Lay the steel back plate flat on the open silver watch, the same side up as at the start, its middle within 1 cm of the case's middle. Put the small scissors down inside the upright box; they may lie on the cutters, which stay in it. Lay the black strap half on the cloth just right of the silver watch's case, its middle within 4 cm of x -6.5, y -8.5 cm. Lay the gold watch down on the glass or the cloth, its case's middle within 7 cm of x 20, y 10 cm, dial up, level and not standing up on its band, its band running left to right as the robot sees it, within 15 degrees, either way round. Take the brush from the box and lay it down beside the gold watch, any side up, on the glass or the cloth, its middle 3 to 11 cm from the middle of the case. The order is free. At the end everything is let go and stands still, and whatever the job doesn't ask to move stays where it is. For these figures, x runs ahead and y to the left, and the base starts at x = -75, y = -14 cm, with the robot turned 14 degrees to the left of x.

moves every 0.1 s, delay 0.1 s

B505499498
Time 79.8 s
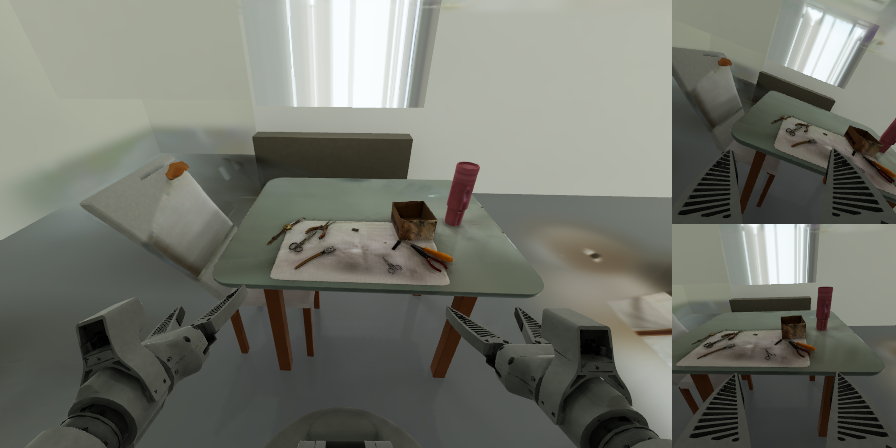C533 R568604336498537593600502501119e547562174 L442599338502533594594467510119e455563174 E500533

B510499497
B515498496
B519497495
B521497495
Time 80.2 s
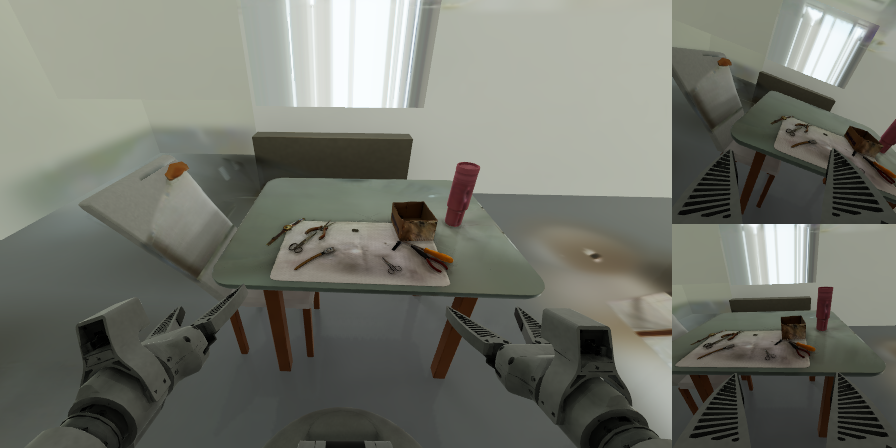C533 R566602337499537593600502500119e545560175 L440597341502533594594467509119e452561176 E500533

B522496494
B522496494
B522496494
B522496494
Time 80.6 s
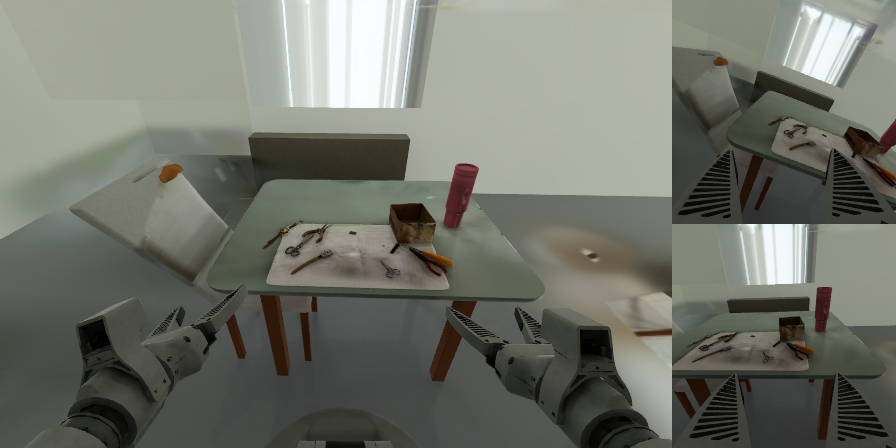C533 R570601334498537593600502501119e551559172 L444597336501533594594467510119e458560172 E500533

B522496494
B522496494
B522496494
B522496494
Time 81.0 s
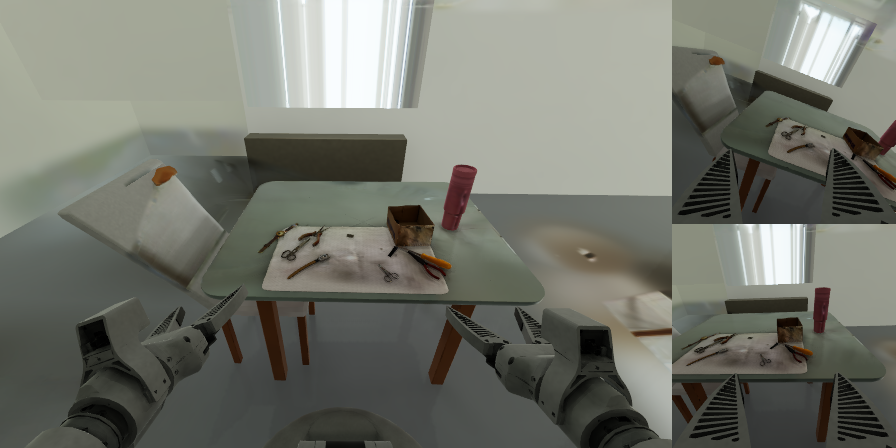C533 R568606332498537593600502501119e548564170 L442602335502533594594467510119e455565170 E500533

B522497495
B522497494
B522497494
B522496494
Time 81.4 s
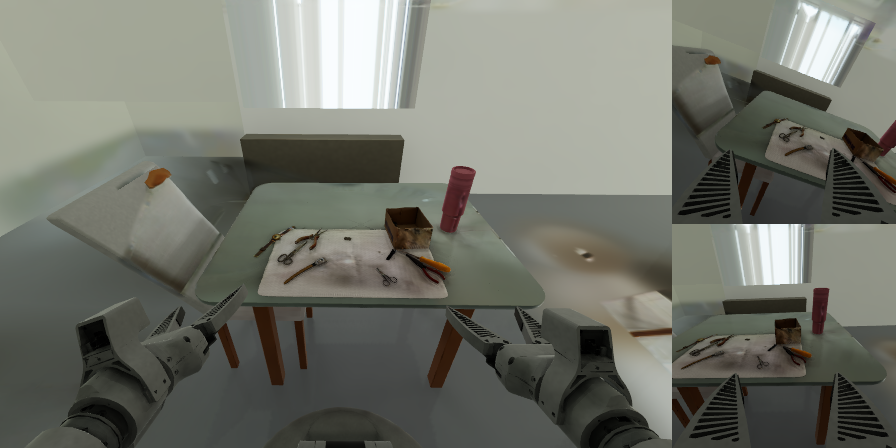C533 R569603336499537593600502501119e548561175 L443598340502533594594467509119e456562175 E500533

B522496494
B522496494
B522496495
B522496495
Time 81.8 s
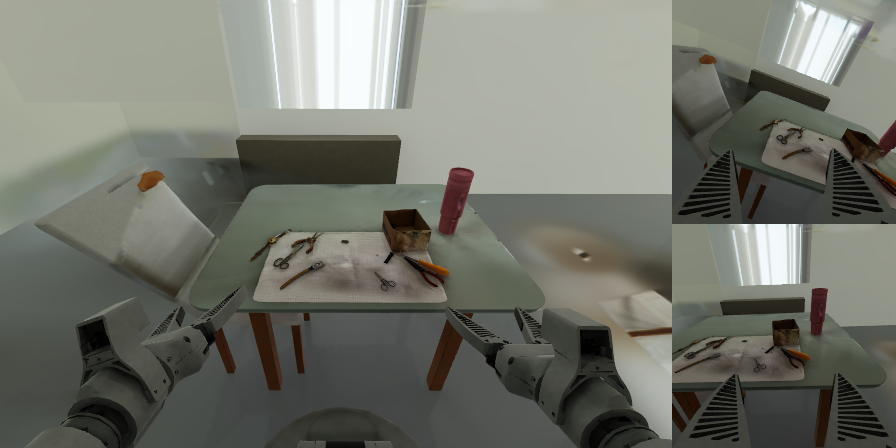C533 R568603336498537593600502502119e549562174 L442599338501533594594467510119e456562174 E500533

B522496494
B522496494
B522496494
B522496494
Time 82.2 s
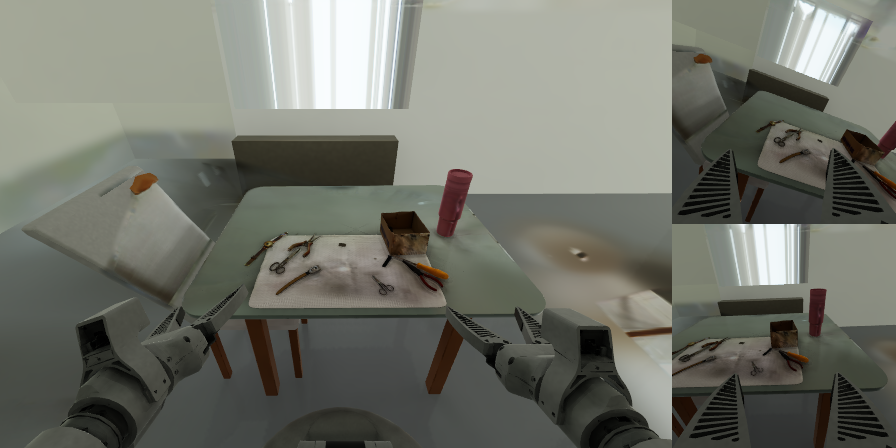C533 R567609338499537593600502501119e546567176 L441604341502533594594467509119e454568176 E500533

B522496494
B522496494
B522497494
B522497495
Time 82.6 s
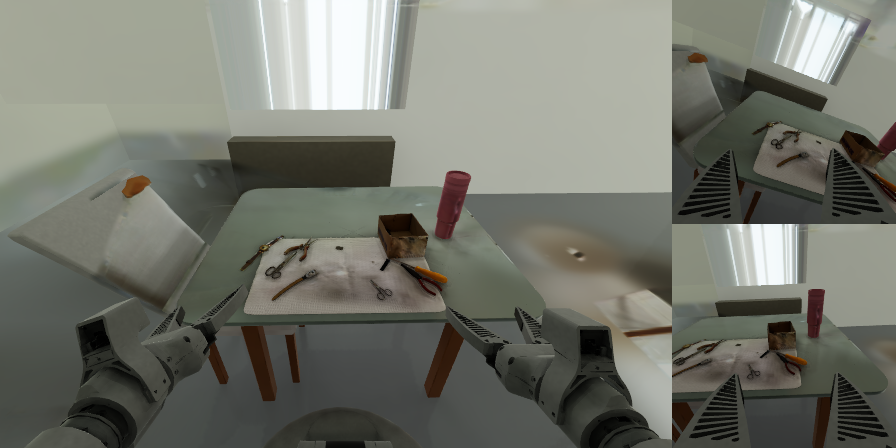C533 R567603338499537593600502500119e545562177 L441599342503533594594467509119e453562177 E500533

B522497494
B522496494
B522496494
B522496494
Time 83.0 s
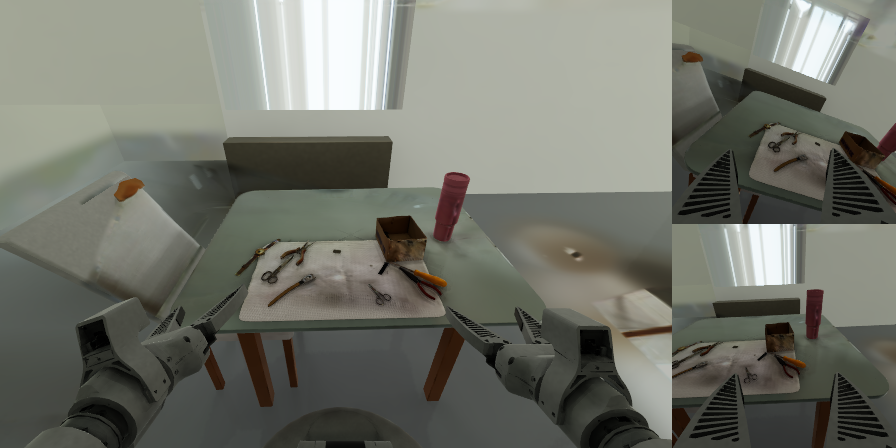C533 R570603333499537593600502500119e549562171 L444599337502533594594467509119e457562172 E500533

B522496495
B522496495
B522496494
B522496494
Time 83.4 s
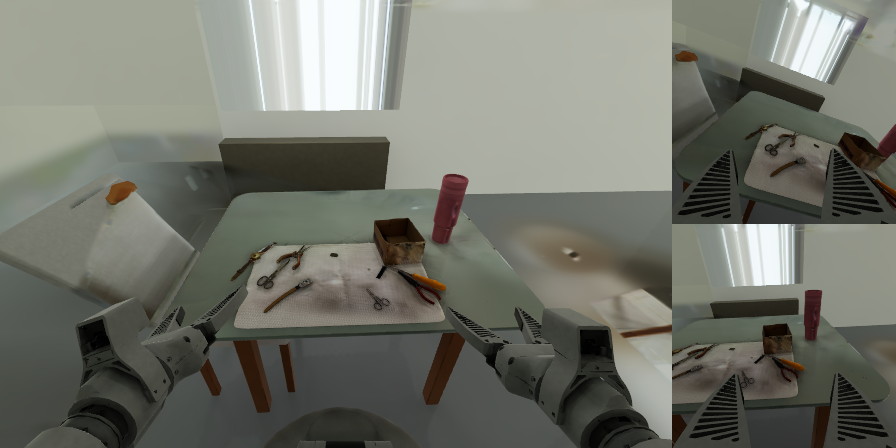C532 R568603339497537593600502502119e549561177 L442598341501533594594467511119e457561176 E500533

B522497494
B522497494
B522497494
B522496494
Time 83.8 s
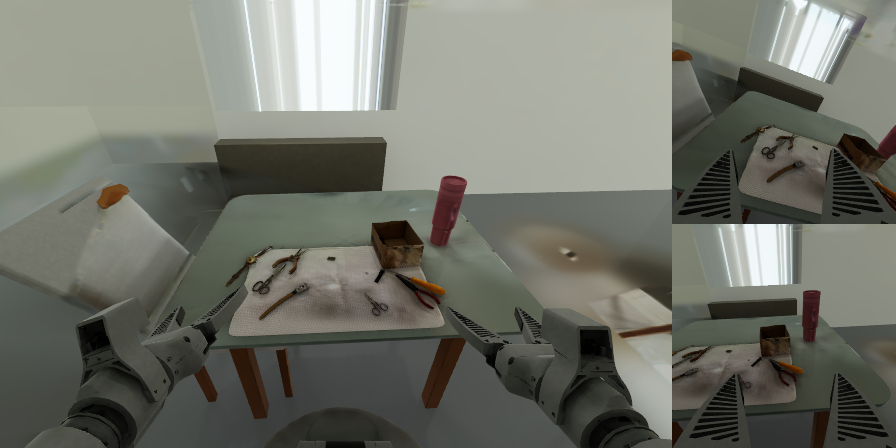C533 R571608338499537593600502500119e550566177 L445603342502533594594467509119e457567177 E500533

B522496494
B522496495
B523496495
B523496494
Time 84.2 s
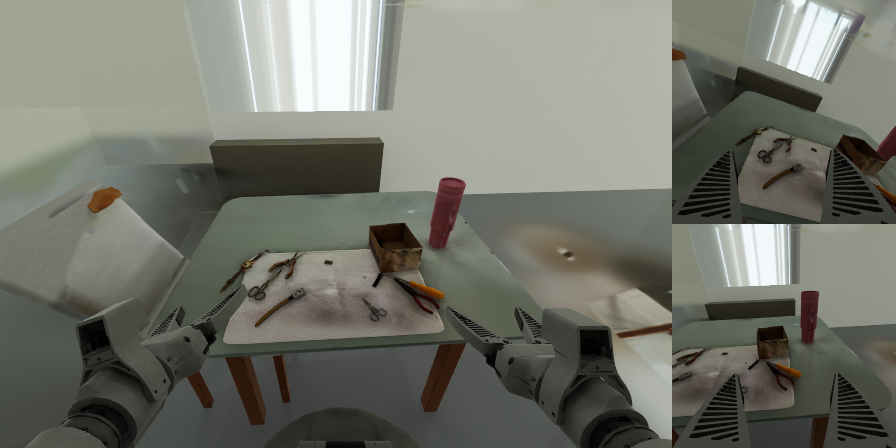C533 R568604336497537593600502502119e550562174 L442599337501533594594467511119e458563173 E500533

B523496494
B522497494
B522497494
B522497494
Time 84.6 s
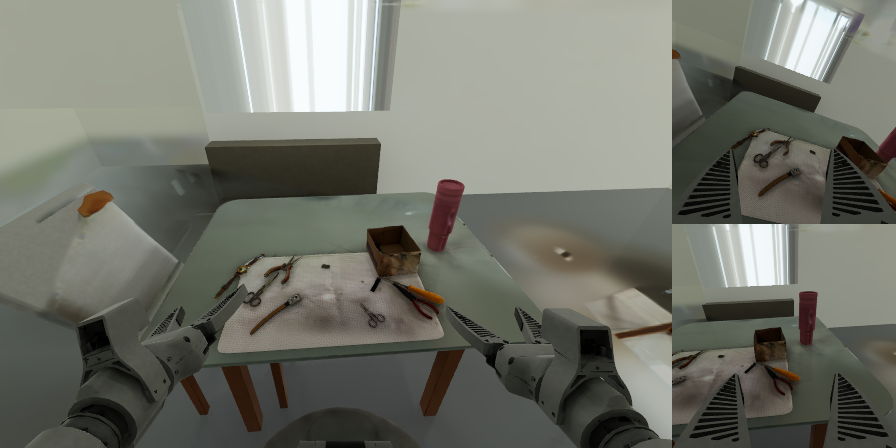C533 R568605336498537593600502501119e548563174 L442600339502533594594467510119e456564174 E500533

B522496494
B522496494
B522496495
B522496495
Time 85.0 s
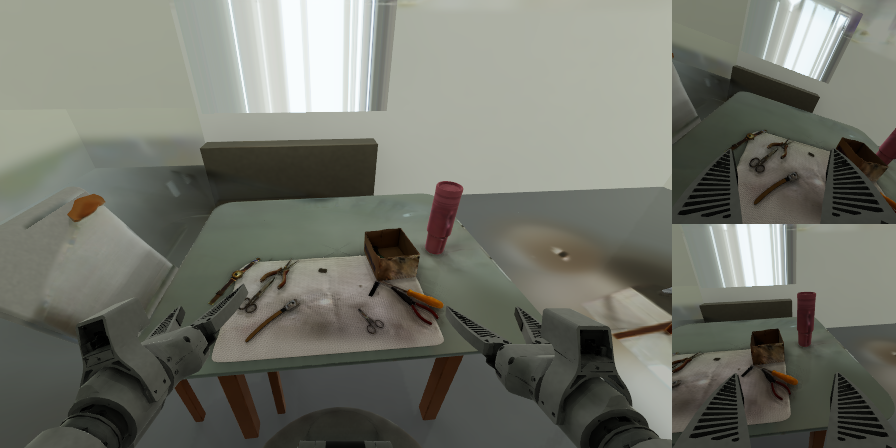C533 R566603337498537593600502501119e546561175 L440598340502533594594467510119e454561175 E500533

B522496494
B522497494
B522497494
B522497494
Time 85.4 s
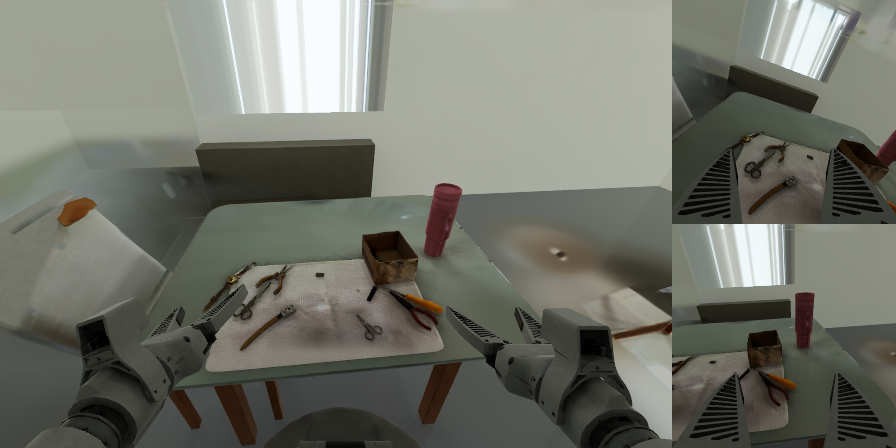C534 R571608336497537593600502502119e553566174 L445603337500533594594467511119e461566173 E500533

B522496494
B522496494
B523496494
B523496494
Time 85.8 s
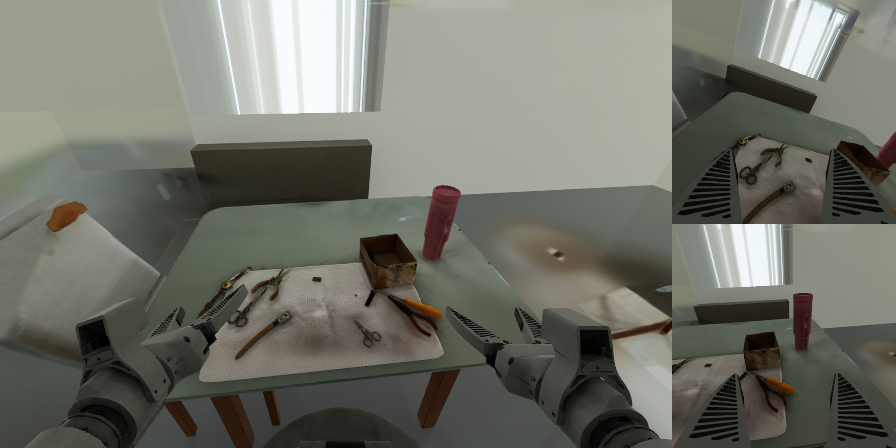C533 R569605336498537593600502501119e549563174 L443600338502533594594467510119e457564174 E500533

B523497495
B522497495
B522497494
B522497494
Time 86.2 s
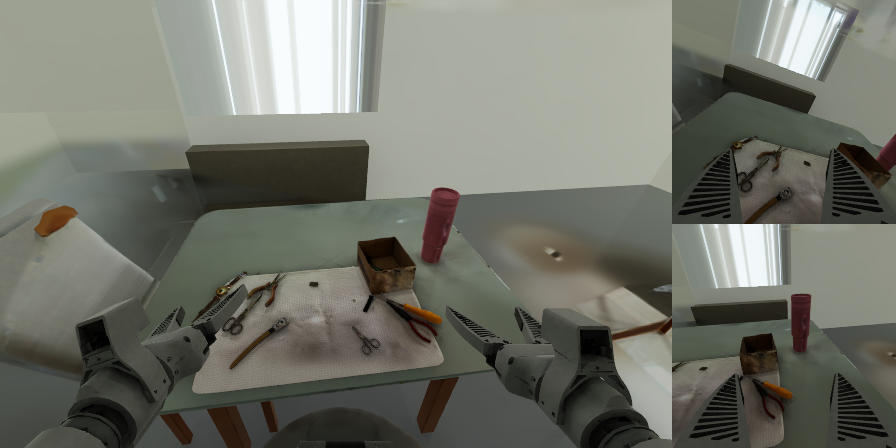C533 R569603336499537593600502500119e548561174 L443598339502533594594467509119e456562174 E500533

B522496494
B522496494
B522496494
B522496494
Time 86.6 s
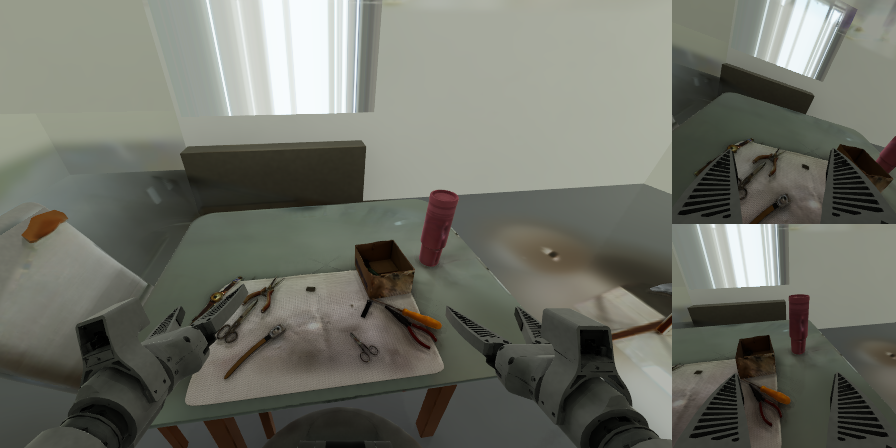C533 R569603337499537593600502501119e549561175 L443598340502533594594467509119e456562175 E500533

B522497494
B522497495
B522497495
B522497494
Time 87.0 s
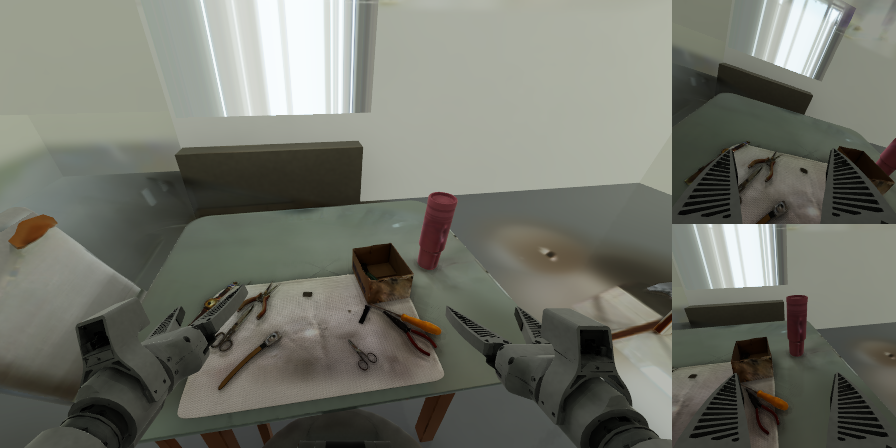C533 R569603339497537593600502502119e550562177 L443599341501533594594467511119e458562176 E500533

B522496494
B523496494
B523496494
B523496494
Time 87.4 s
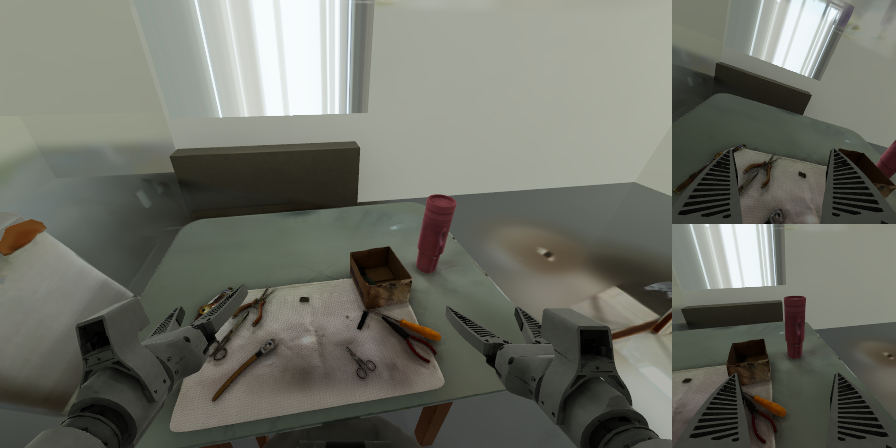C533 R569603336498537593600502501119e549561174 L443598339502533594594467510119e457561174 E500533

B522497494
B522497495
B522497495
B522497494
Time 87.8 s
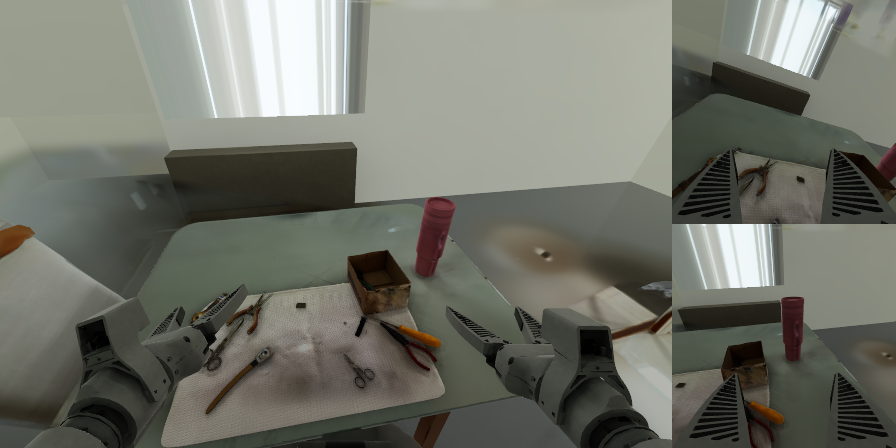C533 R569603336499537593600502500119e548561174 L443598339502533594594467509119e455562174 E500533

B522496494
B522496494
B522496494
B522497494
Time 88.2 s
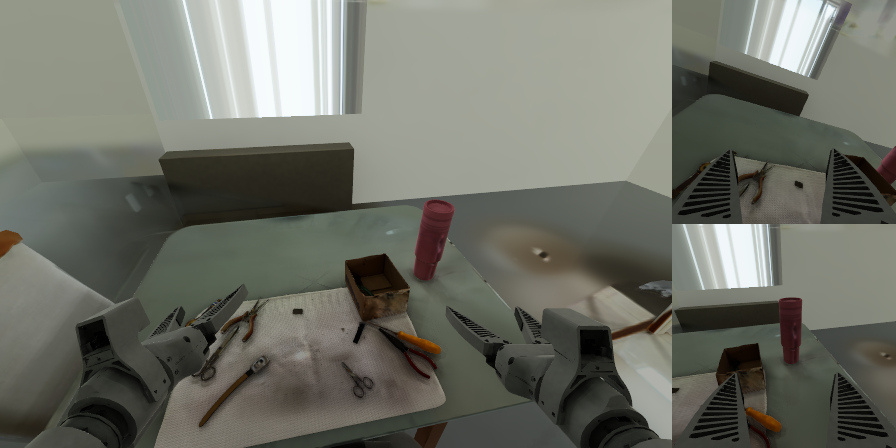C532 R572603336498537593600502501119e553561175 L446598339502533594594467510119e460562174 E500533

B523497494
B523497494
B523497494
B522496494
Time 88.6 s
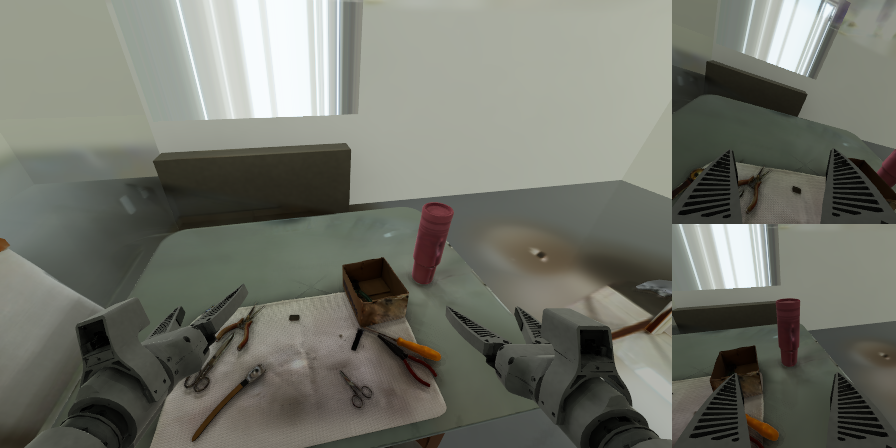C533 R570607339498537593600502501119e551565177 L444602341501533594594467510119e458565176 E500533

B522496495
B522496495
B522497494
B517498496
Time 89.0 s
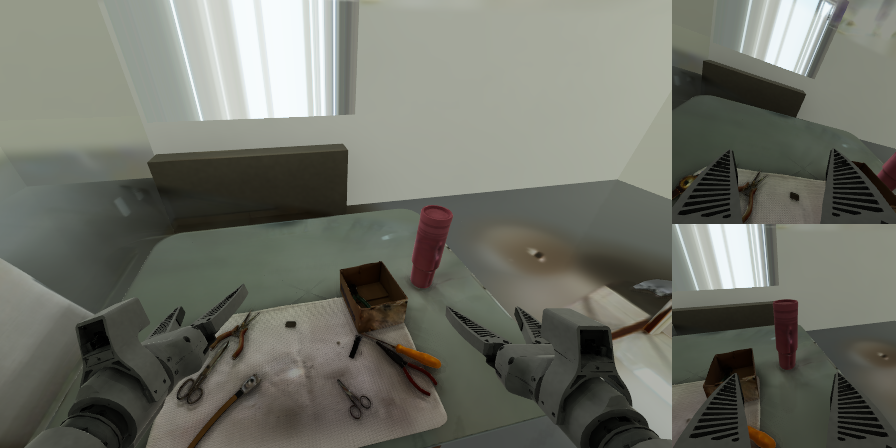C533 R570603337499537593600502500119e549561175 L444598341502533594594467509119e457561176 E500533

B513498497
B508499499
hold
hold
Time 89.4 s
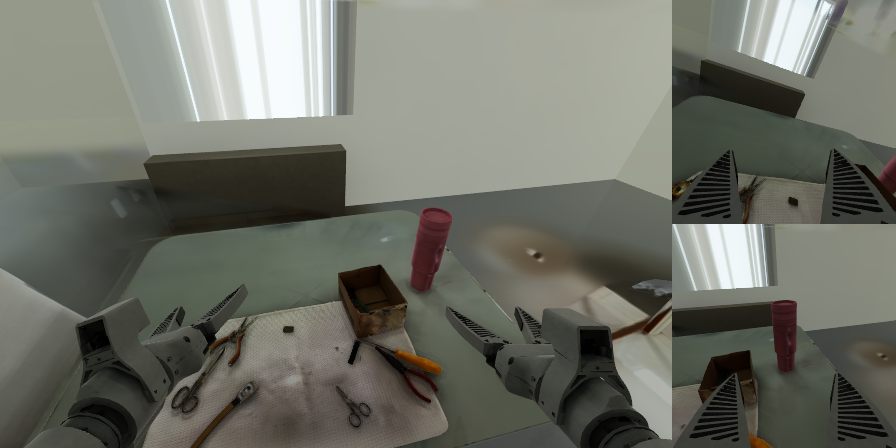C533 R570602337498537593600502501119e550560175 L444597340502533594594467509119e457561175 E500533

hold
hold
L492509503498501501460
L483519505496502501460
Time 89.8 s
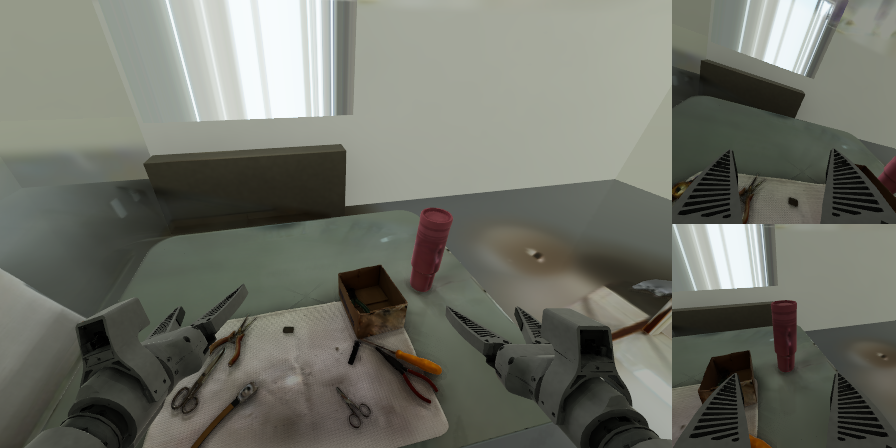C533 R570602337498537593600502501119e550560175 L444598340502533594594468510109e456562176 E500533

L483522507491505503460e466534521
L484521508487507505475e451545534
L488518510486510506484
L487516511485510506500
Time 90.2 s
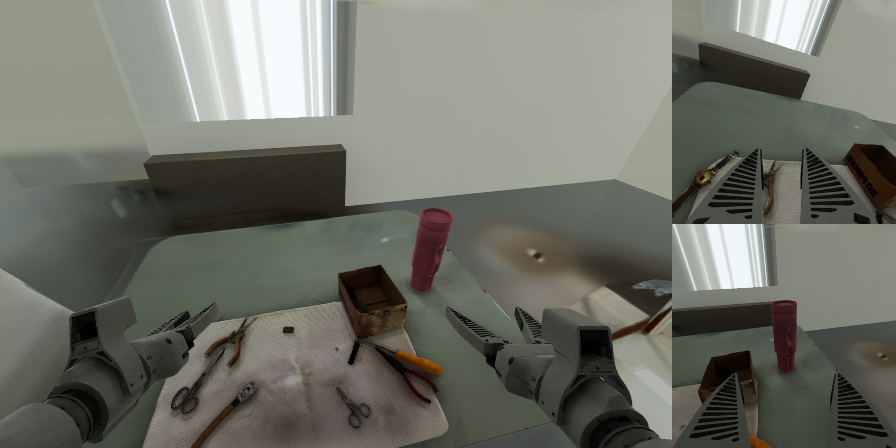C533 R570602337498537593600502501119e550560175 L435608341506548588596474508050e444573185 E500533

L485515512485510507500
L483516513486510507500e395489549
L473524508482511509500e379459546
L466527506479512511500e381446557
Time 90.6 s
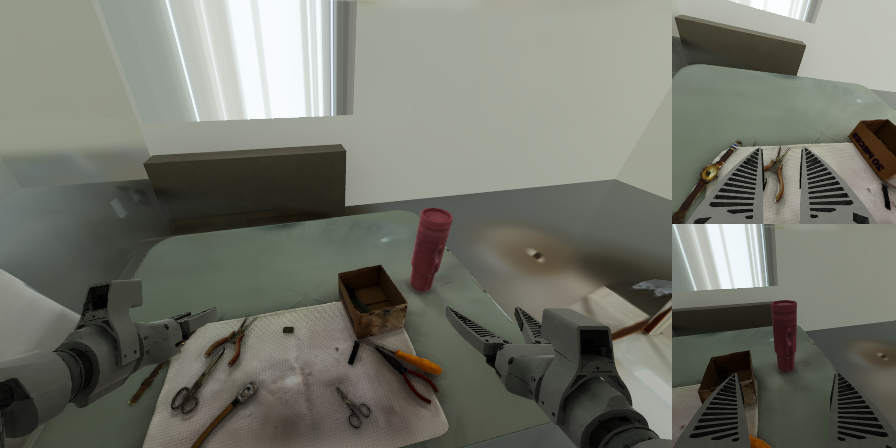C533 R570602337498537593600502501119e550560175 L433614344513562578598479501049e423582204 E500533

L461527507477512512500e390433565
L459524510478511513500e407424570
L461522511479511513500e430423569
L466520511482510511500e454428565
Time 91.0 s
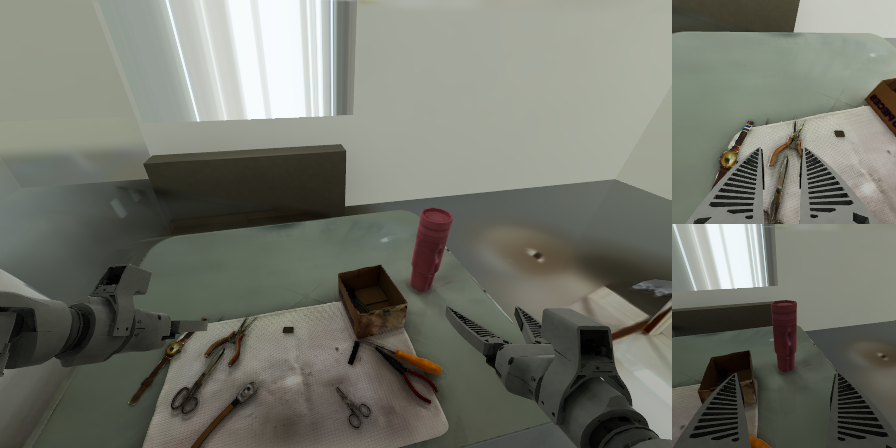C533 R571602337498537593600502501119e550560175 L424626345515581556599488491049e390564223 E500533

L470516511485509510500
L475516509485509508500
L474514511485509508500e494430563
L469511513486508509500e503426566
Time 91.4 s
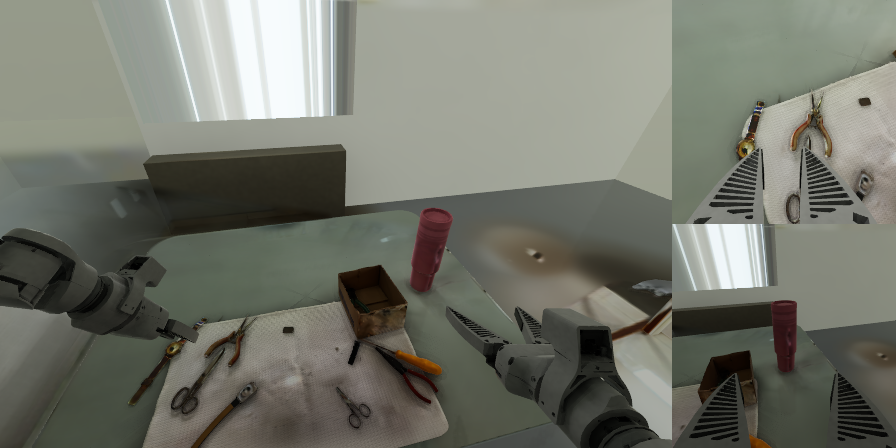C533 R571602337498537593600502501119e550560175 L416638345513595528597493478049e379538249 E500533

L473499516494504508500
L473492523496504507500e503497533
L477496521495505506500e503504536
L489498520494506504500e504496542
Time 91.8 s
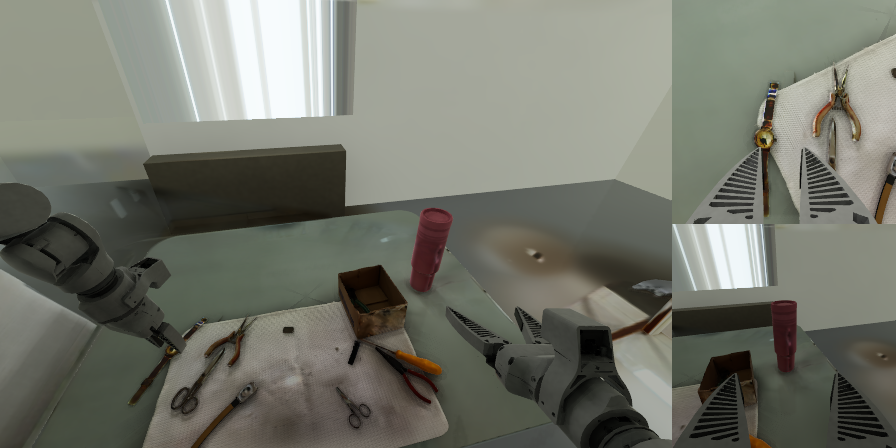C533 R571602337498537593600502501119e550560175 L407643344506599516596498474049e380526264 E500533

L493491524497505503500e504488534
L490488525498504503500e505483532
L491487525499503503500
L493487525500503502500
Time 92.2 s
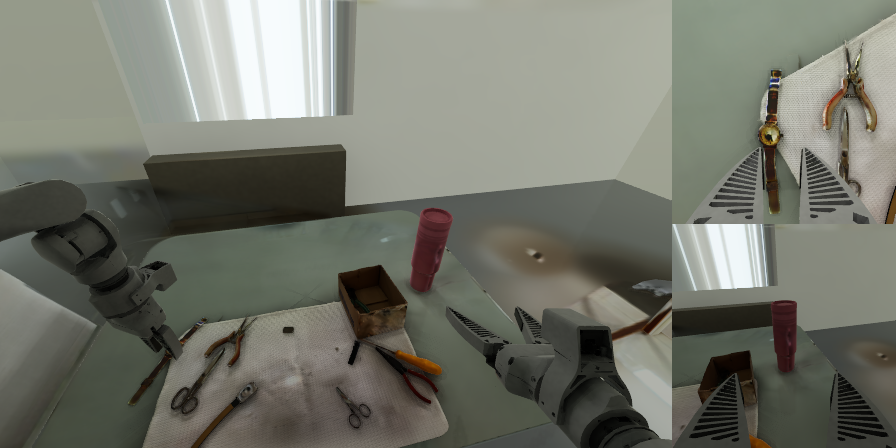C533 R571602337498537593600502501119e550560175 L404648345503600505595499468049e382525275 E500533

L496488522500503501500
L497492515499502501500
L497494513499502502500
L497496511499502502500
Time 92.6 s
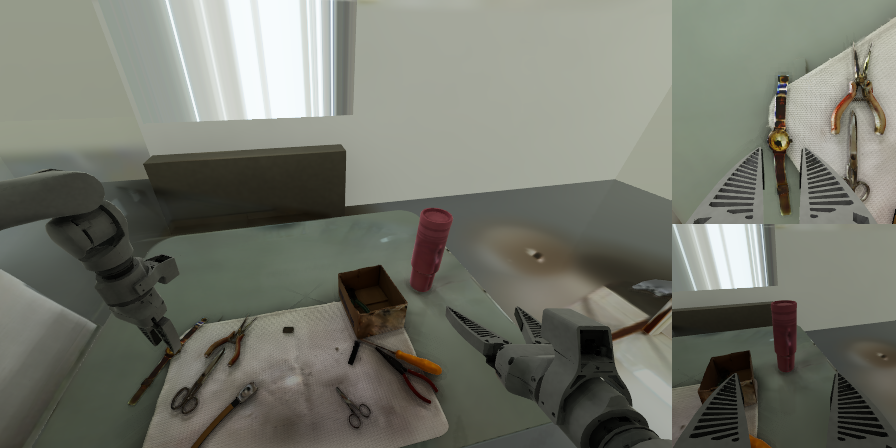C533 R571602337498537593600502501119e550560175 L401647348502600502594499466049e384521283 E500533

L498497509498502501500
L499497507
L500495508
L500497503
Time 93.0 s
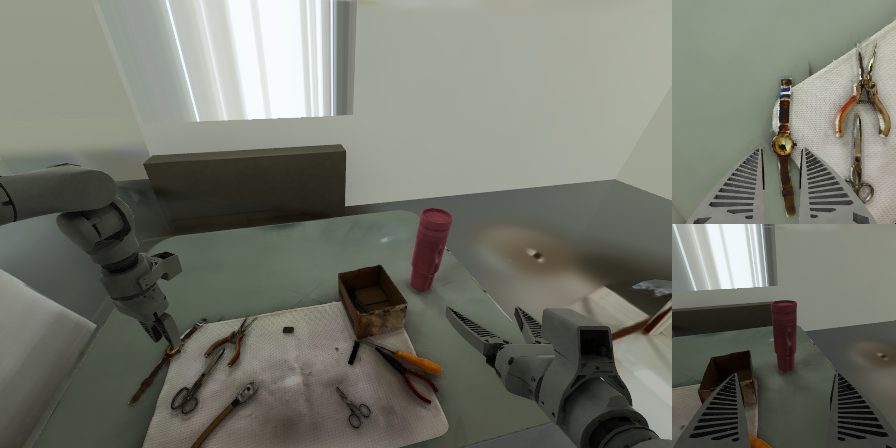C533 R571602337498537593600502501119e550560175 L401647350501600500593499464049e385519287 E500533

hold
hold
hold
hold
hold
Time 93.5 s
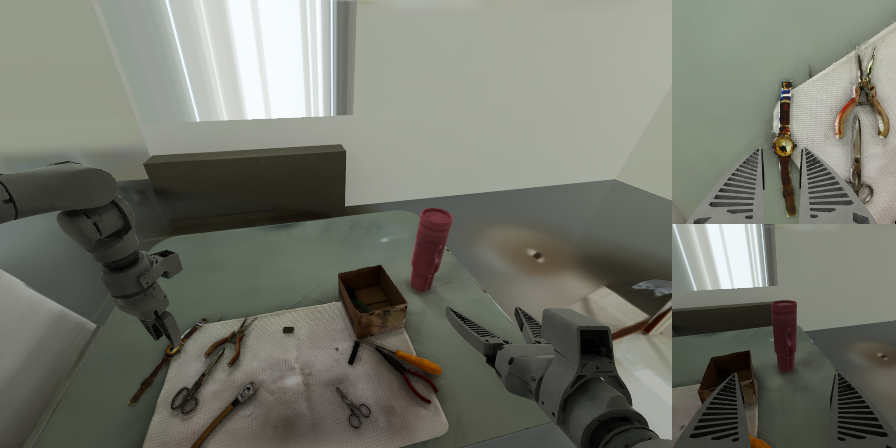C533 R571602337498537593600502501119e550560175 L401646351501600500593499464049e386519288 E500533

hold
L501507499500501500500
L503513499
L504513500501502500500
L503511500
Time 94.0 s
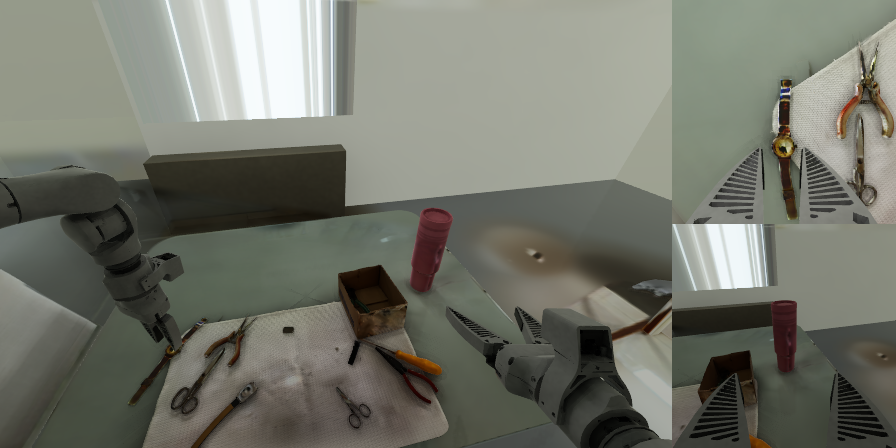C533 R571602337498537593600502501119e550560175 L401649350500600500593500463049e386520288 E500533

L502510500
L501509500e503496506
L501508501e503495507
L503498513
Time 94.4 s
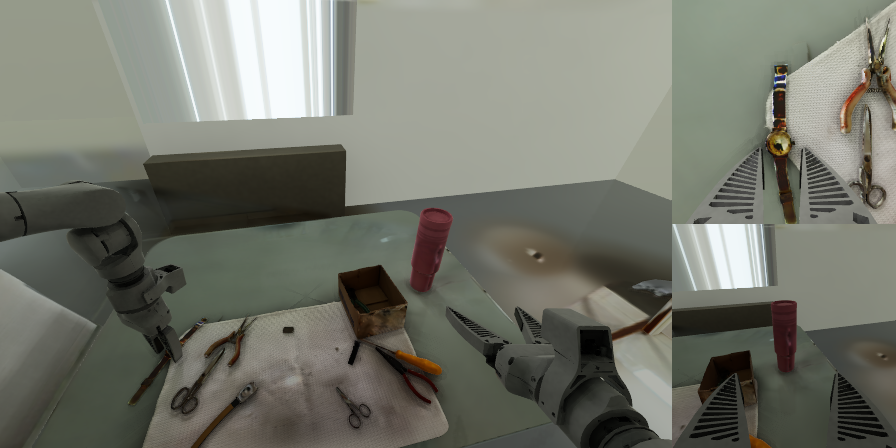C533 R571602337498537593600502501119e550560175 L401654347499600498592500462049e386520289 E500533

L503500509
L502504502
L502505502
L501505501e502497505
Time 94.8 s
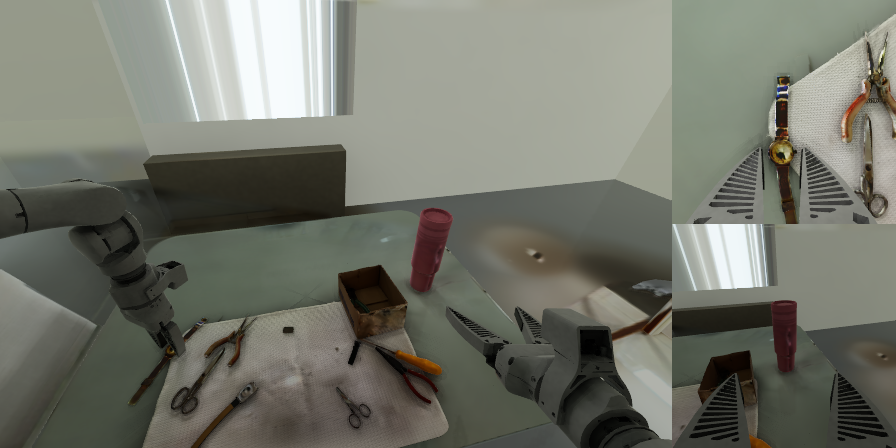C533 R571602337498537593600502501119e550560175 L401654350500600500592500462049e387519290 E500533

L501503501e502497504
L500500500 B500500500
L500500500500500500500
L501495500
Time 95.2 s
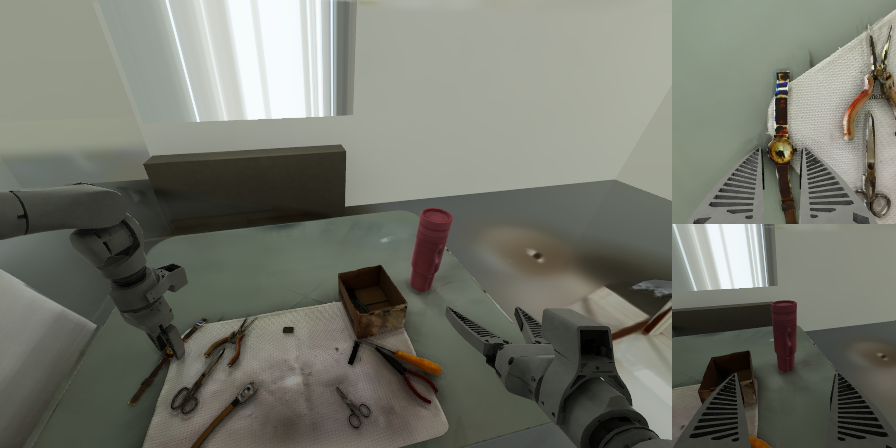C533 R571602337499537593600502501119e550560175 L401655349499600499592500461049e387519291 E500533

L500495500
L501497500
hold
hold
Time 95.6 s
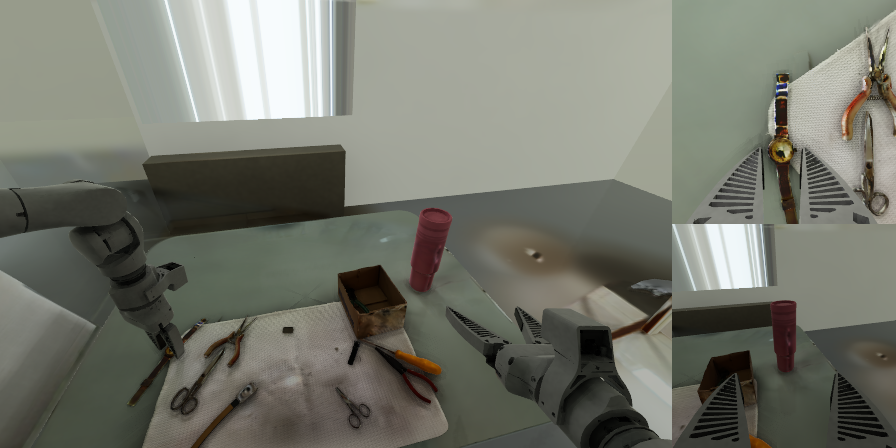C533 R571602337498537593600502501119e550560175 L401654349499600499592501461049e387518291 E500533

L501500500500500500495
L500500500500500500495
L500500500500500500490
L500500500500500500490
L500500500500500500490
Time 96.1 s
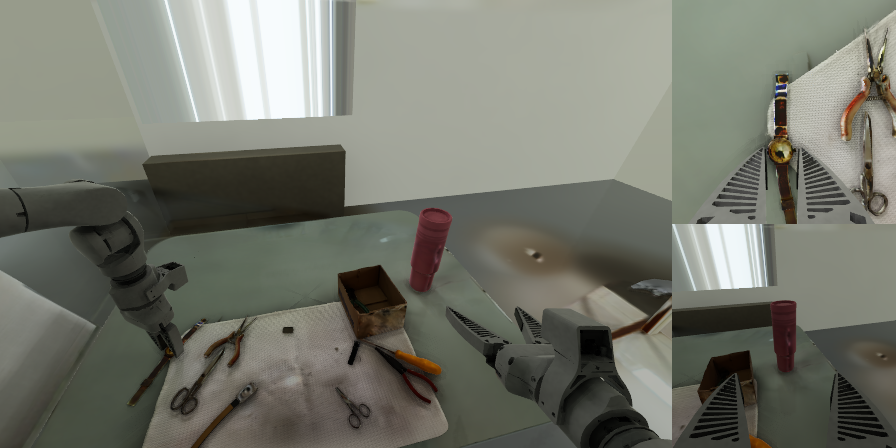C533 R571602337498537593600502501119e550560175 L401654349499600499592501461038e387518291 E500533

L500500500500500500490
L500500500500500500490
L499500500500500500490
L499500500500500500495
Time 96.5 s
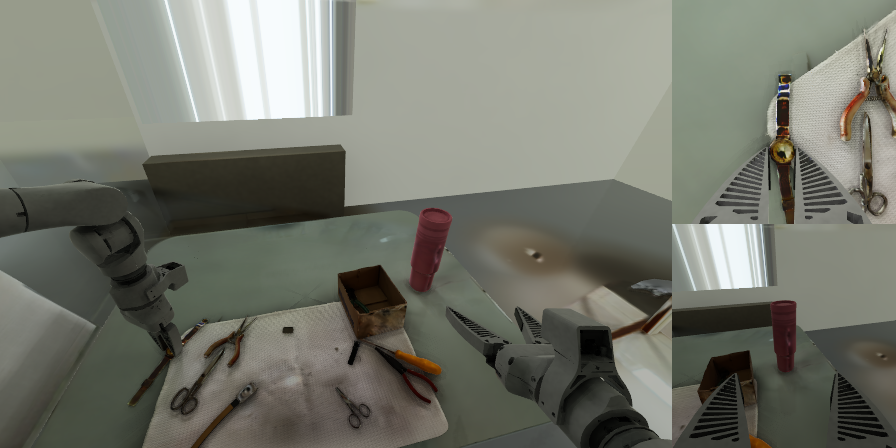C533 R571602337498537593600502501119e550560175 L401654349499600499592501461032e387518291 E500533

L499500500500500500495
L499492500500500500495
L499484500500500500505
L499488501
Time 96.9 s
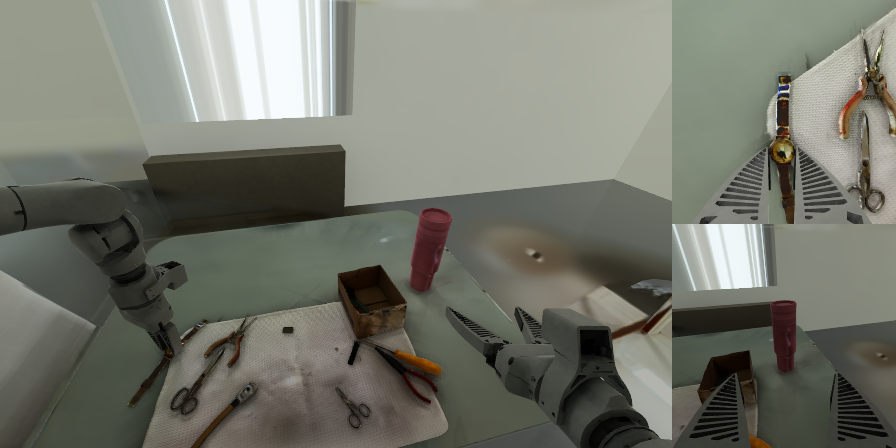C533 R571602337498537593600502501119e550560175 L401652349499600499592500461032e387518290 E500533

L500496500
hold
hold
L504500509500503499500
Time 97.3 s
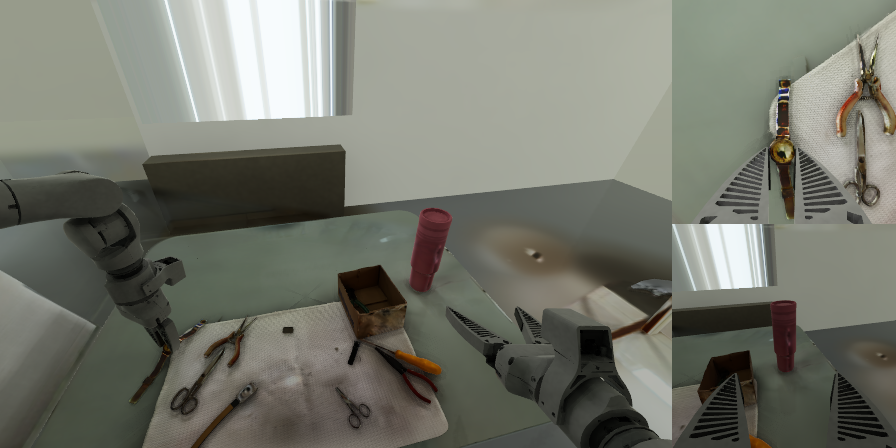C533 R571602337498537593600502501119e550560175 L401650349499600499592501461032e387517290 E500533

L507500518500507498500
L511500529501513499500
L517500536501516500500
L517499530501513500500
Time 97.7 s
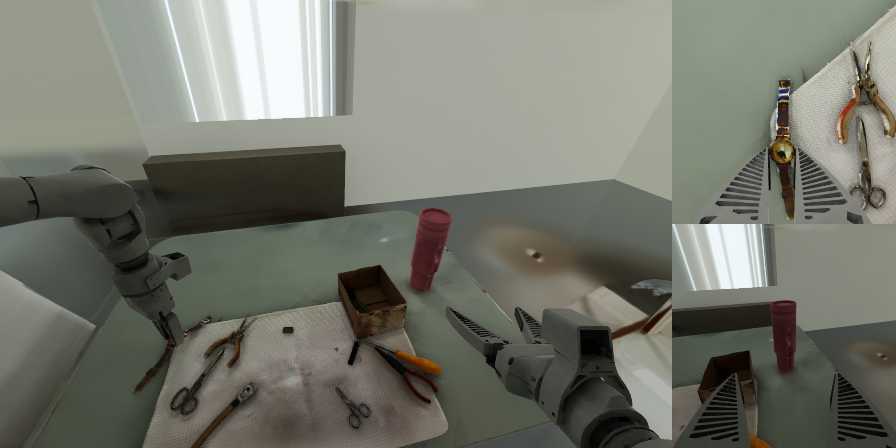C533 R571602337498537593600502501119e550560175 L402650356500600499587499451032e389517294 E500533

L519499531501513499500
L521500534501516500500e525492529
L519499529501513500500e521492524
L521494533502514499500
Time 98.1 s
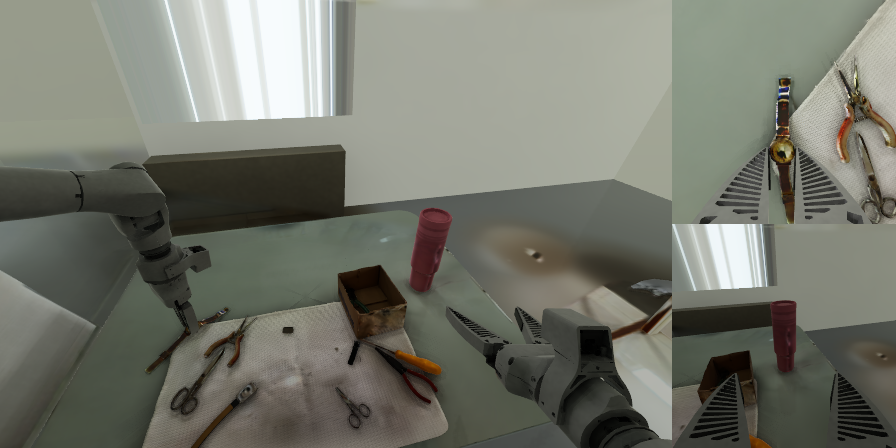C533 R571602337498537593600502501119e550560175 L408651365500600498577499436032e397515304 E500533

L523498533501516500500
L520499525501513500500
L523499524501514500500
L525500526501517500500
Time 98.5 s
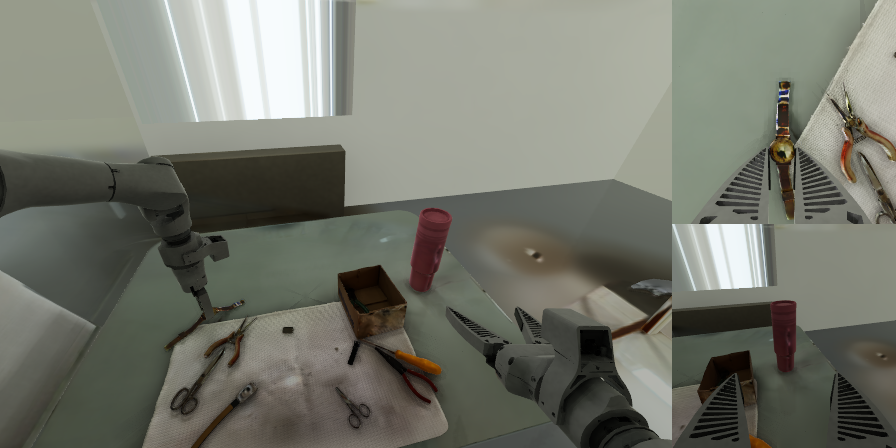C533 R571602337498537593600502501119e550560175 L415650375500600499564499424032e405514311 E500533

L523500522501513500500
L524500519501513500500
L528501521500516500500
L524500517500513500500
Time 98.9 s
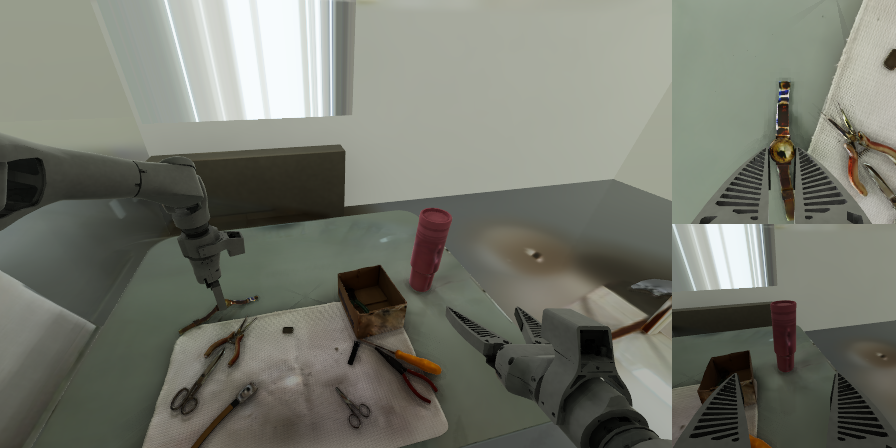C533 R571602337498537593600502501119e550560175 L423649383500600499549499413032e412515316 E500533

L526501516500513500500
L531502516500516500500
L527502513500514500500
L528503511500514500500
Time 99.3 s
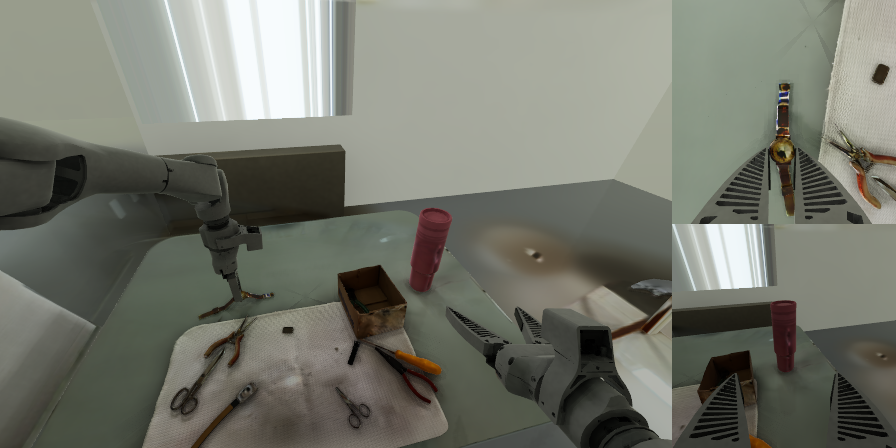C533 R571602337498537593600502501119e550560175 L433649390500600500533500406032e420515321 E500533

L532503512500515500500
L530503509500513500500
L525504506500512500500
L523505505500511500500
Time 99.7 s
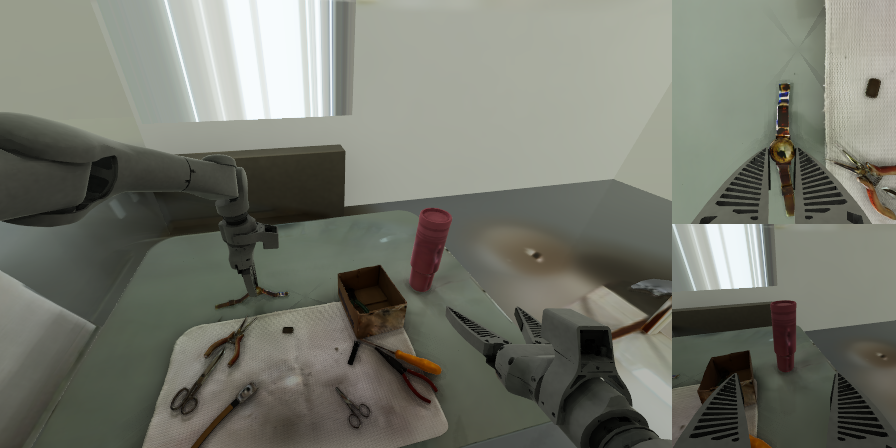C533 R571602337498537593600502501119e550560175 L442649394501600500517500401032e427516324 E500533

L523505504499510500500
L519505503499508500500
L516504502500507500500
L512503501500505501500
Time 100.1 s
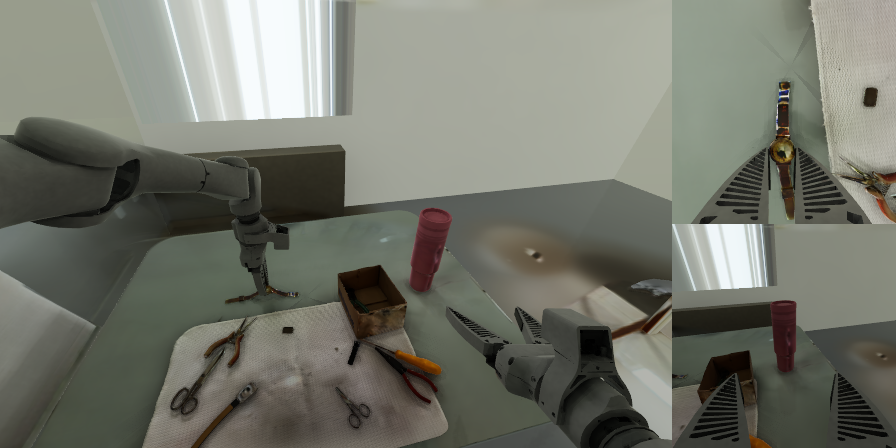C533 R571602337498537593600502501119e550560175 L449650396501600500506500400032e432518325 E500533

L508506500500504501500
L505508499
L503509499
L502509500
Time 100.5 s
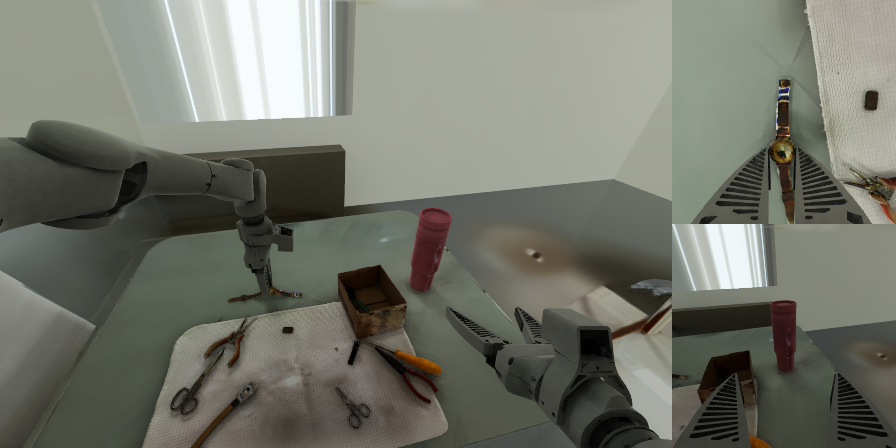C533 R571602337498537593600502501119e550560175 L451651396500600500503500400032e434519326 E500533

L503507499
L503507499
L503507500
L503506500
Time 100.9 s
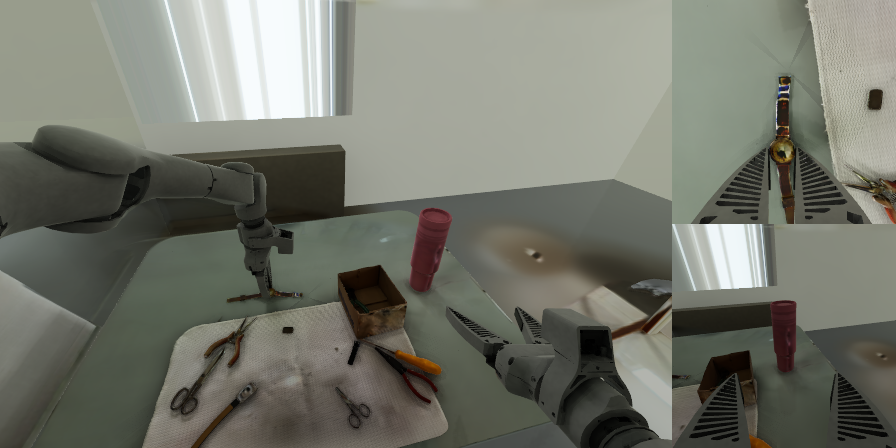C533 R571602337498537593600502501119e550560175 L451653396500600500503500400032e435520326 E500533

L504504500
L504502500
L503502500
L503502500
L503502500
L503502500
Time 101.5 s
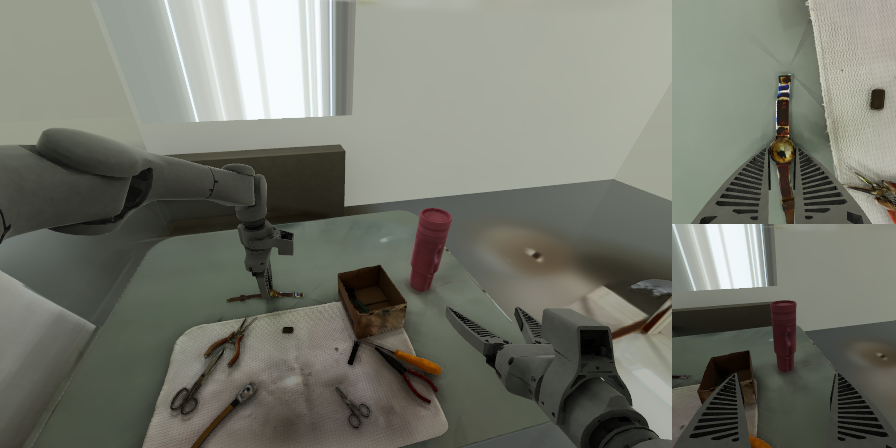C533 R571602337498537593600502501119e550560175 L451654396500600500503500400032e435521326 E500533

L502501500
hold
hold
hold
L500500500500500500519
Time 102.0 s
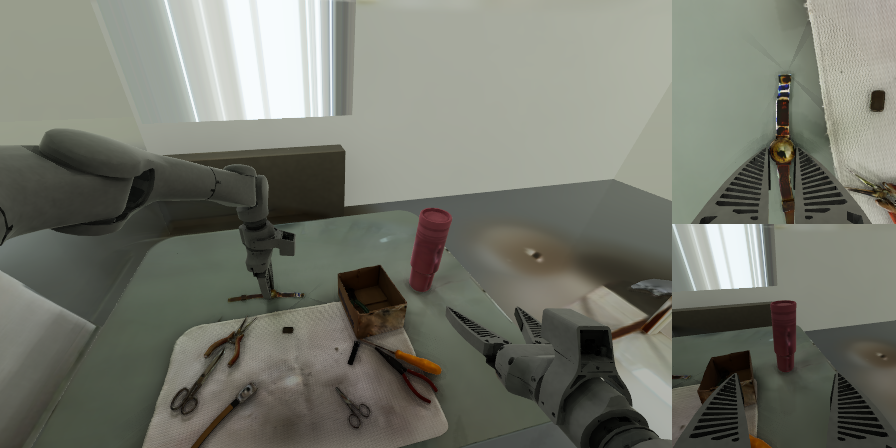C533 R571602337498537593600502501119e550560175 L452654396500600500502500400032e436521326 E500533

L500500500500500500519
L500500500500500500512
hold
hold
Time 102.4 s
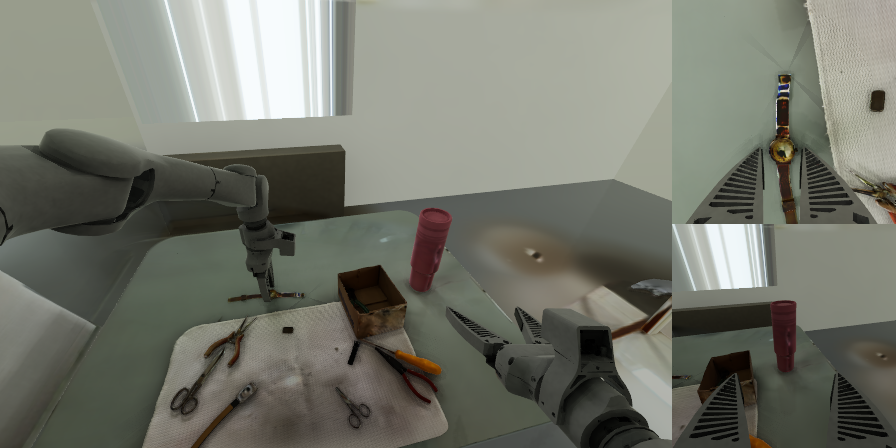C533 R571602337498537593600502501119e550560175 L452654396500600500502500400049e435520326 E500533

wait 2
L502486496
L504473493
L507475485
L512487475
L514493469
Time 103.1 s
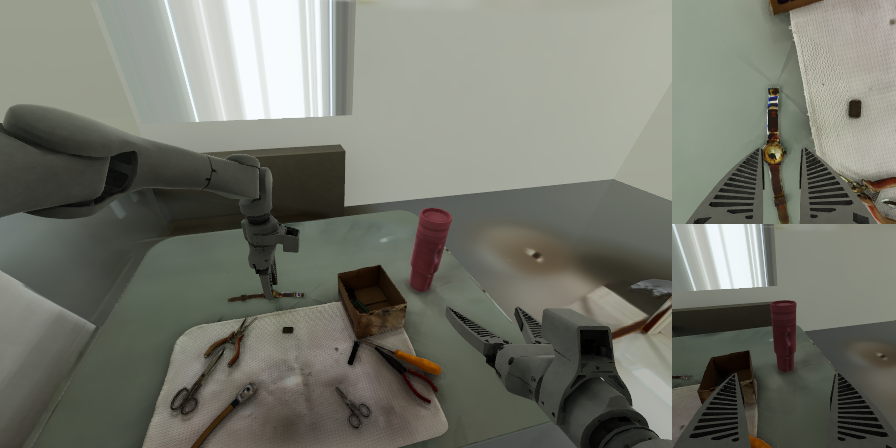C533 R571602337498537593600502501119e550560175 L456648391500600500500500400049e431514325 E500533

L513495469499499500500
L514497470
L514498472
L509498482
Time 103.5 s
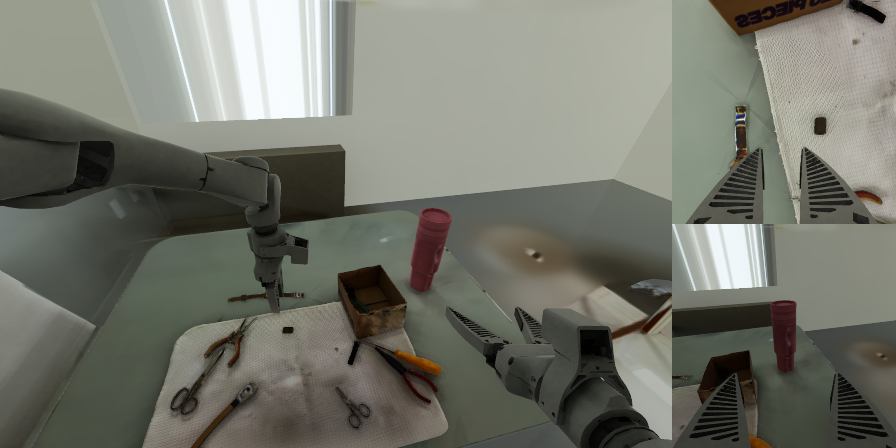C533 R571602337498537593600502501119e550560175 L463647378500600499500499400049e426510323 E500533

L506498486500499499500
L507498486e490501496
L506498485
L503500487
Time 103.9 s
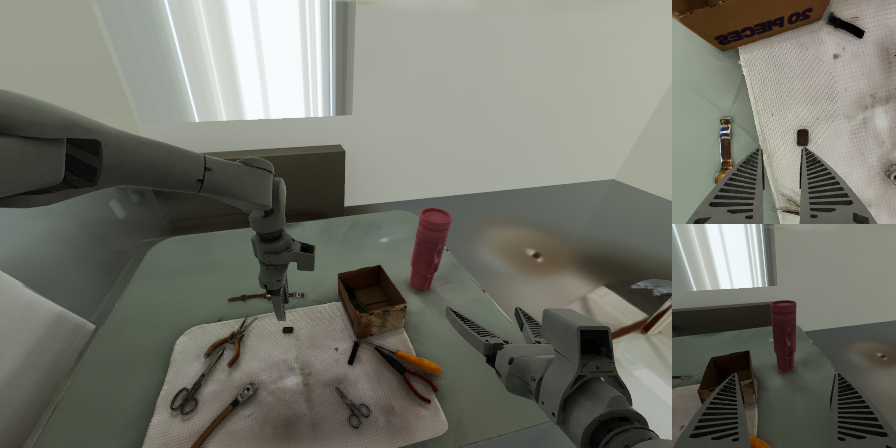C533 R571602337498537593600502501119e550560175 L467646372501600500499500400049e424510322 E500533

L502500490
L502500491
L501501493
L501501493
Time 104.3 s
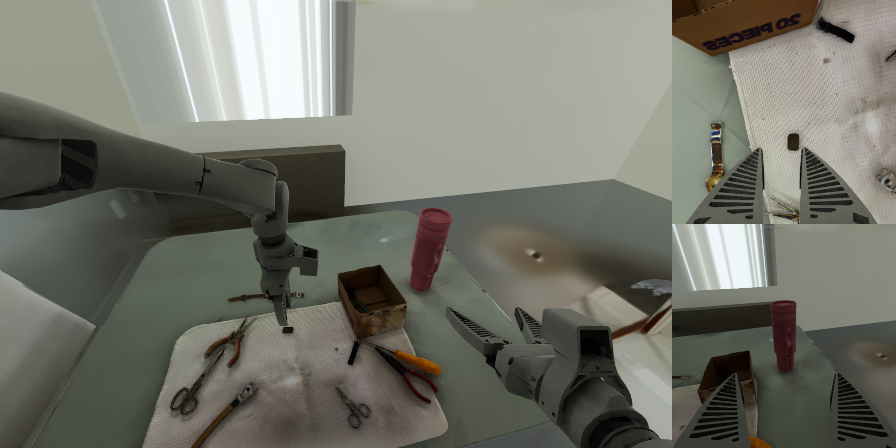C533 R571602337498537593600502501119e550560175 L469646369500600500499500400049e422510321 E500533

L501500493
L501500493499499500500
L501500494
L500500496
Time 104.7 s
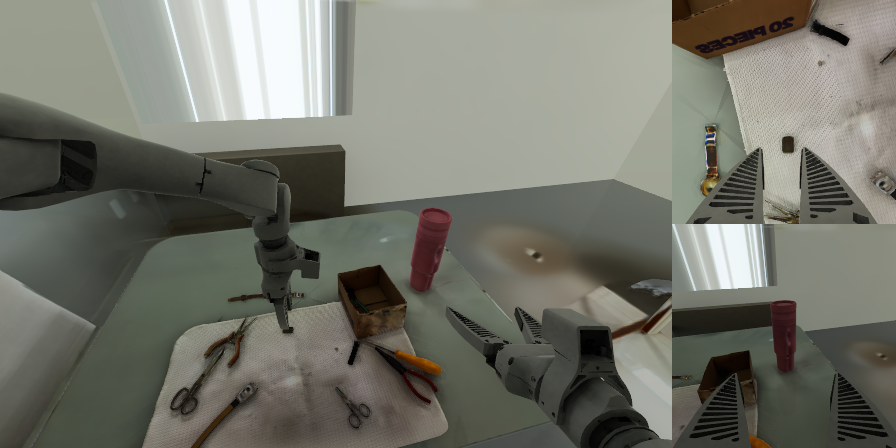C533 R571602337498537593600502501119e550560175 L470646367500600500499500400049e422510321 E500533

L499500498
hold
hold
hold
hold
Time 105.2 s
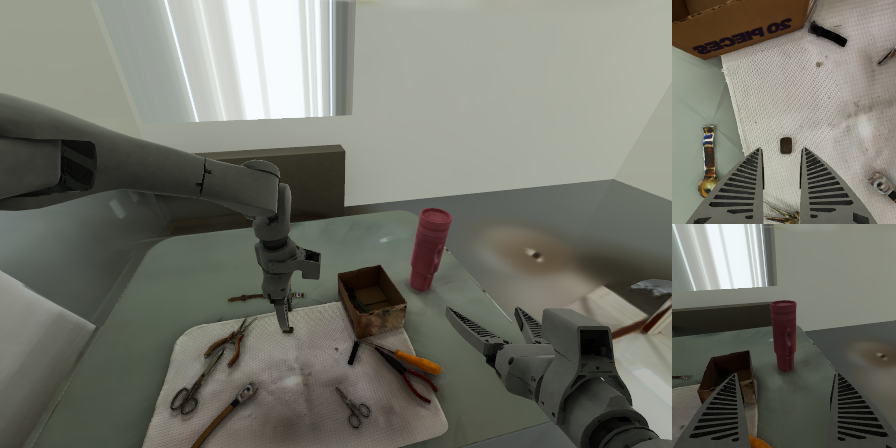C533 R571602337498537593600502501119e550560175 L470646366500600500499500400049e422510321 E500533

hold
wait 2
L500507498500500500479
L500513496500501500479
L500512496500501500491
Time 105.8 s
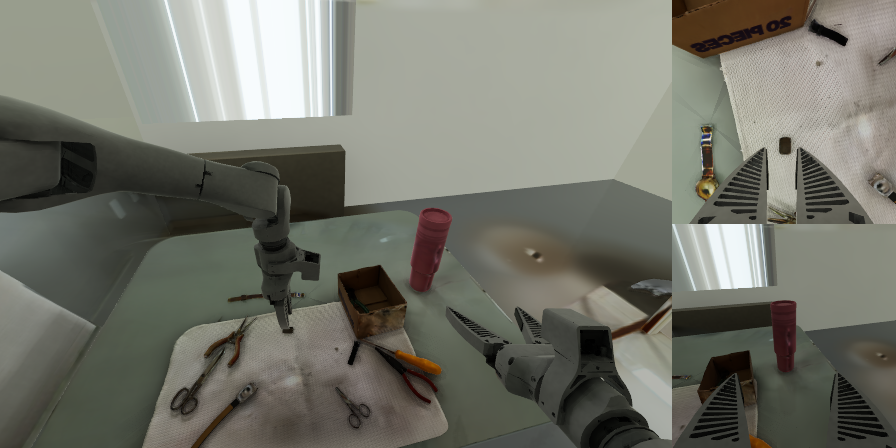C533 R571602337498537593600502501119e550560175 L470647365500600499500499400031e422511321 E500533

L500511498
L500511499
L500510500
L501509501
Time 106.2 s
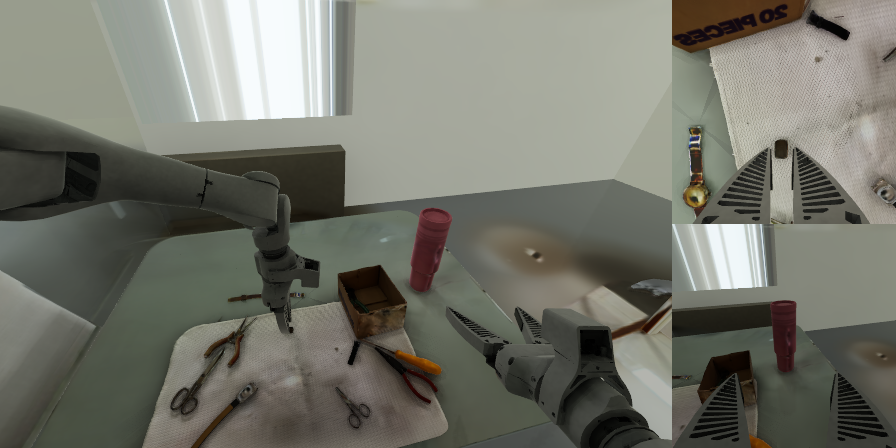C533 R571602337498537593600502501119e550560175 L470651364500600499500499400027e422513322 E500533

L501507501
L502506501
L502505501
L502503501
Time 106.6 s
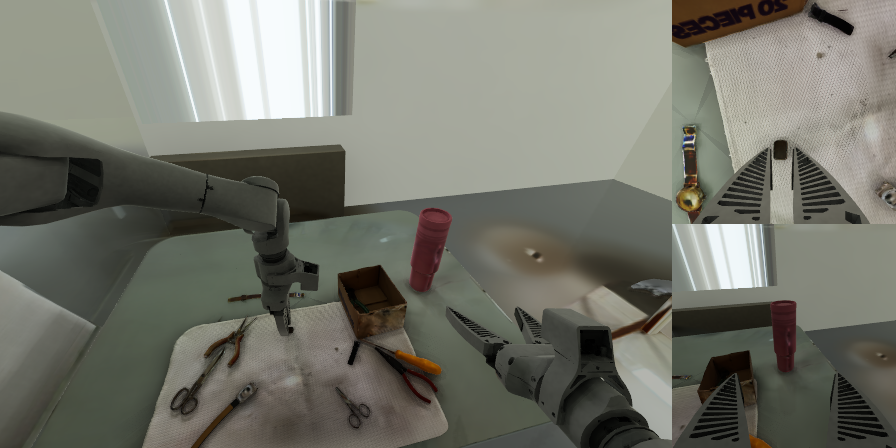C533 R571602337498537593600502501119e550560175 L469654364501600499501499400027e422515322 E500533

L503502501
L503501502
L503501502
L503502502
L502503501
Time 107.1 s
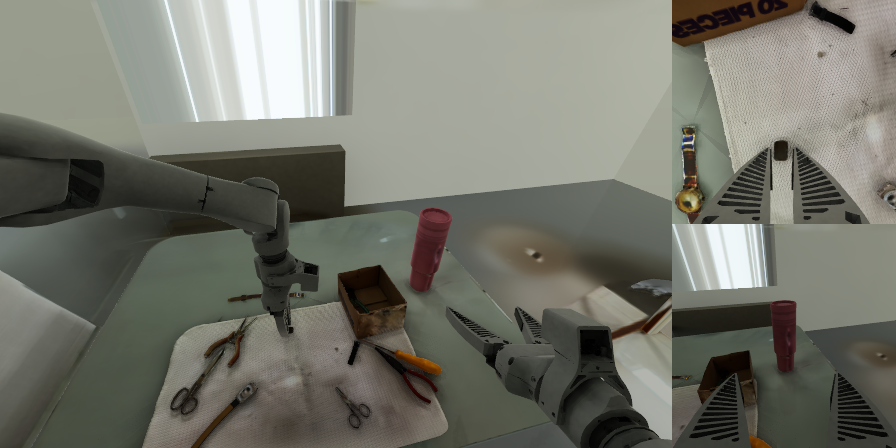C533 R571602337498537593600502501119e550560175 L469654364501600499500499400027e422515322 E500533

L501503500
L501502500
L501502501
L501502501
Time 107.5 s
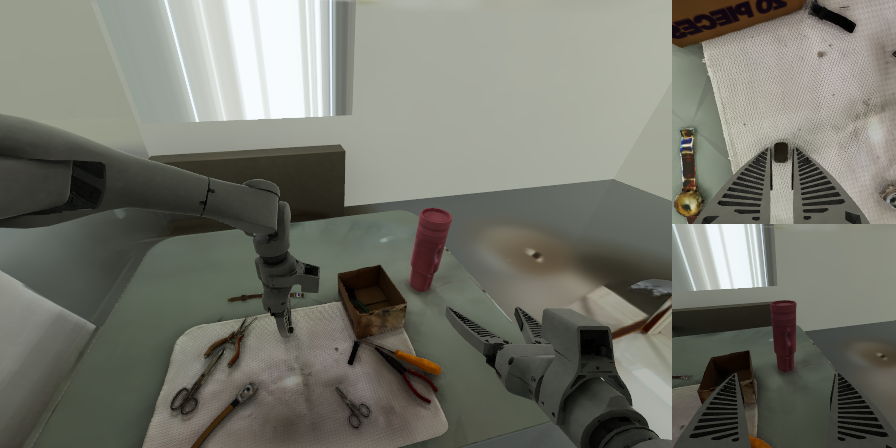C533 R571602337498537593600502501119e550560175 L470655364500600499500499400027e422516322 E500533

hold
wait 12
L501501500500500500495
L501501500500500500495
L501501500500500500495
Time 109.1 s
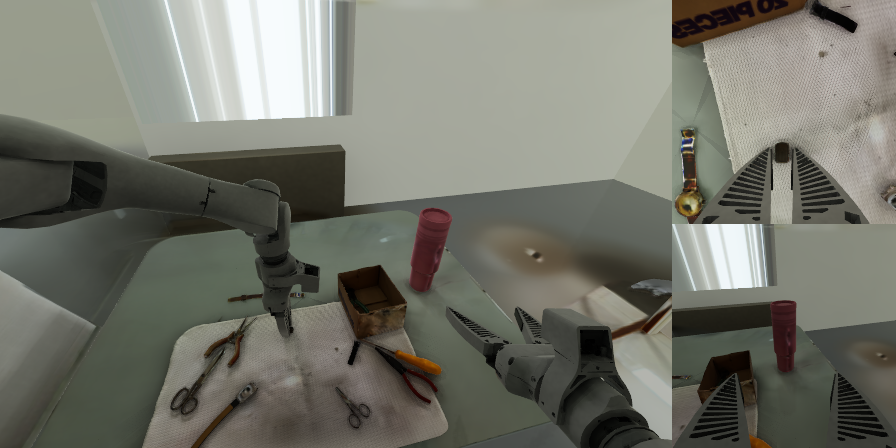C533 R571602337498537593600502501119e550560175 L470655365500600500500500400024e423516322 E500533

L501501499500500500495
L501502499500500500495
L500501499500500500495
L500501499500500500495
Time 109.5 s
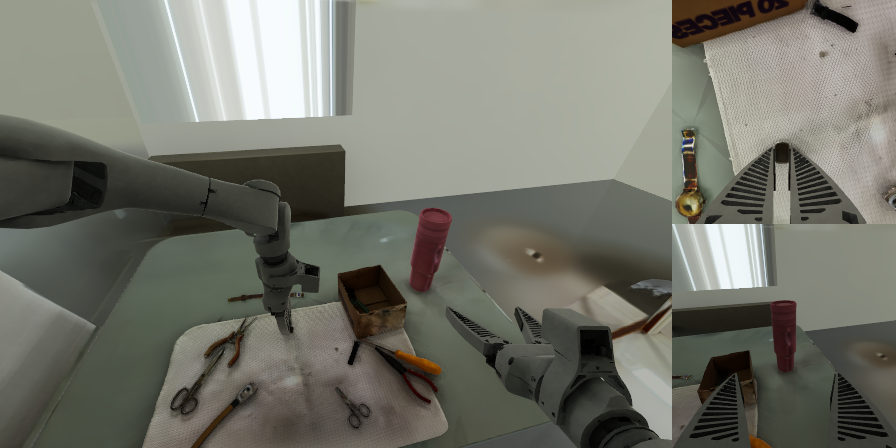C533 R571602337498537593600502501119e550560175 L470655365500600500500500400018e423516322 E500533

L500501499500500500495
L500501499500500500495
L500502499500500500508
L500496499
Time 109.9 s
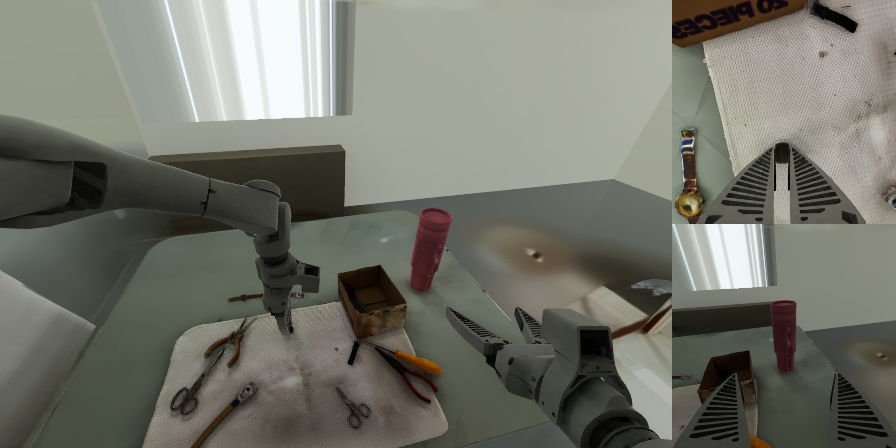C533 R571602337498537593600502501119e550560175 L470655365500600500500500400017e423515322 E500533

L500491500
L500481499
L498473500
L497480501
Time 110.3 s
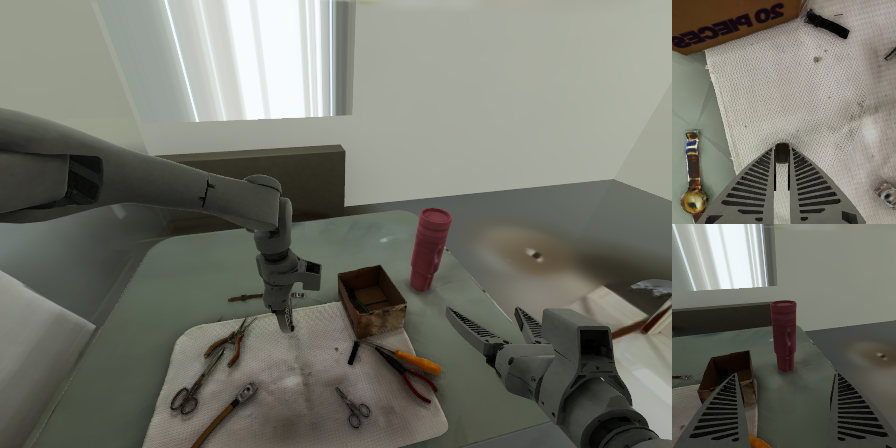C533 R571602337498537593600502501119e550560175 L471651364500600500498500400017e422513322 E500533

L498491502
L498497500
L498498500
L498498500
L498498500
L499499500
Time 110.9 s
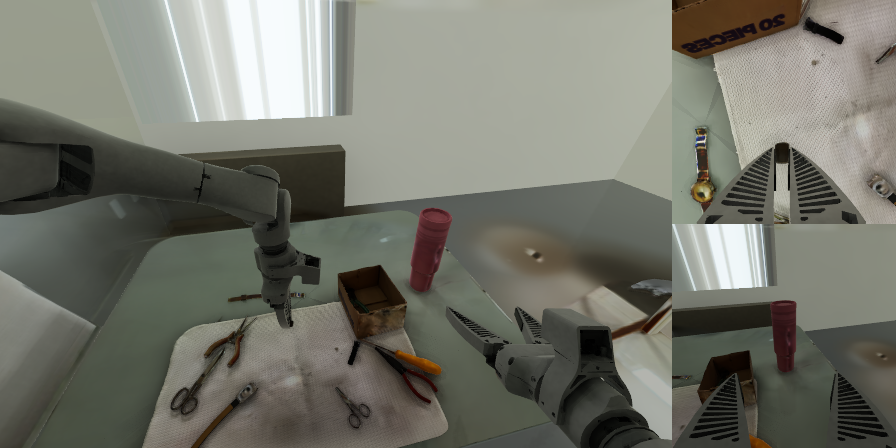C533 R571602337498537593600502501119e550560175 L470648364500600500499500400017e421511321 E500533

L499499500
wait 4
L496500491500493500500
L492499482500485500500
L486502471499482501500
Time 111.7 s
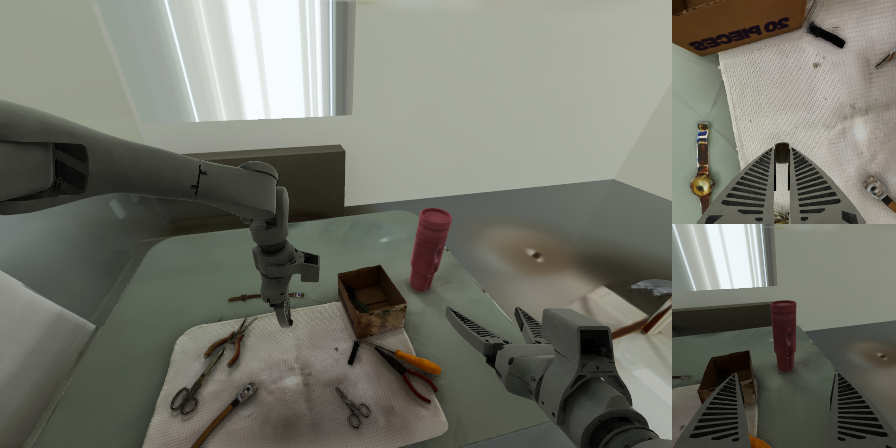C533 R571602337498537593600502501119e550560175 L470646363501600501506501400017e419511320 E500533

L482504464499482501500
L486506474499489501500
L484507472498490501500e485508491
L486504469499486500500e481507487
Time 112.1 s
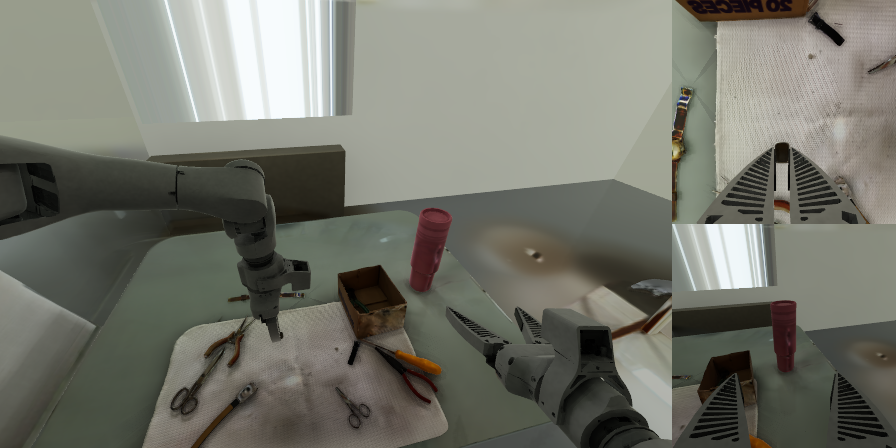C533 R571602337498537593600502501119e550560175 L465646352501600500527500404017e410517315 E500533

L488501479500489501500
L486504476500489501500
L485503469500486501500
L486504476499489501500e487496489
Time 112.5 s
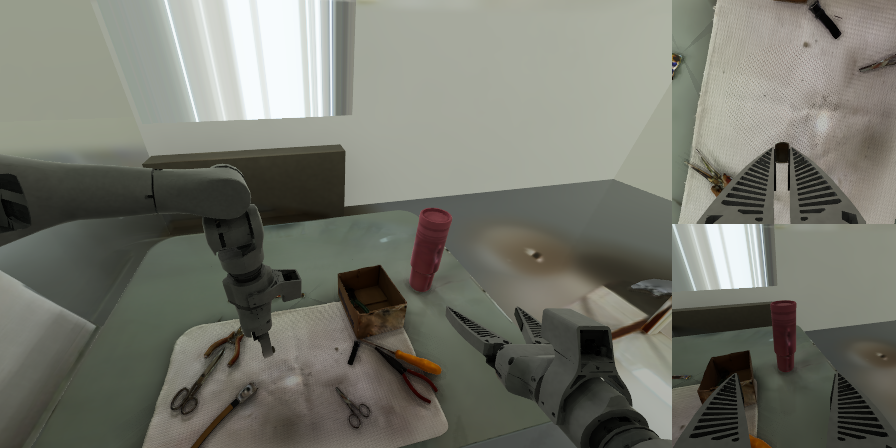C533 R571602337498537593600502501119e550560175 L461646342501600500543500410017e404519311 E500533

L487504479499490501500e490490490
L492497485502488499500
L491498485502488499500
L495500491501493500500
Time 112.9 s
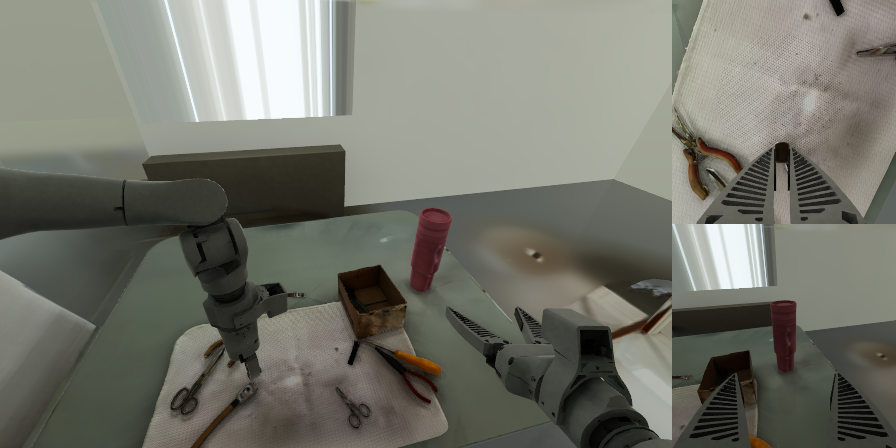C533 R571602337498537593600502501119e550560175 L456647331500600499557499418017e399517306 E500533

L496504494501494500500e498492497
L497507494501493500500e498493498
L499504499502493499500
L498505499501495500500
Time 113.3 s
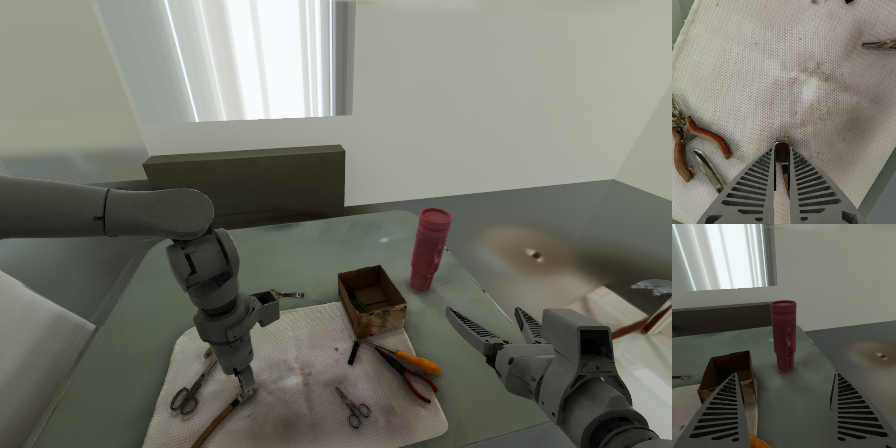C533 R571602337498537593600502501119e550560175 L454649327500600499564499423017e396516304 E500533

L498506496500495500500
L499506495500496500500
L498506495500496500500
L499505496
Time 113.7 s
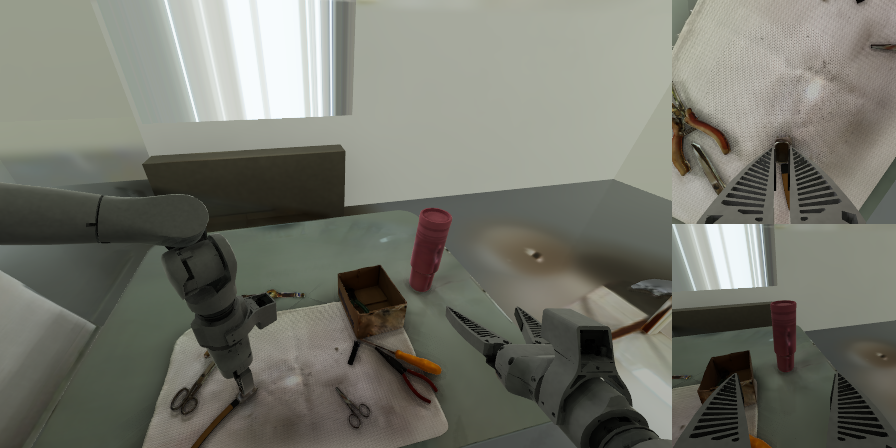C533 R571602337498537593600502501119e550560175 L453650326500600499568500427017e395516302 E500533

L500504498e501495501
L500504499e502494502
L502501506
L502503505
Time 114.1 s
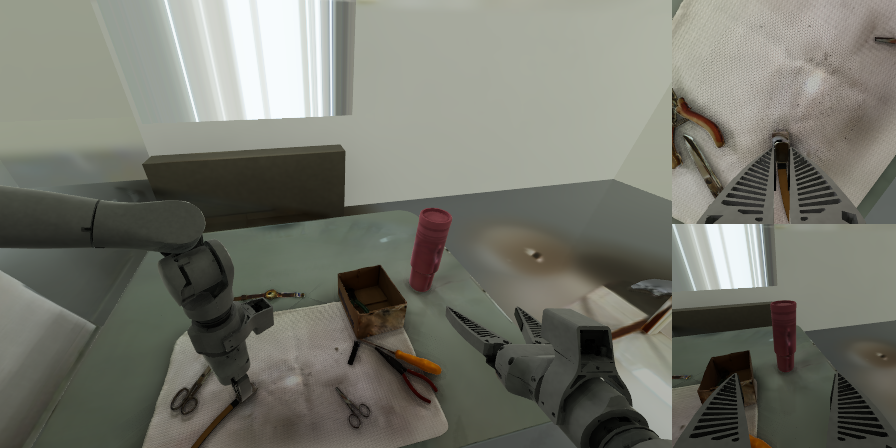C533 R571602337498537593600502501119e550560175 L452652324500600498570499429017e395516302 E500533

L502504503
L502503502
L502502502
L501502502
L501502501
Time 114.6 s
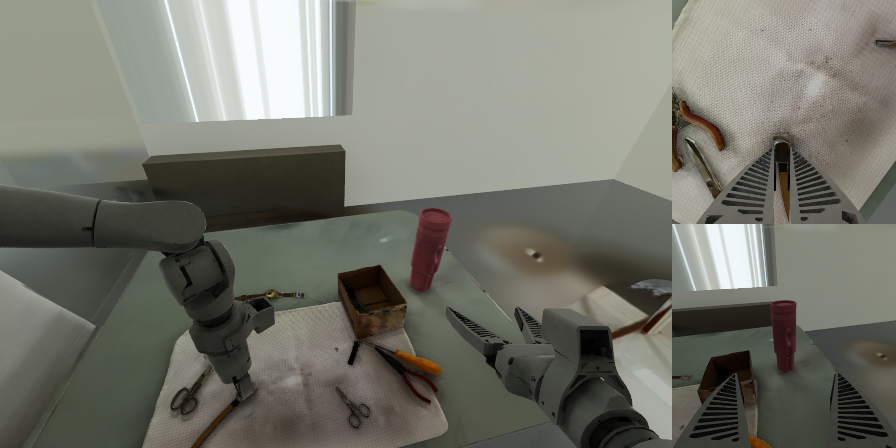C533 R571602337498537593600502501119e550560175 L453652324500600499570499429017e395516302 E500533

L501502501
hold
hold
hold
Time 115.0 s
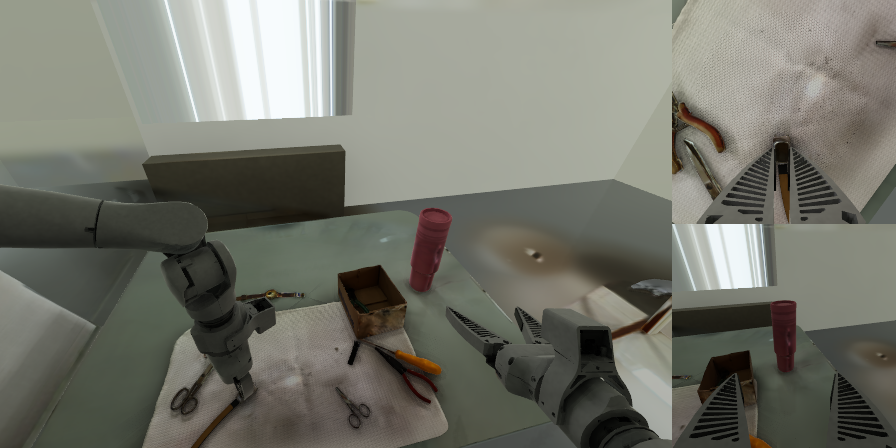C533 R571602337498537593600502501119e550560175 L453652325500600499570499428017e396516303 E500533

hold
L500500500500500500514
L500500500500500500511
L500500500500500500506
hold
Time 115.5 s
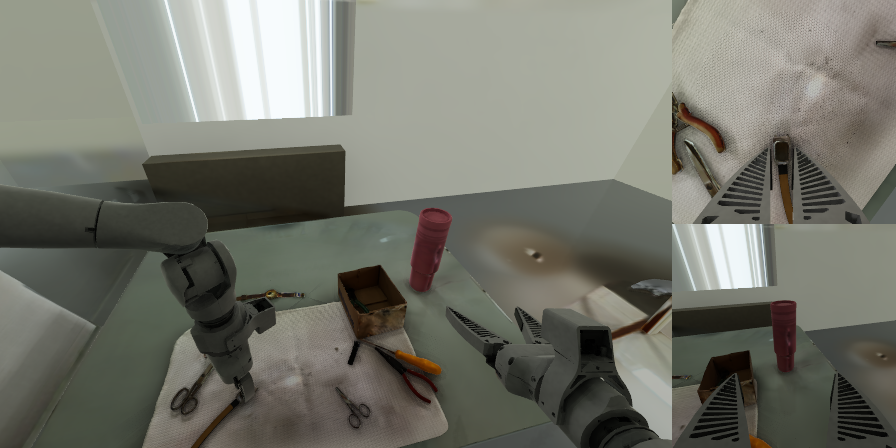C533 R571602337498537593600502501119e550560175 L453652325500600499570500428027e396516303 E500533

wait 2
L505489502500497500500
L510477504500495500500
L522481512501494499500
L531491516501494500500
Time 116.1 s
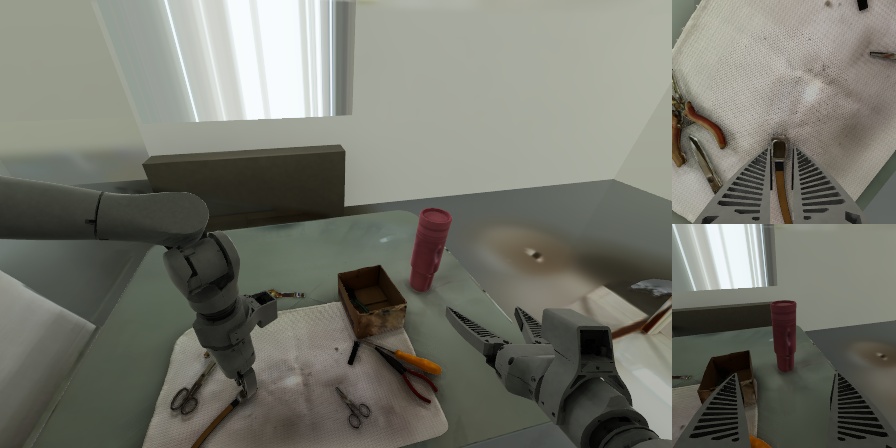C533 R571602337498537593600502501119e550560175 L456648325500600499573499432027e397514304 E500533

L532496515501495500500
L533497515501495500500
L534498515500494500500e533488524
L533499515500495500500e536485523
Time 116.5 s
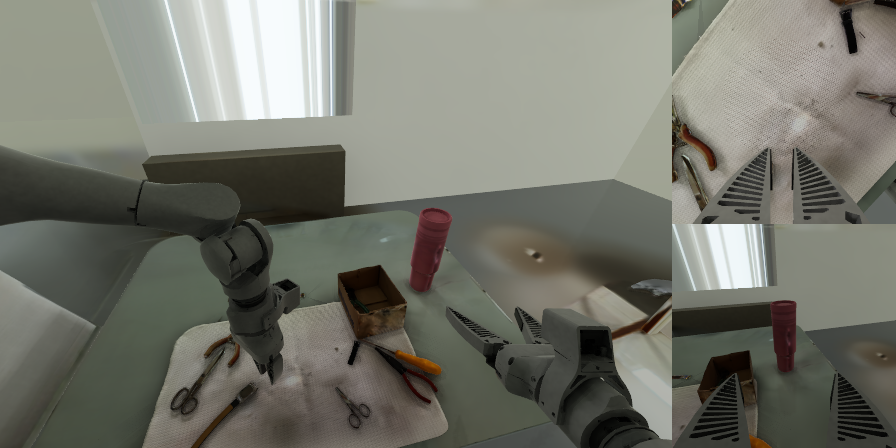C533 R571602337498537593600502501119e550560175 L468647330500600499579500439027e406512312 E500533

L535496519501496499500
L536497518501495499500
L534498514500495500500
L533500512500495500500e540488515
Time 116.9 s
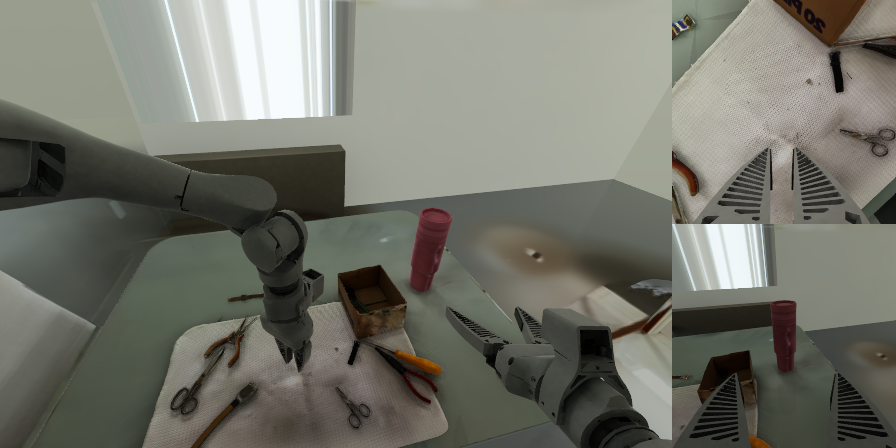C533 R571602337498537593600502501119e550560175 L481646337500600500583500445027e419509320 E500533

L536500513500494500500e543486513
L535496518501495500500
L535497516501495499500
L534499514500494499500e537494506
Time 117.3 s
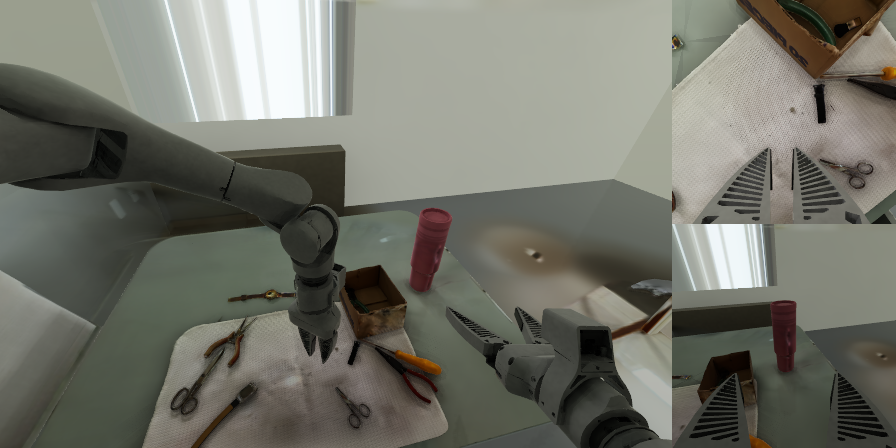C533 R571602337498537593600502501119e550560175 L494646342500600500588500452027e434506324 E500533

L531500510500495500500e538493504
L521497511
L518497507500498500500
L517498506500497500500
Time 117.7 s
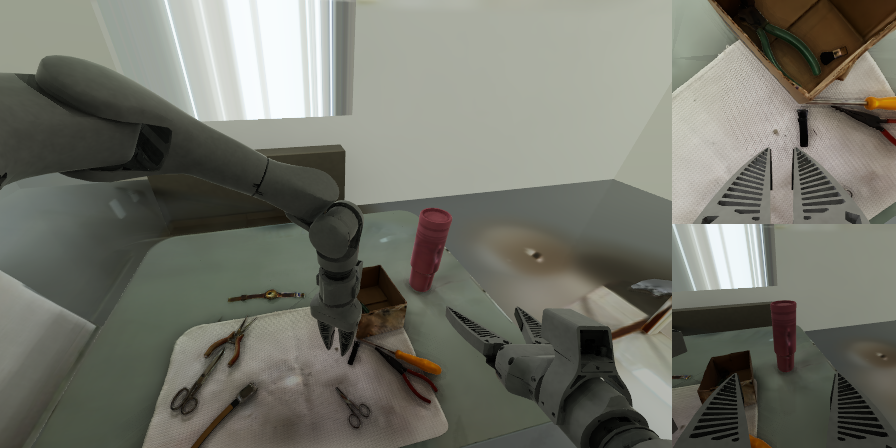C533 R571602337498537593600502501119e550560175 L503646346500600500590500457027e445505326 E500533

L517499504500497499500e519497500
L514500503e517496499
L511497506500499500500
L510498504
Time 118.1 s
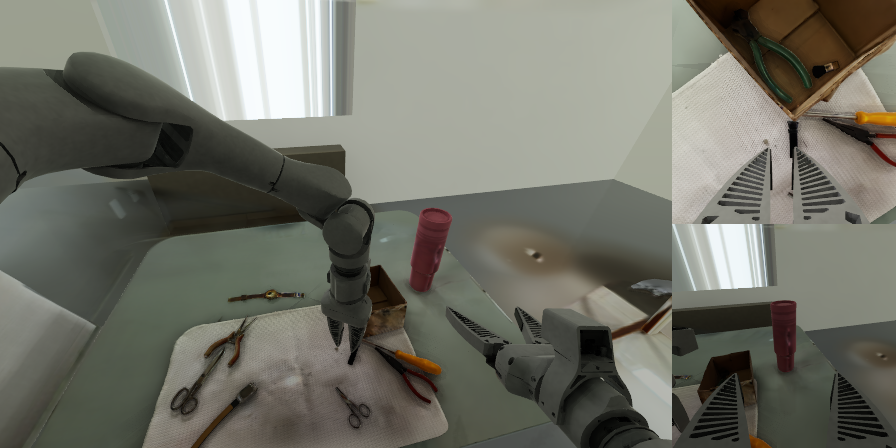C533 R571602337498537593600502501119e550560175 L509647348500600500592500460027e451505326 E500533

L508499501499499500500
L508499499
L507499498499499500500
L507499498
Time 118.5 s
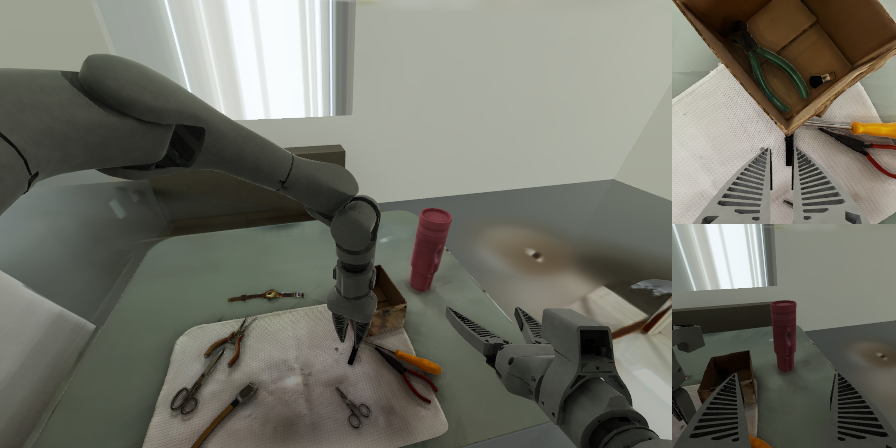C533 R571602337498537593600502501119e550560175 L511646350500600501592500462027e454505326 E500533

L507499499
L505499499
L503499497
L502499496
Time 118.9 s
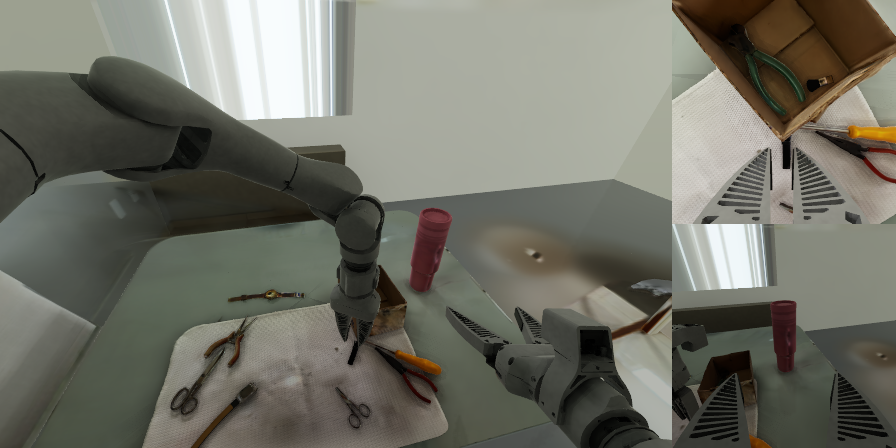C533 R571602337498537593600502501119e550560175 L512646351500600501593501462027e456506326 E500533

L502499496
L501500498
L500500498
hold
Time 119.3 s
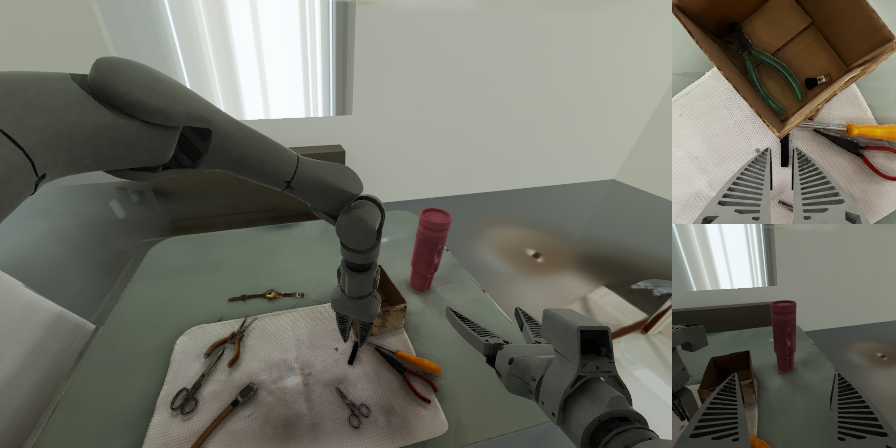C533 R571602337498537593600502501119e550560175 L513646350500600500593500462027e456506326 E500533

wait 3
L501507498500500499496
L501513497
L500512498501501500500
L498511500
L499511500
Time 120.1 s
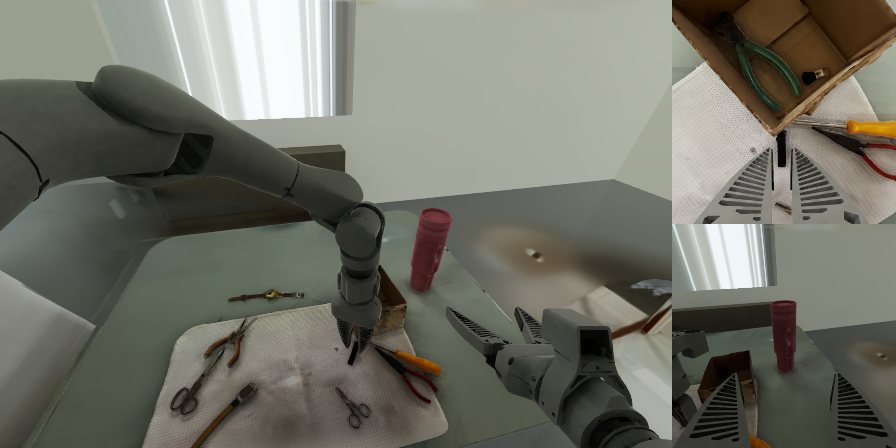C533 R571602337498537593600502501119e550560175 L513649348500600500592499461023e456508326 E500533

L500511500
L500509502500501500500
L499508502
L498507501
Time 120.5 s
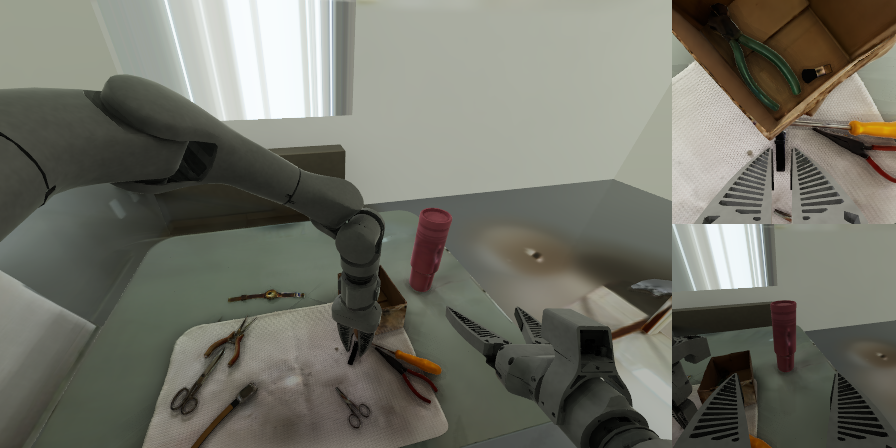C533 R571602337498537593600502501119e550560175 L514652348501600500592499461023e456510326 E500533

L499506500
L499504501
L498503501
L498502502
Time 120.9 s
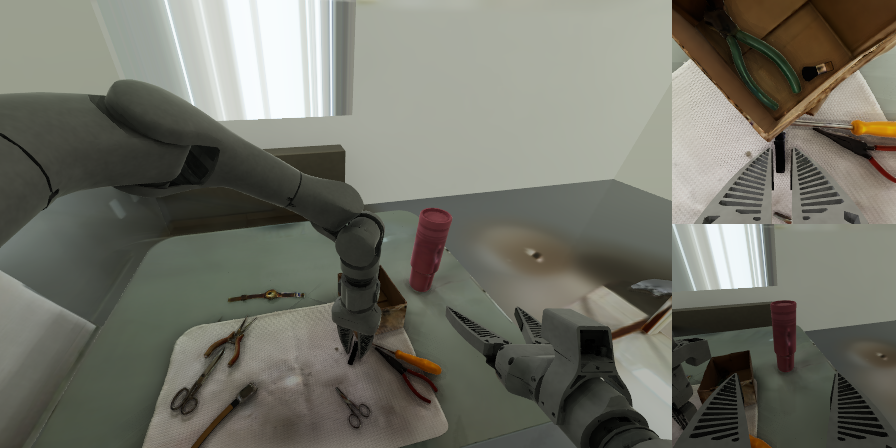C533 R571602337498537593600502501119e550560175 L514654348501600499592499461023e457511327 E500533

L499502502
L499503501
L499504501
L499503501
L499503501
L499503501
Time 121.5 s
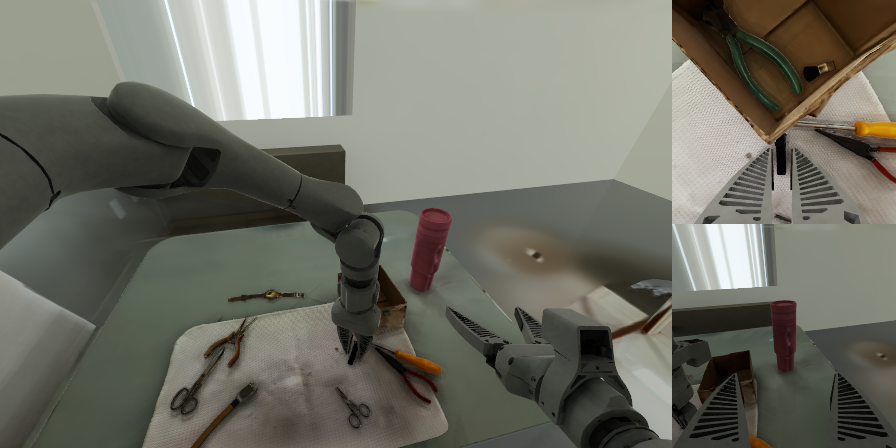C533 R571602337498537593600502501119e550560175 L513655348501600500592499460023e457511327 E500533

L500502501
hold
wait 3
L499500500500500500495
L499500500500500500495
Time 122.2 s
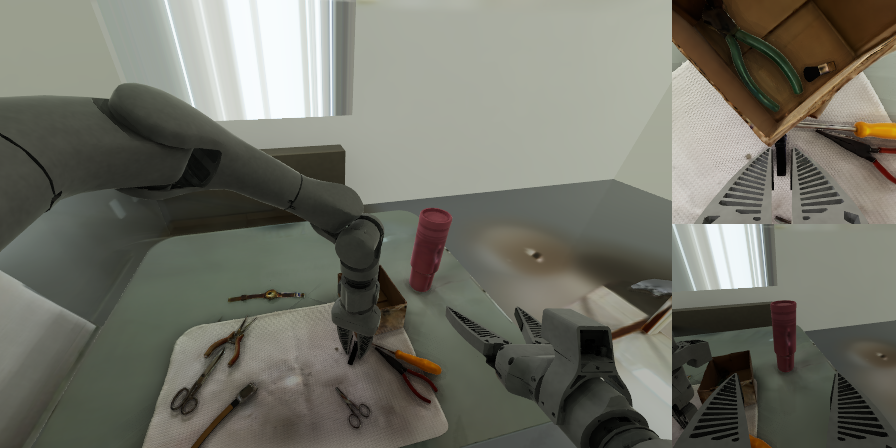C533 R571602337498537593600502501119e550560175 L514655348501600500592499460022e457511327 E500533

L499500500501500500495
L499500500500500500495
L499499501500500500495
L498500501500499500495
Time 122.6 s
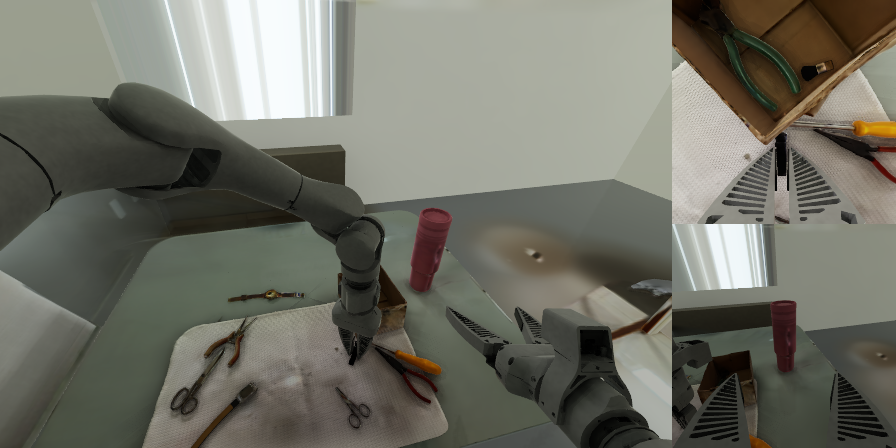C533 R571602337498537593600502501119e550560175 L514655348501600500591499460014e457511327 E500533

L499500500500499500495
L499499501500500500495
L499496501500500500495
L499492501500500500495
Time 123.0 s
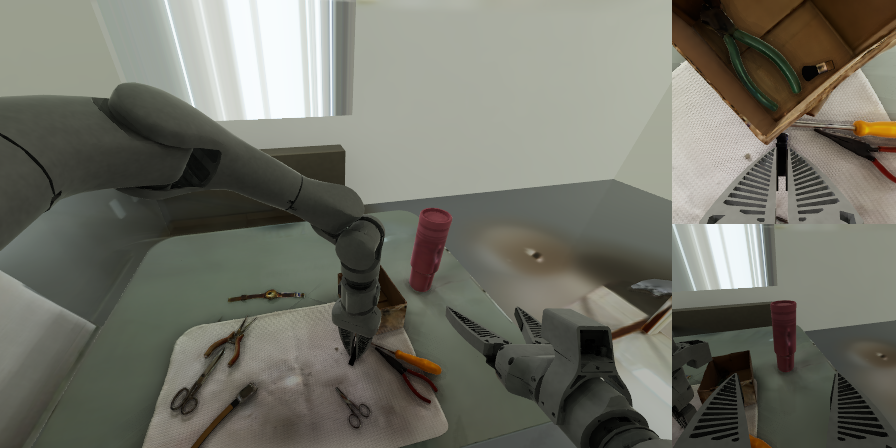C533 R571602337498537593600502501119e550560175 L514655348501600500591500459011e457511327 E500533

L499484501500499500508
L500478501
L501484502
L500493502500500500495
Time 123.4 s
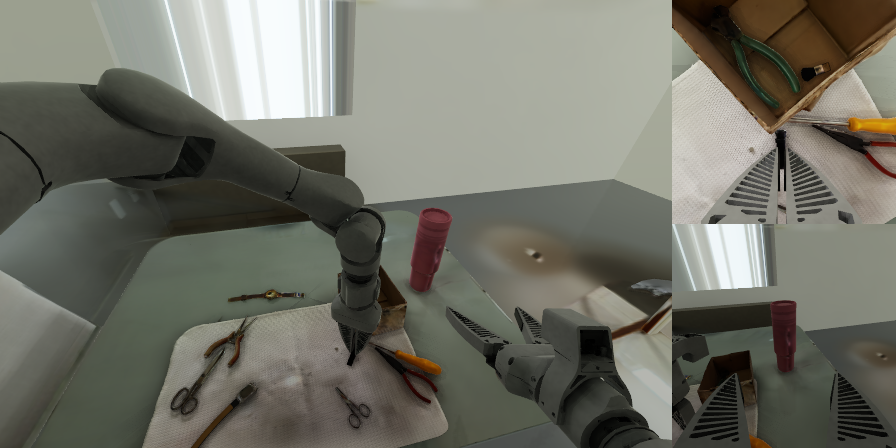C533 R571602337498537593600502501119e550560175 L513650348500600500592500460006e456508326 E500533

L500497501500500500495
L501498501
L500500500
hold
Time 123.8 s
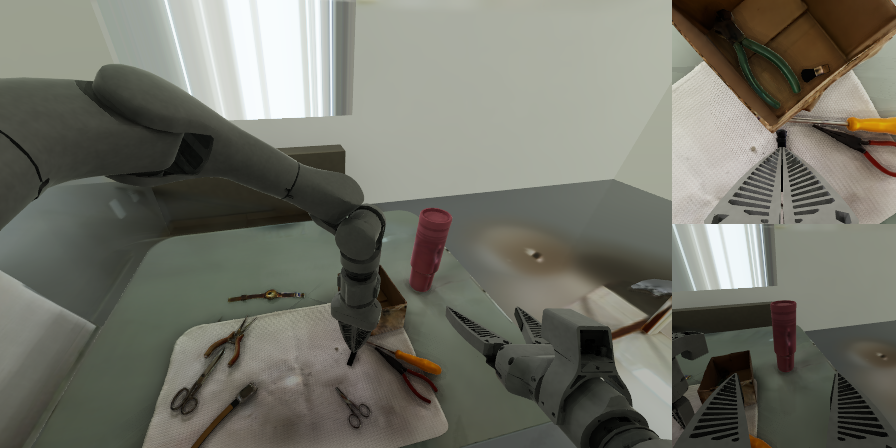C533 R571602337498537593600502501119e550560175 L513649347500600500591500460000e456507326 E500533

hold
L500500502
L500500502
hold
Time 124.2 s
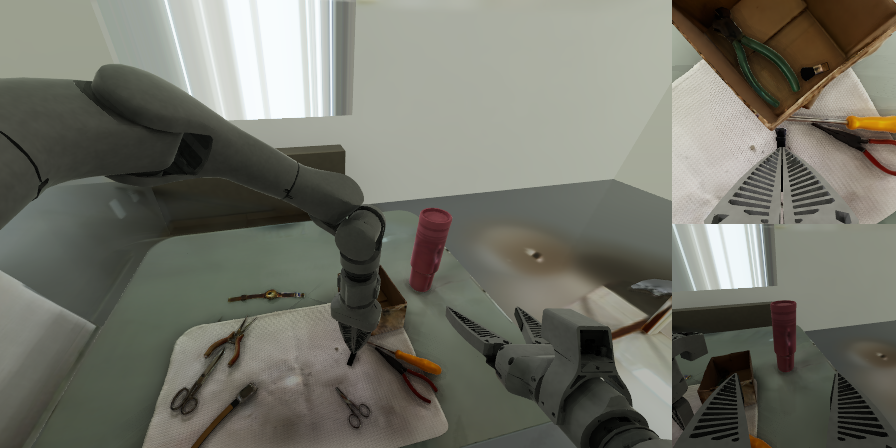C533 R571602337498537593600502501119e550560175 L513649347500600500592500460000e455507326 E500533

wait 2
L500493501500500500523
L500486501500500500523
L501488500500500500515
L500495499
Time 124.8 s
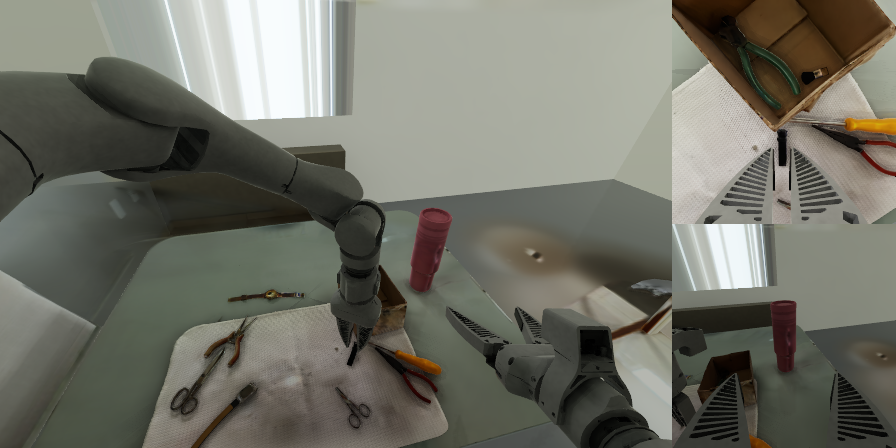C533 R571602337498537593600502501119e550560175 L513647348500600501592500460021e455506326 E500533

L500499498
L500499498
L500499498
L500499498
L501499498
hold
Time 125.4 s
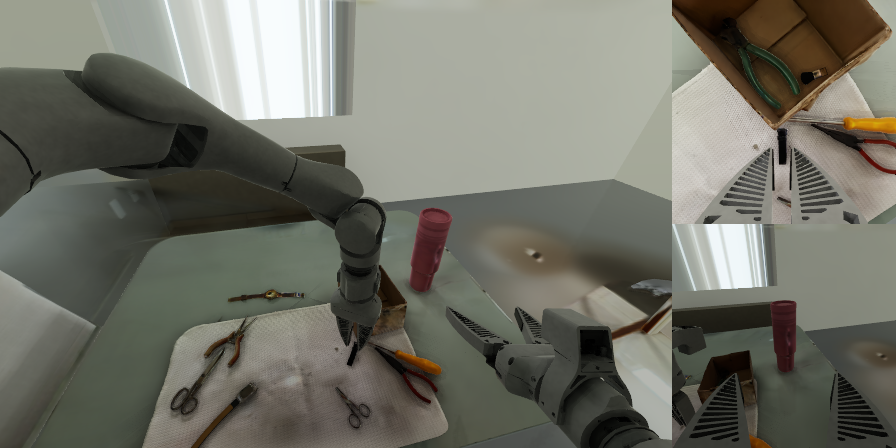C533 R571602337498537593600502501119e550560175 L513646348500600501592500460021e455505326 E500533

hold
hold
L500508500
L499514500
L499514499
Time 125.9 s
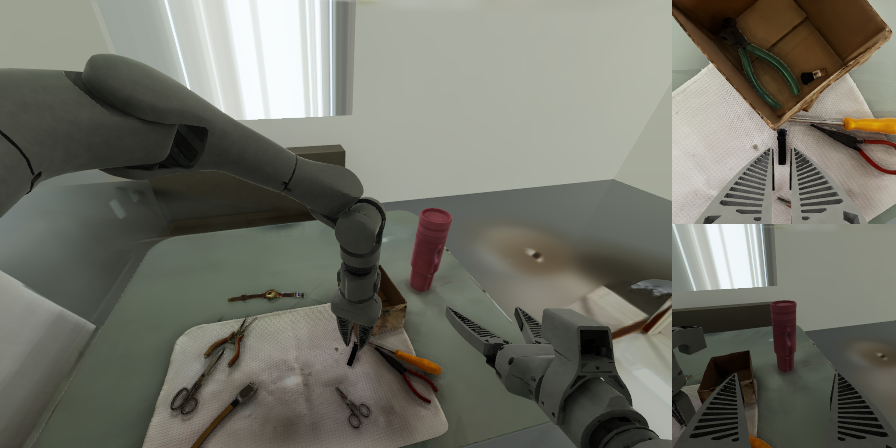C533 R571602337498537593600502501119e550560175 L513647348500600500592500460021e455505326 E500533

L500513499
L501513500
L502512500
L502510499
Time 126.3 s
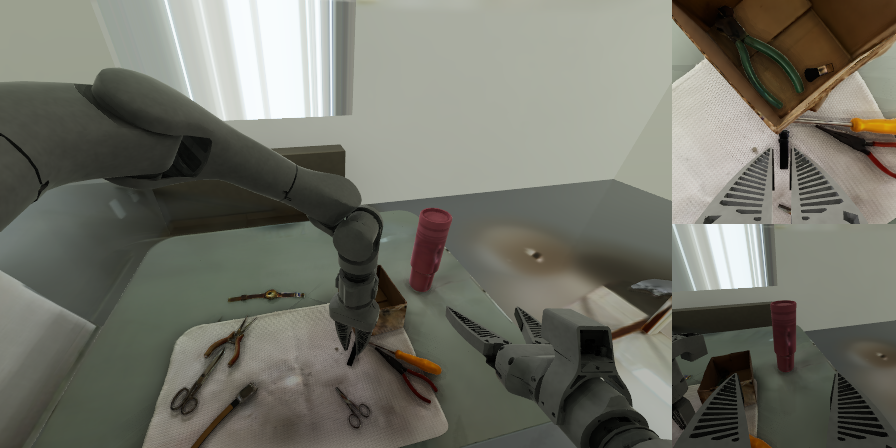C533 R571602337498537593600502501119e550560175 L512651348500600500592500460021e455508326 E500533

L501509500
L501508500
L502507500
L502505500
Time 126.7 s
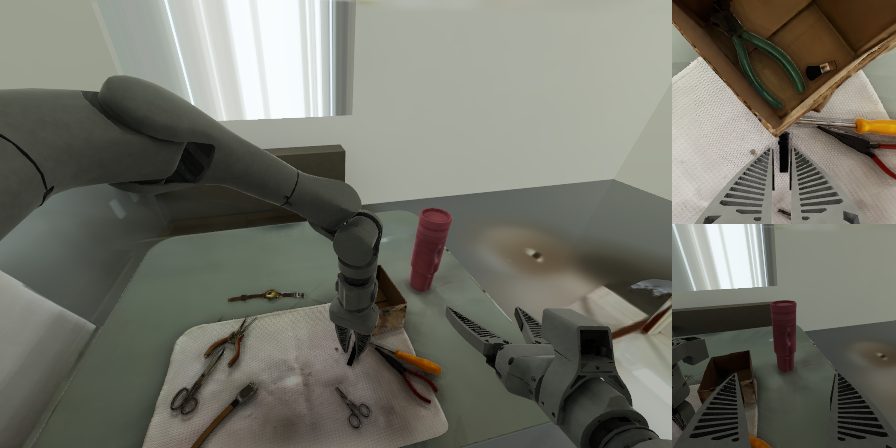C533 R571602337498537593600502501119e550560175 L512653348500600500592500460021e456510327 E500533

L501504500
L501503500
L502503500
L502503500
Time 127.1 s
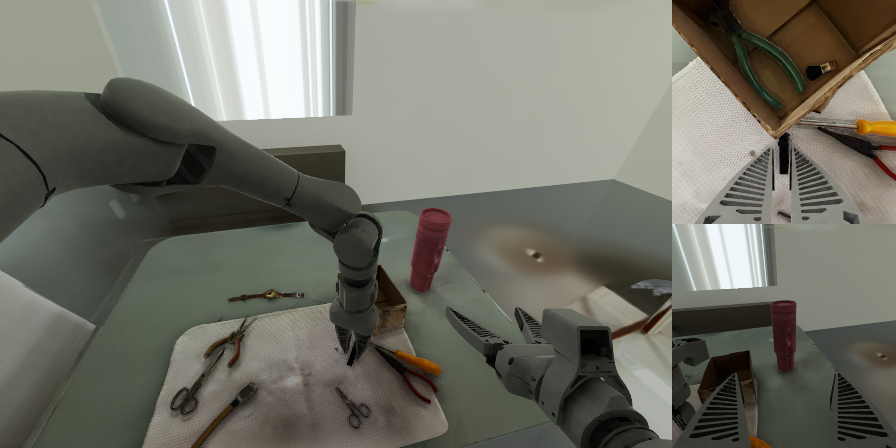C533 R571602337498537593600502501119e550560175 L512654348500600500592500460021e456510327 E500533

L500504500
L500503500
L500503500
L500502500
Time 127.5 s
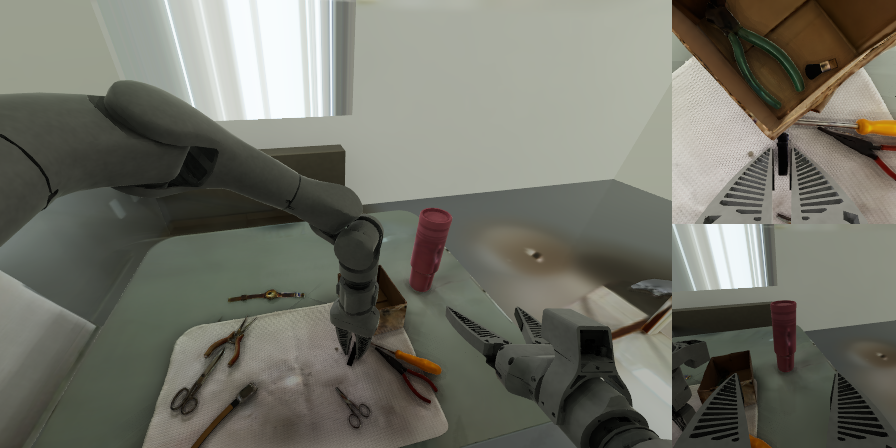C533 R571602337498537593600502501119e550560175 L513655348500600500592500460021e456511327 E500533

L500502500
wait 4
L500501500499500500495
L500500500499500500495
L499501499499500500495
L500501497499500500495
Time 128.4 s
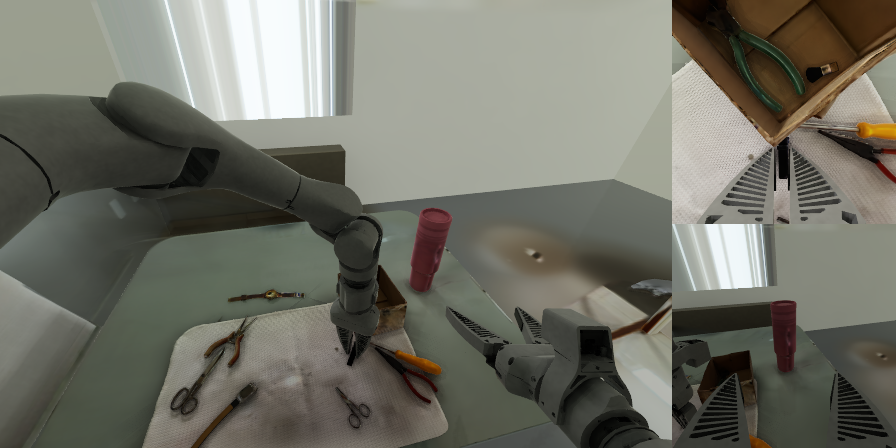C533 R571602337498537593600502501119e550560175 L513655349501600500592500460016e457511327 E500533

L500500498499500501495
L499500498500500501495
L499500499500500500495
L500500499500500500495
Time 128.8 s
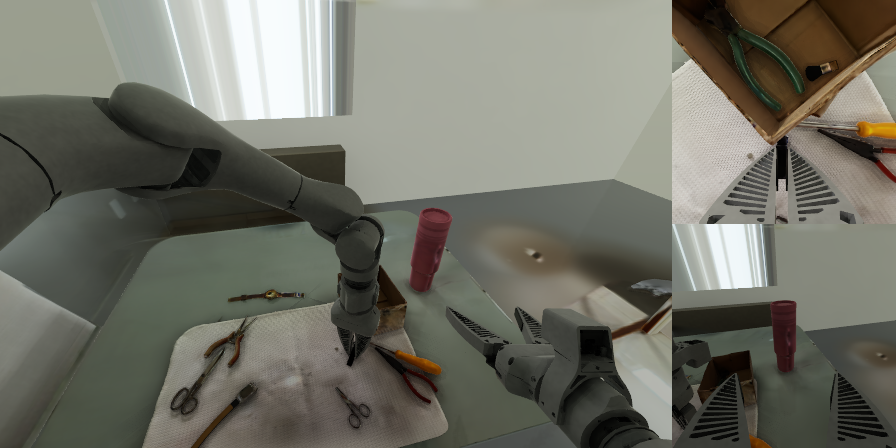C533 R571602337498537593600502501119e550560175 L513655348500600500592500460011e457511327 E500533

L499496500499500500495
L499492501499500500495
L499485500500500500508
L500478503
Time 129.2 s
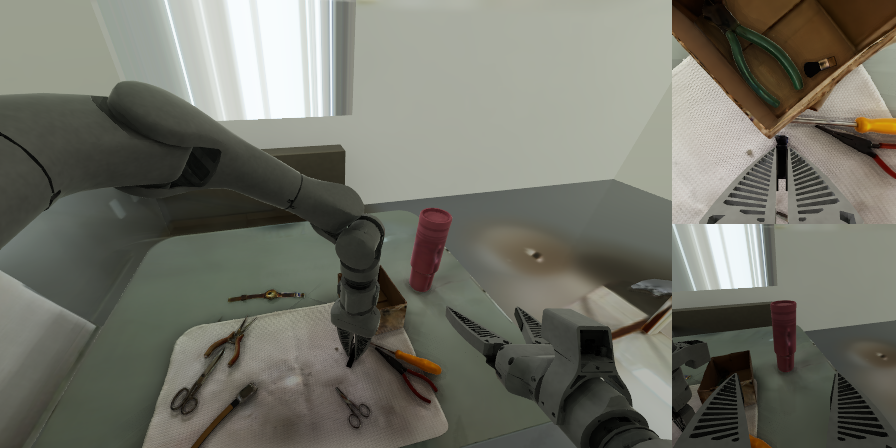C533 R571602337498537593600502501119e550560175 L513654347499600499591500459011e457510326 E500533

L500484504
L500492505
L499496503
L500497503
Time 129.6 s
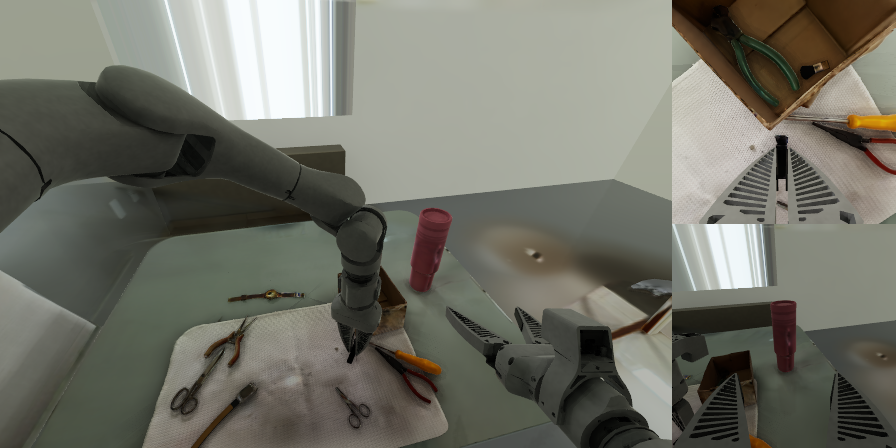C533 R571602337498537593600502501119e550560175 L513650347499600500591501459011e456507326 E500533

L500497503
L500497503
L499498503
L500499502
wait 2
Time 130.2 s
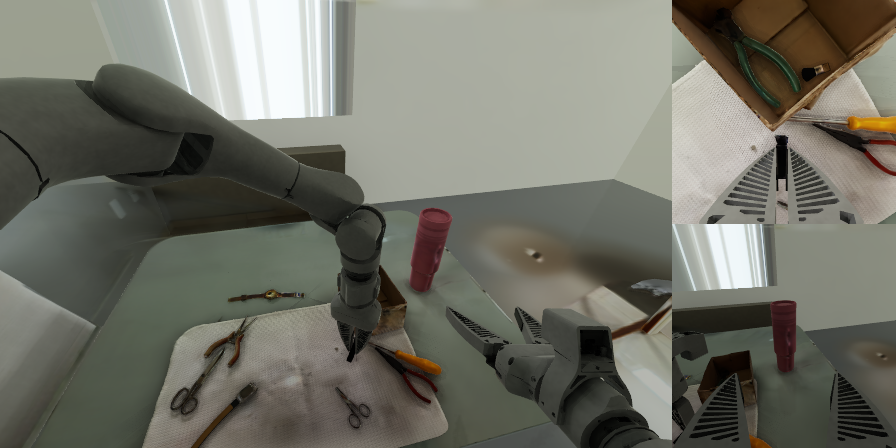C533 R571602337498537593600502501119e550560175 L513649347500600500592500460011e455507326 E500533

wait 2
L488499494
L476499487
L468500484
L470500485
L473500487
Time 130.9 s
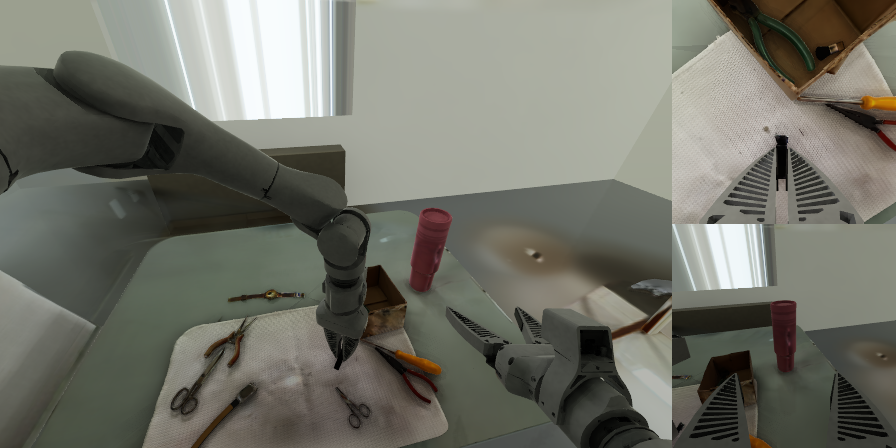C533 R571602337498537593600502501119e550560175 L504649342499600499592500460011e448504326 E500533

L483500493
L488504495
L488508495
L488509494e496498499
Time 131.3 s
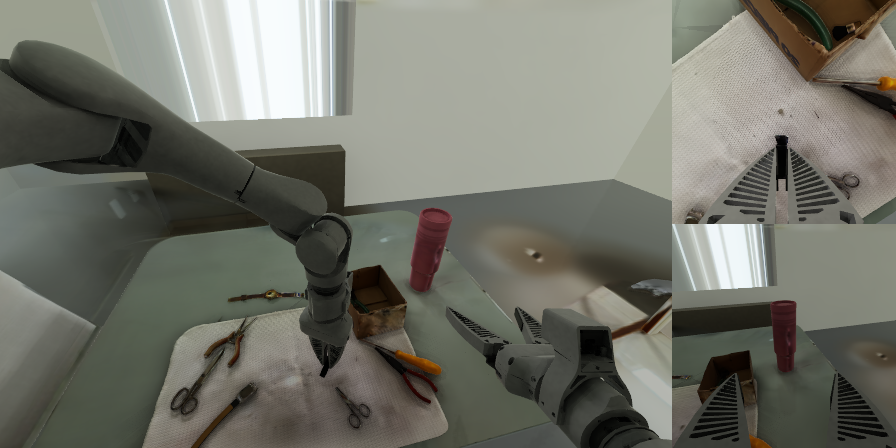C533 R571602337498537593600502501119e550560175 L497650338500600500592500460011e441503325 E500533

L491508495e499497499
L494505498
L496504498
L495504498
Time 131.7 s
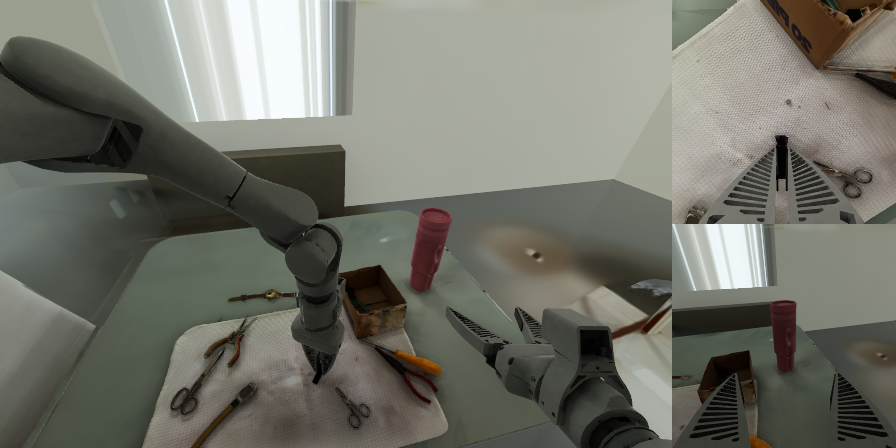C533 R571602337498537593600502501119e550560175 L493652336500600500592500460011e440502325 E500533

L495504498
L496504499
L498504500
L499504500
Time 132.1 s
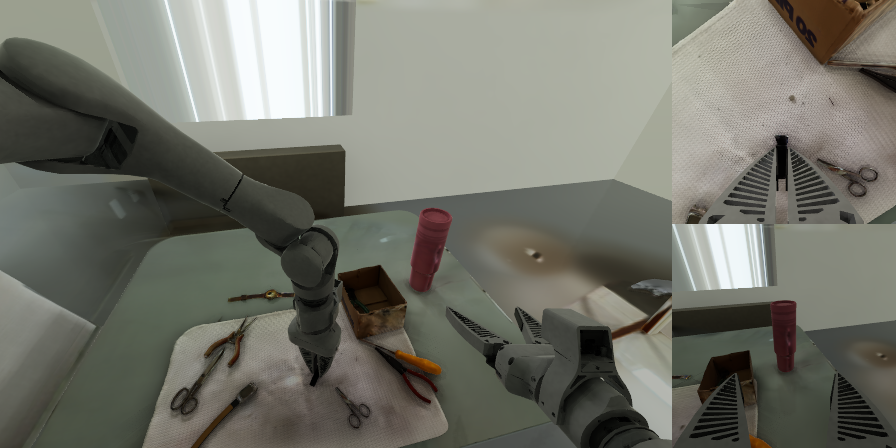C533 R571602337498537593600502501119e550560175 L492653336500600500592500460011e439503325 E500533

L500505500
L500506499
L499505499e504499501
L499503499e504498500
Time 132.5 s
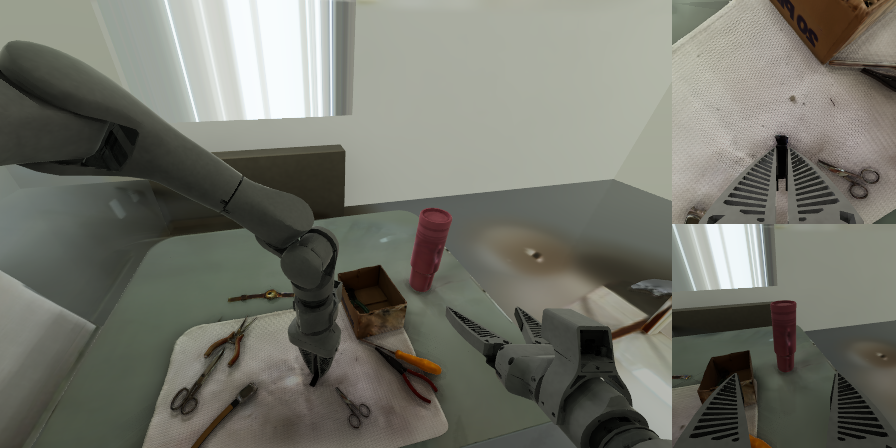C533 R571602337498537593600502501119e550560175 L492654336500600500592500461011e439503325 E500533

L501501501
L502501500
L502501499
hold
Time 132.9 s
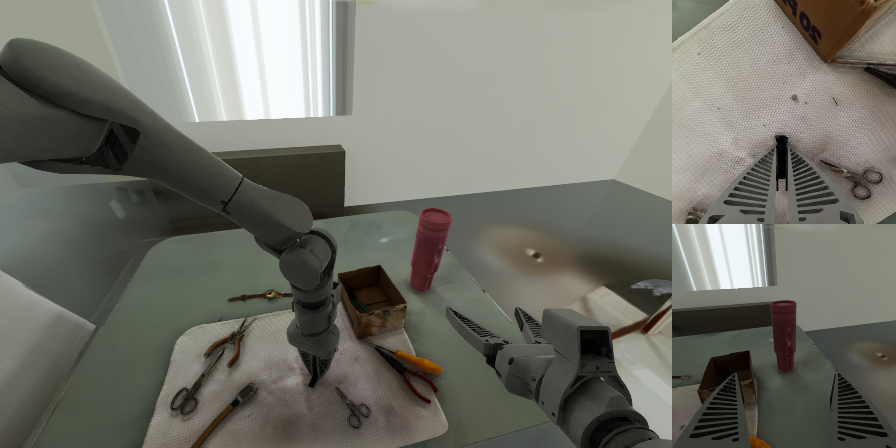C533 R571602337498537593600502501119e550560175 L491654336500600500592500460011e439503325 E500533

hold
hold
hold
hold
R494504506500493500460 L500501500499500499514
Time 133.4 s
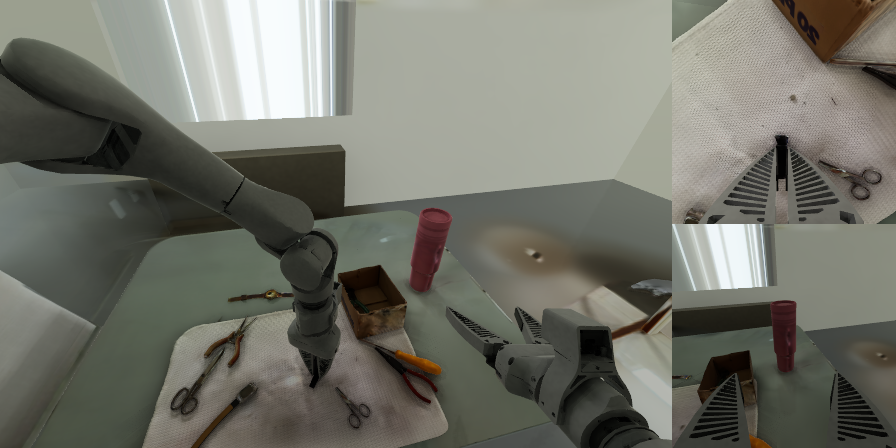C533 R571602337498537593600502501119e551561176 L492654336500600500592500460011e440503325 E500533

R487507511500487500460 L500501500499500499512
R480510518500484500460 L498500500500500500507
R477512522500484500475
R478511522499484499484 L495486501
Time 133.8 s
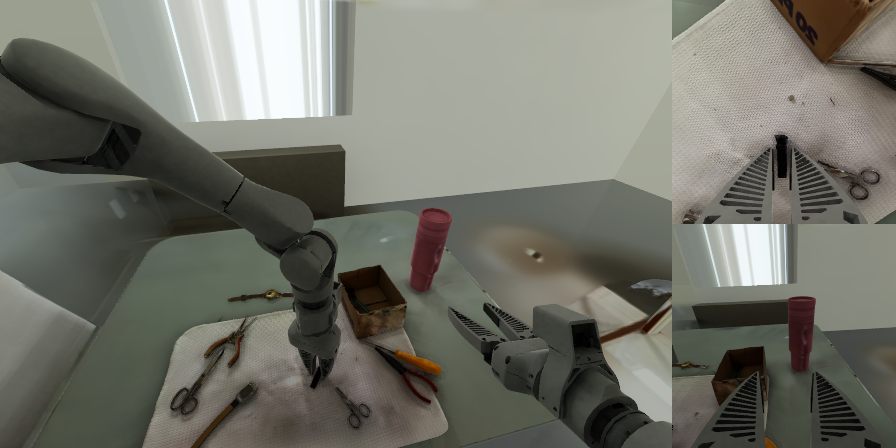C533 R565605341483538591598502518059e559570181 L492655335500600499592499460021e439502325 E500533

R480510520497484498500 L493472503
R485506515494486497500 L480475505
R490503511493488496500 L470484507
R491501509494489496500 L467490507
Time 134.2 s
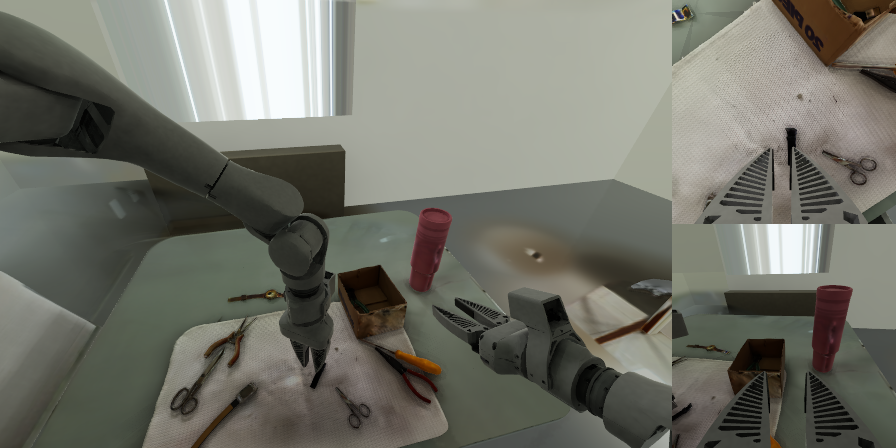C533 R559610347466545583593502537049e573584195 L486647337500600500592500460021e434497322 E500533

R492501509495490495500 L467492507
R493502509494490495500e539511542 L466495507
R493502509494491495500e539507545 L466496507
R494502509494492494500 L466495507
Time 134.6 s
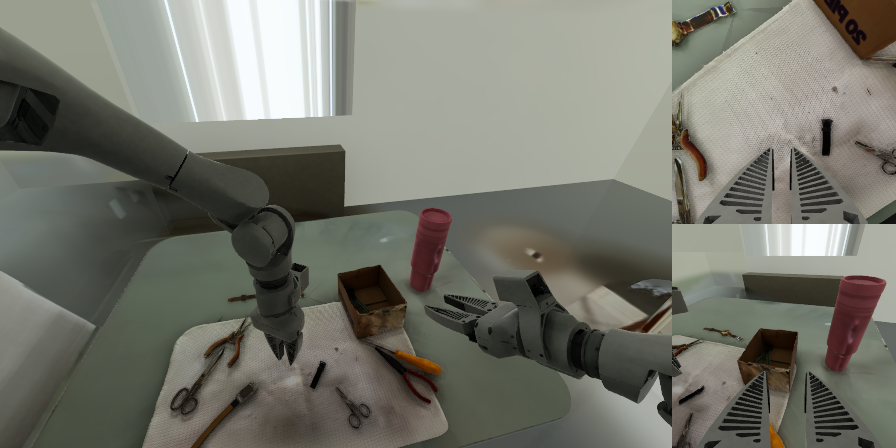C533 R555612349458554573587501550049e588590211 L472646339500600500592500460021e425494318 E500533

R494503508494492494500 L464495508
R493502509494492494500 L465495508e471503486
R494502509495493494500 L465496508e472505485
R495501509495494494500 L465497506
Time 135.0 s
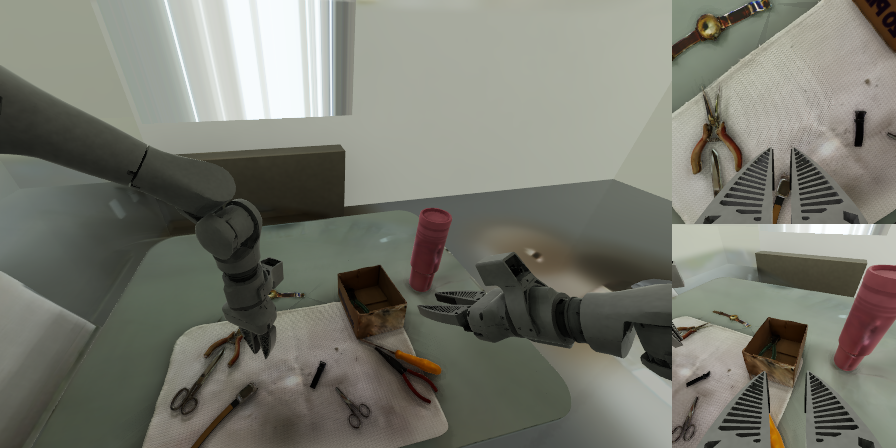C533 R552614352455564563581499559049e600590228 L458644343500600500591500459021e415494314 E500533

R494502508494495494500 L464497505
R495501510495496494500 L465496507
R499502511495497492500 L464496507
R501503511495497492500 L465496507
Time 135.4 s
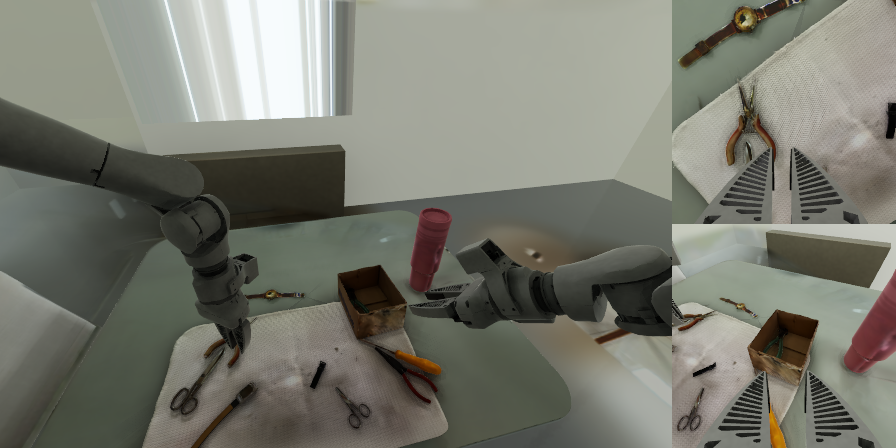C533 R548616354455572553576500565049e610585245 L444644345500600500591500459021e407494308 E500533

R502502512495498492500e529464543 L465496507
R502499514496500492500 L464496507e481507485
R502497517497500493500 L464496506e481509485
R500496517497501493500e509472542 L464499503
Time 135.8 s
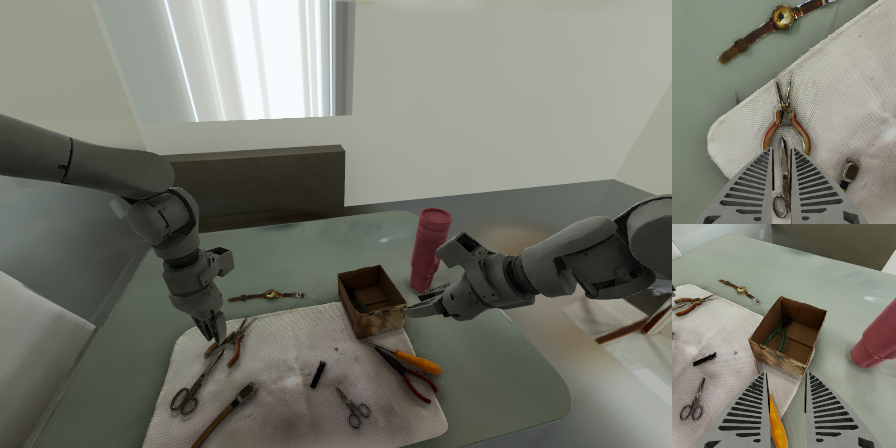C533 R545619355460580544574499567049e620573261 L430642349500600501591500459021e401495303 E500533

R500495516496502493500e505472542 L464499503
R502491521498502493500 L465497505
R500490522498503494500 L465496505
R495494517496503495500 L464497505
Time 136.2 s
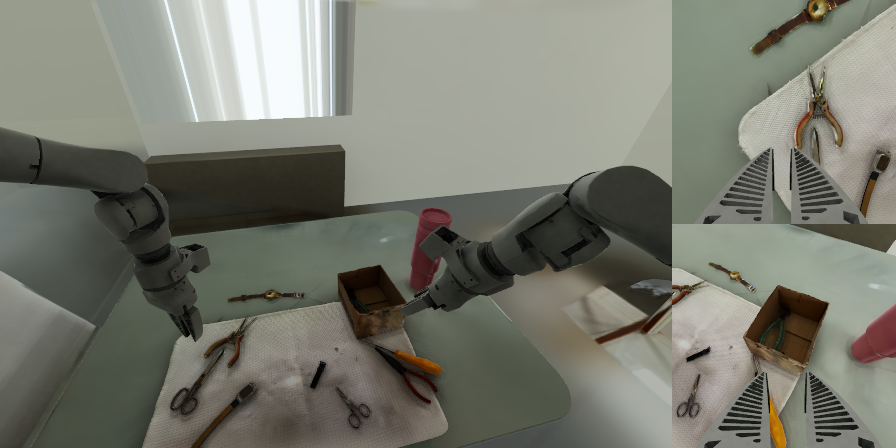C533 R544622357469587537575498566049e620565277 L416641351500600500591500459021e397497299 E500533

R496492518497504495500e495477535 L466497505
R494493519496505494500e492473538 L480498502
R494492524495508493500 L494499500
R491491525494509493500
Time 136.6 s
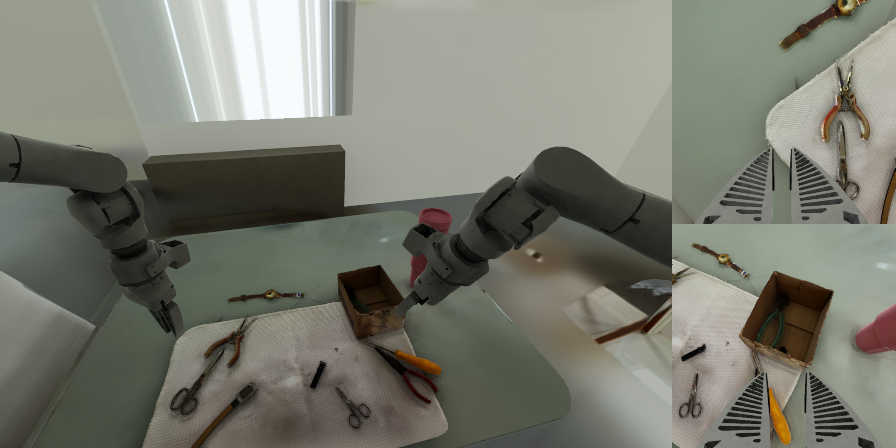C533 R542625359479594528578499562049e617557291 L405641353500600500592500460021e395497297 E500533

R489490525494510494500
R490485530495512495500
R489485530495512495500
R491487522498507497500 Le504495503
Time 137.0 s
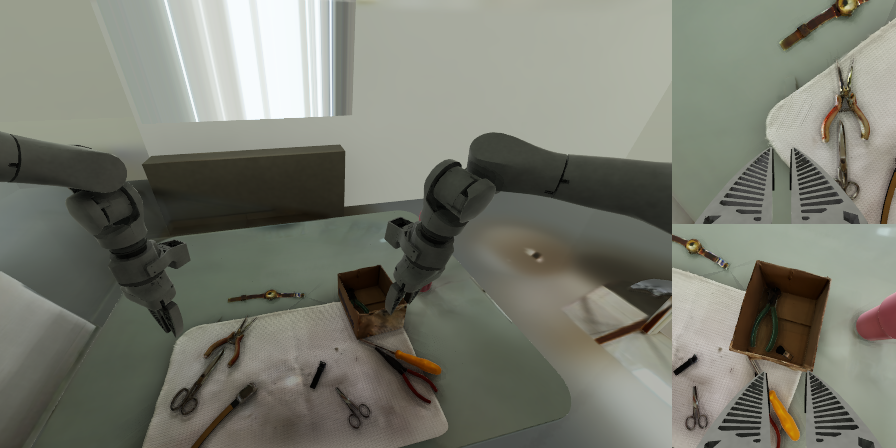C533 R539627363491598516586500551049e610542306 L405641353500600500592500460021e395497297 E500533

R491491518498506498500 Le505494503
R494500509494507497500e479478519 L503497506
R493499511494507498500e477478518 L502499503
R492494511498505499500
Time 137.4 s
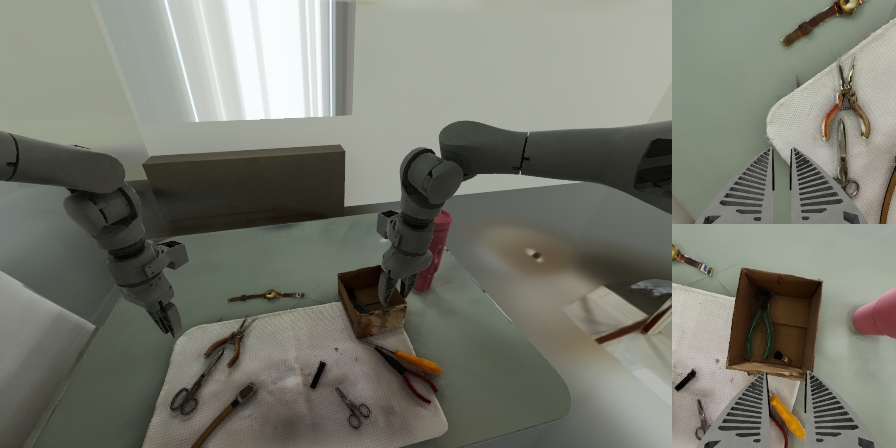C533 R537627367496600509591499542049e602533314 L405641353500600500592499460021e396496298 E500533

R494497508498504499500
R496500505496505499500
R497501504495506498500e482482511
R496501504495505498500e480479511
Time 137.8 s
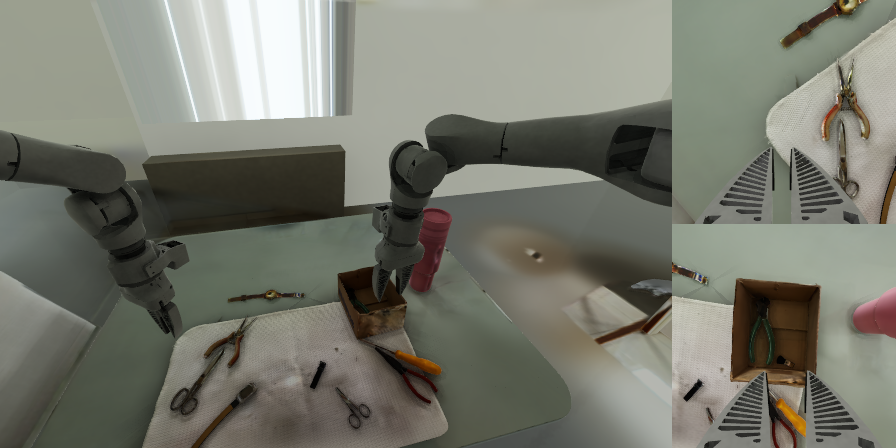C533 R535628369498600504594500535049e596529318 L405641353500600500592499460021e396496298 E500533

R492494511498505499500
R495497506 Le504496503
Le504496503
L500498503
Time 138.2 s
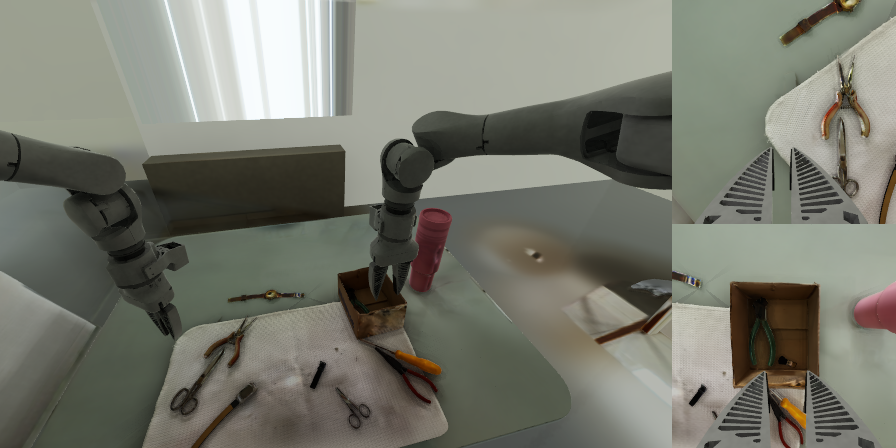C533 R533627370500600500595500530049e591525321 L405641352501600499592499460021e397495298 E500533

hold
hold
hold
hold
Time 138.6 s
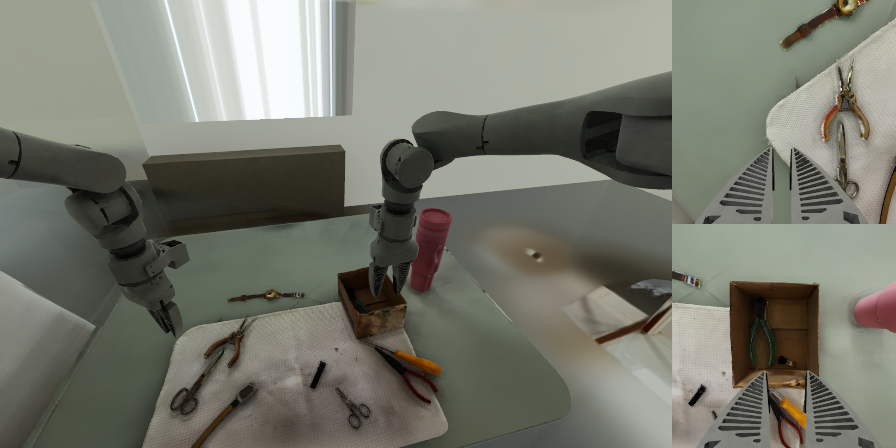C533 R533627370500600500595500530049e591525321 L405640353501600500592499460021e397495299 E500533

hold
hold
hold
R500512501499502500496
R501524501499504500500
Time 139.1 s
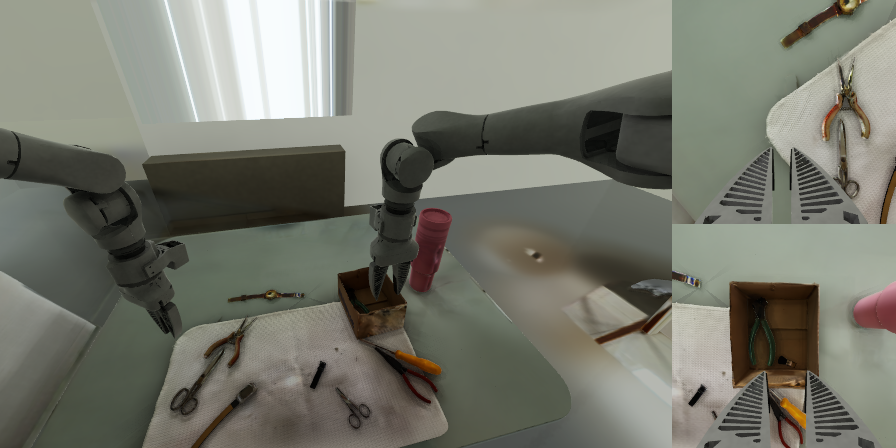C533 R533628371500600500596500529048e590525321 L405641353500600500592499460021e397495299 E500533

R501534498499506499500
R501535498499508499500e494505502
R501523498499505499500e494494503
R497513503500504500500
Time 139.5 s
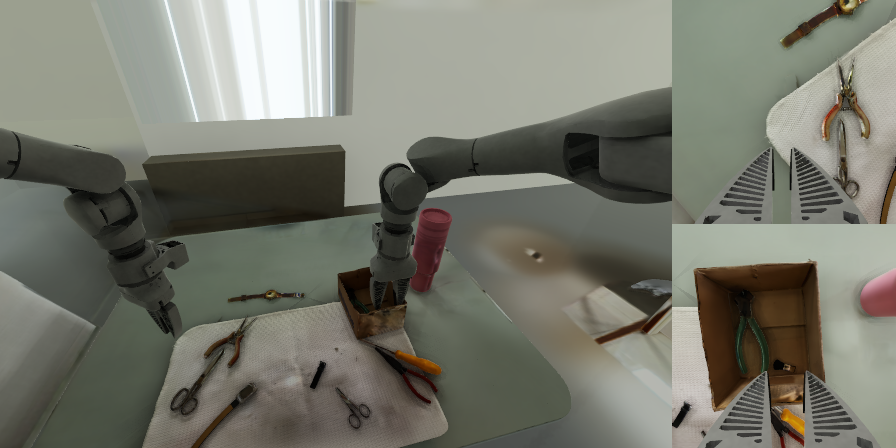C533 R535640370502600498598499521045e589529321 L405641353500600500592499460021e397495299 E500533

R497514502500505500500
R500519498500506499500
R500515497500504499500e497500501
R500512496e496497502
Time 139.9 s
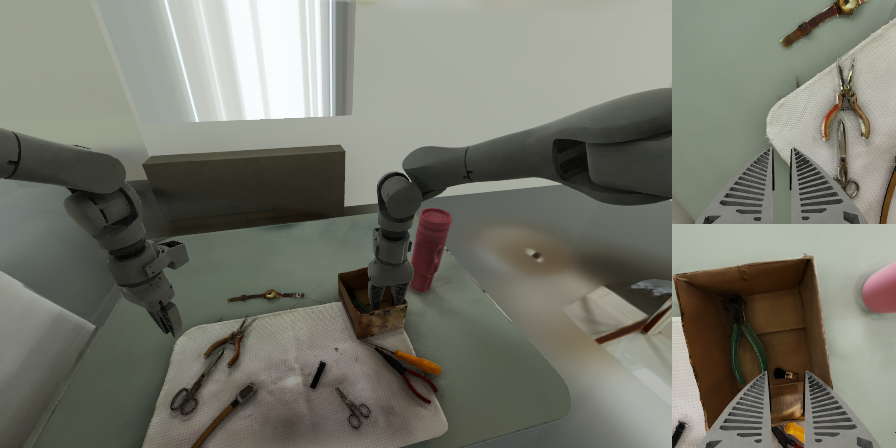C533 R535645371503600498599498514045e587530322 L405641353501600500592499460021e397495299 E500533

R497508500
R497508500
R500508500
R501509499
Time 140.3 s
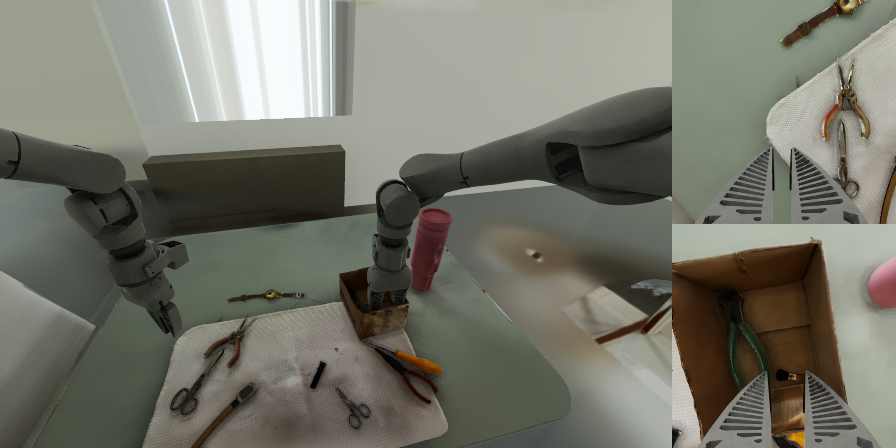C533 R535648370503600498599498513045e586530322 L405641353501600500592499460021e397495299 E500533

R500508499
R500507499
R500507499
R499507498
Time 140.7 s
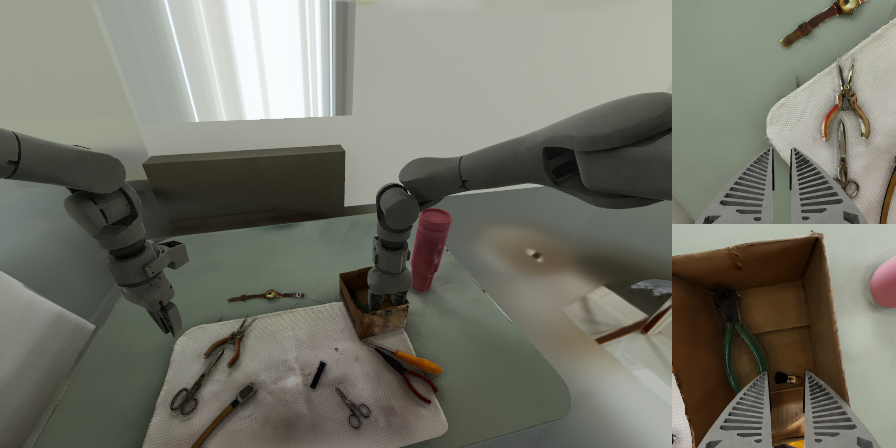C533 R535650370503600499599497513045e586531322 L405641353501600500592499460021e397495299 E500533

R499506498e497499501
R499506498e498499501
R498505498
R499505497
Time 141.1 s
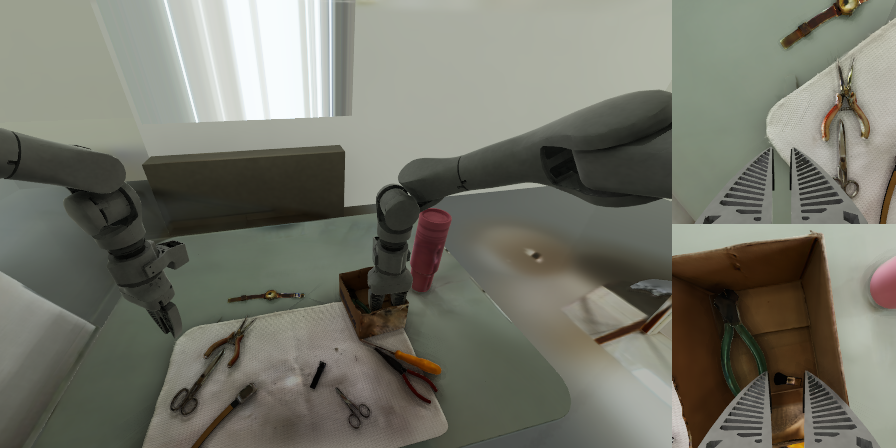C533 R535650371503600499599497513044e585530323 L405640353501600500592499460021e397495299 E500533

R499505497
R499505497
R499505497
R499505497
R499505497
R499505497
R499505497
R499505497
R499505497
R499503498499500501495
R499500498499500501495
R500501498499495501494
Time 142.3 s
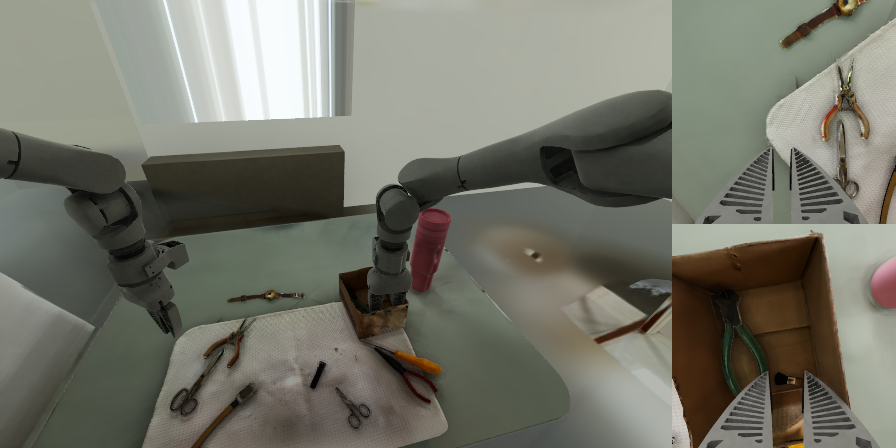C533 R535651371502600499599498513040e585530323 L405640353501600500592499460021e397495299 E500533

R501501497500490502494
R501502498501488502494
R500503497501488502494
R499503498500493502494
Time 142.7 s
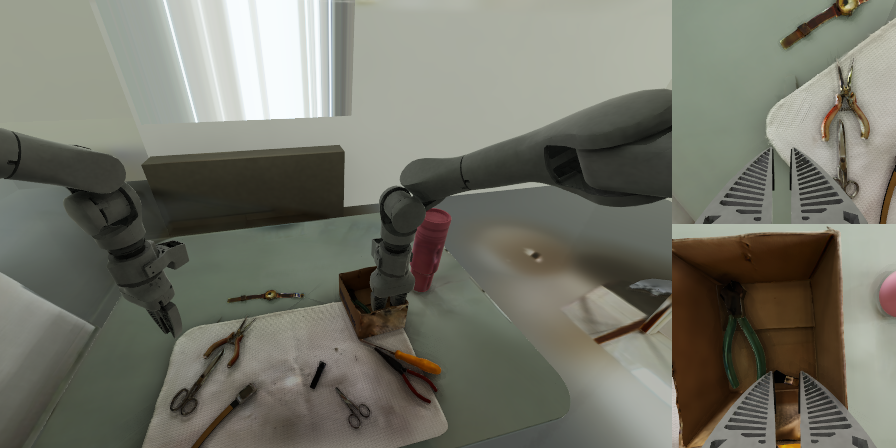C533 R536651370501600500597499526031e586530322 L405640353501600500592499460021e397495299 E500533

R499502498499498501494
R499501499500500500494
R499501499500499500494
R498502499500499500494
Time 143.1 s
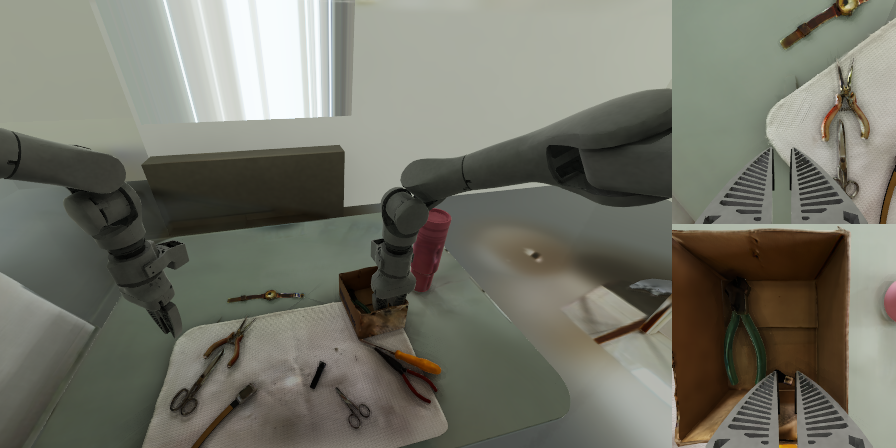C533 R536652370500600500596500529020e587530322 L405640353501600500592499460021e397495299 E500533

R499503499500500500494
R499504499500500500494
R499504500500500500495
R500503500500500500495
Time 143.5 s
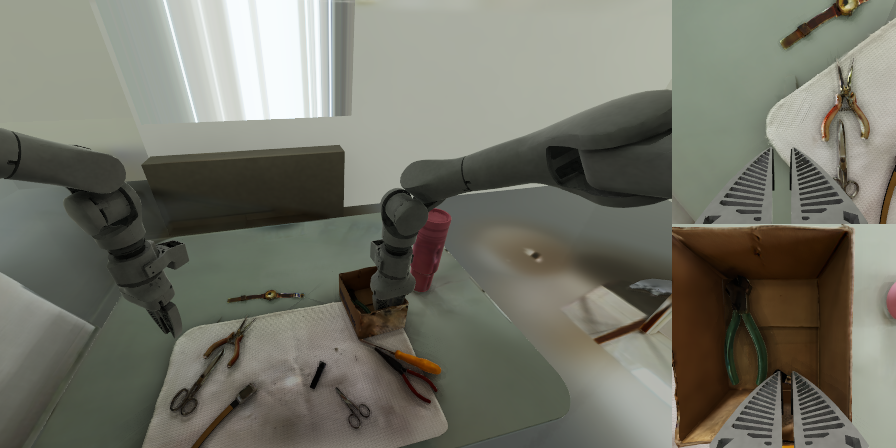C533 R535652370500600500596500529010e587530322 L405640353501600500592499460021e397495299 E500533

R500503501
R500502501
hold
hold
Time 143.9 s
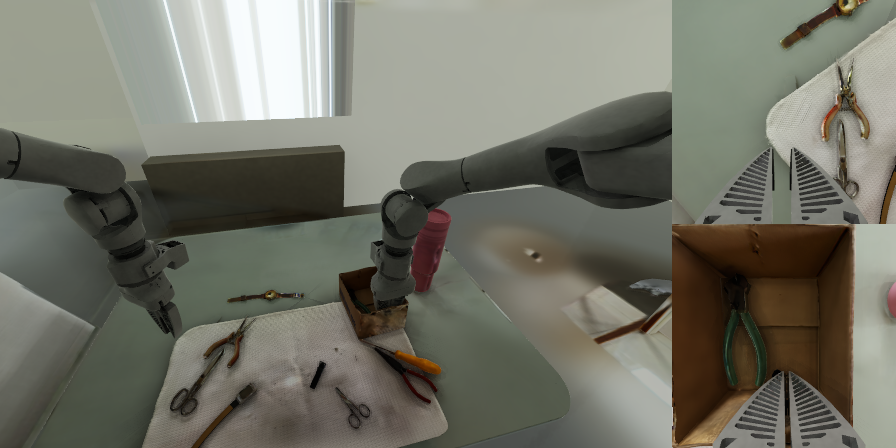C533 R536653370500600500596500529002e587530322 L405640353501600500592499460021e397495299 E500533

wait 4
R499501500
R499501501
R499501504
R499501506
R499501504
R499501504
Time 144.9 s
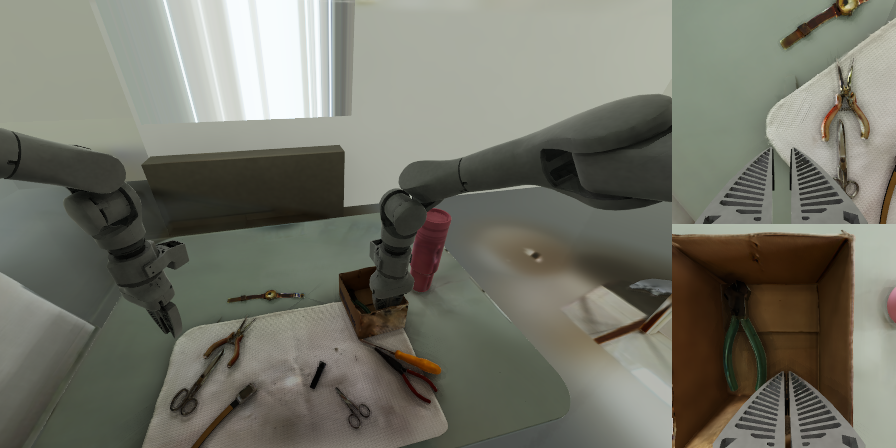C533 R535653372500600500596500529002e585531322 L405640353501600500592499460021e397495299 E500533

R499501504
R498501504
R499501502
hold
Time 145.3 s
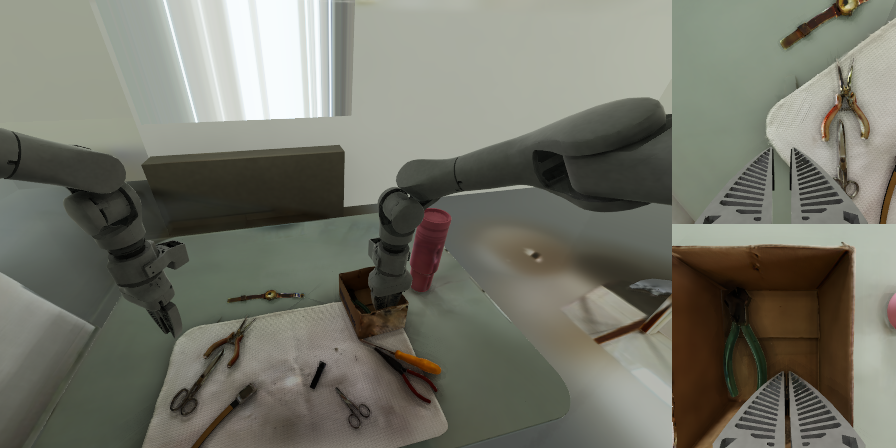C533 R534653373500600500596500529002e584532323 L405640353501600500592499460021e397495299 E500533

hold
hold
R501498498
R501496497
R502496495
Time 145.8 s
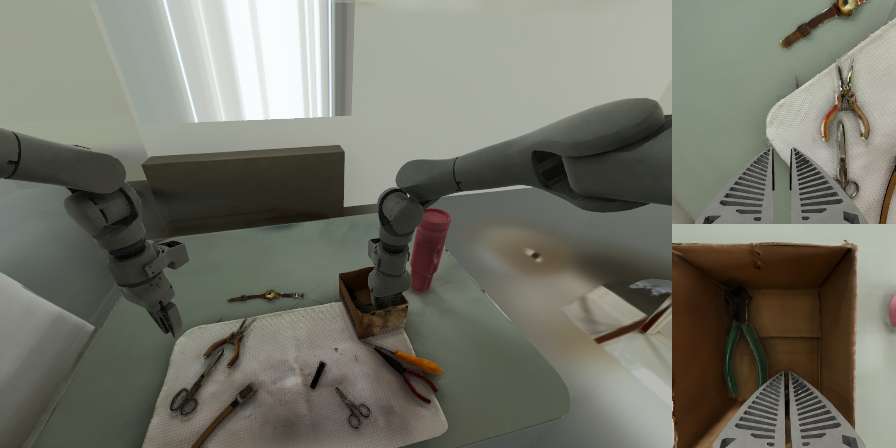C533 R534653373500600500595500530002e584532323 L405640353501600500592499460021e397495299 E500533

R502497494
R502499494
R503499495
R502499497
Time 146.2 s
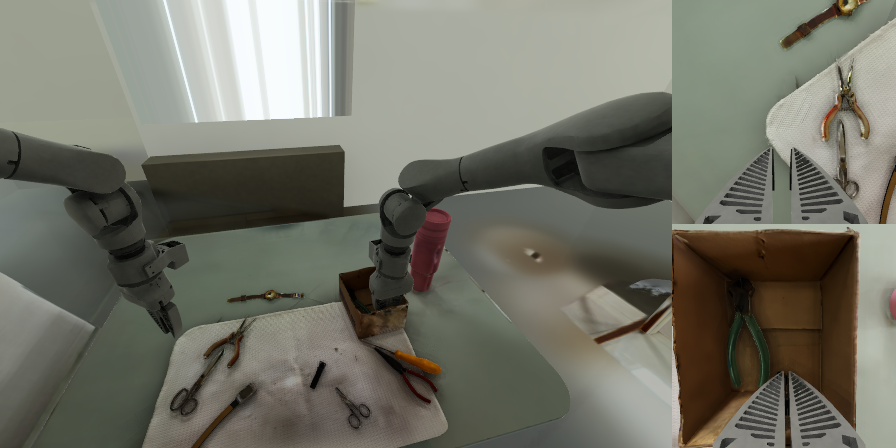C533 R535652370500600500595500530002e586530322 L405640353501600500592499460021e397495299 E500533

R502500499
R502501500
R502502501
R501503501
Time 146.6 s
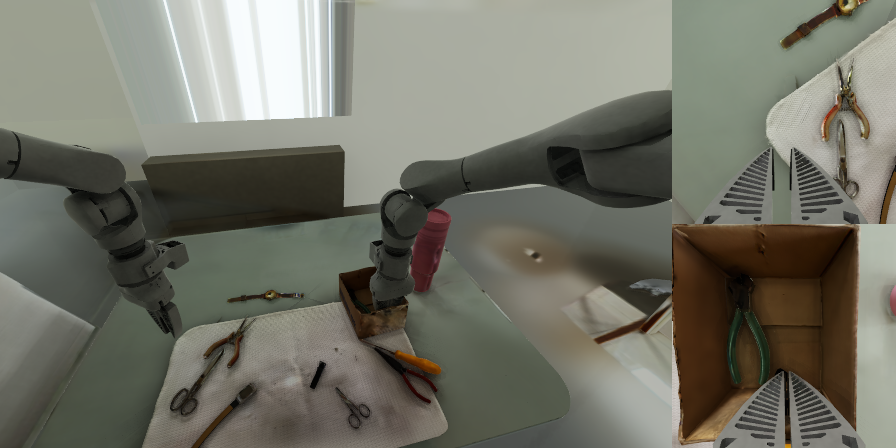C533 R535652369500600500595500530002e587530322 L405640353501600500592499460021e397495299 E500533

R501504501
R501504501
R502504501
R502503500
R502502500
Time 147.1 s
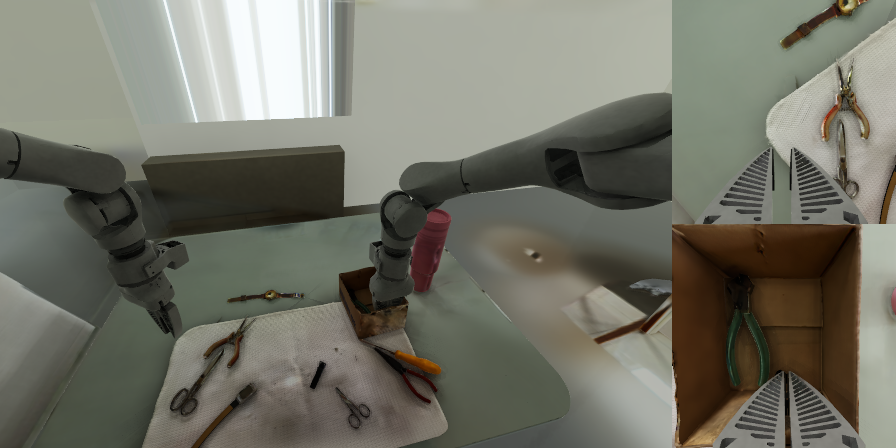C533 R535653369500600500595500530002e587531322 L405640353501600500592499460021e397495299 E500533

R502502500
R502502500
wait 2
R501502500
R500503500
R500502501
R500502502
R499502504
R499502506
R499502505
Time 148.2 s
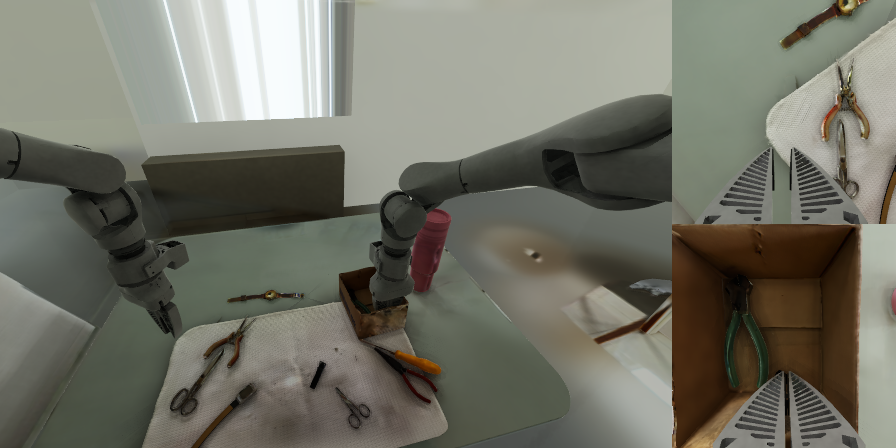C533 R535653370500600500596500530002e586531322 L405640353501600500592499460021e397495299 E500533

R499502503
R500502502
R500502502
R500502502
R500502502
R500502502
R500502501
R500502501
R500502502
R500502502
R500502502
R500502502
R500502501
R499502504
R498502506
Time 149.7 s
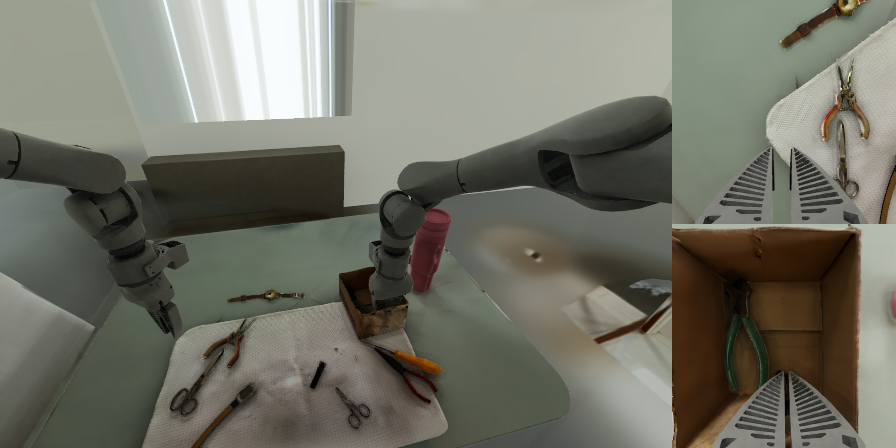C533 R534653371500600500596500530002e585531323 L405640353501600500592499460021e397495299 E500533

R497502510
R497502511
R497502512
R497502511
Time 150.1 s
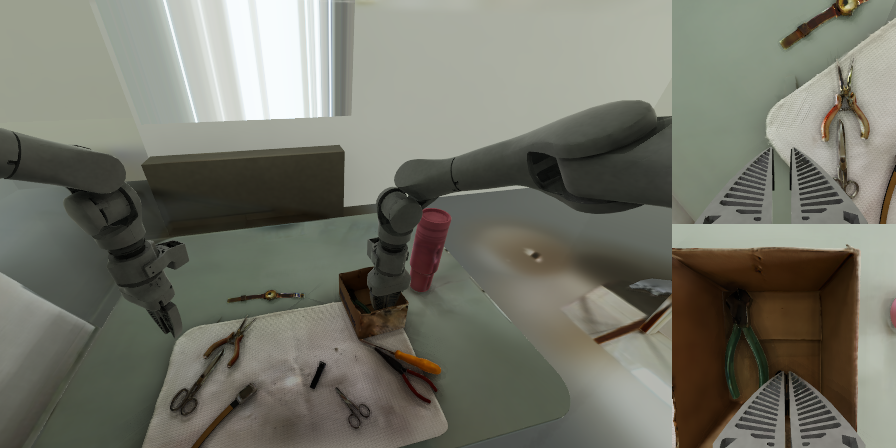C533 R534653374500600500596501529002e582533323 L405640353501600500592499460021e397495299 E500533

R498502507
R498502506
R498502506
R497503507
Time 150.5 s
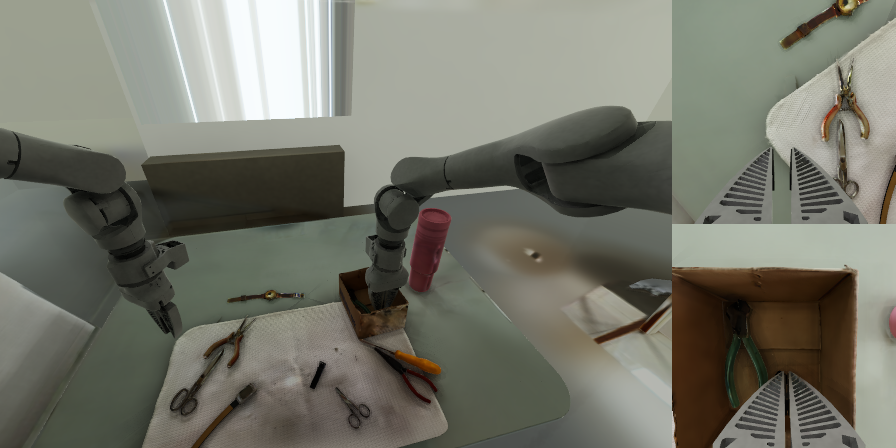C533 R533653377500600500596500529002e578534324 L405640353501600500592499460021e397495298 E500533

R498502505
R500500500 B500500500
R500500500
R501500495
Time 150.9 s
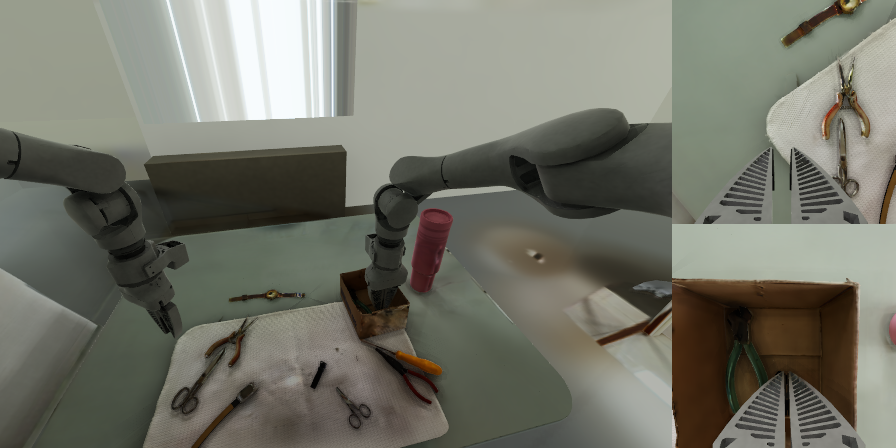C533 R533653378500600500596500529002e577534324 L405640353501600500592499460021e397495299 E500533

R501500495
R501500496e504498500
R500500498
hold
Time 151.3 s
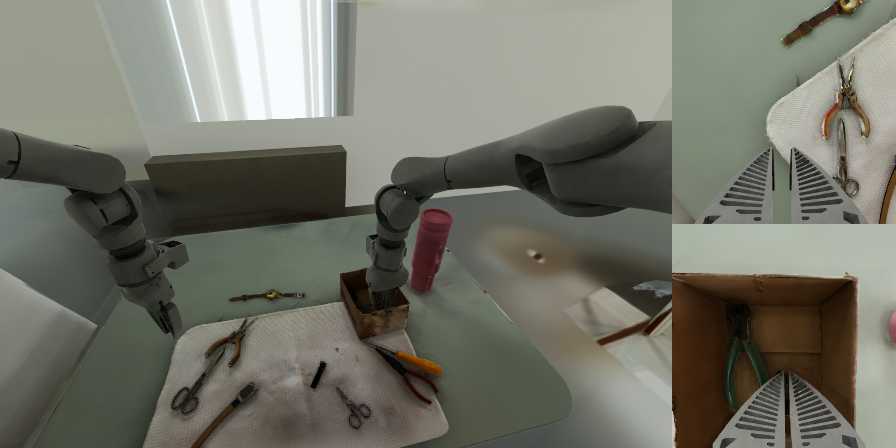C533 R533653378500600501596500530002e579534324 L405640353501600500592499460021e397495299 E500533

hold
R500495498499500500524
R500490498499500500524
R498481498499492500516
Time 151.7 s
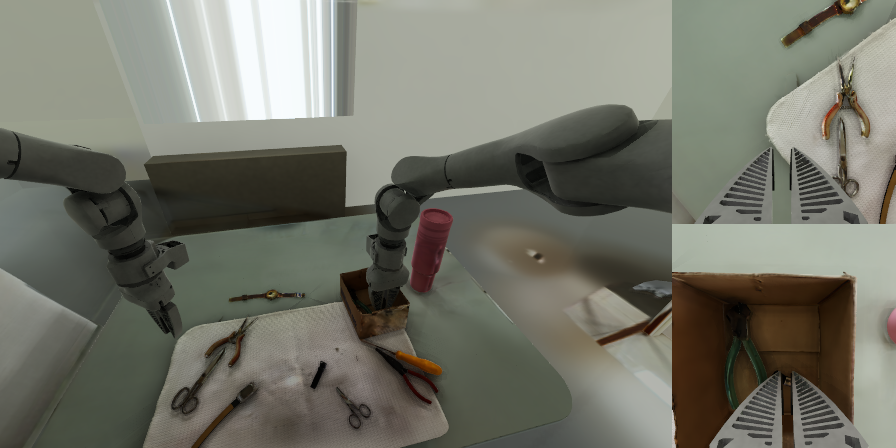C533 R534652377500600500596500529017e579533324 L405640353501600500592499460021e397495299 E500533

R498475500500484500500
R497481501500467501500
R497491500499454501500
R499497497498445500500
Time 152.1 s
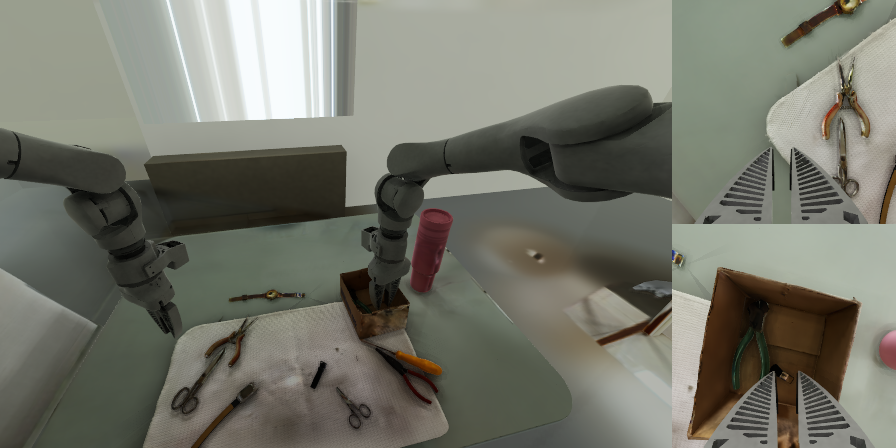C533 R534647378500600501584500554026e578529325 L405640353501600500592499460021e397495299 E500533

R498496496498437500500e501474502
R499495496498430499500e507469501
R497493493498424499500e511468499
R498493489497443498500e509476499
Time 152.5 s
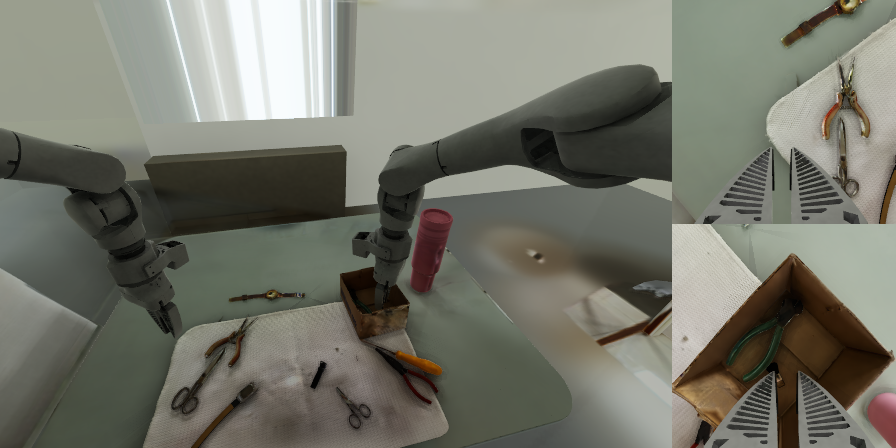C533 R533647380499600502541498591026e579524325 L405640353501600500592499460021e397495299 E500533

R500494486496465498500e505485499
R497495494498490500500
R498497502
R499498502
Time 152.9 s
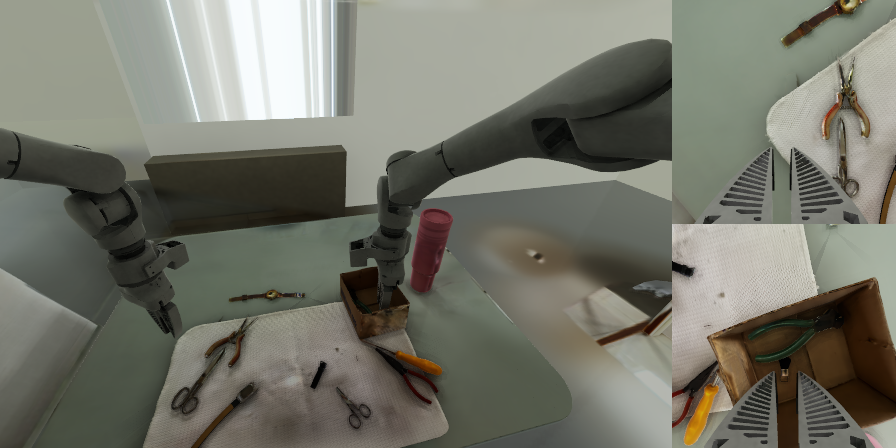C533 R533646376500600499502501600026e580519324 L405640353501600500592499460022e397495299 E500533

R500499502
R500499502
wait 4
R501507500
R501513501499500499500
R501513499
R500512497498500500500
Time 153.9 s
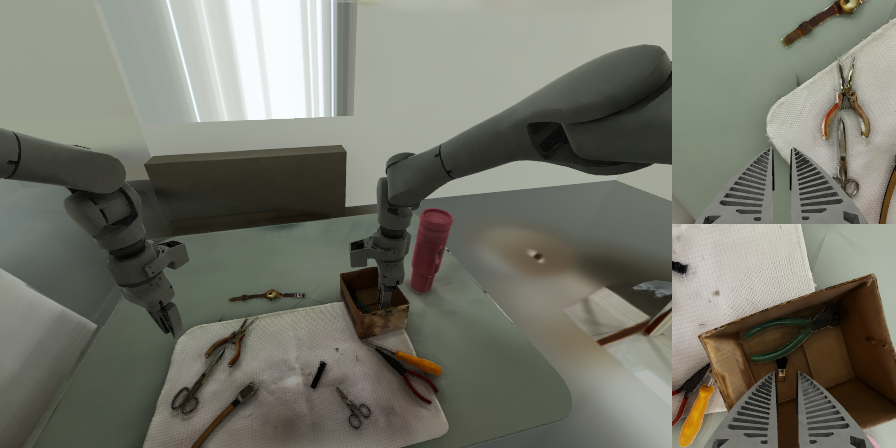C533 R534648377501600499502501600026e580520325 L405640353501600500592499460022e397495299 E500533

R501512498
R501512498
R500510497498500499500
R500507498
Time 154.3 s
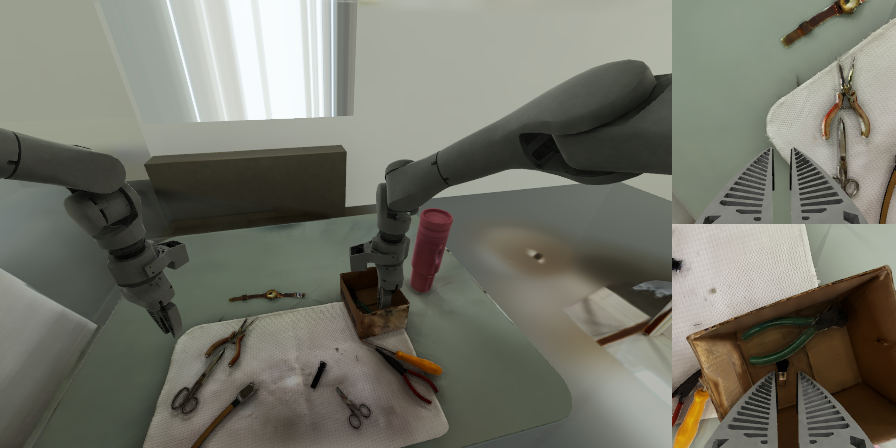C533 R534651377501600497502503600026e579523325 L405640353501600500592499460022e397495299 E500533

R499507498
R500507498
R501505498
R500503498
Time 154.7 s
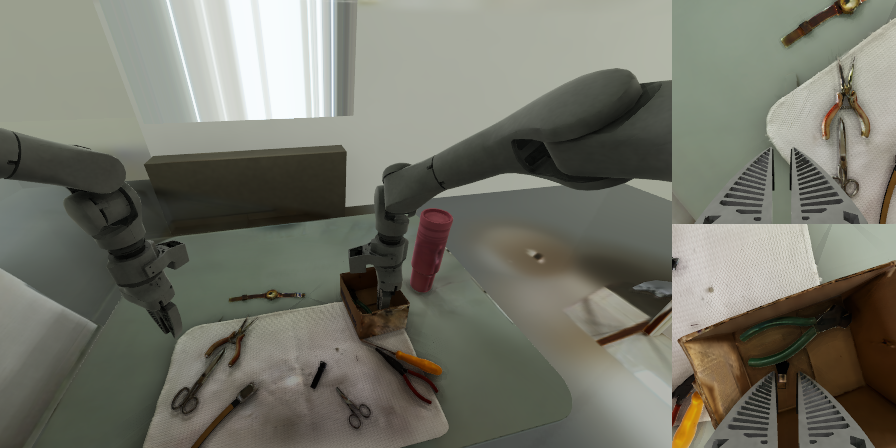C533 R534652377501600497502503600026e577524325 L405640353501600500592499460022e397495299 E500533

R500504499
R500505499
R500505498
R500505498
R500505499
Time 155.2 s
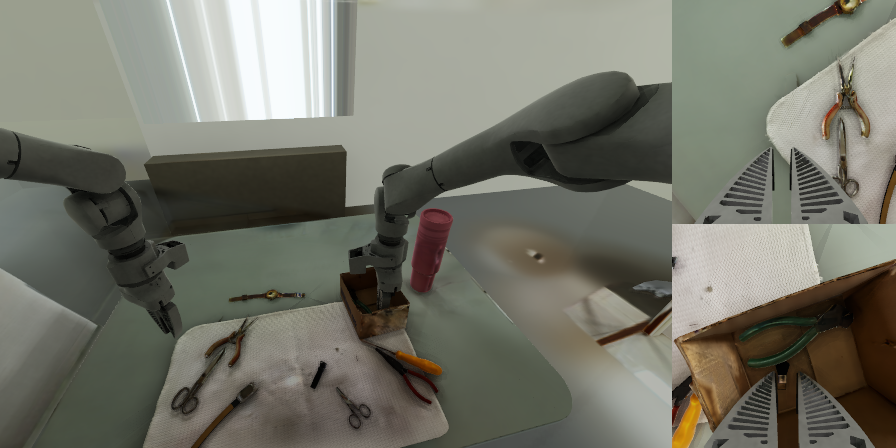C533 R534653377501600497502503600026e577525325 L405640353501600500592499460022e397495299 E500533

R500504499
R501504498
R501504498
R500504499
R500504499
R501504498
R501504498
R500504498
R500504498
R501504498
R501504499
R500504498
R500504498
R501504499
R501504498
R501504498
R500503499500500500495
R500501500500500500495
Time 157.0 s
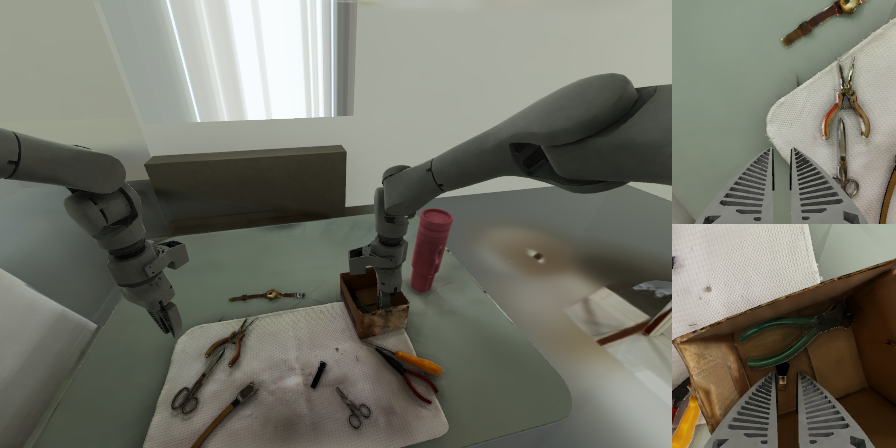C533 R534654377501600497502503600025e577525325 L405640353501600500592499460022e397495299 E500533

R500501499501500501495
R500502498501500501495
R500502498500500500495
R499502497500500500495
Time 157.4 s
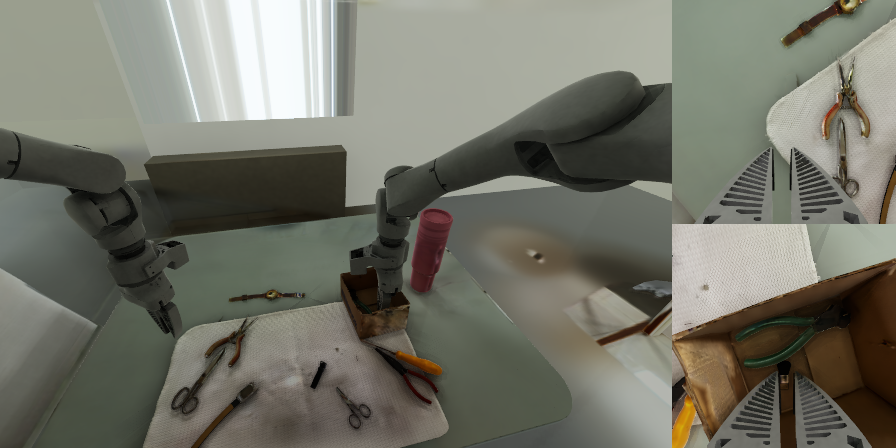C533 R534654378501600499501501600016e578525325 L405640353501600500592499460022e397495299 E500533

R499502497500500500495
R500501497500501501495
R500501497500501501495
R500501498500501500495
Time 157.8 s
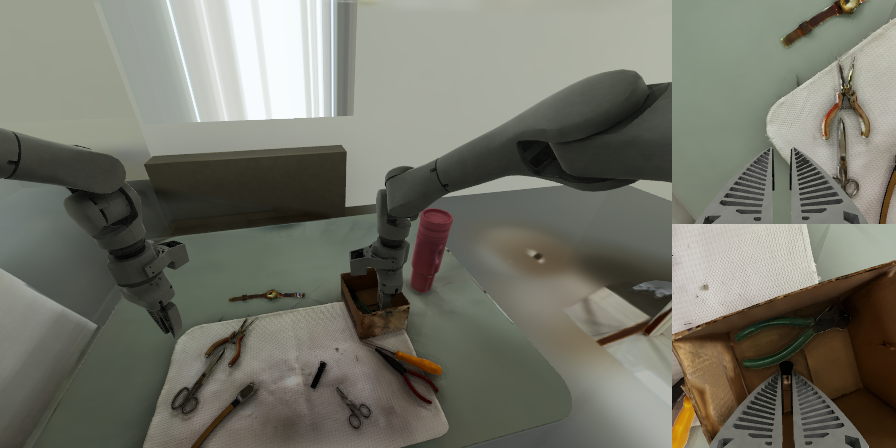C533 R534654378500600499502501600010e579525325 L405640353501600500592499460022e397495299 E500533

R499501499500500500495
R499501499500500500495
R499501500500500500508
hold
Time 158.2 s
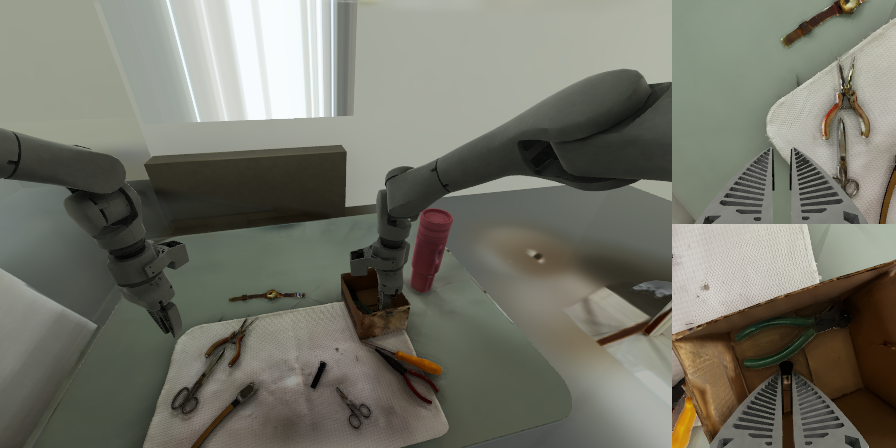C533 R534654377501600499502501600010e579525325 L405640353501600500592499460022e397495299 E500533

hold
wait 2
R500496501
R500490502
R501479504
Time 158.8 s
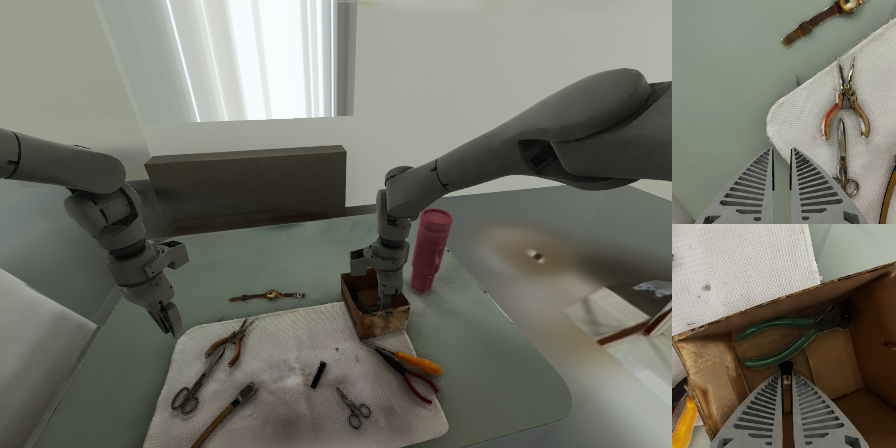C533 R534653377501600499502501600010e579524325 L405640353501600500592499460022e397495299 E500533

R502470506
R501460506
R500455505
R501453506e511475496
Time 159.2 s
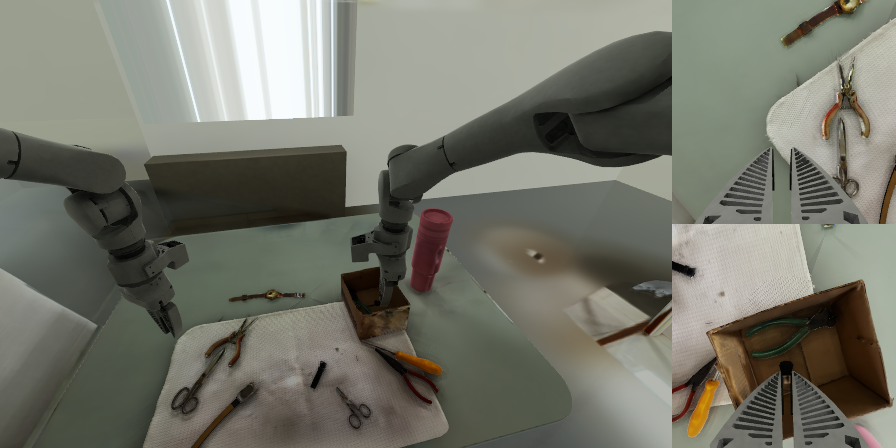C533 R534641377501600498502502600010e581516324 L405640353501600500592499460022e397495299 E500533

R501452506e511476495
R504472505
R502489505
R501498503
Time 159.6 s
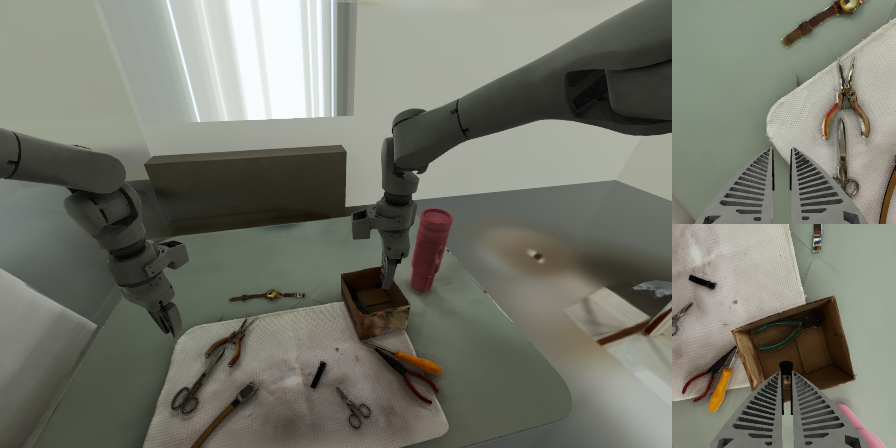C533 R534627378500600499502501600010e583509323 L405640353501600500592499460022e397495299 E500533

R501499503
R501499503
R501500502
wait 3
R486500500503499502500
R472500500504498503500
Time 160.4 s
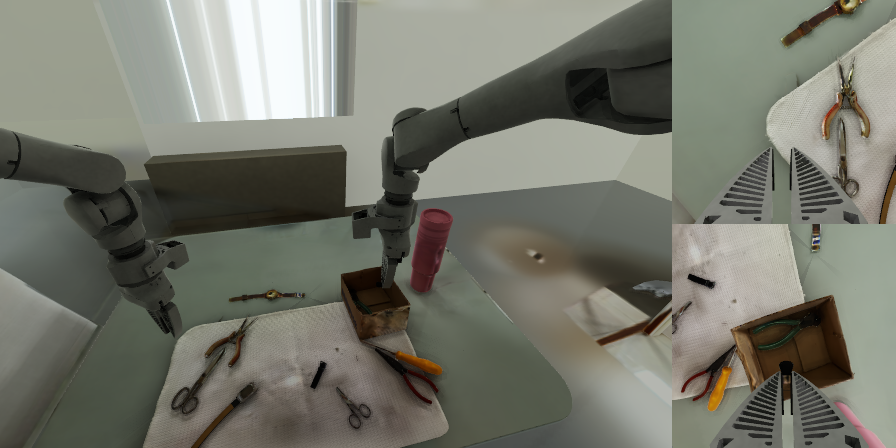C533 R534627379500600500502500600010e583509323 L405640353501600500592499460022e397495299 E500533

R465501497503499503500
R464503496503499502500
R467505494502499501500
R467505494502498502500
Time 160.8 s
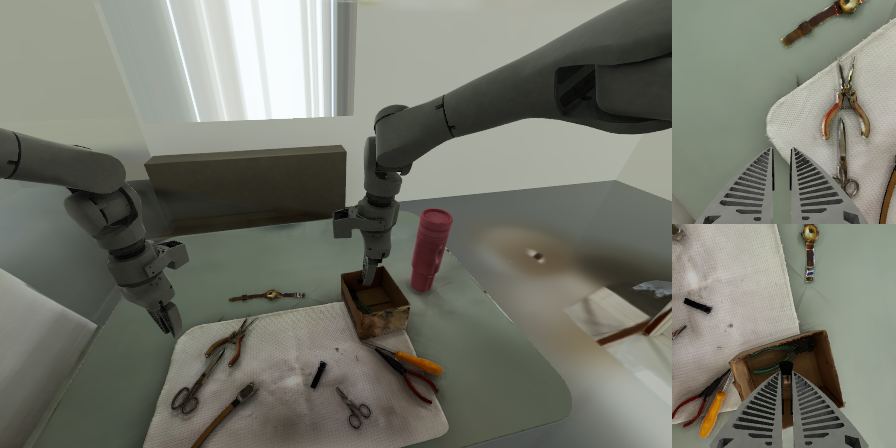C533 R520626379496600506500494600010e579509324 L405640353501600500592499460022e397495299 E500533

R464504495502498502500e485515505
R467504495502499502500e485516505
R470511495502500501500
R467513496502499502500
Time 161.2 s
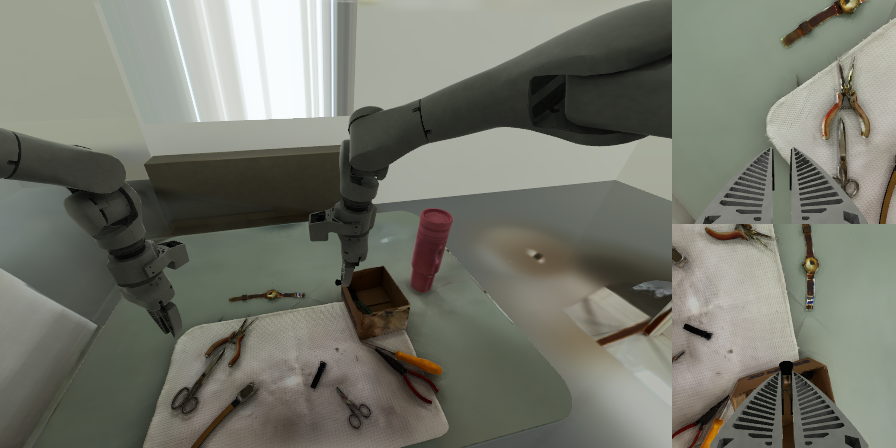C533 R506626379493599511498489599010e573513325 L405640353501600500592499460022e397495299 E500533

R467513495
R469516495501499502500
R467519495502499502500
R470521494502499502500
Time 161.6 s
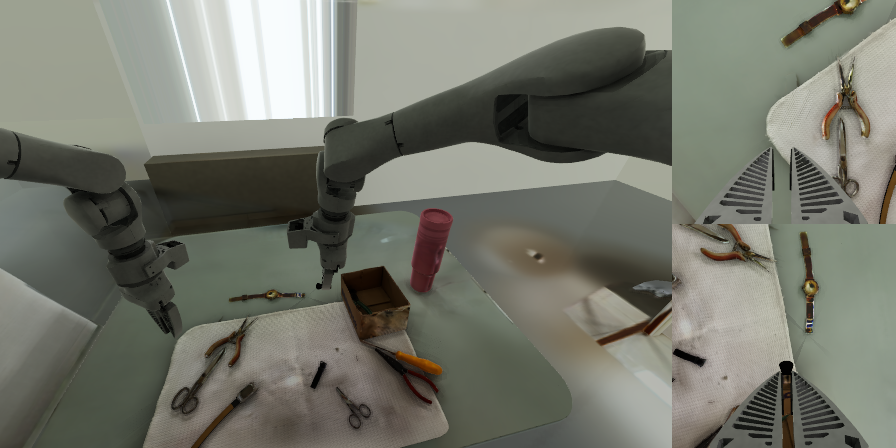C533 R494630379491598515497485599010e565519326 L405640353501600500592499460022e397495299 E500533

R469521494502499502500e482526499
R468521494502499502500e480528498
R471522494501499502500
R471522495502499502500
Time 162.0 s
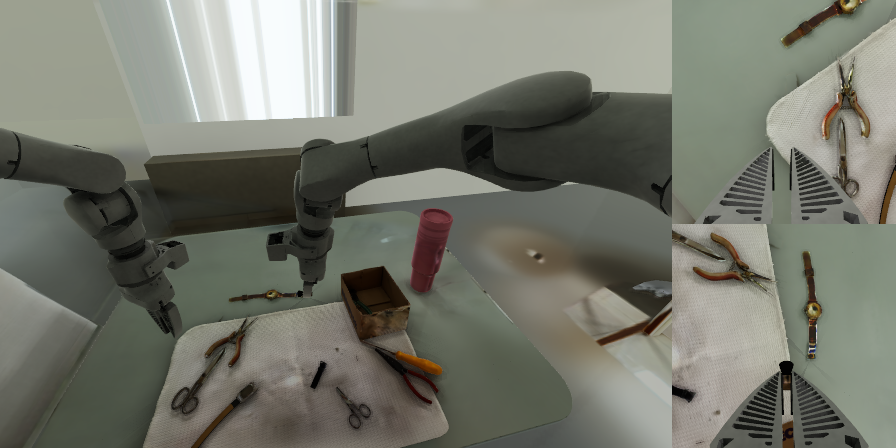C533 R481636378488597518496481598010e557527326 L405640353501600500592499460022e397495299 E500533

R469520496503498502500
R470519495502498502500
R479513496
R487514497
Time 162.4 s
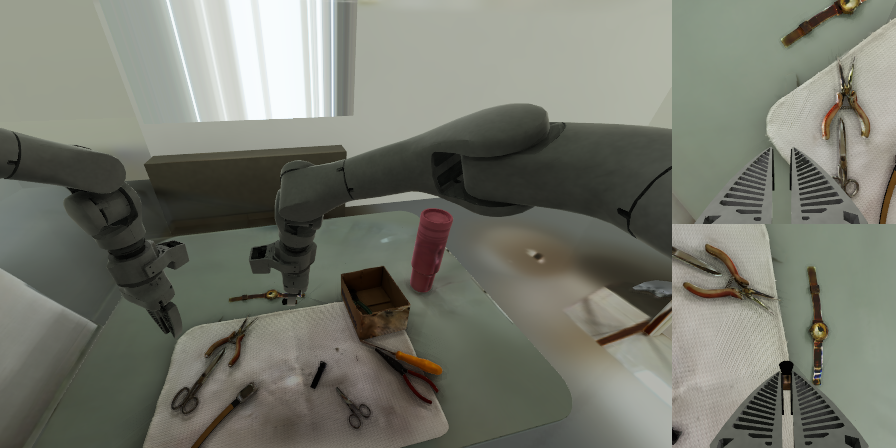C533 R471643378485596522495477597010e550534324 L405640353501600500592499460022e397495299 E500533

R491516498501499501500
R493517497
R495515497
R495512498e497515496
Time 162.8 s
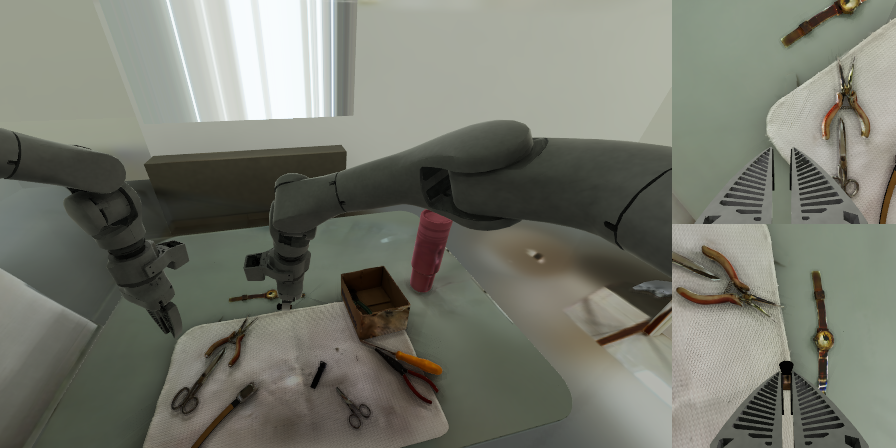C533 R467647377484596523494476597010e547538322 L405640353501600500592499460022e397495299 E500533

R496511498e498514497
R498512495
R498510497500500500500
R498509498
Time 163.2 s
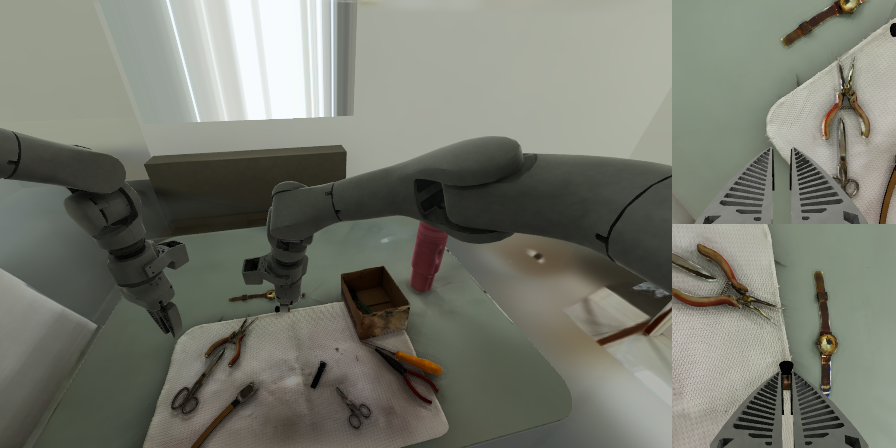C533 R466650377484596523494475597010e546542321 L405640353501600500592499460022e397495299 E500533

R498509498
R498507498
R498505499
R499504499
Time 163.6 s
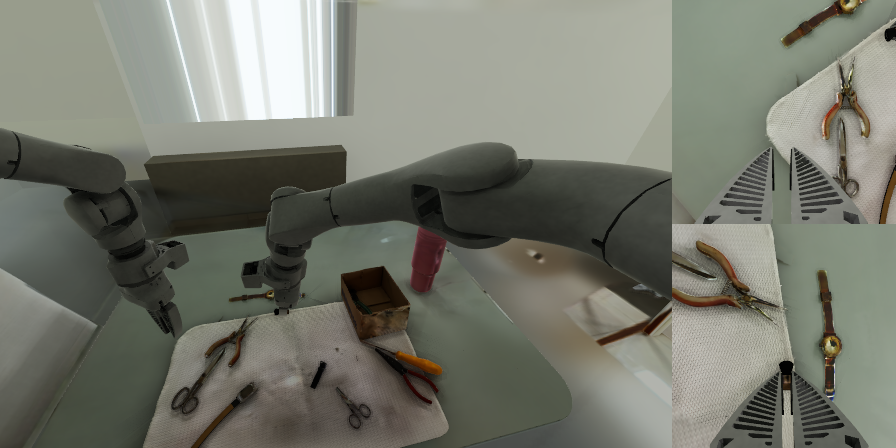C533 R465652377484596524494475597010e545543320 L405640353501600500592499460022e397495299 E500533

R500504499
R500504498
R500503498
R500502499
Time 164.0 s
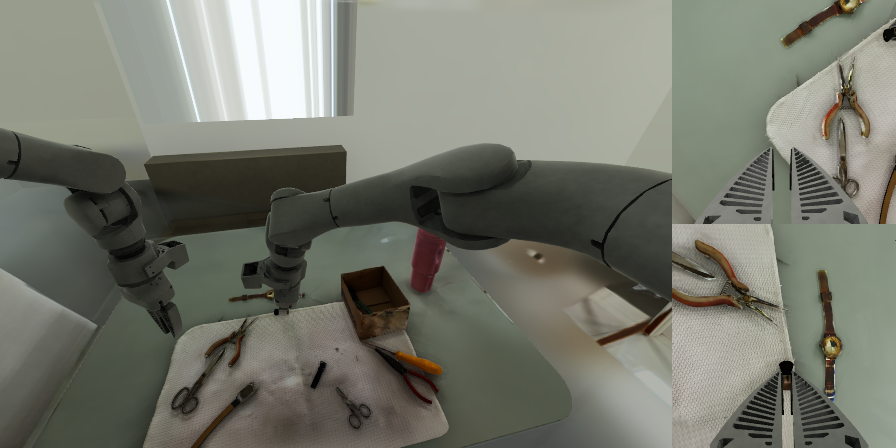C533 R465652377484596524494475597010e545543320 L405640353501600500592499460022e397495299 E500533

hold
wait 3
R500501500500500501516
R500501500500500501516
R500500500500500500511
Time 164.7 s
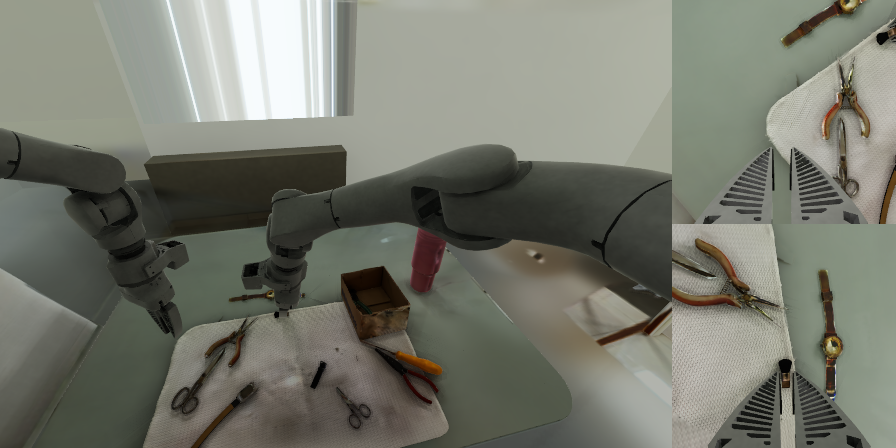C533 R465653377483596524494475597019e545544320 L405640353501600500592499460022e397495299 E500533

hold
hold
hold
hold
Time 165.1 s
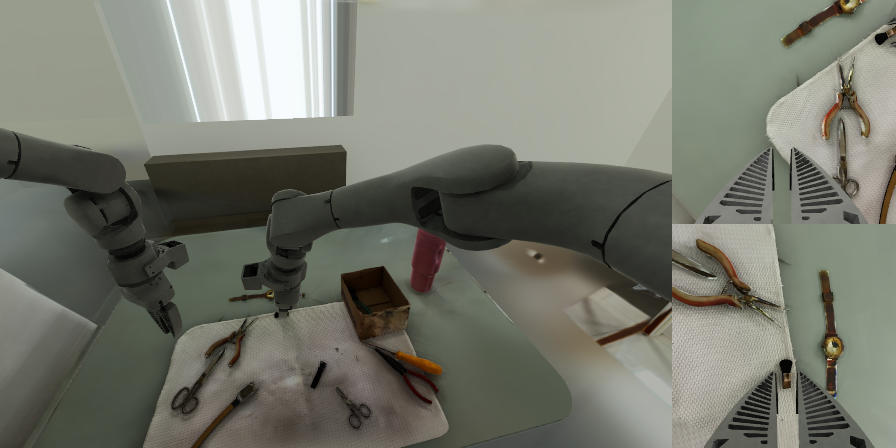C533 R465653377483596524494475597025e546543321 L405640353501600500592499460022e397495299 E500533

R503489497498505500500
R505478493497509500500
R515482486497511499500
R523492478496513499500
R523499478496511498500
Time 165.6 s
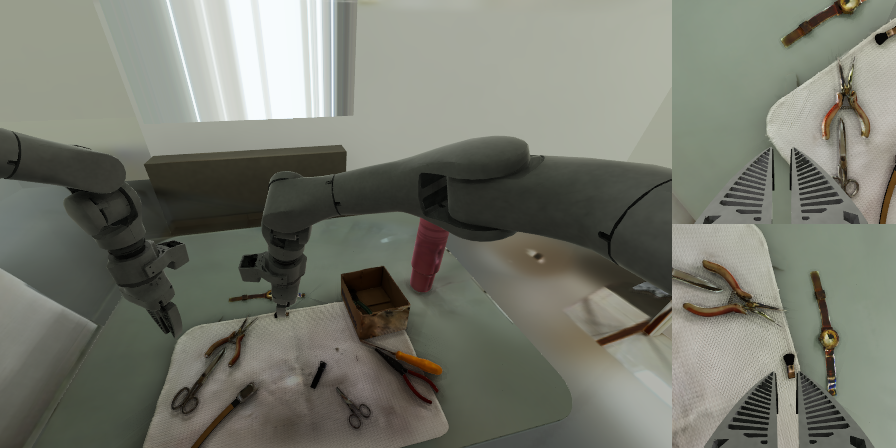C533 R468646372485596522507479598025e547542321 L405640353501600500592499460022e397495299 E500533

R524504476496510498500
R524504472496512499500
R524507473495511499500e514511500
R525508472495510498500e516506501
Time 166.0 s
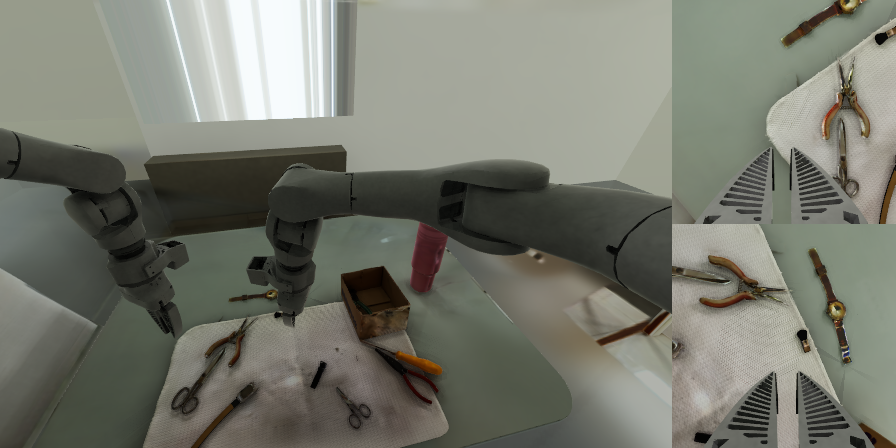C533 R476645362490598518522484596025e552548320 L405640353501600500592499460022e397495299 E500533

R523500478497512499500
R521501480497510499500
R523505475496510499500
R522502474496512499500e528488507
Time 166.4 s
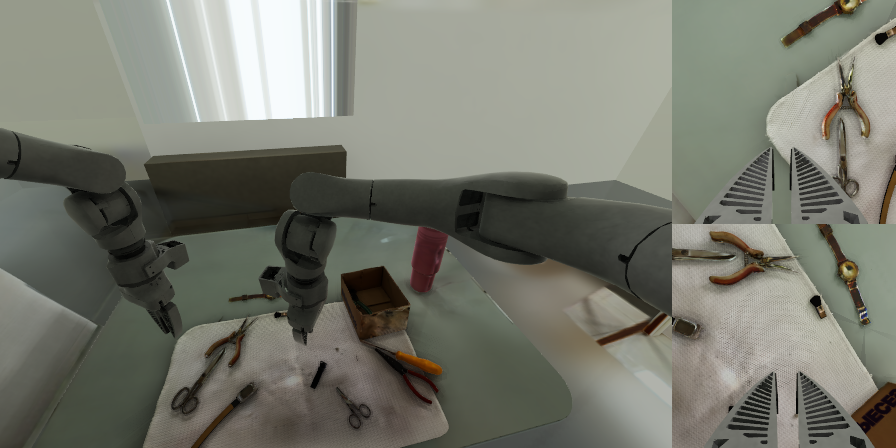C533 R484646352494599514537489592025e558551320 L405640353501600500592499460022e397495299 E500533

R521503479497511499500e527480509
R518495487499511500500
R521496481498513500500
R520500481497511500500
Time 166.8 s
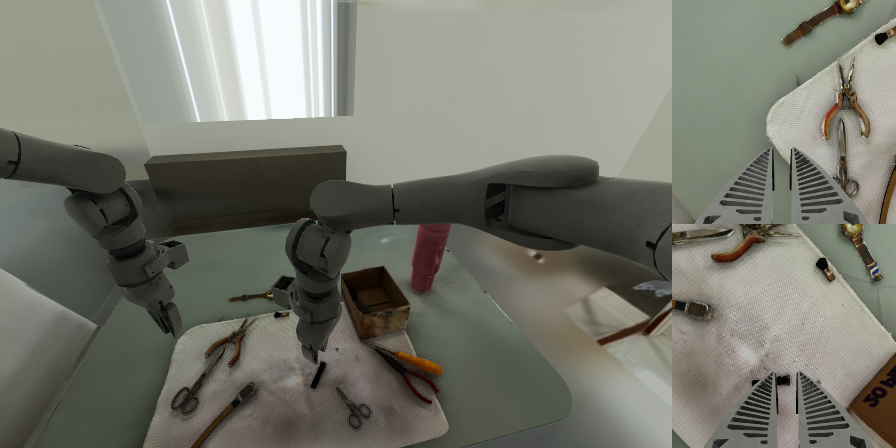C533 R492646341496600509551494586026e568546322 L405640353501600500592499460022e397495299 E500533

R521501480497511499500e523481503
R521501478497512499500e522476504
R515495485499511500500
R510497492499506500500
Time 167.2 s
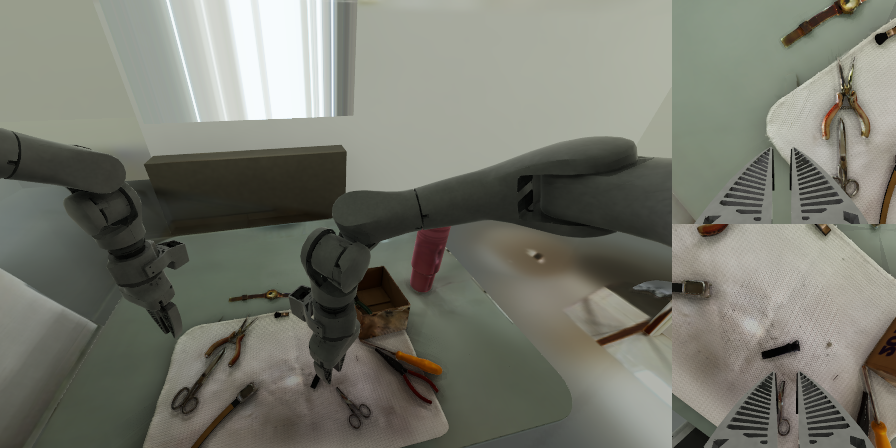C533 R500647331498600504564498577026e577541322 L405640353501600500592499460022e397495299 E500533

R510499492499505500500
R510500490498506500500e508480503
R510500491499505500500e506477504
R505496497500504500500
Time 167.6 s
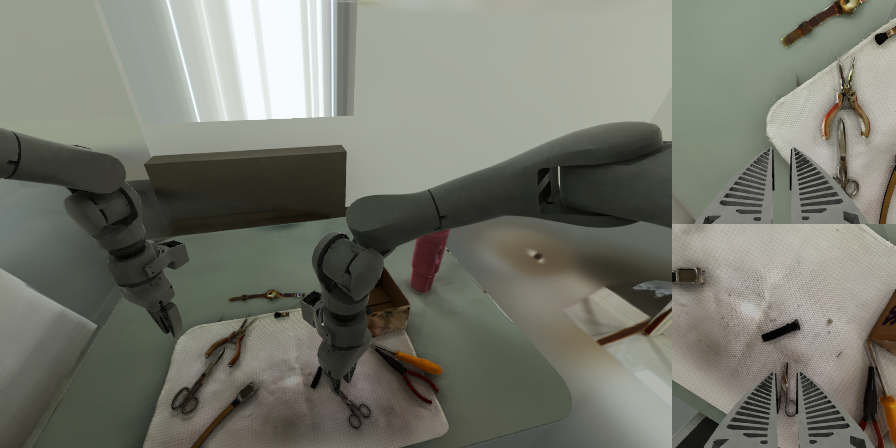C533 R505647326499600502570500572026e582537322 L405640353501600500592499460022e397495299 E500533

R504498496499503500500
R505500496500503500500e500483503
R506501496500503499500e499477504
R502497500
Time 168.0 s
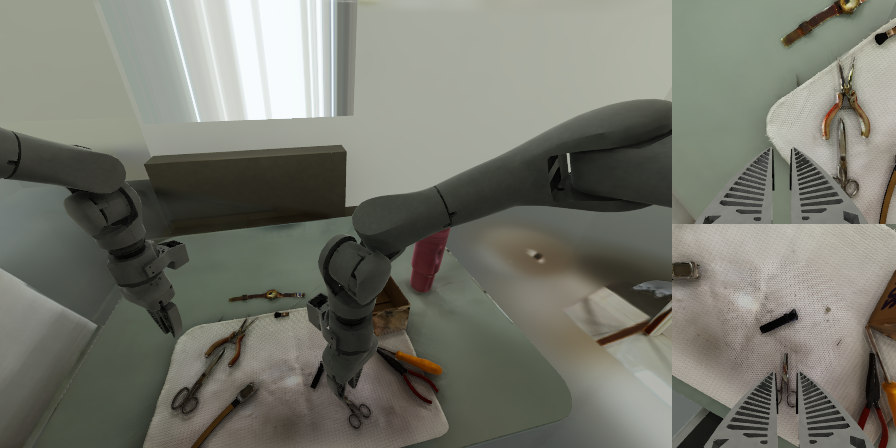C533 R507647323499600500573500568026e583532323 L405640353501600500592499460022e397495299 E500533

R502498499500502500500
R503500495e499482502
R503500498e495476503
R499497503
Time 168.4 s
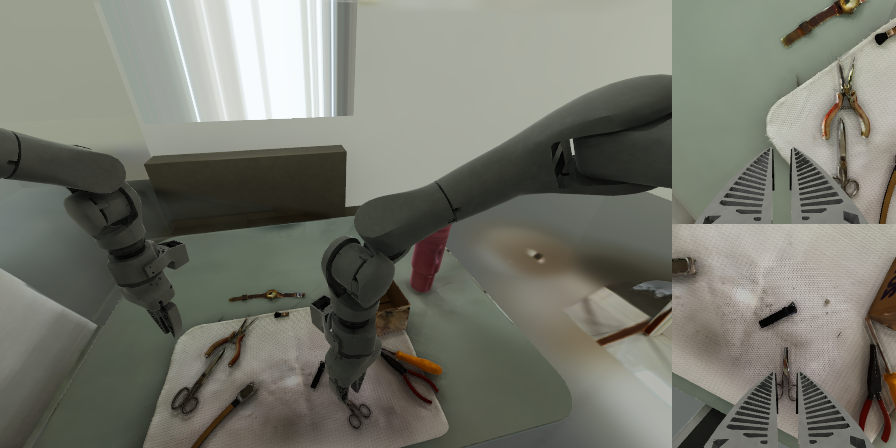C533 R508647321500600500575501566026e583526324 L405640353501600500592499460022e397495299 E500533

R499498503
hold
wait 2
R500508499499502500495
R500514499499502500495
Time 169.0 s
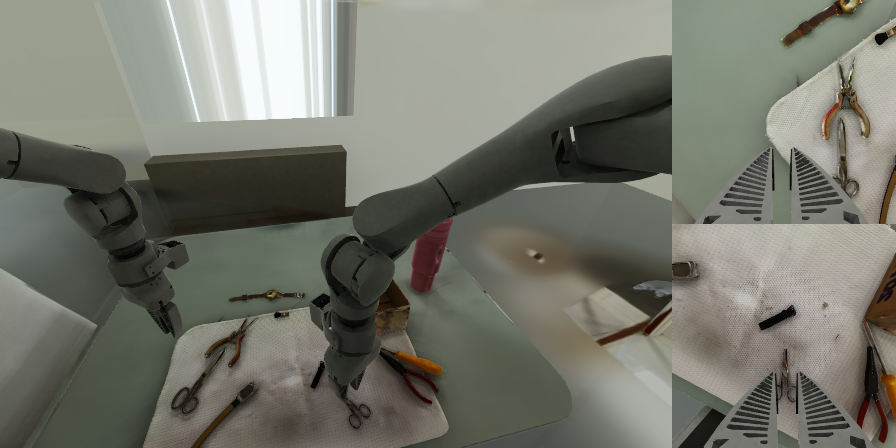C533 R508647322499600500575500566024e581523324 L405640353501600500592499460022e397495299 E500533

R500513499e492494503
R499511500500501500500e490489503
R497507504
R499508502
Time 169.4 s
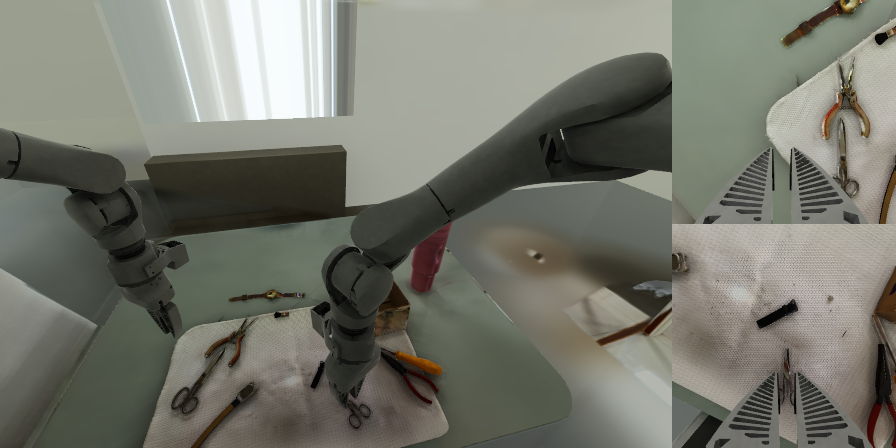C533 R508651321500600499576501565020e579522325 L405640353501600500592499460022e397495299 E500533

R500508501500501500500
R500507501e493493502
R499506501e491490502
R498502504
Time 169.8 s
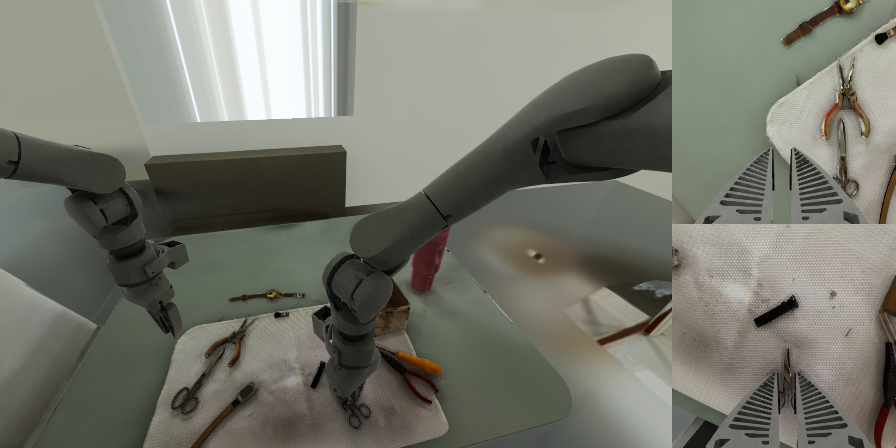C533 R508654320500600499577501564020e578522325 L405640353501600500592499460022e397495299 E500533

R499501503
R500501502
R500501502
R500501502
R500502502
R500502501
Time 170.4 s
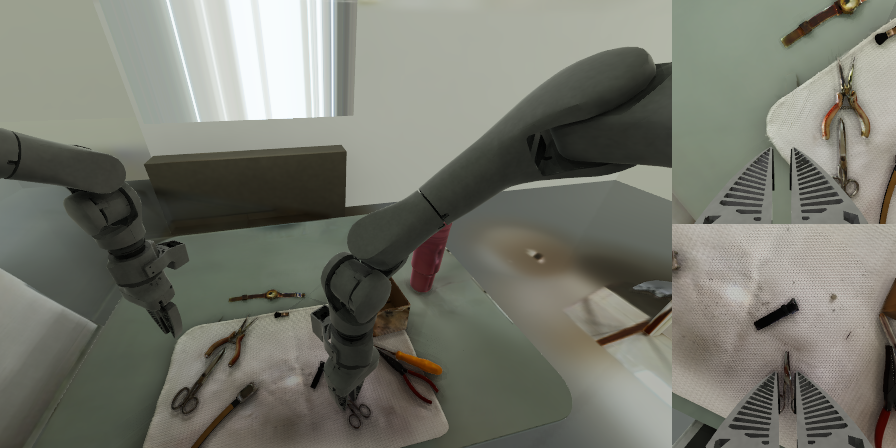C533 R508655321500600499577501564020e576520325 L405640353501600500592499460022e397495299 E500533

R500503501
R500503500e496495501
R500503500e495494501
R500500500
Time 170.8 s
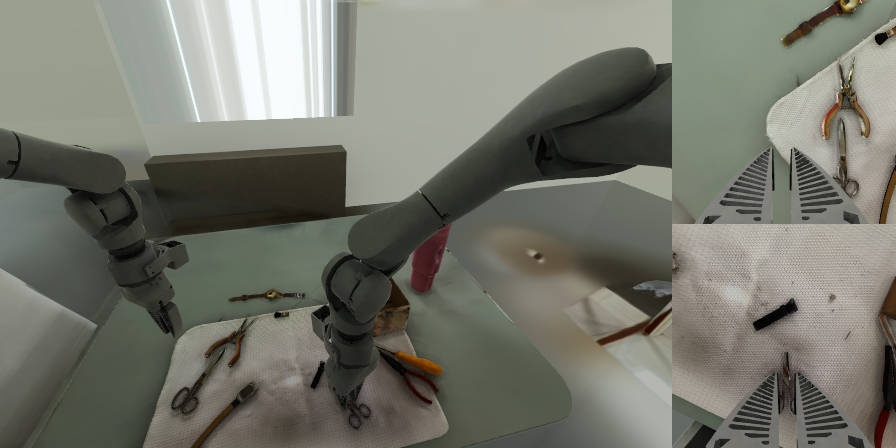C533 R508655321499600500577501564020e576521325 L405640353501600500592499460022e397495299 E500533

hold
hold
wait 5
R499500500500500500495
R499501500500500500495
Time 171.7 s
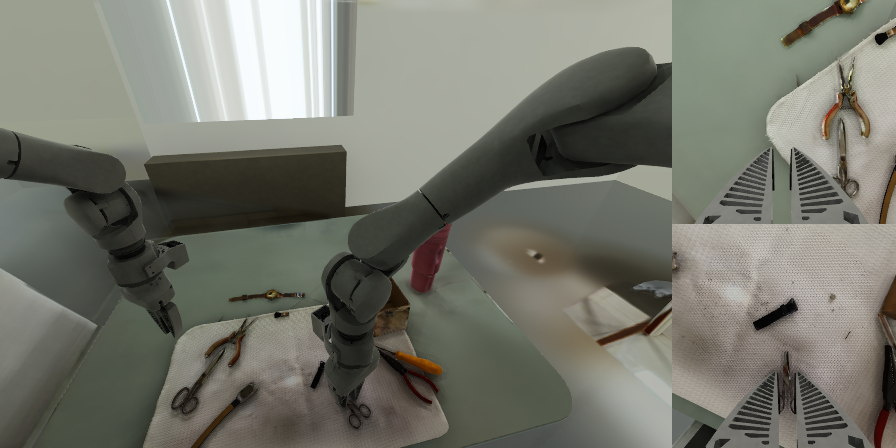C533 R508655321500600500577501564019e576521325 L405640353501600500592499460022e397495299 E500533

R500501500500500500495
R500501500500500500495
R500500500500500500495
R500500500500500500495
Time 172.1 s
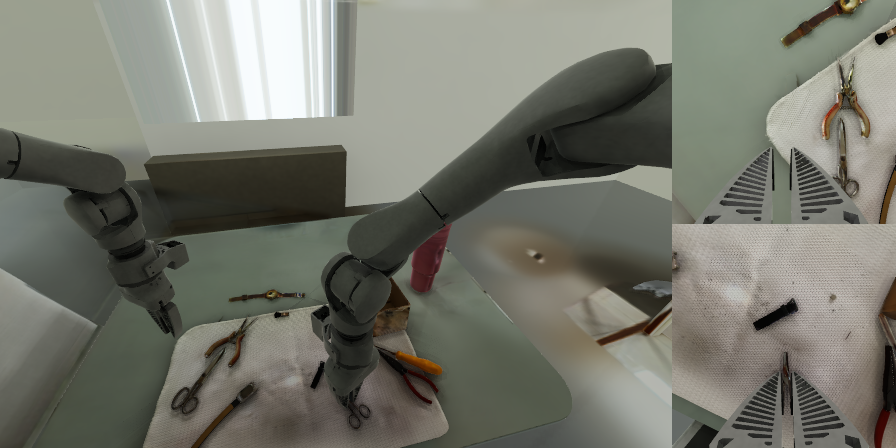C533 R508655321500600500577501564010e576521325 L405640353501600500592499460022e397495299 E500533

R500500501500500500495
R500500501500500500495
R500495500500500500495
R500489500500500500508
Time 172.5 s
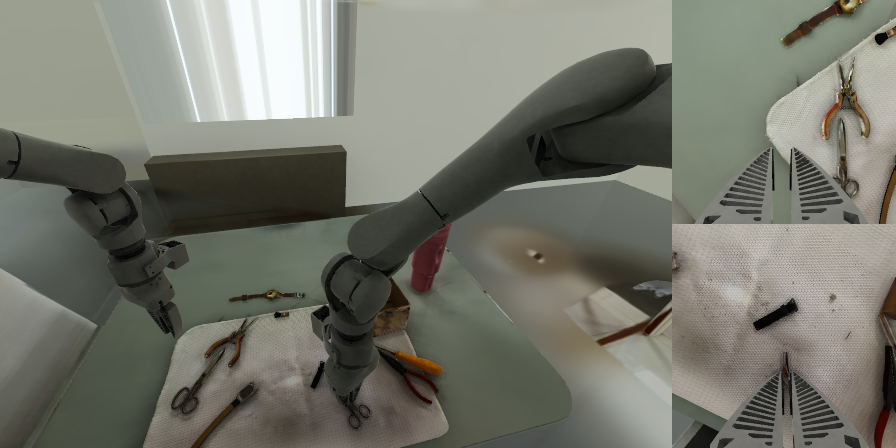C533 R508654321500600500577500564009e576520325 L405640353501600500592499460022e397495299 E500533

R500477501e501477500
R500468501e502471499
R500459502
R501455502
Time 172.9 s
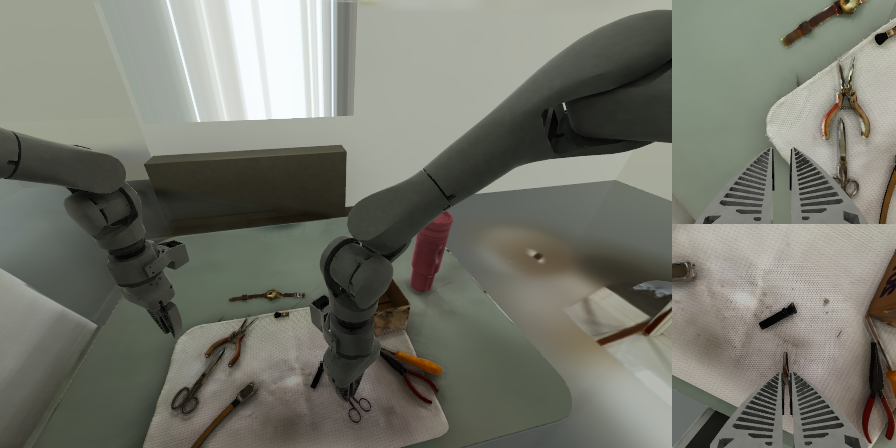C533 R508645321500600499577501564009e577512325 L405640353501600500592499460022e397495299 E500533

R502454503
R501454503
R501472502
R501489502
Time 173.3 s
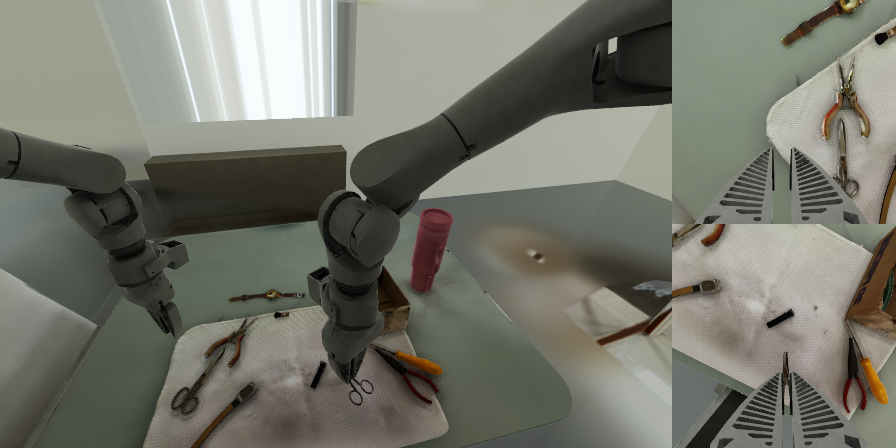C533 R508628321499600500577501564009e579502322 L405640353501600500592499460022e397495299 E500533

R501498499
hold
hold
R505499514
R509500529
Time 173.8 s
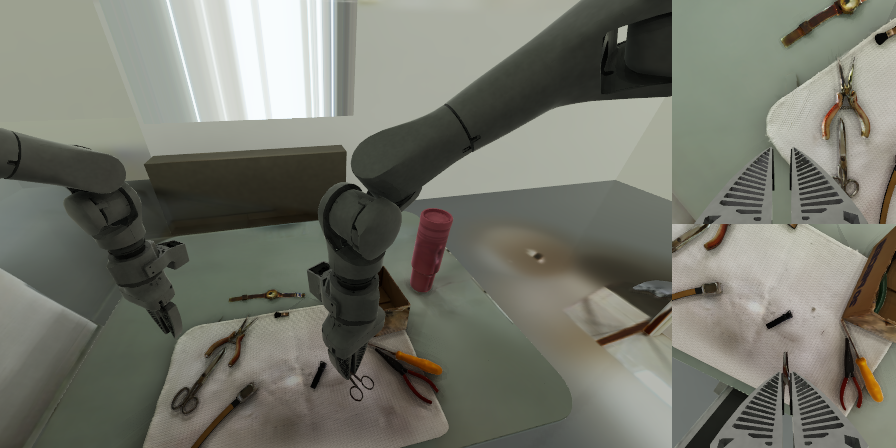C533 R508627322500600500577500564009e580500322 L405640353501600500592499460022e397495299 E500533

R506501523
R507502521
R509502528
R510502529
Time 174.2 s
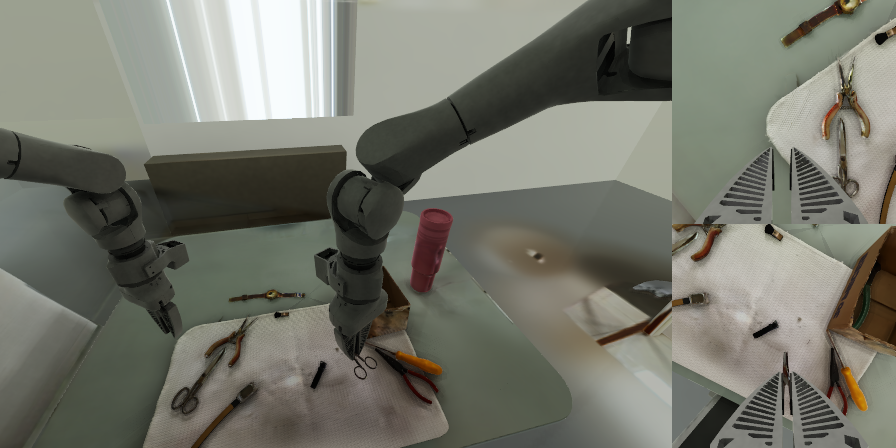C533 R511626332500600500577500564009e581501322 L405640353501600500592499460022e397495299 E500533

R509502528
R510502532
R510502528
R510503528
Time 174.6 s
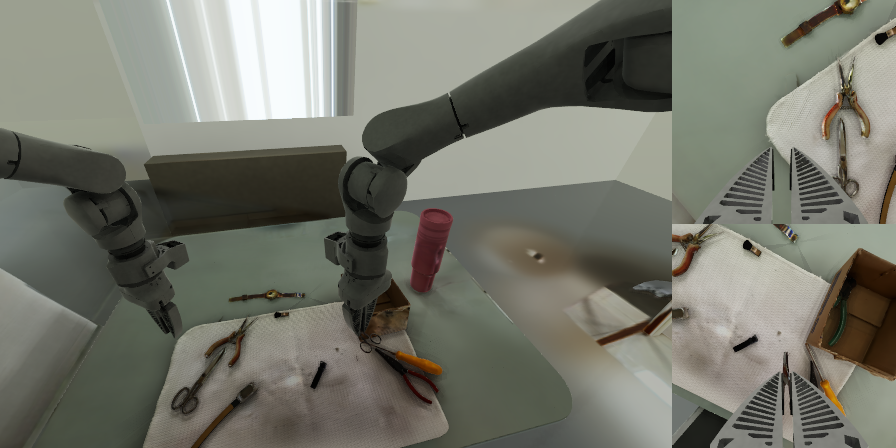C533 R515626345500600500577500564009e582504322 L405640353501600500592499460022e397495299 E500533

R509503531
R508502528
R508502527
R509502531
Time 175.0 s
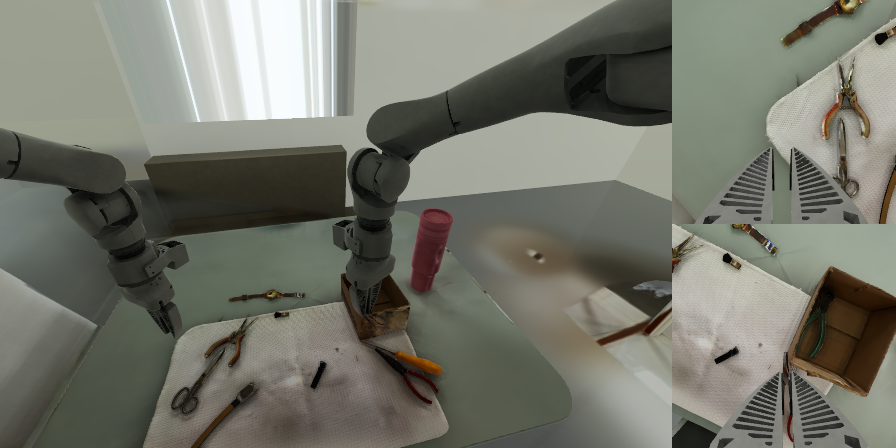C533 R519626357500600500577500564009e580508323 L405640353501600500592499460022e397495299 E500533

R508503527
R509503527
R509503531
R509503526
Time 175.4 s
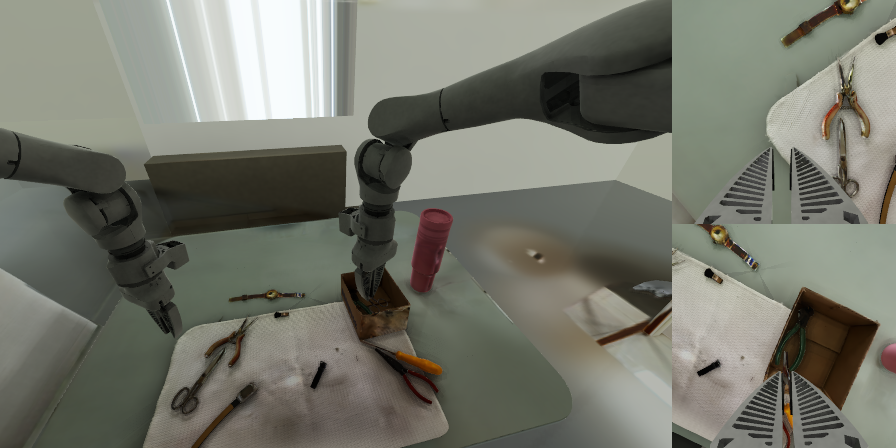C533 R522626369499600501577500564009e576513325 L405640353501600500592499460022e397495299 E500533

R508508524
R509512528
R507513521e476511502
R502523508e483510501
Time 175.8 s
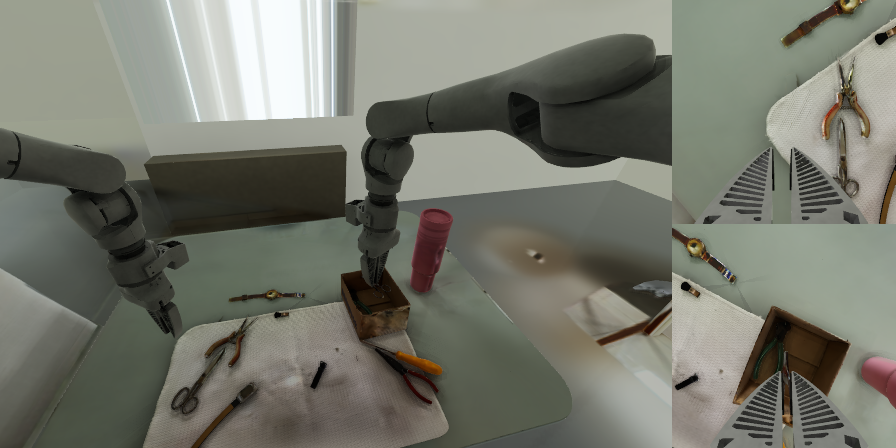C533 R526629381500600500577500564009e570520326 L405640353501600500592499460022e397495299 E500533

R498527507
R498529503
R500520500
R500517500
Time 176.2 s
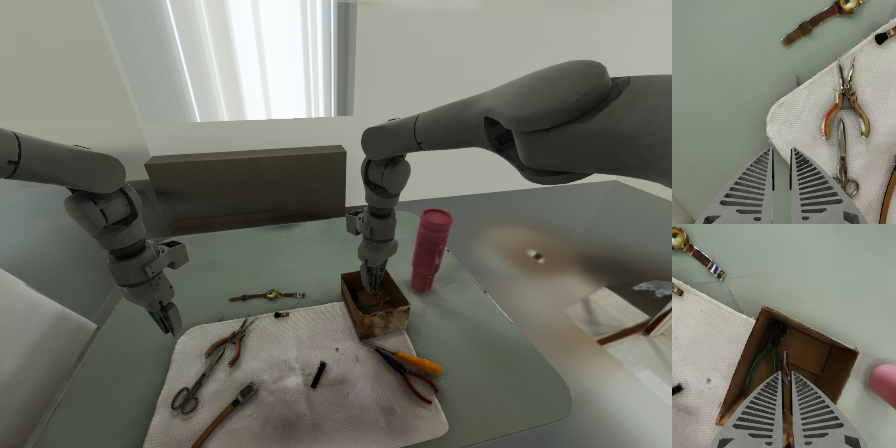C533 R526637383500600500577500564009e566524326 L405640353501600500592499460022e397495299 E500533

R500517501e493505500
R500518500e492504500
R495512501
R497509501
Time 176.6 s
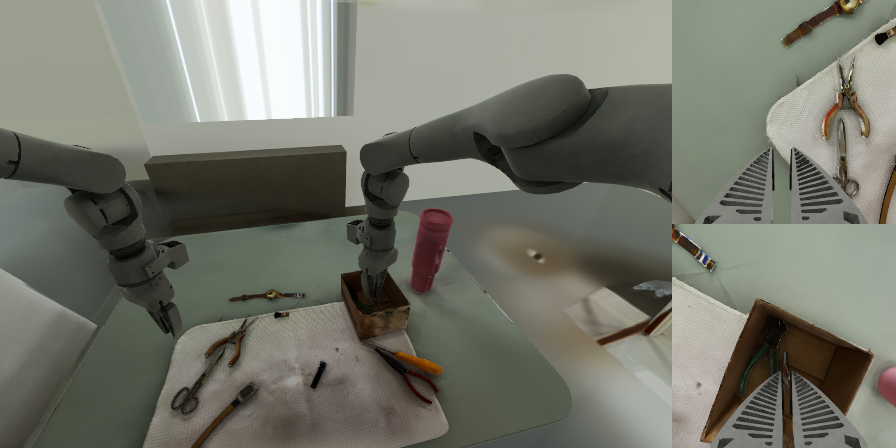C533 R527643383500600500577500564009e565526326 L405640353501600500592499460022e397495299 E500533

R499509499
R500509500
R499508500
R500508500
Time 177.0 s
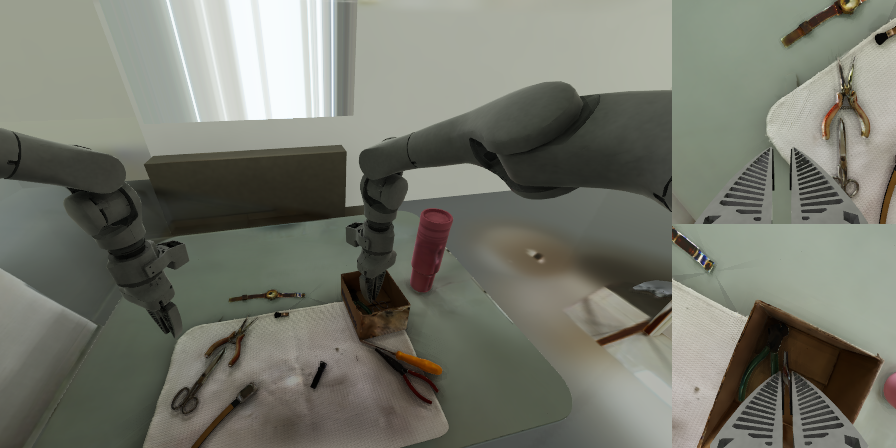C533 R526646383500600500577501564009e564528326 L405640353501600500592499460022e397495299 E500533

R500508500
R501507501e494500500
R501504501e495498501
R496499503
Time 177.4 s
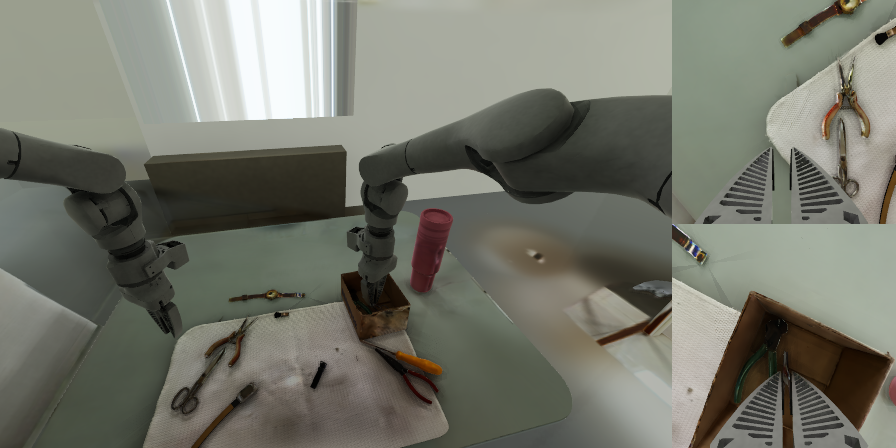C533 R527649382500600499577500564009e563529326 L405640353501600500592499460022e397495299 E500533

R497499502
R498500501
hold
hold
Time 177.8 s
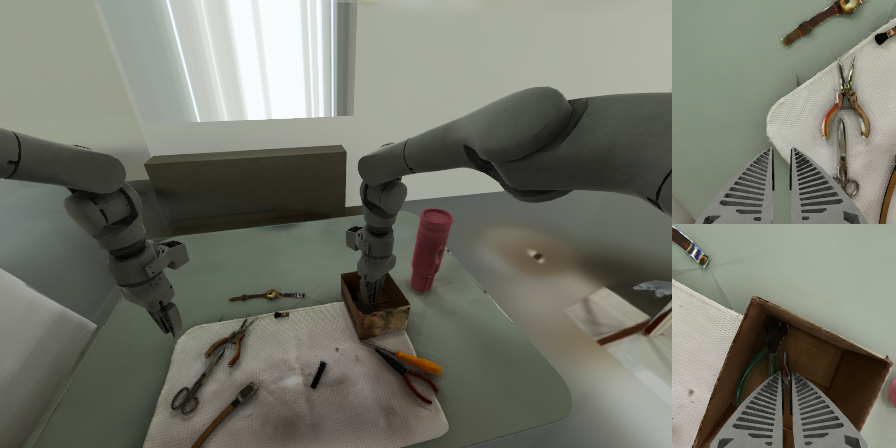C533 R527648383500600500577500564009e563528326 L405640353501600500592499460022e397495299 E500533

hold
hold
R500501500499500500519
R500501500499500500519
R503502500500500499512
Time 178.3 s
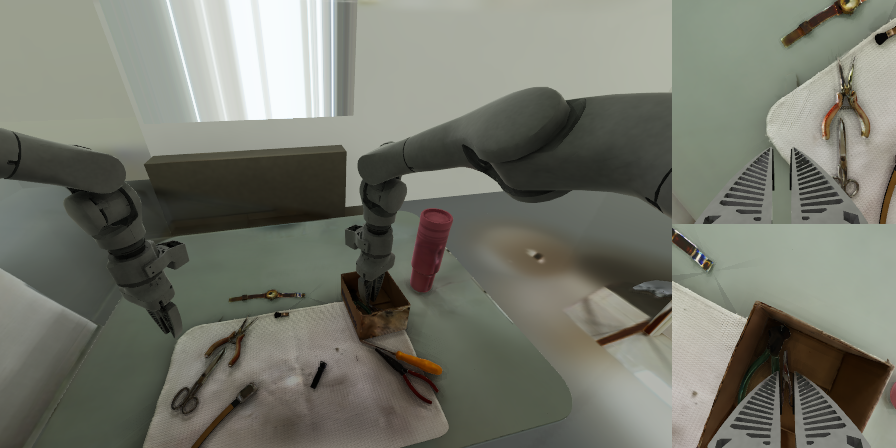C533 R526648383499600500577501564020e563528326 L405640353501600500592499460022e397495299 E500533

R502502499
hold
hold
hold
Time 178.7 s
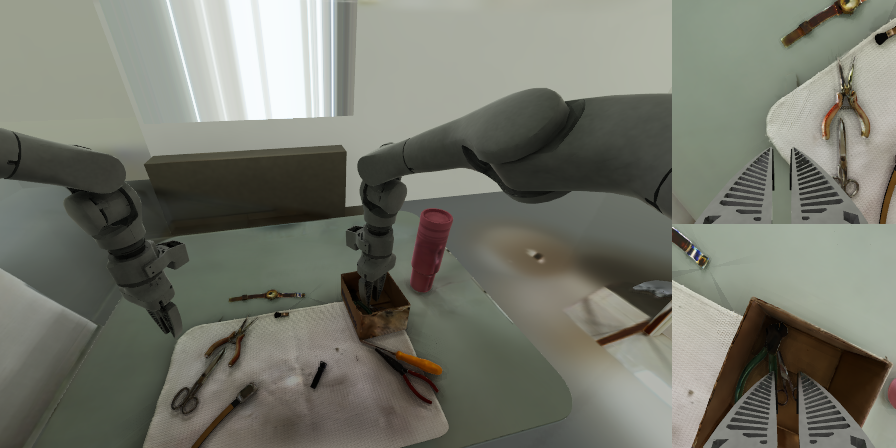C533 R527648383500600500577500564027e563528326 L405640353501600500592499460022e397495299 E500533

R500484500
R500468500
R502451501
R504443499
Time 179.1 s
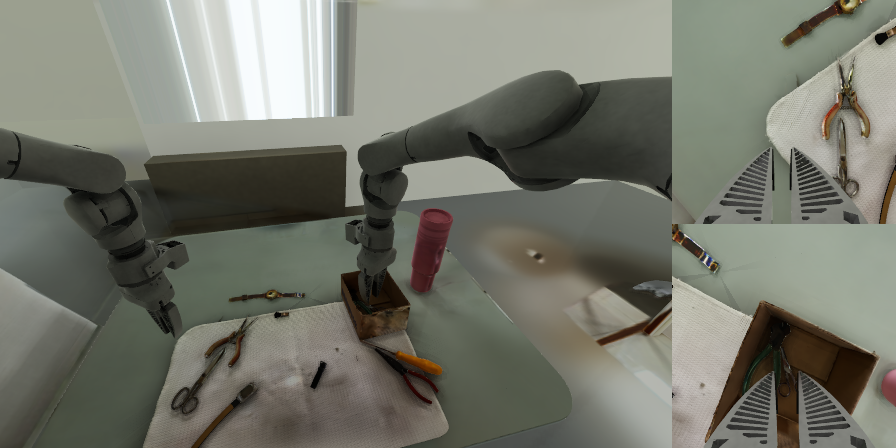C533 R526641382500600499577501564027e565523326 L405640353501600500592499460022e397495299 E500533

R510459488
R516479477
R518489472
R512492485
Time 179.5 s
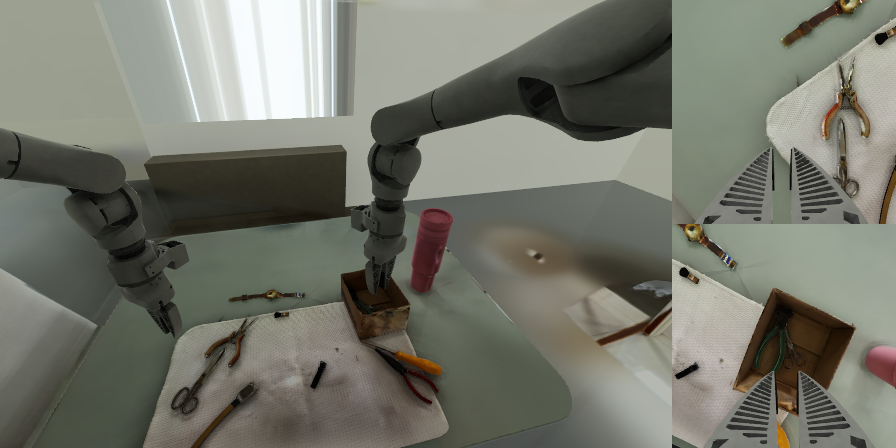C533 R530628374500600499577501564027e574509325 L405640353501600500592499460022e397495299 E500533

R512496484
R514498476e524480490
R516498472e526480488
R510496483
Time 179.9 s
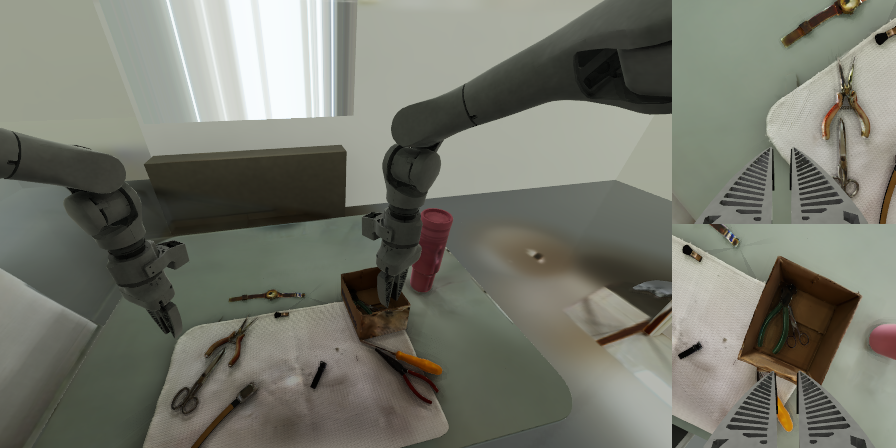C533 R536628364500600499577501564027e584502321 L405640353501600500592499460022e397495299 E500533

R509495486
R509495487
R508495488
R506496490
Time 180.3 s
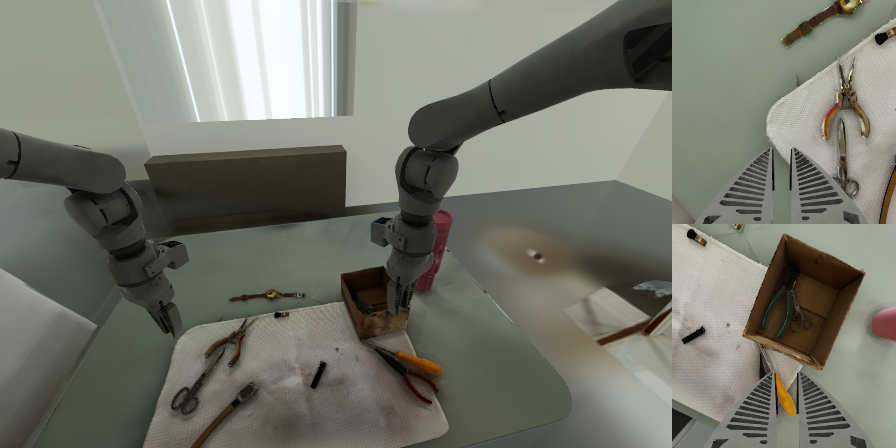C533 R539627357500600499577501564027e590498318 L405640353501600500592499460022e397495299 E500533

R505497492
R504497495
R504497496
R503498496
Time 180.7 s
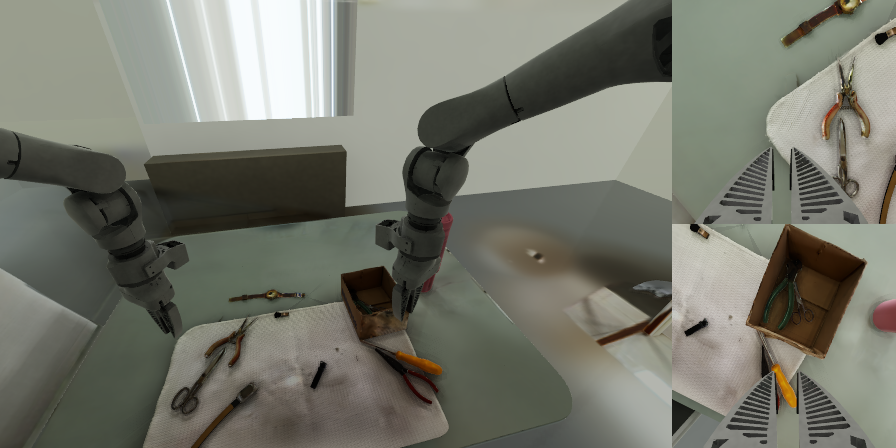C533 R541626354500600499577501564027e593496316 L405640353501600500592499460022e397495299 E500533

R503498496
R503498497
R503498497
R502499499
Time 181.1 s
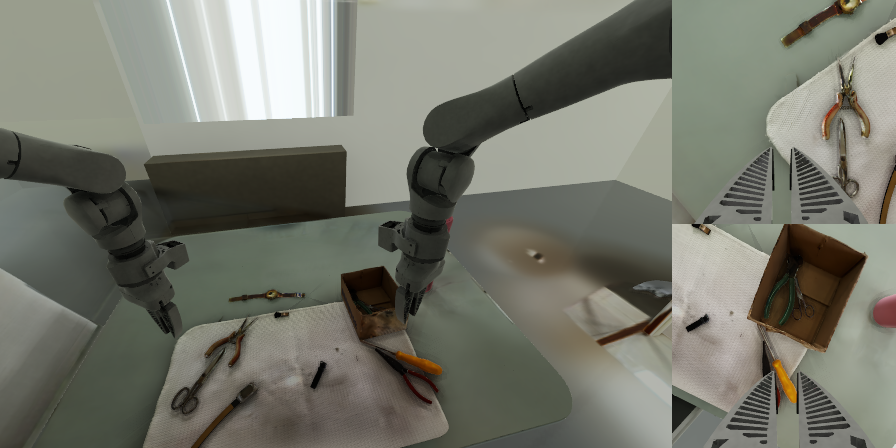C533 R542625352500600499577501564027e595495315 L405640353501600500592499460022e397495299 E500533

hold
hold
hold
hold
hold
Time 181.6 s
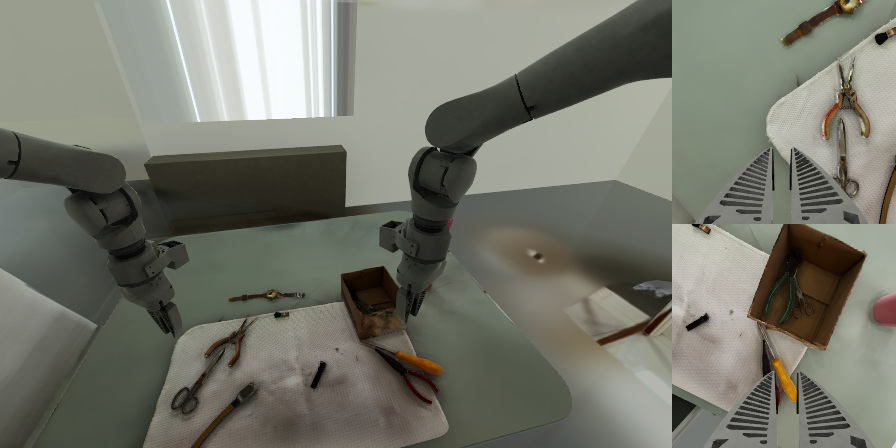C533 R542625351500600499577501564027e595495315 L405640353501600500592499460022e397495299 E500533

hold
hold
hold
hold
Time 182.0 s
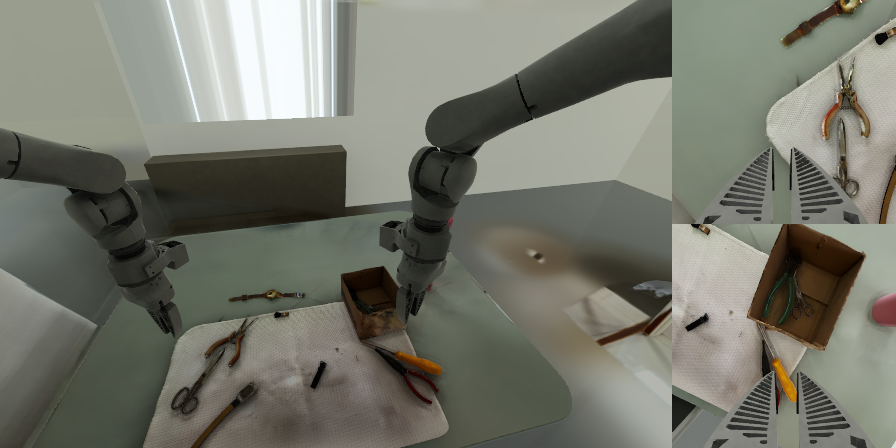C533 R542625352500600499577501564027e596495315 L405640353501600500592499460022e397495299 E500533

hold
hold
hold
hold
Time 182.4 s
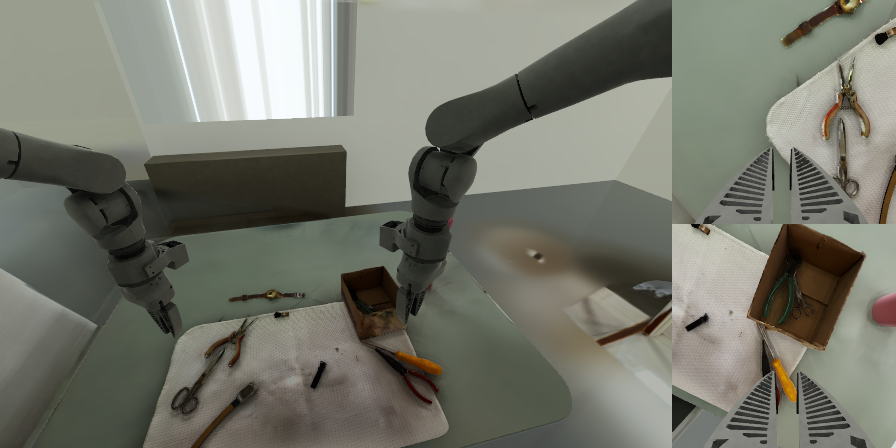C533 R542625352500600499577501564027e596495315 L405640353501600500592499460022e397495299 E500533

hold
hold
hold
hold
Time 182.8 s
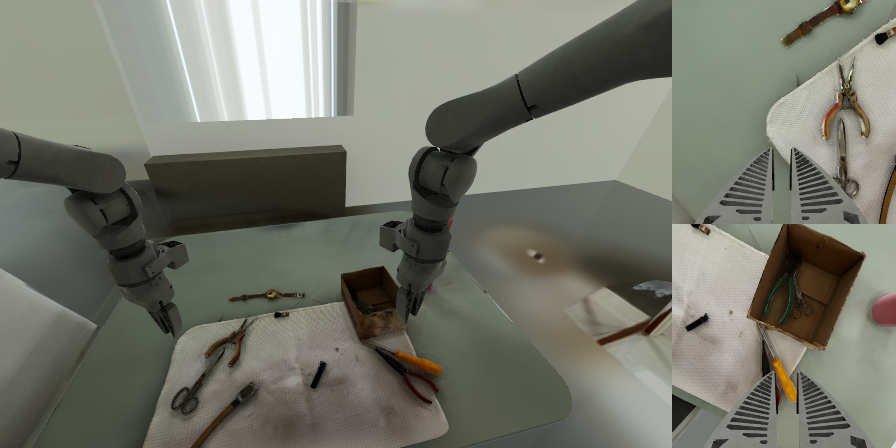C533 R542625352500600499577501564027e596495315 L405640353501600500592499460022e397495299 E500533

done
